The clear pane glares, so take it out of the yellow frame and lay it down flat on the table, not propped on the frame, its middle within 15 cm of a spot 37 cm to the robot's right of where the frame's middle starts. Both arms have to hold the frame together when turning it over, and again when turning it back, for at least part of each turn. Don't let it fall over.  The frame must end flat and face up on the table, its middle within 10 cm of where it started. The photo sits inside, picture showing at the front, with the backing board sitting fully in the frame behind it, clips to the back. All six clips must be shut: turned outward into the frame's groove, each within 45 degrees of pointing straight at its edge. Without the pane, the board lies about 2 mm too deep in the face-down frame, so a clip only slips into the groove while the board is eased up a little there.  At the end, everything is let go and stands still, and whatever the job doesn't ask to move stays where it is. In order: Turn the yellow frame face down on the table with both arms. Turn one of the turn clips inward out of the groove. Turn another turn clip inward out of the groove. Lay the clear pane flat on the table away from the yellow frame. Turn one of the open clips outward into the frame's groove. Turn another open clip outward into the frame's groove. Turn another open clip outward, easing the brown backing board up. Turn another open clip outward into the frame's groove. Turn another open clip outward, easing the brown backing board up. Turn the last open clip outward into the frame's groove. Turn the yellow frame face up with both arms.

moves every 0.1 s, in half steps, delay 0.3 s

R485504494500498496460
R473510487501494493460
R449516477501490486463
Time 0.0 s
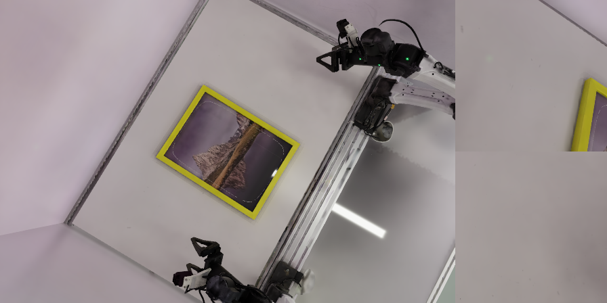C584 R584767361431566530569549553094 L473755201428553546519452586094

R429514474503490485487
R430498483507494492492
R422490490509496495500
R420488491510496497500
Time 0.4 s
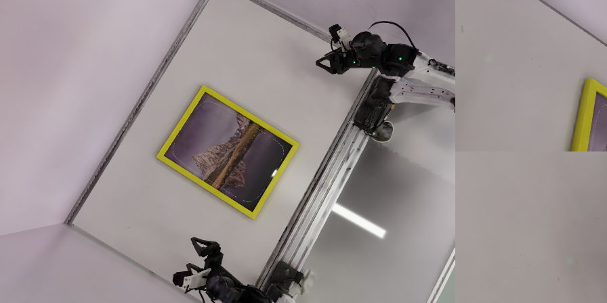C584 R580772357435572523570544556046 L473755201428553546519452586094

R414482488510494497500
R405490481508492493500
R408496481507492492500
R411496482508492493500
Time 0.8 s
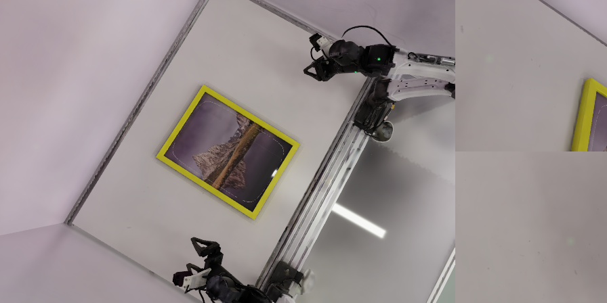C584 R571777352443580519570536561042 L473755201428553546519452586094

R412498480507492492500
R412500475509490491500
R414500476508490489500
R420508473506490485500
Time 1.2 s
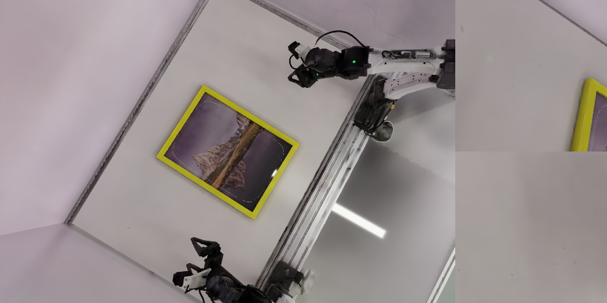C584 R558781348449585515568529567042 L473755201428553546519452586094

R427512474506490481500
R429512474506488481500
R430516472506486478500
R434518470506484478500
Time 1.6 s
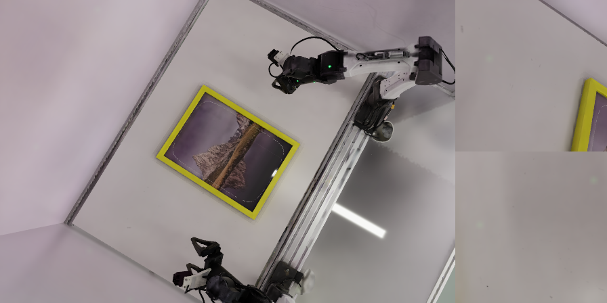C584 R544783343454588513565524572042 L473755201428553546519452586094

R436518471508484477500
R437522468507482476500
R440524469506482474500
R444524471506482474500
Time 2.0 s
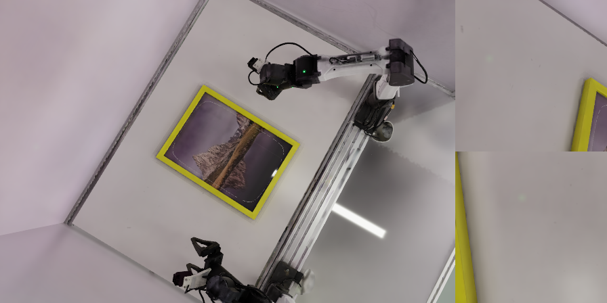C584 R531787338461592510563518576042 L473755201428553546519452586094

R456526474506484477500
R472526477505488479500
R481522481504490482500
R484516483504492486500
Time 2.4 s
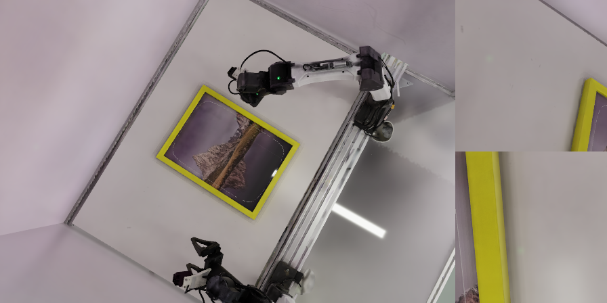C584 R518791333468594509558512580042 L473755201428553546519452586094

R488512486503492489500
R496508488504494491500
R497506490503494494500
R495504491503494494500
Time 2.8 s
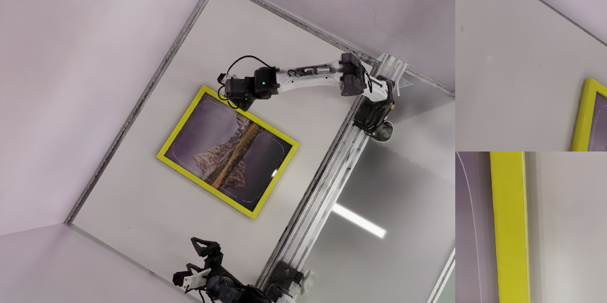C584 R512795331474596509556508582042 L473755201428553546519452586094

R493506492503496496500
R491506491503496496500
R493510490503496496500
R493504490
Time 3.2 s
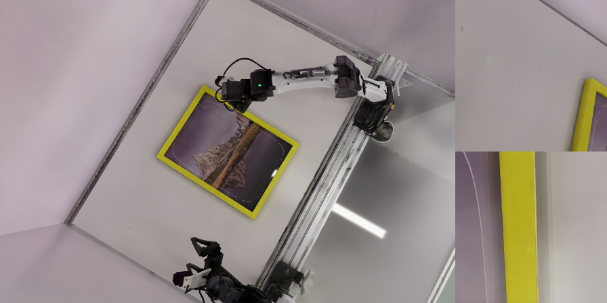C584 R510796329476597509556507583042 L473755201428553546519452586094

R498502492
R504498495
R504496495
R503496496
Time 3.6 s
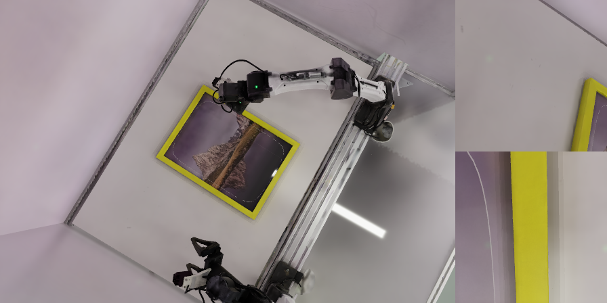C584 R508798329476597508555507583042 L473755201428553546519452586094

R503496496
R503496496
hold
hold
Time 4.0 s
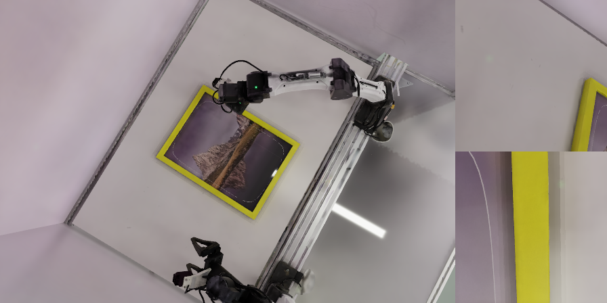C584 R508798328476597508555506583042 L473755201428553546519452586094

R502502504
R498500505
R497500504
R497500504
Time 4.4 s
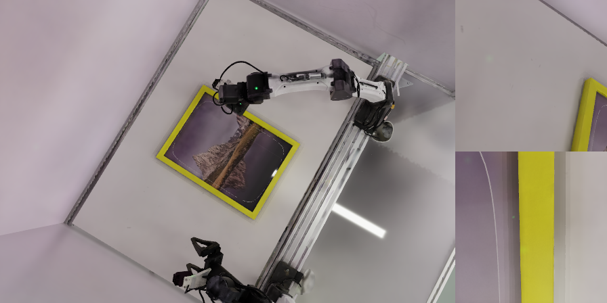C584 R509797328477597508554506584042 L473755201428553546519452586094

hold
hold
R498516501501500497500
R496532502500500496500
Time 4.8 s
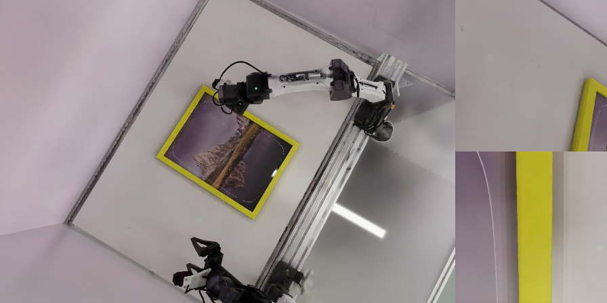C584 R509798328477597509554505584042 L473755201428553546519452586094

R496546500501500493500
R497550499501500493500
R495542498502500495500
R495528498501500497500
R493520499
R495516498500500500500
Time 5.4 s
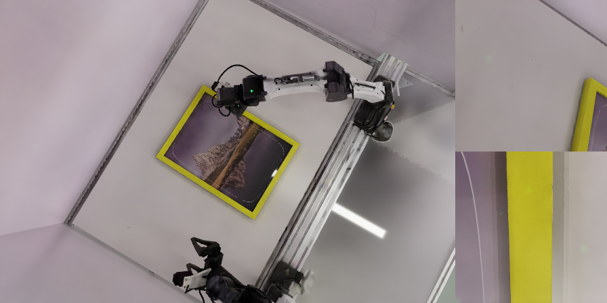C584 R509805328482598510554502584042 L473755201428553546519452586094

R495516498
R495516498
R494518497499500498500
R492518498
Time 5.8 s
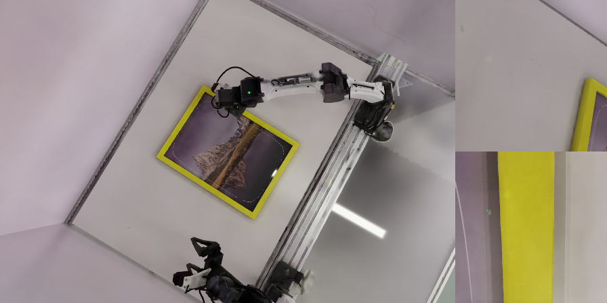C584 R509808328484598510554500584042 L473755201428553546519452586094

R493514499
R502514499
R504514498
R504512498
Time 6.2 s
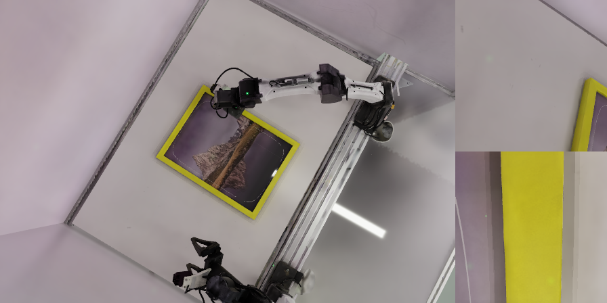C584 R508810328484598510554500584042 L473755201428553546519452586094

R504512498
R504512498
R504512498
R504512498
R504512498
R504512498
R504512498
R504512498
R504512498
R504512498
R504510498
R504510498
R504510498
R504508498499500498460 L500500500500500500460
R504506498499500498460 L500500500500500500460
R508504502500500496475 L500500500500500500465
R509502500497500495481 L500500500500500500489
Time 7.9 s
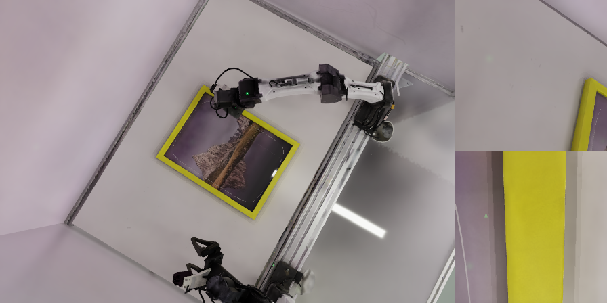C584 R507810328483598510554501584033 L473755201429553546519452586087

R509502500497500495481 L500500500500500500493
R509502500497500495481
R505492502502498499490 L501496502504504498500
R503480505504494503490 L501492502509506495500
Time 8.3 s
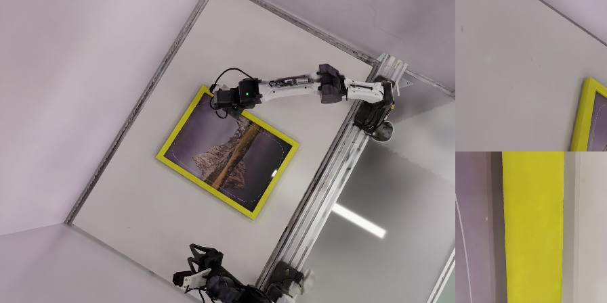C584 R507810328482598511554501584020 L473755201429553546519452586045

R496454514508488511490 L504480507517514489500
R488430520513482520490 L506466511525520484500
R479402525518474529490 L508446519535526481500
R471372527523466535490 L512430527541532480500
R463346524526458543490 L518422533544536476500
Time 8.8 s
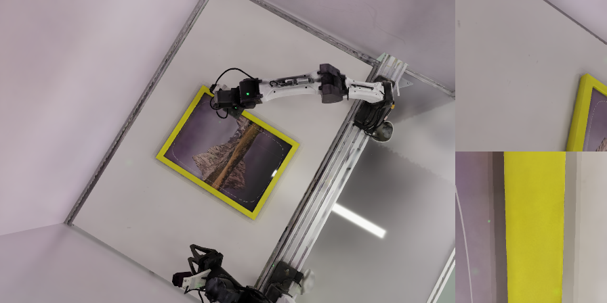C584 R507810328481598511553501585020 L474755200431554548519449584045

R460346522523464542490 L520442532533530482500
R457350521520474541490 L520462528523522488500
R452358517516484539490 L520482521514516492500
R445338516515482549490 L517464518520518487500
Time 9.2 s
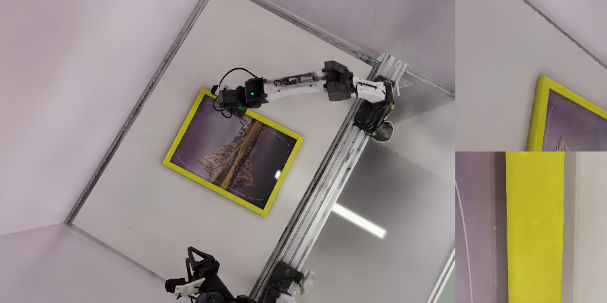C584 R508809329476597511543500590020 L473747201441550563522435573045

R446340518513484550490 L510464515518514490500
R448342517512486548490 L506464511517512493500
R447346515510490544490 L507476508512508496500
R446354513509494543490 L506482506508506498500
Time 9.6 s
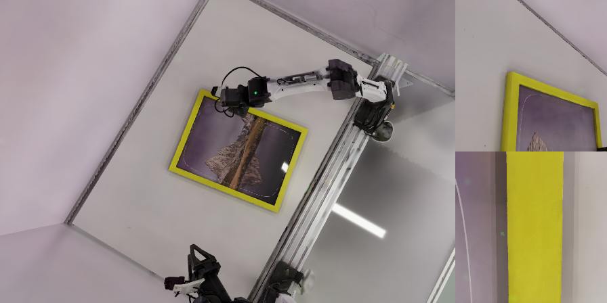C584 R509807329473596512536498593020 L475745204448548571523429566045

R450358513507496542490 L503484505506504499500
R450358513507496542490 L502482504506504499500
R452362512506498540490 L502484504
R453350510507490546490 L505468509514510492500
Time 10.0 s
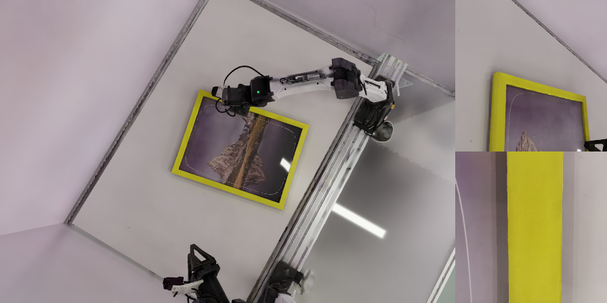C584 R508805330471595513532497595020 L475743205451547574524426563045

R458350502506480549490 L513456516522516486500
R463358490503472551490 L520448524529522482500
R473378480498466547490 L529446528532526480500
R477400469493462542490 L540452533533528477500
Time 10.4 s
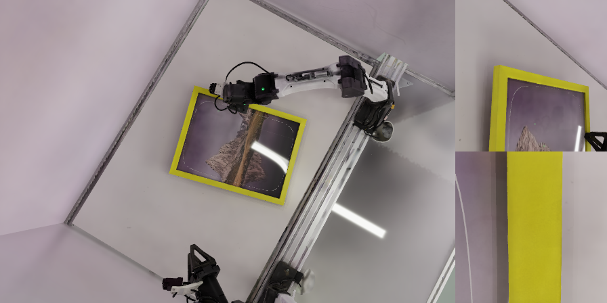C584 R504793331459590517526494596020 L476740205454544577524423559045

R476414460490458540490 L544454535534530475500
R477420449487454539490 L549460535535528477500
R478418442485450540490 L549460537533528477500
R477416433485446540490 L551464540533526482500
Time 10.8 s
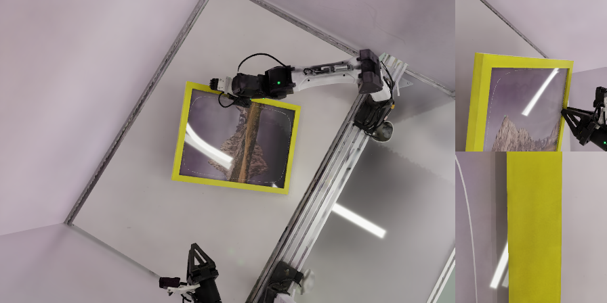C584 R500776332440578515513492599020 L478732209466535587522413544045

R476414426482444539490 L555472543532526483500
R478418421480444538490 L562480544530526484500
R482420416479442536490 L564476543529524487500
R490424414476440536490 L563474541531522490500
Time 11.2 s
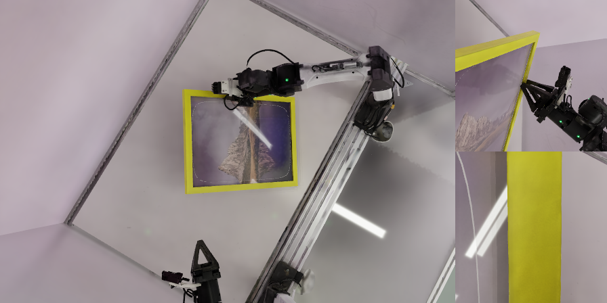C584 R498769327428570502495492600020 L484726214479524595515405527045

R494424410476440536490 L563476541531520490500
R501426409473438535490 L560476540531518490500
R504424407472438533490 L558474539529518491500
R509426404472436533490 L558470539529516491500
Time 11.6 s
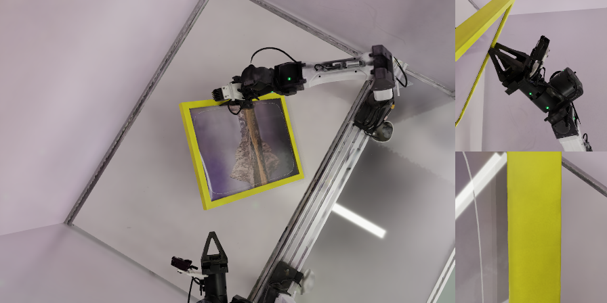C584 R494762319422560483474493596020 L492725220492512599507401513045

R513430402470434532490 L557470538531514490500
R514436399468434529490 L555472534531512490500
R515444397468432524490 L549472532532508492500
R514456395468430520490 L544470531532506492500
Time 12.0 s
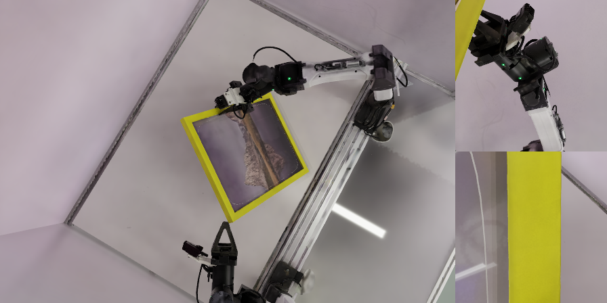C584 R493755309421549463454494589020 L502723227505501600500400501045

R512466396468432517490 L539472529529504491500
R512482412471442509490 L521482523523498492500
R516488425472450506490 L515486519520496491500
R520490439473454505490 L512490518520494491500
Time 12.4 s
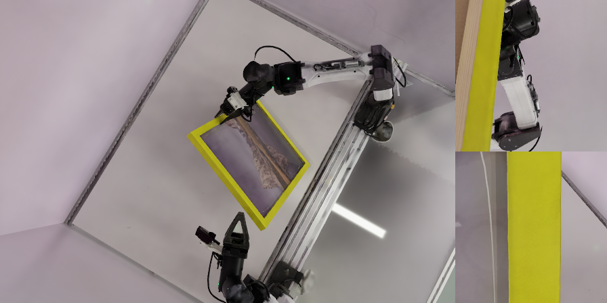C584 R493747299427535442436494576020 L512721233516489598493401489045

R521492443475456504490 L513494520518496490500
R521496446476460502490 L510498518517496489500
R518500454481464499490 L502498512514494492500
R519504463483470498490 L500500509512492493500
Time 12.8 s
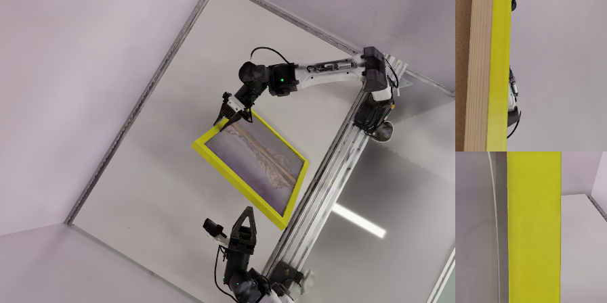C584 R493745293435527429426495567020 L517718236520480596490402482045

R519506467483472498490 L503500510512494493500
R520508473482474496490 L504502512511494492500
R519510476482474496490 L505504513511494492500
R517518477483476493490 L500504509510494493500
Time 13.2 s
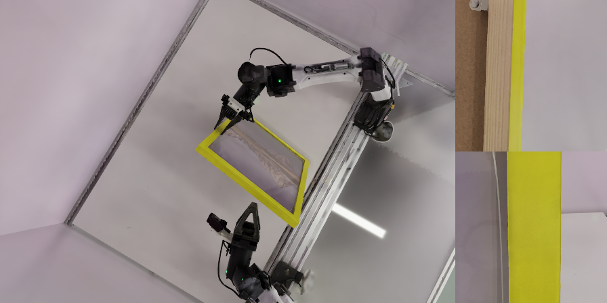C584 R494743290439521423421495561020 L519717238522476595487403478045

R516526475485480490490 L496504505508492493500
R514532479486482487490 L492504502506490494500
R511538483490484485490 L492506502506490494500
R509540484489486483490 L492508502504490495500
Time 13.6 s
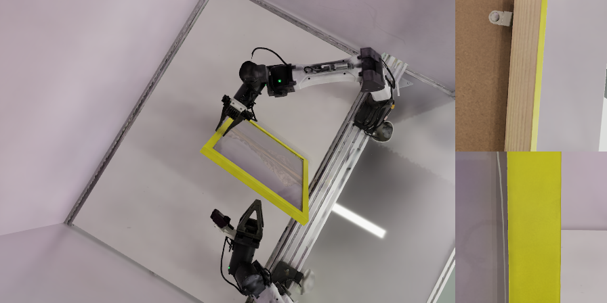C584 R495739288443516420418493557020 L522717240523473593485404476045

R509540486491488484490 L492508502504492495500
R509538488493490483490 L491506500503492496500
R510528490495492487490 L493500499504494498500
R511512492498492492490 L496500500
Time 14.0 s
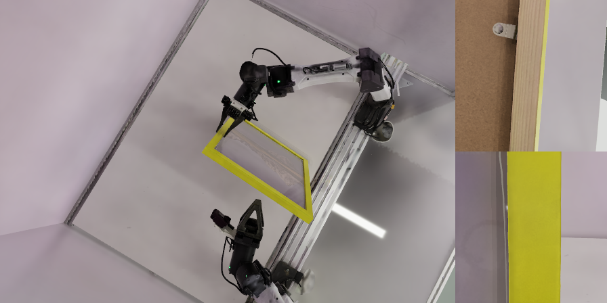C584 R495739288445513418416494555020 L521717240522471593484405474045

R509498495498494496490
R507490496
R504492498
R502492499
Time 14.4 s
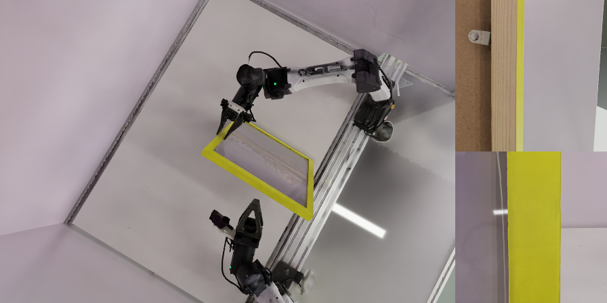C584 R496745287448515416415500552020 L520717240518470593483405472045

R501492502
R501492502
R500492500
R500492500
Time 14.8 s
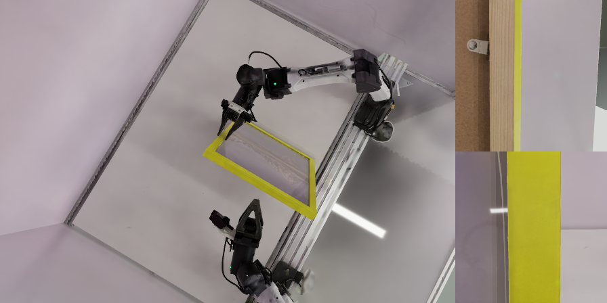C584 R497745286450514415414500551020 L520717240518469593484405472045

R500492500
R499492503
R498490501
R498490501
R500490500
R500494500
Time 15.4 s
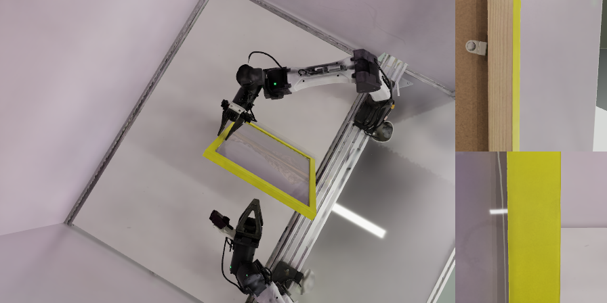C584 R497745286450515415414500551020 L520717240518469593483405472045

hold
hold
L496502518502500499500
L490504537505500497500
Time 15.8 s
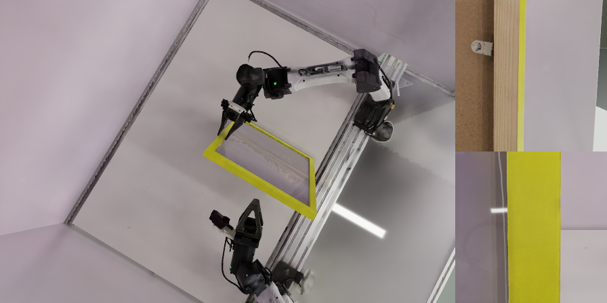C584 R497744286450515415414500551020 L520717240518469593483405472045

L489502551507500496500
L486488551511496499500
L488462536517492502500
L491444525520492507500
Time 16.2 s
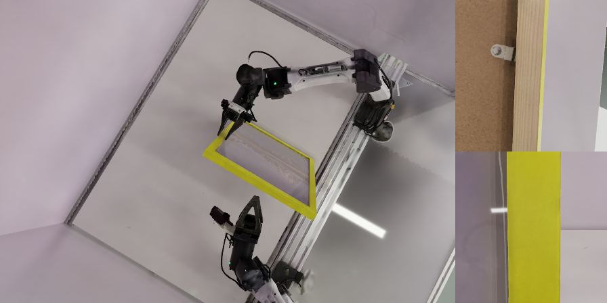C584 R497744286450515415414500551020 L520721244520471594481405475045

L494444519518492508500
L495450516515492508500
L495454516513492507500
L493460513511492508500
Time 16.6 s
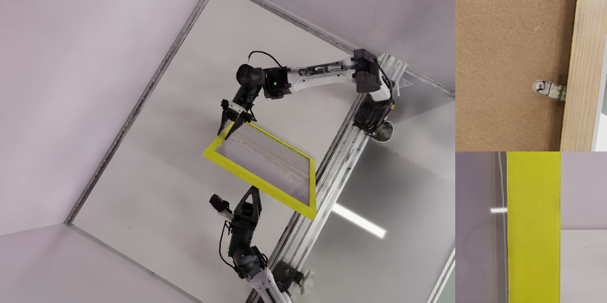C584 R497744286450515415414500551020 L520723250520471593477406475045

L494462515511492508500
L498462517510494506500
L500464516508494507500
L500464513508494507500
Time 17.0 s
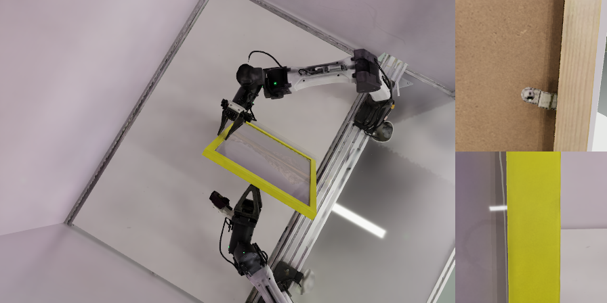C584 R497744286450515415414502551020 L520721252519469593478406473045

L498466508508494507500
L497468506508494507500
L496468505508496507500
L496468505508496507460
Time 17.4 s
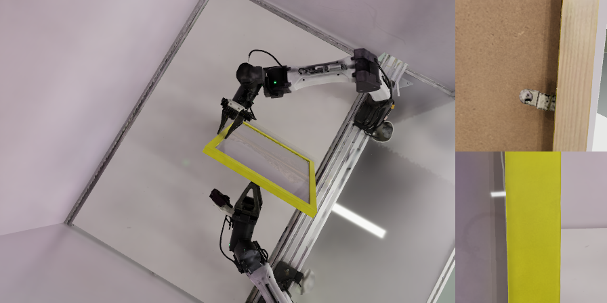C584 R497744287450514415414502551020 L520721254519468593478406473045

L497472504507496505460
L500482500505498504473
hold
R499504498 L504502500
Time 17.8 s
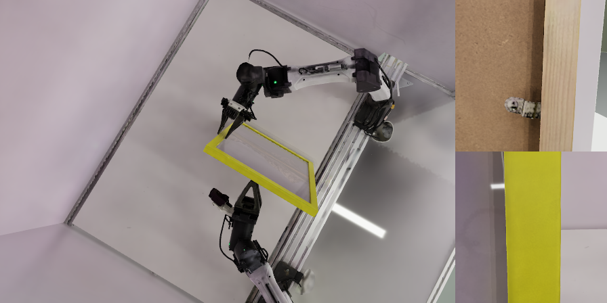C584 R497743287450514415414502551020 L519718255518466592480407470014

hold
hold
hold
hold
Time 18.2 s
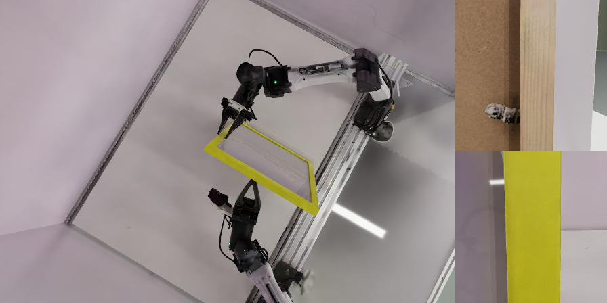C584 R497743287450514414414502551020 L519716255517465592482407468000

hold
R497504499
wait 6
L502502499499500498540
L502502499499500498540
L501498497500500500534
R498504501 L499492494504500503506
R498504501 L498490492
R498504501 L498488492506498503500
R498504501 L496488493505498502500
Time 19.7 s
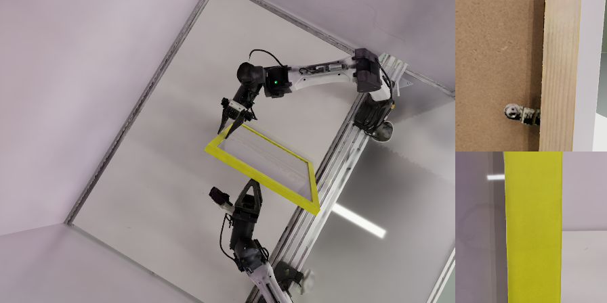C584 R497743287450514415414501551020 L520718256518467593480406471042

R498504501 L496488493505498502500
R498504501 L499488498505498502500
R498504501 L500486504
R498504501 L502484508
R498504501 L501484506
R498504501 L501484506
R498504501 L501484506
R498504501 L501484506
R498504501 L501484506504498503460
R498504501 L501486506504498503460
R500504500 L500498509498500501473
R500506500 L503520510492504498500
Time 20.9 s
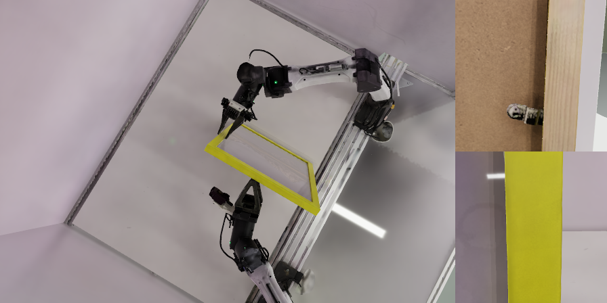C584 R497743287450514415414501551020 L520717255517466593481407470036

R500506500 L503520510492504498500
R500506500 L500520509492504498500
R500506500 L500520509492502498500
R500506500 L500518509492502498500
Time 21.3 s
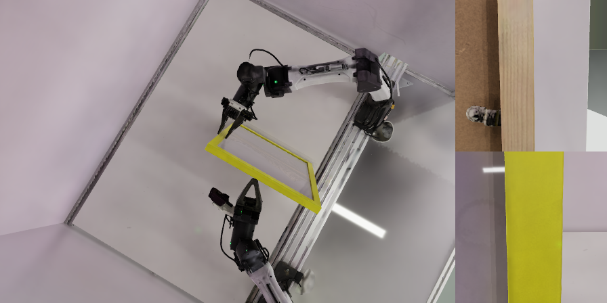C584 R497743287450514415414500551020 L520714255516463591483408465000

R500506500 L500518509492502498500
R500506500 L500514504495502498500
R500506500 L501508502
R500506500
R500506500
R500506500
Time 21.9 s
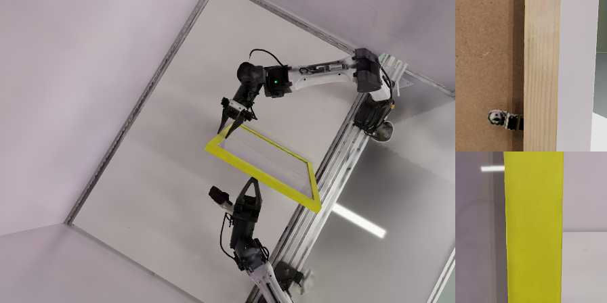C584 R497742287450514415414500551020 L520716256517465592482407468000

R500506500
R500506500
R500506500
R500506500 L501500497501500502540
R500506500 L501500497501500502540
R500506500 L500496496503500501534
R500506500 L497490495505498502506
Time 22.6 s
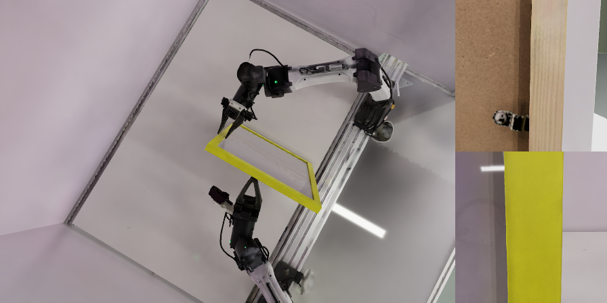C584 R497742287450514415414500551020 L520716257517466593481407469005

R500506500 L497488495505498502500
R500506500 L497488495505496502500
R500506500 L497488495505496502500
R500506500 L497488495505498502500
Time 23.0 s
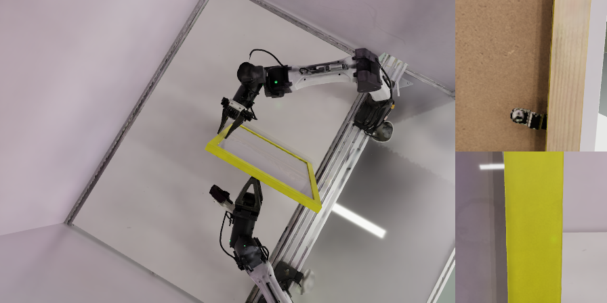C584 R497742287450514415414500551020 L520718257518468593480406472043

R500506500 L500486500505498502500
R500506500 L501486506
R500506500 L501488511
R505504504 L493496513
R505504504 L491496512
R505504504 L491496512
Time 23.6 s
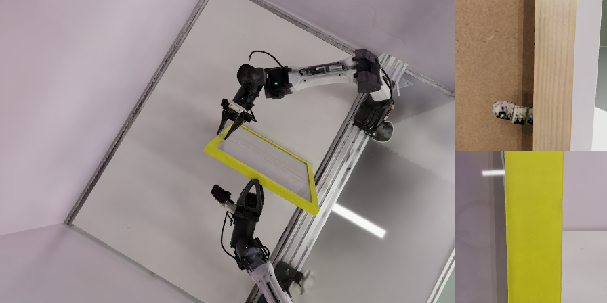C584 R496743286448515416415500552020 L521716257519466592482407469044

R505504504 L491496512
R504504503 L492496511
R503504501 L492496511
R503504501 L491498509499496498460
L489500506498496496460
R500504500 L491506505496496497472
R501504497 L493520504493498495487
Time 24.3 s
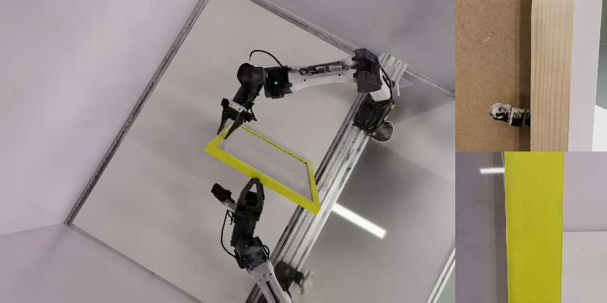C584 R497743287449514415414500551020 L522715257520465592482407468036

R499504498 L493520504493498495487
R499504498 L493520504493498495487
R501504497 L493520504493498495490
R501504497 L493520504493498495490
R501504497 L493518504493498495490
R501504497 L493518504494498497490
R499504498 L493518504494498497490
R499504498 L495516503495498496490
R499504498 L495516503495498496490
L495516503495498496490
L495514503
L495514503
L496514505
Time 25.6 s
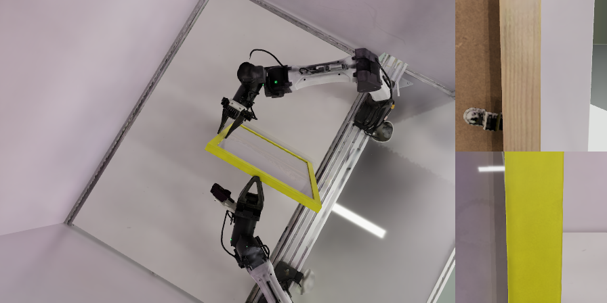C584 R497743287450514415414500551020 L521713257519463591483407466014

L497514504
L498512505
L498512505
L498512505
L497512504
L497512504
L498512505
L498512505
L498512505
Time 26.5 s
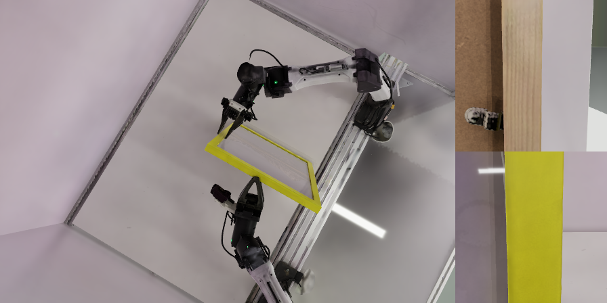C584 R497743287449514415414500551020 L521713257518463591482408466014

L498510505
R503500505498500501490 L503508514492500502490
R506498511495500503490 L510504522490500503490
R512496523488498504490 L518498542483498507490
R519494535481498508490 L528492560478498510490
R526494545478498510490 L536490576473498512490
R528496548474498512490 L540492583469498514490
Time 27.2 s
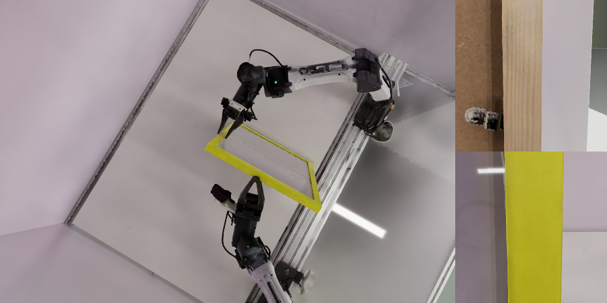C584 R497743287450513414414500551020 L521713258517464592482407467014

R529500550474498512490 L540496587469498514490
R529502550474498512490 L540500590467498515490
R527508549476500511490 L538508587469498514490
R526512548476500511490 L536512583469500514490
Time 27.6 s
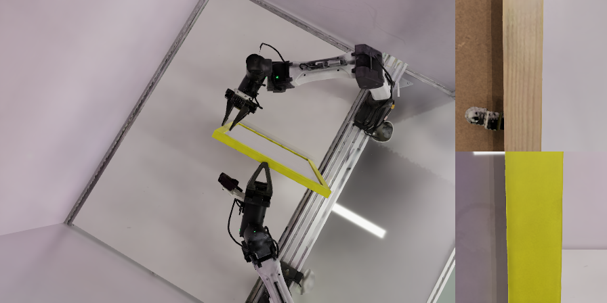C584 R500740294451502413413500549020 L527709267517473595487404475014

R521516534480500509490 L527518567474500512490
R517518527483500507490 L521522555478500510490
R511520512488500504516 L512526535483500507490
R506520506494500501516 L505526522485500506490
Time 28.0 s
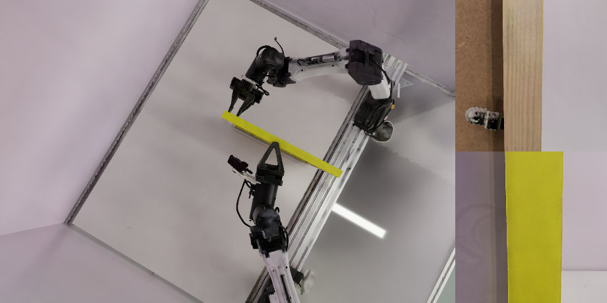C584 R504739302452489413412500548020 L533707279518485597493401486014

R503520501497500499515 L501528515488500504490
R507502496 L501528515488502504490
R513482495499500512500 L503528514490504503490
R513478495499500512500 L503528514488504504490
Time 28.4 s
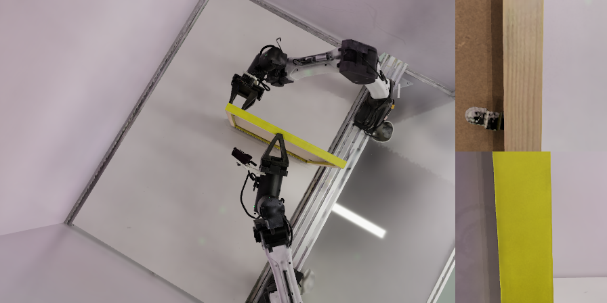C584 R505742305452485414413504548034 L535706283517489598495401490014

R513476495499500512500 L503528514488504504490
R512474496500500513500 L504528512490504503490
R511476494502500512500 L505528509490504503490
R518480508501498511500 L506528506492504502490
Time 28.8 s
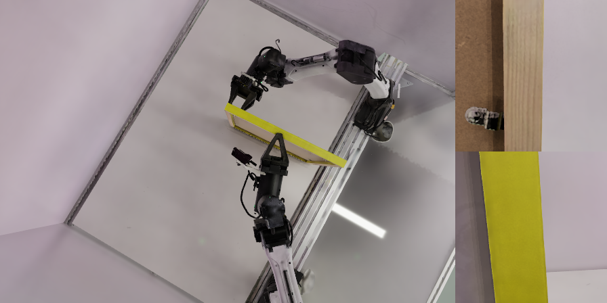C584 R505745305451485414413507549035 L535706283517490598496401491014

R524486523502498508500 L506528506492504502490
R540494544507500501500 L513526516487504505490
R550498568513504495500 L520522524481504508490
R561498576524508485500 L530522538469504514490
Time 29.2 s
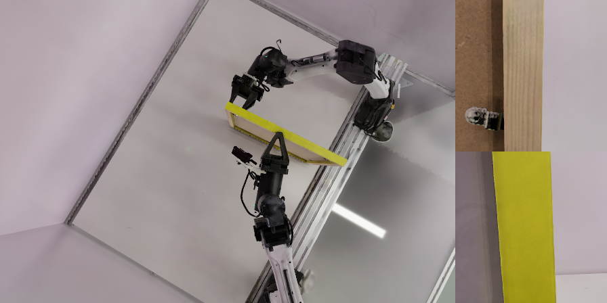C584 R506744305451484414413505548035 L535706284517491598496400491014

R568496575532508480500 L537522544460502519490
R570500562539510475500 L542530536450502525490
R573516551540510469500 L540538524444500528490
R578548544540510460500 L529554495442500531490
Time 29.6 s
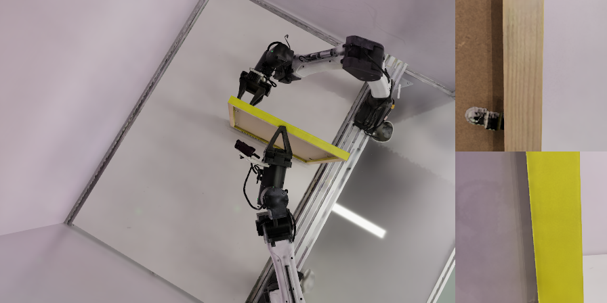C584 R513747311450491414413508549035 L538706289518497598499400497014

R586572542540512451500 L522568474440502532490
R596570543541514450500 L512588450437502534490
R605554543545514453500 L506606440433502536490
R611538538547514456500 L503628442431502537490
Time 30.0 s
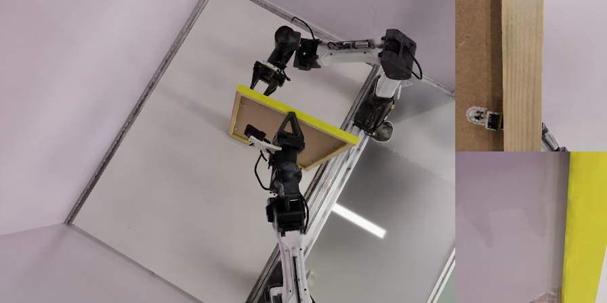C584 R521745315447509416416507554035 L543706296516518597509402517015

R610532531544512460500 L498644446431502537490
R582528526534508470500 L491624457444500528490
R570530524528508471500 L483598464457496526490
R564532522527508474500 L480542475481490515490
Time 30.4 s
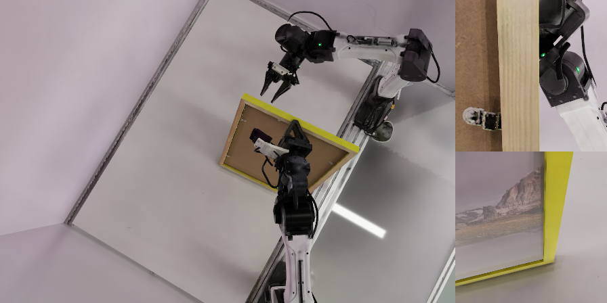C584 R534754319447536424422513561035 L546716291514543589522411540015

R561524520525508475500 L490476494508492507490
R566522512526508477500 L497452511522492506490
R569526506527508474500 L494454522525492509490
R565532503524508473500 L493458529527492513490
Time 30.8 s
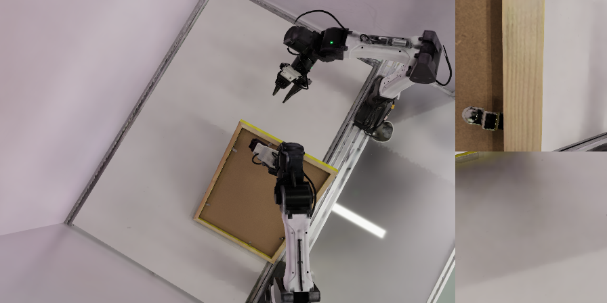C584 R543759320450554432426515566035 L544750280505581558538445574014

R565534499526508472500 L494472535524492514490
R566536501525508471500 L492480541520492516490
R563534502523510472500 L492476545523492517490
R565534503525512471500 L492484548523492517490
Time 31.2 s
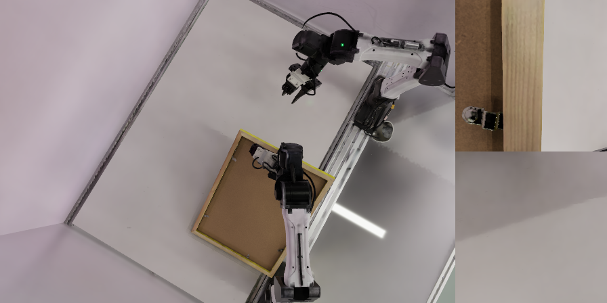C584 R551763321454567442430513570035 L545760276502588547541456580014

R565534503525514471500 L492488548520492516490
R564532504523514472500 L490482553525490516490
R565532503524514469500 L489488556523490517490
R565534506524516469500 L488492554523490517490
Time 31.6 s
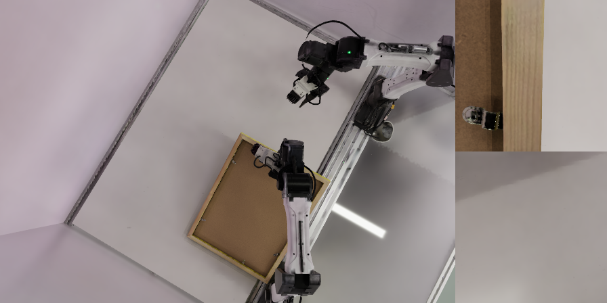C584 R559768319461579452432511573035 L545772275497593537545468583014

R565534506524516469500 L487488552523490517490
R567536507524516469500 L485498551521490518490
R568532509527516470500 L485504551521490518490
R564530509525516471500 L485500551521492518490
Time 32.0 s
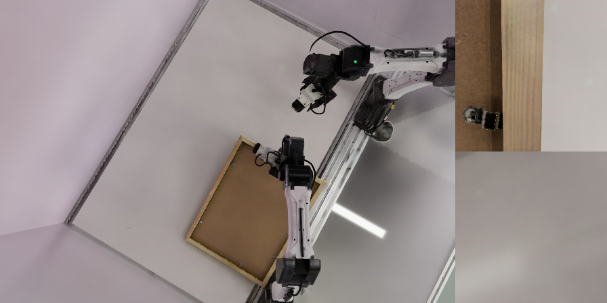C584 R567772317470588464436509576035 L546784274492596527548480586014

R568532509527516470500 L486506553519492519490
R569534510529518469500 L486508553519492519490
R565530510525518471500 L487498555521492518490
R563526511526518472500 L487492557523492517490
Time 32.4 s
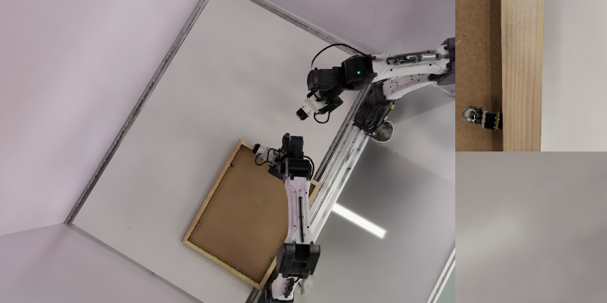C584 R575777315480595476439507579035 L545796273486598517550492586014

R559524513524518473500 L488482559526490515490
R557524513522516474500 L488474561528490514490
R547520516518514479500 L490466562529490512490
R539516518515512481500 L492470561528490510490
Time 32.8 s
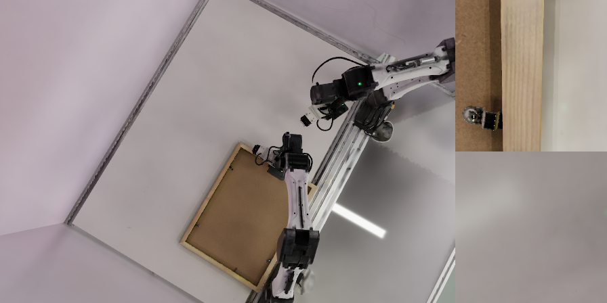C584 R582782314489599487443504582035 L545808272481598508551503586015

R534514516514512483500 L491478559526490511490
R531512515511510483500 L493484558526490511490
R530512513511508483500 L492488557526490511490
R528512514509508484500 L492494557525490512490
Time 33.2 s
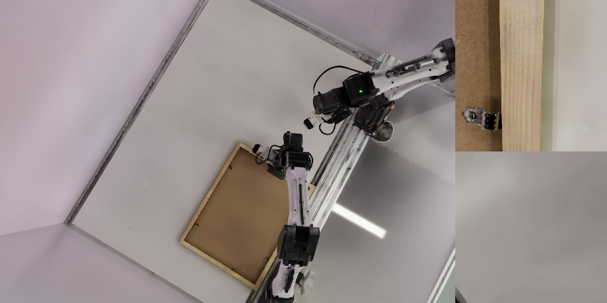C584 R587784314495600494446502584035 L544809272478597507551506586015

R525510514509506486500 L491500555525490512490
R524508514507506487500 L491504555523490513490
R519506515507506487500 L491508555524490510490
R517506516505504488500 L491508555524490510490
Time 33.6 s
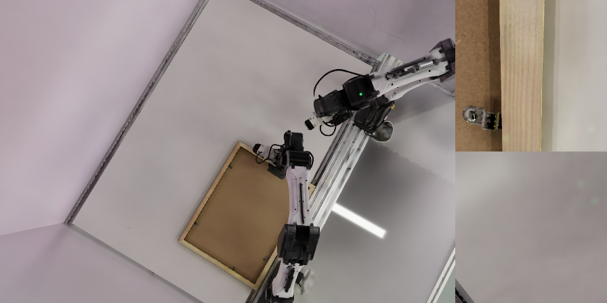C584 R589785313497600497448501585035 L544809272477597506552507585015

R517506516505504488500 L491508555525490509490
R517506514505504488500 L490508553525490509490
R516504512505504488500 L491508555525490509490
R512502509503502494500 L491508555525490509490
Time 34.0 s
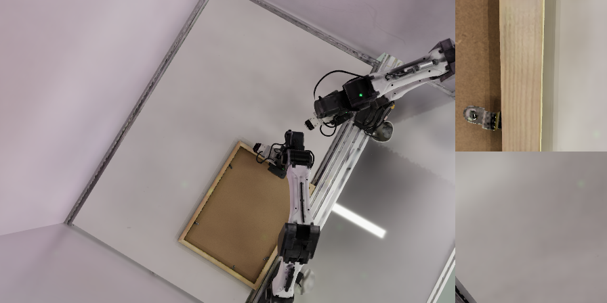C584 R589785313498600498448501586035 L544809272476597505552508585015

R506500506 L491508555525490509490
R500498504 L491508555525490509490
L491508555525490509490
L491508555525490509490
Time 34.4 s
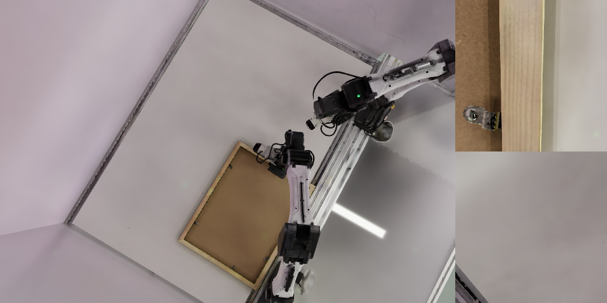C584 R592786314503600500448501586035 L544809272476597505552508585015

L491508555525490509490
L491508555525490509490
L491508555525490509490
L491508555525490509490
R500500500500500500500 L500500500500500500490
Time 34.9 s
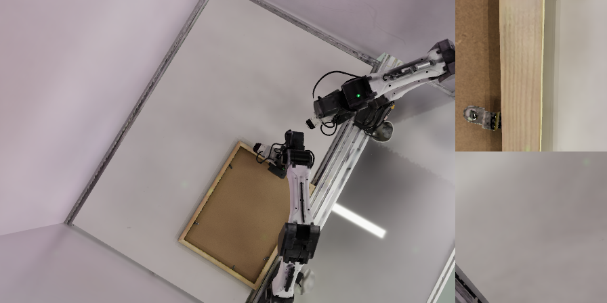C584 R592786315503600501449501586035 L544809272476597505552508585015

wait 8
L499496507
L498492513500498500490
L495490521500496500490
L495488528
L494488535506494499490
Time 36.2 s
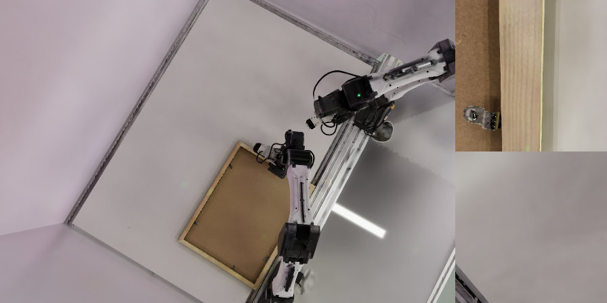C584 R592786315503600500449501586035 L544809272476597505552509585015

L494490544511492499490
L493490549513490500490
L491490555516490500490
L490490553518490499490
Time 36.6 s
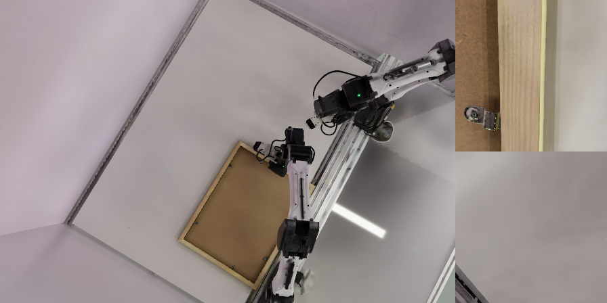C584 R592786315503600500449501586035 L544809273475597499552514584016

L490494553520488498490
L488498554522488499490
L487498552522488499490
L489502551522488499490
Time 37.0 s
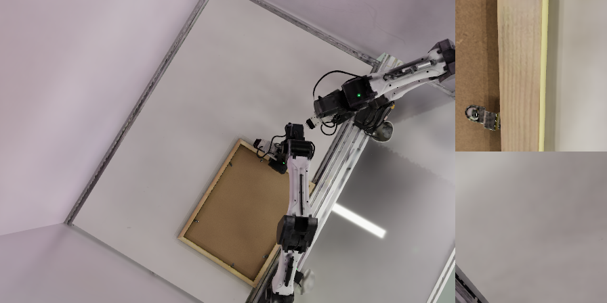C584 R592786315503600501449501586035 L544809274475597496552517584016

L488508550524488498490
L488508550524488498490
L488506550524488498490
L488506550524488498490
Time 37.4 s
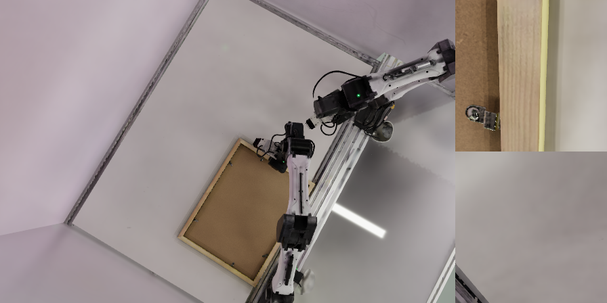C584 R592786315503600501449501586035 L544809275475597495552518584016

L488506550524488498490
L488506550524488498490
L488506550524488498490
L488506550524488498490
L488506550524488498490
L488506550524488498490
L488508550524488498490
L488508550524488498490
L488506550524488498490
L488506550524488498490
L500500500500500500490
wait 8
L499494503
L499488503503498501490
L498480505504498500490
L498474508507498501490
L498472513510498501490
L496472518514496501490
L494472523519496501490
L494472531522496504490
L492472536527494504490
L492472543531494503490
L491472550534492504490
L490474558537490505490
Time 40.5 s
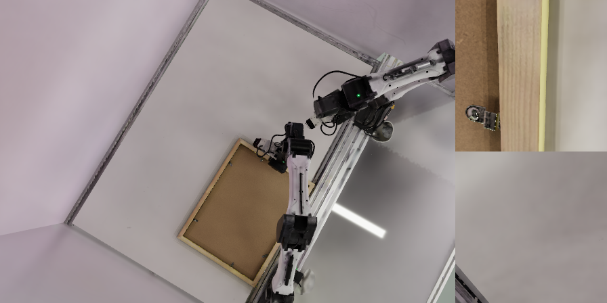C584 R592786315503600501449501586035 L544809275475597495552518583016

L490480558537490505490
L490486558537490505490
L490490558536490503490
L492496557534490504490
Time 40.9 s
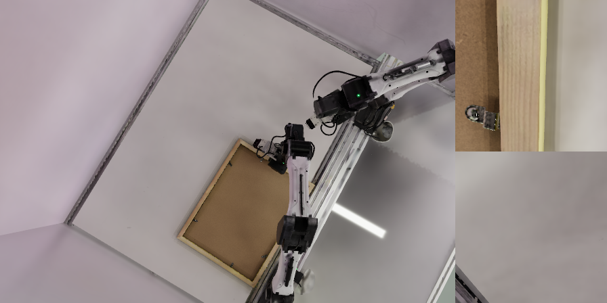C584 R592786315503600501449501586035 L544809274475597496553517583016

L492498557533490503490
L491502555531490503490
L491506555530490502490
L491506555530490502490
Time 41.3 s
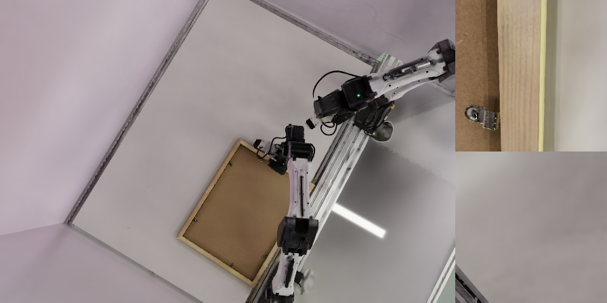C584 R592786315503600501449501586035 L544809274474597499553515584016

L491506555530490502490
L491506555529490503490
L491506555529490503490
L491506555529490503490
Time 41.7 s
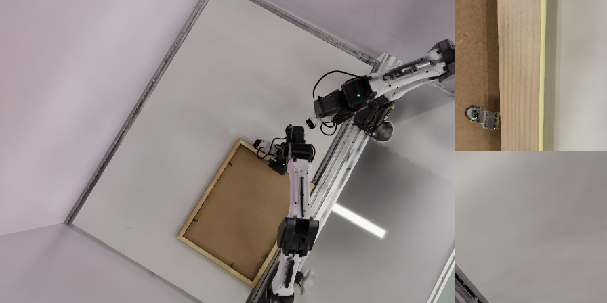C584 R592786315503600501449501586035 L544809274474596500553514584015

L491506555529490503490
L491506555529488503490
L491506555529490503490
L491506555529490503490
L491506555529490503490
L491506555529488503490
L491506555529490503490
L491506555529490503490
L500500500500500500490
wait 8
L499498503502500499522
L499494503503500501522
L499474503506500499519
L502444521521494498500
R494502485500500500494 L502424524528492496500
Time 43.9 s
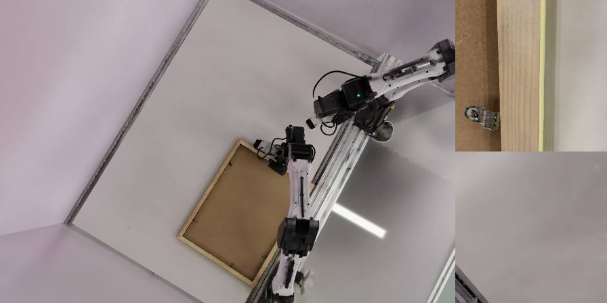C584 R592786315503600501449501586035 L544810273473596498554517582026

R489504472498498501494 L502404524532492496500
R479508445 L496406527536484494500
R472512422 L490406537539478492500
R472510422497498504500 L488410545542474493500
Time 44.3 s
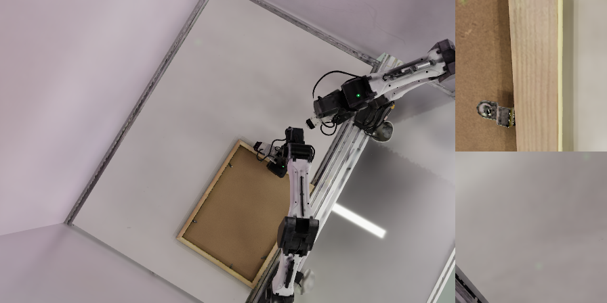C584 R592786315503600501449501586032 L544810270472596494556521580036

R468512420497500506500 L476412549544464492494
R464512417495502507500 L468414549545454491494
R464510413495502507500 L465416549547450490500
R464512408494500506500 L460416549548446488500
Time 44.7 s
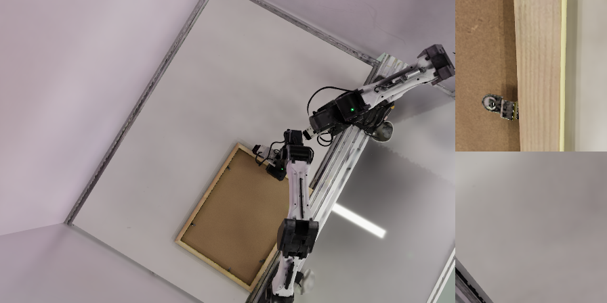C584 R589788306505600502447501585030 L542809267473596491554523581035

R466514407494500506500 L459416550549444490500
R468512411494500506500 L461418550549444490500
R469514410494500506500 L462420552547444490500
R468512408494500506500 L462420552547444490500
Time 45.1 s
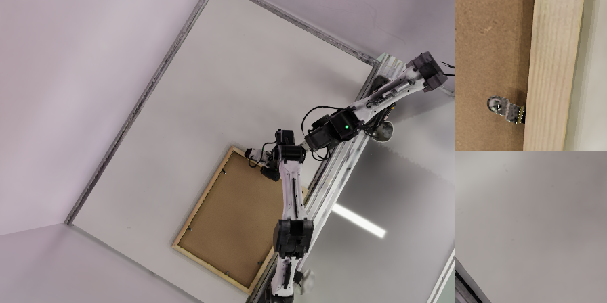C584 R584790294503600501445501584030 L537809266476596489542520588030

R470512411496500505500 L462420552548444492500
R468512408495500503500 L458420552548444492500
R471514409 L456420553549442494500
R474514414495500503500 L457420555547444495500
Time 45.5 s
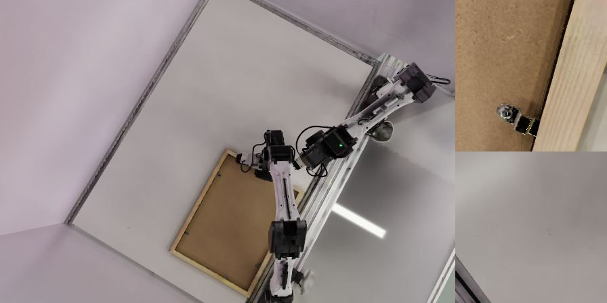C584 R579792281502600500444501583030 L532809265480597487525517595030

R478514414 L454420554547442495500
R483514414498498501500 L453418557548442497500
R481512415 L453418557548444497500
R484516415500496500500 L452418558548442497500
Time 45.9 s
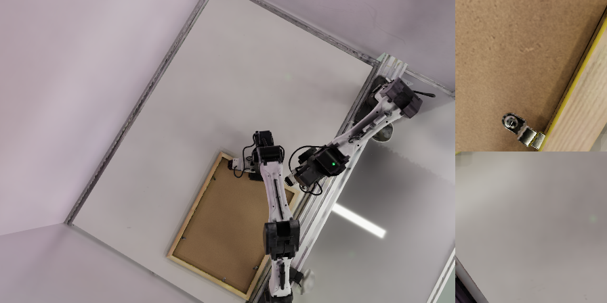C584 R573794267500600498443501582030 L526809264485598486507515599030

R487516421 L450418559548442497500
R487514425501498497500 L451418561547444499500
R490514431501498497500 L449418562547444499500
R495514441 L451418565548442501500
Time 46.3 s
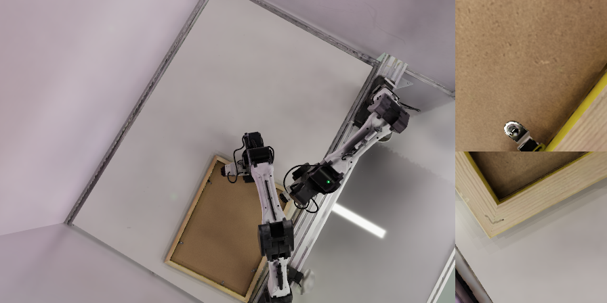C584 R567796253498600496442502581030 L521810262490598485489513598030

R500512450503498496500 L457420568550444500500
R504510457 L464420572548448501500
R511508474504498495500 L474420573548452501500
R514508479504498495500 L471420573548446501500
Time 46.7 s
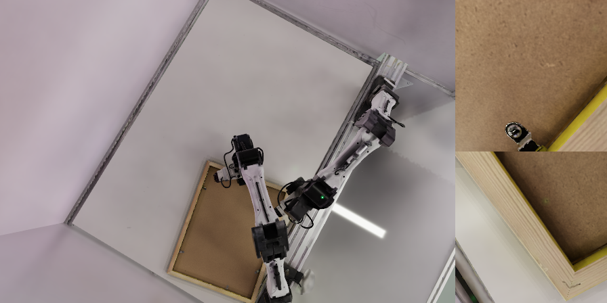C584 R562798242497600495441503581030 L515810261493599485475513596031

R514508483504498495500 L470422571547444499500
R512506480 L470422571547440499500
R511508478 L470422571549438498500
R513508482 L475424572548438497500
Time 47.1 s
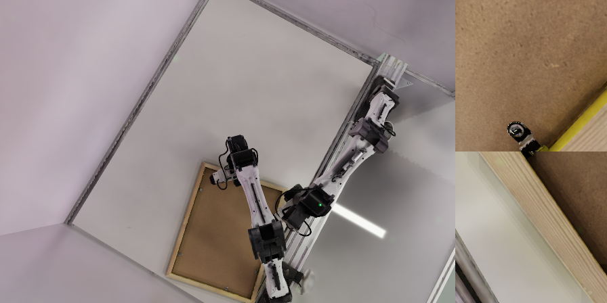C584 R561799237497600495440503580030 L511809260493599486470512595032

R517508489504498495500 L478426573548438497500
R519506497504498495500 L480426572548434497500
R518506499 L483426573547436495500
R517504498 L488426575546438496500
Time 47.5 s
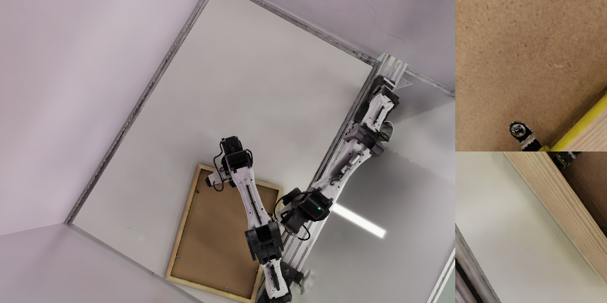C584 R559799234497600494440503580030 L508809260493599487465510593033

R516504496 L493428575546440496500
R514504497 L497430574546442496500
R511504499 L501434572544444497500
R507504501 L501434572544444497500
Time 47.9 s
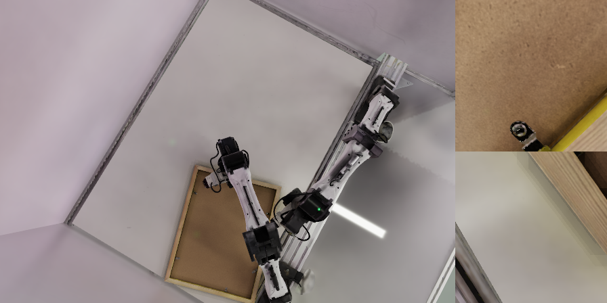C584 R560800234498600495440502580030 L505808260493599488461509592033

R502502504 L500436571543444495507
L500442564541446496500
L501450552535450497500
L501458540529454498500
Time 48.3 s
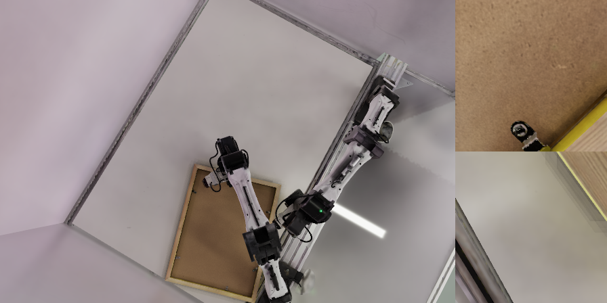C584 R562800233499600496439502579030 L505807262494599490459506591034

L502472529519458497500
L501492515510462497500
L502510504501464497500
L501514497496468497500
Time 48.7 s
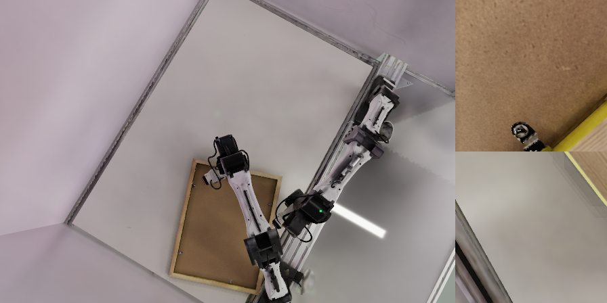C584 R562800234499600496439502579030 L505800268496600504453495588035

L501514493494470497500
L502514487494472497500
L504514486491474496500
L504514486491474496500
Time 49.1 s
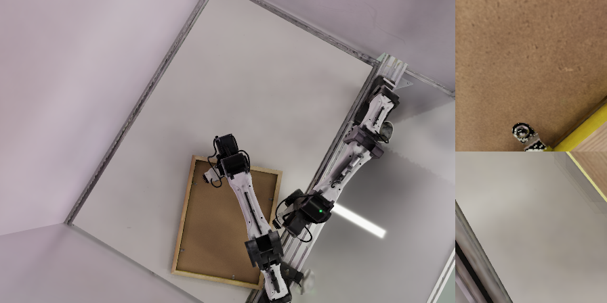C584 R562800234499600496439502579030 L505798271495599509450490586035

L503514485491476496500
L503516485491476496500
L505516484491476496500
L505516484491476496500
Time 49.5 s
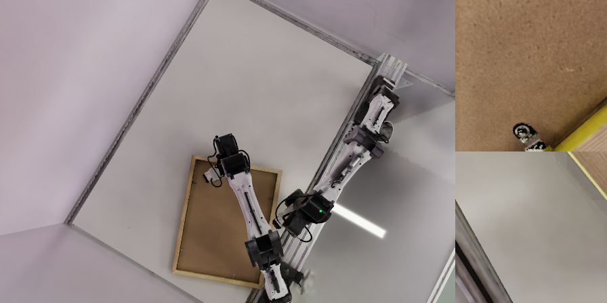C584 R562800234499600496439502579030 L505798271495599510449489585035

L505516484491476496500
L505516484491476496500
L505514484491478496500
L504514482491478496500
L504514482491478496500
L506512481491478496500
L505512484491478496500
L505512484491478496500
L505512484491478496500
L504510482491478496500
L506508481492478498500
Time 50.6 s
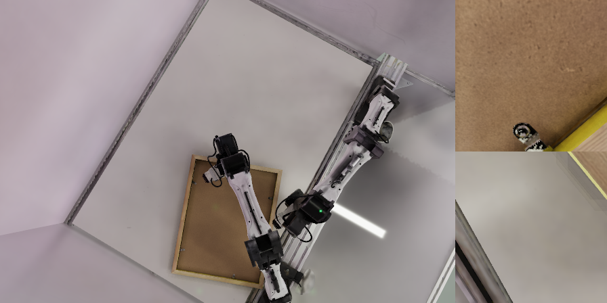C584 R562800234499600496439502579030 L504799271495599510448489585036

L506508481492478498500
L506508481492478498500
L504508482492478498500
L504508482492478498500
L504508482492478498500
L507506483494478497500
R490498503499496503500 L491508475493472495500
R481498506498490505500 L477508469493468495500
R464498513498482508500 L451508456493460495500
R446498518495474512500 L428508446493452495500
R440496519496474514500 L428508443493452495500
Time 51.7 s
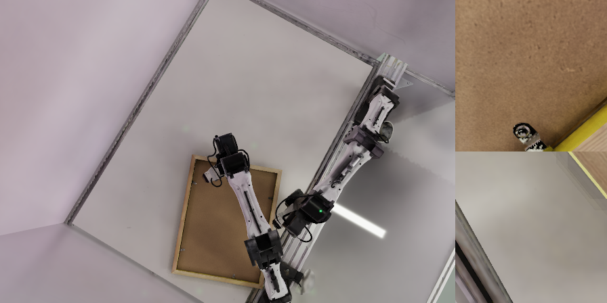C584 R562800234499600496439502579030 L504799271495599509448489585036

R430494522494472515500 L428508439492450493500
R428488518493470517500 L434508438489448492500
R428488514492468518500 L441508437489450492500
R431488510493468520500 L443508437488450491500
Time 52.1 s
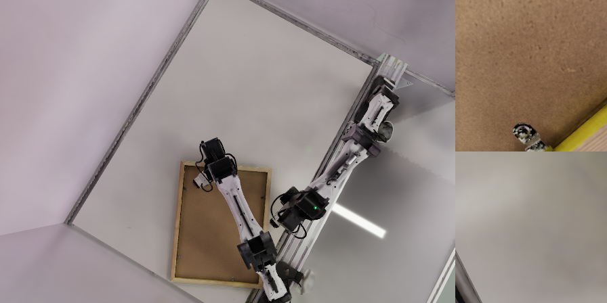C584 R558802236498600496432502573030 L493799268493599510440488579036

R434488508492472518500 L452512440488450491500
R441490505493474517500 L463514445488452491500
R449490503492478515500 L476514452490456490500
R454492500494482515500 L483512457489458488500
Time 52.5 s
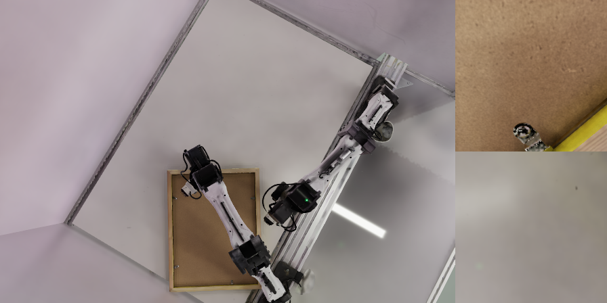C584 R550802240495600494423500564030 L482798263492599511431486571036

R462496498495486512500 L490514460489460488500
R465496498495488512500 L490514460487460489500
R465496498494490510500 L490512456487460489500
R465498498494490510500 L487510455488460491500
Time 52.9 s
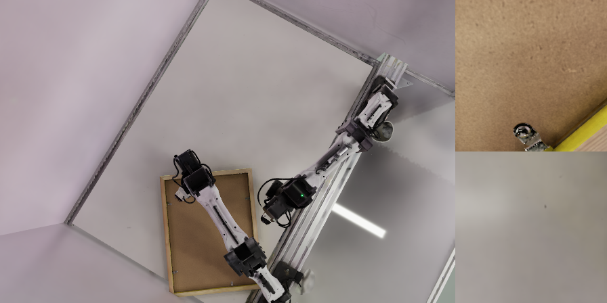C584 R545801241492599492418498557030 L476798260491599511427486567036

R466498500496492509500 L485510451488460491500
R466498500496492509500 L484512449488460491500
R470500498496494509500 L487512450485460490500
R475506500497494506500 L489514449485462490500
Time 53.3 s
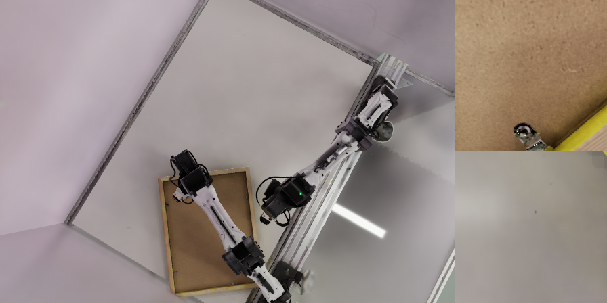C584 R543800242490599491416497554030 L474798260492599511425486565036

R478510498498496505500 L491514450484462491500
R481510499 L498514451484466491500
R481510499 L501514452484466491500
R481510499 L501516452484466491500
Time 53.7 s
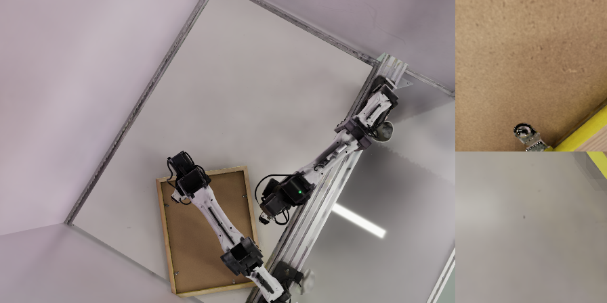C584 R542799242489599489415496552030 L473798260492599512423486563036

R483510498 L501516452482466492500
R486510499 L501516452482466492500
R492512498 L501516452484466491500
R496512497 L500516450484466491500
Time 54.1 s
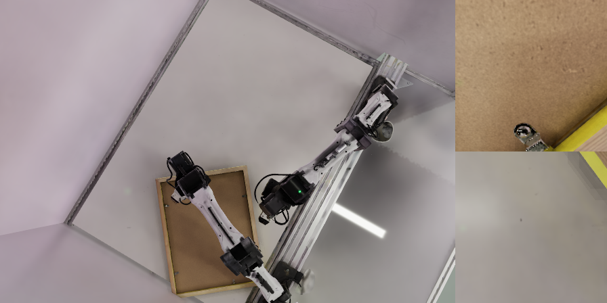C584 R541799242488599488414495551030 L472798260492599512423486563036

R502508499 L501514452484466491500
R503504501 L501514452484466491500
L501514452484466491500
L501516452484466491500
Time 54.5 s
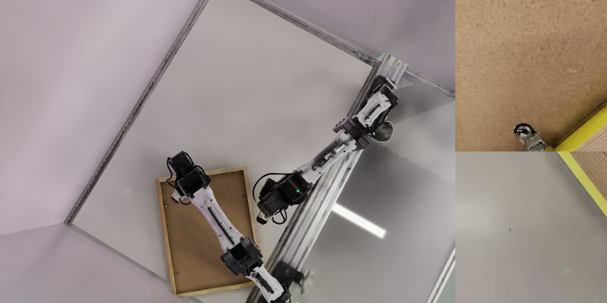C584 R539800241487598488414495551030 L472798260492599512423486563036

R500500500 L500500500500500500500
hold
hold
hold
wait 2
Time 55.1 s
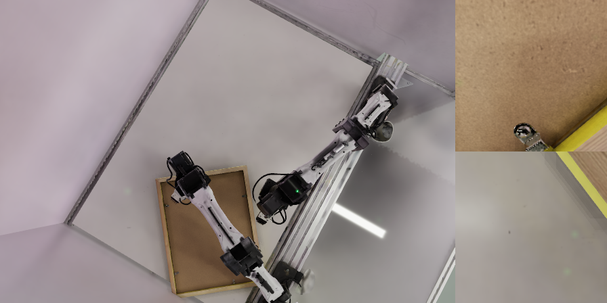C584 R539800241486598488414494551030 L472798260492599512423486563036

R504502503
R504500503
R504500503
R504500503
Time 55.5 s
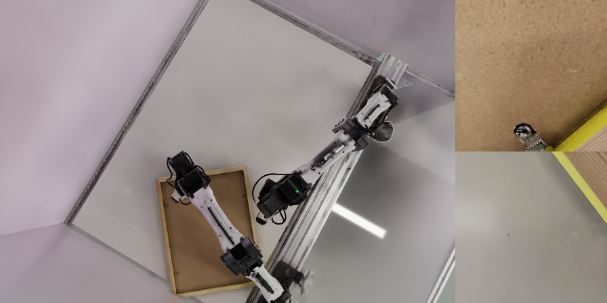C584 R539800241486598487414494551030 L472798260492599512423486563036

hold
hold
hold
R514492509 L500508500497500499500
R525484516 L498514501496500500500
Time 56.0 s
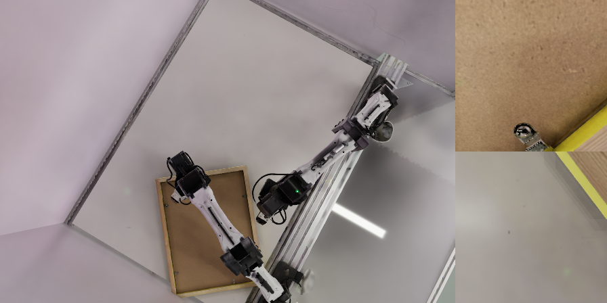C584 R539800241487598488414494551030 L472798260492599512423486563036

R542466532 L499520503493500499500
R543424534491504509500 L500524504491500500500
R530398522484504517500 L500520504492500502500
R527394524483508518500 L500516504492500502500
R529416532485510515500 L499514503493500504500
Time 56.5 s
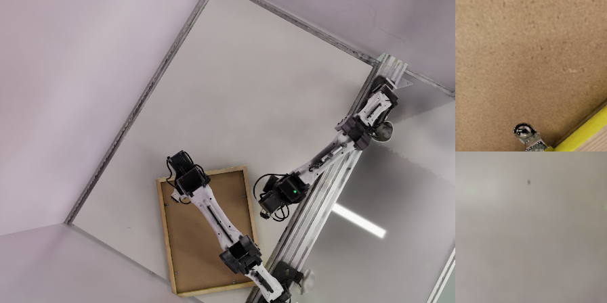C584 R546807248495600496414498550030 L472800260493599511423488563036

R540446544490512507500 L499514503491500505500
R540460558493516504500 L499518503491500505500
R536460562494520506500 L500518504489502506500
R532458567494524506500 L503518505489502506500
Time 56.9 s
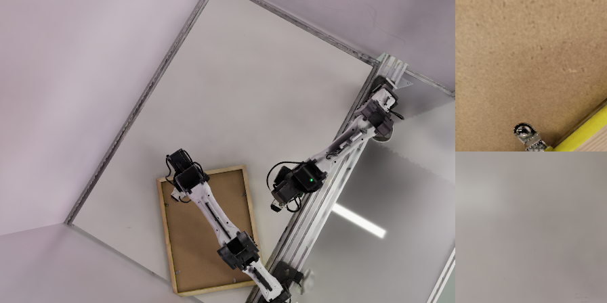C584 R553796254492599493414497551030 L472803261494599509422490562036

R533458569494524506500 L504516507489502506500
R534462571493524504500 L504514507491504505500
R537468573495524503500 L503512505491504505500
R538472575496526502500 L502510504491504505500
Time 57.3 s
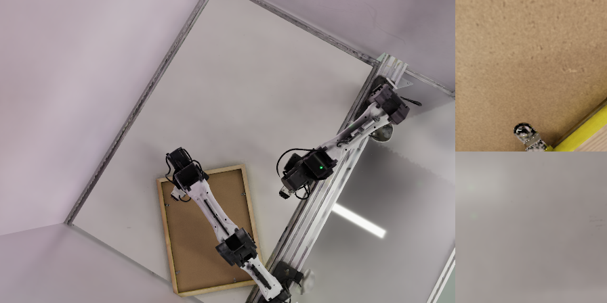C584 R561794265494600495418498557030 L471807261495600505422492562036

R540474574496526502500 L504508503492504507500
R542476573496524500500 L505506504492506507500
R544478576497524499500 L506502503494506506500
R545478578497524499500 L505502502494506506500
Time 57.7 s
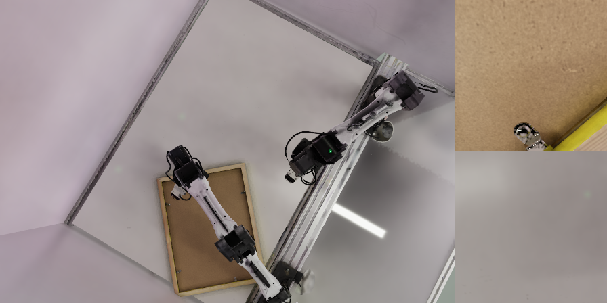C584 R568791277496600497424499565030 L471809262495600503421494561036

R549480578499524498500 L505502502494506506500
R554482580500524496500 L504502500494512506500
R557484581501522493500 L504502500492520507500
R560488581501522493500 L504504500492526507500
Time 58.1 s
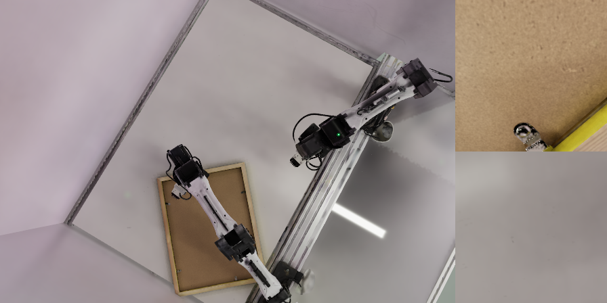C584 R574789289496600498431499572030 L471809262495600503421494561036

R559490575501520493500 L504504500490532507500
R554492566501518493500 L502504499490538507500
R546492552501514493500 L502504499490542507500
R540496544501512493500 L501504497490546507500
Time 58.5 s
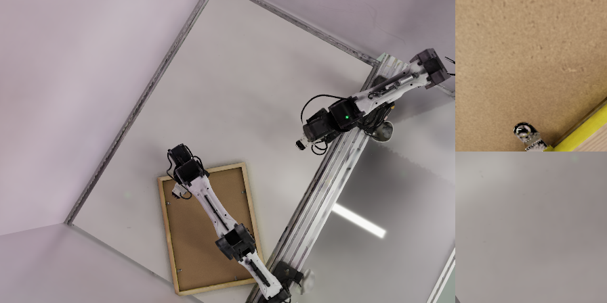C584 R581787301498600499439499579030 L472809262495600502421494562036

R538498536501508493500 L501504497490548507500
R534498529499506494500 L501506497490552507500
R529496525 L501506497490554507500
R528498522498502496500 L499506498490556507500
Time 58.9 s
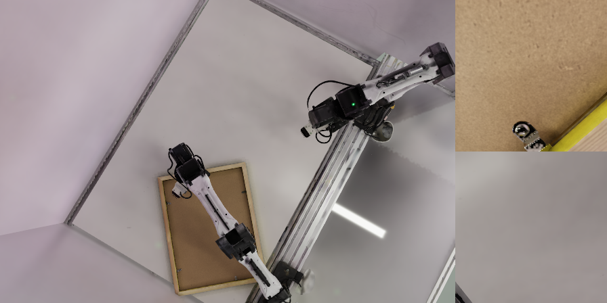C584 R586786309500600501446500584030 L472809263494600501423495563035

R527498520498502496500 L499506498490558507500
R526500518500502496500 L499506498489560508500
R522500515 L499506498489558508500
R519500510 L499508498487568509500
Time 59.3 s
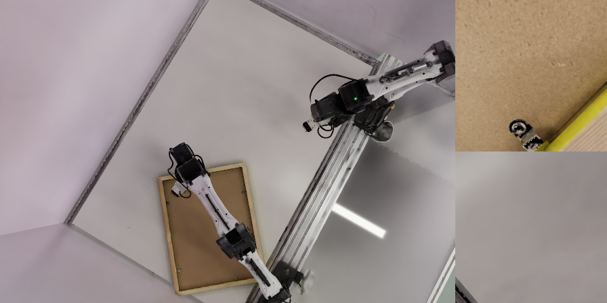C584 R589786313501600501448500586030 L472809263493600501426495567033

R517500507 L498510496487578509500
R515500503 L494510497485588510514
R515500503 L492512498484594513500
R515500503 L488512502485596515495
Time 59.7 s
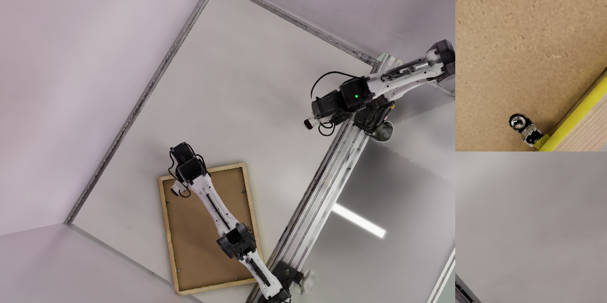C584 R590785315502600501449500586030 L473809263493600500431495572031

R513500502 L481512510489598517486
R507500501 L481512510491594516490
L484514504488590516500
L484514504490578515500
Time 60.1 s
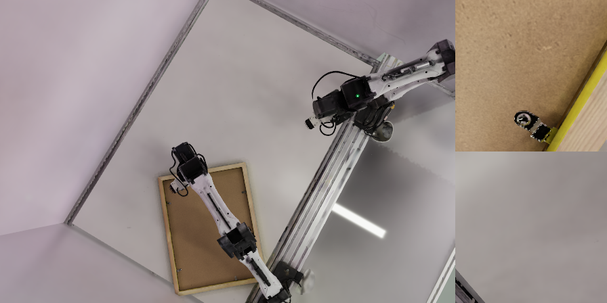C584 R591785315503600502449500586030 L474809262494600497447499585036

L481508506491566514500
L478504505494558515500
L478504505494552515500
L478504505494550515500
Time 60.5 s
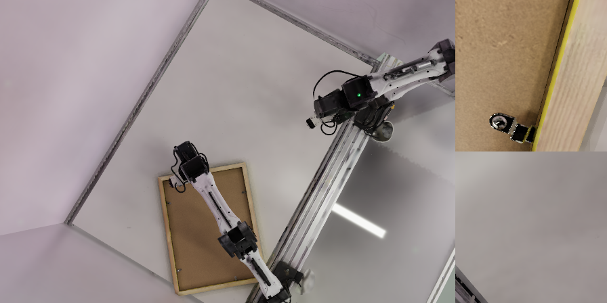C584 R592785316503600502449500586030 L474810262492600497463500593030

L478504505496550514500
L478504505496548514500
L479504507497544511500
L481504508498538508500
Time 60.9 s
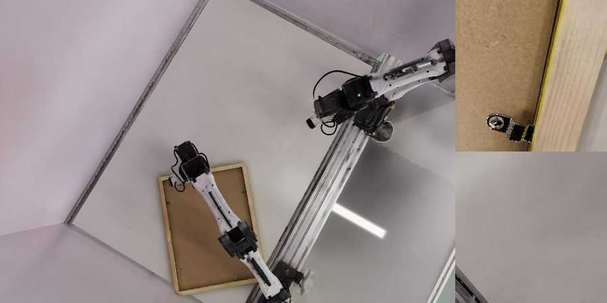C584 R592785315503600501449500586030 L474810262492600496468501595030

L482504510499534507500
L487502509502528504500
L491504509501524502500
L493504508501520502500
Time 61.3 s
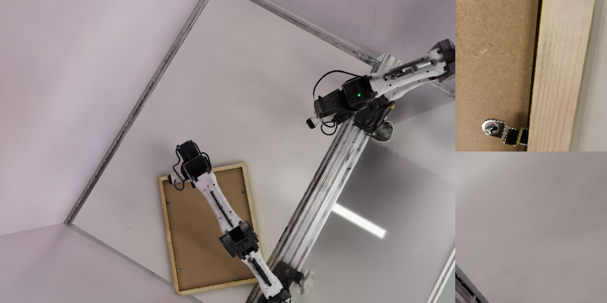C584 R592785315503600501449500586030 L474810261487599494476502597030

L493504508503518501500
L493502508503516501500
L493502508503512501500
L493502508503508501500
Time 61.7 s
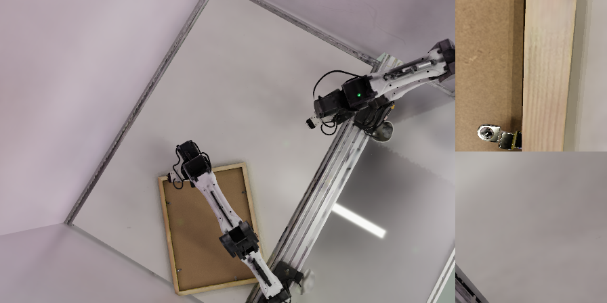C584 R592785315503600501449501586030 L473810261487599494481503598030

L495502507503508501500
L495502507
L494502506
L494502506
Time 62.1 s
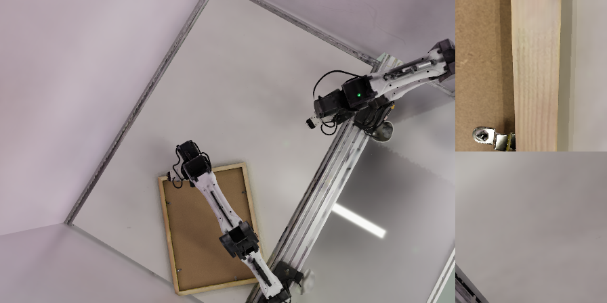C584 R592785315503600501449501586030 L473810262486599495485503599030

L496502505
L496502505
L496502505
L496502505
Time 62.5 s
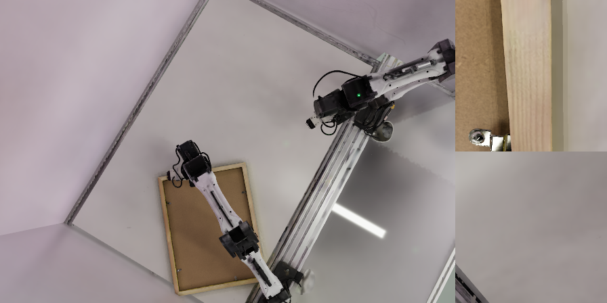C584 R592785315503600501449501586030 L473810262486599495488503599030

L497502504
L497502504
L497502504
L497502504
L497502504
L499502503
L499502503
L499502503
L499504503
L499504503
R497500499 L499502503
R497500499498502501500 L499502503
hold
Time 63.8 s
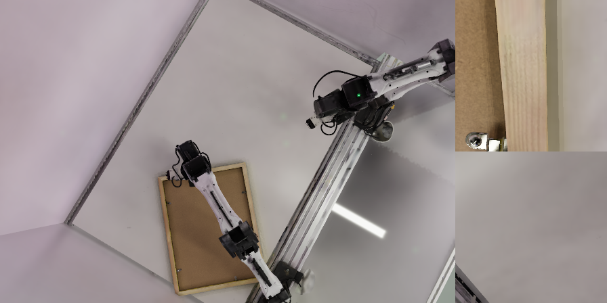C584 R592786315503600501449501586030 L473810262486599496488503599030

L499504503
L499504503
hold
hold
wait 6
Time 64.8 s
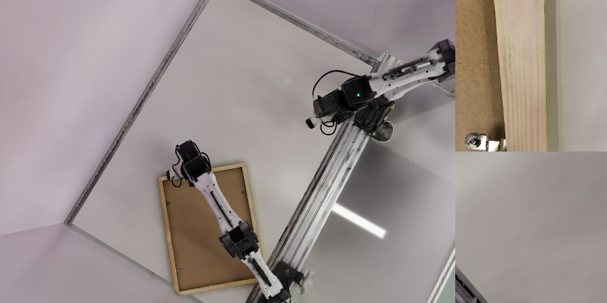C584 R592786315503600501449501586030 L473810262486599496488503599030

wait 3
L499504503502496499470
L500506504502494499470
L504508503501492497484
L506510499498494496486
L506508499498494496487
L506508499498494496487
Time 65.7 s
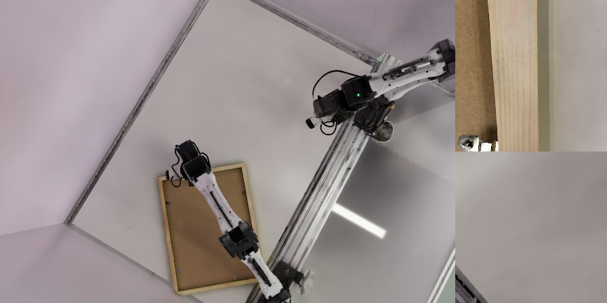C584 R592786315503600501449501586030 L472810263484599497486501599015

L514500504498498496490
L518490508498502496490
L534486516498508496490
L547482524498514496490
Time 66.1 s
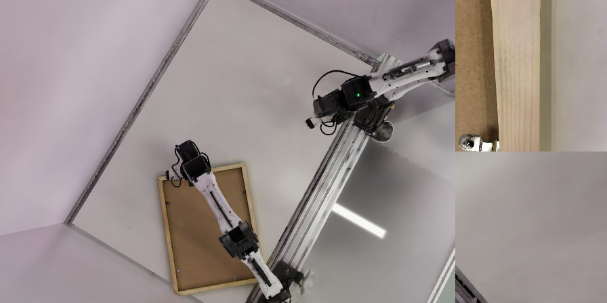C584 R592786315503600501449501586030 L472810263485599497485501599015

L564478529496520497490
L577472538496526497490
L589472538495530496490
L589472538497532495490
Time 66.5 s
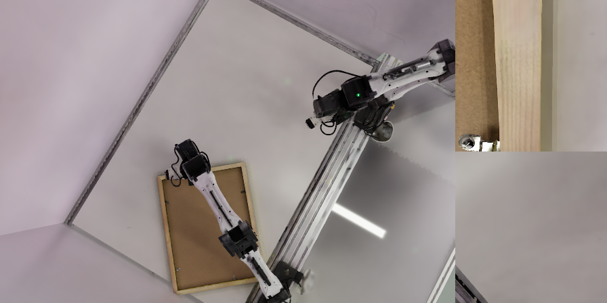C584 R592786315503600501449501586030 L472810264484599497485500599014

L586474529495532496490
L582474522495530496490
L584472521495530496490
L590474520495530496490
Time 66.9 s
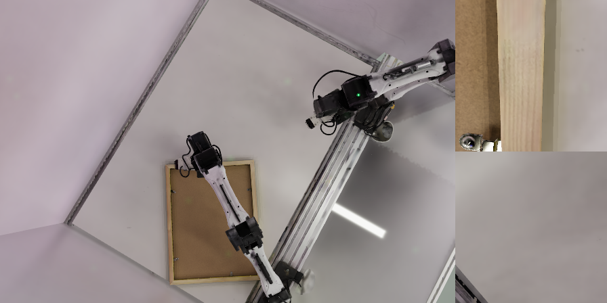C584 R592786315503600500449501586030 L480809271484599500496499600014

L594472518495530496490
L597474516494530494490
L602474513494532494490
L606474511494534494490
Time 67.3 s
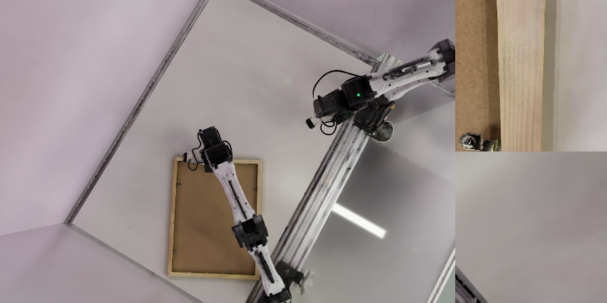C584 R592786315503600500449501586030 L488810275483599501505500600014

L609472507494534494490
L605474505493532492490
L590474499493528492490
L583472494493526492490
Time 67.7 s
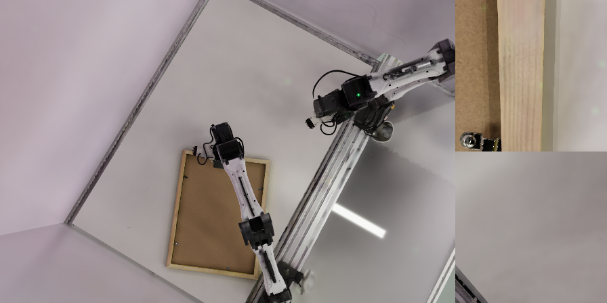C584 R592786315503600500449501586030 L496810279482598503514500599014

L576474489493524492490
L573474488493522492490
L573474488493522490490
L571474489493522490490
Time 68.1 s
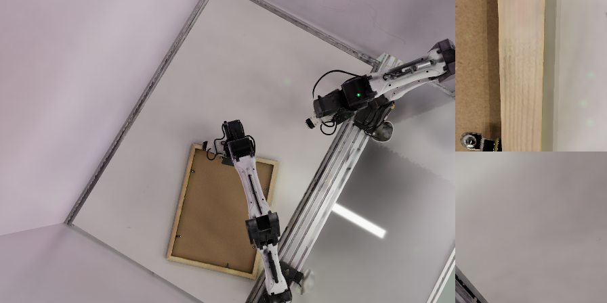C584 R592786315503600500449501586030 L503810282481598504522500598014

L570474487493522490490
L568472484493520490490
L568474484493520490490
L566474483493520490490
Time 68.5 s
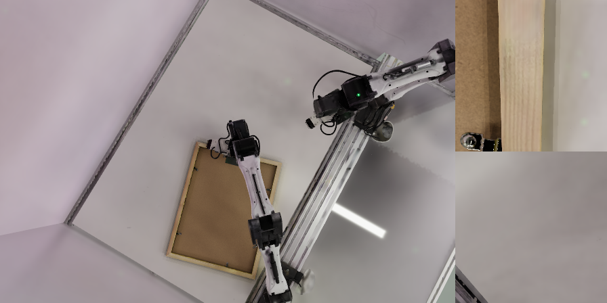C584 R592786315503600500449501586030 L507810282481598505525500597014

L561474483493518490490
L556474481493518490490
L554474482493516490490
L551472481493516490490
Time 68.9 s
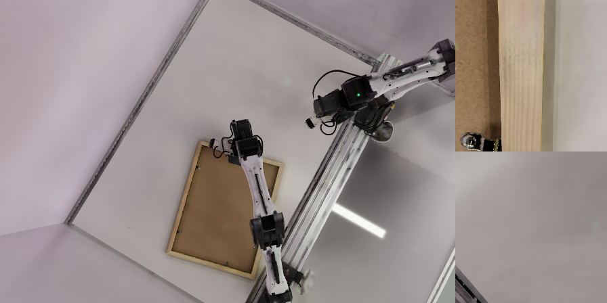C584 R592786315503600500449501586030 L509809283481598506528500596014

L551472481493516490490
L547474482493514492490
L535474481493510492490
L515474481494504494490
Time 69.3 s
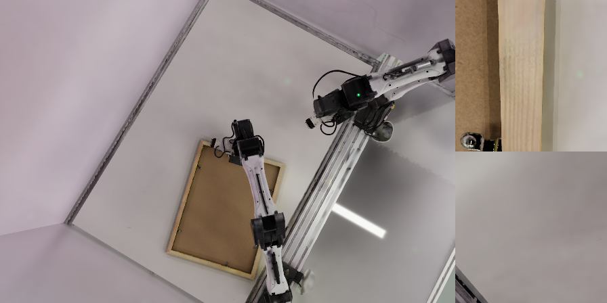C584 R592786315503600500449501586030 L511809283482598506529500596014

L495476482
L487476484
L486476487498494501490
L484480491500494504490
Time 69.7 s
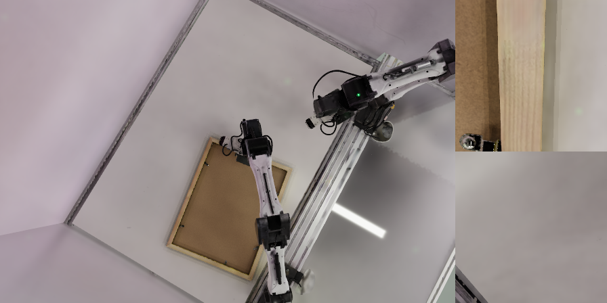C584 R592786315503600500449501586030 L518809282486599505537500593014

L482484496501492506490
L481486499502492508490
L483490498499494507490
L486494499499494507490
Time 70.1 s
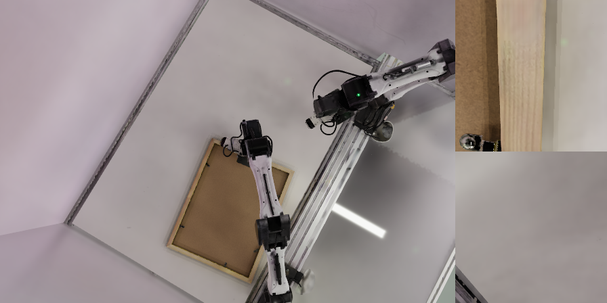C584 R592786315503600500449501586030 L519808281490599504538500592014

L488494499499496507490
L490500499498498508490
L491502496497498506490
L494502497497500506490
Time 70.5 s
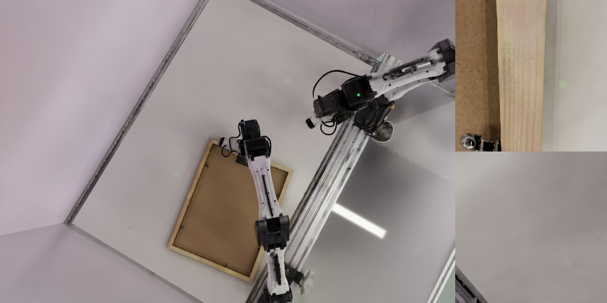C584 R592786315503600500449501586030 L518806281490599505536499593014

L495504496
L497506495
L500508496
L501508497
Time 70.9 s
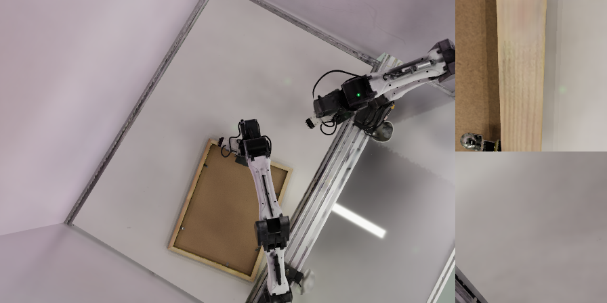C584 R592786315503600500449501586030 L517806281488599505535499594015

L502508499
L502508499
L503508501
L512508501
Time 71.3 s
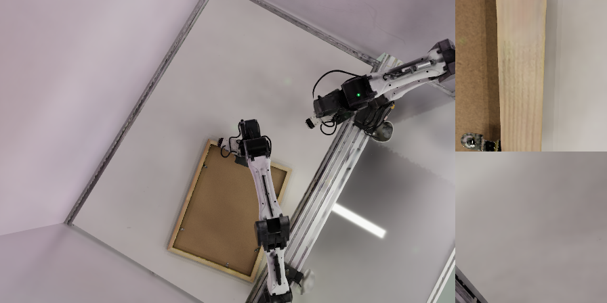C584 R592786315503600500449501586030 L517805281486599504534501594015

L521508500500504500490
L539510501500508500490
L557512501499510498490
L569504506502512499490
L570496512506512499490
L567492514509510500490
L558488514511508499490
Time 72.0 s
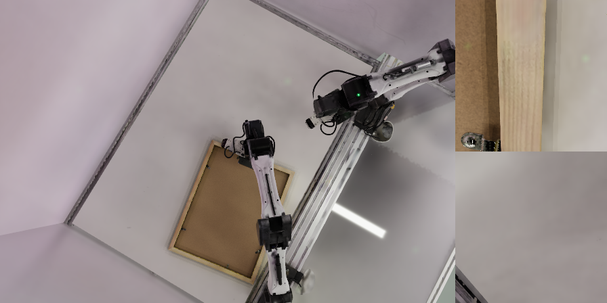C584 R592786315503600500449501586030 L521808279486599501538504593015

L544486515510504497490
L537490514510502497490
L531492515510500497490
L528494514510500497490
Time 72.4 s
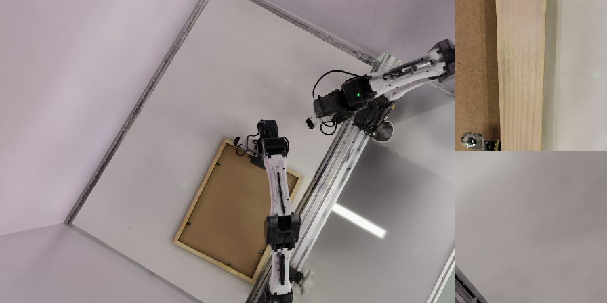C584 R592786315503600500449501586030 L531809279486599501545506589015

L525494514512498496490
L527496513512498496490
L528500514512498496490
L527504517512500496490
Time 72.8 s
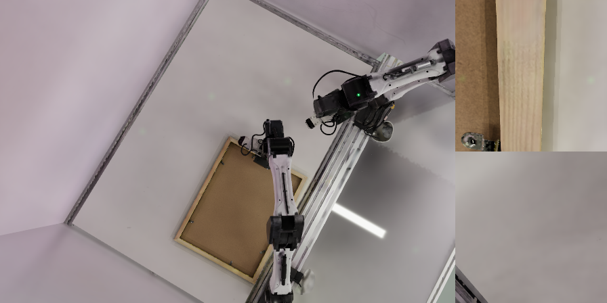C584 R592786315503600500449501586030 L534809279485599501547506588015

L527506520512498496490
L524508519511498494490
L520508521511498494490
L518508520511498494490
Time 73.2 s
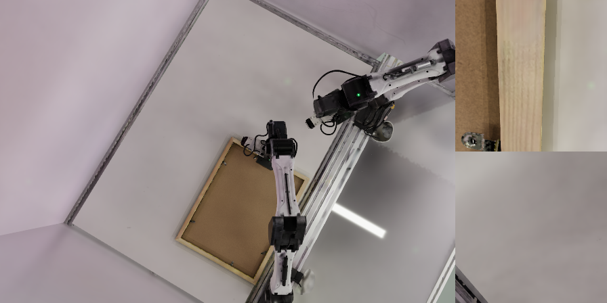C584 R592786315503600500449501586030 L536809279485599501548506588015

L518508520511498494490
L518508520511498494490
L518508520511498494490
L516508521511498494490
L516508521511496494490
L514508522511496494490
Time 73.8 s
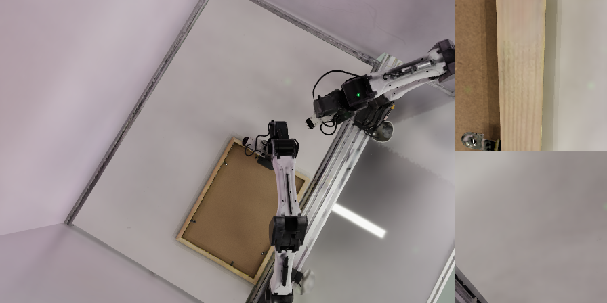C584 R592786315503600500449501586030 L537809279485599501548506587015

L511508521509496495490
L512508518508496493490
L511508517506496494490
L509506516506498494490
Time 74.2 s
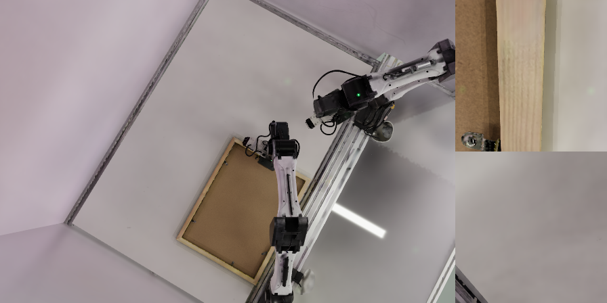C584 R592786315503600500449501586030 L538809279485599502548506587015

L508506514506498494490
L504506512504498495490
L503506510
L502506508
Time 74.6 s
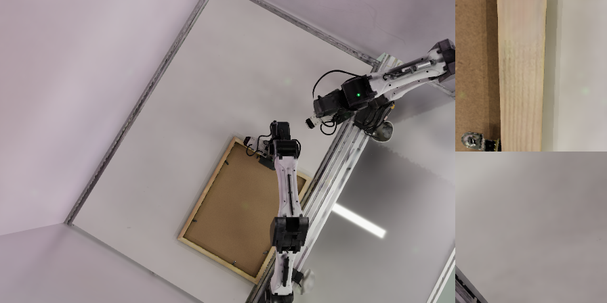C584 R592786315503600500449501586030 L538809279485599503548505588015

L501506506
L500506504
L498506501
L499506498
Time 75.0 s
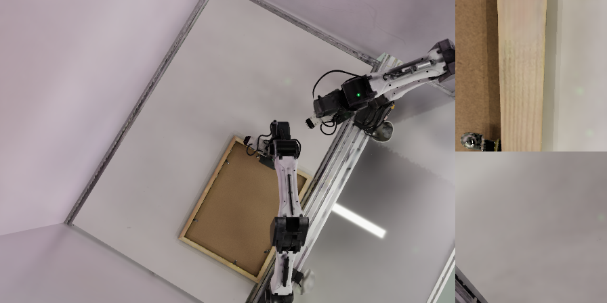C584 R592786315503600500449501586030 L539809280486599505547503588015

L498506496
L498506496
L498506496
L498506496
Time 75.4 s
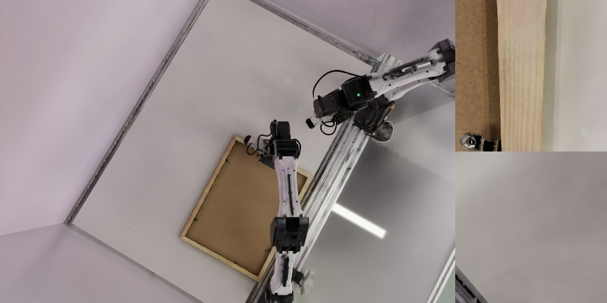C584 R592786315503600500449501586030 L539809281486599506547501588014

L498506496
L498506496
L498506496
L498502496498502501523
L500498496498502501523
L500492496500502500520
L496490488
L494470485499502503500
L493450483502502504500
L493428483507502505500
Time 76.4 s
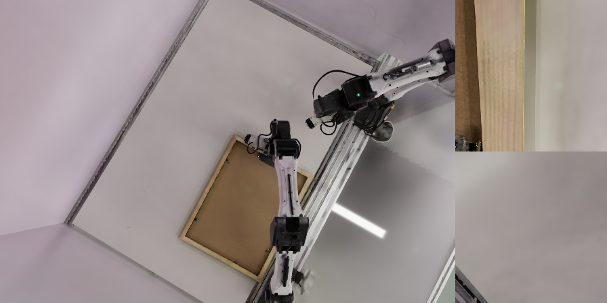C584 R592786315503600500449501586030 L540810283488599508546498589036

L493408483512502505500
L493410483512504505500
L493416488510504506500
L493436488507504505500
L491454484503504505500
L490458482501502506500
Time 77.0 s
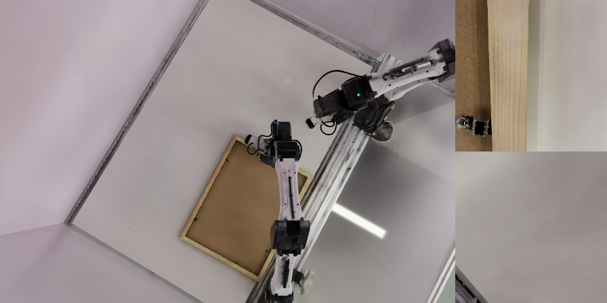C584 R592786315503600500449501586030 L540805283489599511546495589036

L491458484501504506500
L491458484501504506500
L491462487501502506500
L492476489
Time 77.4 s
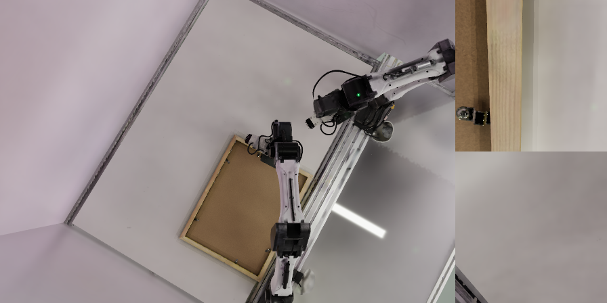C584 R592786315503600500449501586030 L540803283489599513546494589036

L494494489496502505500
L495510491495502503500
L497512495
L499512498
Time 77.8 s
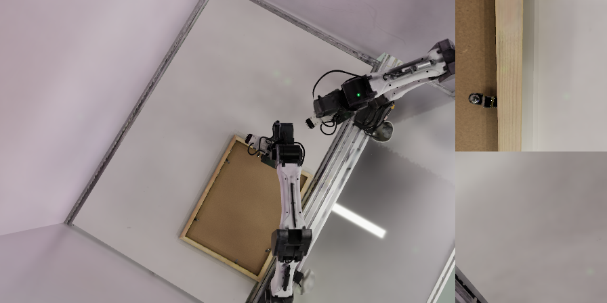C584 R592786315503600500449501586030 L540797282487598516546491588036

L501510502
L501508502
L501508502
L501508502
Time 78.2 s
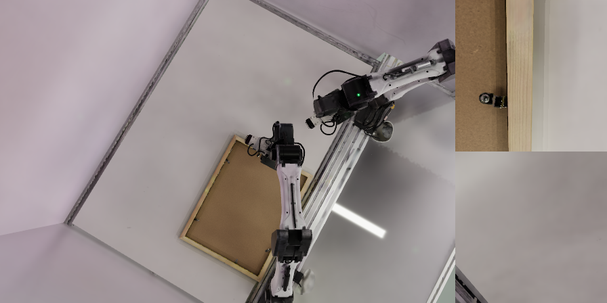C584 R592786315503600500449501586030 L539797281487598515547493588036

L501508502
L501508502
L501508502
L501508502
L501508502
L500508500
L500508500
L502508499
L502508499
L501506497
L501504497
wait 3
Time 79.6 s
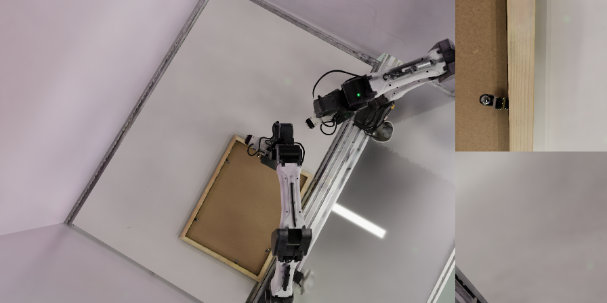C584 R592786315503600500449501586030 L539798281487598514547494588036

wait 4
R494504485500498500500 L496498500502496499494
R488506470 L488498499501490497494
R478510442499496503500 L480496497503480496500
R466514421499494503500 L471494497503472494500
R458512418498494505500 L467494497503470494500
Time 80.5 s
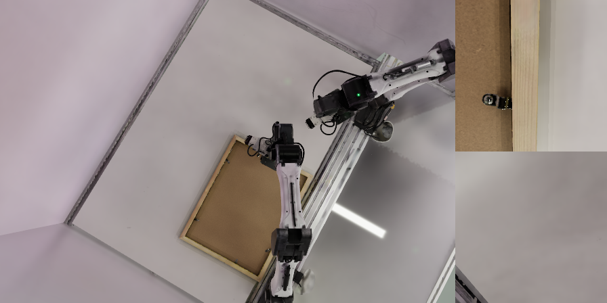C584 R592786315503600500450501586030 L539798280487598513547495588032

R452510415496498509500 L463494495503466494500
R450510411496498509500 L465494494502464492500
R451510406495498507500 L468494492502462492500
R449512401495496507500 L467494493504462491500
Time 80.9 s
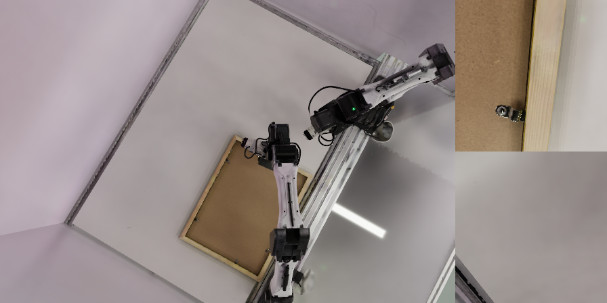C584 R590788306505600501446501584030 L536799280486598512538494592030

R451512401495498507500 L466496491501460490500
R454512402495498507500 L465496489501460490500
R455512399495496507500 L467496489501460490500
R455514399495496507500 L467496490501460490500
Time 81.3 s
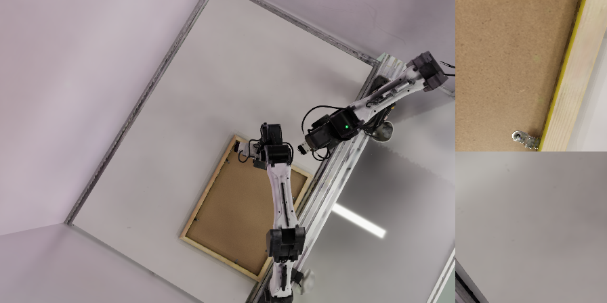C584 R584790294503600501443501582030 L531799279486598511523492597030

R457514400494496506500 L467496490501462490500
R458516402494496506500 L467496490501462490500
R459514399494494506500 L466496491501460490500
R462516400496494505500 L467496490501460490500
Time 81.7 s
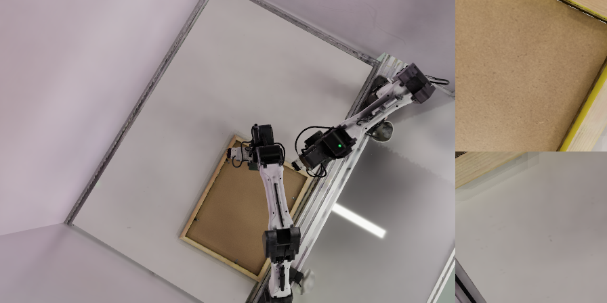C584 R578793280502600500441501581030 L525799278488599510506491599030

R464516399496494505500 L467496490501460490500
R467518402497494504500 L467496493501460490500
R472518406499494503500 L468496495501462490500
R474518410498494501500 L465496494501460490500
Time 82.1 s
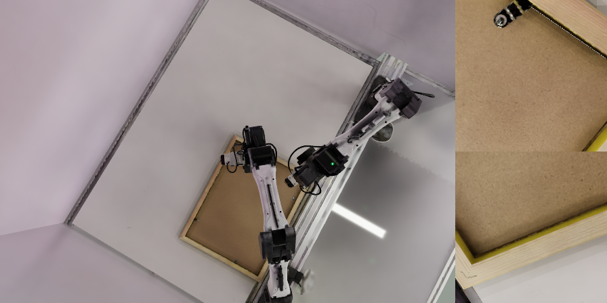C584 R572795267499600498439502579030 L520799276489599508489491599030

R478518417500494500500 L465494494501460490500
R482518425 L469494494501462490500
R493514449 L478494498501472493500
R498514458504496498500 L475494495501468490500
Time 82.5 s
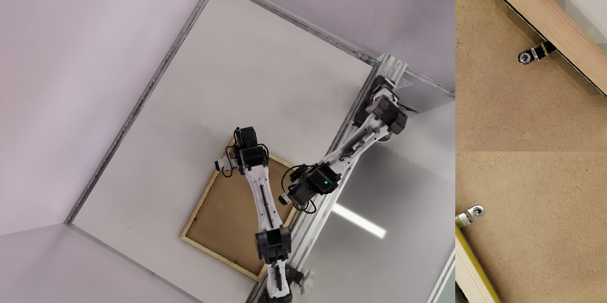C584 R565797252497600495436502577030 L515799275490599507472491596030

R502512465504496498500 L472496495501464490500
R499508464 L471496493501464490500
R504512473 L469496494500466491500
R510512485 L475494495501470493500
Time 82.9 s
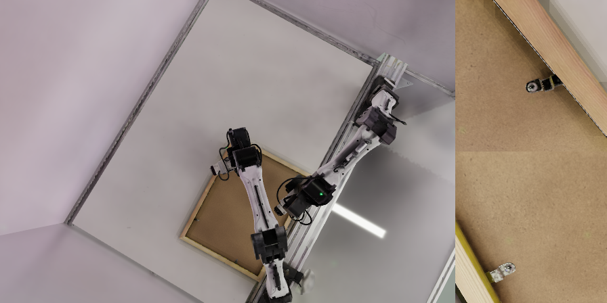C584 R562799245497600495435502576030 L511799274492599506459491591030

R510510490 L480494497501474493500
R508506489 L483496493501474493500
R507506487 L486494496501478493500
R507506487 L485496497501478493500
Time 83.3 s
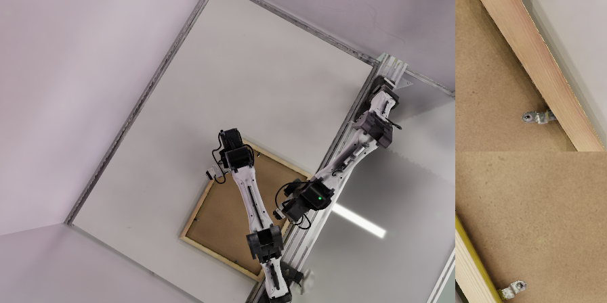C584 R561799242497600495435502576030 L507800273493600505447492584030

R505508488 L483496498501478493500
R503508494 L487496498501482493500
L492496498500488496500
L496494497500492496500
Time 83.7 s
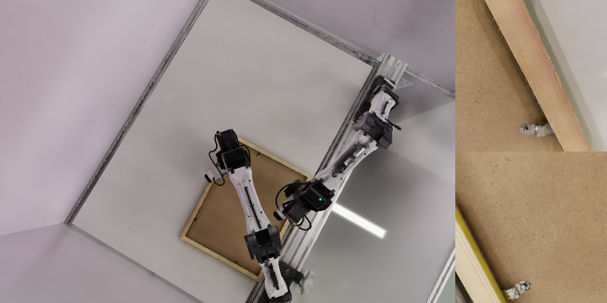C584 R562799241497600495434502575030 L504800272494600505439492579030

R496496502 L500494500500494496500
R496496502 L500492500501494497500
R496498502 L498494501501494497500
L499494498
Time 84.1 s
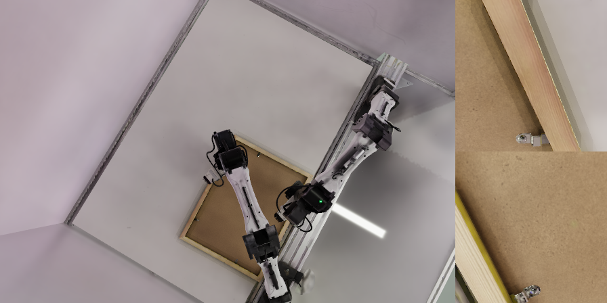C584 R562800240498600496434502575030 L503800272495600505436493576030

L497496499
hold
hold
hold
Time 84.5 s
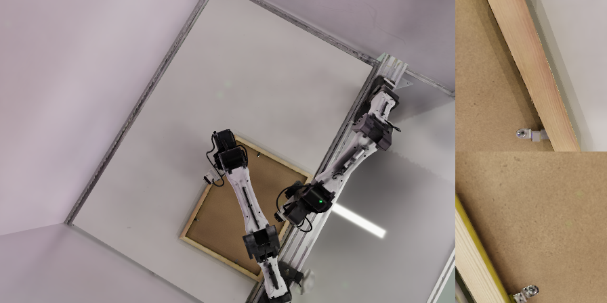C584 R562800240498600496434502575030 L503799272495600505434493575030

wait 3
R502498499496546497500 L501500502499548503500
R500498500494592494500 L501500502498594505500
R500498500492632493500 L501500502496636509500
R500498500491654491500 L500500500497658511500
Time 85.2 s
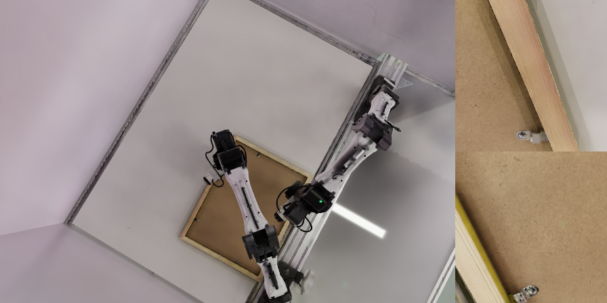C584 R562800240498600496435502576030 L503799272496600505434494575030

R502498499491664491500 L500498500496670514500
R500498500490670490500 L500498500496676514500
R500498500493626492500 L500498500497632511500
R500498500495582496500 L500498500499588507500
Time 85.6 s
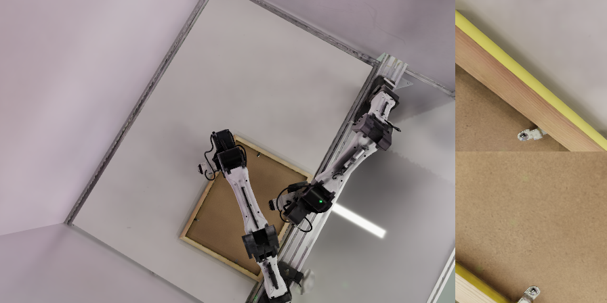C584 R563800241497600495485505599030 L503799272496600505482494598030

R502498499496542497500 L500498500500548504500
R503500501499522498500 L500498500499528503500
R501500502499512498500 L500498500501518502500
R503500501500506500500 L500498500501512502500
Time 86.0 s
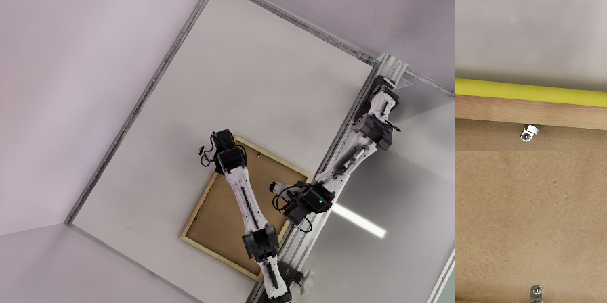C584 R563800240497600494541507591030 L503799273497600506539496592030

L501500502501508502500
L500498500
L500498500
hold
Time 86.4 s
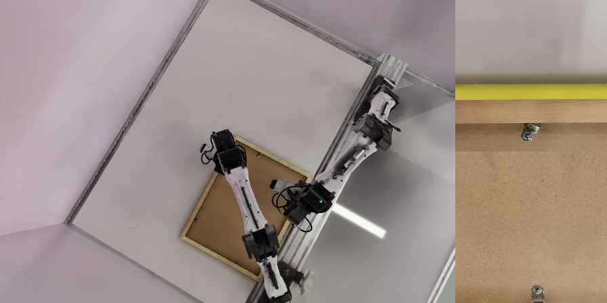C584 R563800240497600494548507588030 L503799273497600506547496588030

L500496504
L500492504
L500492504
R497496499 L500492504
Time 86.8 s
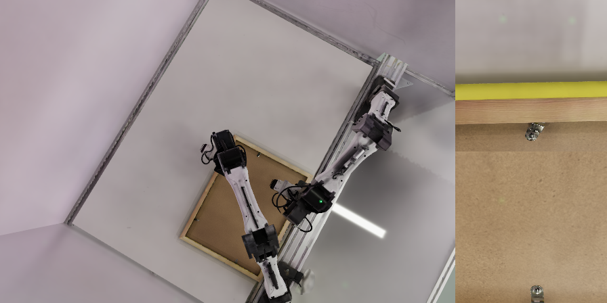C584 R563800241497600494548507587030 L503800272497600505549497587030

R497494499 L500492504
R497494499 L500494504
R496502500 L504498503502508499500
R494510501 L508502502500516500500
R493520499502500499500 L511514503498522501500
R496530500503498496500 L513524502496526500500
R496538497504498495500 L507538501493522499500
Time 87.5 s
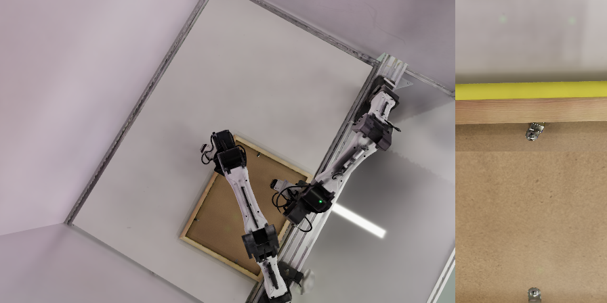C584 R563801241497600495548506587030 L503800272497600505549497587030

R498548496506498494500 L507548501492516498500
R498550496506498494500 L507550501492512498500
R498548496506498494500 L507556501489508497500
R497540495504498495500 L506558499489506497500
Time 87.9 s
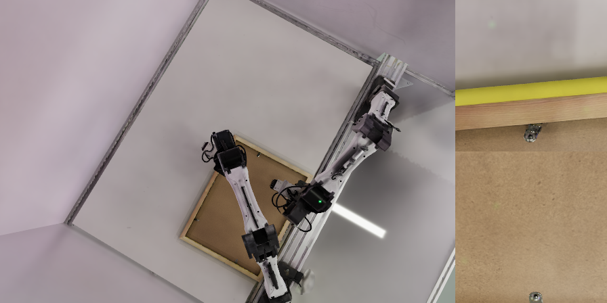C584 R563802241497600495548506588030 L503800272497600505556497583030

R499530494 L504552500489506497500
R502528492 L500540504495504498500
R502524492 L499528507
R503524494 L498522508
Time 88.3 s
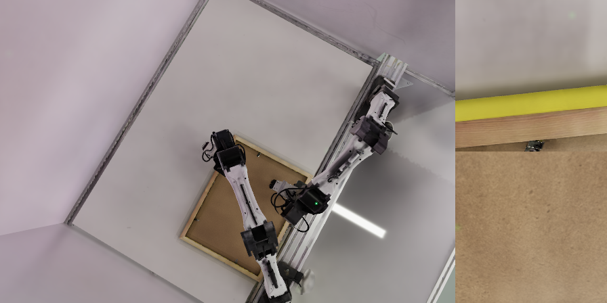C584 R563807241499600497548503588030 L503805272498600502557499582030

R503530496504500495500 L498528505
R503536496506500494500 L498532505495504498500
R504534498506500494500 L500534504495504498500
R504536498506500494500 L502538504494504497500
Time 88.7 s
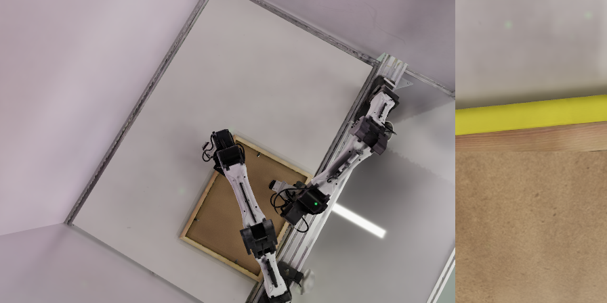C584 R563807241499600497548504588030 L503806272498600502558500582030

R504536500506500494500 L502540499492504498500
R504530500506500494500 L502536499495504498500
R504530500504500495500 L502532499495504498500
R504524498504500495500 L502526499495504498500
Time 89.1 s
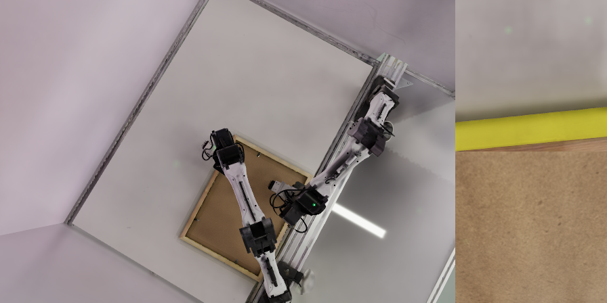C584 R563809240500600498548502588030 L503808273498600502558499582030

R504520498 L503526496495504498500
R504520498 L504526498495504498500
R504520500 L504526498495504498500
R505520502504500495500 L504524498495504498500
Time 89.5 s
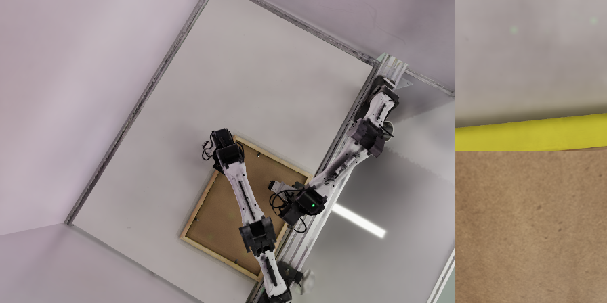C584 R563810240500600498548502588030 L503809273498600502558500582030

R507514505 L502516499
R506514503 L501516497
R506514503 L503516496
R506514503 L503516496
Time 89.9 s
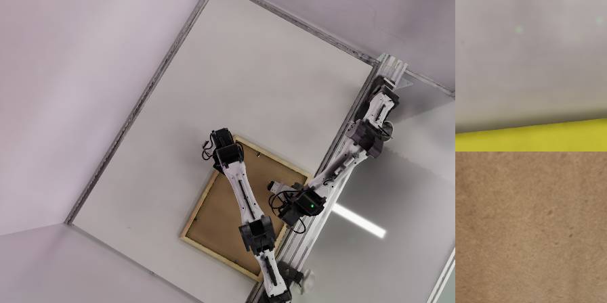C584 R562811240500600498548502588030 L503810273499600501559500581030

R506514503 L503516496
R506514503 L503516496
R506514503 L503516496
R506514503 L503516496
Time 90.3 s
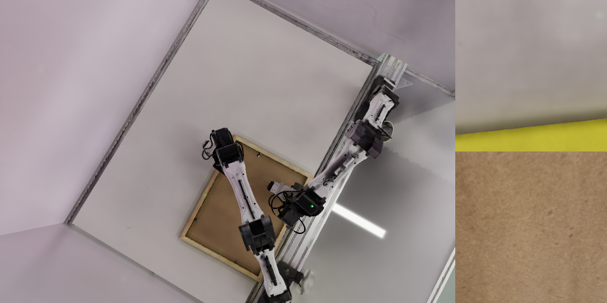C584 R562811240500600498548501588030 L503810273499600500559500580030

R506512503 L503516496
R506512503 L503516496
R506512503 L502516495
R506512503 L503516496
R506510503503500496480 L503512496497500499479
R506506503503500496480 L503508496497500499480
R505504502501500497485 L502504495496500500485
R504500503 L502502492
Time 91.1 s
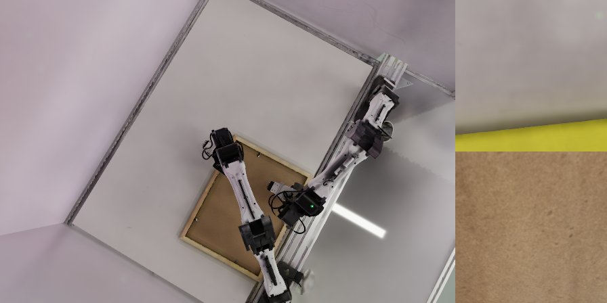C584 R562811240500600499548501588026 L503810273499600501559500580026

R503500501502454499491 L502502495497540499491
R502500499500408500492 L503502494497582499493
R502500499500366500493 L503502496497620499494
R502502499500344500493 L502502495497642499494
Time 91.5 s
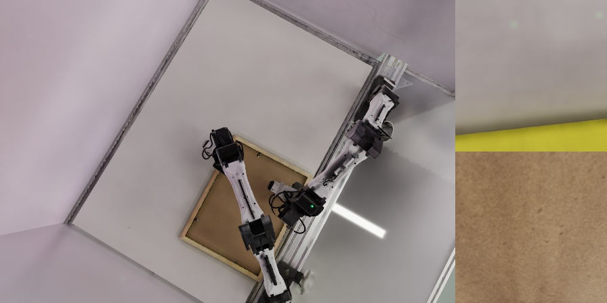C584 R563811240501600500547500588007 L503810273499600500560500580007

R502502499502332499493 L500502496498650501494
R503502501501328497493 L500502496498654501494
R503502501501324497493 L500502496498656501494
R503500501501322497493 L499502494498658501494
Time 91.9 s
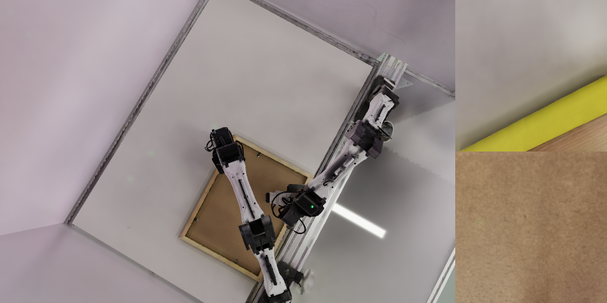C584 R562811240501600500496500600007 L503810274500600501591500541007

R503502501501368497493 L499502494497616499494
R501502502499414498493 L499502494497574499494
R501502502499454498493 L499502494497538499494
R503502501499476498493 L498502496500520500494
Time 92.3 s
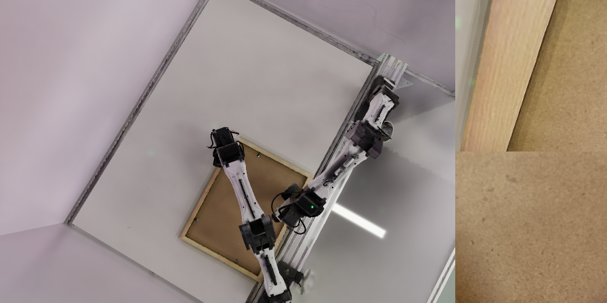C584 R562811240502600502427500568007 L504810274501600500596500472007

R501502502499486498494 L498502496500512500494
R501502502499492498494 L501502497500506500494
L502502495
L502502495
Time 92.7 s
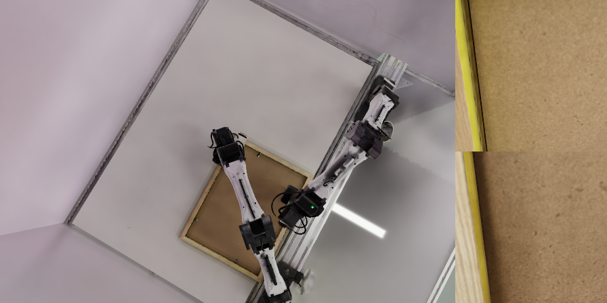C584 R562811240502600502412500548007 L504810274501600500587499451007

L502502495
L501502493
L502502495
L502502495
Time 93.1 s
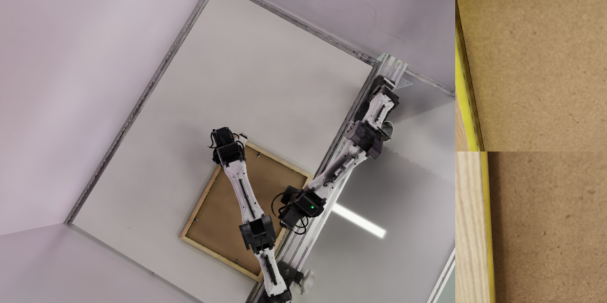C584 R562811240502600502410500544007 L504810274501600500586499448007

L502502495
R499498503500502500514 L502498495497496499514
R499494503498502501507 L501494493500496500507
R496472497496504505505 L502472495503496501506
R496450493489504506500 L495452498509496504500
R493426490487504509500 L496432497512496505500
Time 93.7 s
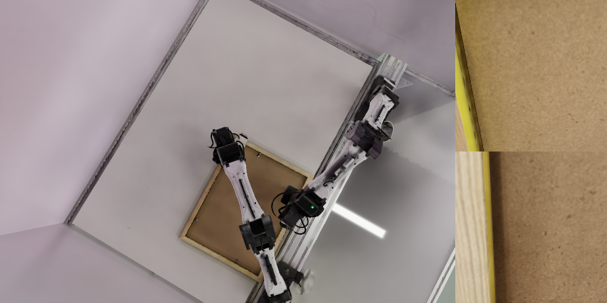C584 R562811240501600502410500544012 L504810274501600499585498448012

R490404490483504514500 L496414497515496506500
R489394488481504515500 L491414491515488506500
R488384486480504518500 L486416483515480506500
R470388500480504518500 L478416464515464506516
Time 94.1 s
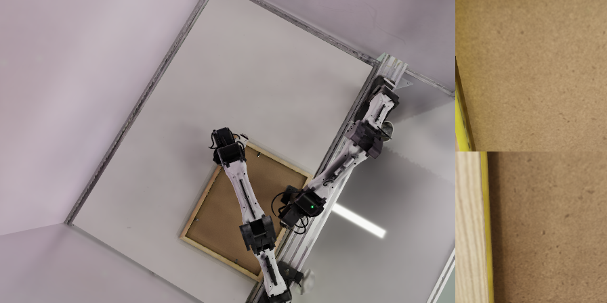C584 R562811240501600502410500544013 L505810274501600500585499447014

R459398520482504517500 L468418449516450505516
R447412545485504515516 L463420452516444505511
R434420563485506515516 L457420471523444508500
R422422570485508515511 L459422483524446510500
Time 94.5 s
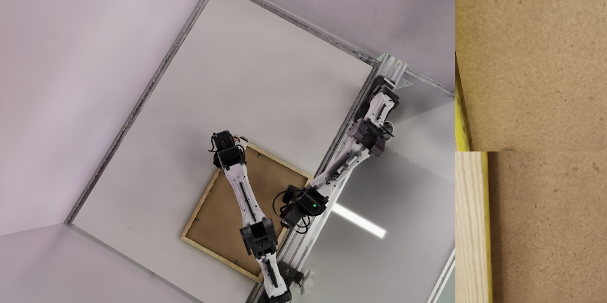C584 R562808240500600501410500543013 L505809269502600499587498451024

R415422566483506518500 L465428482523450508500
R416420559483504518500 L468430479521450509500
R424422557484502520500 L465428478521450509500
R424422557485502519500 L465428478521450509500
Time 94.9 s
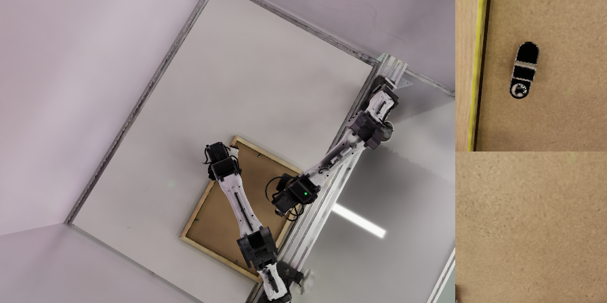C584 R557808252503600503411501545029 L500808261502600499596498471030

R424424561485502519500 L464428479521450509500
R421422561485502519500 L465432478521450509500
R421424563488502520500 L463434474521448509500
R420426566488502520500 L464434472519446510500
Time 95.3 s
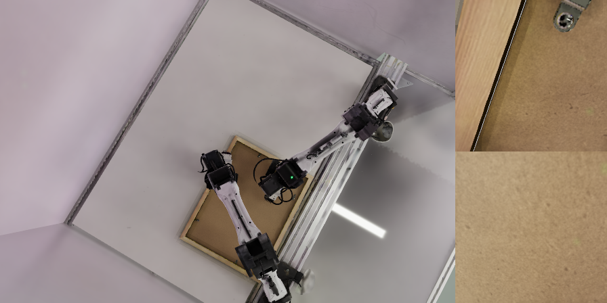C584 R549809264504600503411502546029 L498808254501600499599499488030

R427426555488502520500 L465434478519450510500
R433430545490502519500 L462434473519446510500
R440434537491502516500 L460436467519442510500
R454438520491500516500 L458438457519436510500
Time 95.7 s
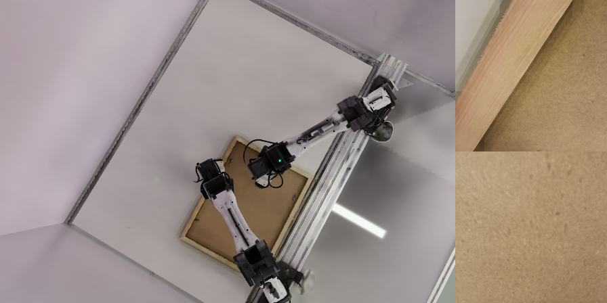C584 R541808276503600503412502547029 L494807248501600499600499507030

R466446509491500514500 L455438454519432510500
R479454502494502510500 L455438454519432510500
R480456497494502510500 L454440457520432512500
R480456497492504511500 L456442456517432511500
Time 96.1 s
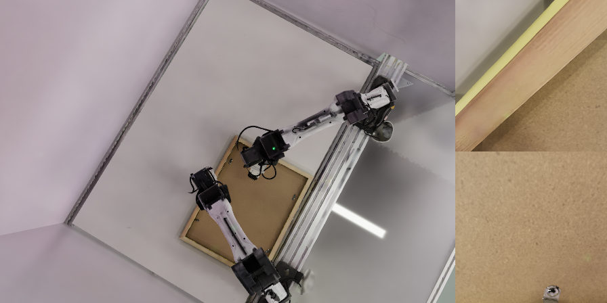C584 R535805282500600501412500547029 L491807240500600500596500529030

R479454495493504513500 L457444455517432511500
R479456495493504513500 L457444458517434511500
R482458496494504510500 L460446460517438511500
R487464498496504509500 L466446471516448512500
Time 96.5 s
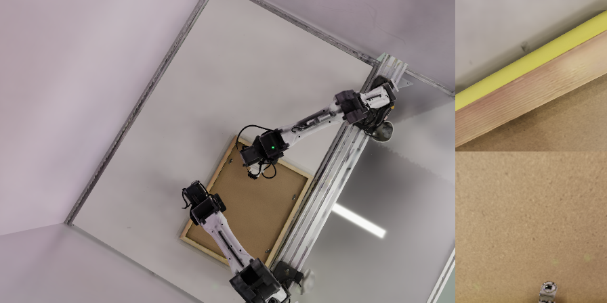C584 R534805282501600501411500546029 L486806231499600501584500554030

R494472501497504506500 L470446478516454512500
R499480503 L474448485516460512500
R501484502 L476448486514464513500
R503494501 L476448486514468513500
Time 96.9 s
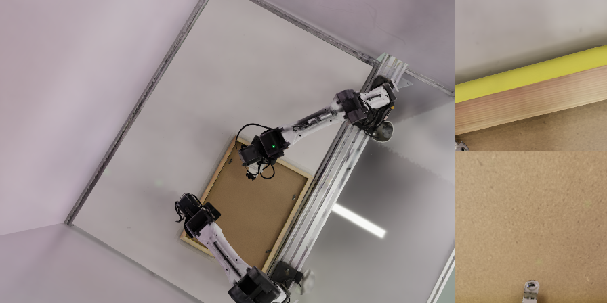C584 R532802281497600500411498546029 L482805223499600501569500572030

R504504500 L476448490514470513500
R505510502 L476448490513472511500
R505510502 L476450490513472511500
R504508500 L478450489513472511500
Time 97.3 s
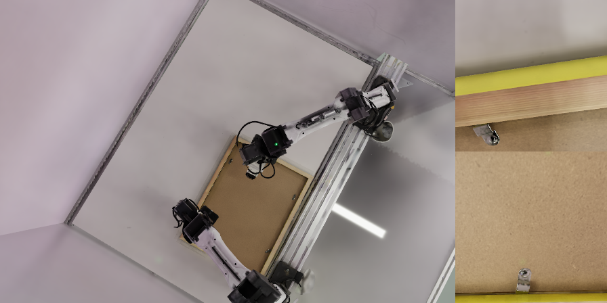C584 R531799281494600498412496547029 L480805220498600501560500580030

R502506499 L483450493513478511500
R499504498 L486450499513482511500
L487448505514486513500
L488450507514486513500
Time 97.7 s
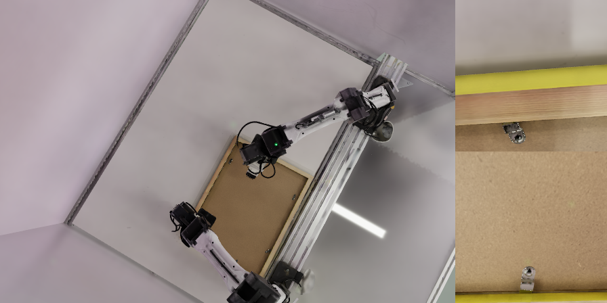C584 R532800282496600499412497547029 L479805217498600501554500584030

L488450507514486513500
L488450507513486511500
L488452507511488512500
L489464506509492509500
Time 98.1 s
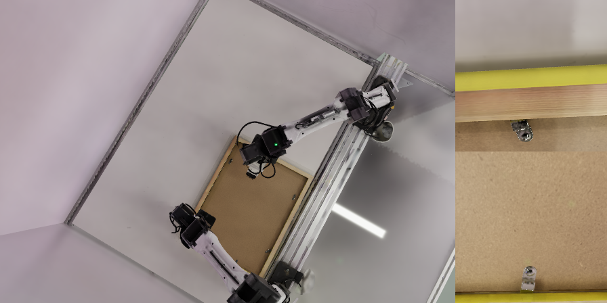C584 R532800282496600499412497548029 L479805217498600501553500585030

L493480504505496504500
L496494502
hold
hold
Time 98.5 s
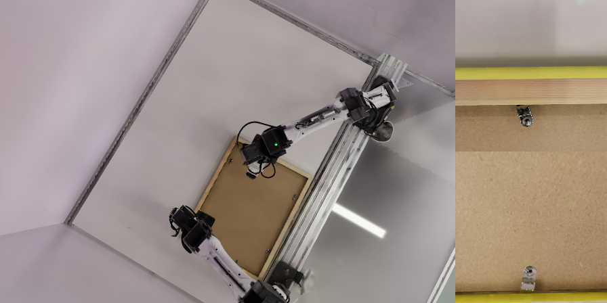C584 R532800282496600499412497548029 L477799217493600506548498588030

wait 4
R495506491500504500500 L496506505499494498500
R490510482499510498500 L496512505499484498500
R488520477499514498500 L496524505497478495500
R495538478501518493500 L496538502495476491500
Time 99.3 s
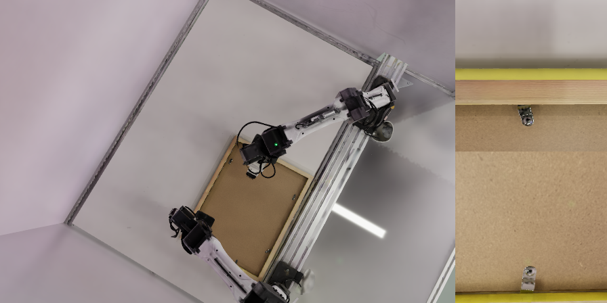C584 R532800282496600499412497548029 L477798218492599506547498588030

R509560488504514486500 L495552503492482489500
R516564491505510484500 L496554502492488489500
R518552495506504485500 L496544502493492492500
R514542497505502488500 L498538501494494494500
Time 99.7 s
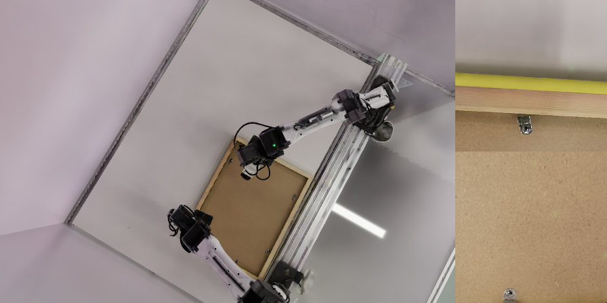C584 R528800280492600497416495553029 L476800218493600506540498591030

R512536498506502490500 L496532502495496496500
R514528497504500491500 L496528502495496496500
R516528500504500491500 L496524502
R520526503506500490500 L495520503
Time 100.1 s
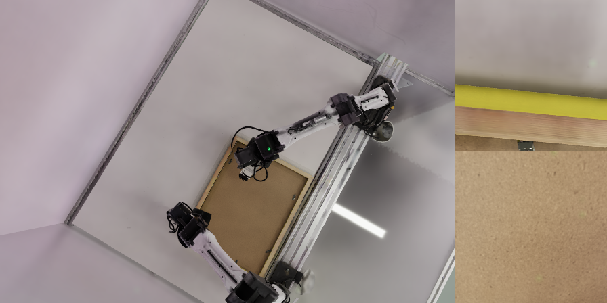C584 R528806279496600499417498556029 L476805218496600502537499593030

R521524505506500490500 L495516503
R522524506506500490500 L495518503
R522530506505500488500 L497524499
R521536505507500487500 L499528498495498496500
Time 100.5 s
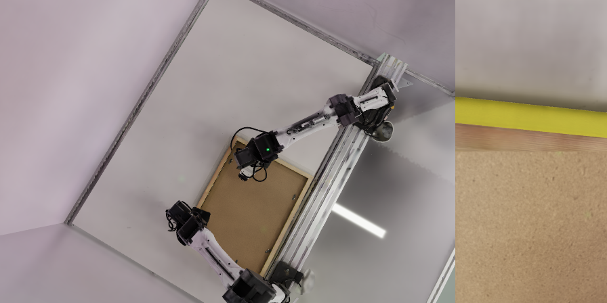C584 R528807279496600499417498556029 L475807219497600502537500593030

R522536506507500487500 L501526497495498496500
R521540505507500487500 L501528497494498494500
R519536506505500488500 L499528498495498496500
R516530505506500490500 L499524498495498496500
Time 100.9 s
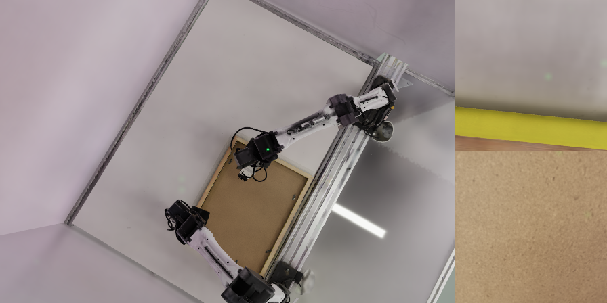C584 R528807279497600499417498556029 L475808219498600501537500593030

R516528505506500490500 L503522496
R516526505504500491500 L503518496
R515522503504500491500 L501516497
R515518503504500491500 L501516497
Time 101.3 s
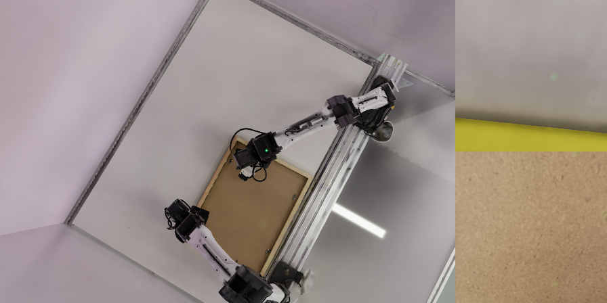C584 R529810279499600500417499556029 L474809220499600500537500593030

R515518503504500491500 L501516497
R514518504503500494500 L501514497
R513512502503500494500 L501512497
R511512503 L501512497
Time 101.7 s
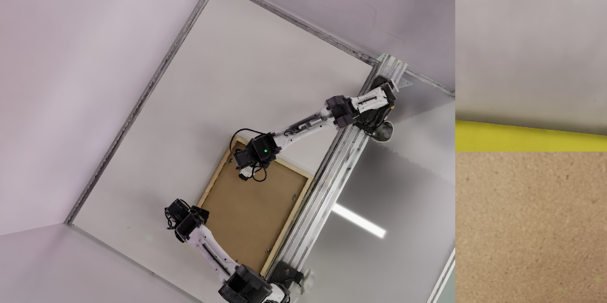C584 R529811279500600500417500556029 L474810219499600500536501593030

R510510501 L501512497
R507510501 L501512497
R507510501 L501510497
R507510501 L501510497
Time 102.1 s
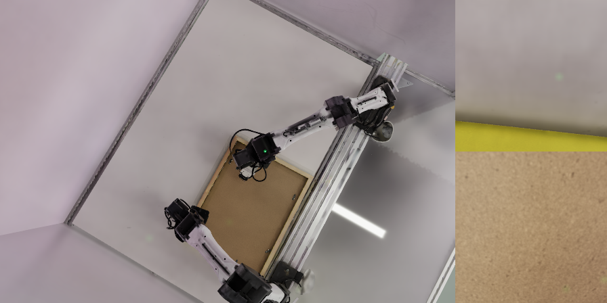C584 R529811280501600501417500556029 L475810219500600499536501593030

R507510501 L501510497
R507510501 L501510497
R507510501 L501510497
R507510501 L501510497
R507510501 L501510497
R507508501 L501510497
R507508501 L501510497
R507508501 L501510497
R507508501 L501510497
R507508501501498497480 L501508497499500498480
R507504501501498497480 L501506497499500498480
R504502503502500499485 L502504495497500499485
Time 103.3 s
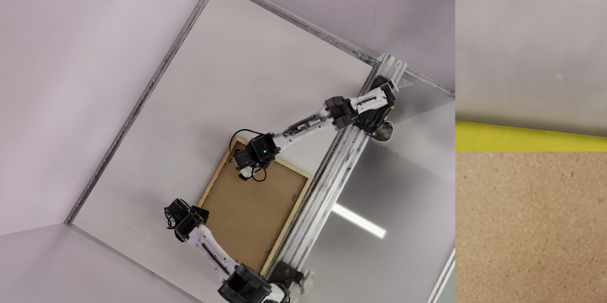C584 R529811280501600501417500556029 L475810219500600499536501593030

R499500507 L502500495
R497500506500544500491 L503500496497460499491
R497502506500588500492 L505502497499418498493
R497500506500628500493 L505502497499380498494
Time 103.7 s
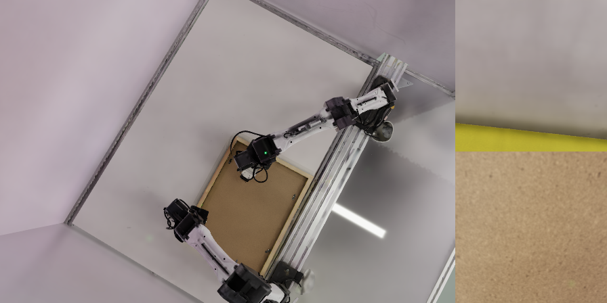C584 R531811279502600501417501555008 L474810220500600500535500594008

R495500507498650501494 L504502498499358498494
R495502507498660501494 L504502498500344500494
R496502505500664500494 L504502498500336500494
R496502505500668500494 L503502501500336500494
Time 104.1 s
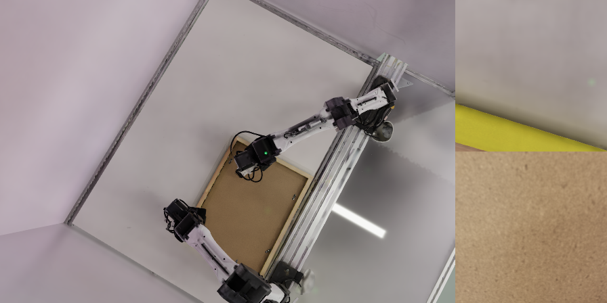C584 R531811279502600501440500580007 L474810219500600499506501600007

R496502505500668500494 L504502503500340500494
R496502505499624503494 L504502503500384500494
R495502503499580503494 L502502504501426502494
R496502502499542503494 L502502504501462502494
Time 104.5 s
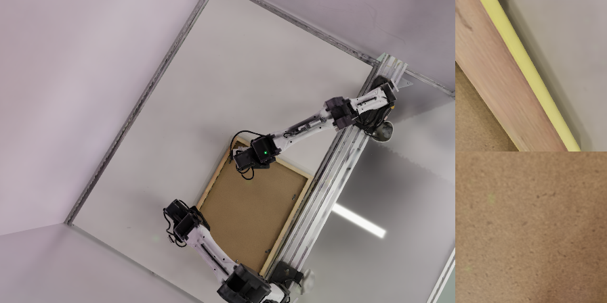C584 R531811280502600500510500600007 L475810218501600498437502578007

R496502502498522501494 L502502504501482502494
R499502503498512501494 L502502504501492502494
R499502503498506501494 L502502504
R497502504 L502502504
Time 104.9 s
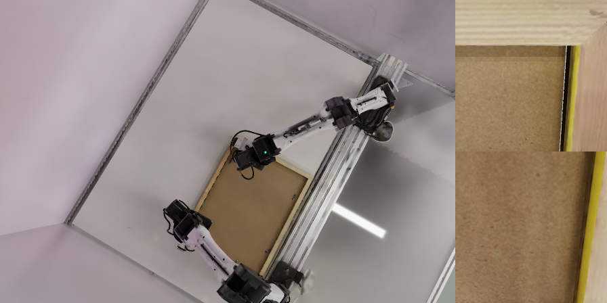C584 R532811280502600500548499588007 L475810218502600497412503548007

R497502504 L502502504
hold
hold
hold
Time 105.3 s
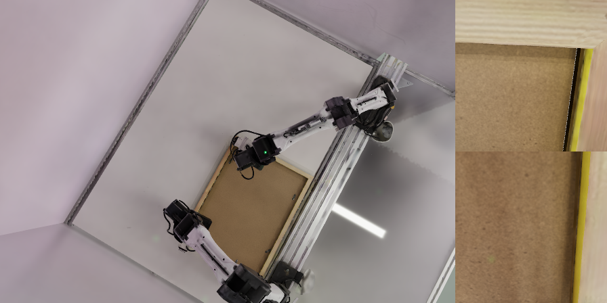C584 R532811280502600500551499586007 L475810218502600497410503544007

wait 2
R496498502499502503514 L499498503501502502514
R496494502499502503507 L499494503502502504507
R493472499497502506505 L499474503507502508506
R485450494493502513500 L500452500508502511500
R481428494490502519500 L502432499512502514500
R478406494487502523500 L502414499514502517500
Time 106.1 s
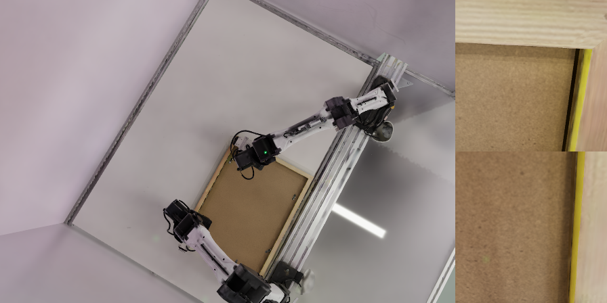C584 R532811280502600500551499586015 L475810218501600498410502544015

R478394494486500525500 L518416483510504515500
R471384493486500528500 L536430469507504510500
R472384495489498531500 L557452446501504502517
R475388500495494532500 L570466435496504497517
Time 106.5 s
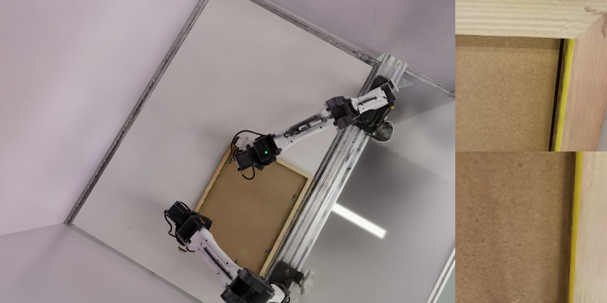C584 R533811280503600500551499586013 L474807219495600503410495544014

R479396502499490532500 L569468433496506497511
R480400509506484536540 L570466435497506499500
R477400512510478540540 L569466433497508499500
R476400518512476543540 L569468433496508497500
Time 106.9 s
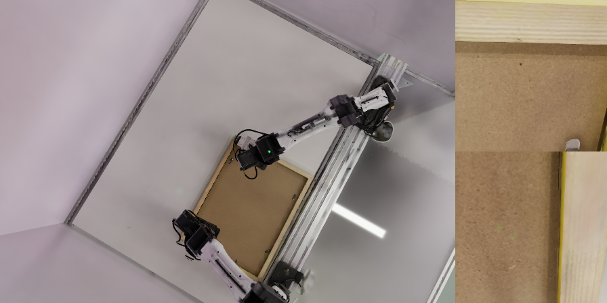C584 R534807280502600500551499586013 L482803212495600503410494544030

R471396518512474548518 L569470431496508497500
R469394519513472550511 L572474427495508496500
R467396518513472550500 L575476423493508495500
R467396518515470549500 L577478420492508493500
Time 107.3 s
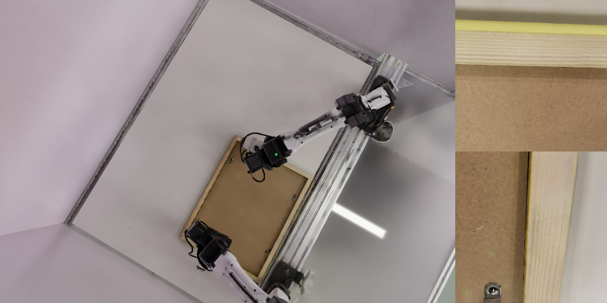C584 R539806282500600508542493590063 L491802204495600503410495544030

R468398520516470551500 L581480418491508491500
R467402518514472547500 L575482423491508491500
R469400519518470550500 L568482432490508490500
R469396519519466551500 L560484438490510490500
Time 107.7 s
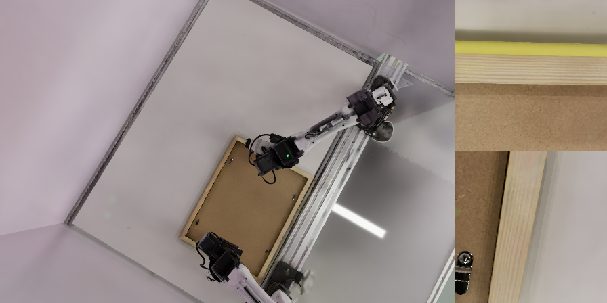C584 R542803285491598517530487594069 L500801195495600503411495545030

R477396524524464553500 L547488452490508490500
R477392524525462555500 L537488459491508491500
R474390523524460557500 L528488471492508493500
R472392524524460557500 L524488473492508493500
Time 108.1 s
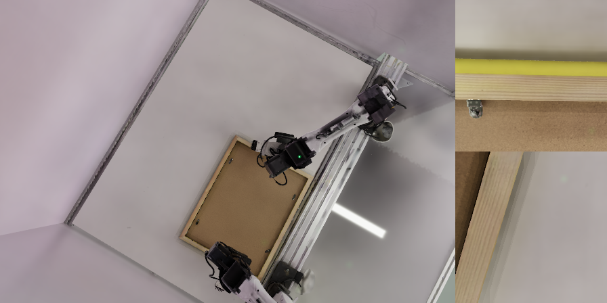C584 R546801288481595526516477596069 L507800188496600502411496545030

R474394523526462556500 L522488474494506494500
R474394519524462557500 L523488476494506494500
R477396512524462557500 L520488478494506494500
R481400508521462557500 L517494482494504494500
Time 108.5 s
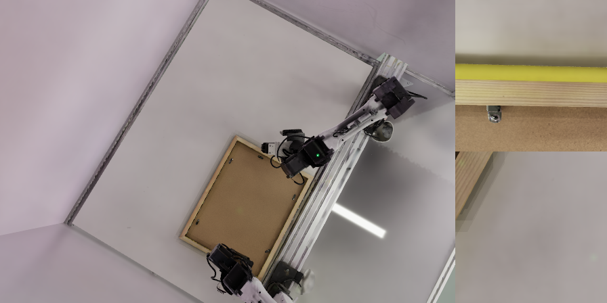C584 R551797293465587534499464593069 L509800187497600501411497546030

R481400499521462559500 L515498485494502494500
R485402492521464559500 L507500492
R487404489519464560500 L503500496
R489404488516464559500
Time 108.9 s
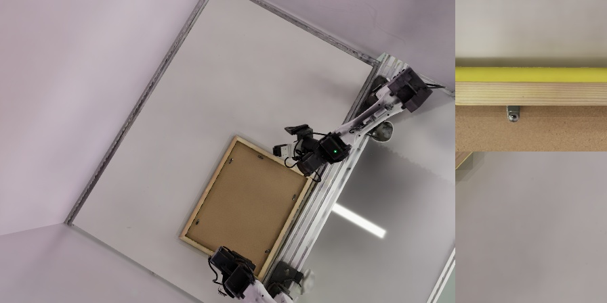C584 R556795296448577537484449585069 L511798185499600500412499548030

R492404489516466559500
R492402486514466560500
R492402481513466561500
R497402481512468560500
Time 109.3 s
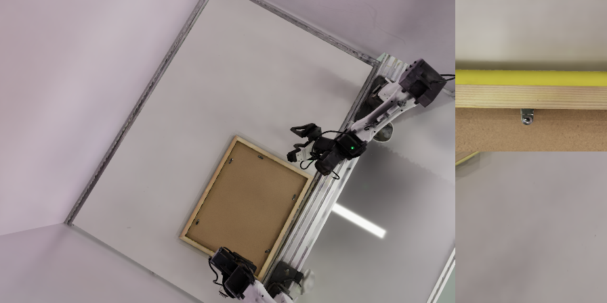C584 R561794296432565533473435571069 L512798184501600498413501549030

R497400481509468559500
R500396479509470559500
R501398481506470558500
R501398481503474555500
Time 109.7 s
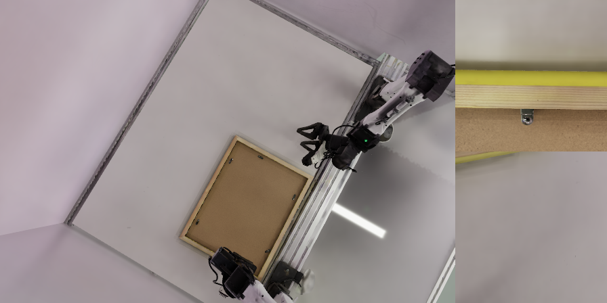C584 R566794295418551524467422553069 L512798184501600498413501549030

R495398482495480550500
R492396481491486546500
R491398484487488543500
R496404488488490541500
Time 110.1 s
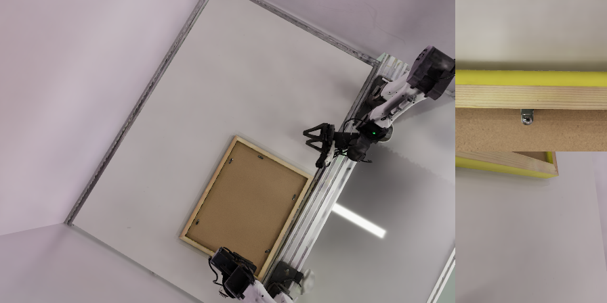C584 R571793294409538512468412534069 L512798184500600498413501549030

R498412492487492539500
R499416489485492535500
R499420489486492533500
R496426493484496529500
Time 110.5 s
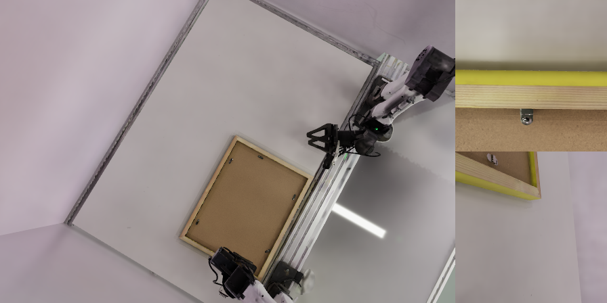C584 R573790293405529504473407525069 L511798184500600498413501549030

R492428493482498526500
R489432492478502523500
R487436493476502520500
R488440495476502520500
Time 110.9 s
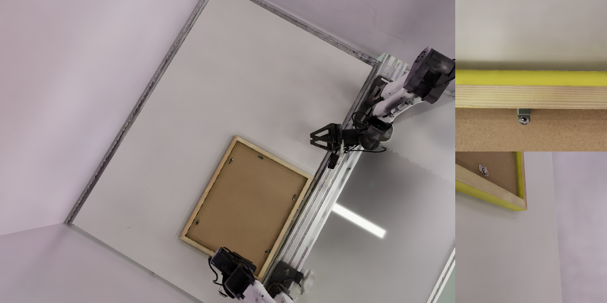C584 R574788292403523500477405520069 L511798184500600499413501549030

R488442495477504517500
R489444497479502516500
R492454498482502512500
R492462498485502510500
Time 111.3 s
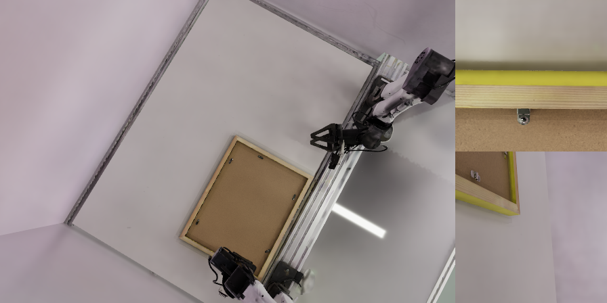C584 R574786292402521499479404521069 L511798184500600499413501549030

R494480497489502506500
R495492498
R497498499
hold
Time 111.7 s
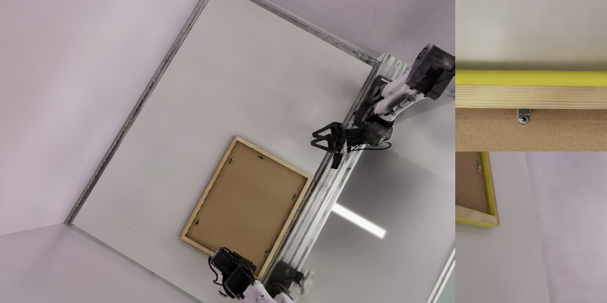C584 R574780291401515497485405528069 L511798184500600499413501549030

hold
hold
R498504501
R499504503
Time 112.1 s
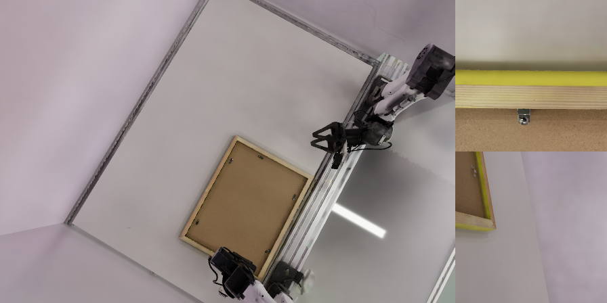C584 R573779291401514497486406530069 L511798184500600499413501549030

R499504503
R499504503
R501504502
R501504502
R500504500 L499506498
R500504500 L500514496
L500526496
L498532496
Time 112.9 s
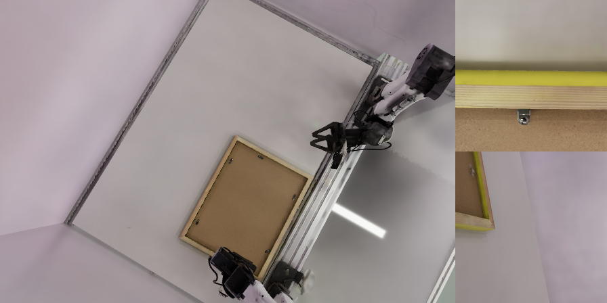C584 R573779291401514498486406530069 L511798184500600499413501549030

L496536500
L492536502
L491528505
L491526505
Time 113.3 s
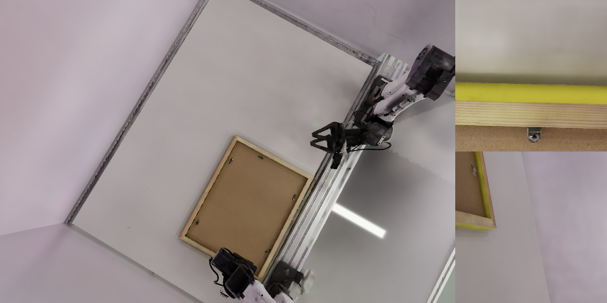C584 R573779291401514498486406530069 L512802183500600498412501547030

L493522504
L494520501
L494516497
L494512497499506498500
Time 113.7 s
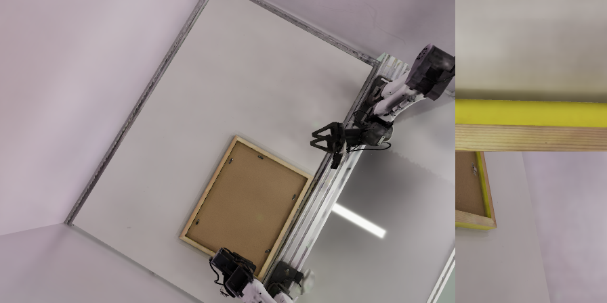C584 R573779291401514498485406530069 L512806183499600499412500547030

L495510496497508499500
L499514498496508497500
L501520497496508497500
L502520499498508496500
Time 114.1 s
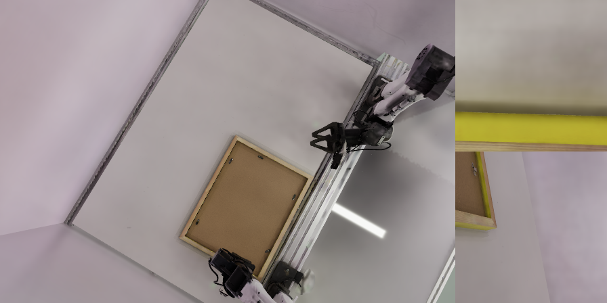C584 R573779291401514498486406530069 L511807182499600499411499546030

L500520500498508496500
L498512501499508498500
L498510501499506498500
L500508500499506498500
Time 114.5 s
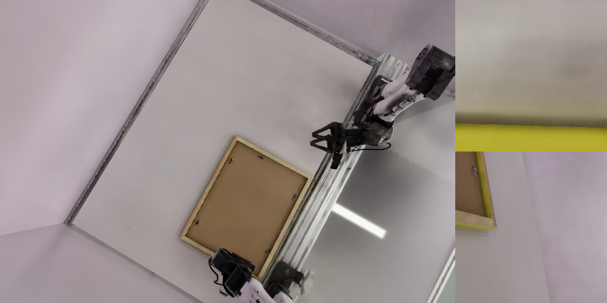C584 R573779291401514498486406530069 L511809182499600499411500546030

L500506500499506498500
L501506502499506498500
L503506501498506496500
L502506499498506496500
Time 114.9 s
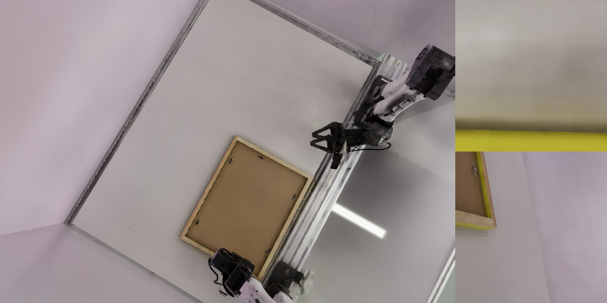C584 R573779291401514498486406530069 L510810182499600499411499546030

L502504499
hold
hold
hold
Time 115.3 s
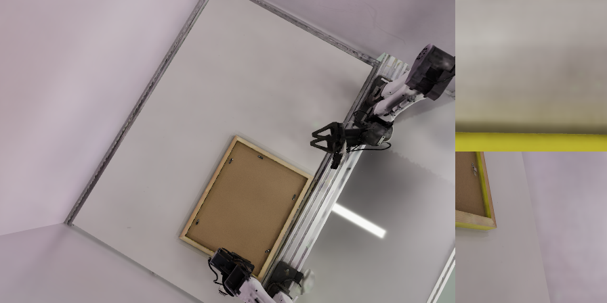C584 R573779291401514498486406530069 L510810182499600499412500548030

hold
hold
hold
hold
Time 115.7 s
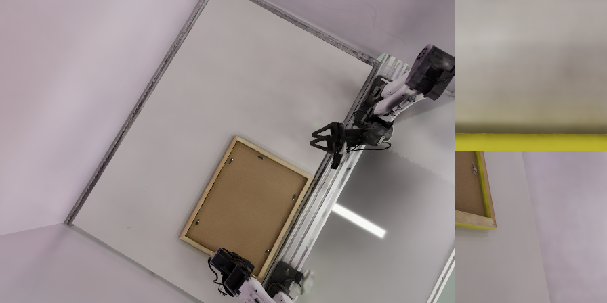C584 R573779291401514498486406530069 L510810182499600499413500549030

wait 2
L503502501499500498479
L503502501499500498480
L503502501499500498485
L504500500
L504500500499546498491
L503500501499592498493
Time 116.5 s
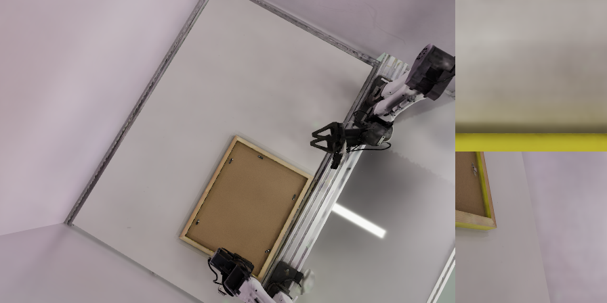C584 R573779291401514498486406530069 L510810182499600499413500549010

L503500501499632498494
L503500501499654498494
L504502498499664498494
L504502498497670499494
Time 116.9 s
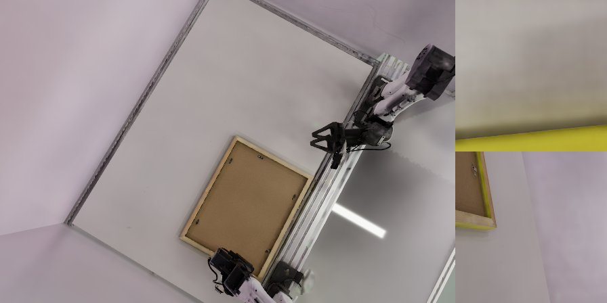C584 R573779291401514498486406530069 L510810182499600499425500566007

L504502498499672498494
L505502497497674499494
L505502497497628499494
L505502497499582498494
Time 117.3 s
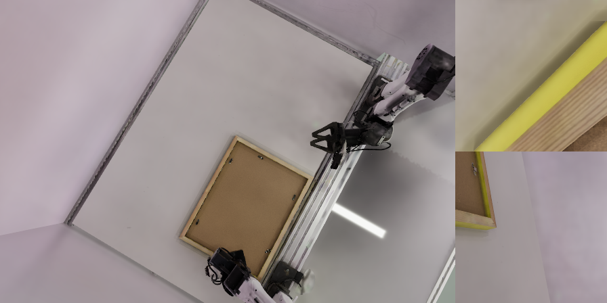C584 R573779291401514498486406530069 L509810183499600500489500599007

L507502496498542496494
L507502496498522496494
L507502496498510496494
L507502496498506496494
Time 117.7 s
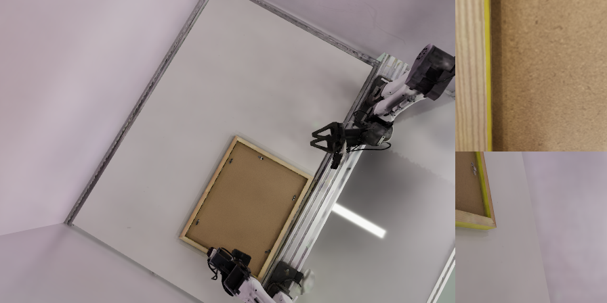C584 R573779291401514498486406530069 L509810183499600501546500589007

L507502496
L505500497
L505500497
L505500497
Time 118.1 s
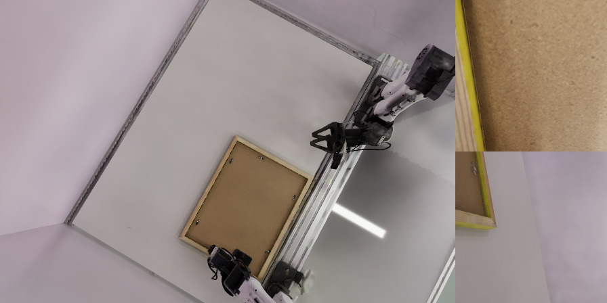C584 R573779291401514498486406530069 L509810183499600501552500585007

L505500497
L507500496
L505500497
L505498497499496498514
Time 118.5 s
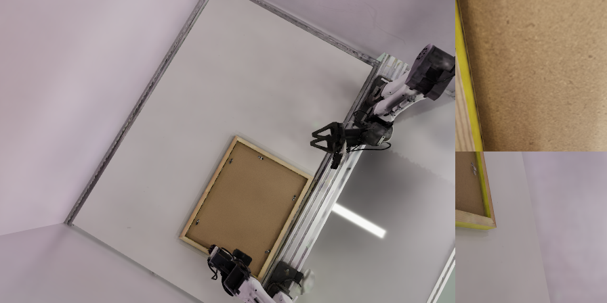C584 R573779291401514498486406530069 L509810183499600501553500585007

L505494497499496498507
L505472497499496498506
L506452499
L504432500
L495418507504496503500
L493432504508496511500
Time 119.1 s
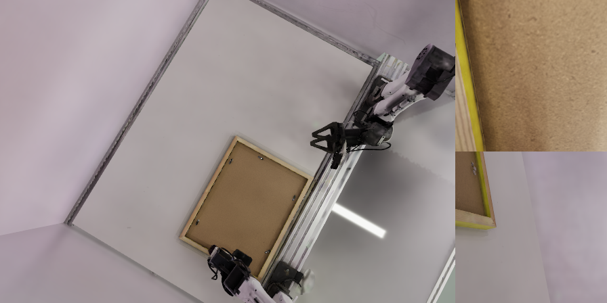C584 R573779291401514498486406530069 L510810182500600500553500585014

L498454496510496515500
L502474487515494524518
L504482482519494531518
L502490478522494536512
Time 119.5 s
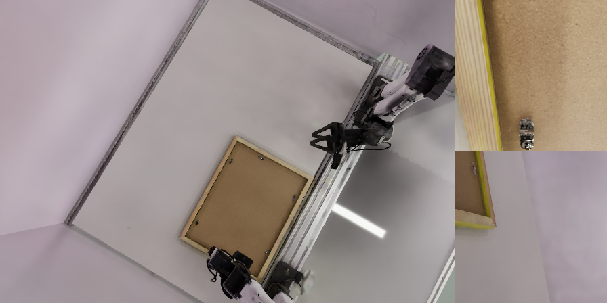C584 R573779291401514498486406530069 L510802182500600500553500585014

L492488486523494538500
L487488493520496532500
L483486498519496531500
L483488498519498531500
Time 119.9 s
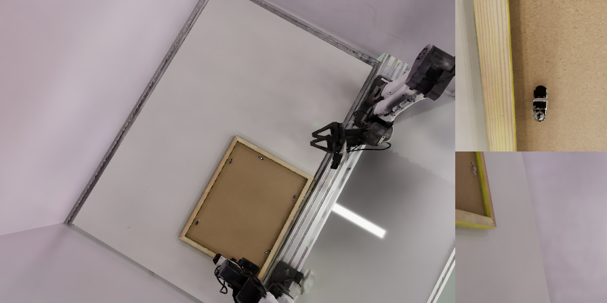C584 R573779291401514498486406530069 L513801178489599506551500586031

L484488500518498529500
L483486502517498527500
L484484504516498525500
L486486508512498518500
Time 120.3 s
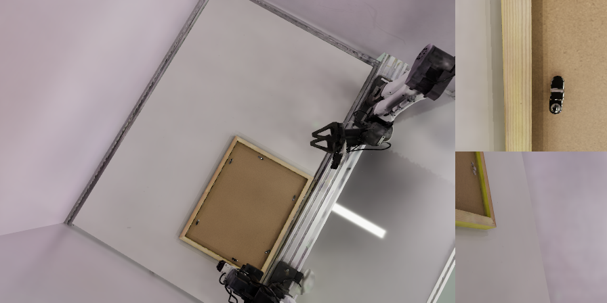C584 R573779291401514498486406530069 L514801175478597512550500587031

L485488510510500515500
L486488512507500510500
L488490511507500508500
L488490511507500508500
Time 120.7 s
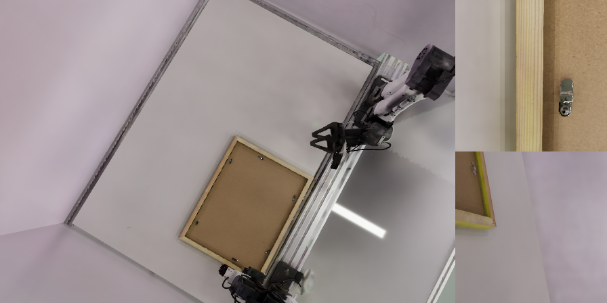C584 R573779291401514498486406530069 L513800174469594517549501587031

L488490511507500508500
L489490508507498508500
L490494507505498504500
L494494506
L497496504
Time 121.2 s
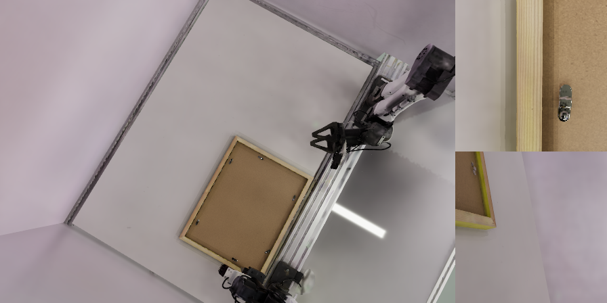C584 R573779291401514498486406530069 L512800175467593517549501587031

hold
hold
hold
L503512501
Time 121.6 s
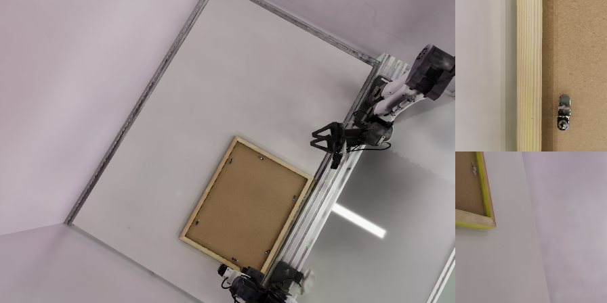C584 R573779291401514498486406530069 L511799175465592518549501587031

L503524501
L503534501
L502538499
L500528500
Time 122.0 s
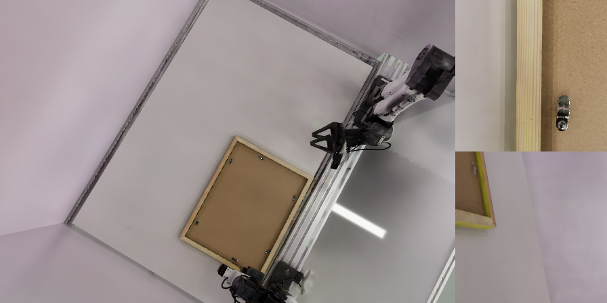C584 R573779291401514498486406530069 L512800175465592519548500587031

L496522502
L496518502
L496520502
L499520498
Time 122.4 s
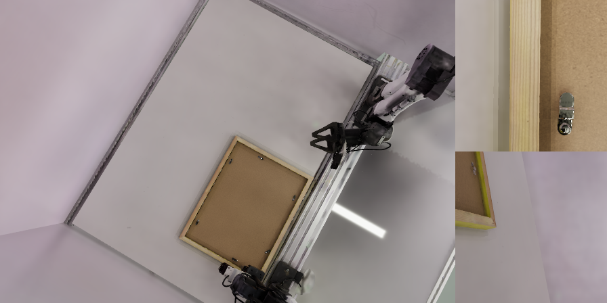C584 R573779291401514498486406530069 L512805175467592519549500587031

L499520498
L499518498
L499514498
L499510498
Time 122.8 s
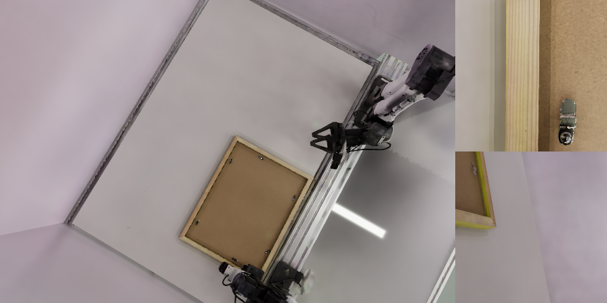C584 R573779291401514498486406530069 L512807175466592519549500587031

L499506498
L501506497
L501506497
L503506496
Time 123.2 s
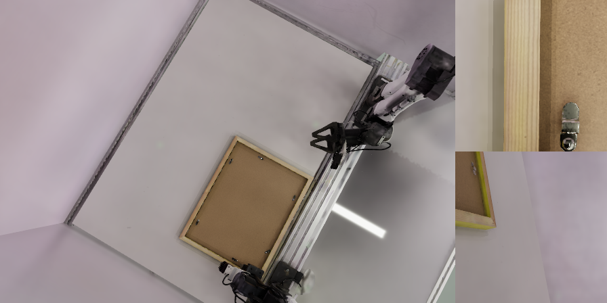C584 R573779291401514498486406530069 L512809176465592519549500587031

L503506496
L501504497
hold
hold
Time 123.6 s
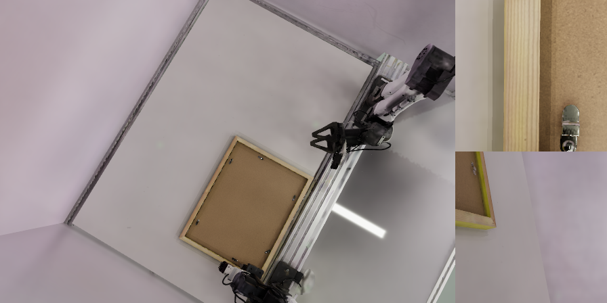C584 R573779291401514498486406530069 L512809176465592520549500587031

hold
L499498498500502500469
L499500498500502500469
L500498500500502500483
L500500500500502500487
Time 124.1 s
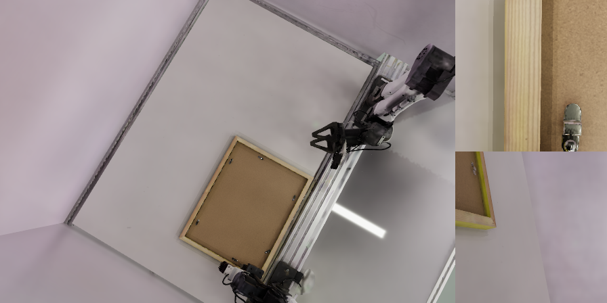C584 R573779291401514498486406530069 L512809175465592519548500587024

L500498500500502500487
L501498502500502500487
L501488502499502498490
L501478502495502496490
L498454505491500491490
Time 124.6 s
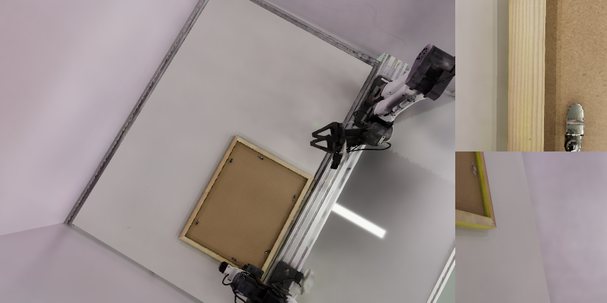C584 R573779291401514498486406530069 L512809175465592519548500588014

L498428508484500488490
L498408513481500485490
L499402514480498484490
L504404512479496482490
L507406510478492480490
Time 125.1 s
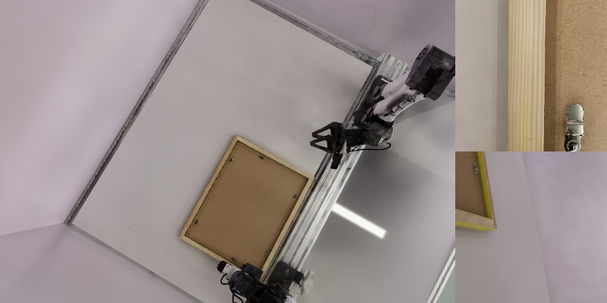C584 R573779291401514498486406530069 L511804176469594515549502587014

L508406511477492478490
L509406513475490479490
L508406514475490479490
L510406515475488479490
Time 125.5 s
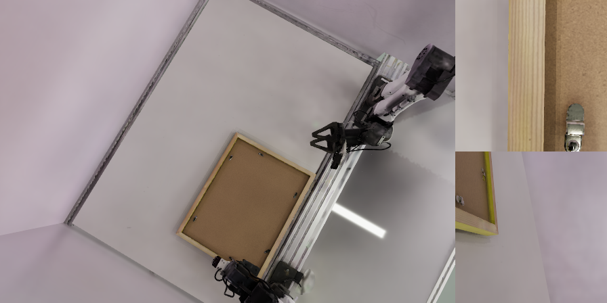C584 R573779291401514498486406530069 L509790180476597505551508586014

L510410515475488479490
L512412514476488481490
L514428509480488484490
L514440501484488488490
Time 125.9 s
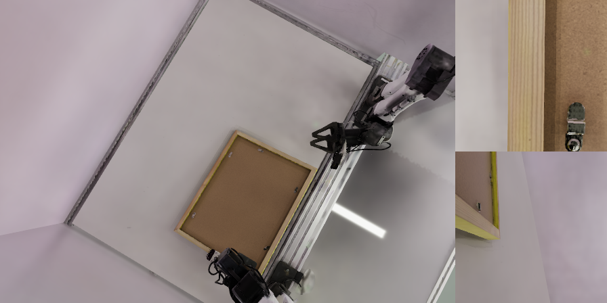C584 R573779291401514498486406530069 L507777185485599494551513585015

L519460492490488490490
L520472487492488493490
R496500488501502502500 L520480487495490496490
R491498475502504504500 L518482488495490496490
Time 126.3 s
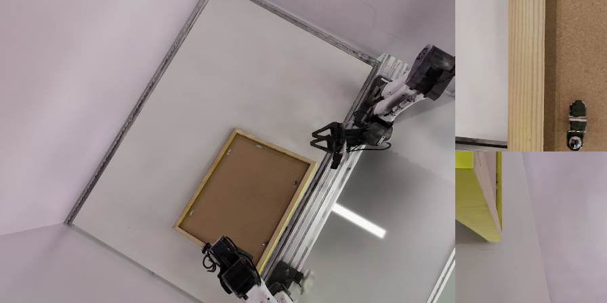C584 R573779291401514498486406530069 L505768189491599487551516584015

R481496449504510507500 L517482486495492498490
R473488428503514510500 L517482486495492498490
R481486440501512511500 L514484488496492497490
R481484440501514511500 L510486490496494497490
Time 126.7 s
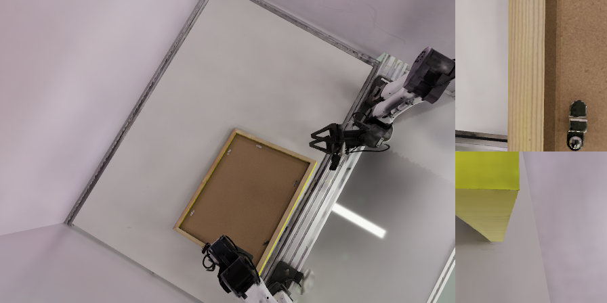C584 R572780289401515499486405529069 L506768189492599486550516585015

R481484444503518510500 L507492492
R479488441503516510500 L504496495
R476488435505516509500
R476488438508518507500
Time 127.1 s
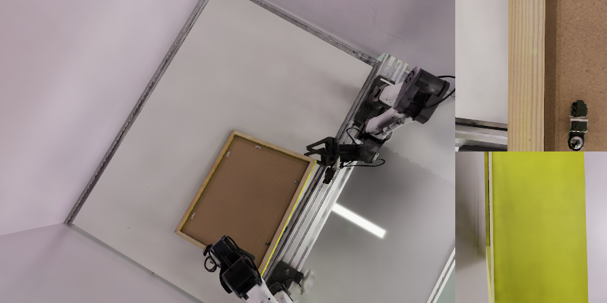C584 R567779279401510505491404528069 L508766188494599484548517586015

R476488443507516505500
R473486437508514502500
R473492437512514501500
R476496443512512498500
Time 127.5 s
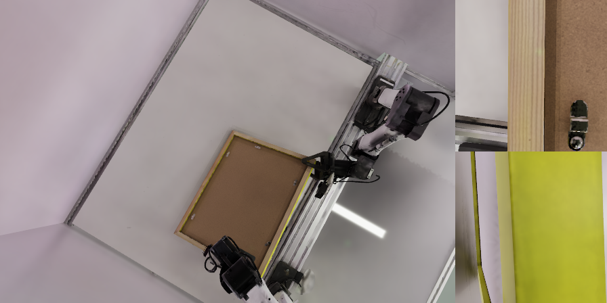C584 R561777268401506513498404528069 L508765188494598484547517586015

R473502437516514496500
R472504436518514495500
R474506439518512495500
R470506437519512494500
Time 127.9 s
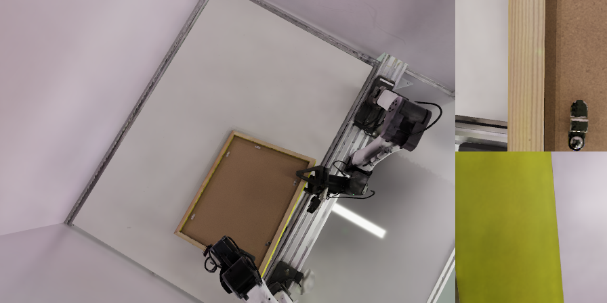C584 R555773258402502519503404529069 L508765188494598484547517586015

R469504439521512493500
R477504453518510495500
R477502469518506495500
R478504485517504493500
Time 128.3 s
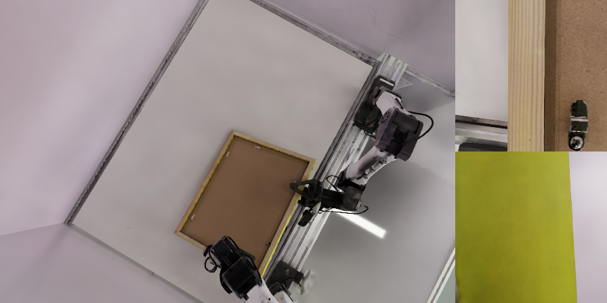C584 R549771248403501526506404527069 L508765188494598484547517586015

R472496486513502495500
R467490489511500494500
R468492495512500493500
R475496495512500493500
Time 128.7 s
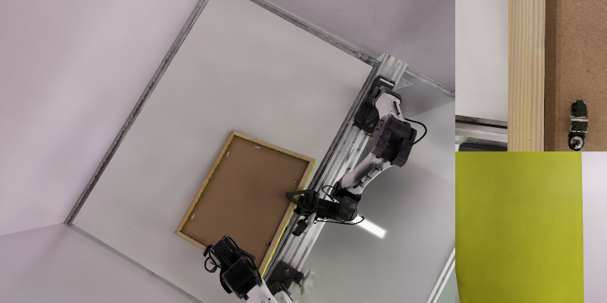C584 R546769242404501528507403524069 L508765188494598484547517586015

R477492494509498495500
R478486496
R478484496
R478478496
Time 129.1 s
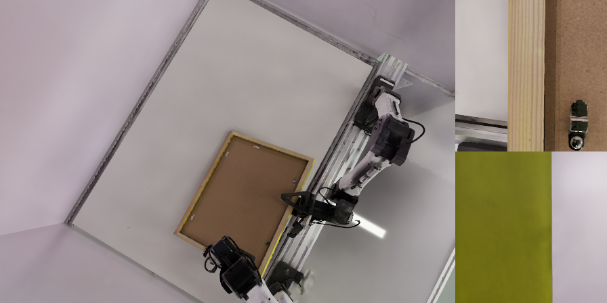C584 R542767242405501530505402520069 L508765188494598484546517587015

R478474496
R478472496
R477470499495498503500
R477468499493498504500
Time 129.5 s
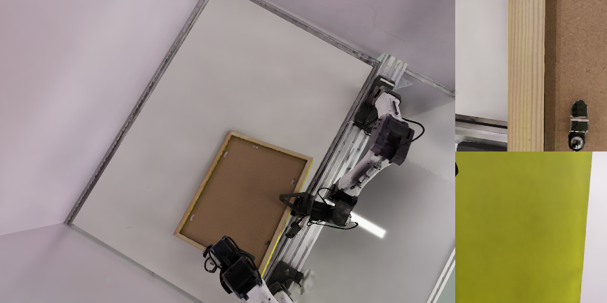C584 R541767241405502530503401517069 L508765188494598484546518587014

R479468500491498505500
R481468499489498506500
R482468501489498506500
R484470500489498506500
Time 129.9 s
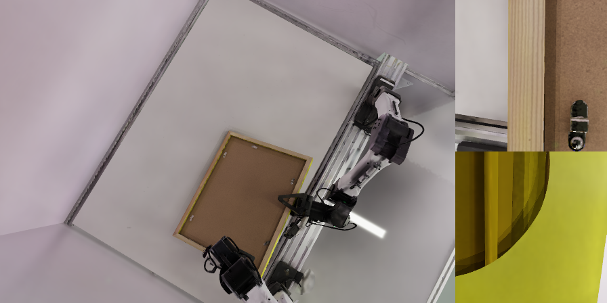C584 R540767241405503530502401514069 L507765188493598484545518587014

R484470500489498506500
R484470500489498506500
R484470500489498506500
R487474500489498506500
R490474499489498506500 L504500500
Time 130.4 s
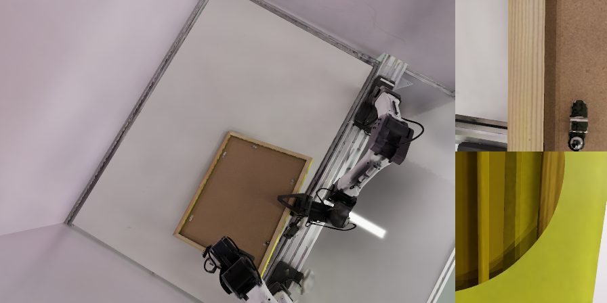C584 R540766241405503530502401514069 L507765188493598484545518587014

R500486500493498504500 L506500499
R506494499 L508500498
R506494499 L506500499
R506494499 L506500499
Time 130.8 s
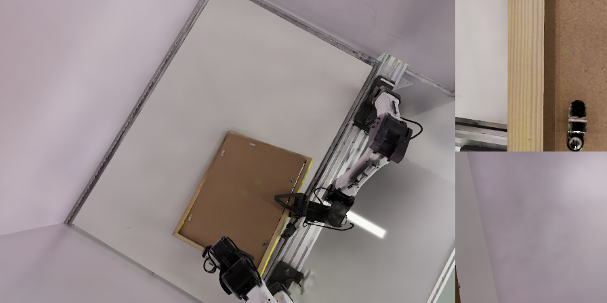C584 R537764241405502530503401517070 L507765188492598484546518587014

R507494501 L508500498
R507494501 L507500496
R506494499 L505500497
R506494499 L505500497
R504496500 L507500496
R504496500 L507500496
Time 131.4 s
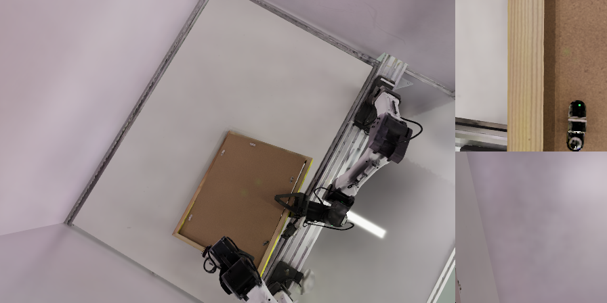C584 R537764241405502530504402518070 L507765188492598484546518587014

R504496500 L505500497
R503496501 L504500495
R501496502 L504500495
L504500495
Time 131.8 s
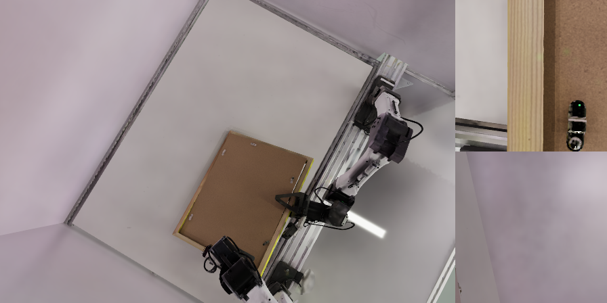C584 R538764241404502529504402519070 L507765188492598484547518587014

L504500495
L503500494
R497494504 L503500494
R496488505 L503500494
R499490512 L503500494
R504492520 L503500494
R508496527 L503500494
R510500535 L500500491
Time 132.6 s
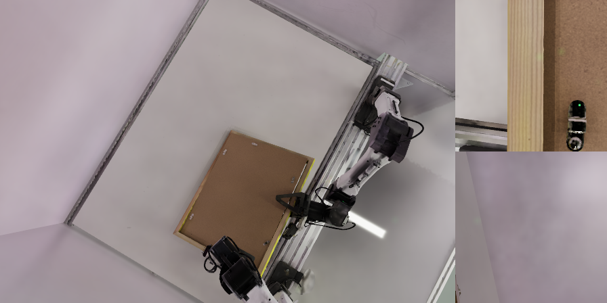C584 R538763241404502529504402518070 L507765188493599485547517586014

R513506541 L499500489
R513510545498508501500 L496498488493498504490
R514512547498508501500 L496500488493498504490
R511512546500508500500 L497500490495498503490
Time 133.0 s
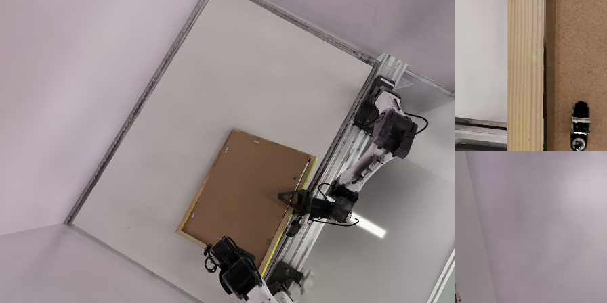C584 R540762243403502525503402518070 L508765189495599486548514587014

R508510539500510500500 L495500491495500503490
R506508536500510500500 L496500493
R503508535500510500500 L496500493
R504510537500510500500 L496500493
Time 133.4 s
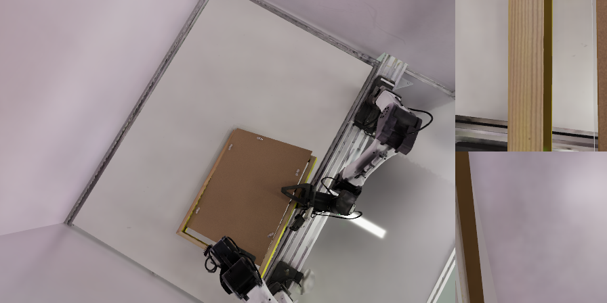C584 R542762247403502524503402519070 L508765188495599485547515587014

R504510537500512500500 L496500493
R504510537498512501500 L496500493
R505510538500512500500 L496500493
R503508535500512500500 L497500495
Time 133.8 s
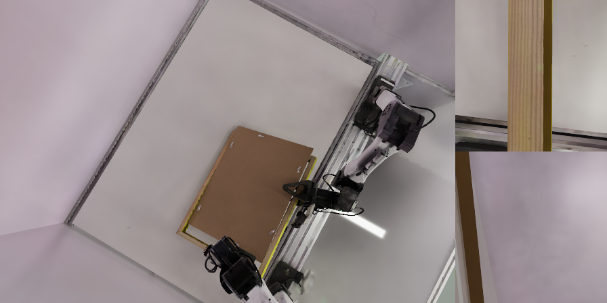C584 R544763249403502524502402519070 L508765188495599485547515587014

R500508530500512500500 L499500494
R498506526500512500500 L499500494
R498506526500512500500 L499500494
R498506526500512500500 L499500494
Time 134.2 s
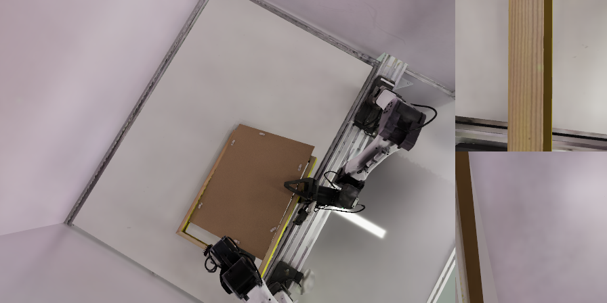C584 R545763251403502523502402519070 L508765188495599485548515587014

R496506527500514500500 L499500494
R497506524500512500500 L499500494
R496506522500512500500 L499500494
R498504522500512500500 L499500494
R498504517500510500500 L501500493
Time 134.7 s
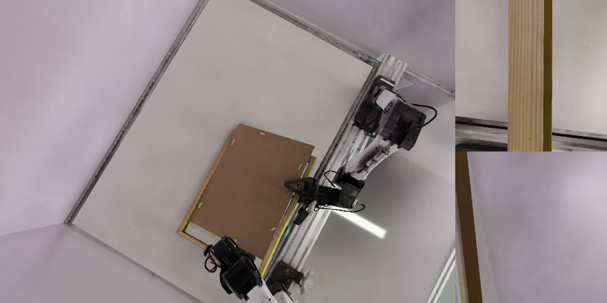C584 R545763252403502523502402519070 L508765189494599485548516587014

R499504512500508500500 L501500493
R500504509500506500500 L502500495
R501504506 L502500495
R500506500 L502500495
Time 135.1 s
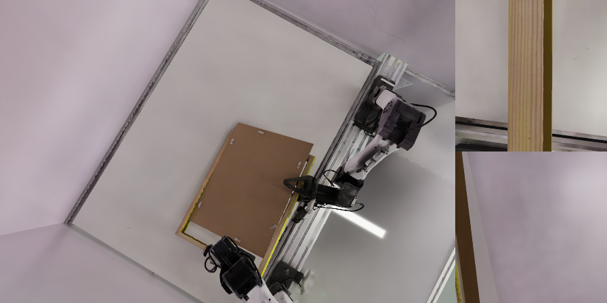C584 R544763253403502526503402519070 L508765189494599485547516587014

R499506494 L503500494
R500508491 L503500494
R500508491 L503500494
R500506491 L503500494
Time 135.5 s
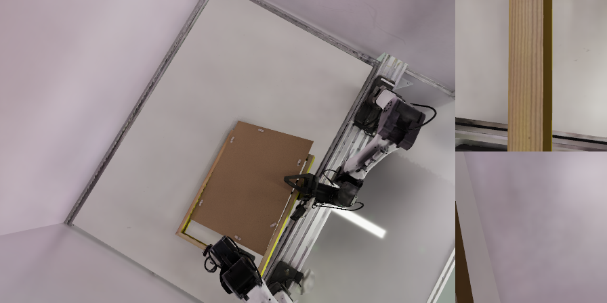C584 R544763255405502530505402520070 L508765189494599485547516587014

R500508491 L503500494
R500506491 L503500494
R511530478504496498520 L503500494
R523554463504496498520 L503500494
R534568454504496498513 L508500493
R542580443509494495500 L519502494500494491490
R544568447509494495500 L524502494499492489490
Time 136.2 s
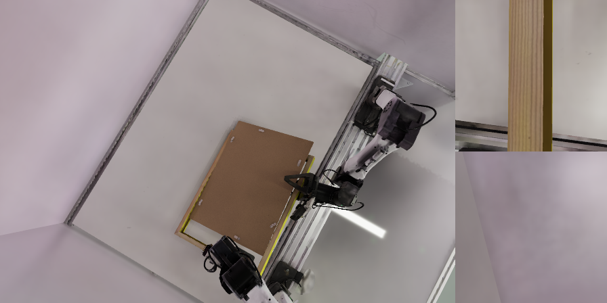C584 R545762256405501530506403522083 L506765189491598485548518586015

R544554447509490495500 L526502493500492487490
R545546474509486495500 L526502493500492487490
R545546499509482495500 L526502493500492487490
R549552528511476494500 L526502493498492488490
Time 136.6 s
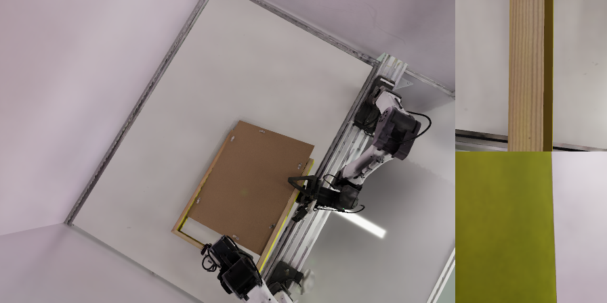C584 R549770254406501534508403524089 L505765189488598485550519585015

R555542543508474493500 L526502493498492488490
R556520545498470496500 L524502494499494489490
R541504517493472499500 L519500494500494491490
R537510514494470497500 L515500494498496492490
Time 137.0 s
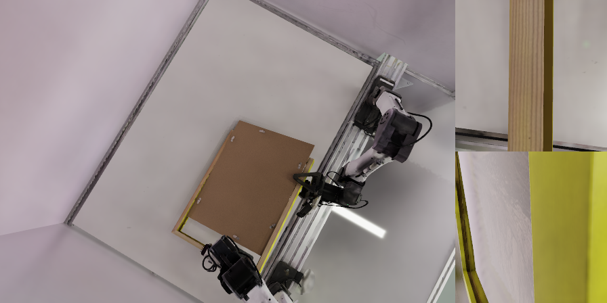C584 R554776259406502534505402520089 L505765189489598484549519585015

R538522520496470493500 L511500494
R546532539501468490500 L509500495
R536526521500472491500 L507500496
R534528520501472490500 L506500494
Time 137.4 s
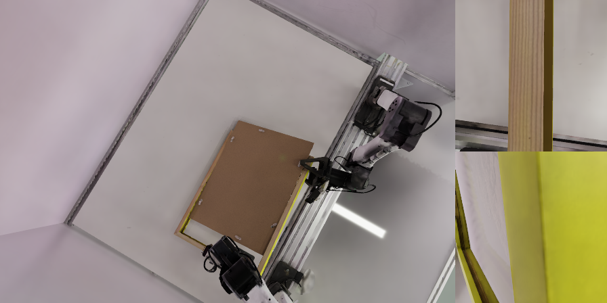C584 R560775269404502529505403524089 L507765188492598484547517587015

R536534524501470488500 L506498494
R544542544505468484500 L504498495
R535534527504474486500 L504498495
R530534529499472485500 L503498494
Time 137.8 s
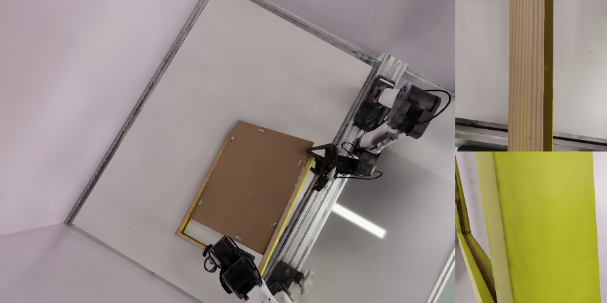C584 R565776278403504523503404528089 L507765188493599484547517587015

R528544535499470482500 L504498495
R529552537505472479500 L504498495
R519546531496472475500 L504498495
R511544517488468473500 L504498495
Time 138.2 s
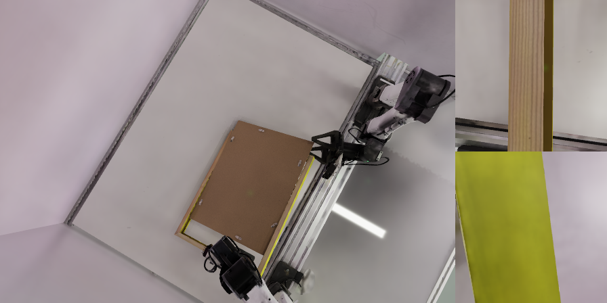C584 R570776287402506516499405532089 L507765188493599484547517587015

R502552512481466465500 L502504495500502500490
R496560505478466460500 L500508496501504502490
R491568487474464452500 L496514497505504504490
R490578478475464445500 L495518498506506506490
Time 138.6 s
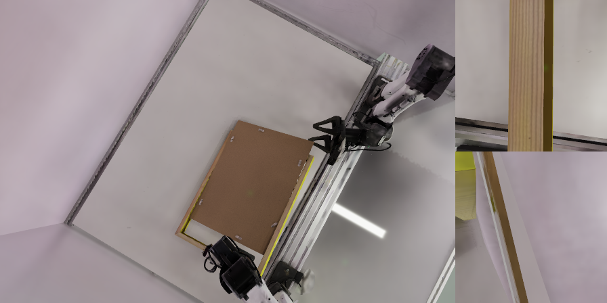C584 R571774297401510510495409542089 L507765188493599485546517587015

R492576473470466444500 L491522500509506509490
R492566468465468444500 L485522506511508512490
R496564468462470443500 L478524510515508515490
R499564469460472442500 L470524516517510518490
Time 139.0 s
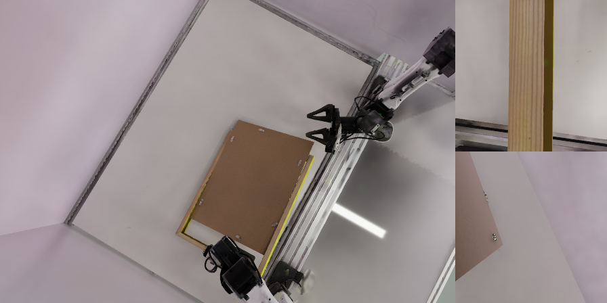C584 R567775302402520501484419557089 L508767188493599485546516587015

R501560468458476443500 L467524518518512520490
R503556469455478442500 L461524521520512524490
R505552468453480443500 L460526522520514525490
R506550469451482442500 L458526523521514527490
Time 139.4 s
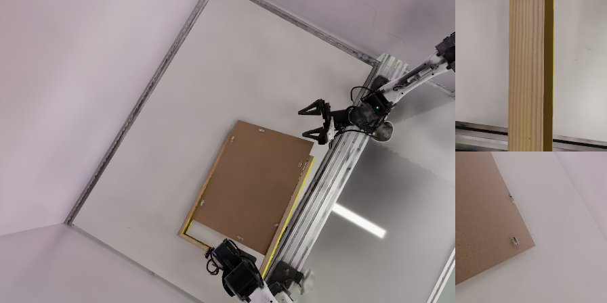C584 R563776304406534492470435570089 L509770187494599487545514588015

R508552468451484442460 L456528524521514527490
R510554467450484441460 L456528524521514527490
R511552467450486441460 L454528525522512529490
R511548467448488442479 L455528526522512529490
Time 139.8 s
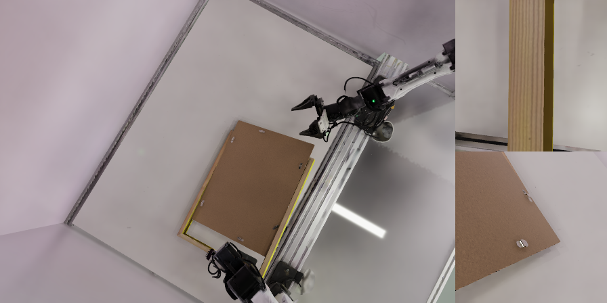C584 R559777306412545483462457582082 L509774185492599490546513588015

R513544466448490442485 L455528526522512529490
R514542467446490443500 L455528526522512529490
R514540467446492443500 L456528524522512529490
R516538466445494444500 L456526524522512529490
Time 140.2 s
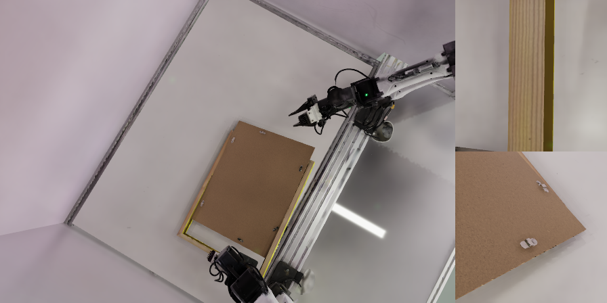C584 R555778307420554474458482589032 L510778184489599493546511588015

R518536465445494444500 L456524524522512529490
R518534465443494445500 L456524524522510529490
R517530468443496445500 L459524525520510528490
R516528466443496445500 L459522525520510528490
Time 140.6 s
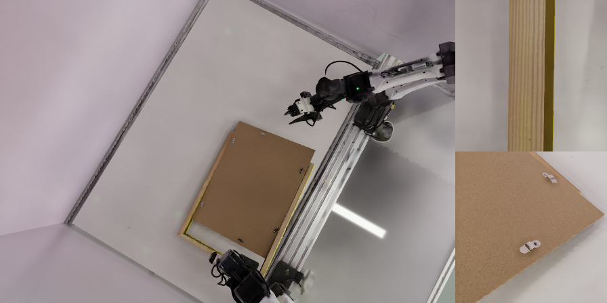C584 R552780308428559464461508592030 L510783182487599497546509588015

R518526465441496445500 L460520522518510529490
R518524465441498445500 L460520522517510527490
R519524467440498444500 L459518520517510527490
R518522465438498445500 L460516522516510525490
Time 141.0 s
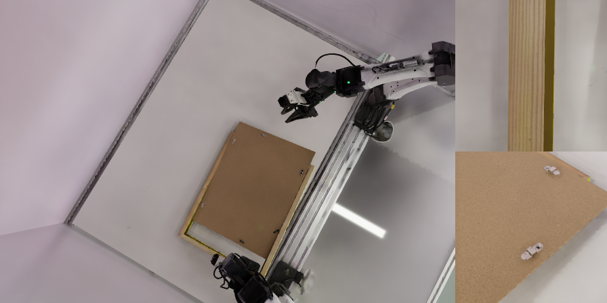C584 R550780309435561455469533589030 L511788181485599500546507589015

R516520466438498445500 L458514523516510525490
R518518465437498446500 L458512523514510526490
R518516465437498446500 L458512523514510526490
R518512465436498448500 L459512520514510526490
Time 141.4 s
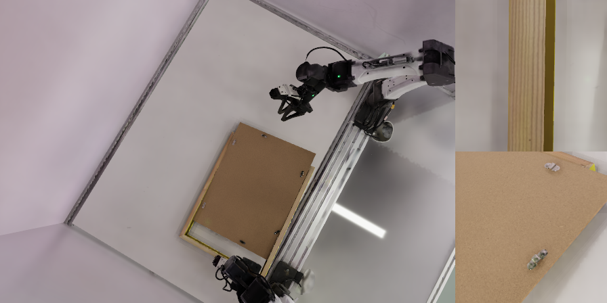C584 R547781310441560446481555581030 L512791180483599502545505589015

R516510466436498448500 L460512519514510526490
R517508468434498449500 L462512518513510525490
R521516464438498452500 L462510518512510526490
R528524460441496454500 L464510517511510524490
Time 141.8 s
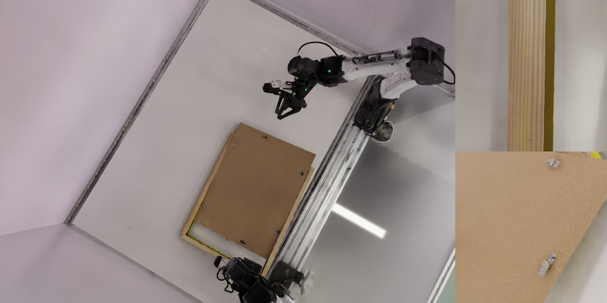C584 R545782311446555436496574568030 L513794179482598504545504589015

R535534451451494463500 L460506519511510524490
R544544451458492468500 L460502519510510522490
R550550453464490472500 L457498521508510523490
R546542455469488476500 L458498523508510523490
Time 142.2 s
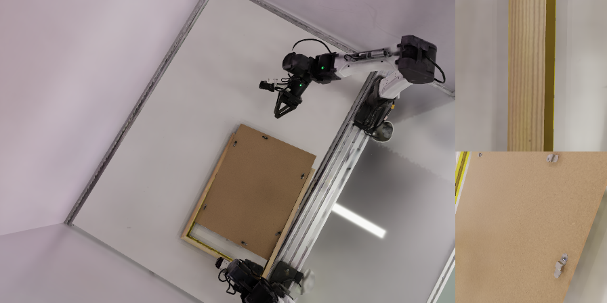C584 R544783311449548429510586551030 L514796178482598505545504589015

R540534456473488480500 L458498523508510523490
R540532456478486480500 L458498523508510523490
R542534455481486481500 L458496523510510522490
R544536456481484481500 L459492525510508522490
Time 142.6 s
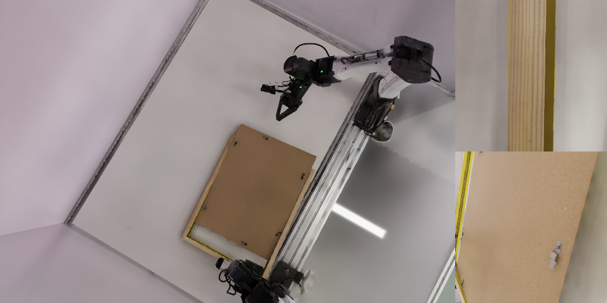C584 R546787309450544426516589542030 L514797178482598505545504589015

R547540456482484480500 L463490524510508518490
R544538456482484480500 L469490523510506515490
R542532457482484480500 L476492522510502510490
R541528458482484480500 L483494523511500508490
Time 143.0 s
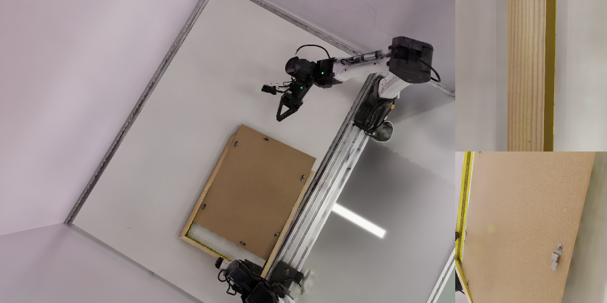C584 R547789309449543426516590541030 L512797178478597505547506588015

R541526458482484480500 L488494520510500506490
R539526458482484480500 L492494518509498504490
R541526458484484479500 L492494515508496502490
R536522462485484481500 L494494515508496502490
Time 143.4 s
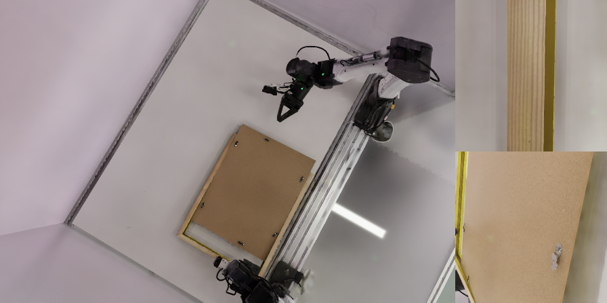C584 R547790309448542426516590540030 L510797178474596505549508587015

R527512474488488486500 L493494513508496502490
R518504488491492491500 L493494513508496502490
R511500494495496496500 L495494512507496501490
R506500499 L498496508504496500490
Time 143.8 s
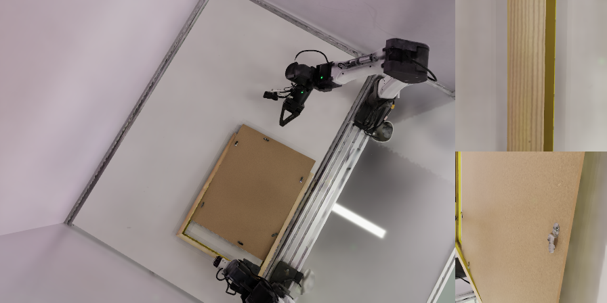C584 R550793305454542422520591537030 L510797179473596506549508587015

L498496505
L498496505
L498496505
L498496505
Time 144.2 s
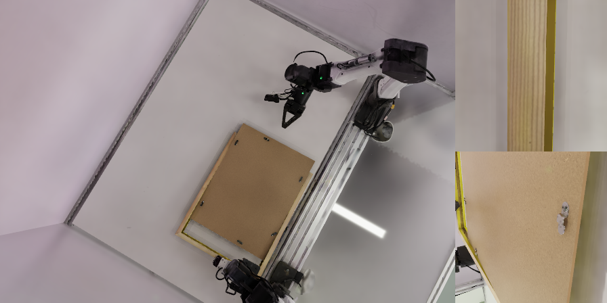C584 R552793303458541419522591534030 L509797179473596507549508587015

L498496505
L497496504
L496496505
L496494505
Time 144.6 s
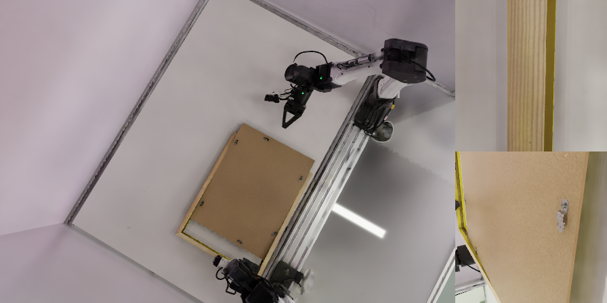C584 R553793303458541419522591534030 L509797179473596507549507587014

L496494505
R504510498 L496504502505500504490
R507520496 L497512499507500505490
R511534494 L501524497509500509490
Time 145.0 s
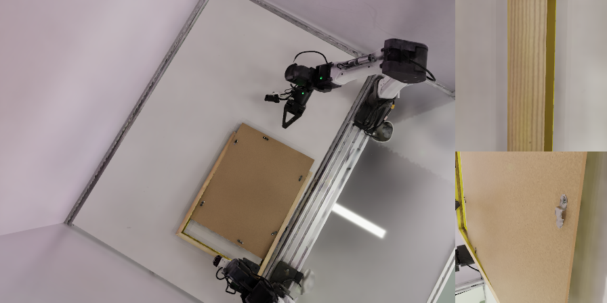C584 R553793303458541419522591534030 L510797180474596507548507587014

R507540492 L504534498512502509490
R501546488 L504538498513502511490
R495544487 L503538501512504509490
R489528492 L499528503511504508490
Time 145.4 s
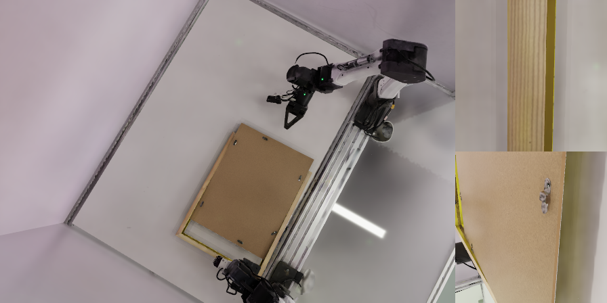C584 R555796303459541419523591534030 L510799179473596508547506588014

R484522495501504506500 L497524504508504507490
R482518496501504506500 L496520505508504507490
R483522493 L497520506508506507490
R485522494 L496518505508506507490
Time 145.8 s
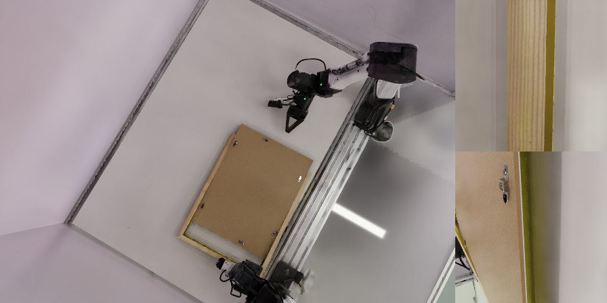C584 R557803301460541418522591535030 L511803178470595511546504588014

R485518494 L494518506507506510490
R485516494 L494520506507506510490
R486516496 L492518507508508511490
R489512497 L490516507507508512490
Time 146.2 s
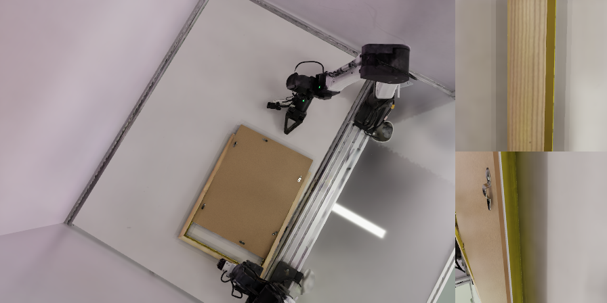C584 R556806300459541418521591535030 L512806177470594513546502589014

R488508499 L488514507507508512490
R488502499 L484510509505508513490
R490502499 L482506510505508513490
R491504500 L482502510503508514490
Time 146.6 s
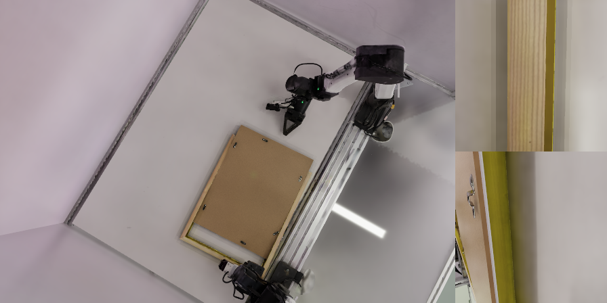C584 R556808299459540418520591535030 L514808177470594515545500589014

R491504500 L482502510503508514490
R493504499 L482502510503508514490
R494502501 L481500508502508512490
R496498500 L481500508502508512490
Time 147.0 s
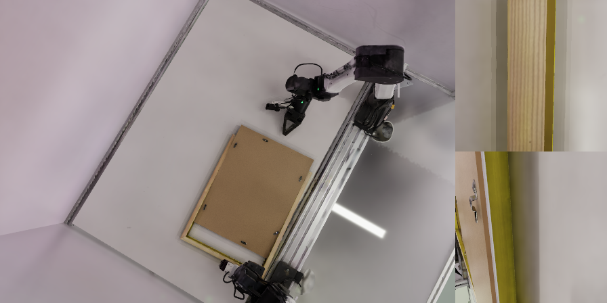C584 R555808299458540419520591535030 L514809177470594516545499589014

R496498502 L483500507501506511490
L488502504499506507490
L494502501498504505490
L496502497
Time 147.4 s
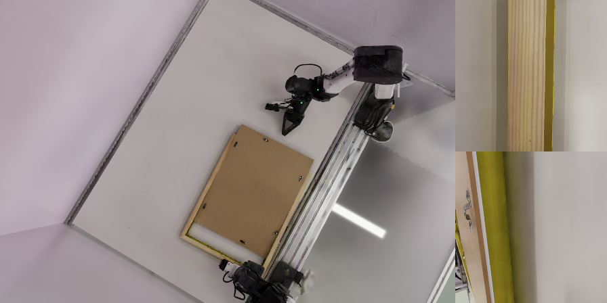C584 R555809299458541419521591535030 L513809178467593518546499589014

L502502495
L502502492
L505502493
L504502491
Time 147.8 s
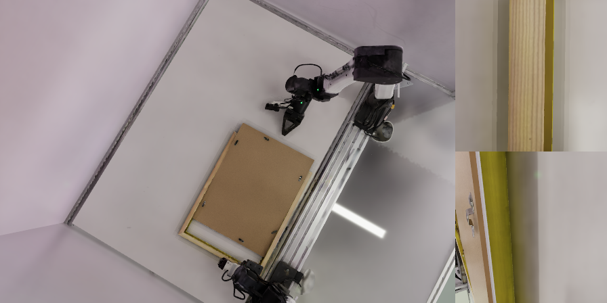C584 R555809299458541419521591535030 L511809179464591520548499588014

L505502493
L505502493
L506502494
L505502493
R492500489 L505502493
R484500479 L503502494
R476502468 L504502495
R471502459 L504502495
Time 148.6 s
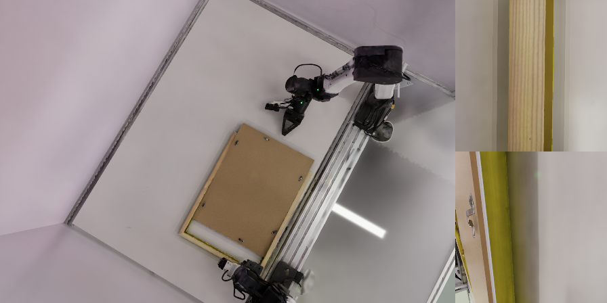C584 R555809299458541419521591535030 L511809179464591520548499588014

R469500460 L504502495
R469498464 L504502495
R471498468500506500500 L504502495
R471498468500506500500 L504502495
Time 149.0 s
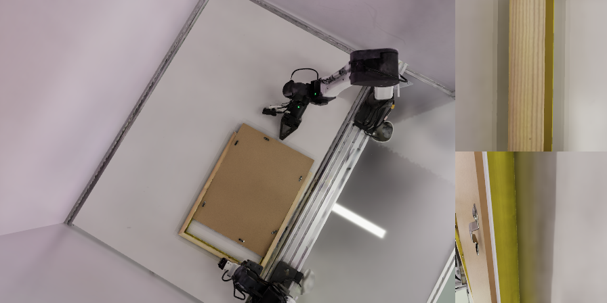C584 R552810294459541418520591535030 L511809179464591520548499588015

R473498467500506500500 L504502495
R473498467 L504502495
R476496472500506500500 L504502495
R479494477 L504502495
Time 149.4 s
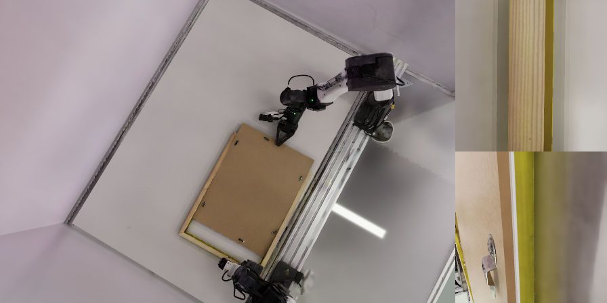C584 R549810289459541418520591536030 L511809179464591520548499588015

R483486486 L504502495
R487480493 L504502495
R492470498 L503502496
R492456498 L503502496
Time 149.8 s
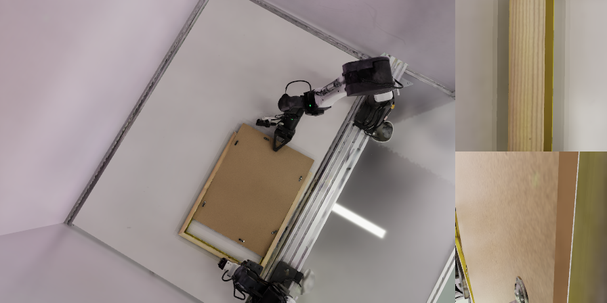C584 R546809284459541419521591536030 L511809179464591520548499588015

R494446497 L501502497
R492438498
R494450497
R493458495
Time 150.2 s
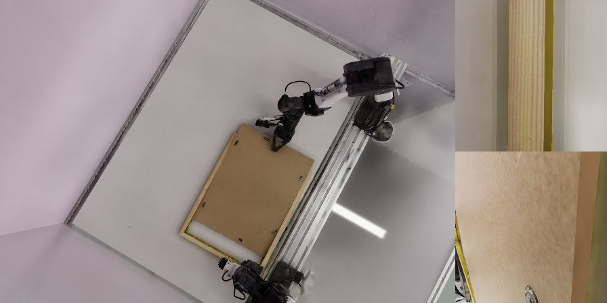C584 R546808284459542419523591536030 L511809179464591520548500588015

R493464495
R493466495497500506500
R490464494498500508500
R490462494496500509500
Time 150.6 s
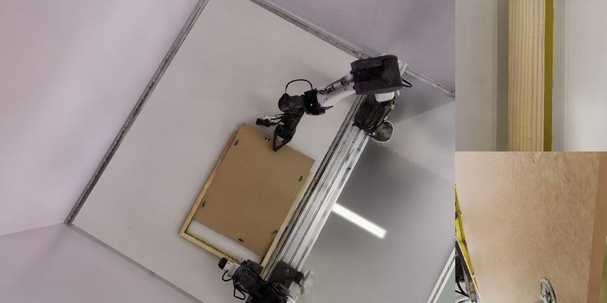C584 R546806284459544420524590536030 L511809179464591520548500588014

R490464494496500509500
R490470494498500508500
R493482495
R496492497
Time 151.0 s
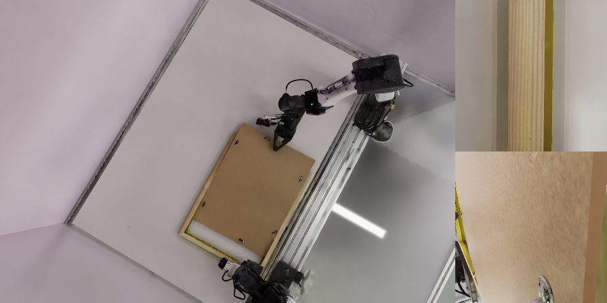C584 R546804284458543420524590536030 L511809179464591520548500588014

hold
hold
hold
L499496498500500500514
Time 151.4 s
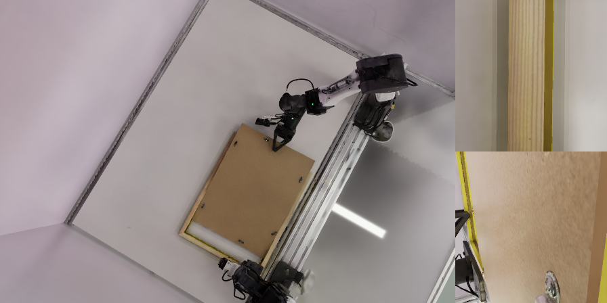C584 R545801283457541420522591535030 L511809179464591520548500588014

L499494498500500500514
R499494498 L499472498500500500513
R498486496 L499452507
R495470491 L499438512508498498500
R492454486 L501436511508498498500
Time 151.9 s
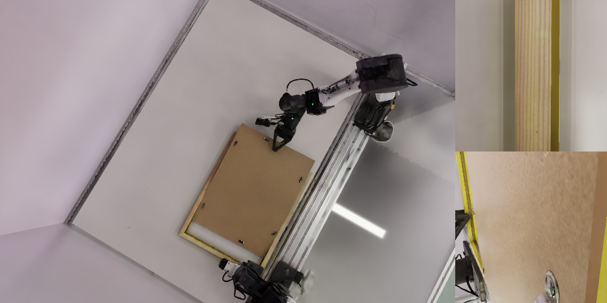C584 R545801283457541420522591535030 L512809177465592517549503587027

R490442482497500499500 L502458504504500491500
R491438480 L498476496500500484500
R493444479500504496500 L489488488495500473500
R494448476502506495500 L482488487492504464500
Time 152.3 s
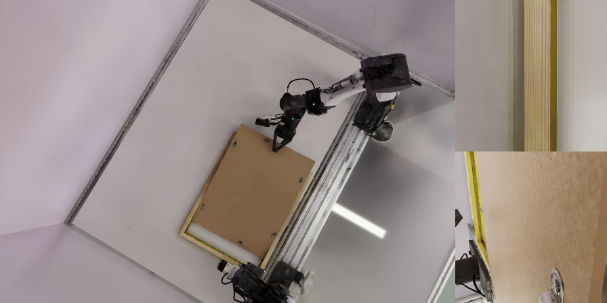C584 R544796282457540419519592535030 L511799178463592516549504587027

R487448468503512496500 L476482490494508460500
R481446465504516498500 L476478493496510463500
R475444461506522499500 L479480495499510464500
R472442461507524501500 L484480495500510466500
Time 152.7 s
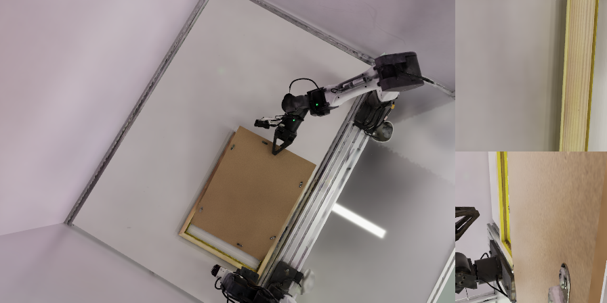C584 R542785278455538419518593533030 L507796172474596506546507588027

R469440464508528502500 L492488498502508470500
R469440467511530503500 L498492501502504474500
R468444474515532503500 L508498507507502483500
R469450480517532502500 L510500510508500489500
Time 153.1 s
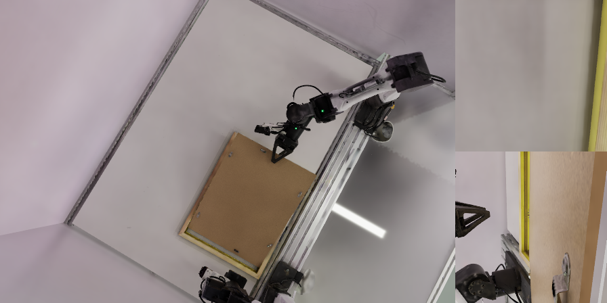C584 R539775270449537422517593533030 L501792169491600498550506586027

R475464488517528502500 L511502512510496493500
R481474494516524500500 L508502511511496494500
R484484500516522500500 L505504513512494496500
R484484500513520500500 L503504514512494498500
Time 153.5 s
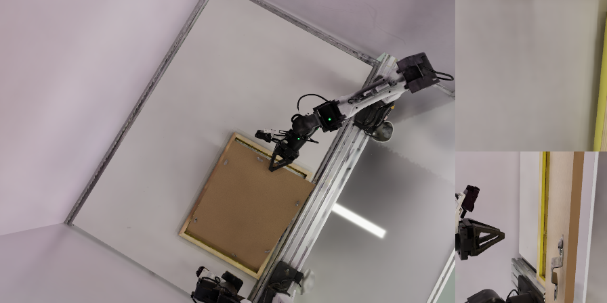C584 R536765264440539430518592536030 L501791168498600496553505584027

R486482499510516501500 L503504514511494499500
R487482498510514501500 L503504514508496498500
R489488501508512502500 L501504511506498499500
R489488501508512502500 L501504506
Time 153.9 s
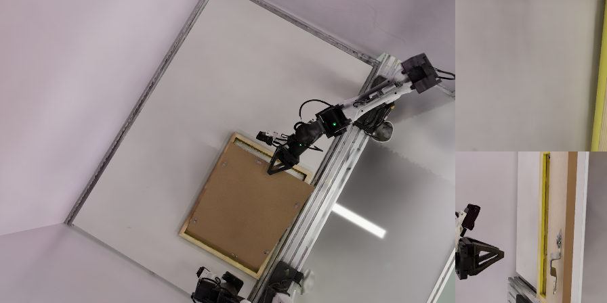C584 R534762262435542437520590540030 L501791168499600497553503585027

R488488499508510502500 L499504503
R487486498508510502500
R487486498506510503500
R489494501505508502500
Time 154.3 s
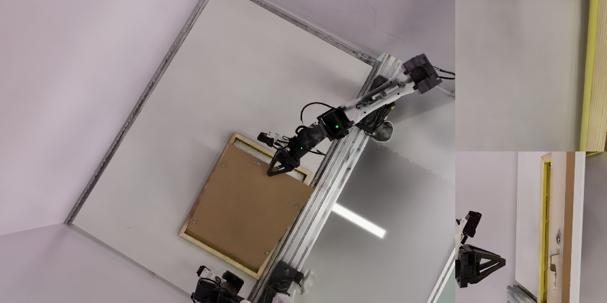C584 R534760261432544441521589542030 L502791169500600500553500585027

R491504505504508500500
R491506505504506500500 L504504498
R491502505 L504502498
R491502505
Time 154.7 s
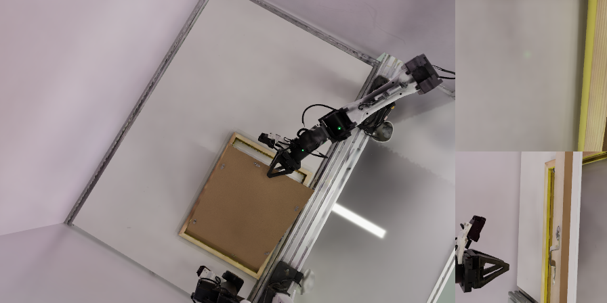C584 R533757260430544443520588542030 L502791170500600500552500585027

R490502503
R492502502
R494504501
R496508500
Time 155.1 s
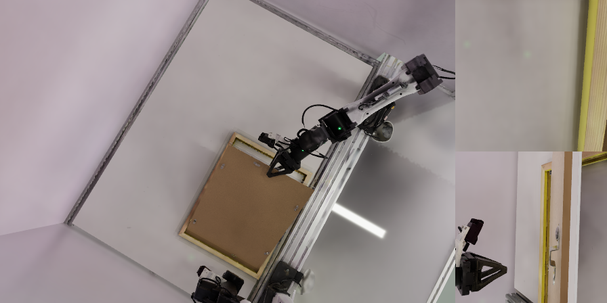C584 R533757260430544444521588543030 L502791169501600500552499586027

R497510499
R497510499
R497508499
R499506498
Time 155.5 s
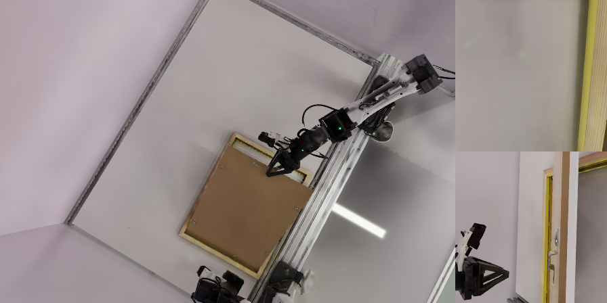C584 R532757261429544445521588543030 L502791169501600500552499586027

hold
hold
hold
hold
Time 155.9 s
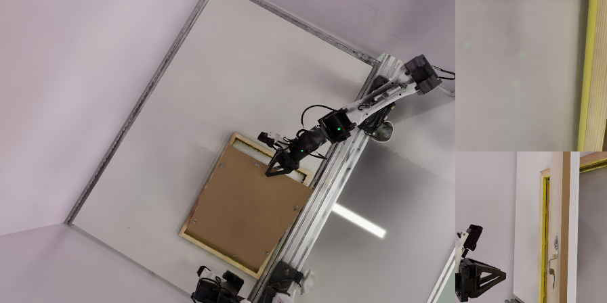C584 R532758261429544446522587543030 L502791169501600500552499586027

R502500504
R504502507
R510504518498498501500
R514506526
R523508533496498502500
R527502542
R528488544494498506500
R524472540491498509500
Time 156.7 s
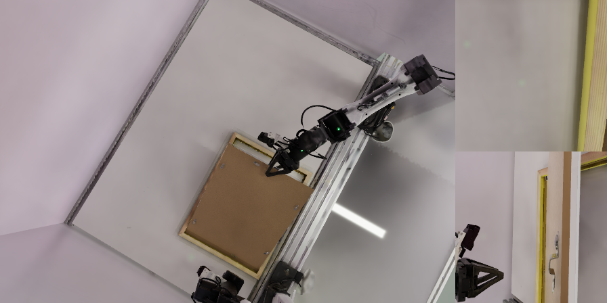C584 R533760261429546446523587544030 L502791169501600500552499586027

R520470532492498511500
R518476529494498510500
R519484526496498509500
R519486526495496507500
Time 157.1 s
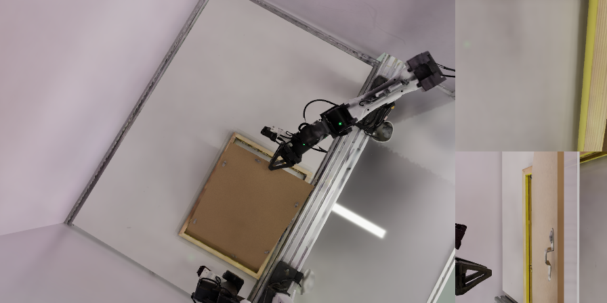C584 R535762266430546446524587543030 L502791169501600500552499586027

R517484527496496509500
R516480525496498509500
R517482523496498509500
R514482517498498508500
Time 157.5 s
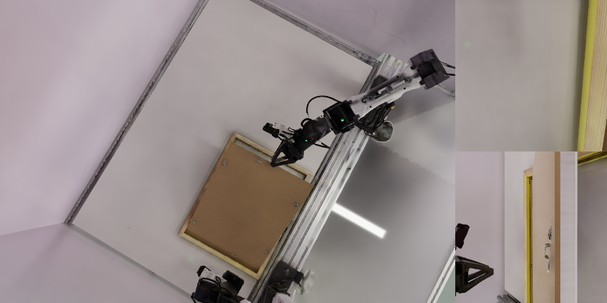C584 R537762269430545445524588542030 L502791169501600500552499586027

R513482516497498506500
R509482513497498506500
R509484513497498506500
R509484513497498506500
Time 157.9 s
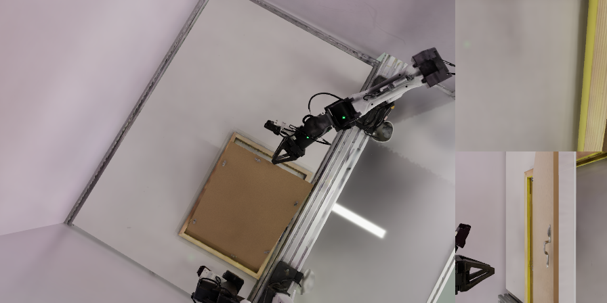C584 R538762270429544445523588541030 L502791169501600500552499586027

R509484513497498506500
R508484511498498505500
R505486504
R502494499
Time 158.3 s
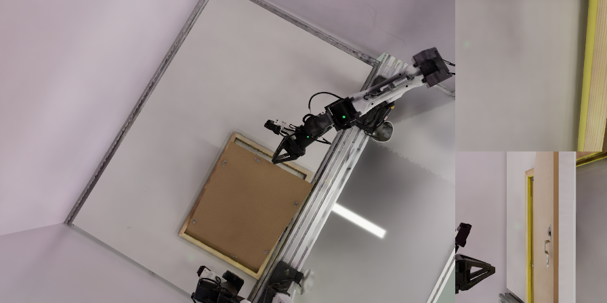C584 R538762271429544445523588541030 L502791169500600500552499586027

R502504499
R500508500
R500508500
R500508500
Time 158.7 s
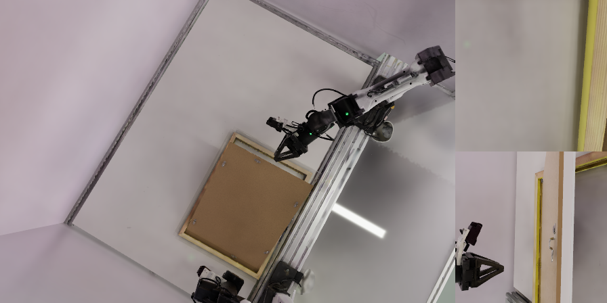C584 R539759272428541444520590540030 L502791169500600500552499586027

R500508500
R500508500
R500508500
R500506500
R500506500
R501512502503500496486
R503520505505502493486
R504524507509502491483
R505528509511504487491
R503528510511504487487
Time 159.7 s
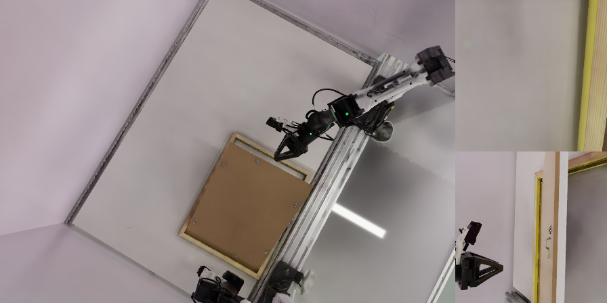C584 R539759272428541443519589540021 L502791169500600500552499586027

R503524510511504487493
R498514505507504492500
R496502502504502495500
R501498506
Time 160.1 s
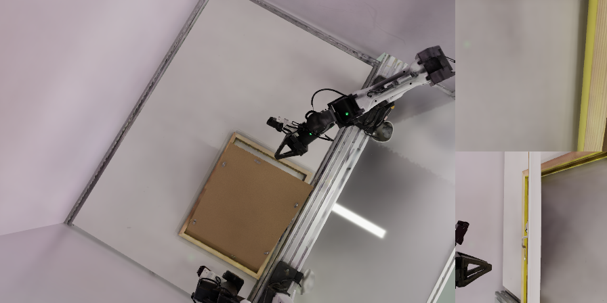C584 R540762273430546445523587543002 L502791169500600500552499586027

R509500516501498497499
R523504535499496498499
R538506554499494498499
R557510567497490499499
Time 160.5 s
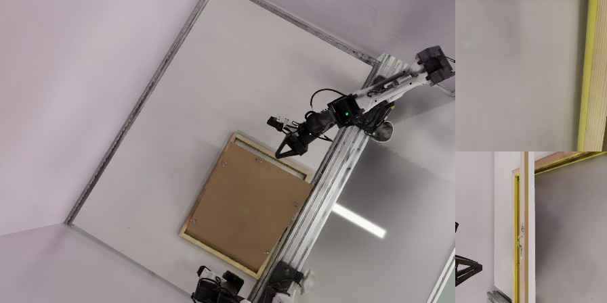C584 R540763274430548446524586545002 L502791169500600500552500586027

R564512568497488499499
R551510543499488498499
R554510537498484496499
R559512534498478496499
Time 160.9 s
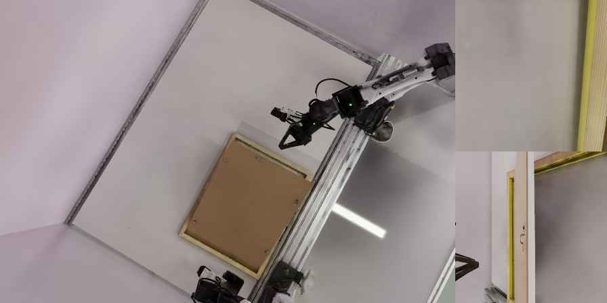C584 R545764283431547445524587544002 L502791169500600500552500586027

R554512525498478496499
R564516529497478495499
R568520529496478493499
R562522521496478493499
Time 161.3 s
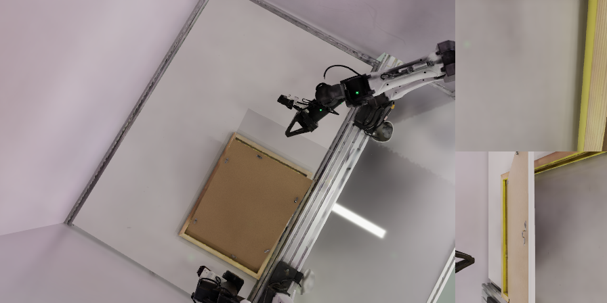C584 R550765293431546444523587543002 L502791169500600500552500586027

R571528526499476489499
R574534524499476485499
R572536520499476485499
R582532526499476485499
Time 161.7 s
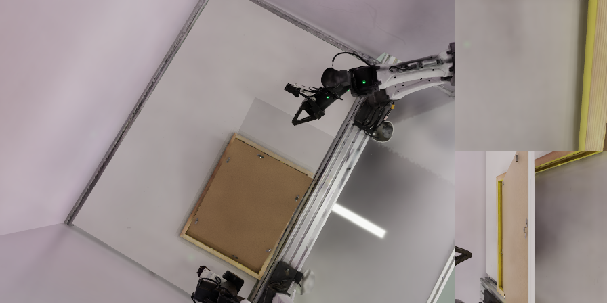C584 R556766302431545443522588542002 L502791169500600500552500586027

R587528530499474485499
R576528518499476485499
R578524519500474487499
R579518523501476490499
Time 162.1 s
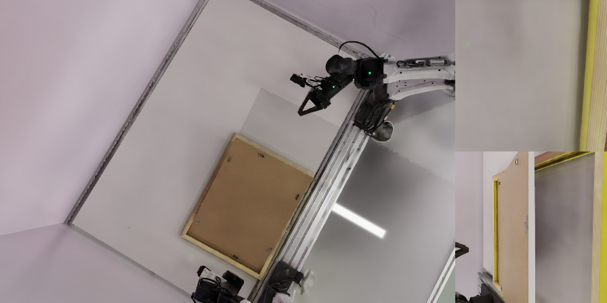C584 R561767310432545442522588542002 L502791169500600500552500586027

R583510537504476491499
R586500546505480493499
R573498551505488488499
R562502555505496484499
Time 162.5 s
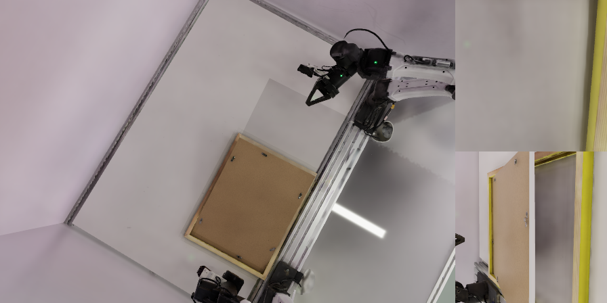C584 R569767319434545440522588542002 L502791169500600500552500586027

R548506542502498483499
R535498547506506477499
R524490557506514469499
R518492550504516470499
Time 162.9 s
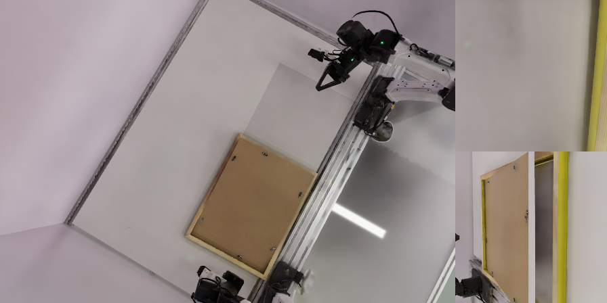C584 R576765331433547442524587544002 L502791169500600500552500586027

R509480545509520470499
R506472536510522467499
R502460512514518467499
R502458495516514466499
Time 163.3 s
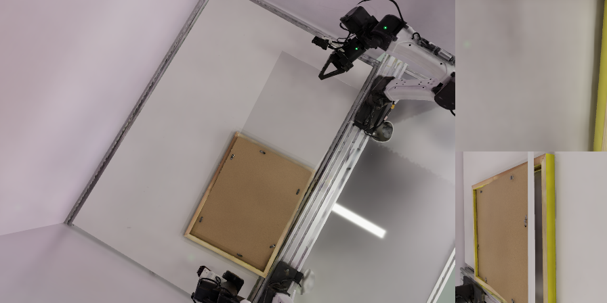C584 R577760338432551447527584547002 L502791169500600500552500586027

R507460467513500473499
R514456449509488479499
R525460462504488482499
R531466474500488484499
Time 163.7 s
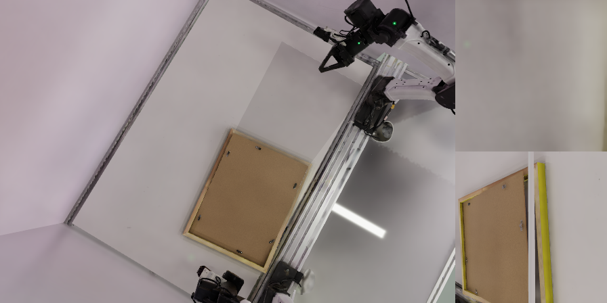C584 R575752341433559456532577555002 L502791169500600500552500586027

R539476488492492481499
R541482492487492480499
R540480494483492482499
R542476493482492483499
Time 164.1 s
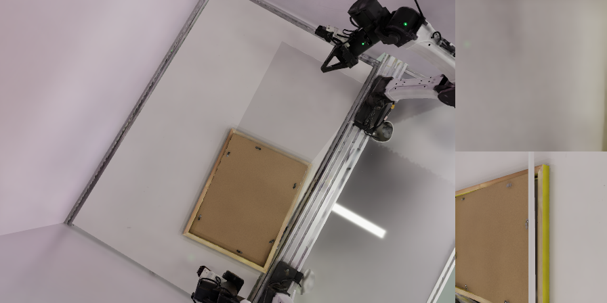C584 R574743339434564459529571564002 L502791169500600500552500586027

R535470502482496487499
R526466511484500491499
R519474506484502491499
R514480497485500492499
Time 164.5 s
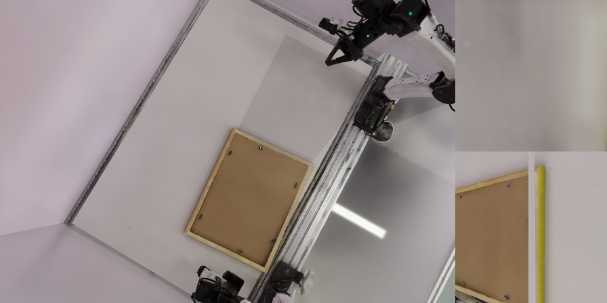C584 R577739343436565460530570565002 L502791169500600500552500586027

R511488487483500493499
R509488488483500493499
R509490486481500494499
R508492485480500493499
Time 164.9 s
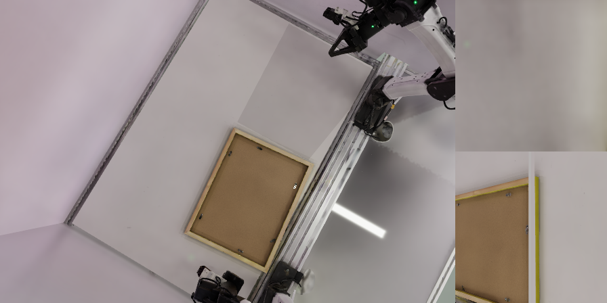C584 R578736348435566463532568566002 L502791169500600500552500586027

R509496479480500493499
R509496479480498493499
R509494479480498493499
R508494477480498493499
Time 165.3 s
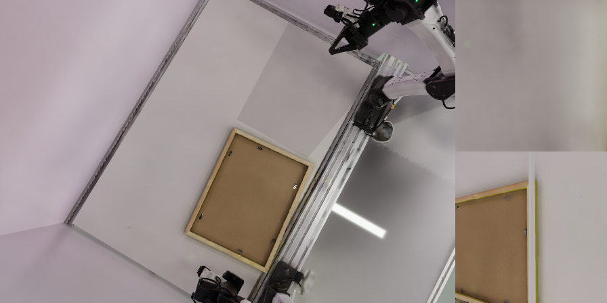C584 R578735349435566464532568566002 L502791169500600500552500586027

R509496479481500494499
R510498481485500494499
R509500484488500495499
R506500490493500495499
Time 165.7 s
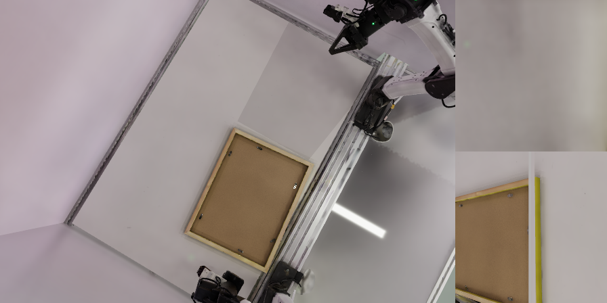C584 R578734348435566461532570564002 L502791169500600500552500586027

R504500495
hold
hold
hold
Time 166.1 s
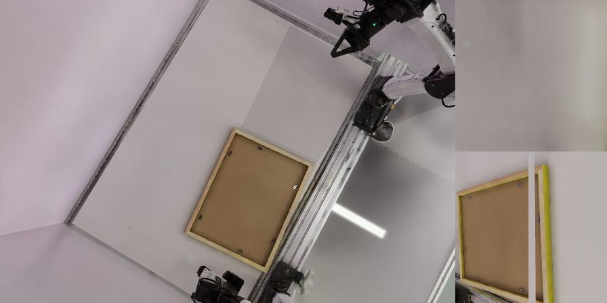C584 R579734346437565457534572560002 L502791169500600500552500586027

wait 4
R493500508501508502499 L505502504500494500494
R489498513501516502499 L512504509500490500494
R479496520503530501499 L528506522500482500495
R475496525504540500499 L541510530500474500500
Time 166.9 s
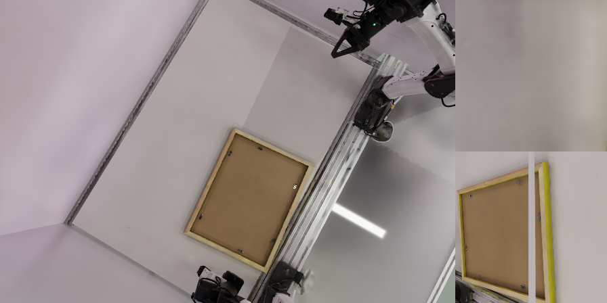C584 R579734346437565457534573560002 L502791169500600500552500586027

R475496529506550499499 L557516535500466496500
R472496536506558499499 L562520535500458496500
R469496544506562499499 L565520536499452494500
R469494551506566499499 L566520535497450495500
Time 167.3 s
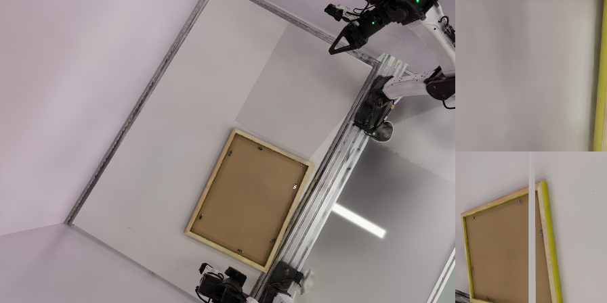C584 R577733348432564464541574554002 L505791173498600501548500588021

R469494551507564501499 L565520533497448495500
R470496550509562504499 L565522531496446493500
R472496549509560504499 L564522529496444493500
R472494549510558506499 L562522530495442496500
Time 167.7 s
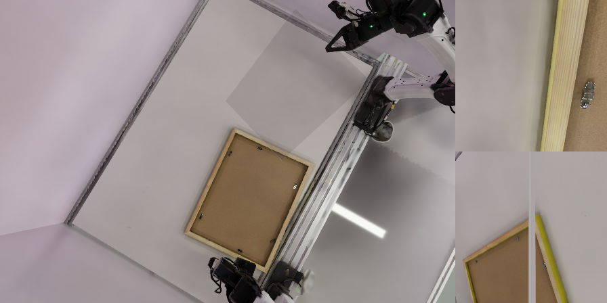C584 R574732350427566481555573542002 L513792181497600502535499594021

R471490552513558507499 L562522530495444496500
R472492554514558509499 L559522529496442497500
R474490553514558509499 L555522530496442497500
R474486553515558510499 L555524530495442498500
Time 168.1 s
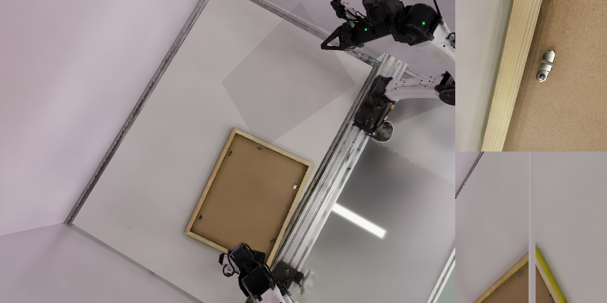C584 R571733353426568497564571528002 L523794187499600501517499598021

R474484553515558510499 L556524531494444497500
R474486553515558510499 L556526531492444498500
R475490554513558511499 L549524532493444499500
R476490556513558511499 L547520532496446500500
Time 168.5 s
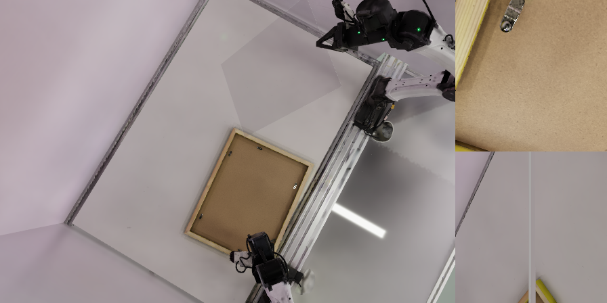C584 R568734355428569512570570515002 L532795194499600502498498600021

R481488558514560513499 L534514529496454502500
R484490559516560512499 L523508526498462501500
R487490557516560512499 L510504519499472503500
R490490558516560512499 L503504510498480501500
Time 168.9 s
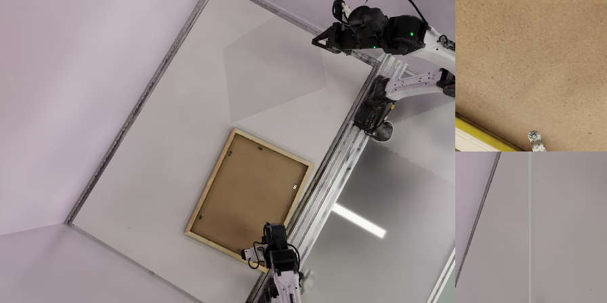C584 R566736358433570526572569501002 L541798198499600499479501598021

R489488556516558512499 L499504503496488502500
R491484555517558511499 L497504499496492502500
R485476551517554516499 L499504498496496502500
R479466550519550519499 L499504498
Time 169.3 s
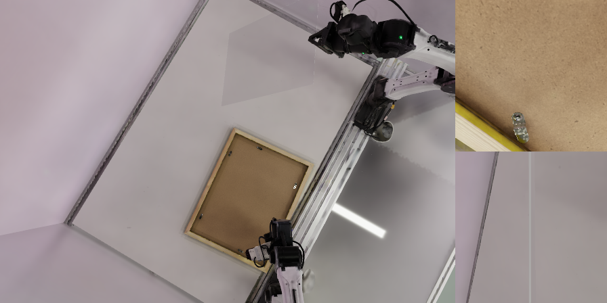C584 R564739362441571539572568486002 L543799201499600500467499595021

R481468544520544521499 L499504498
R479470541522538524499 L497504499
R483482532521530527499
R487492527522524529499
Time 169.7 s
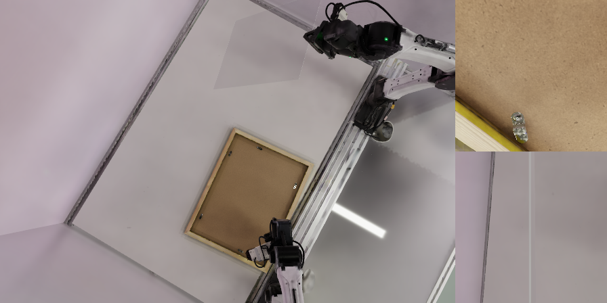C584 R561741366450571550569568473002 L543799201499600500465500594021

R502516521523520526499
R516518517523518526499
R527518513524518528499
R533522510521518527499
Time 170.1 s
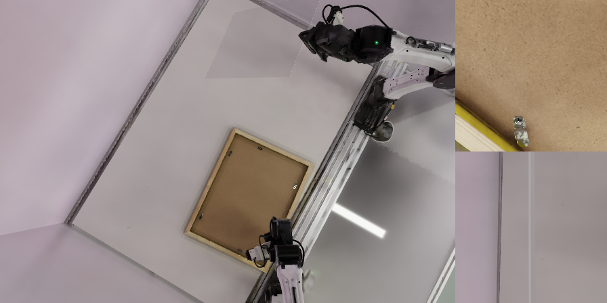C584 R559745367450567555563572469002 L543799201499600499465501594021

R538530507522518524499
R541534505521516523499
R548544501519514515499
R552554499516512505499
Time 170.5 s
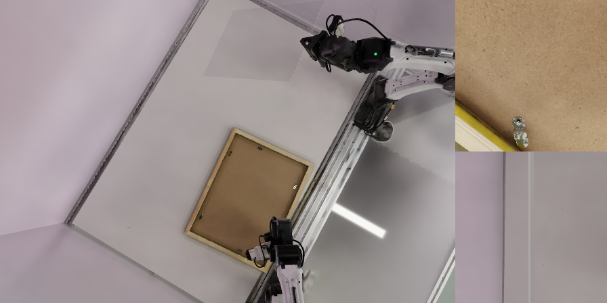C584 R562752366446560559556578471002 L543799201499600499465501594021

R554558498514510497499
R554568498507502496514
R555580500502494495511
R554588498494488494516
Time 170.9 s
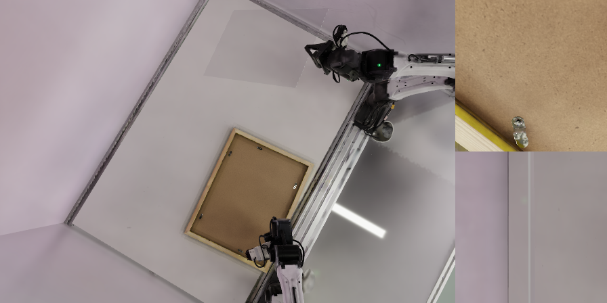C584 R567759364442554561549583474002 L543799201499600499465500594021

R538568500495484503506
R523556501495484507511
R516558500495482507507
R513562500494480506505
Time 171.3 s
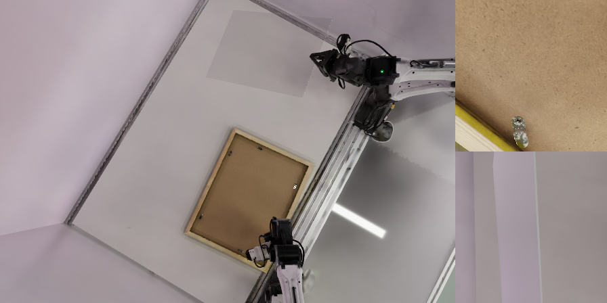C584 R575773361441559555554579472016 L543799201499600499465500594021

R512562501496480505500
R509560500497480506500
R506558499497480506500
R503554501501484506500
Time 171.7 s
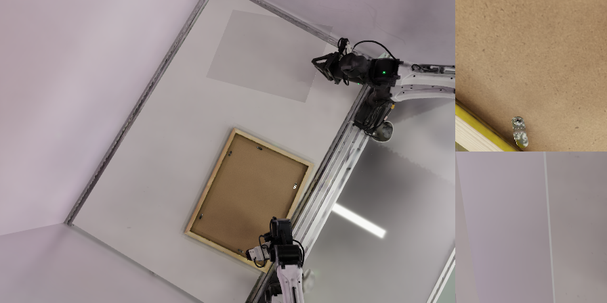C584 R580784360437564544556577469025 L543799201499600499465500594021

R497548504505488504500
R494546506506492503500
R495546512509496504500
R500550516510500501500
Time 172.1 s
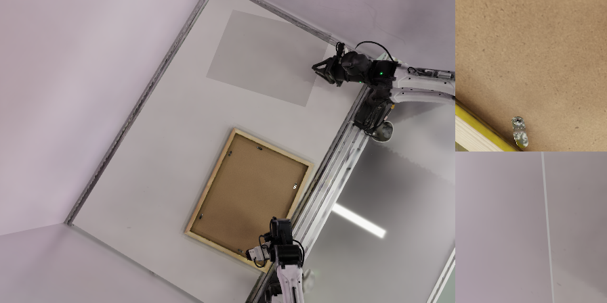C584 R582796358434568532559573467025 L543799201499600499465500594021

R499546519511500503500
R497534520513500502500
R495528521513502502500
R501514518509502491500
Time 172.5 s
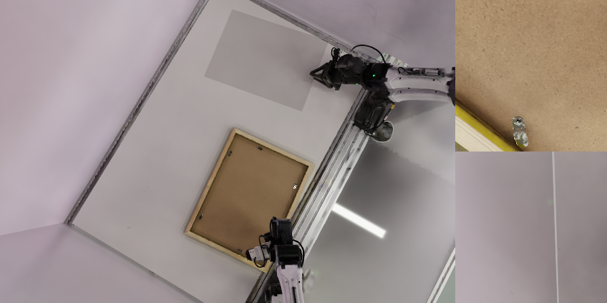C584 R583806356436572526564569466025 L543799201499600499465500594021

R509508516503502480500
R517500514500502470500
R525502512494502460500
R535506506492502452500
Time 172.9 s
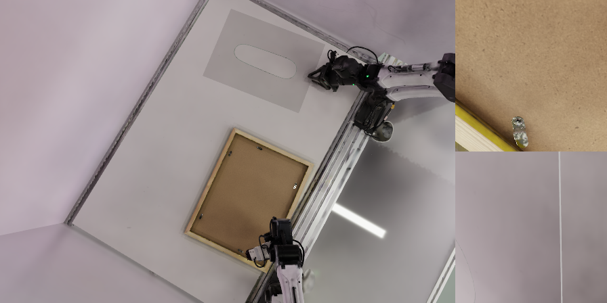C584 R583811356437574523566566465025 L543799201499600499465500594021

R544508501490502448500
R546494500491502450500
R544482501494502455500
R542478502497500461500
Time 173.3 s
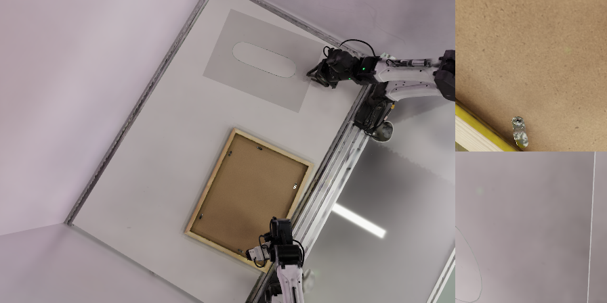C584 R582809356447583518574556462025 L543799201499600499465500594021

R541486505500500466500
R543494504502500470500
R540496506504500473500
R532494508504500478500
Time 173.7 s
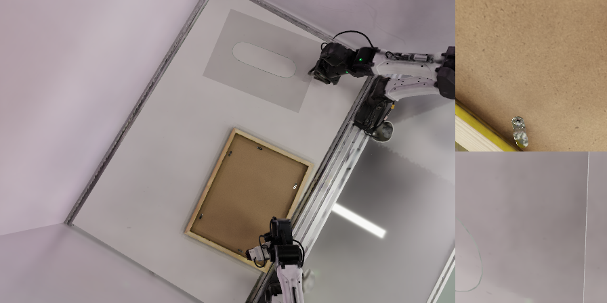C584 R583803355459590512581542459025 L543799201499600499465500594021

R526490511505500479500
R525490512506500481500
R525490512507500480500
R525494512508500482500
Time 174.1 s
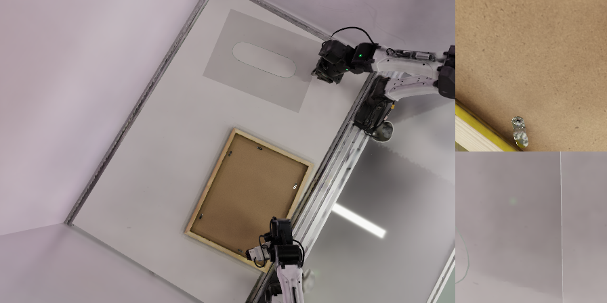C584 R585801354466594508584534458025 L543799201499600499465500594021

R523500513509500484500
R523504513509500486500
R521506514509500488500
R519506515510500490500
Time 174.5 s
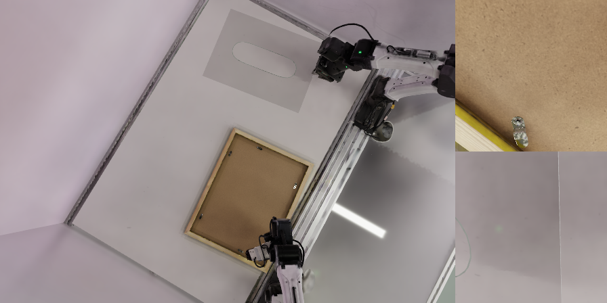C584 R585798354469595506585530457025 L543799201499600499465500594021

R516504517511500492500
R516504517511500492500
R514504517511500492500
R513504516510500493500
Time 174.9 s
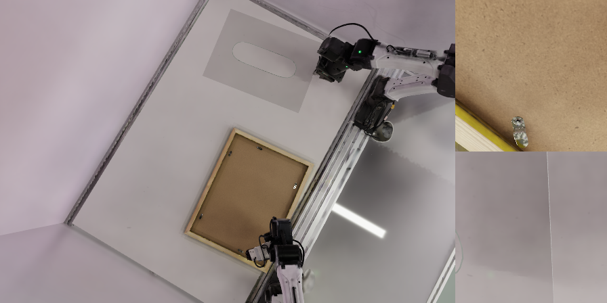C584 R586798354471596506586528457025 L543799201499600499465500594021

R509502513508500493500
R507502508505500497500
R504502503
hold
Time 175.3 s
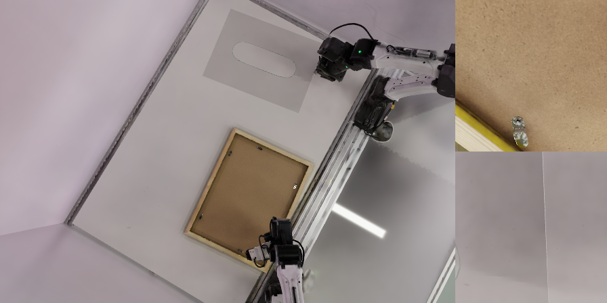C584 R587798355474596509587527458025 L543799201499600499465500594021

hold
hold
hold
L494510497500488500500
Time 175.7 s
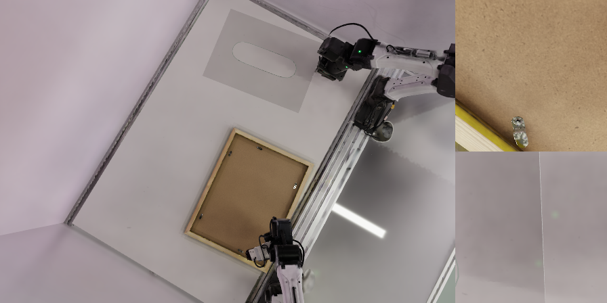C584 R588799356475596511587527459025 L543799201499600499465500594021

L487522493500478500500
L484534491500472500500
L485542485497470499500
L488542486497472499500
L493534490497478499500
L493532492497482499500
L495530491497488499500
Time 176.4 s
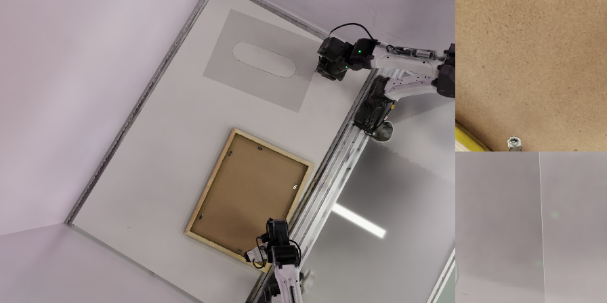C584 R588799356475596511587527459025 L541802201498600500457499590021

L497530490496490500500
L499526489496490500500
L501522488496490500500
L502518487496492500500
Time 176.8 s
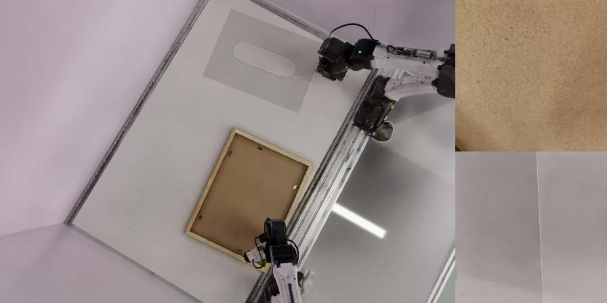C584 R588799356475596511587527459025 L540806201498600501453499588021

L503516485495492498500
L505514484495494498500
L506514481493494499500
L507514480493494499500
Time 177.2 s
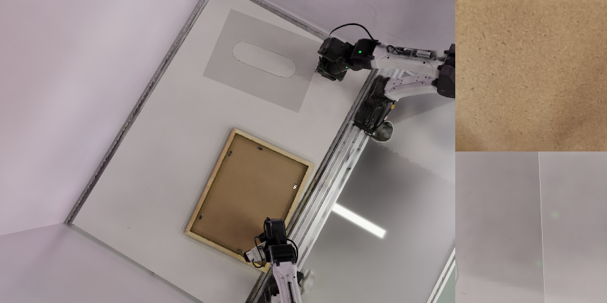C584 R588799356475596511587527459025 L540807201498600501452498588021

L506512481493494499500
L506512481493494499500
L504512482495494498500
L504512482495494498500
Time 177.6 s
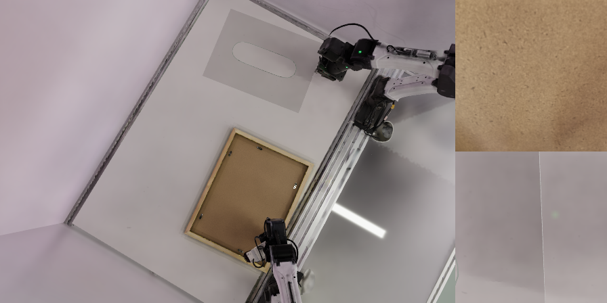C584 R588799356475596510587527459025 L541807201498600501452498588021

L504512482495494498500
L504508486496496500500
L503504494
L503502496
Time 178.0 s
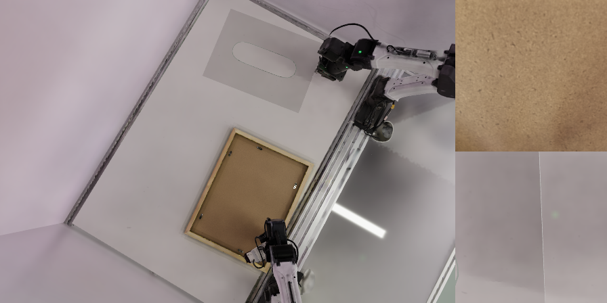C584 R588799356475596510587527459025 L541808200499600500451499587021

hold
hold
L501508497
L501512497
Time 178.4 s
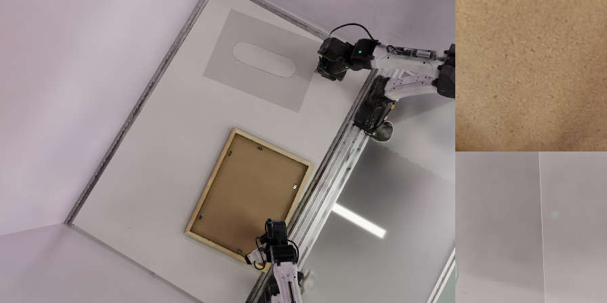C584 R588799356475596510587527459025 L541809199498600499450500586021

L501514497
L501514497
L501514497
L503510496
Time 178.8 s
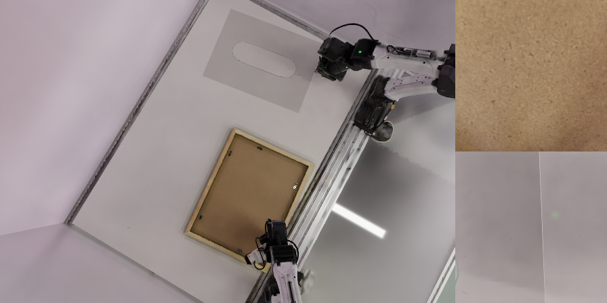C584 R588799356475596510587527459025 L541809199498600500449499586021

L503506496
L503506496
L503506496
L503506496
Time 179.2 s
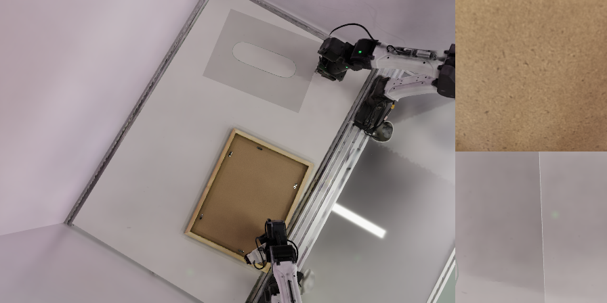C584 R588799356475596510587527459025 L541811199498600500449499586021

L503506496
L501506497
L501506497
L501506497
L501506497
L501506497
L501506497
L501506497
L503502496497502499479
L503500496497502499479
L504500498499502498490
L503496501500502500494
L503492501500502500494
L503488501500502500494
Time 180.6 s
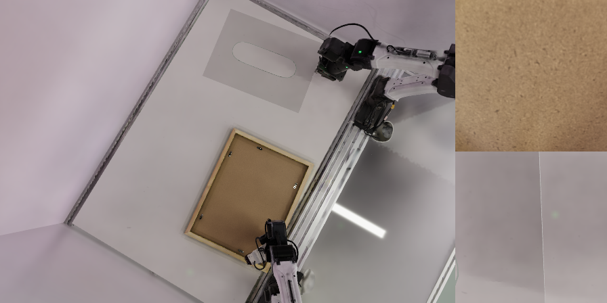C584 R588799356475596510587527459025 L541810199499600498449501586007

L503488501
L501488502
L501488502
L501488502
L501488502
L501488502
L501488502
L498488501
L498490501
L498492501
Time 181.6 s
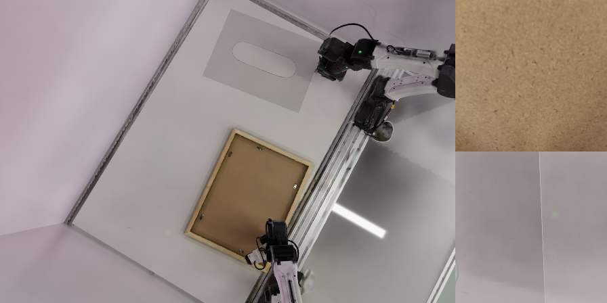C584 R588799356475596510587527459025 L542810199498600498450501587007

L499494503
L499496503
L497498504
L498498505
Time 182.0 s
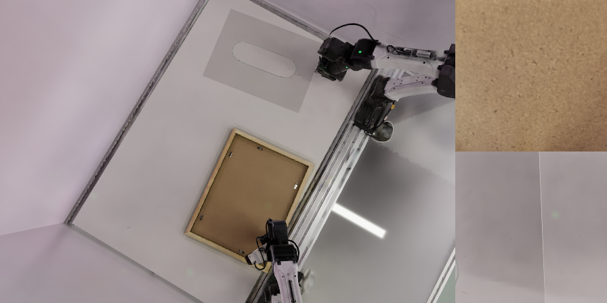C584 R588799356475596510587527459025 L542809198499600497450502587007

L498500505
L500500504
L500500504
L500500504
L498500505
L498500505
L498504505
L500508504
L500508504
L500508504
L500508504
L498508505
L500508504
L498508501
L500506500
L498504501
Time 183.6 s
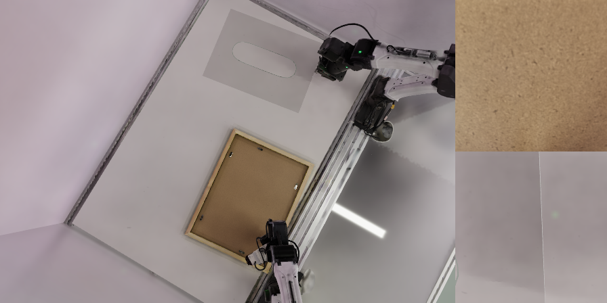C584 R588799356475596510587527459025 L542809198499600497450502587007

hold
hold
L499502498500536500494
L499500498498572501494
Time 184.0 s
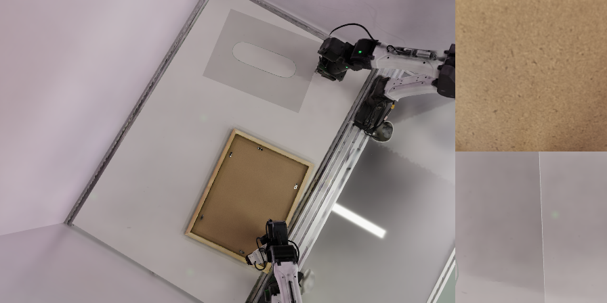C584 R588799356475596510587527459025 L542810198499600498450501587007

L501500497498580501494
L501500497498574501494
L500502496498552501494
L500504496497540499494
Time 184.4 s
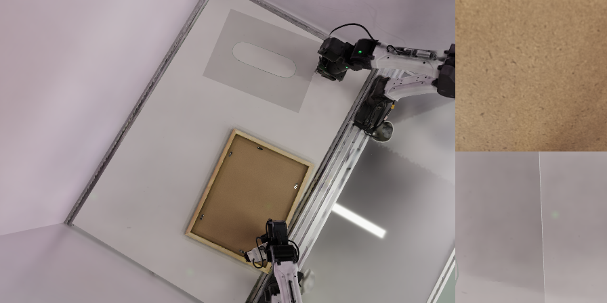C584 R588799356475596510587527459025 L542810199499600499464501593007

L501510493497524499494
L502514495497516499494
L502516495497506499494
L501518493497498499494
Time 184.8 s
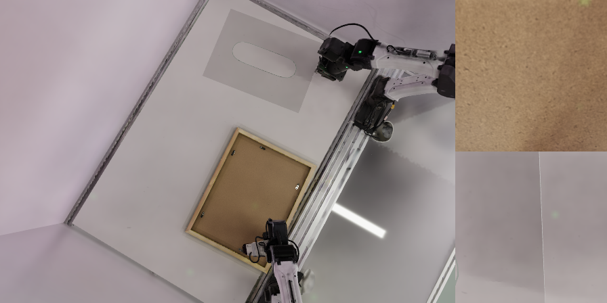C584 R588799356475596510587527459025 L542810199498600499486500599007

L501518493
L501518493497494499494
L503518494497508499494
L502518492497522499494
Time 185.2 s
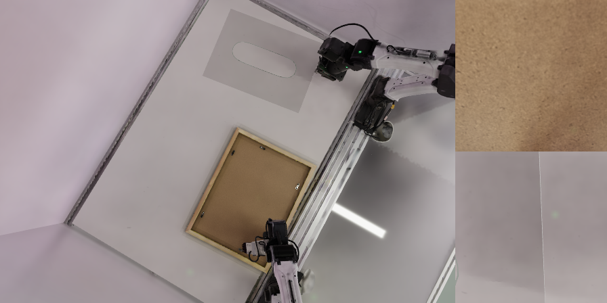C584 R588799356475596510587527459025 L542810199498600499489500599007

L502514492497538499494
L501512493497550499494
L501510493497558499494
L502508492497562499494
L502508492497564499494
L502508492496564500494
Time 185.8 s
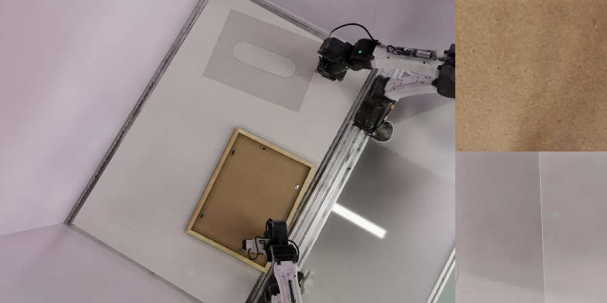C584 R588799356475596510587527459025 L542810200498600500503500600007

L501508490496548500494
L501508490496532500494
L501508490496518500494
L501508490496512500494
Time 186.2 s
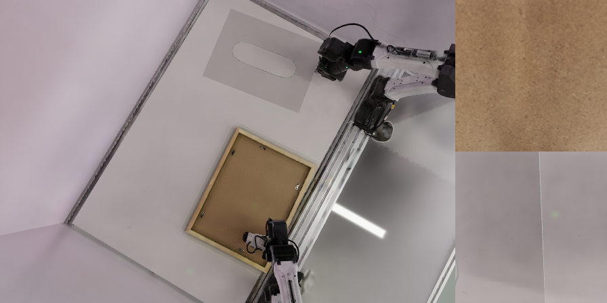C584 R588799356475596510587527459025 L542810200498600501529500596007

L501508490496508500494
L501508490496506500494
L501508488496504500494
L501508488
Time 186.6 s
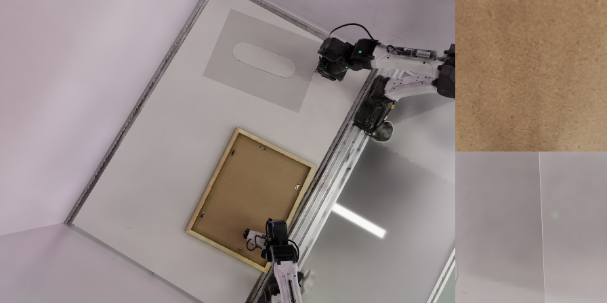C584 R588799356475596510587527459025 L542810200499600501537500593007

L501508490
L501508490
L501508490
L501508488
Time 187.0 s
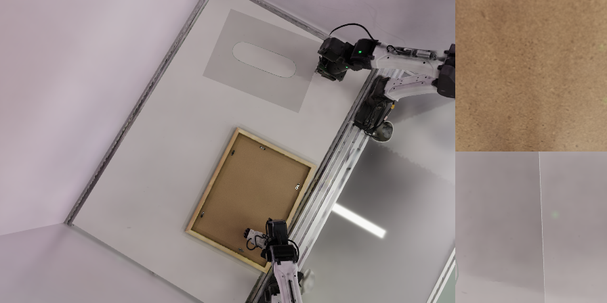C584 R588799356475596510587527459025 L542810200499600501539500592007

L501508488
R497498495502494499489 L501500490496500500514
R495498487502488499489 L501494488496500500507
R490496473504476498493 L501474488496500500506
R486494462506464499500 L502452495
R485490451508452498500 L502432495
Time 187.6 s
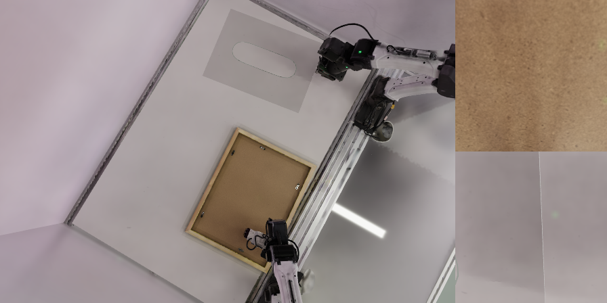C584 R588799356475596510587527459019 L541810200498600501539500592012

R484488449510448497500 L502416499
R486488449510446497500 L483432489500500500500
R484486449512444498500 L466454475497502499500
R482484455513446500500 L441474459495506498507
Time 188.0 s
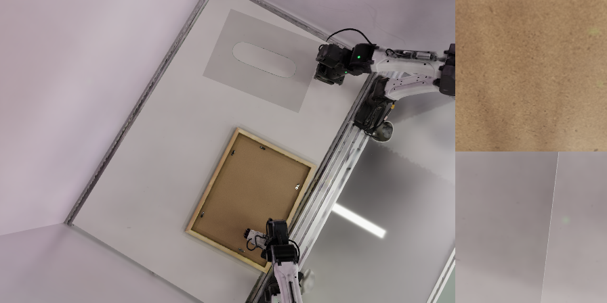C584 R586798350473596508592528474015 L541806200498600500540500592014

R480482459512450501500 L424478457495508498507
R481480469510458501500 L433480461497512499505
R478478468510458501500 L434482463499518498500
R477480465512456501500 L434482463499522498500
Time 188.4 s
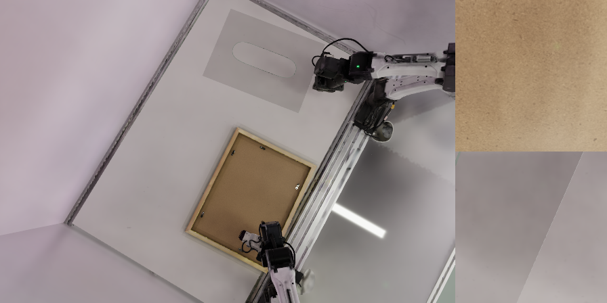C584 R584798341474596503596526500015 L535802199498600501539500592018

R479482470510462501500 L446482468499518498500
R479486466512458501500 L457482475501516497500
R480486463511456499500 L466484484501516497500
R474484452512446498500 L477482492501512497500
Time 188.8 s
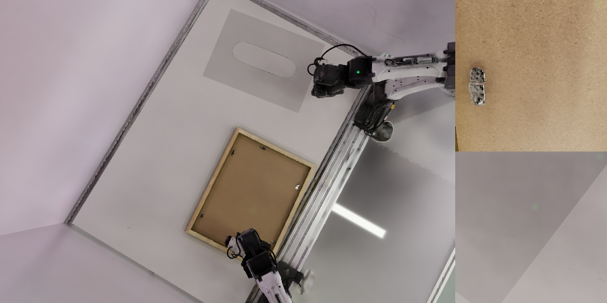C584 R582797335472596501594527520015 L523801193498600500542501591020

R472484449513444500500 L485482497501506497500
R473484451513444500500 L494480506
R475486450513444500500 L497480506
R475486450513442500500 L497480504
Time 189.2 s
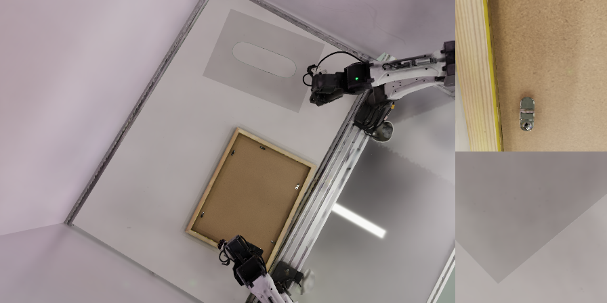C584 R580796329473596498588525541015 L518802190499600499547502588020

R476488447513442500500 L497480504
R479492445513442500500 L499484503
R481494444513442500500 L502490499
R481496444513442500500 L505496497
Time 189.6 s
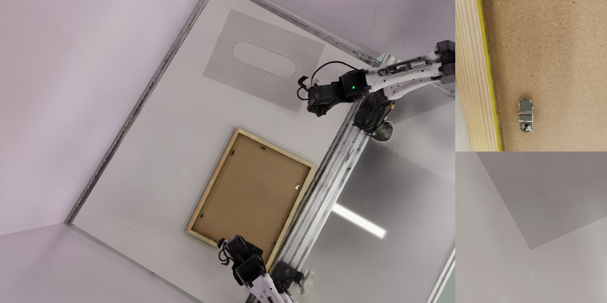C584 R577795320474597495574523564015 L518801190499600499550501587020

R483498443515442499500 L504496498
R482498442515442499500
R484500441513442500500
R483500443513442500500 L497498504
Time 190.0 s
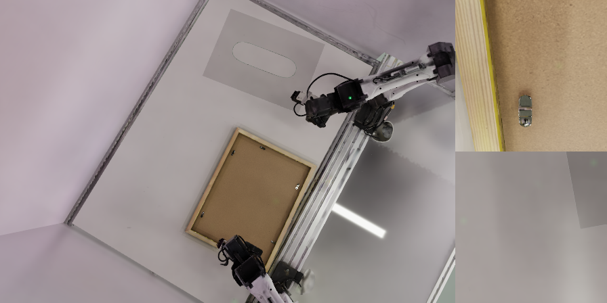C584 R576795311477597493554519582015 L518800190500600499549501587020

R483500443513442500500
R482498442513442500500
R483500439512442501500
R486500440512442501500
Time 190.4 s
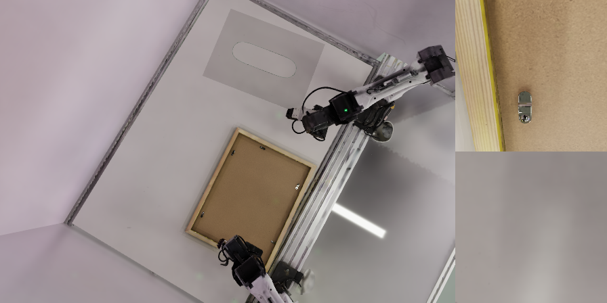C584 R574796302481598492530513595015 L518799190500600499549501587020

R487502441511442499500
R486502440511440499500
R487502439511440499500
R489502438511440499500
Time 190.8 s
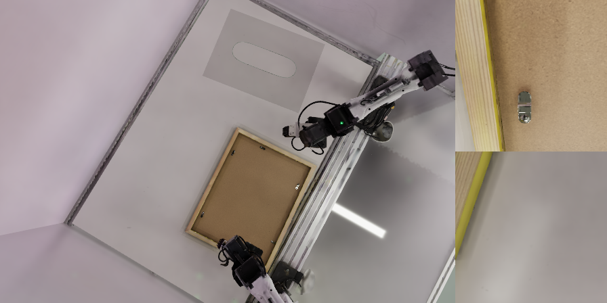C584 R573797293484598492503509600015 L518799190500600499549501587020

R491502437511440499500
R489502438511440499500
R489504438511438499500
R492504439508438498500
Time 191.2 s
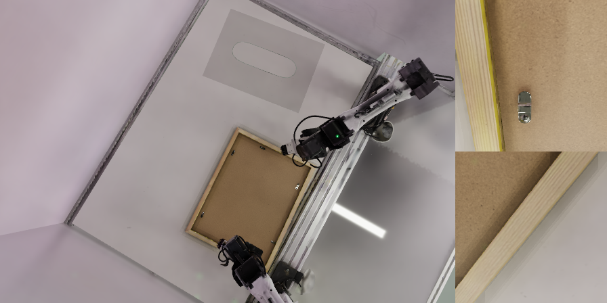C584 R571797284487599492477505597015 L518799190500600499549501587020

R492506439508438498500
R495506439508438498500
R495504437508438498500
R498506437507440496500
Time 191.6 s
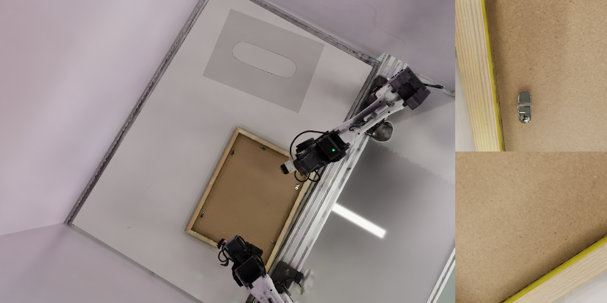C584 R569798274490599493451501587015 L518799190500600499548501587020

R498504442507444496500
R499504455507454496500
R501504463506460494500
R502504470504466495500
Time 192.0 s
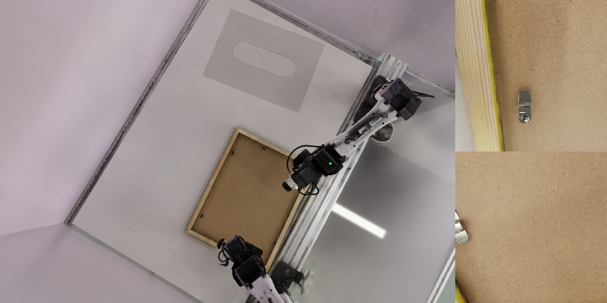C584 R567799265492599493429499571015 L518799190500600499548501587020

R503504471504470495500
R504504473503472496500
R505502475503476496500
R503502476503478496500
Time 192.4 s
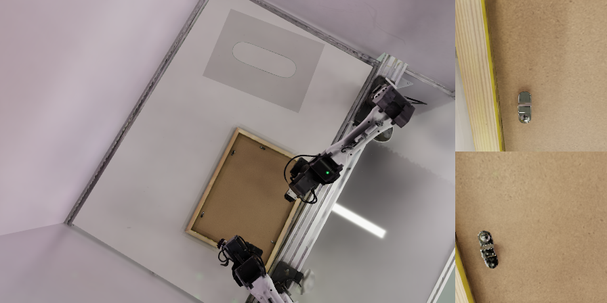C584 R566800260493600495418497558015 L518799190500600499548501587020

R503502476503478496500
R502504478503480496500
R505504484503484496500
R505504488501490497500
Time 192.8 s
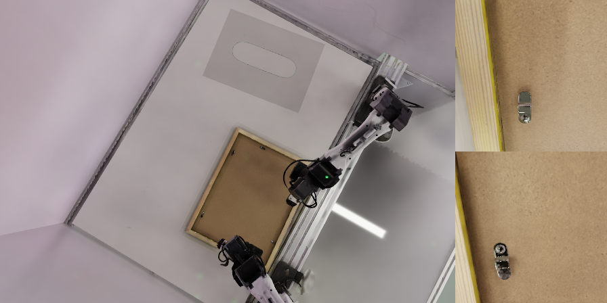C584 R566800257494600495413497550015 L518799190500600499548501587020

R504502491501492497500
R504502491501494497500
R504500491501494497500
R504502491501494497500
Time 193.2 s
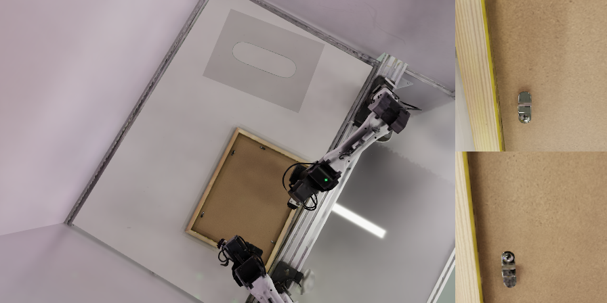C584 R566800256495600496411497545015 L518799190500600499548501587020

R502502492
R502502495
hold
hold
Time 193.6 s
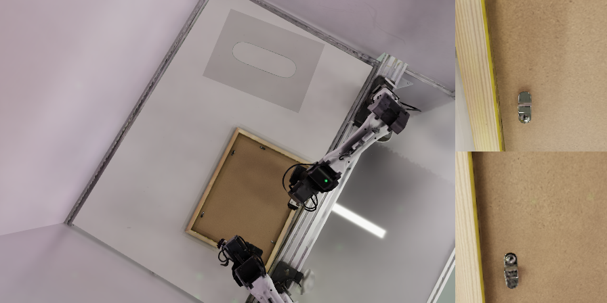C584 R566800255495600496410497544015 L518799190500600499548501587020

hold
hold
hold
hold
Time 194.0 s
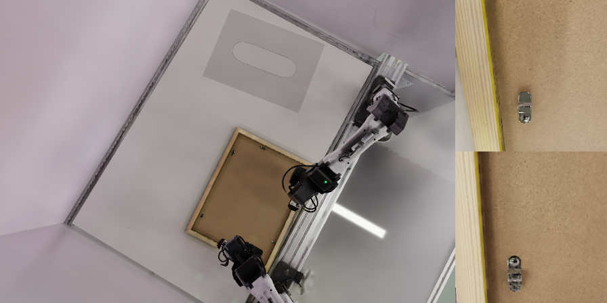C584 R566800255496600497410498543015 L518799190500600499548501587020

L495512503500498500495
L490524507500496500495
L489536508
L491544505497494499500
L495544498497494499500
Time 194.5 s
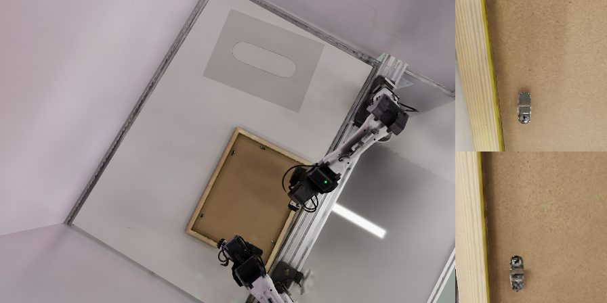C584 R566800255496600497410498543015 L518799191500600500548500587018

L499540494496494497500
L502534492496496497500
L504534491496496497500
L508536489495496496500
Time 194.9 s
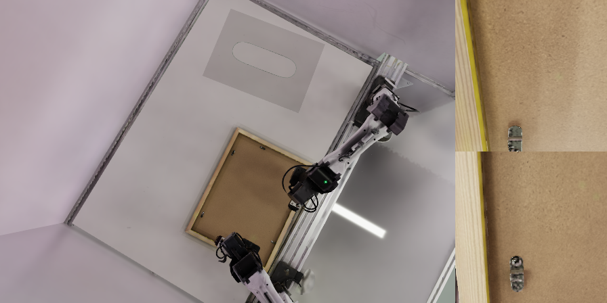C584 R566800255496600497410498543015 L516803193499600501547500588016

L509532486495496496500
L508526485495498496500
L507520483495498496500
L507518480495498496500
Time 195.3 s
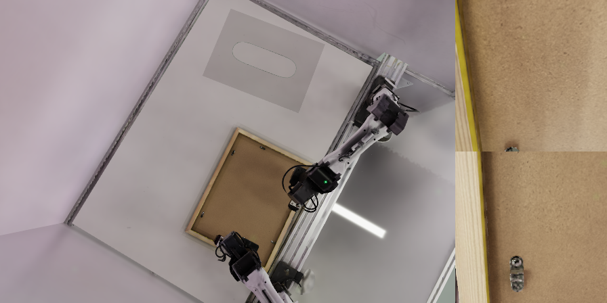C584 R566800255496600497410498543015 L515806194498600502546499589016

L507516480494500497500
L508516477494500497500
L509516479494502497500
L510516481495502496500
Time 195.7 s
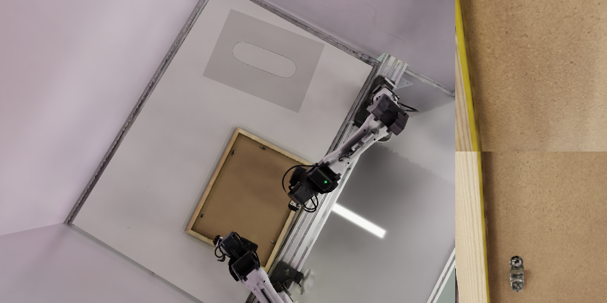C584 R566800255496600497410498543015 L514807193498600502545499589016

L511514483495502496500
L509514484495502496500
L509514484495502496500
L510512485495502496500
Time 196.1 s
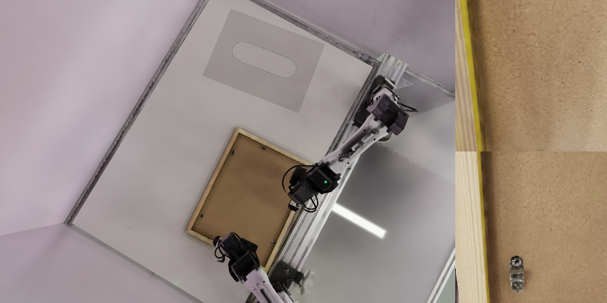C584 R566800255496600497410498543015 L514807193498600502545499590016

L507508492
L503504496
hold
hold
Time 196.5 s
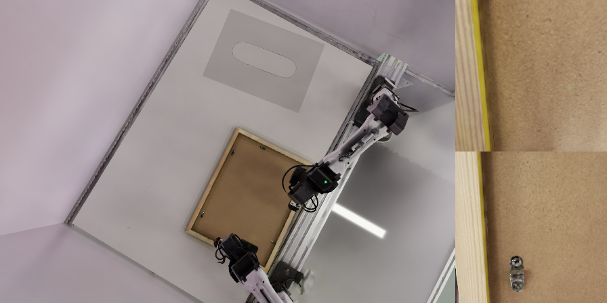C584 R566800255496600497410498543015 L515809191500600500545500590016

L502508499
L502512499
L500514500
L498512501
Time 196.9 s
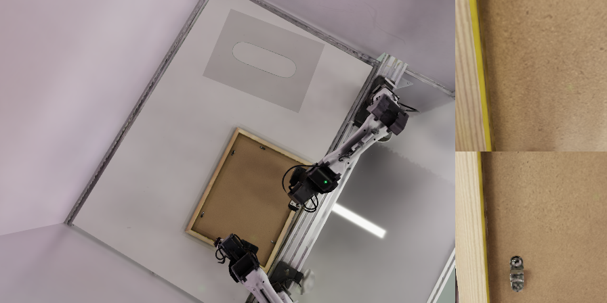C584 R566800255496600497410498543015 L515809191500600500545500589016

L499510503
L498508501
L498508501
L498508501
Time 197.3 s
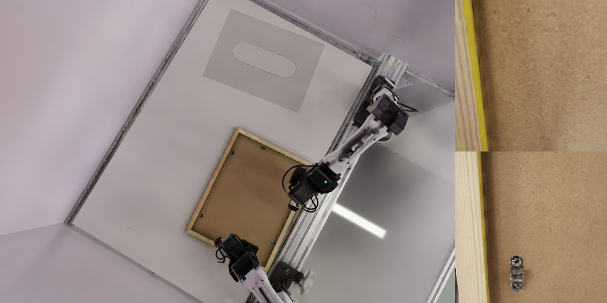C584 R566800255496600497410498543015 L516810190500600499545501589016

L499508503
L498508501
L498508501
L499508503
L499508503
L499508503
L499508503
L498508501
L498508501
L498508501
L499504503501500502484
L499500503501500502484
L499500498498500501493
L500500500498500501494
L500498500498500501494
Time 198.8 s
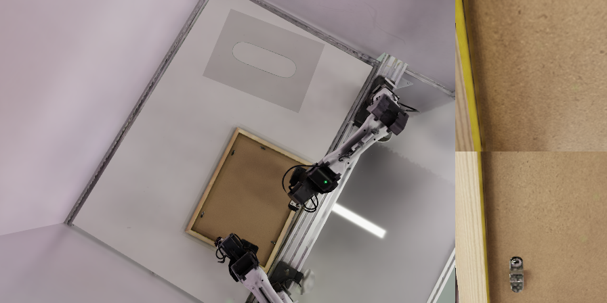C584 R566800255496600497410498543015 L516810191501600500545499589007

L500494500
L500494500498468501494
L500494500498436501494
L498494501498406501494
L498494501498390501494
L498494501499414503494
L498494501499442503494
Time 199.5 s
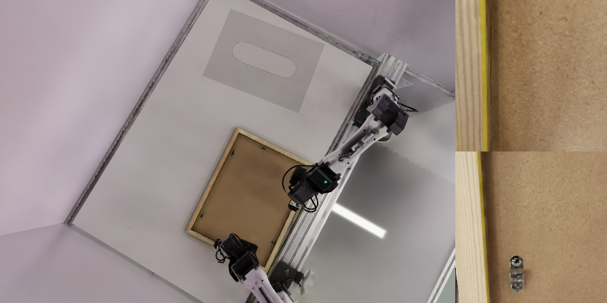C584 R566800255496600497410498543015 L516810191501600500534499594007

L498494501499466503494
L498494501499478503494
L498494501499486503494
L498494501499490503494
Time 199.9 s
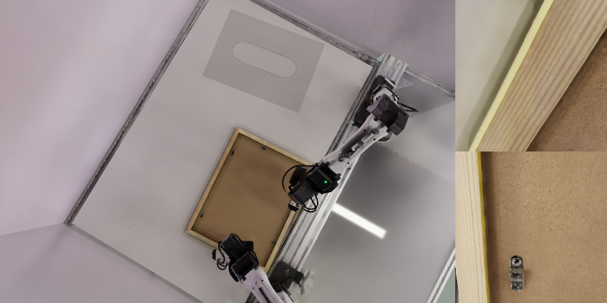C584 R566800255496600497410498543015 L516810191501600500499500600007

L498494501499492503494
L498494501499494503494
L496494502499494503494
L496494500
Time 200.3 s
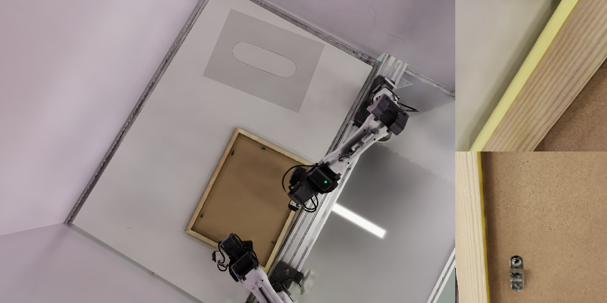C584 R566800255496600497410498543015 L516810191501600500494500600007

L496494500
L496494500
L496494500
L496494500
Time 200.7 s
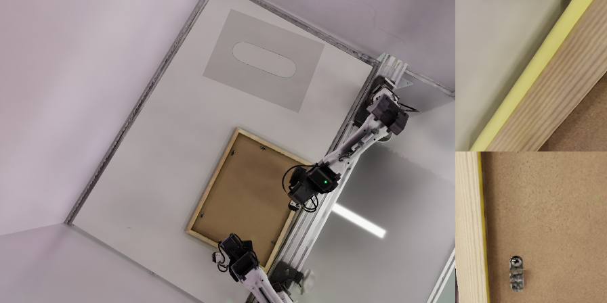C584 R566800255496600496410498543015 L516810191501600500491500600007

L496494500
L496496500
L496496502
L498496501
hold
L498498501500470500494
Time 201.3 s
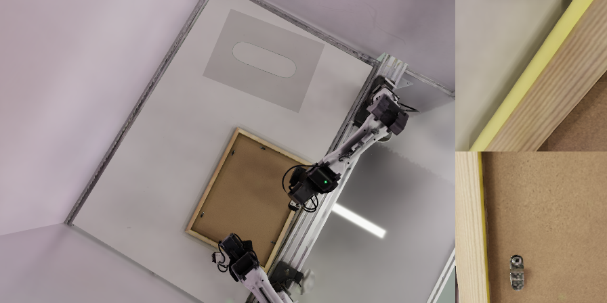C584 R566800255496600496410498543015 L516810191500600499490501600007

L498498501500436500494
L498498501500428500494
L500498500500430500494
L500502500500450500494
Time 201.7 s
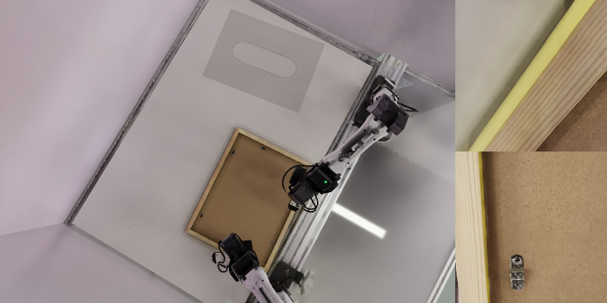C584 R566800255496600496410498543015 L516810191500600499486501599007

L500506500500466500494
L500510500500480500494
L499516498500484500494
L499518498500492500494
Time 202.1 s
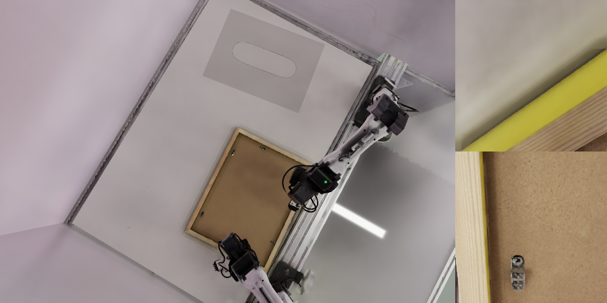C584 R566800255496600496410498543015 L516810191500600499460501592007

L499520498500498500494
L501522497
L503522496499502498494
L503520496499488498494
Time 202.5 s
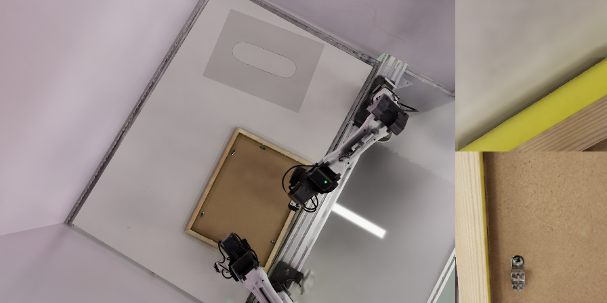C584 R566800255496600496410498543015 L516810191500600499456501590007

L503520496499474498494
L503516496499458498494
L503514496499446498494
L503512496499438498494
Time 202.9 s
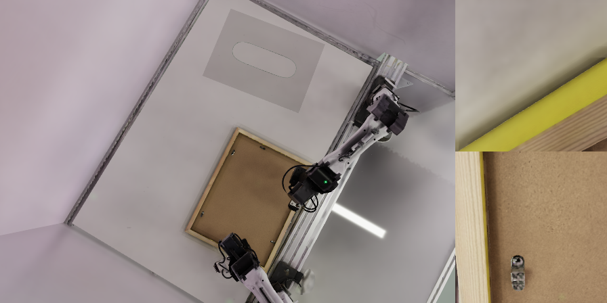C584 R566800255496600496410498543015 L516810191500600499456501590007

L503510496499432498494
L502510499499420498494
L502510499502410499494
L503510501501430497494
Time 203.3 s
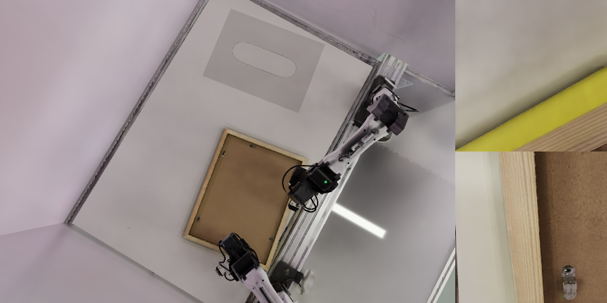C584 R566800255496600496410498543015 L516810191499600498441501580007

L503510501501454497494
L503510501501474497494
L503510501501484497494
L503510501501490497494
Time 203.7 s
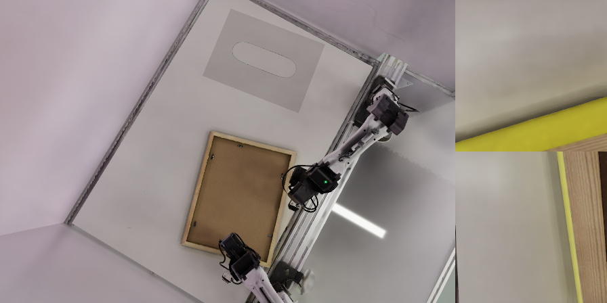C584 R566800255496600496410498543015 L516810191499600498417500556007

L504510500501494497494
L503510501
L504510500
L504510500
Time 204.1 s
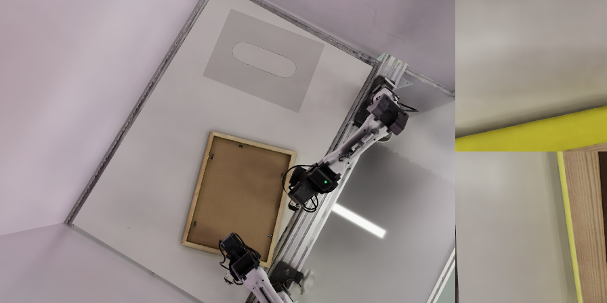C584 R566800255496600496410498543015 L516810191499600498413500549007

L505508497
L507506496
L507506496
L507506496
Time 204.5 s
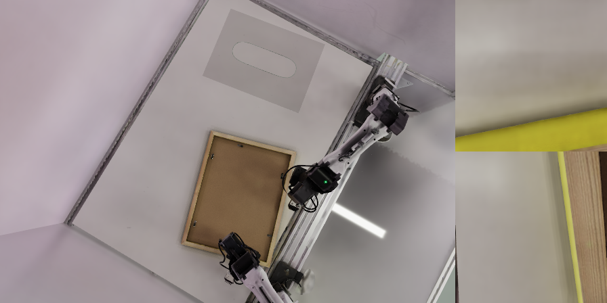C584 R566800255496600496410498543015 L516810191499600498412500548007

L507506496
R487504505501492497500 L507500496498500496514
R473508508504484495500 L507494496499500498509
R457514514504474495500 L507474496499500498508
R452526526508466493500 L498452501
R453534539510462493500 L496432502
R455532538511460494500 L496416502
R462534530509462495500 L482432510501498502500
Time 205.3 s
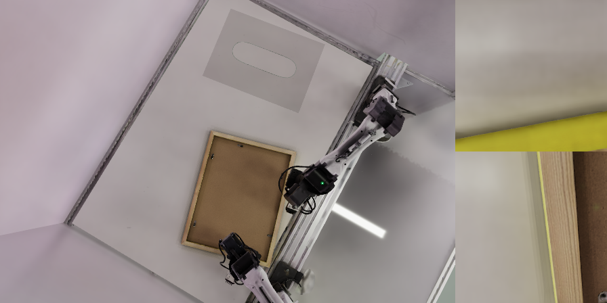C584 R561800253494600495407496537015 L517810190500600497412502548016

R470538525508464493500 L471454513500496500500
R485540519509474491500 L451474527499492498500
R495538516509482491500 L436482537500490500500
R503532514509490491500 L429482545503490501500
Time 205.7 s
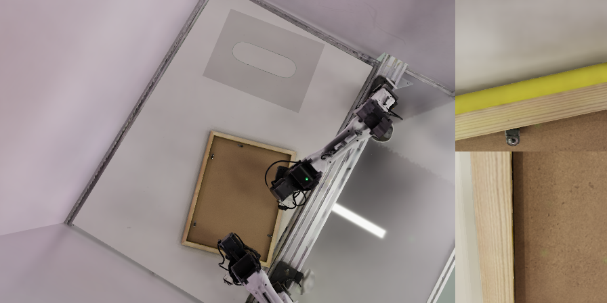C584 R553804257495600497403496522015 L514802193498600500412498548016

R509524513507494492500 L421480552506490506500
R509516513505496493500 L415480557509490509500
R509512513505496493500 L417480556509490509500
R511512512505496493500 L415480557509488509500
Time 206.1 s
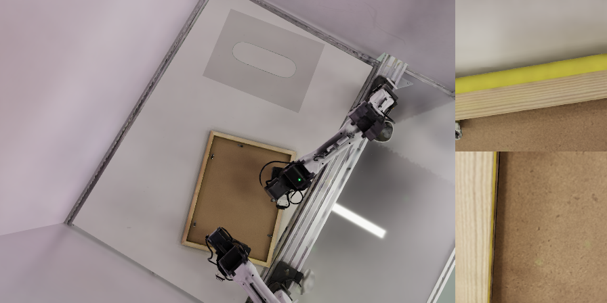C584 R551808257497600499401497514015 L506802197500600498409500542016

R511512512505498493500 L413480558509486509500
R513512511505498493500 L415480557509486509500
R513512511505498493500 L419480555508486507500
R515512510505498493500 L426480549508488507500
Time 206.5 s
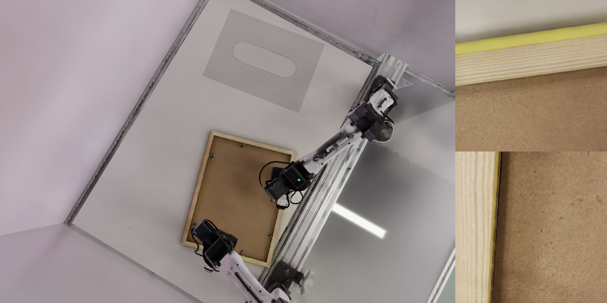C584 R551808257497600499401497513015 L494802205497600500407497538016

R514512509505498493500 L434480542506490506500
R514512509505498493500 L449480532505492504500
R514512509503498494500 L457480526505492504500
R511510508503498494500 L463480520504492503500
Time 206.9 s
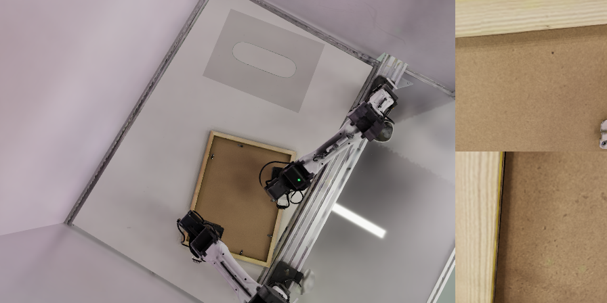C584 R551809257498600499401498513015 L483802213494600503405494532016

R511510508504498495500 L468480517504494503500
R511510508504498495500 L472480515504494503500
R510516506503498494500 L483482507
R510522506505498493500 L488480504
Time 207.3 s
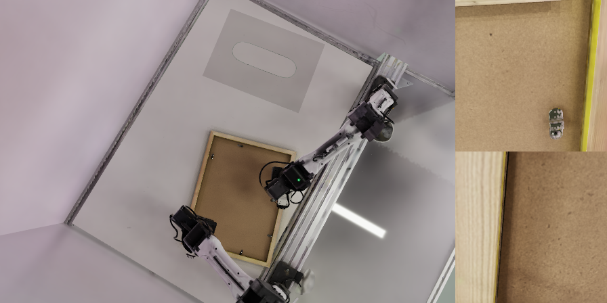C584 R551809258498600500401498513015 L477802217493600504405492529016

R509522504503500494500 L490480503
R506520503504500495500 L490480503
R503514501 L490480503
R503512501 L490480503
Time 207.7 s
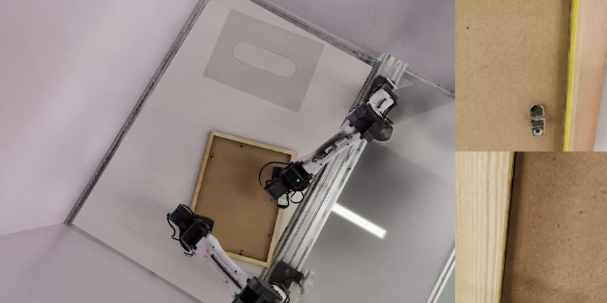C584 R552811258500600501401500512015 L475802218492600505404491528016

R503512501 L494484501
R503512501 L501492497
R503512501 L505498497
R503512501 L504498498
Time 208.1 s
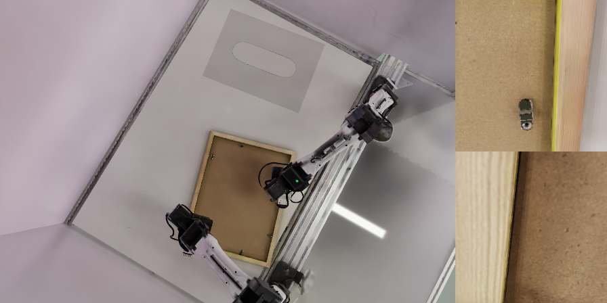C584 R553811259501600502401501512015 L474800219491599506404489527016

R503512501
R503510501
R501510502
R501510502
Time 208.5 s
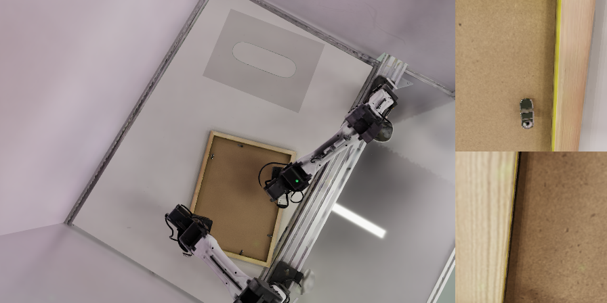C584 R553811259501600502401501512015 L474800219492600505404491527016

R501510502
R501510502
R501510502
R501510502
R500506500501500497485
R500504500501500497485
R500502500501500497493
R502500499501500497494
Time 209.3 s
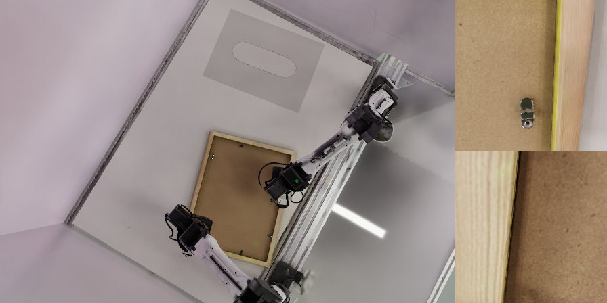C584 R552811259501600502401500512011 L474800219492600505404491527016

R502496499501500497494
R502492499
R502492499499540498494
R502492499500580500494
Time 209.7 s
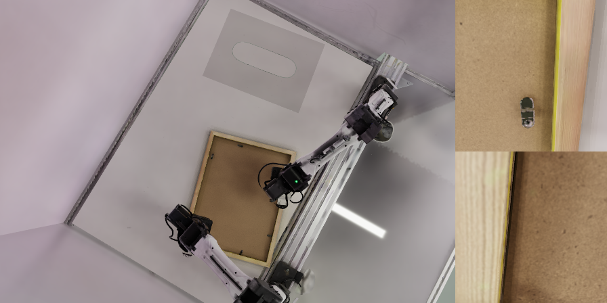C584 R552812259501600502401501512007 L474800219492600505404491527016

R502492499500616500494
R502492499500638500494
R500492500500610500493
R500492500500572500493
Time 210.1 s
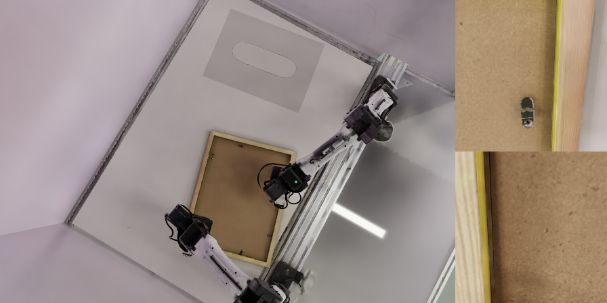C584 R552811259502600503404501527007 L474800219492600505404491527016

R500492500500540500493
R501492502500522500493
R501492502500514500493
R501492502500508500494
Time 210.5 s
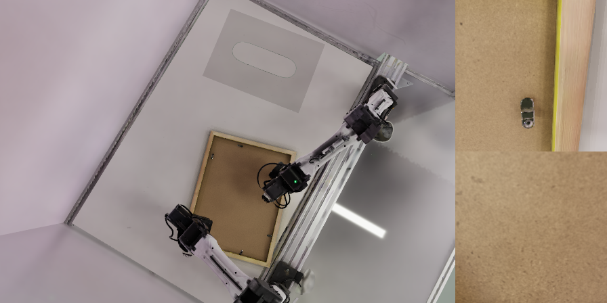C584 R552811259503600501426501568007 L474800219492600505404491527016

R500492500
R500492500
R501492502
R500492500
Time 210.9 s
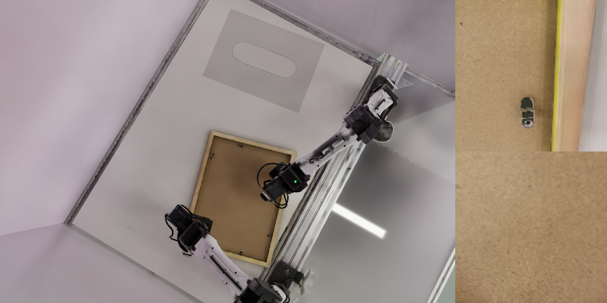C584 R552811259503600501431501573007 L474800219492600505404491527016

R498492501
R497494499
R497492499
R499494498
R499494498
R499494498
R497494499
R497494499
R497494499499538503494
R499494498499574503494
R497494499499584503494
R498492501499576503494
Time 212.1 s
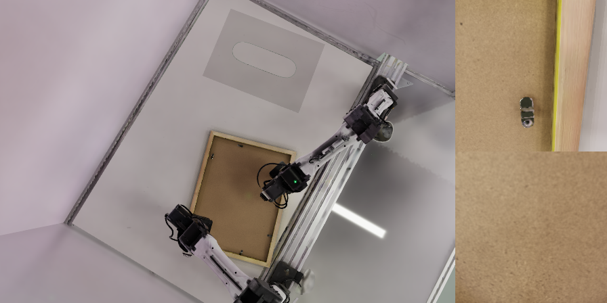C584 R553811259503600501433501574007 L474800219492600505404491527016

R496498502499554503494
R498502501499536503494
R499510503501524502493
R499516503501518502494
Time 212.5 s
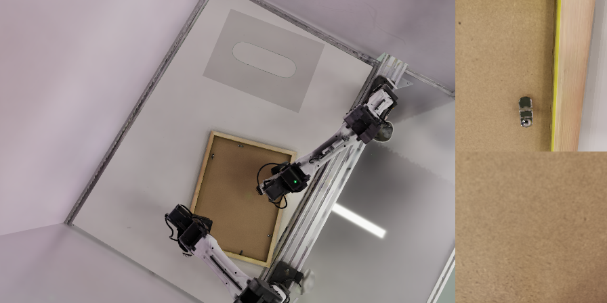C584 R553811259504600501458501591007 L474800219492600505404491527016

R499520503501512502494
R499526503501506502494
R499526503501504502494
R499528503501502502494
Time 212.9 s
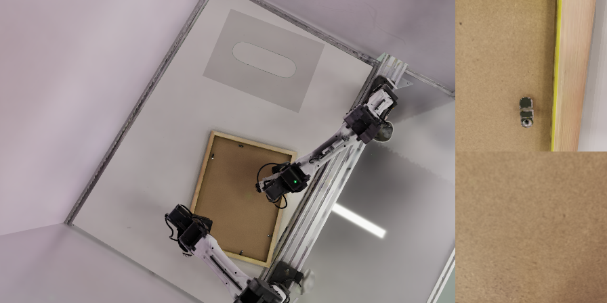C584 R553811259504600500465501594007 L474800219492600505404491527016

R499528503501500502494
R499530503501498502494
R499526503501514502494
R499524503501530502494
R499520503501546502494
R499516503501558502494
R499512503501566502494
R499510503501572502494
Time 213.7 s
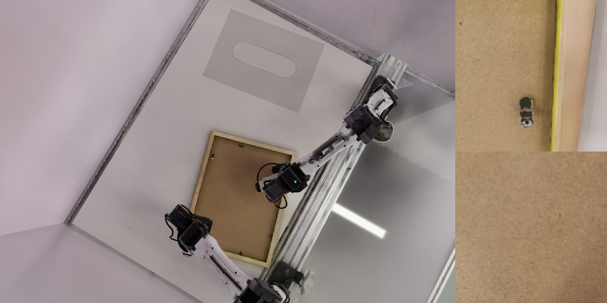C584 R553811259504600500468501595007 L474800219492600505404491527016

R499510503501578502494
R497510504501578502494
R497510504501560502494
R497510504502540504494
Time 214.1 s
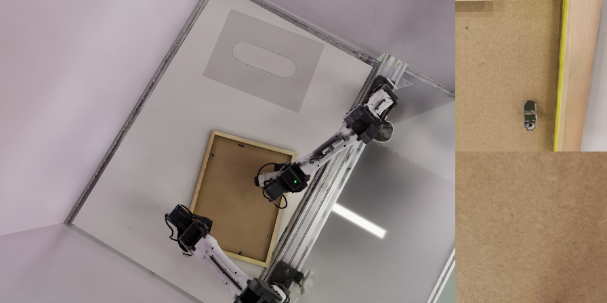C584 R553811259504600500493501600007 L474800219492600505404491527016

R497510504502522504494
R497510504502514504494
R497510506502510504494
R497510506502508504494
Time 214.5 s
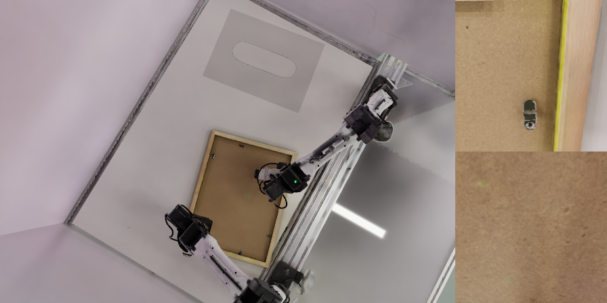C584 R553811258504600499517500598007 L474800219492600505404491527016

R498510505502506504494
R497510504
R497510504
R496510505
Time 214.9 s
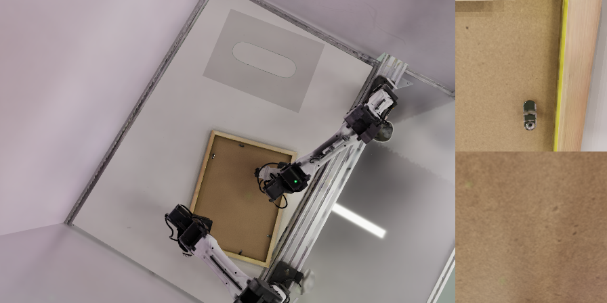C584 R554811258503600499521501598007 L474800219492600505404491527016

R496510505
R496510505
R497510504
R501506497 L502500499500502500500
R502502492503504501494 L504500498498504501500
R508502482503506501494 L507500496497510499500
R512502471503510501494 L511500494497514499500
R518502461503510501494 L513500495497518499500
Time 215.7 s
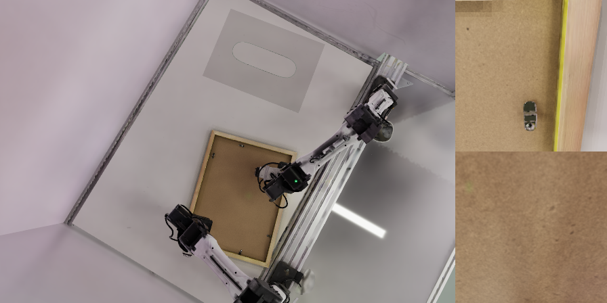C584 R554811259503600498523501597007 L474800219492600505404491527016

R522502452503510501494 L517500493498520501500
R524502451503510501494 L517500493498518501500
R523502454500510500493 L519500492497516499500
R519502463500508500493 L517496493498512501500
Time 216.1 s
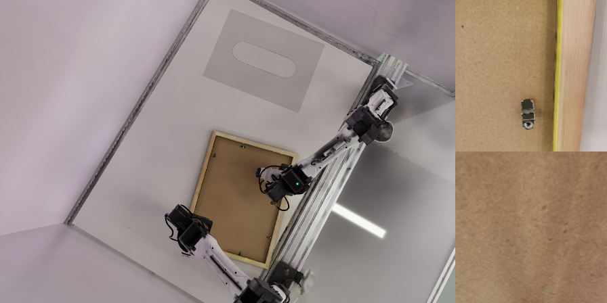C584 R555811256502600499528500596007 L474800219492600505405490531016

R515502469500506500493 L515494494500510500500
R513502470500506500493 L514494497500508500500
R512502468 L514494497500506500500
R514502467499504498493 L514494497
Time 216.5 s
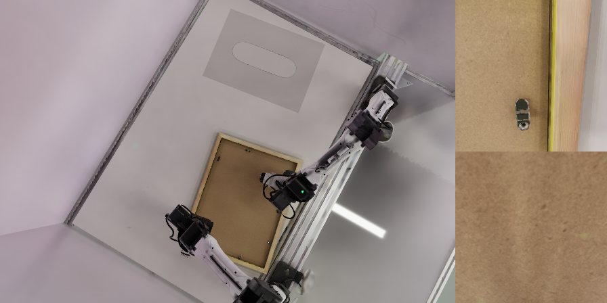C584 R557811251502600500533500594007 L475800218492600505407491535016

R513502473 L512494496
R513502473 L508494498
R513502473499502498493 L504498500
R513502473 L504502500
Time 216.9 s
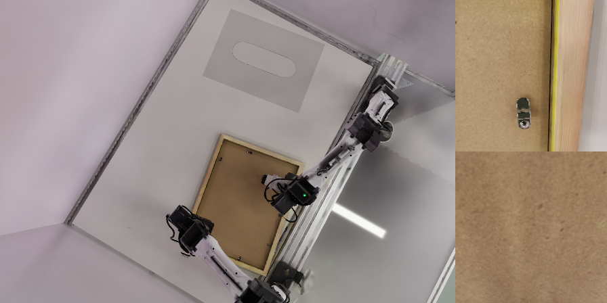C584 R558811249502600500536499593007 L475800217492600505407491537016

R512502475 L504504500
R510502481 L504504500
R508502485 L504504498
R508502485 L504502498
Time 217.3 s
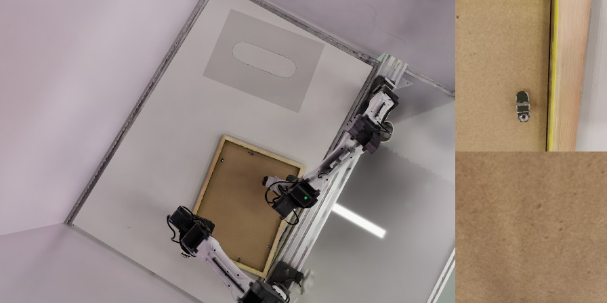C584 R559811247502600500538499592007 L476799217492599505408490537016

R508502485
R507502487
R506502490
R505502493
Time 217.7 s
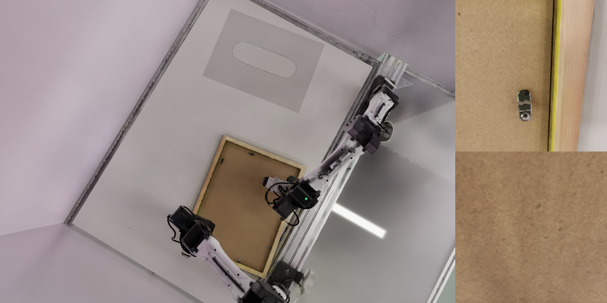C584 R559811246502600500539499592007 L476799217492600505408490538016

R504502495
R504502498
hold
hold
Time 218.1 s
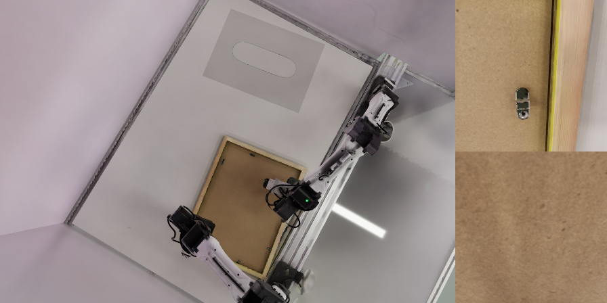C584 R560811245501600500538499593007 L476799217492600505408490538016

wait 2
R502498499500500500514 L496514493499498498500
R499494498498500501508 L493526488496496497500
R497472495494500506507 L491542484493494492500
R492450493491500509500 L488554486493494490500
R488428495489500513500 L485558490493494490500
R485406494483500516500 L485556492493494490500
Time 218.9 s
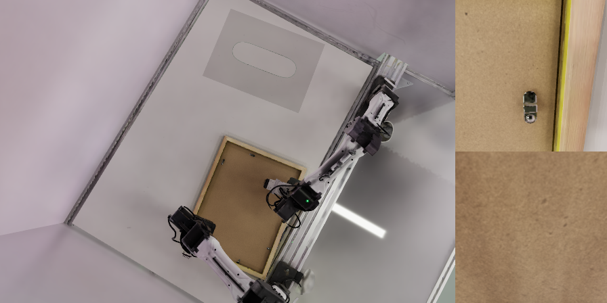C584 R560811245502600500538499593016 L477800217493600504408492538016

R485394492483500518500 L483540498495496496500
R483388493483500518500 L480526502
R485400515484500520500 L477518503
R489418538487500518500 L474514507
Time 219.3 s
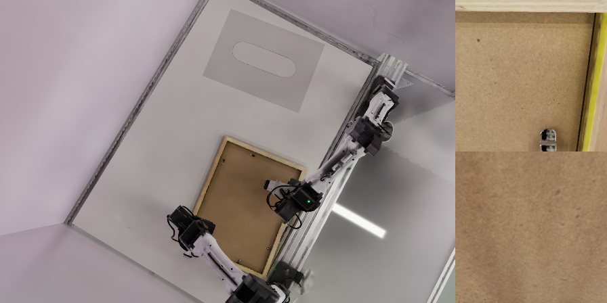C584 R560809243501600498537502593015 L478806215498600499407499537016

R491424568488500520529 L474512507
R485420581486498525529 L473512508
R475422575485500526518 L473510508
R464420581485500531500 L473510508504496503500
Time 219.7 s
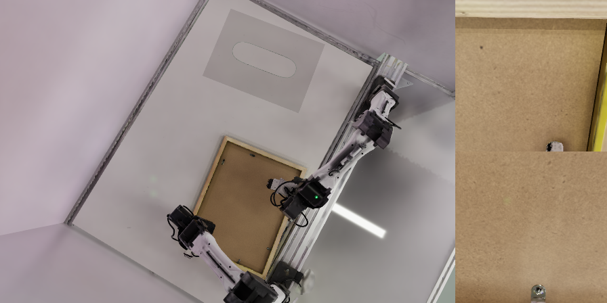C584 R563803245498600494536506593020 L478808214500600498407500537016

R463426583485500531500 L473510505
R473438580488498529500 L475510504
R473436585488498529500 L475512504
R472432583489498531500 L476512506
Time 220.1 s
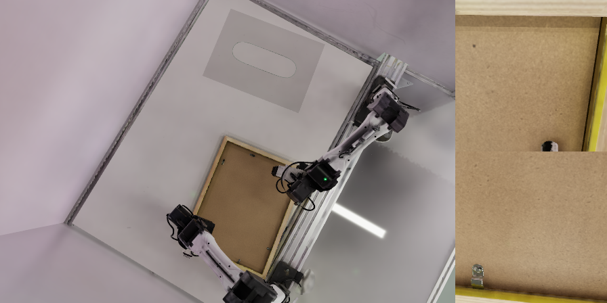C584 R565797256493599490534512593043 L477808215499600498407500537016

R474438582491498530500 L481510506
R476440577490498528500 L487510505
R474446566492498527500 L493506504
R479452557493498524500 L496506502500500500500
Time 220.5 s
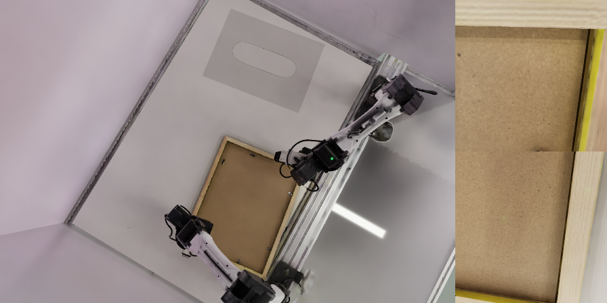C584 R565793268487598486531517593043 L476809215499600498407500536016

R479456550494500522500 L498508501
R480458543494500519500 L500508500
R481462533495500516500 L500506500
R482462530495502516500 L500506500497500499500
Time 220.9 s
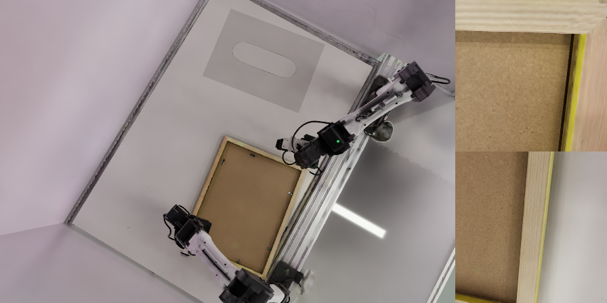C584 R565790276480597484528522593043 L474810215498600499406499535016

R485464531494502515500 L500508500
R487464534494502515500 L502510499
R485462535495502516500 L502512499
R484462534495502516500 L502512499498500496500
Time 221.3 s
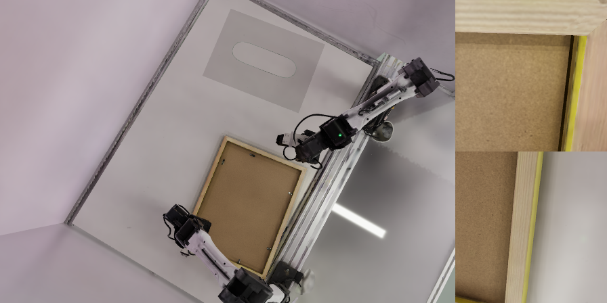C584 R565789279478596483527523594043 L474810215499600499406499535016

R484466525494502515500 L502512499
R484468520496504514500 L504512498
R484470517495504512500 L504512498
R486472517497504511500 L504512498
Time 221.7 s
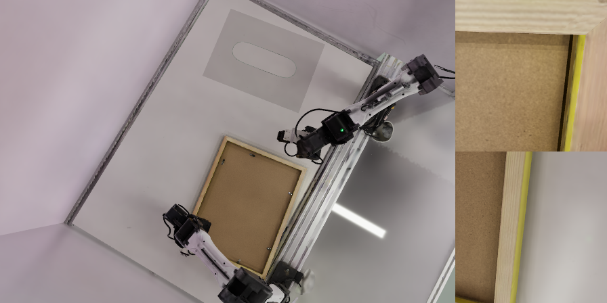C584 R565788282477596482526524594043 L474810216499600499406500535016

R486472517497504511500 L503512496
R486472517497504511500 L503512496
R485474515497504511500 L504512495
R490480510498502508500 L504512495
R494492506 L505512497
R499502503 L505512497
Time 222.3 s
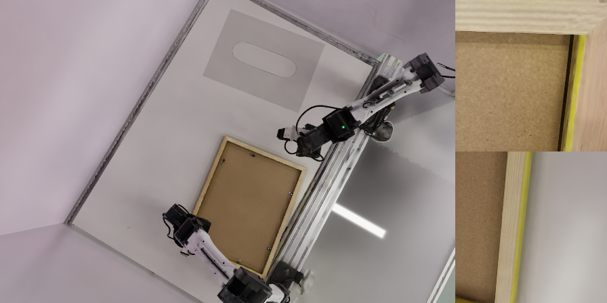C584 R564786283474595481526526593043 L474811216500600498406500535016

R499506503 L505512497
R498504501 L504512495
L504512495
L504512495
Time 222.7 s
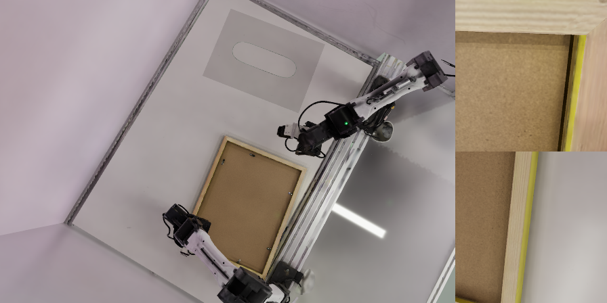C584 R563783284471594480525528593043 L474811216500600498406500535016

L505512497
L505512497
L505512497
L505512497
L505508497497500499485
L507504496496500497485
L507502496497500499493
L507502496497500499494
L505498497497500499494
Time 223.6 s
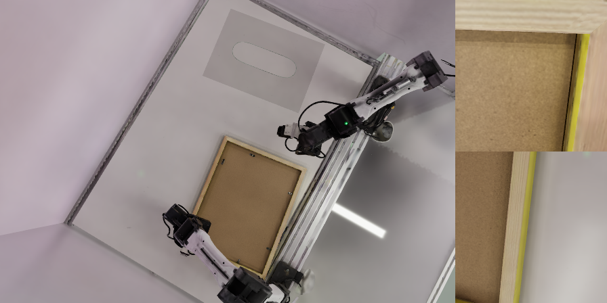C584 R563783284471594480525527593043 L474810216500600499406501535007

L505494497497500499494
L505494497497534499494
L504494498498568501494
L504494498498600501494
L504494498498616501494
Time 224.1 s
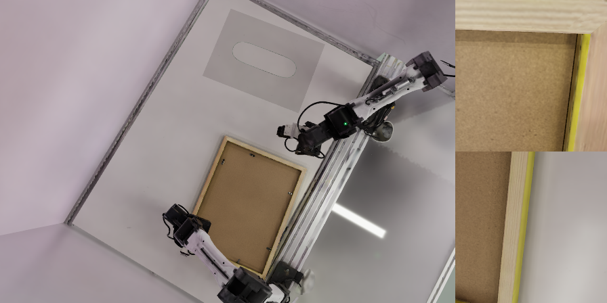C584 R563784284471594481526527593043 L474810216500600499407501536007

L504494498498590501494
L504494498498558501494
L504494498498532501494
L502494499500518500494
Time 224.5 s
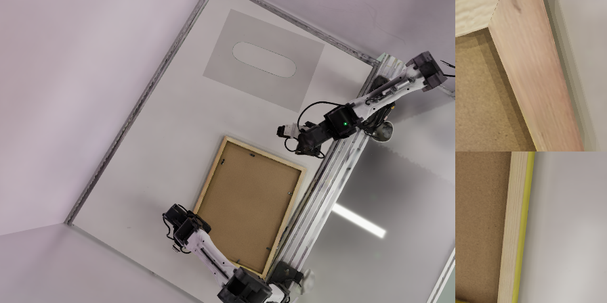C584 R563784284471594481526527593043 L474810216500600499428501569007

L504494498498510501494
L502494499498506501494
L502494499
L502494499
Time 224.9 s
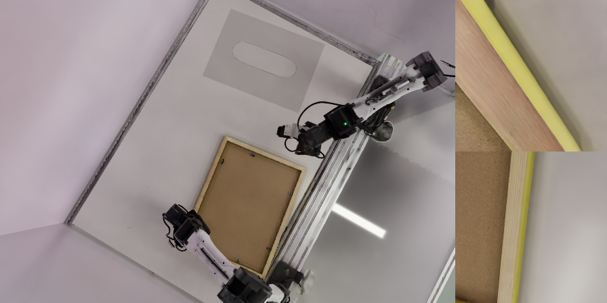C584 R563784284471594481526527593043 L474810216500600499441501581007

L502494499
L504494498
L502494499
L501494497
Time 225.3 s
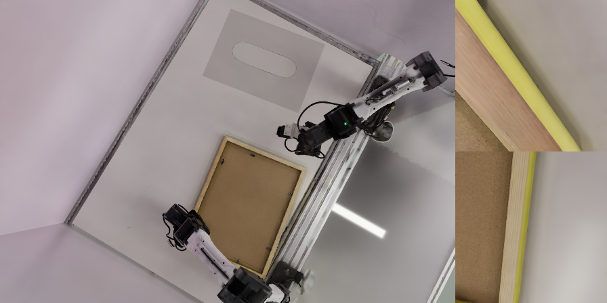C584 R563784284471594480526527593043 L474810216500600499442501582007

L501494497
L501494497
L501494497
L501494497
L501494497
L501496497
L501496497500540500494
L501496497500580500494
L501494497500588500494
L501494497500578500494
L501498497500554500494
L502502499500536500494
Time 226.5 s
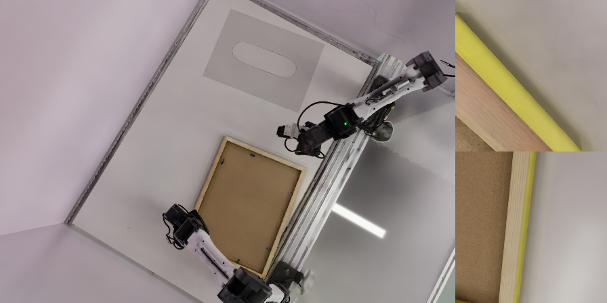C584 R563784284471594480526527593043 L474810216500600499457501590007

L502508499500526500494
L502516499500520500494
L502520499500512500494
L502524499500504500494
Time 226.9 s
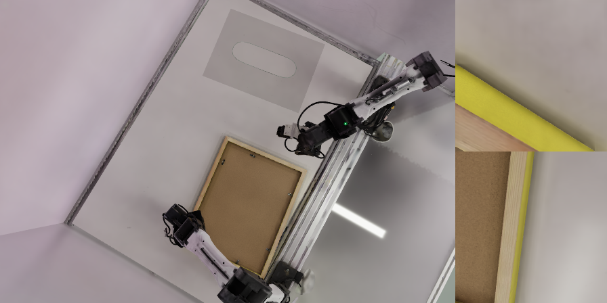C584 R563784284471594480526527593043 L474810215499600499478501598007

L502526499
L502526499500500500494
L502528499500498500494
L502528499500496500494
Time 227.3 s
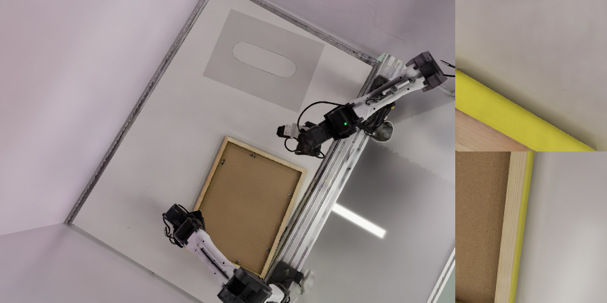C584 R563784284471594480526527593043 L474810215499600499480501598007

L502526499500512500494
L502524499500530500494
L502520499500544500494
L502516499500558500494
L502512499500566500494
L502508499502572499494
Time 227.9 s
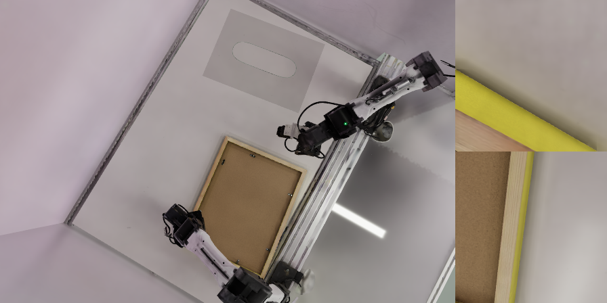C584 R563784284471594480526527593043 L474810215499600499483501598007

L502510499501576497494
L503510501501576497494
L505510502503562496494
L506510503503540496494
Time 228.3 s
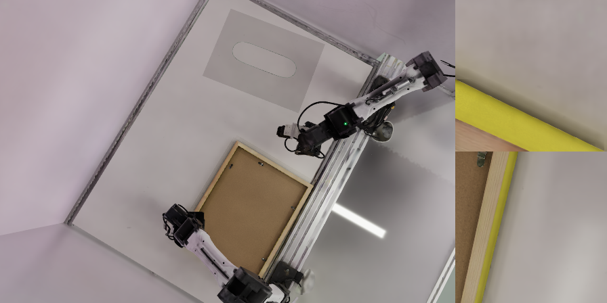C584 R563784284471594480526527593043 L473810215499600499506502600007

L506510503503524496494
L506512503503514496494
L506512503503510496494
L506512503503508496494
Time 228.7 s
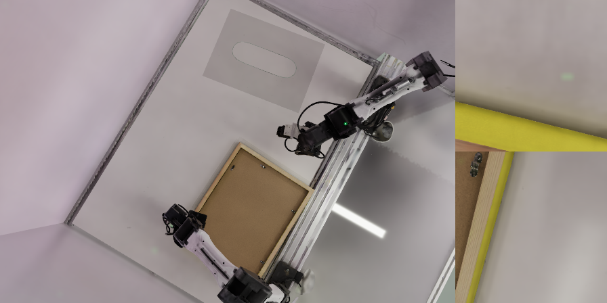C584 R563784284471594480526527593043 L473810215498600498530502595007

L506510503503506496494
L506510503
L505510502
L505510502
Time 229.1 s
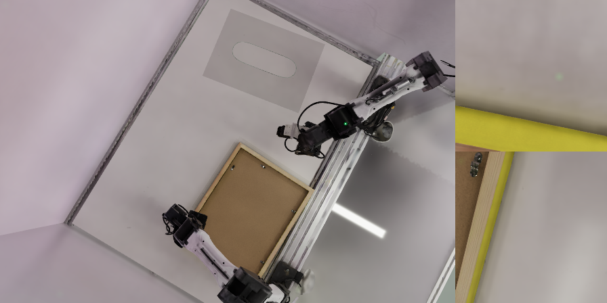C584 R563784284471594480526527593043 L473810215498600498535502594007

L505510502
L505510502
L505510502
L505510502
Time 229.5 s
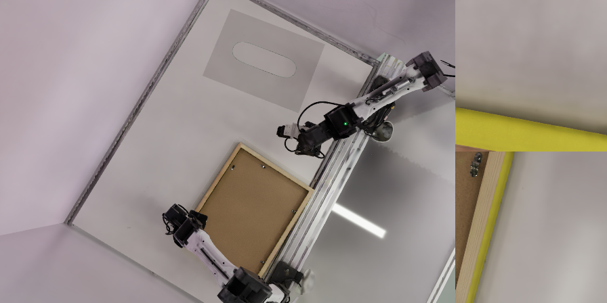C584 R563784284471594480526527593043 L473810215498600498536502593007

R492494507498500505500 L505502502504498498514
R483486514494498510500 L504494500504498500507
R461472528489496522500 L505474502507498505506
R445456541483492532500 L505452504512498509500
R434442547477488542500 L504434500514498513500
R430432547474482548500 L497414504517498518500
R430432538475480550500 L492420515515506519500
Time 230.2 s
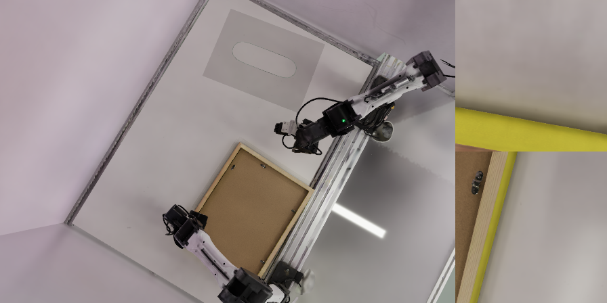C584 R559783287467592479526530592043 L473810215498600500536501593014

R430436531475478550500 L494436523511512517500
R449448514481478540500 L500458521506514511500
R449446514481478540500 L507468530504524507507
R448440517480478543500 L511468537502532508507
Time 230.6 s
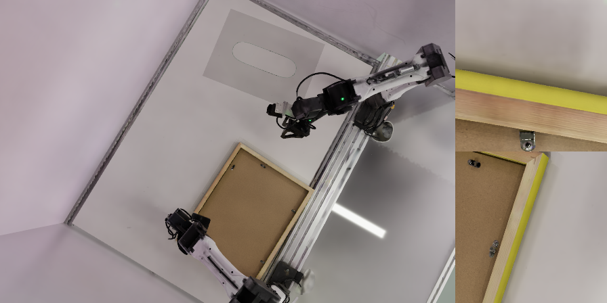C584 R547775298450582471519543588043 L475804215494600504537498593014

R454446516481480540500 L508468536504532507505
R451446519482480542500 L509468543505536509500
R449446519480478543500 L507468546505540509500
R455454513482480539500 L501468545505534509500
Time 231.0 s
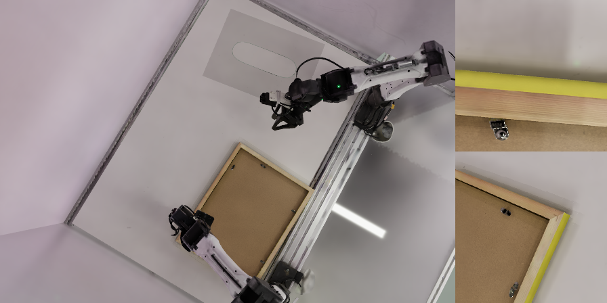C584 R538768303439570462508553584043 L478803218495600505548499588020

R449456519482480539500 L504468550503538510500
R446454518482480542500 L506472549503540510500
R455456513483480536500 L504478541502534508500
R448446521483480541500 L505480543501538506500
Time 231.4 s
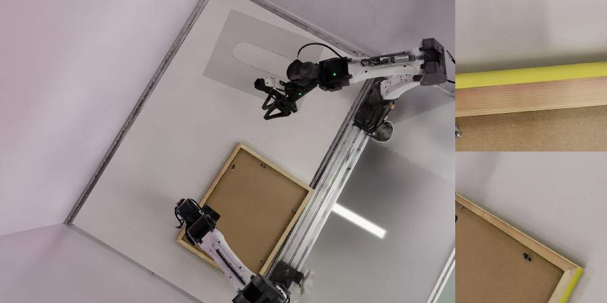C584 R530761310430555454496561579043 L481802223495600506563499577020

R446434522482480546500 L506480545501540506500
R449432516483482544500 L503478544502534508500
R446426522482482546500 L510478547502540508500
R446420522480482547500 L511478551502544508500
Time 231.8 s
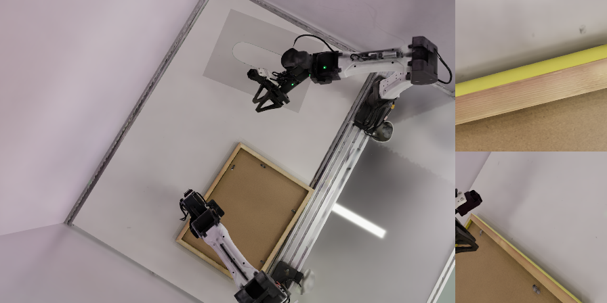C584 R522758315426542448485566574043 L484802228495600506577500564020

R459428513485484540500 L502478542502534508500
R470438512488486536500 L507478546502538508500
R481442503489486531500 L510478547501542506500
R487448498494488526500 L514478556501550506500
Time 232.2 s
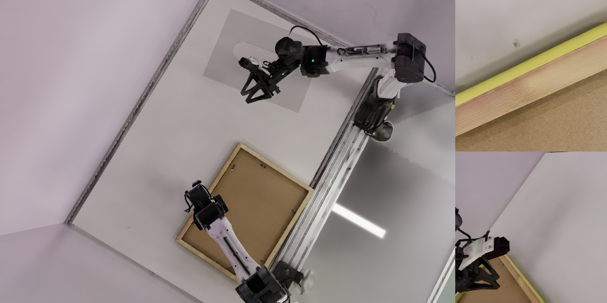C584 R513752320422525442471568568043 L488802233496600507588500547020

R493462499494490519500 L519478560502554508500
R502474495498492513500 L521480559502556508500
R503480494499494510500 L520478558501556506500
R503484496499494507500 L518478558501556506500
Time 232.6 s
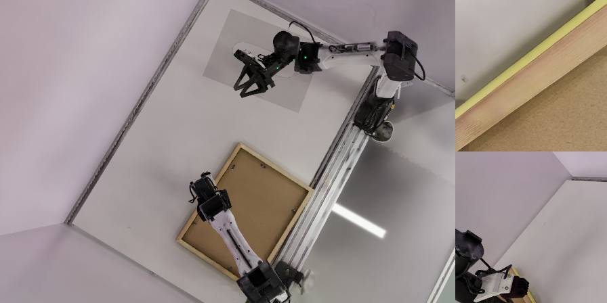C584 R509747322422514439462567564043 L491802239497600507596501527020

R503486496499494507500 L518478558501556506500
R503488496499496507500 L523480556501556506500
R502492499 L523480556501558506500
L523478556501556506500
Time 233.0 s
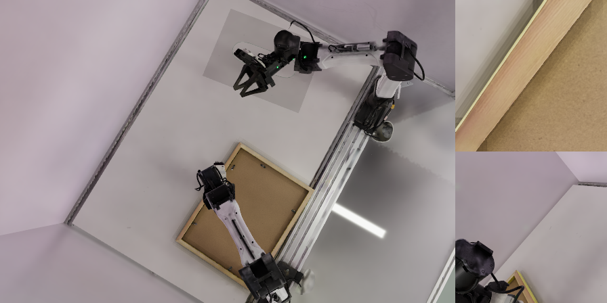C584 R509745322423511438460567562043 L496802247498600507600502500020

L519478551501552506500
R500506500 L515480540501540506500
R500508500 L511480533501534506500
R500508500 L508480527503528505500
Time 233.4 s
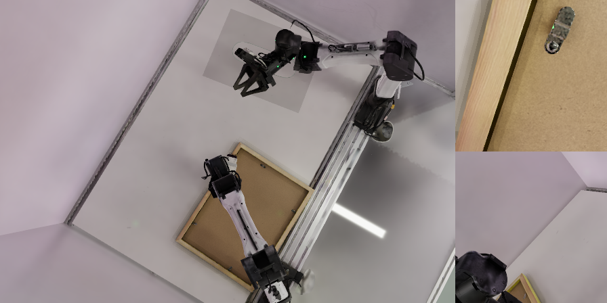C584 R509743322423508436456566562043 L500802255499600507596503472020

R500508500 L505478529503524505500
R500506500 L505478529503522505500
R500506500 L501478527503518505500
R500506500 L503480526503518505500
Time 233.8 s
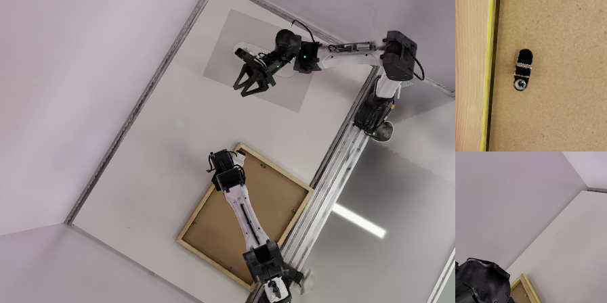C584 R509743321423508436456566561043 L503802258499600506589503455020

R500506500 L504480525502518504500
R500506500 L502480521503514505500
R500506500 L499480519503508505500
R500506500 L498480513502504504500
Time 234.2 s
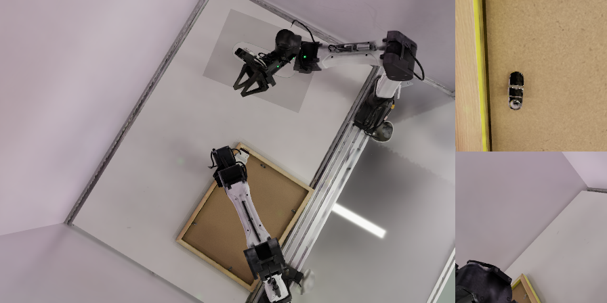C584 R509743321423508436456566561043 L505802261499600506585504447020

R500506500 L495480512
R502506499 L493480513
R502506499 L493480513505500504500
R502504499 L494482510505498504500
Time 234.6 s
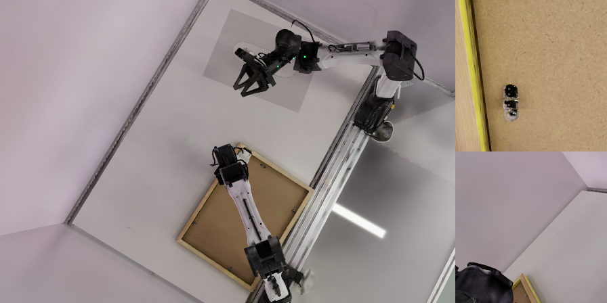C584 R509743321423508436456566561043 L506802262500600506582503443020

L496490505
L498492501
L499492503
L499492503
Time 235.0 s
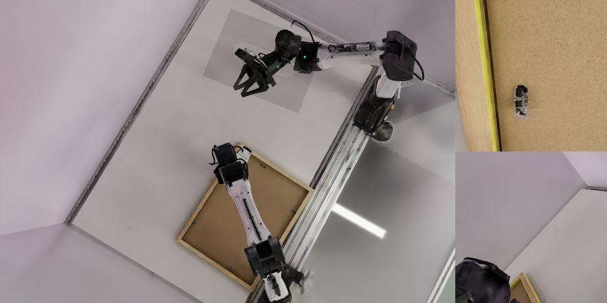C584 R509744321423509436456566561043 L505800263499600507582505442020

L499492503
L498494501
L498494501
L498494501
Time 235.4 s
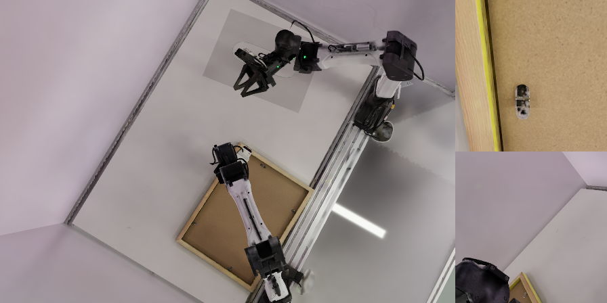C584 R509744321423509436457566561043 L505800263498600507581505442020

L498496501
L498494501
L500496500
L498496501
L500496500
L500496500
L500496500
L500496500
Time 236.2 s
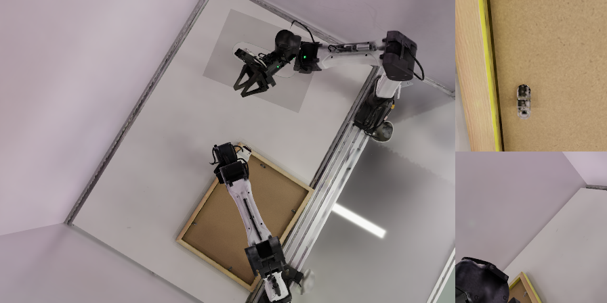C584 R509744321423509436457566561043 L505800264498600507582505443020

L507506508499498498495
L512518514496496497495
L516528517494496497500
L517540516491496496500
L517558507485498494500
L514566497483498493500
L511558494483498493500
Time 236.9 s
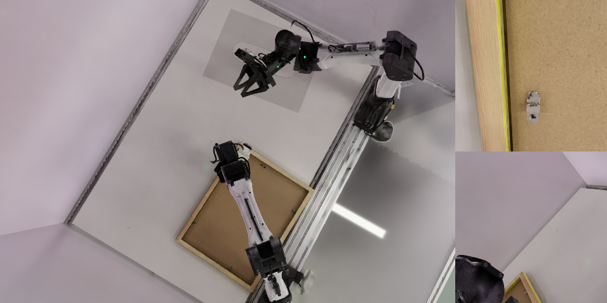C584 R509744321423509436457566561043 L505798266497600509583508444016

L509550495485498494500
L507546496488500495500
L508550493488500495500
L508550493488500495500
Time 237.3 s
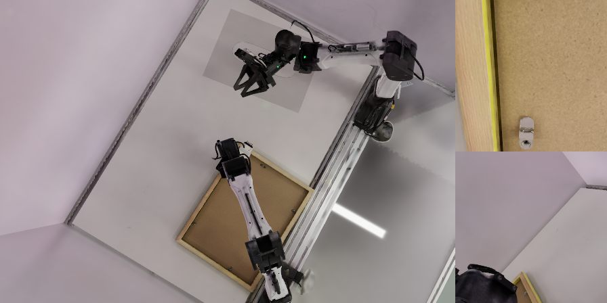C584 R509744321423509436457566561043 L507802267498600506584505445016

L508550493488500495500
L506548494488502495500
L506544494489502497500
L507540496491502496500
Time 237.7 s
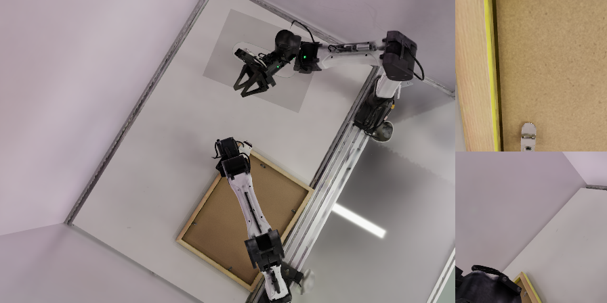C584 R509744321423509436457566561043 L507803267499600505584504446016

L507538496491502496500
L507536496491502496500
L507536496491502496500
L506534494491502496500
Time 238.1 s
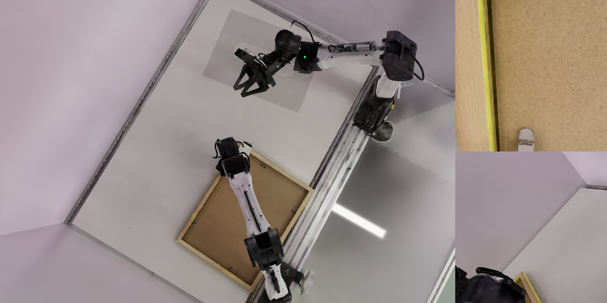C584 R509744321423509436457566561043 L507804267499600504584503446016

L506522494494502497500
L504506498
L502496499
L501494502
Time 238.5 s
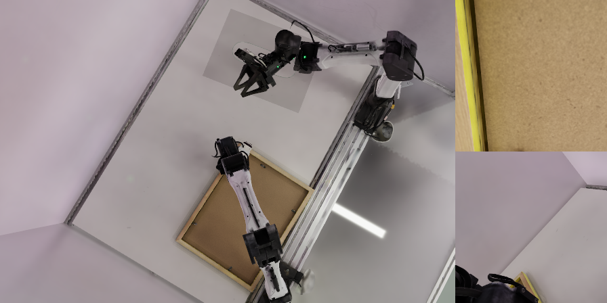C584 R509744321423509436457566561043 L507809267500600501584500446016

L502496499
L502496499
hold
hold
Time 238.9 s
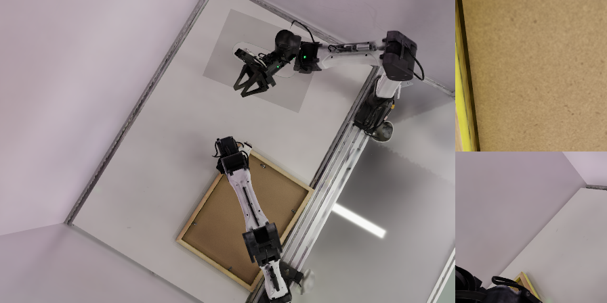C584 R509744321423509436457566561043 L507810267501600500584499445016

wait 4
L496498502
L491498505
L489498506501500502500
L488498507
L489508506
L491516505
L493516504
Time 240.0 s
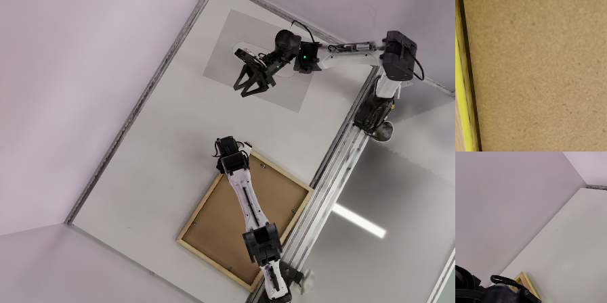C584 R509744321423509436457566561043 L507809267501600500583500445016

L493520504497498499500
L493526504
L493526504
L495524503
L493520504
L493518504
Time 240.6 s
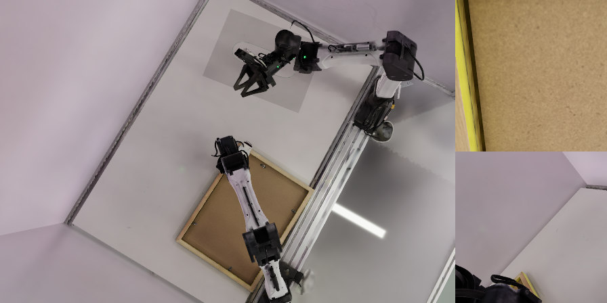C584 R509744321423509436457566561043 L507809267501600500583500445016

L493518504
L493516504
L493514504
L494514501
L496514500
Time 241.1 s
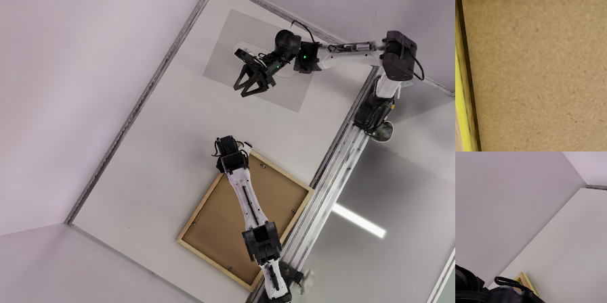C584 R509744321423509436457566561043 L507810267501600500583499445016

L496512497
L496512497
L496512497
L496512497
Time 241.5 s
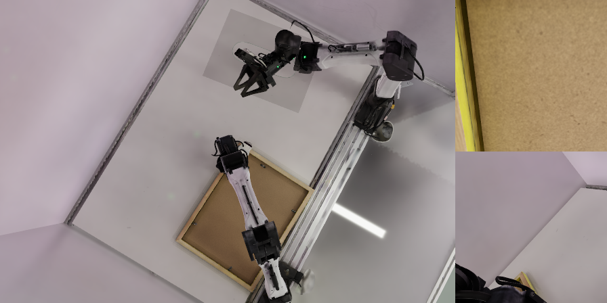C584 R509744321423509436457566561043 L507810268501600500583499445016

L496512497
L496512497
L496512497
L496512497
L496512497
L496512497
L496508497498500501485
L498504496498500501485
L502502495496500500493
L503500494496500502494
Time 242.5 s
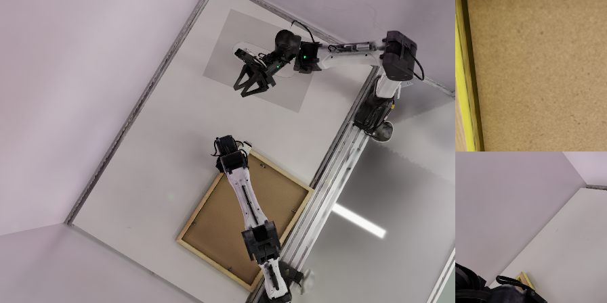C584 R509744321423509436457566561043 L507810268502600500583499445012

L503496494496500502494
L502494495496500502494
L503494494496470502494
L502494495496438502494
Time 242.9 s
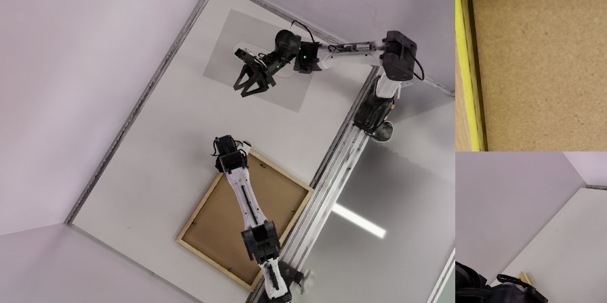C584 R509744321423509436457566561043 L507810268502600500584499445007

L502494495496408502494
L502494495496390502494
L503494496498416501494
L503494496498444501494
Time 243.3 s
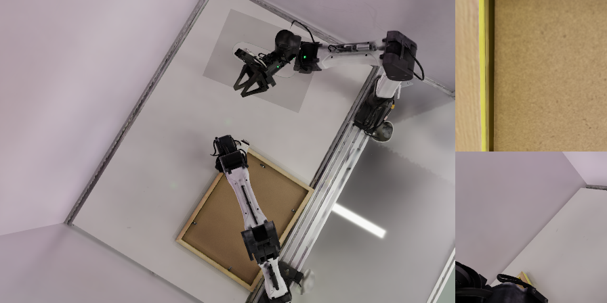C584 R509744321423509436457566561043 L506810268502600500590499456007

L503494496496470502494
L504494495496482502494
L503494496496488502494
L503494494496492502494
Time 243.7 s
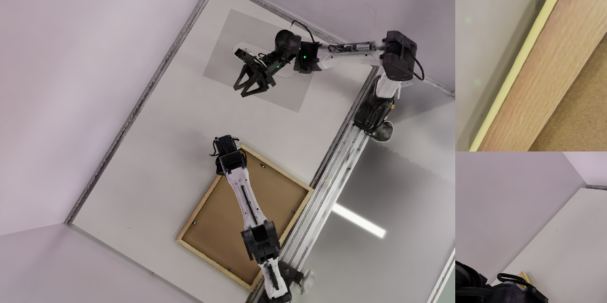C584 R509744321423509436457566561043 L506810268501600501600499491007

L503494494
L503494494
L503494494
L502494495
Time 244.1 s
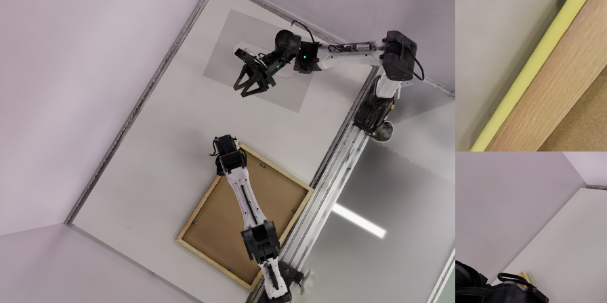C584 R509744321423509436457566561043 L506810268501600501600499497007

L502494495
L502494495
L502494495
L502494495498460501494
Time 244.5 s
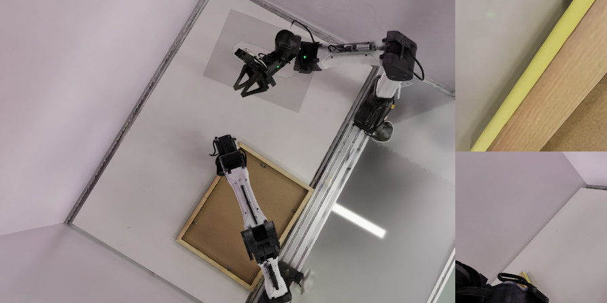C584 R509744321423509436457566561043 L506810268501600501600499499007

L502494495498418501494
L502494495498410501494
L502494495498418501494
L502498495498444501494
L502502495498462501494
L500508496500474500494
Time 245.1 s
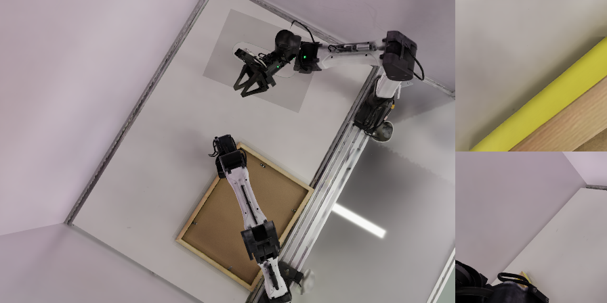C584 R509744321423509436457566561043 L506810268501600501597499526007

L498514496500482500494
L498520496500490500494
L498524496500496500494
L499526498500500500494
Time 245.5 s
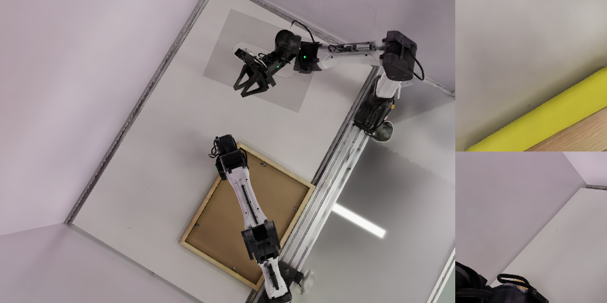C584 R509744321423509436457566561043 L506810268500600500592500540007

L499526498
L499528498500504500494
L498528496
L498526496500488500494
L498524496500472500494
L499520498500456500494
L499516498500444500494
L499512498500434500494
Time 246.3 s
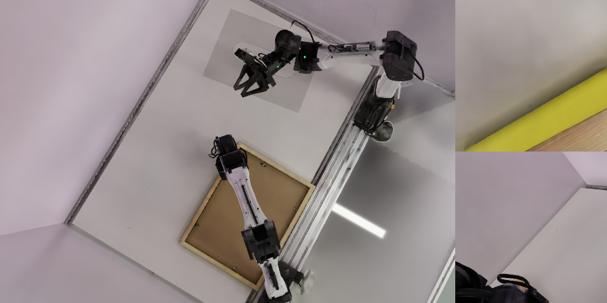C584 R509744321423509436457566561043 L506810268500600500591500541007

L499508498500428500494
L499510498500430500494
L499510498500430500494
L499510498500448500494
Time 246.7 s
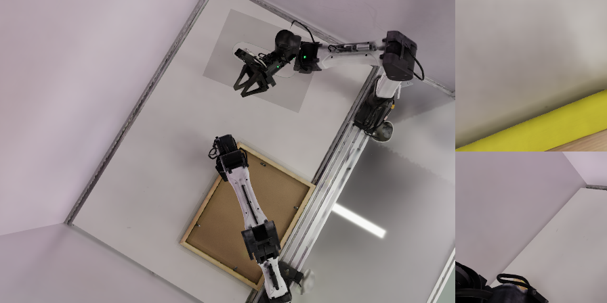C584 R509744321423509436457566561043 L506810268500600500582500558007

L499510498500464500494
L498510496500478500494
L498510496500486500494
L498510496500492500494
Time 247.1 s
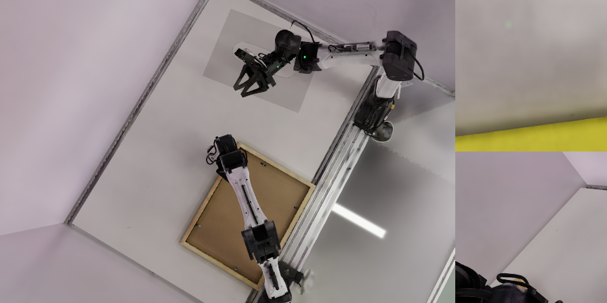C584 R509744321423509436457566561043 L506810267500600499564501577007

L499510498
L499510498
L499510498
L501510497
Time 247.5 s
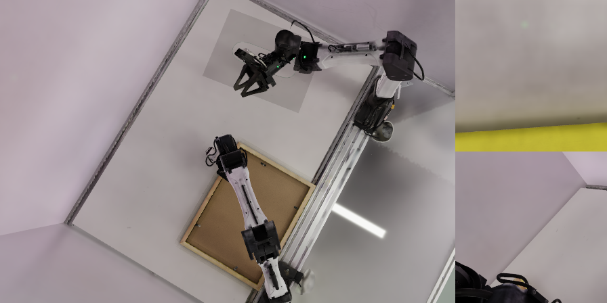C584 R509744321423509436457566561043 L506810267500600499559501581007

L501510497
L501510497
L501510497
L501510497
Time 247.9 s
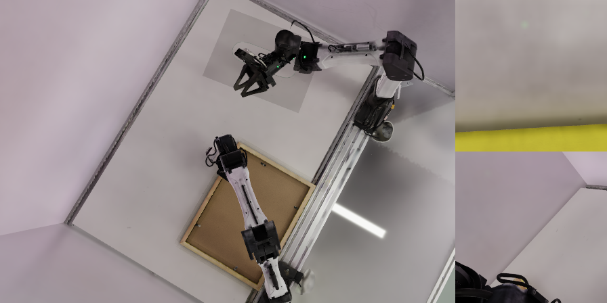C584 R509744321423509436457566561043 L506810267500600499558501582007

L499502498503500501514
L499494498503500501507
L501474497508502502506
L505452504514502501500
L504434503517502502500
L504414503518502504500
L510416510518512504500
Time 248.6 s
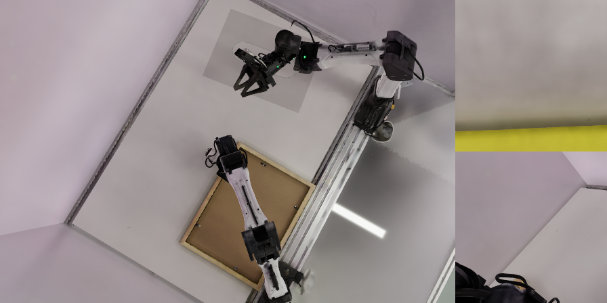C584 R509744321423509436457566561043 L506810267498600500557501582014

L517418518518520504500
L530428522518536504507
L545440524516550505507
L557442526516560505505
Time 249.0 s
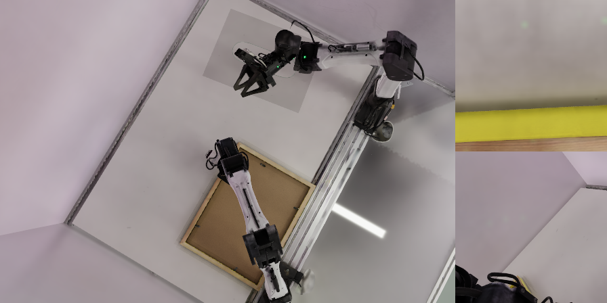C584 R509744321423509436457566561043 L506808265498600500557501582014

L557438530516564505500
L554436537519566506500
L549436537521566505500
L548436533521566505500
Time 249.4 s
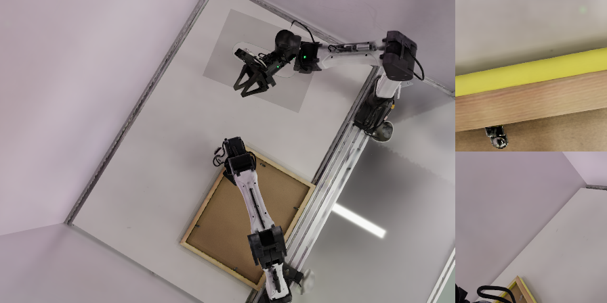C584 R509744321423509436457566561043 L513807265499600499570502571020

L543436534520560503500
L535438531520552503500
L529438532520546503500
L523438531520540503500
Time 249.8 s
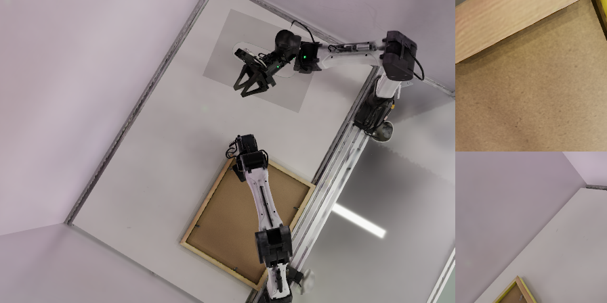C584 R509744321423509436457566561043 L521807267499600499586501550020

L523438531520536503500
L521438530520534503500
L518438529520528503500
L516438530520528503500
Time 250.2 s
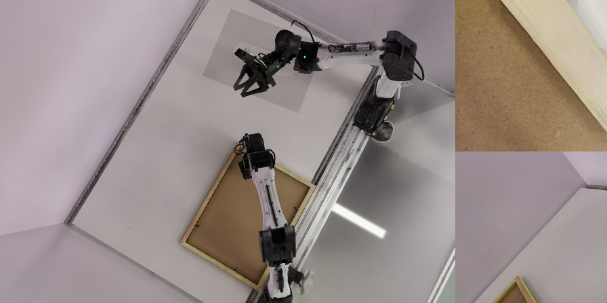C584 R509744321423509436457566561043 L526807268499600499594501535020

L516438530519528501500
L513438529519524501500
L509438529520560503500
L505438529521594505500
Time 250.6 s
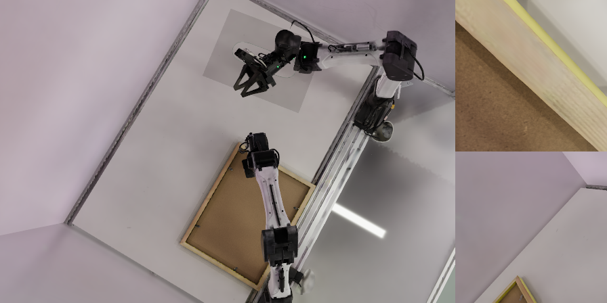C584 R509744321423509436457566561043 L529807268499600499597501526020

L504438528519626506500
L502438529519642506500
L504438528519650506500
L504438528517654507500
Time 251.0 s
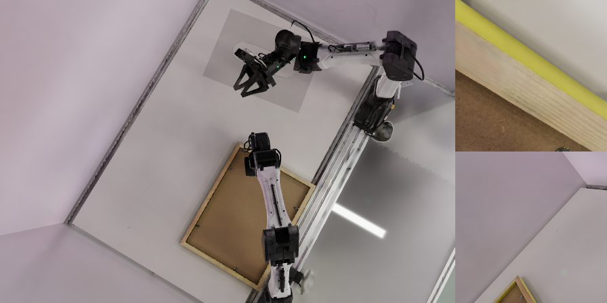C584 R509744321423509436457566561043 L530807268500600499600500503020

L502438529517656507500
L502438529517658507500
L505438529519660506500
L505438529519660506500
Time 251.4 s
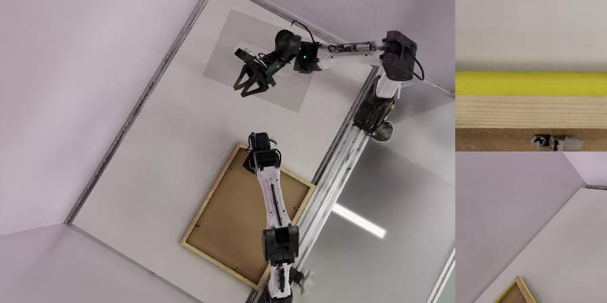C584 R509744321423509436457566561043 L530807268500600499582499443020

L505438529519660506500
L505438529519658506500
L505438529518620504500
L505438529520580503500
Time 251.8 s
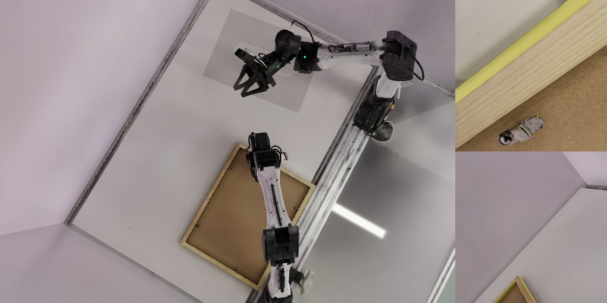C584 R509744321423509436457566561043 L530807268500600498527498404020

L505438529521546500500
L505438529521528500500
L505438529521520500500
L505438529521516500500
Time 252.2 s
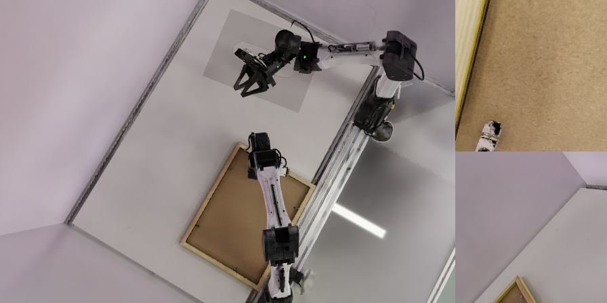C584 R509744321423509436457566561043 L530807268500600497478497402020

L504442528521512500500
L505452522516508500500
L506472515511504499500
L505496509
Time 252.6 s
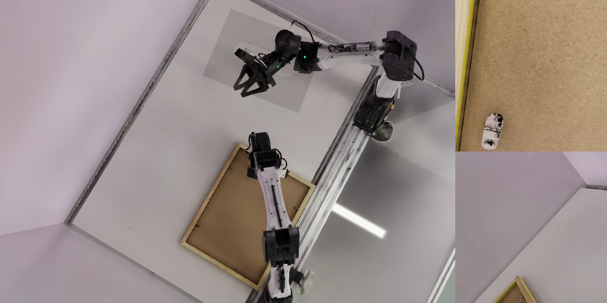C584 R509744321423509436457566561043 L530804269499600500470500405020

L504514500
L504516498
L503516496
L502516495
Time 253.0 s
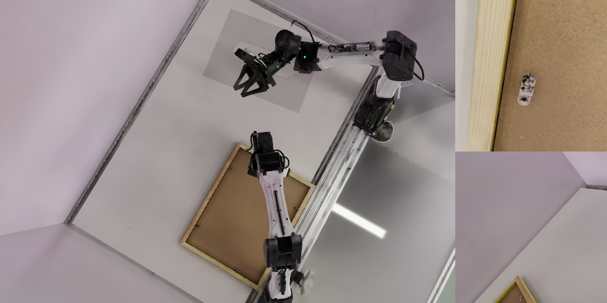C584 R509744321423509436457566561043 L531797272499600507467507406020

L501516493
L501516493
L499516494
L499514494
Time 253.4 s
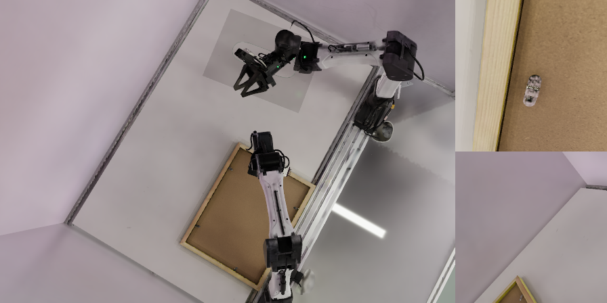C584 R509744321423509436457566561043 L531797272499600508467508406020

L499512494
L499512494
L500510496
L499508498
L499506498
L497504499
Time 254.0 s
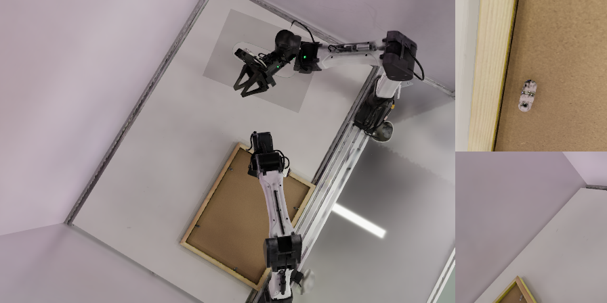C584 R509744321423509436457566561043 L531798272500600507467507406020

L498502501
hold
hold
hold
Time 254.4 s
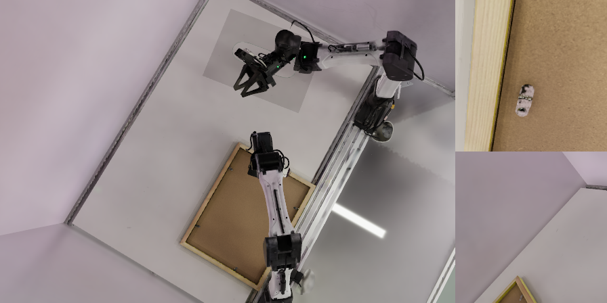C584 R509744321423509436457566561043 L531799272500600506467506406020

L500496500
L508508498497502499495
L516520496496504500495
L517530493493504499500
L519534492491504500500
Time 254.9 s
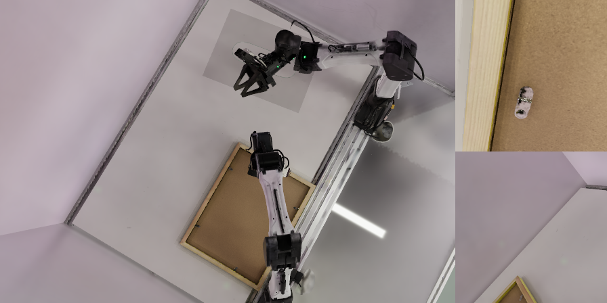C584 R509744321423509436457566561043 L531800272500600506467506406020

L515534494493504499500
L511530494493502499500
L507522496
L505520497
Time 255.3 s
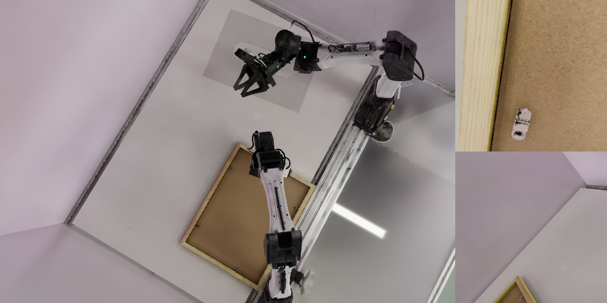C584 R509744321423509436457566561043 L533803271500600503466503406016

L506520499496502500500
L506522499
L506520499
L505512502
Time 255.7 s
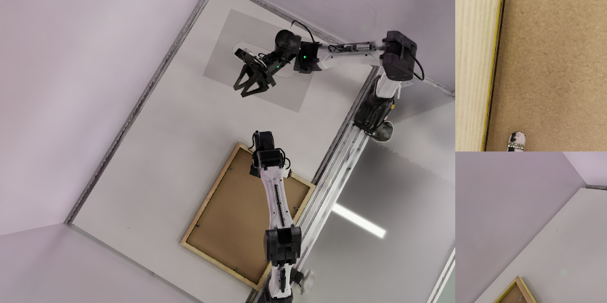C584 R509744321423509436457566561043 L533806270501600501466501406016

L505504504
L505502504
L505502504
L505502504
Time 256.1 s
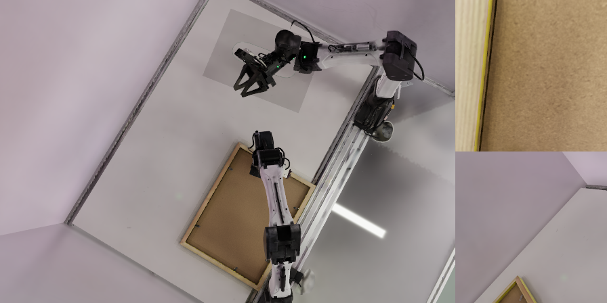C584 R509744321423509436457566561043 L534809270501600498466499406016

L504502503
hold
hold
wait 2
L502500504
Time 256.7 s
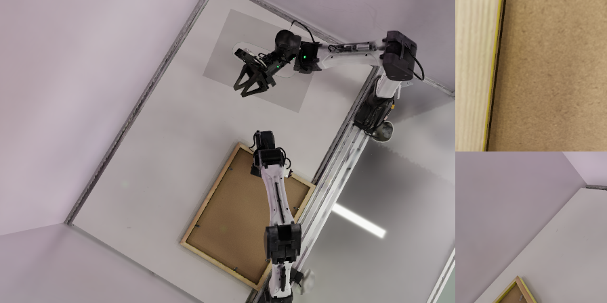C584 R509744321423509436457566561043 L534809270501600499465499406016

L504502507500502500500
L505502509
L504498512
L503502510
L502504508
L500510504498502501500
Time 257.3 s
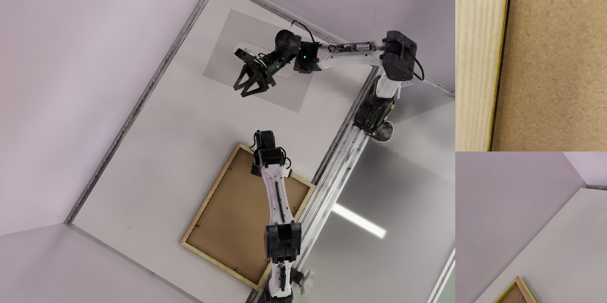C584 R509744321423509436457566561043 L535810271501600499465499406016

L500514504
L502514504
L502514504
L502512504
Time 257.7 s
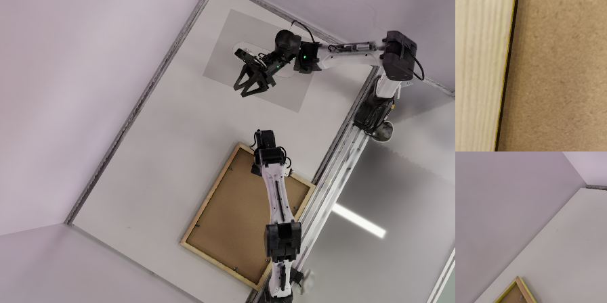C584 R509744321423509436457566561043 L535810271501600499465499406016

L502512504
L502514504
L502512504
L502512504
L501512502
L502512499
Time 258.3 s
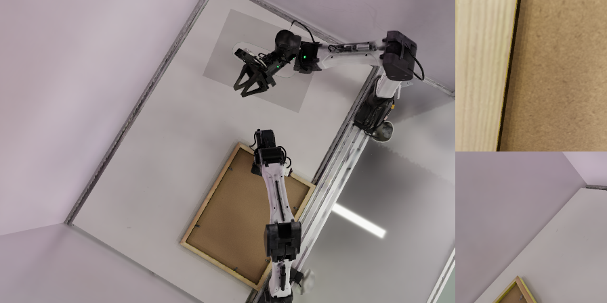C584 R509744321423509436457566561043 L535810272501600499465499407016

L502512499
L502512499
L502512499
L502512499
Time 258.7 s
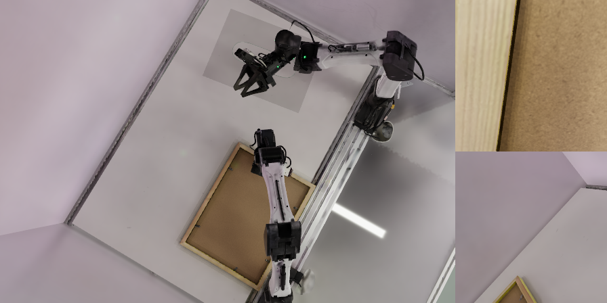C584 R509744321423509436457566561043 L535810272500600498464498407016

L502508499497500499484
L501504497497500499484
L498502496497500499493
L497500495497500499494
L498498496499500498494
L498494496499500498494
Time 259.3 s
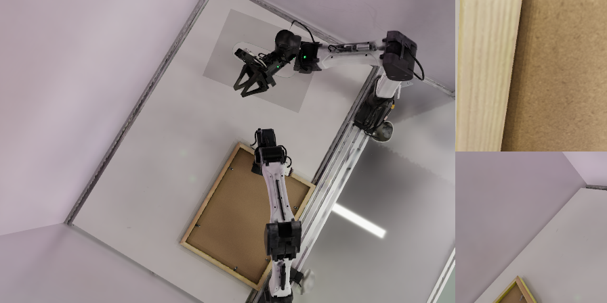C584 R509744321423509436457566561043 L535810272500600498464498407007

L498494496499468498494
L498494496499436498494
L498494496499408498494
L498494496499392498494
L498494496499416498494
L498494496499444498494
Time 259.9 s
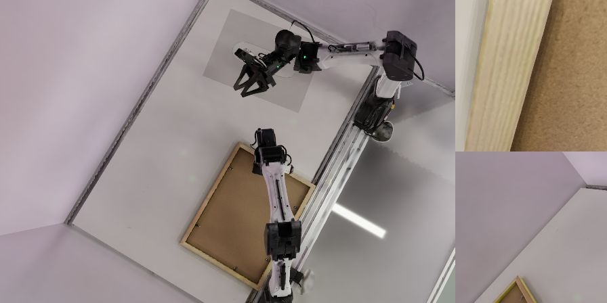C584 R509744321423509436457566561043 L535810272501600498477498403007

L496494497500468500494
L496494497500482500494
L496494497500490500494
L496494497
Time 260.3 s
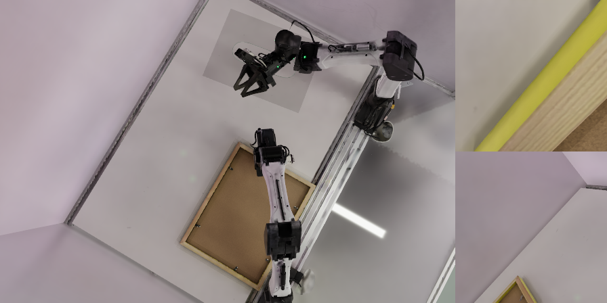C584 R509744321423509436457566561043 L535810272501600499513499401007

L496494497
L496494497
L499494498
L499494498
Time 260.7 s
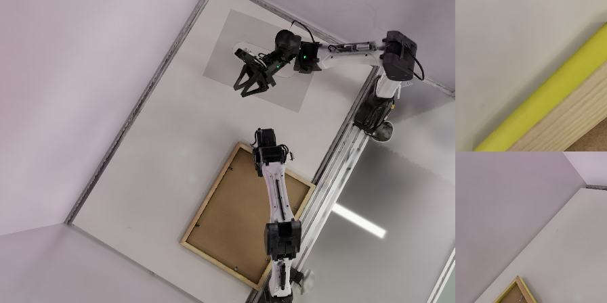C584 R509744321423509436457566561043 L535810272501600499520499402007

L501496497
L499494498
L501496497
L499496498
L501496497
L501496497500486500494
L501496497500468500494
L499494498500456500494
L499494498500450500494
L499498498500456500494
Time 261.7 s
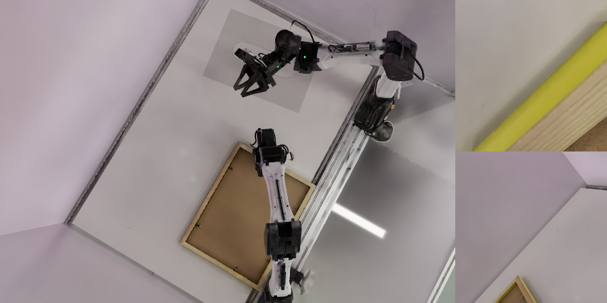C584 R509744321423509436457566561043 L535810272501600499521498402007

L501502497500466500494
L499508498500476500494
L499516498500484500494
L499520498500492500494
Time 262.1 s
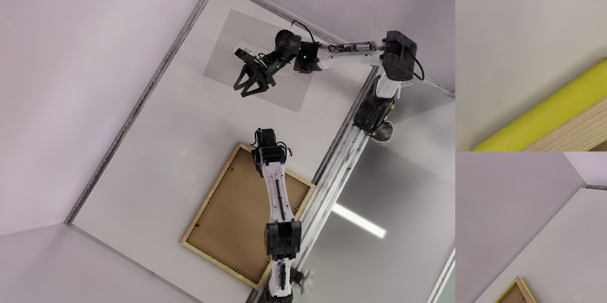C584 R509744321423509436457566561043 L535810272501600499536499407007

L501524497500498500494
L501526497500500500494
L501526497498502501494
L501528497498504501494
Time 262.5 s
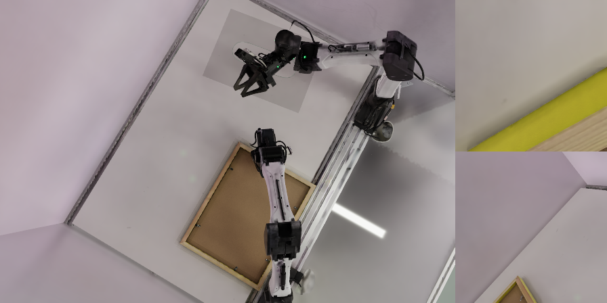C584 R509744321423509436457566561043 L535810272501600499540499409007

L500528496
L498526496497488499494
L497524495497472499494
L499520494497456499494
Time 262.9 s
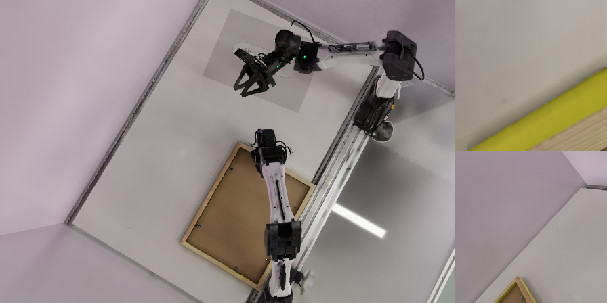C584 R509744321423509436457566561043 L535810272501600499540499408007

L500516496497444499494
L501512497497438499494
L499508498497434499494
L499508498498428501494
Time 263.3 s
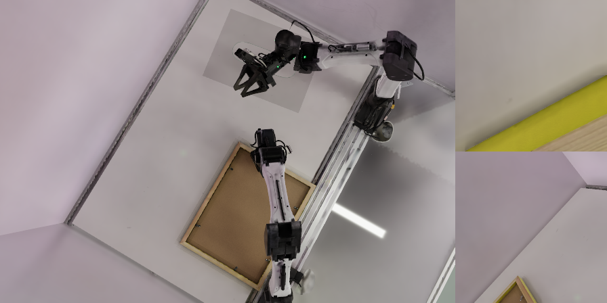C584 R509744321423509436457566561043 L535810272501600500547499412007

L499508498498420501494
L499508498498438501494
L499508498498456501494
L499508498498474501494
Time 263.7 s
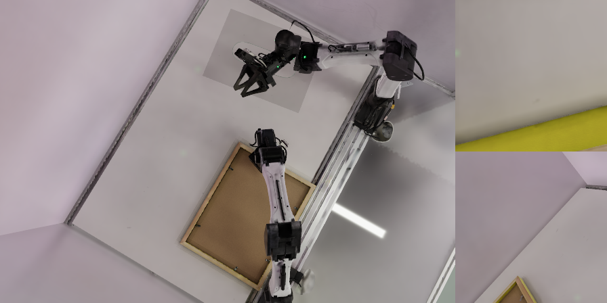C584 R509744321423509436457566561043 L535810272501600500569499428007

L497508499498484501494
L497508499498488501494
L497508499498490501494
L499508498498492501494
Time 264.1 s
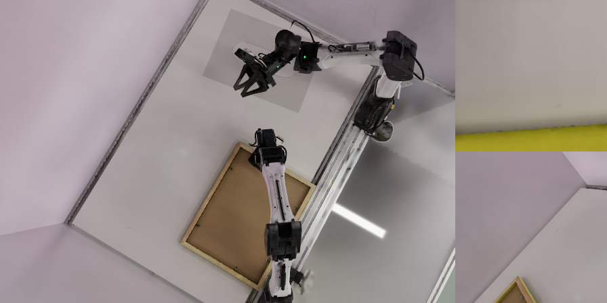C584 R509744321423509436457566561043 L535810273501600500582499442007

L499508498
L499508498
L497508499
L497508499
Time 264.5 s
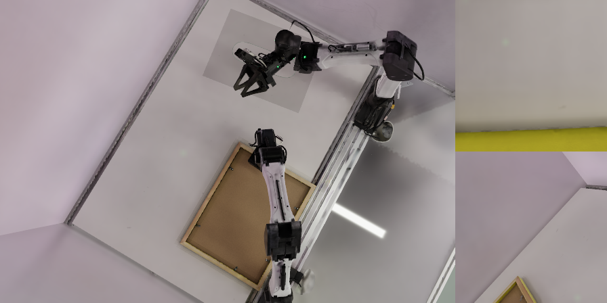C584 R509744321423509436457566561043 L535810273501600500584499445007

L499508498
L499508498
L499500498500502500514
L499494498500502500507
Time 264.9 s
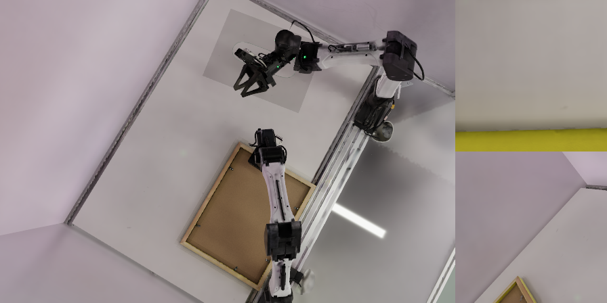C584 R509744321423509436457566561043 L535810273501600500585499447007

L502472499505502502506
L498450501513502502500
L498428501517502502500
L498406501522502502500
L500408504522502502500
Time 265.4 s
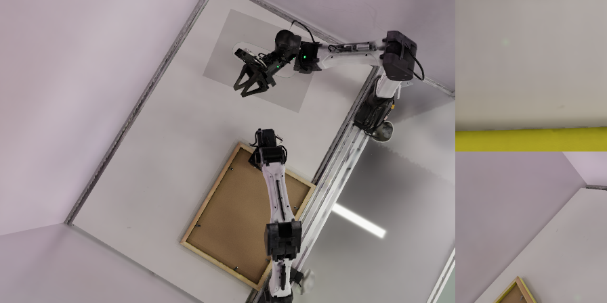C584 R509744321423509436457566561043 L535810272501600500584499446014

L499410512522502502500
L499422512519502501500
L499434510516502500500
L499438510516502500500
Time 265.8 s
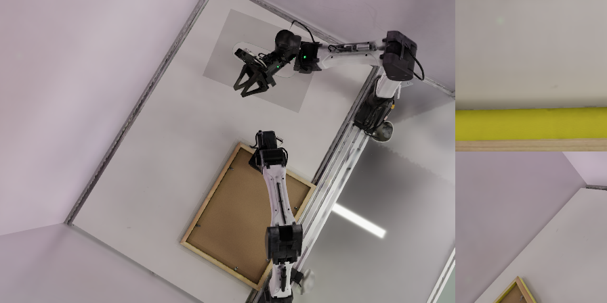C584 R509744321423509436457566561043 L535807271500600501584501446014

L500438509516502500500
L500440509514502501500
L499450507512502501500
L500470504507502501500
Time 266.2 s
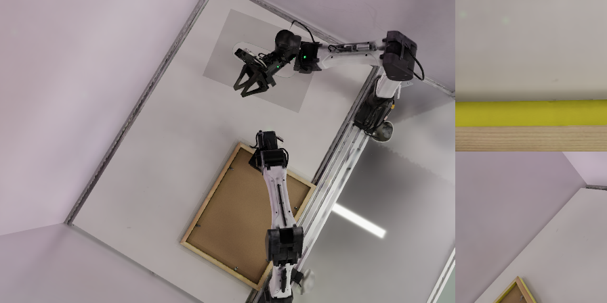C584 R509744321423509436457566561043 L535805271500600503584502447014

L501490502
hold
L501504502
hold
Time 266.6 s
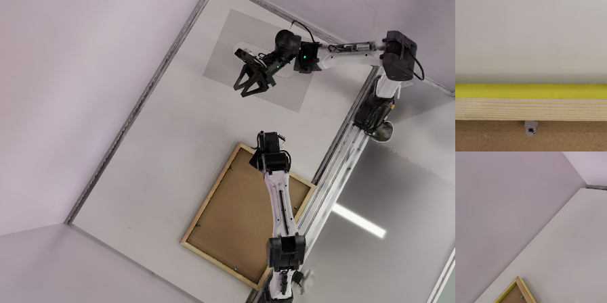C584 R509744321423509436457566561043 L535798272499600509584505447014

hold
L501504502
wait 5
L504504500503496501518
L511504499505492504518
L521506498510484510512
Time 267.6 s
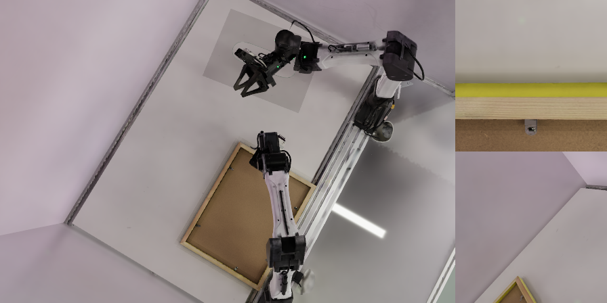C584 R509744321423509436457566561043 L535798272499600509584505446014

L531504495515476515500
L541492500522470520500
L538480511529468521500
L523478517528468519500
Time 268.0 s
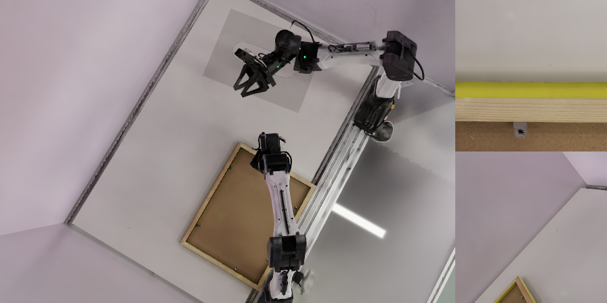C584 R509744321423509436457566561043 L537801270498600507585505448031

L513484516527468517500
L505488513524470514500
L505490509521474514500
L507486510521476514500
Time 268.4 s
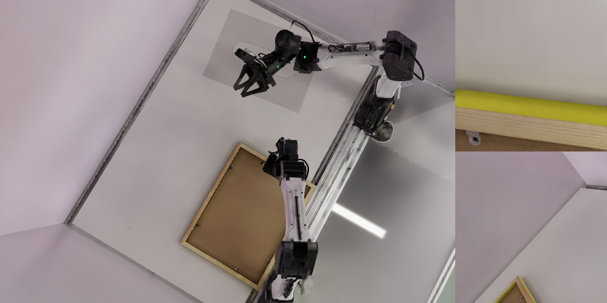C584 R509744321423509436457566561043 L544801269489599513588516455031

L506482511519480510500
L507482510519480510500
L507484508519480510500
L503486505525446500500
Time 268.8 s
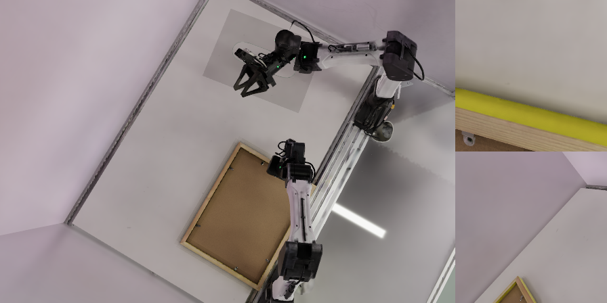C584 R509744321423509436457566561043 L546802269482597516590523464031

L501486506533414489500
L496482509540386481500
L491482509542370477500
L492482507545364474500
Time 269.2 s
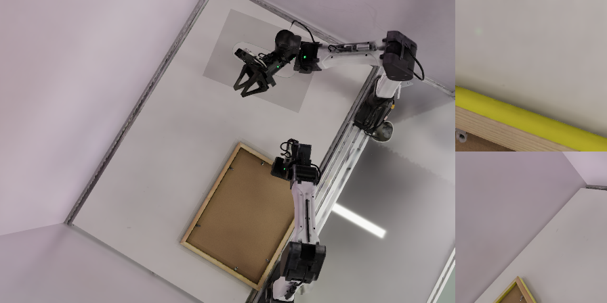C584 R509744321423509436457566561043 L548802269478596518593527475031

L492484507545360474500
L492484507547358473500
L492484507547356473500
L492484507537392480500
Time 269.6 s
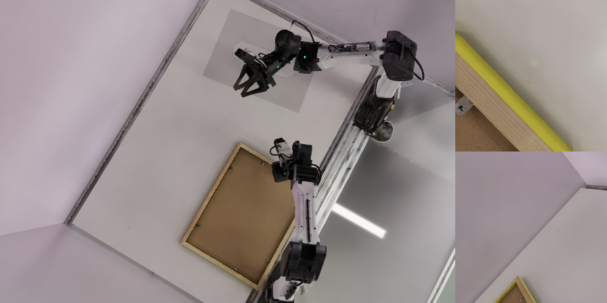C584 R509744321423509436457566561043 L547801269476595519593517531031

L492484507526428488500
L492484507519460497500
L492484507513476500500
L492484507513484502500
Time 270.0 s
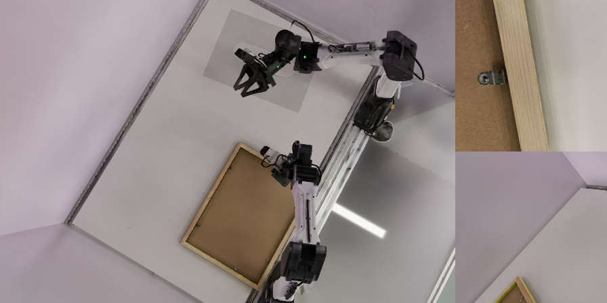C584 R509744321423509436457566561043 L547801269475595519562500578031

L494484506511490503500
L494484506509492504500
L495488503506496503500
L496496502
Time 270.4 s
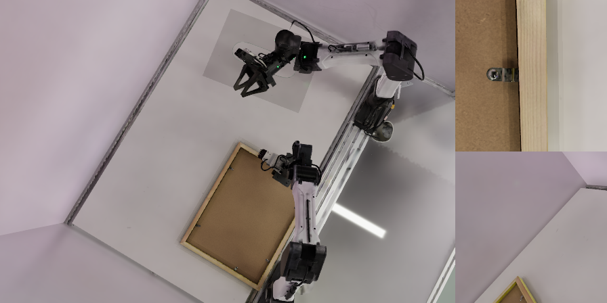C584 R509744321423509436457566561043 L547801269475595519553496585031

hold
L501506497
L501504497
L502504499
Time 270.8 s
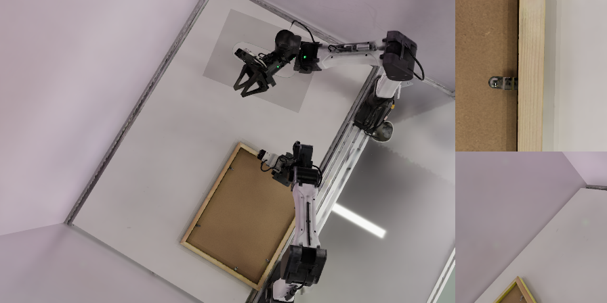C584 R509744321423509436457566561043 L546799270473594523550493586031

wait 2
L504516503496502500500
L505530504494502501500
L506544506491502500500
L507554508489502501500
L504558507488502502500
L504556507489502501500
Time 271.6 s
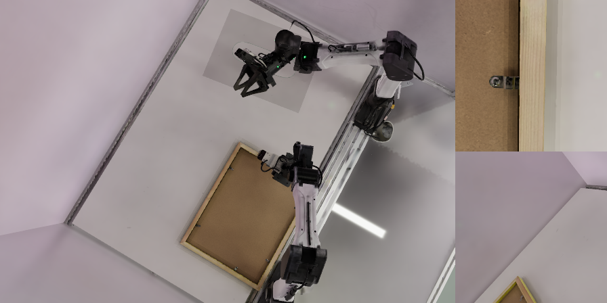C584 R509744321423509436457566561043 L546799269473594523550494586031

L503544510491500500500
L502538512493500499500
L501538511493500499500
L502542508491500500500
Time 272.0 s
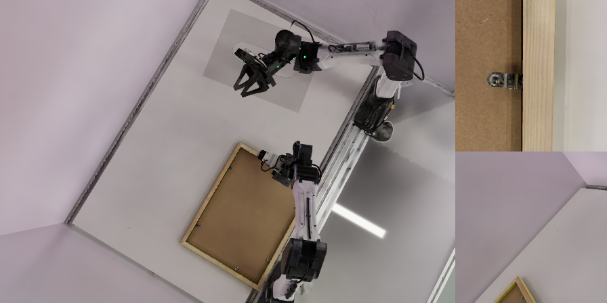C584 R509744321423509436457566561043 L547805269472594519551498586031

L501542506491500500500
L501538506491500500500
L501532506493500499500
L501526506
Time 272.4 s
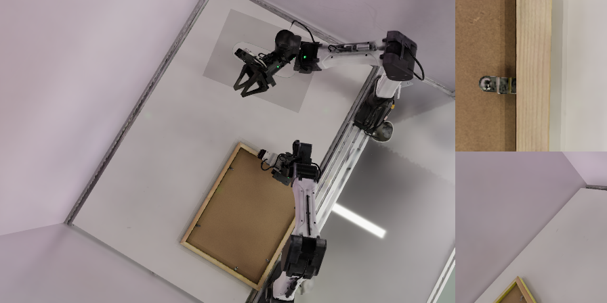C584 R509744321423509436457566561043 L547807269472594517551499586031

L501524506
L500524504
L500522504
L501522502
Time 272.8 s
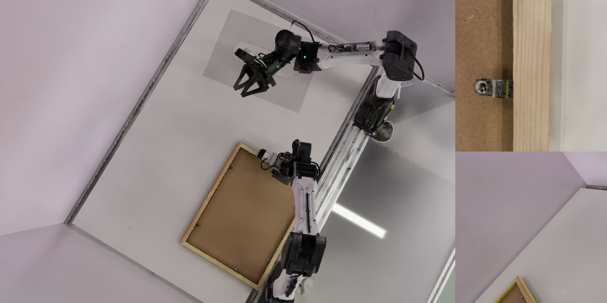C584 R509744321423509436457566561043 L547808270472595516551500586031

L499516498
L500514496
L501514493
L502514495
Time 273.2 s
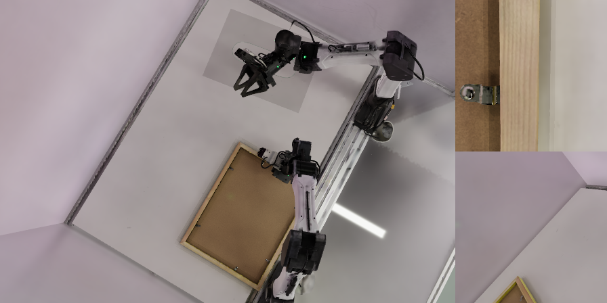C584 R509744321423509436457566561043 L547809271472595516551500586031

L502514495
L502514495
L502514495
L502514495
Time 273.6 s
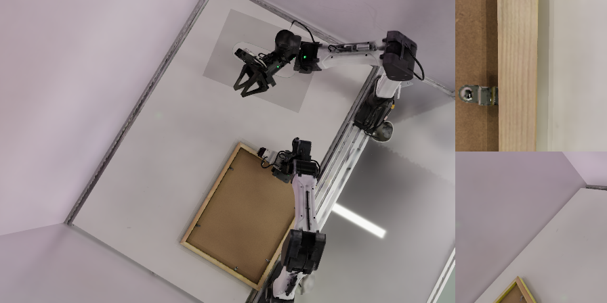C584 R509744321423509436457566561043 L547809271472595516551501586031

L502514495
L503512494
R500502500501498502500 L503510494497502499469
R502502499503496505500 L503508494497500499469
R502502499505494513500 L503504496499500498483
R503502496509490520500 L503498494498500496487
R504506495512488526500 L503498494498500496487
R506518494512486527500 L503498494498500496487
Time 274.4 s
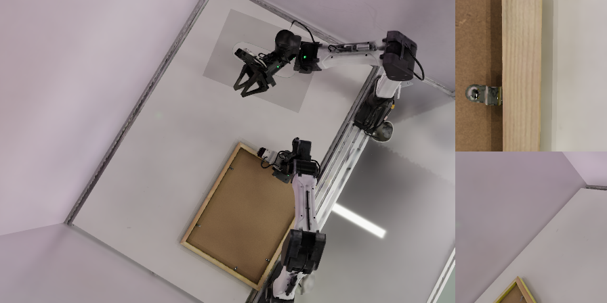C584 R509744321423509436456566561043 L547809271471594515551501586014

R505528497513486529500 L504488495500502496490
R504532500513484529500 L504476498502502495490
R505528502514484531500 L505452502509502491490
R505522502514486531500 L504428507513502486490
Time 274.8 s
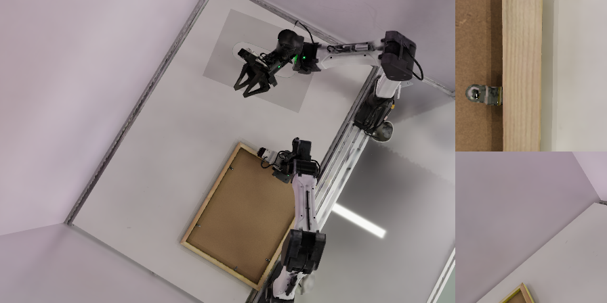C584 R510740320426502433446558561043 L547809271471594515551501586014

R508520498514486531500 L502400512521502484490
R508522498513486529500 L502370517525502480490
R507524501512490523500 L501362518528502480490
R505526504511490521500 L502342521532502480490
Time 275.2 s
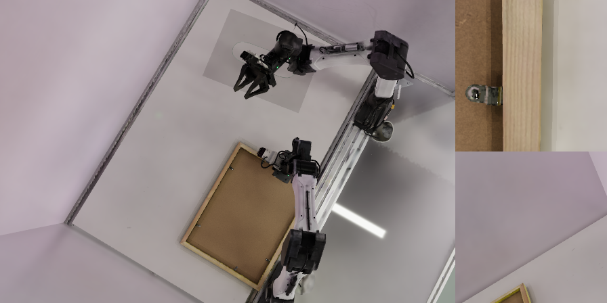C584 R510741319431495428434546559043 L547809271471595515550501586014

R505524504512492523500 L505334522534504479490
R502524504510494518500 L510358518530504484490
R500524504507494512500 L509372513526506486490
R500520504508494514500 L507366512529506487490
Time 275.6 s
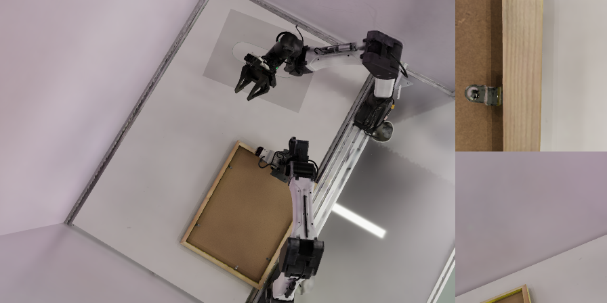C584 R512741318437490423425535557043 L546801273477595521549493587014

R500518504508492519500 L505350513532504483490
R497520506508494514500 L502356512531504486490
R496516509507496512500 L502356512532504487490
R498512508506496515500 L503350510534504486490
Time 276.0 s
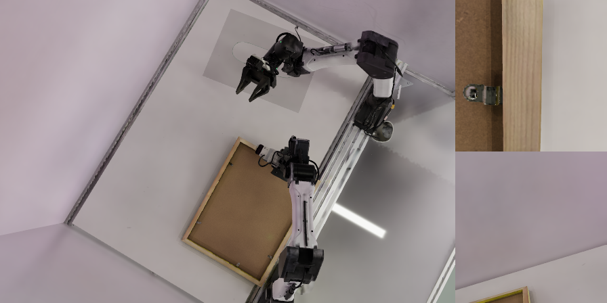C584 R513742317441488420421527555043 L546793274482595526548486586014

R498510508509494520500 L502342508537504485490
R495514507506494515500 L500356504534504486490
R495518507506496511500 L500358504535504488490
R497516506504496512500 L503348505536504487490
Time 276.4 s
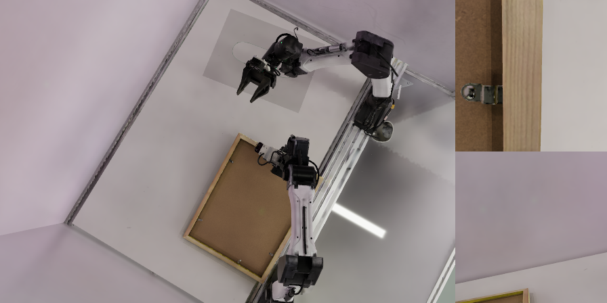C584 R513742316445486418417518553043 L546785277486594532547478585014

R497514506505494513500 L504336507540504485490
R493516508503496510500 L502348504536504487490
R494518510503496505500 L500352500536504487490
R496516509502498504500 L501344497540502485490
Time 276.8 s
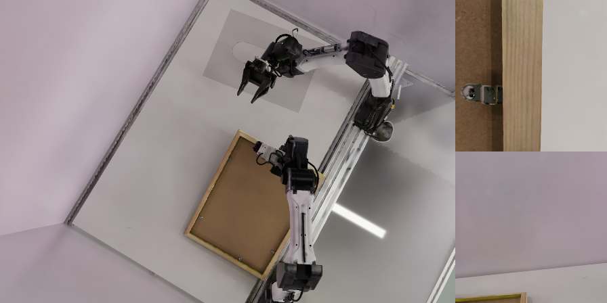C584 R514742316449484416414509551043 L546777278490592538545470584014

R494514510503498505500 L501332497542502484490
R492518511 L501342497540502485490
R490522510 L503358496537502489490
R489522513 L504370491534502491490
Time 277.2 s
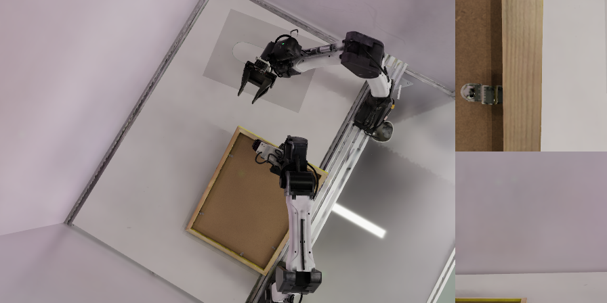C584 R515742315452483414412502548043 L545768280494589545543462582014

R489520513497500495500 L503356494539502488490
R487520514496500493500 L502332499546500484490
R488520511496502493500 L502336499544500485490
R492514507499502494500 L505348497541500487490
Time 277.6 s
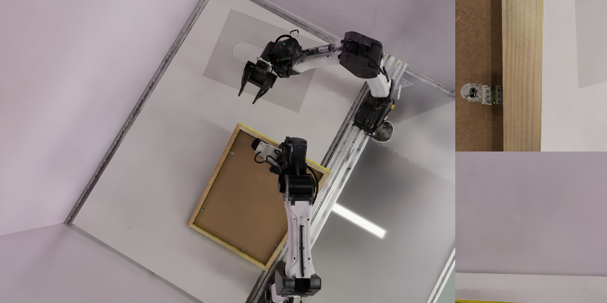C584 R515742315454482413412499547043 L545761281497587550542456579014

L509364491537502489490
L508352493541500487490
L506328499548500483490
L506330499548500483490
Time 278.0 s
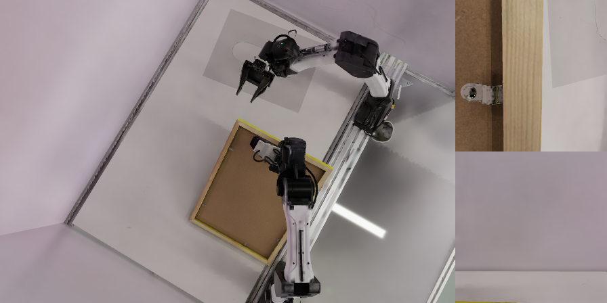C584 R514744317453482414412501548043 L544754283500583556540449576014

L506348494543500486490
R502496499 L505372488536500492490
R504494498 L507356492543500488490
R504494498 L505356493543500488490
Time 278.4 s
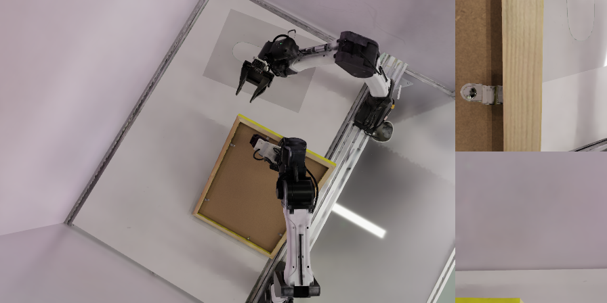C584 R513745317453483414412503548043 L545747285503579561537442572014

R504494498 L507356492543500488490
R504494498 L509330500552500483490
R504494498 L512334498551502484490
R504494498 L512338498551502484490
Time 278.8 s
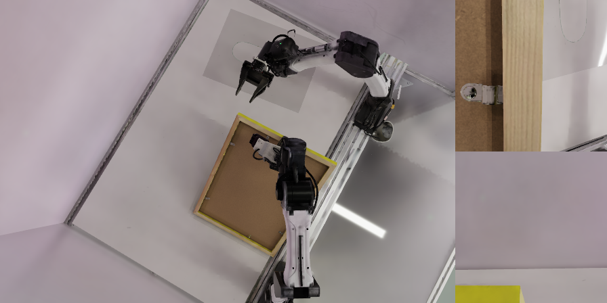C584 R513745317452483414412503548043 L544745285504578563536441572014

R504494498 L512354493545502487490
R504492498 L509368488540502490490
R502494499 L511342494549502485490
R502496499 L511342494549502485490
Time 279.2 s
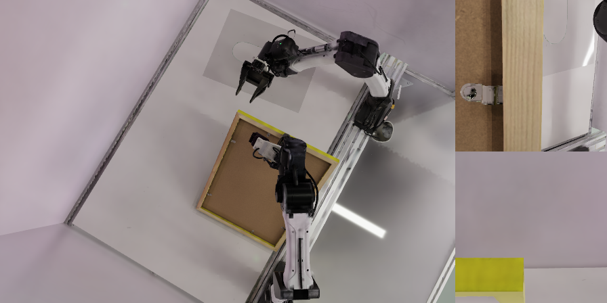C584 R513745317452483414412503548043 L545741287505574567534436569015

L511348494547504486490
L513342495551504486490
L512336501557504483490
L509346500553502485490
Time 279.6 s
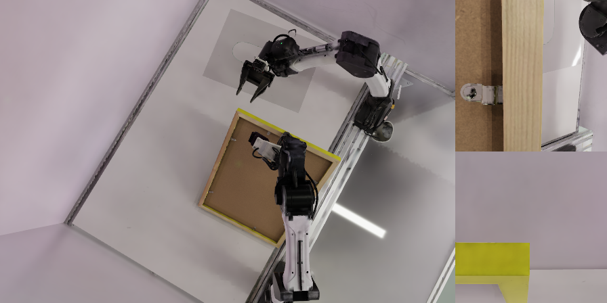C584 R514744317452483414412502548043 L544736287507571570531432566015

L510356497550504487490
L514348501552506483490
L518338508558508480490
L517346507554506482490
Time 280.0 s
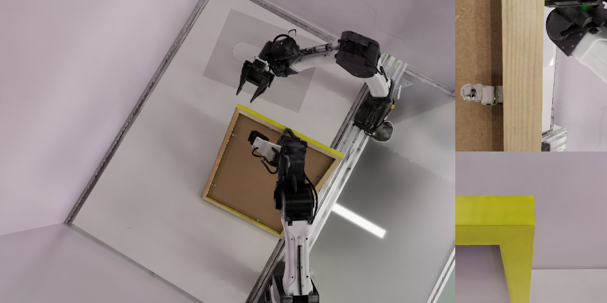C584 R514745317452483414412502548043 L544730289509564576528425560014

L520352503551508484490
L526342506557510483490
L523356501551508484490
L521350505557508483490
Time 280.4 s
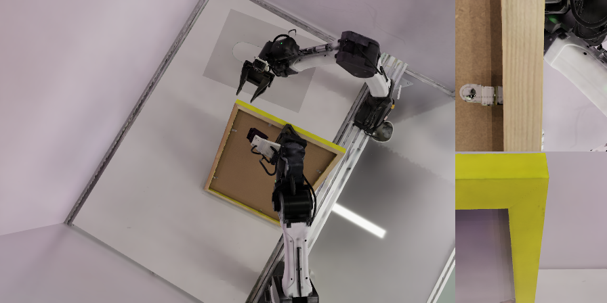C584 R514745317452483414412502548043 L544725291511558581525420554014

L522346506561510478490
L521356500556510481490
L515358490559510479490
L513356477563512477490
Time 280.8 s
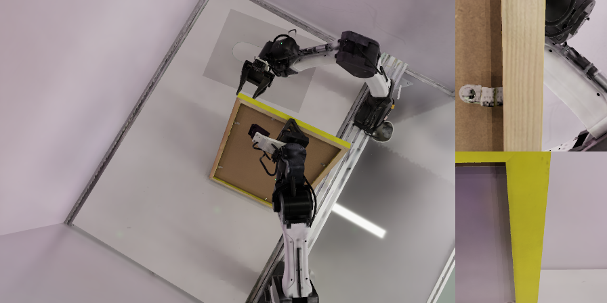C584 R514744317452483414412502548043 L545719294514549586521414546014

L504356461566512476490
L500354454570512474490
L497368449567514473490
L501384447562514476490
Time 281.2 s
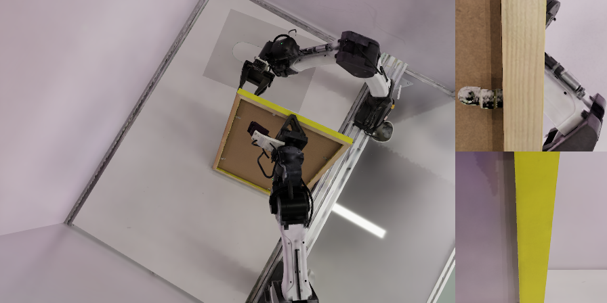C584 R514744317452483414412502548043 L545716296518539590516408536015

L507396453555514479490
L509410459545514482490
L511420462540512485490
L510426460535510485490
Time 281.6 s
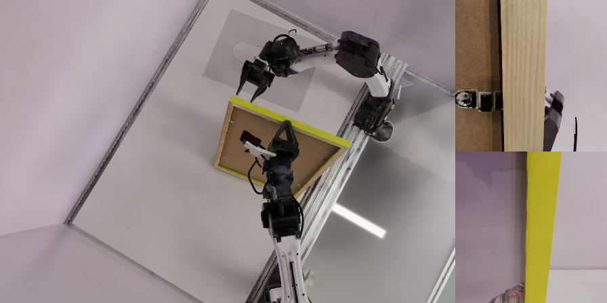C584 R514744317452483414412502548043 L540711291520522595508403521015

L509432459532508487490
L511434462528508489490
L511440465524508489490
L509446466522506490490
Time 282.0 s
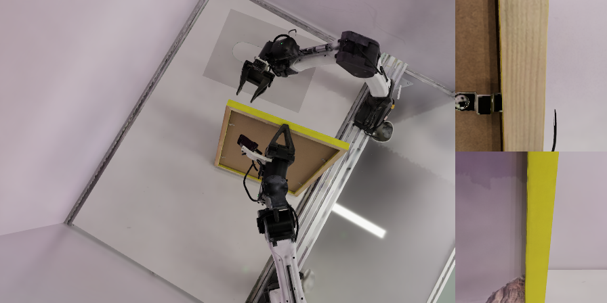C584 R514744317452483414412502548043 L539710289523513597504401512016

L506450465519506490490
L507452467519504490490
L510452472518504490490
L512454475516504491490
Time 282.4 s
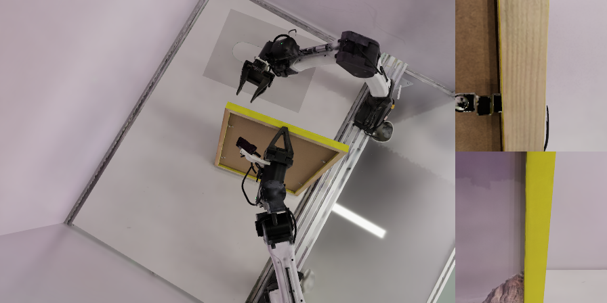C584 R514744317452483414412502548043 L539709287524509597503400509016

L512454475514504492490
L510454476514504492490
L512454475514504492490
L511454478514504492490
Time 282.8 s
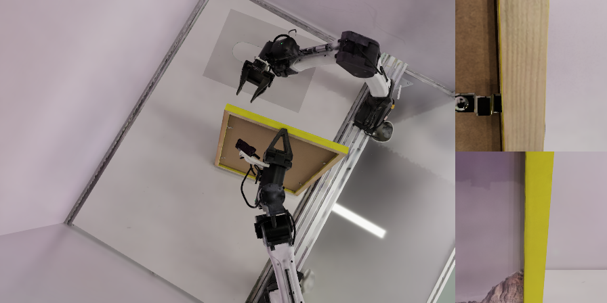C584 R514744317452483414412502548043 L538709286524508597502400507016

L510456481512504493490
L508462485511504494490
L503470489509502500490
L499476494509498504490
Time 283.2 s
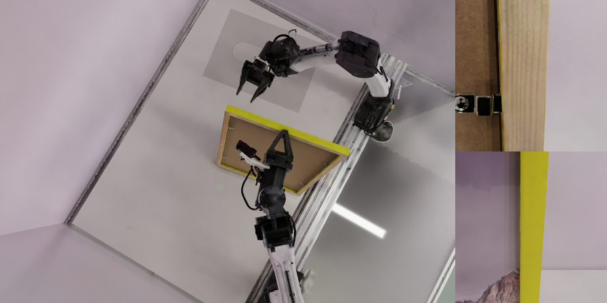C584 R514744317452483414412502548043 L539708285525505597500400505016

L496482497508496507490
L495484498507496510490
L495486498507496510490
L495484498507496510490
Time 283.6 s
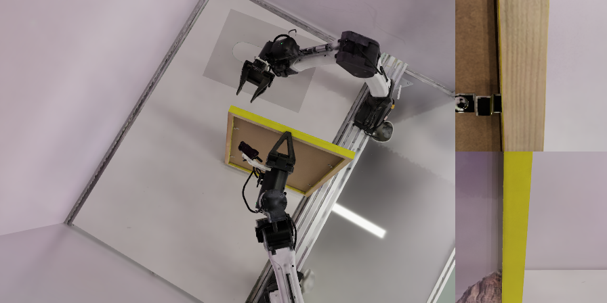C584 R514744317452483414412502548043 L540705284527503596495400505016

L495486498507496508490
L495486498507498508490
L496486497506498506490
L497488499505498504490
L497492499
L498494501
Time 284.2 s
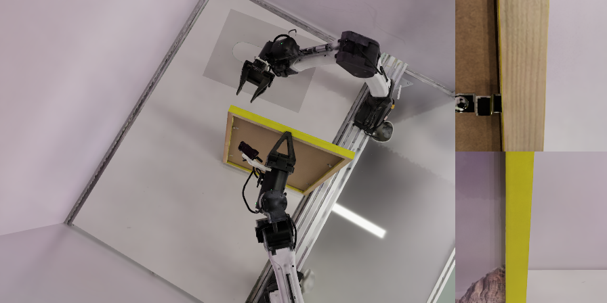C584 R514744317452483414412502548043 L540705284527502596497400503016

L498496501
L500496500
hold
hold
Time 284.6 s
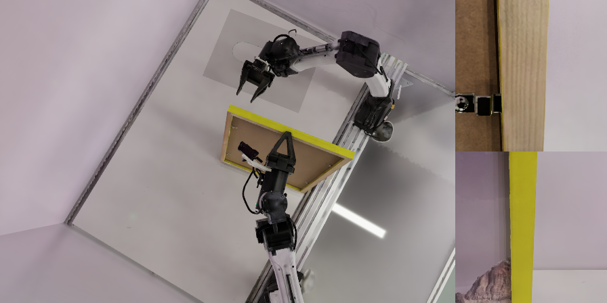C584 R514744317452483414412502548043 L540704283526501596499400502016

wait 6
L500496500502500499490
L500496500504502498490
L498496501507504496490
L498496501511506494490
L496502502512508493490
L499512503510510493490
L501524506509512491490
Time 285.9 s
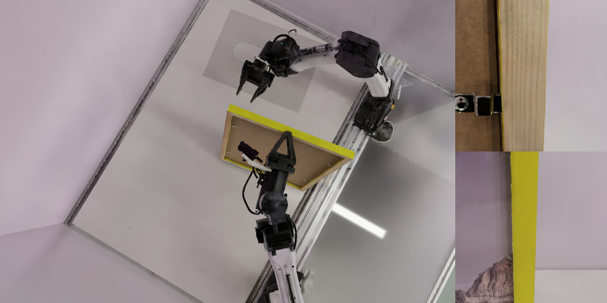C584 R514744317452483414412502548043 L540702283526499596499400499016

L504528507506514490490
L502528508506514490490
L501530511506514490490
L499534514502512492490
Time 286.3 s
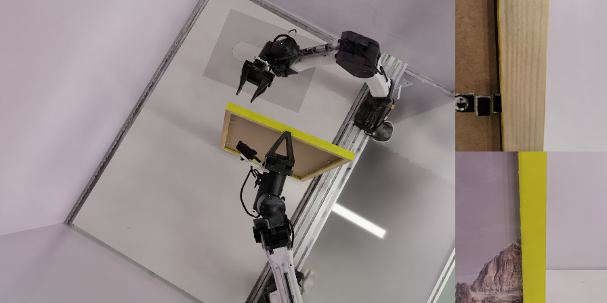C584 R514744317452483414412502548043 L539699283528490595497401490016

L498542517500510491490
L495548521493508492490
L494556523490504494490
L492562527487504493490
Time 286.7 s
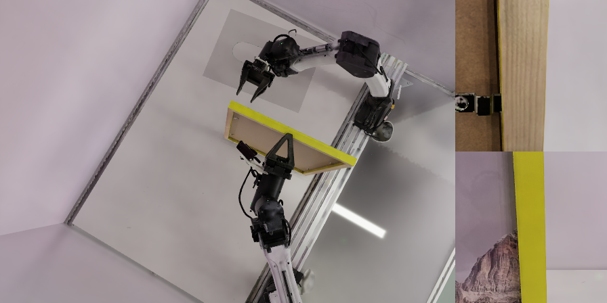C584 R514744317452483414412502548043 L540696281533481593494402482016

L491564530485502494490
L490560528485502494490
L494546522488500495490
L498520508494500497490
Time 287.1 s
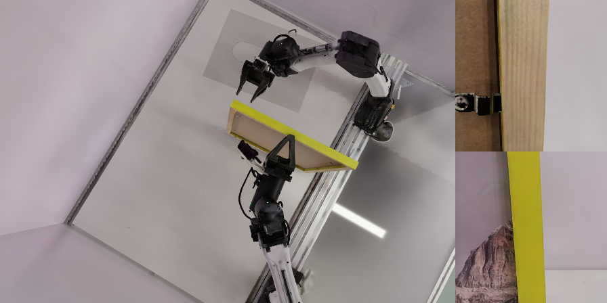C584 R514744317452483414412502548043 L540695281535478591493402480016

L501498497
L503488494
L502488495
L502488495
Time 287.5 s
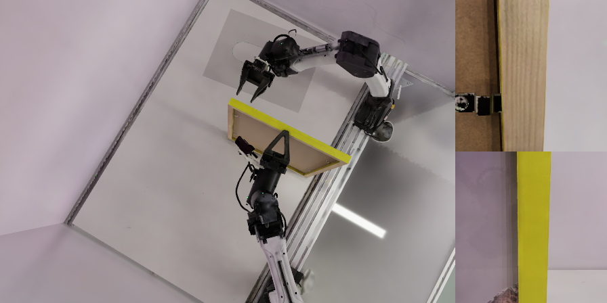C584 R514744317452483414412502548043 L539704285535484592490401487016

L502488495
L502488495
L502488495
L502488495
L502488495
L502488495
R491498484497498499500 L502488495
R482494471496498500500 L502488495
R473492453492496502500 L502490495
R463490440492496502500 L502490495
R459494440491496500500 L502490495
R457504450494500497500 L501492497
R462510473495502496500
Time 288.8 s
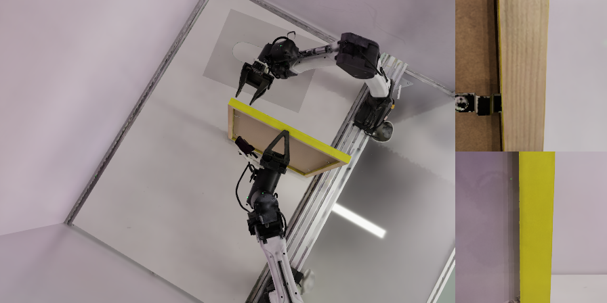C584 R513742313453481414412501547043 L539704285535484592490401486016

R464508481
R468508483
R472510481
R474512478
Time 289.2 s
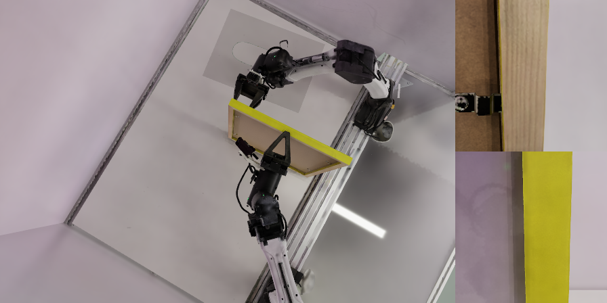C584 R509740305455478413411503545043 L539703284535483592491402486016

R475512479
R476512486
R480514493 L499504503
R484516495 L499504503
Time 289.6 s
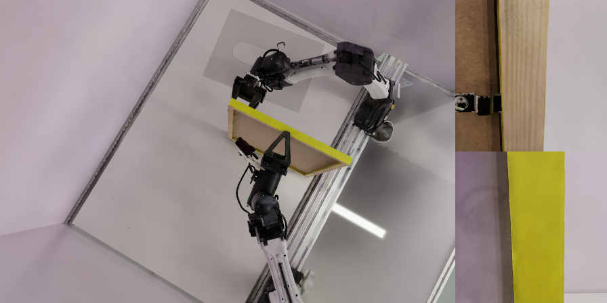C584 R507739303455478414411504546043 L539702284535483592490402486016

R485516497 L499504503
R486516496 L499504503
R486516496501500502460 L499504503
R489514497501500502460 L499504503
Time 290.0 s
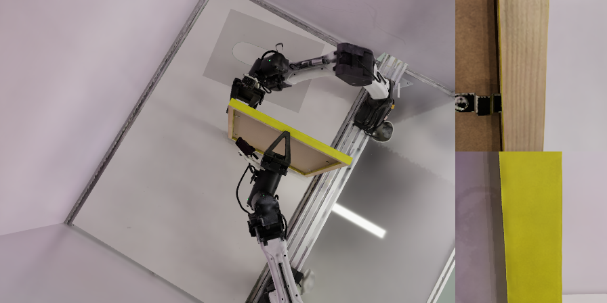C584 R506739302454478414411505546043 L539702284535483592490402486016

R495510496501500502473 L499504503
R496506502500502500480
R498498501500502500480
R498490501500502500480
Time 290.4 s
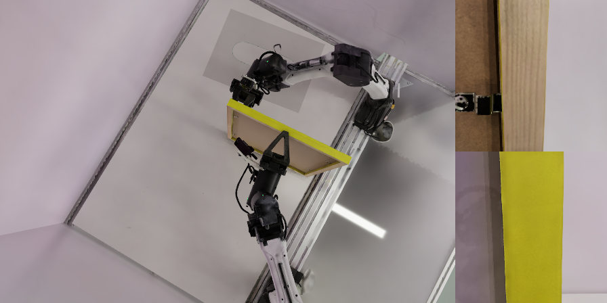C584 R505740301455478414411504546020 L538702284534483593490401486016

R498490501
R498490501
R498490501
R498490501
R498490501
R498492501
R498492501
R499492503 L504502500
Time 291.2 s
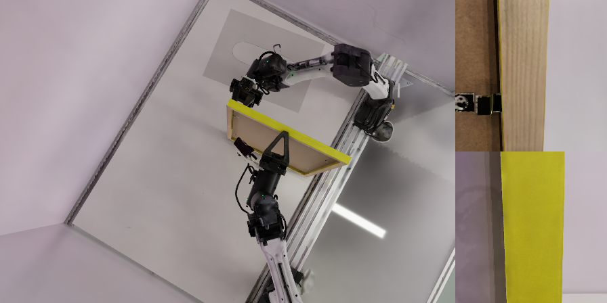C584 R505740301455478414411503546020 L538702284534483593490401486016

R499492503
R501492502
R501492502 L504502500
R501492502
R501492502
R501494502
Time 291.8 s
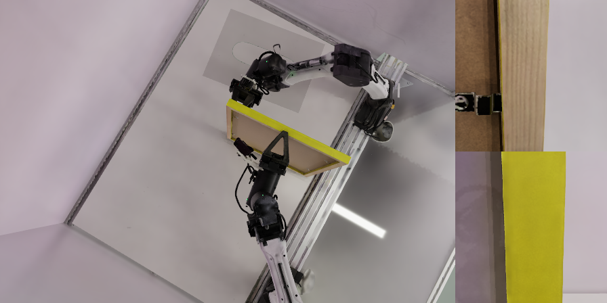C584 R504740301455478414411503546020 L538702284534483593490401486016

R501494502
R501494502
R501494502
R501494502
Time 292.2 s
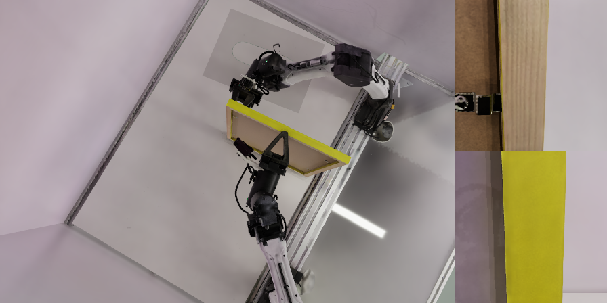C584 R504740301454479414411503546020 L538702284533483593490402485016

R501494502
R501494502
R501494502
R501496502
R500496500
R500496500
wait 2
R498496496501500497490 L499504494502500499490
R498496492504500498490 L497504486504500500490
R495496482510500497490 L491506466510502497490
R492494473515500494490 L487506450513502495490
R489492463520502491490 L480504434517502493490
R488490457522502490490 L478502426519502492490
R486486457523502492490 L477500424519504494490
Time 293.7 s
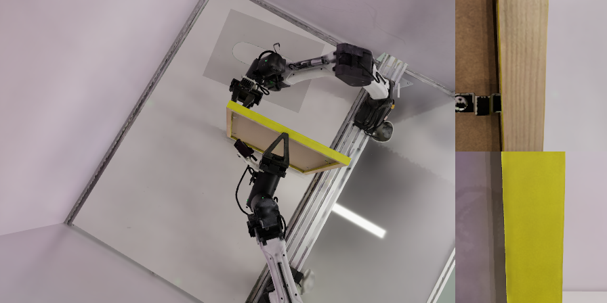C584 R504740301454481413411501546020 L538703282533479592490402481016

R486486462521502493490 L478500430518504495490
R488488470517502493490 L481500444514504497490
R491488475513502495490 L484500454510502497490
R493488479512502496490 L487500459508502498490
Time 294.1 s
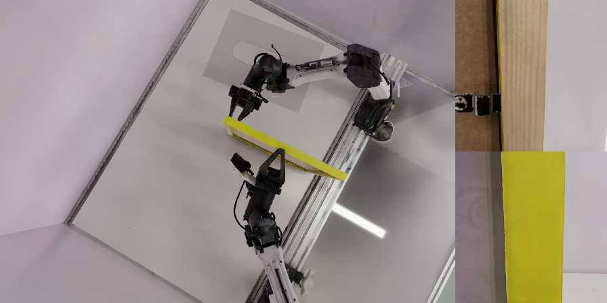C584 R503740295454492412411500546020 L536704272532468589487405470016

R493490479510500497490 L487500464506502499490
R492490481510500497490 L489500467506502499490
R493492483507500496490 L489500472
R496492484507500496490 L492500473504500498490
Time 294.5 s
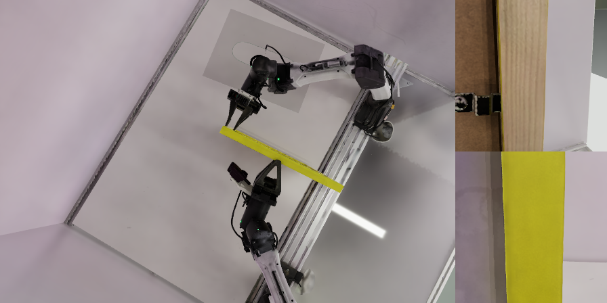C584 R502739291453499412412498547020 L534704266532461586484408464016

R496494484505500497490 L492500473504500498490
R496494484505500497490 L493500474
R496494488 L492500481
R495494491 L493498488
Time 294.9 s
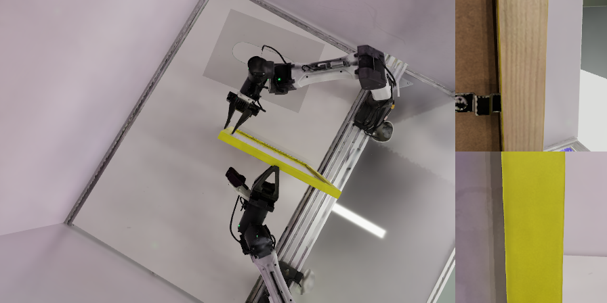C584 R502738290453503412412497547020 L533704263532457584483410460016

R497494495 L495498491498500501522
R495496496 L496500493496500502522
R495496496 L494500494496500502519
R495496498 L491516505487500498500
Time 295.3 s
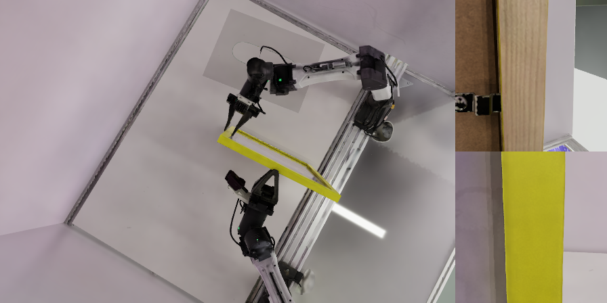C584 R502738288453505412412497547020 L532704261532455583483411458016

R494500501 L489518508486500496500
R495502503 L488520511486500496500
R498506501 L490524515485500494500
R498508501 L488524516485500494500
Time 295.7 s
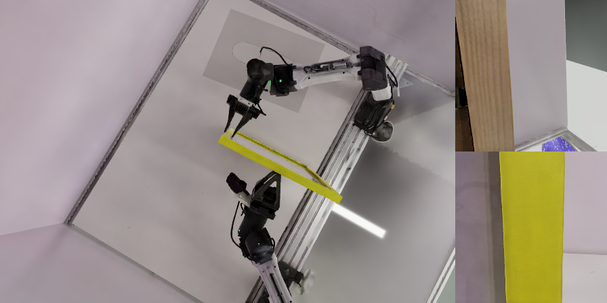C584 R502737287453505412412497547020 L533701259534451581485413454036

R500506500 L491524516485500494500
R500506500 L491524516487500493500
R500504500 L491522516487498493500
L491522516490498494500
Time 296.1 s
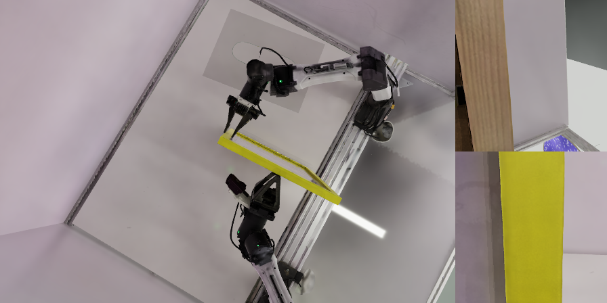C584 R501737287452506412412497548020 L533701258534452581485412454036

L491520516490498494500
L493518513493498495500
R504496498 L495514512494500497500
R504494495 L496512509
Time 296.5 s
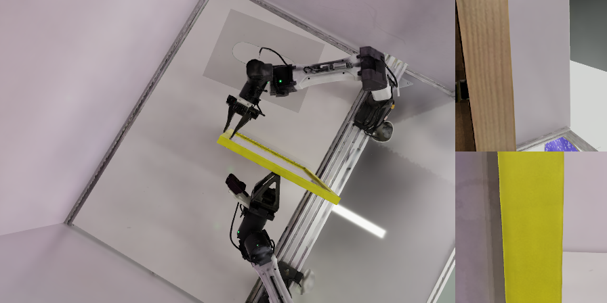C584 R501738287452506413412498548020 L533701258534454582485411456036

R504492495 L497510506
R504492495 L497508506
R504492495 L497508506
R505492497 L497508506
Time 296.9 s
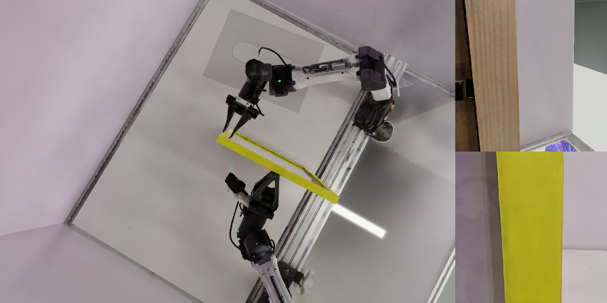C584 R501739288452506413412498548020 L533702259534455583484411458036

R505492497 L498508505
R504492498 L497506504
R504494498
R504494498
R504496498 L501496497
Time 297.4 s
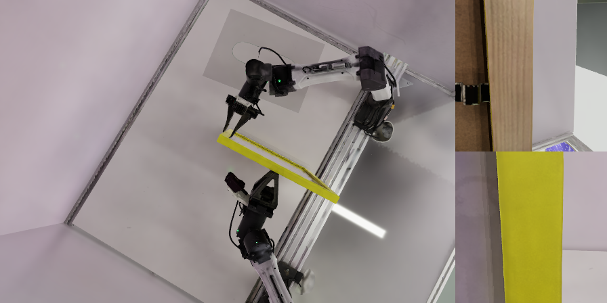C584 R501738288452506412412498548020 L532704260533456583483410459036

R504496498 L501496497
R502496499 L501496497
R502496499 L501496497
L501496497
L501496497
L501496497
L501496497
L501496497
L501496497
L489508472503496505500
L480520447505494509500
L472518422499486510500
L466496400496480514500
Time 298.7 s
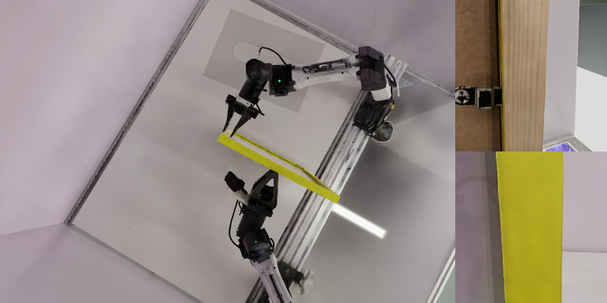C584 R501738288452506412412497548020 L532704260533456584483410460036

L483472414500486513500
L485470417493482513500
L475492432480478509500
L471514454474480503500
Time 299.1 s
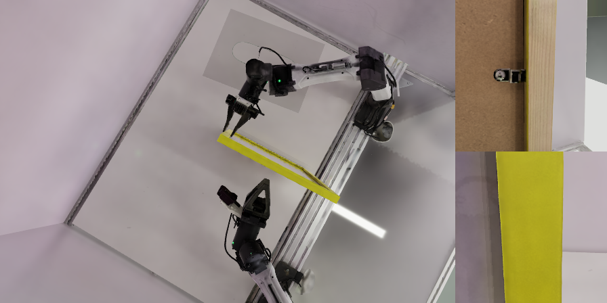C584 R501738288452506412412497548020 L527708251528459587488409461036

R498504496505500497490 L471508445471476502500
R493512492508502493490 L468510445466474500500
R493514492508502493490 L467512456470478498500
R485530485514506488490 L468494445471474502500
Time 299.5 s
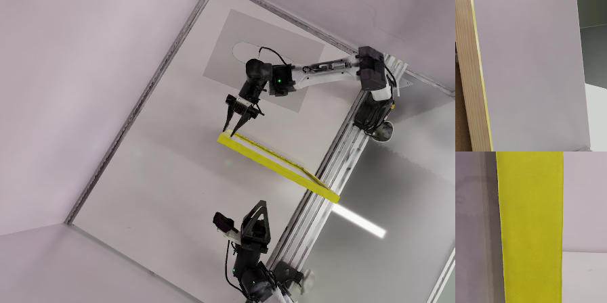C584 R501738288452506412412497548020 L524702239521463590496407463036

R480544475523510483490 L472490440470476503500
R480544475521508484490 L476496452473480501500
R473548480523516483490 L477492440471476502500
R470556491526524481490 L480498438469478501500
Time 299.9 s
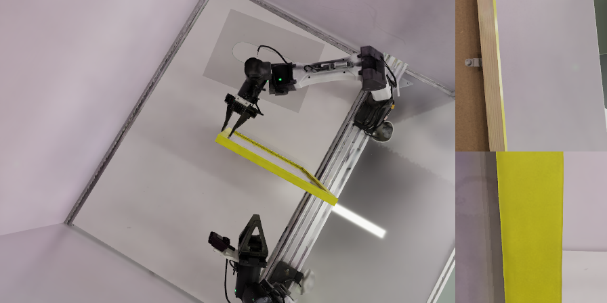C584 R499736287450509414413497550020 L519702230509474596500403474036

R472556499523522483490 L481500449472482499500
R471550509524528485490 L480496438471478502500
R474546514524532485490 L485500435470480500500
R478540514520526487490 L490500444475484500500
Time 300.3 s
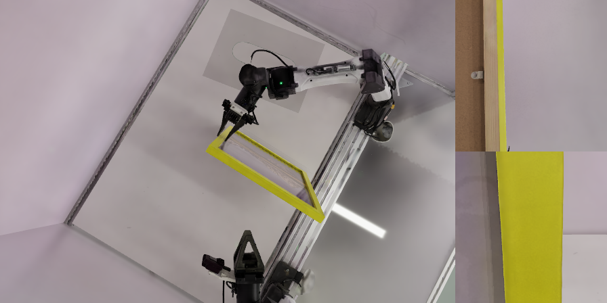C584 R496737284444519419417497556020 L513699221495486599504401486036

R481532515519528490490 L489498442475482500500
R483526516519528490490 L490504444471486497500
R483526518521532489490 L490502444473486496500
R485522519520532487490 L492502452478488498500
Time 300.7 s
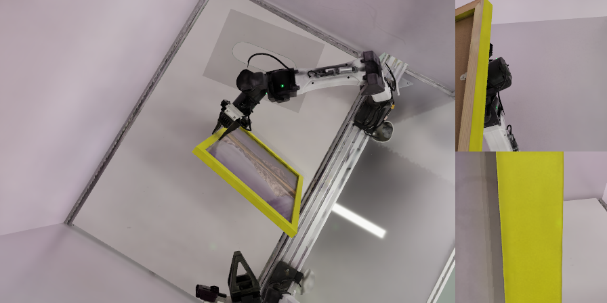C584 R492741287435530430427498568020 L508696211480496598507400498036

R483520523517532486490 L509520479485500492500
R482522526517534484490 L519522492492506493500
R479530529514534483490 L520512498496506497500
R480538531513536482490 L522502499498506501500
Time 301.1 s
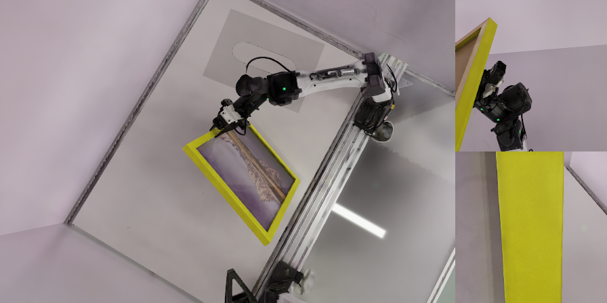C584 R490745290427541445438496579020 L503693202469507595507401510036

R483544532512534480490 L520496498499506503500
R486544533509534479490 L518496499500504504500
R489540535507534480490 L515494499
R494538535507534480490 L512494501
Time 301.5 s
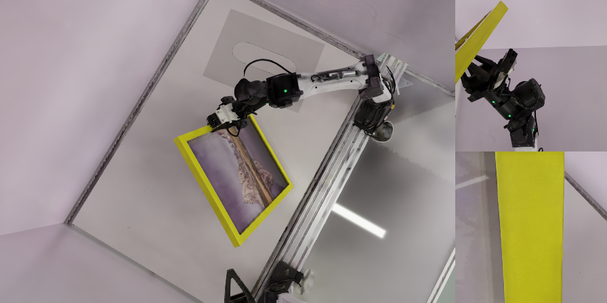C584 R488748296423551462453494588020 L503696201470511595503401512036

R498538535507534480490 L507496501
R501540531506532481490
R505546529504532478490
R507552530503530476490
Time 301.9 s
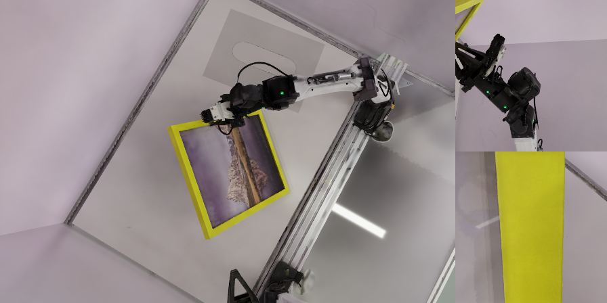C584 R487755302424562479470495595020 L506696201472510595505401512036

R502554529501528477490
R502556529501528477490
R502558529499528478490
R504562532498528479490
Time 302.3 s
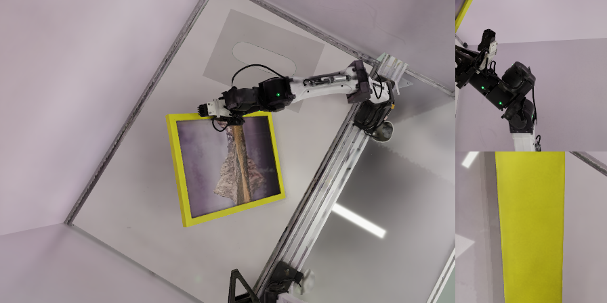C584 R488762308430571494487495599020 L506695201472510595506401512036

R510568535496528480490
R515570535495526478490
R520574537494526476490
R523582542493526474490
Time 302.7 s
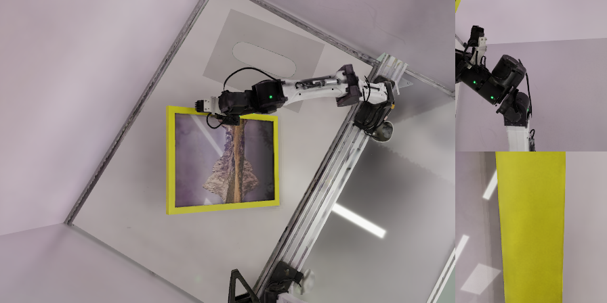C584 R489770312439579503502497600020 L506695201472510595506401512036

R529588546494524472490
R535592545493522470490
R528574535495514478490
R532586530495512473490
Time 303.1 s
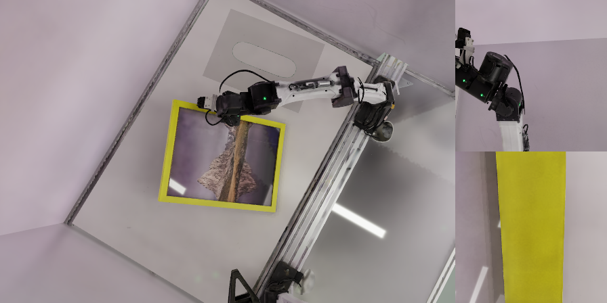C584 R494780316450586508516500599020 L506695201472510595506401512036

R536596528494510472490
R525578521497504477490
R530586522496504475490
R530584522496502475490
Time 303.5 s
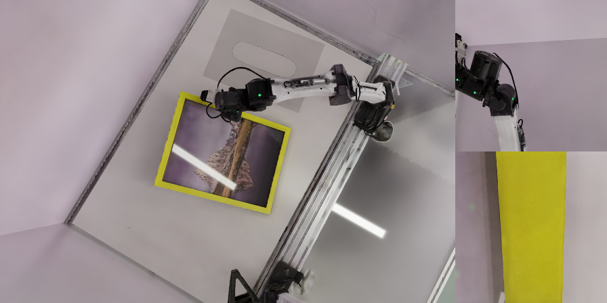C584 R498788321460591510528502596020 L506695201472510595506401512036

R529576521497500477490
R528576519498500476490
R527574517499498478490
R525572516498498479490
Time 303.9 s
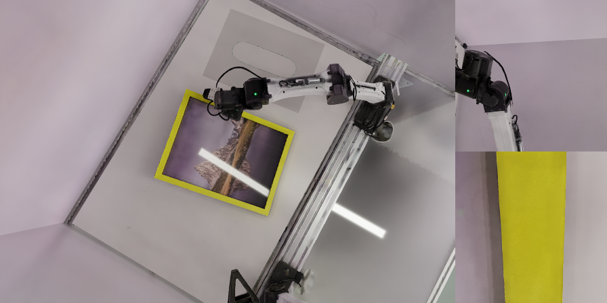C584 R501795323468594509534503594020 L506695201472510595506401512036

R521560514499494482490
R519554515500494484490
R518552513501492486490
R518552513501492486490
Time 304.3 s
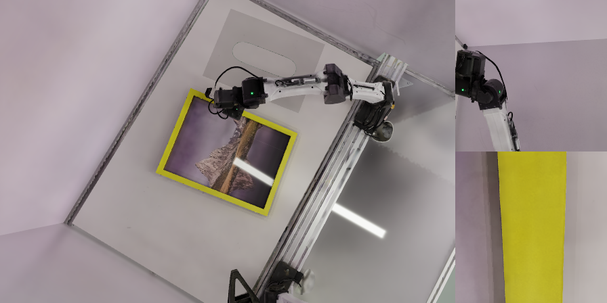C584 R504800325475596508538502592020 L506695201471510595506401512036

R519552515501492486490
R519556515500492484490
R520558516500492484490
R517554516501492486490
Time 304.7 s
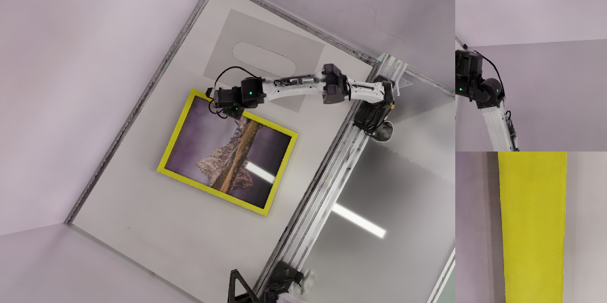C584 R505802325477597507539503592020 L506695201471510595506401512036

R515546515502492487490
R514540513503490489490
R514538513503490489490
R514538513503490489490
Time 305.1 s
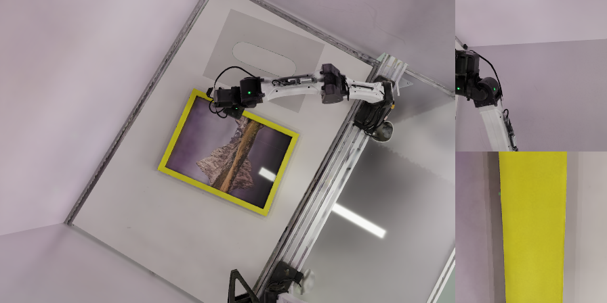C584 R505805325479598506540503592020 L506695201471510595506401512036

R514538513503490489490
R513536511503490489490
R512530509502490492490
R507516505504490495490
R503504501504490498490
R500496500504490500490
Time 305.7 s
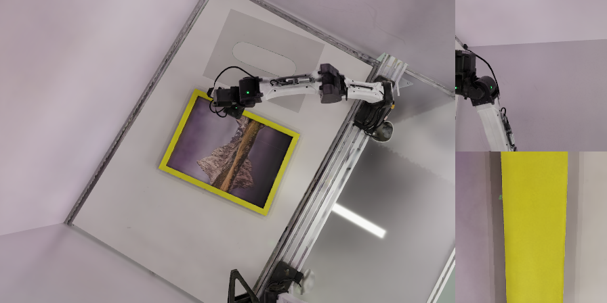C584 R507808326482598506541502591020 L506695201471510595506401512036

R498496501504490500490
R500496500504492500490
R502496499
R503496501
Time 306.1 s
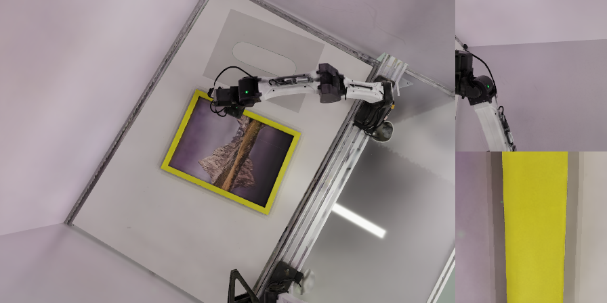C584 R507810327484599505539502592020 L506695201471510595506401512036

R504496500
R503496501
R503496501
R504496503
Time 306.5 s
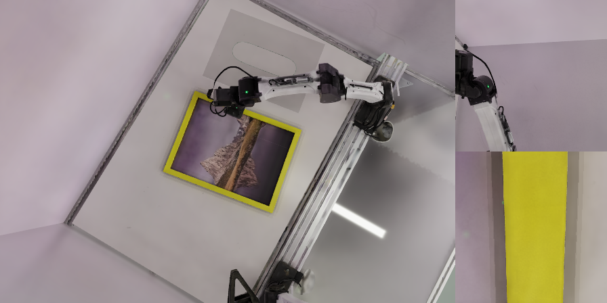C584 R507810327483598505536501593020 L506695201471510595506401512036

R502494504502504499514
R502490504503504501514
R497470504501504506513
R498454496498502508500
R496434493493502513500
R495412491493502517500
R495406491492502518500
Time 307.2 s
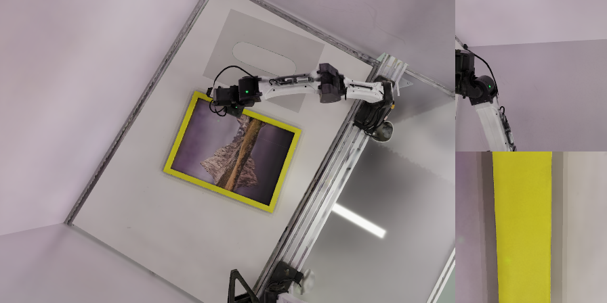C584 R506809328482598509536499593033 L506695201471510595506401512036

R497414490492502515500
R506430490492502511500
R515442490493500508500
R523428492491500509500
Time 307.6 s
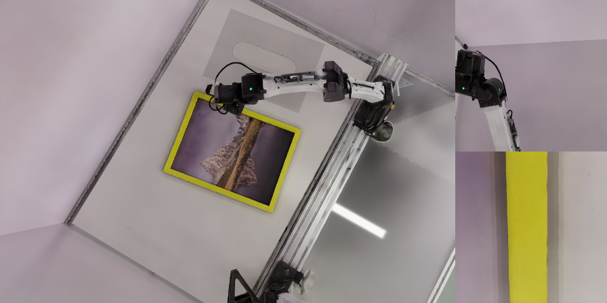C584 R504800329475596509536501593033 L506695201471510595506401512036

R530406493492500511500
R525406491491500514500
R524422489492500511500
R522460490493500504500
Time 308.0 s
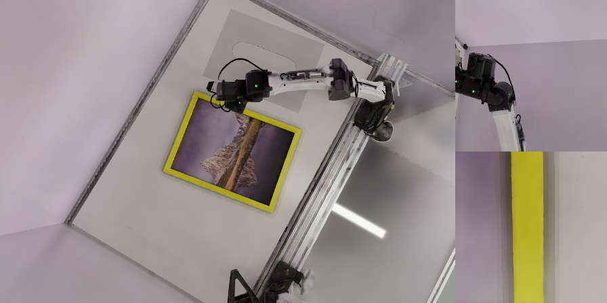C584 R505793329472596509536502593033 L505695201471510595506401512036

R518488490493500499500
R515504490493500495500
R515506490493500495500
R512502489492500498500
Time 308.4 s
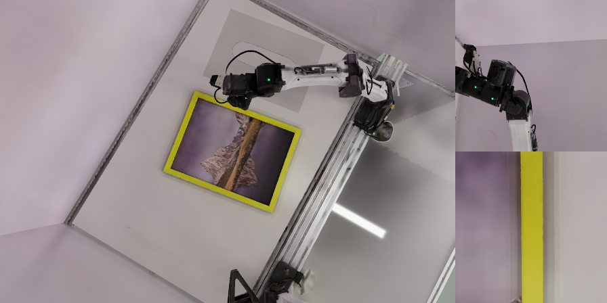C584 R506780329464593508536506593033 L505695201471510595506401512036

R512502489492500498500
R510500490492500498500
R504492491492500502500
R502484492493500504500
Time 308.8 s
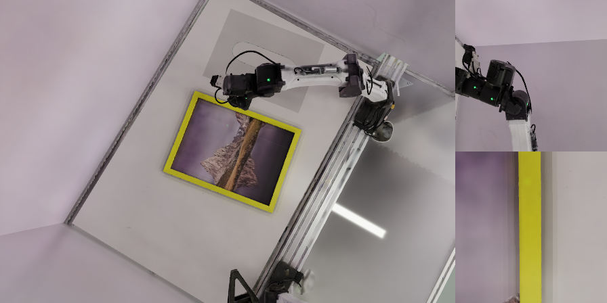C584 R507782329466594508536505593033 L505695201471510595506401512036

R502486495
R497492495
R496502497
R496508500
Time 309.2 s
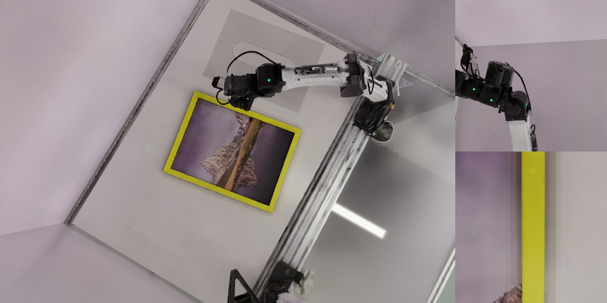C584 R509781328467594506535507593033 L505695201471510595506401512036

R496508502
R496508502
R496508500
R498508501
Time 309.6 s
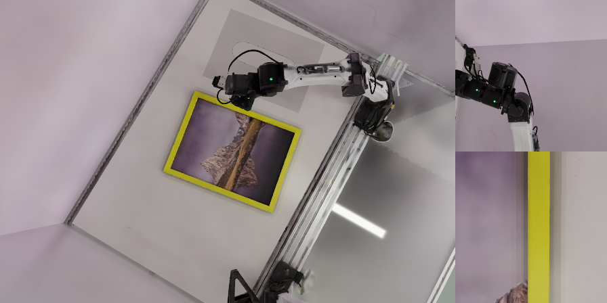C584 R509780327466594504535508593033 L505695201471510595506401512036

R498508501
R498508501
R498508501
R498508501
R499508503
R500508500
R500508500
R500508500
R499508503
R499506503
R500506500
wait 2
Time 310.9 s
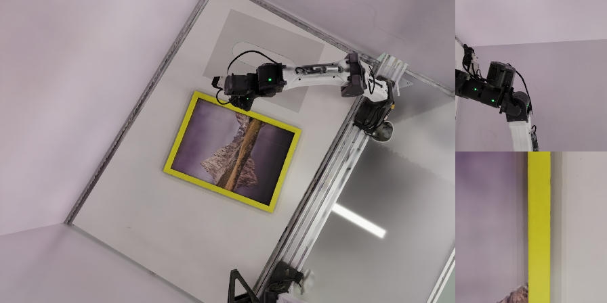C584 R508781327466594504536508593033 L505695201471510595506401512036

done
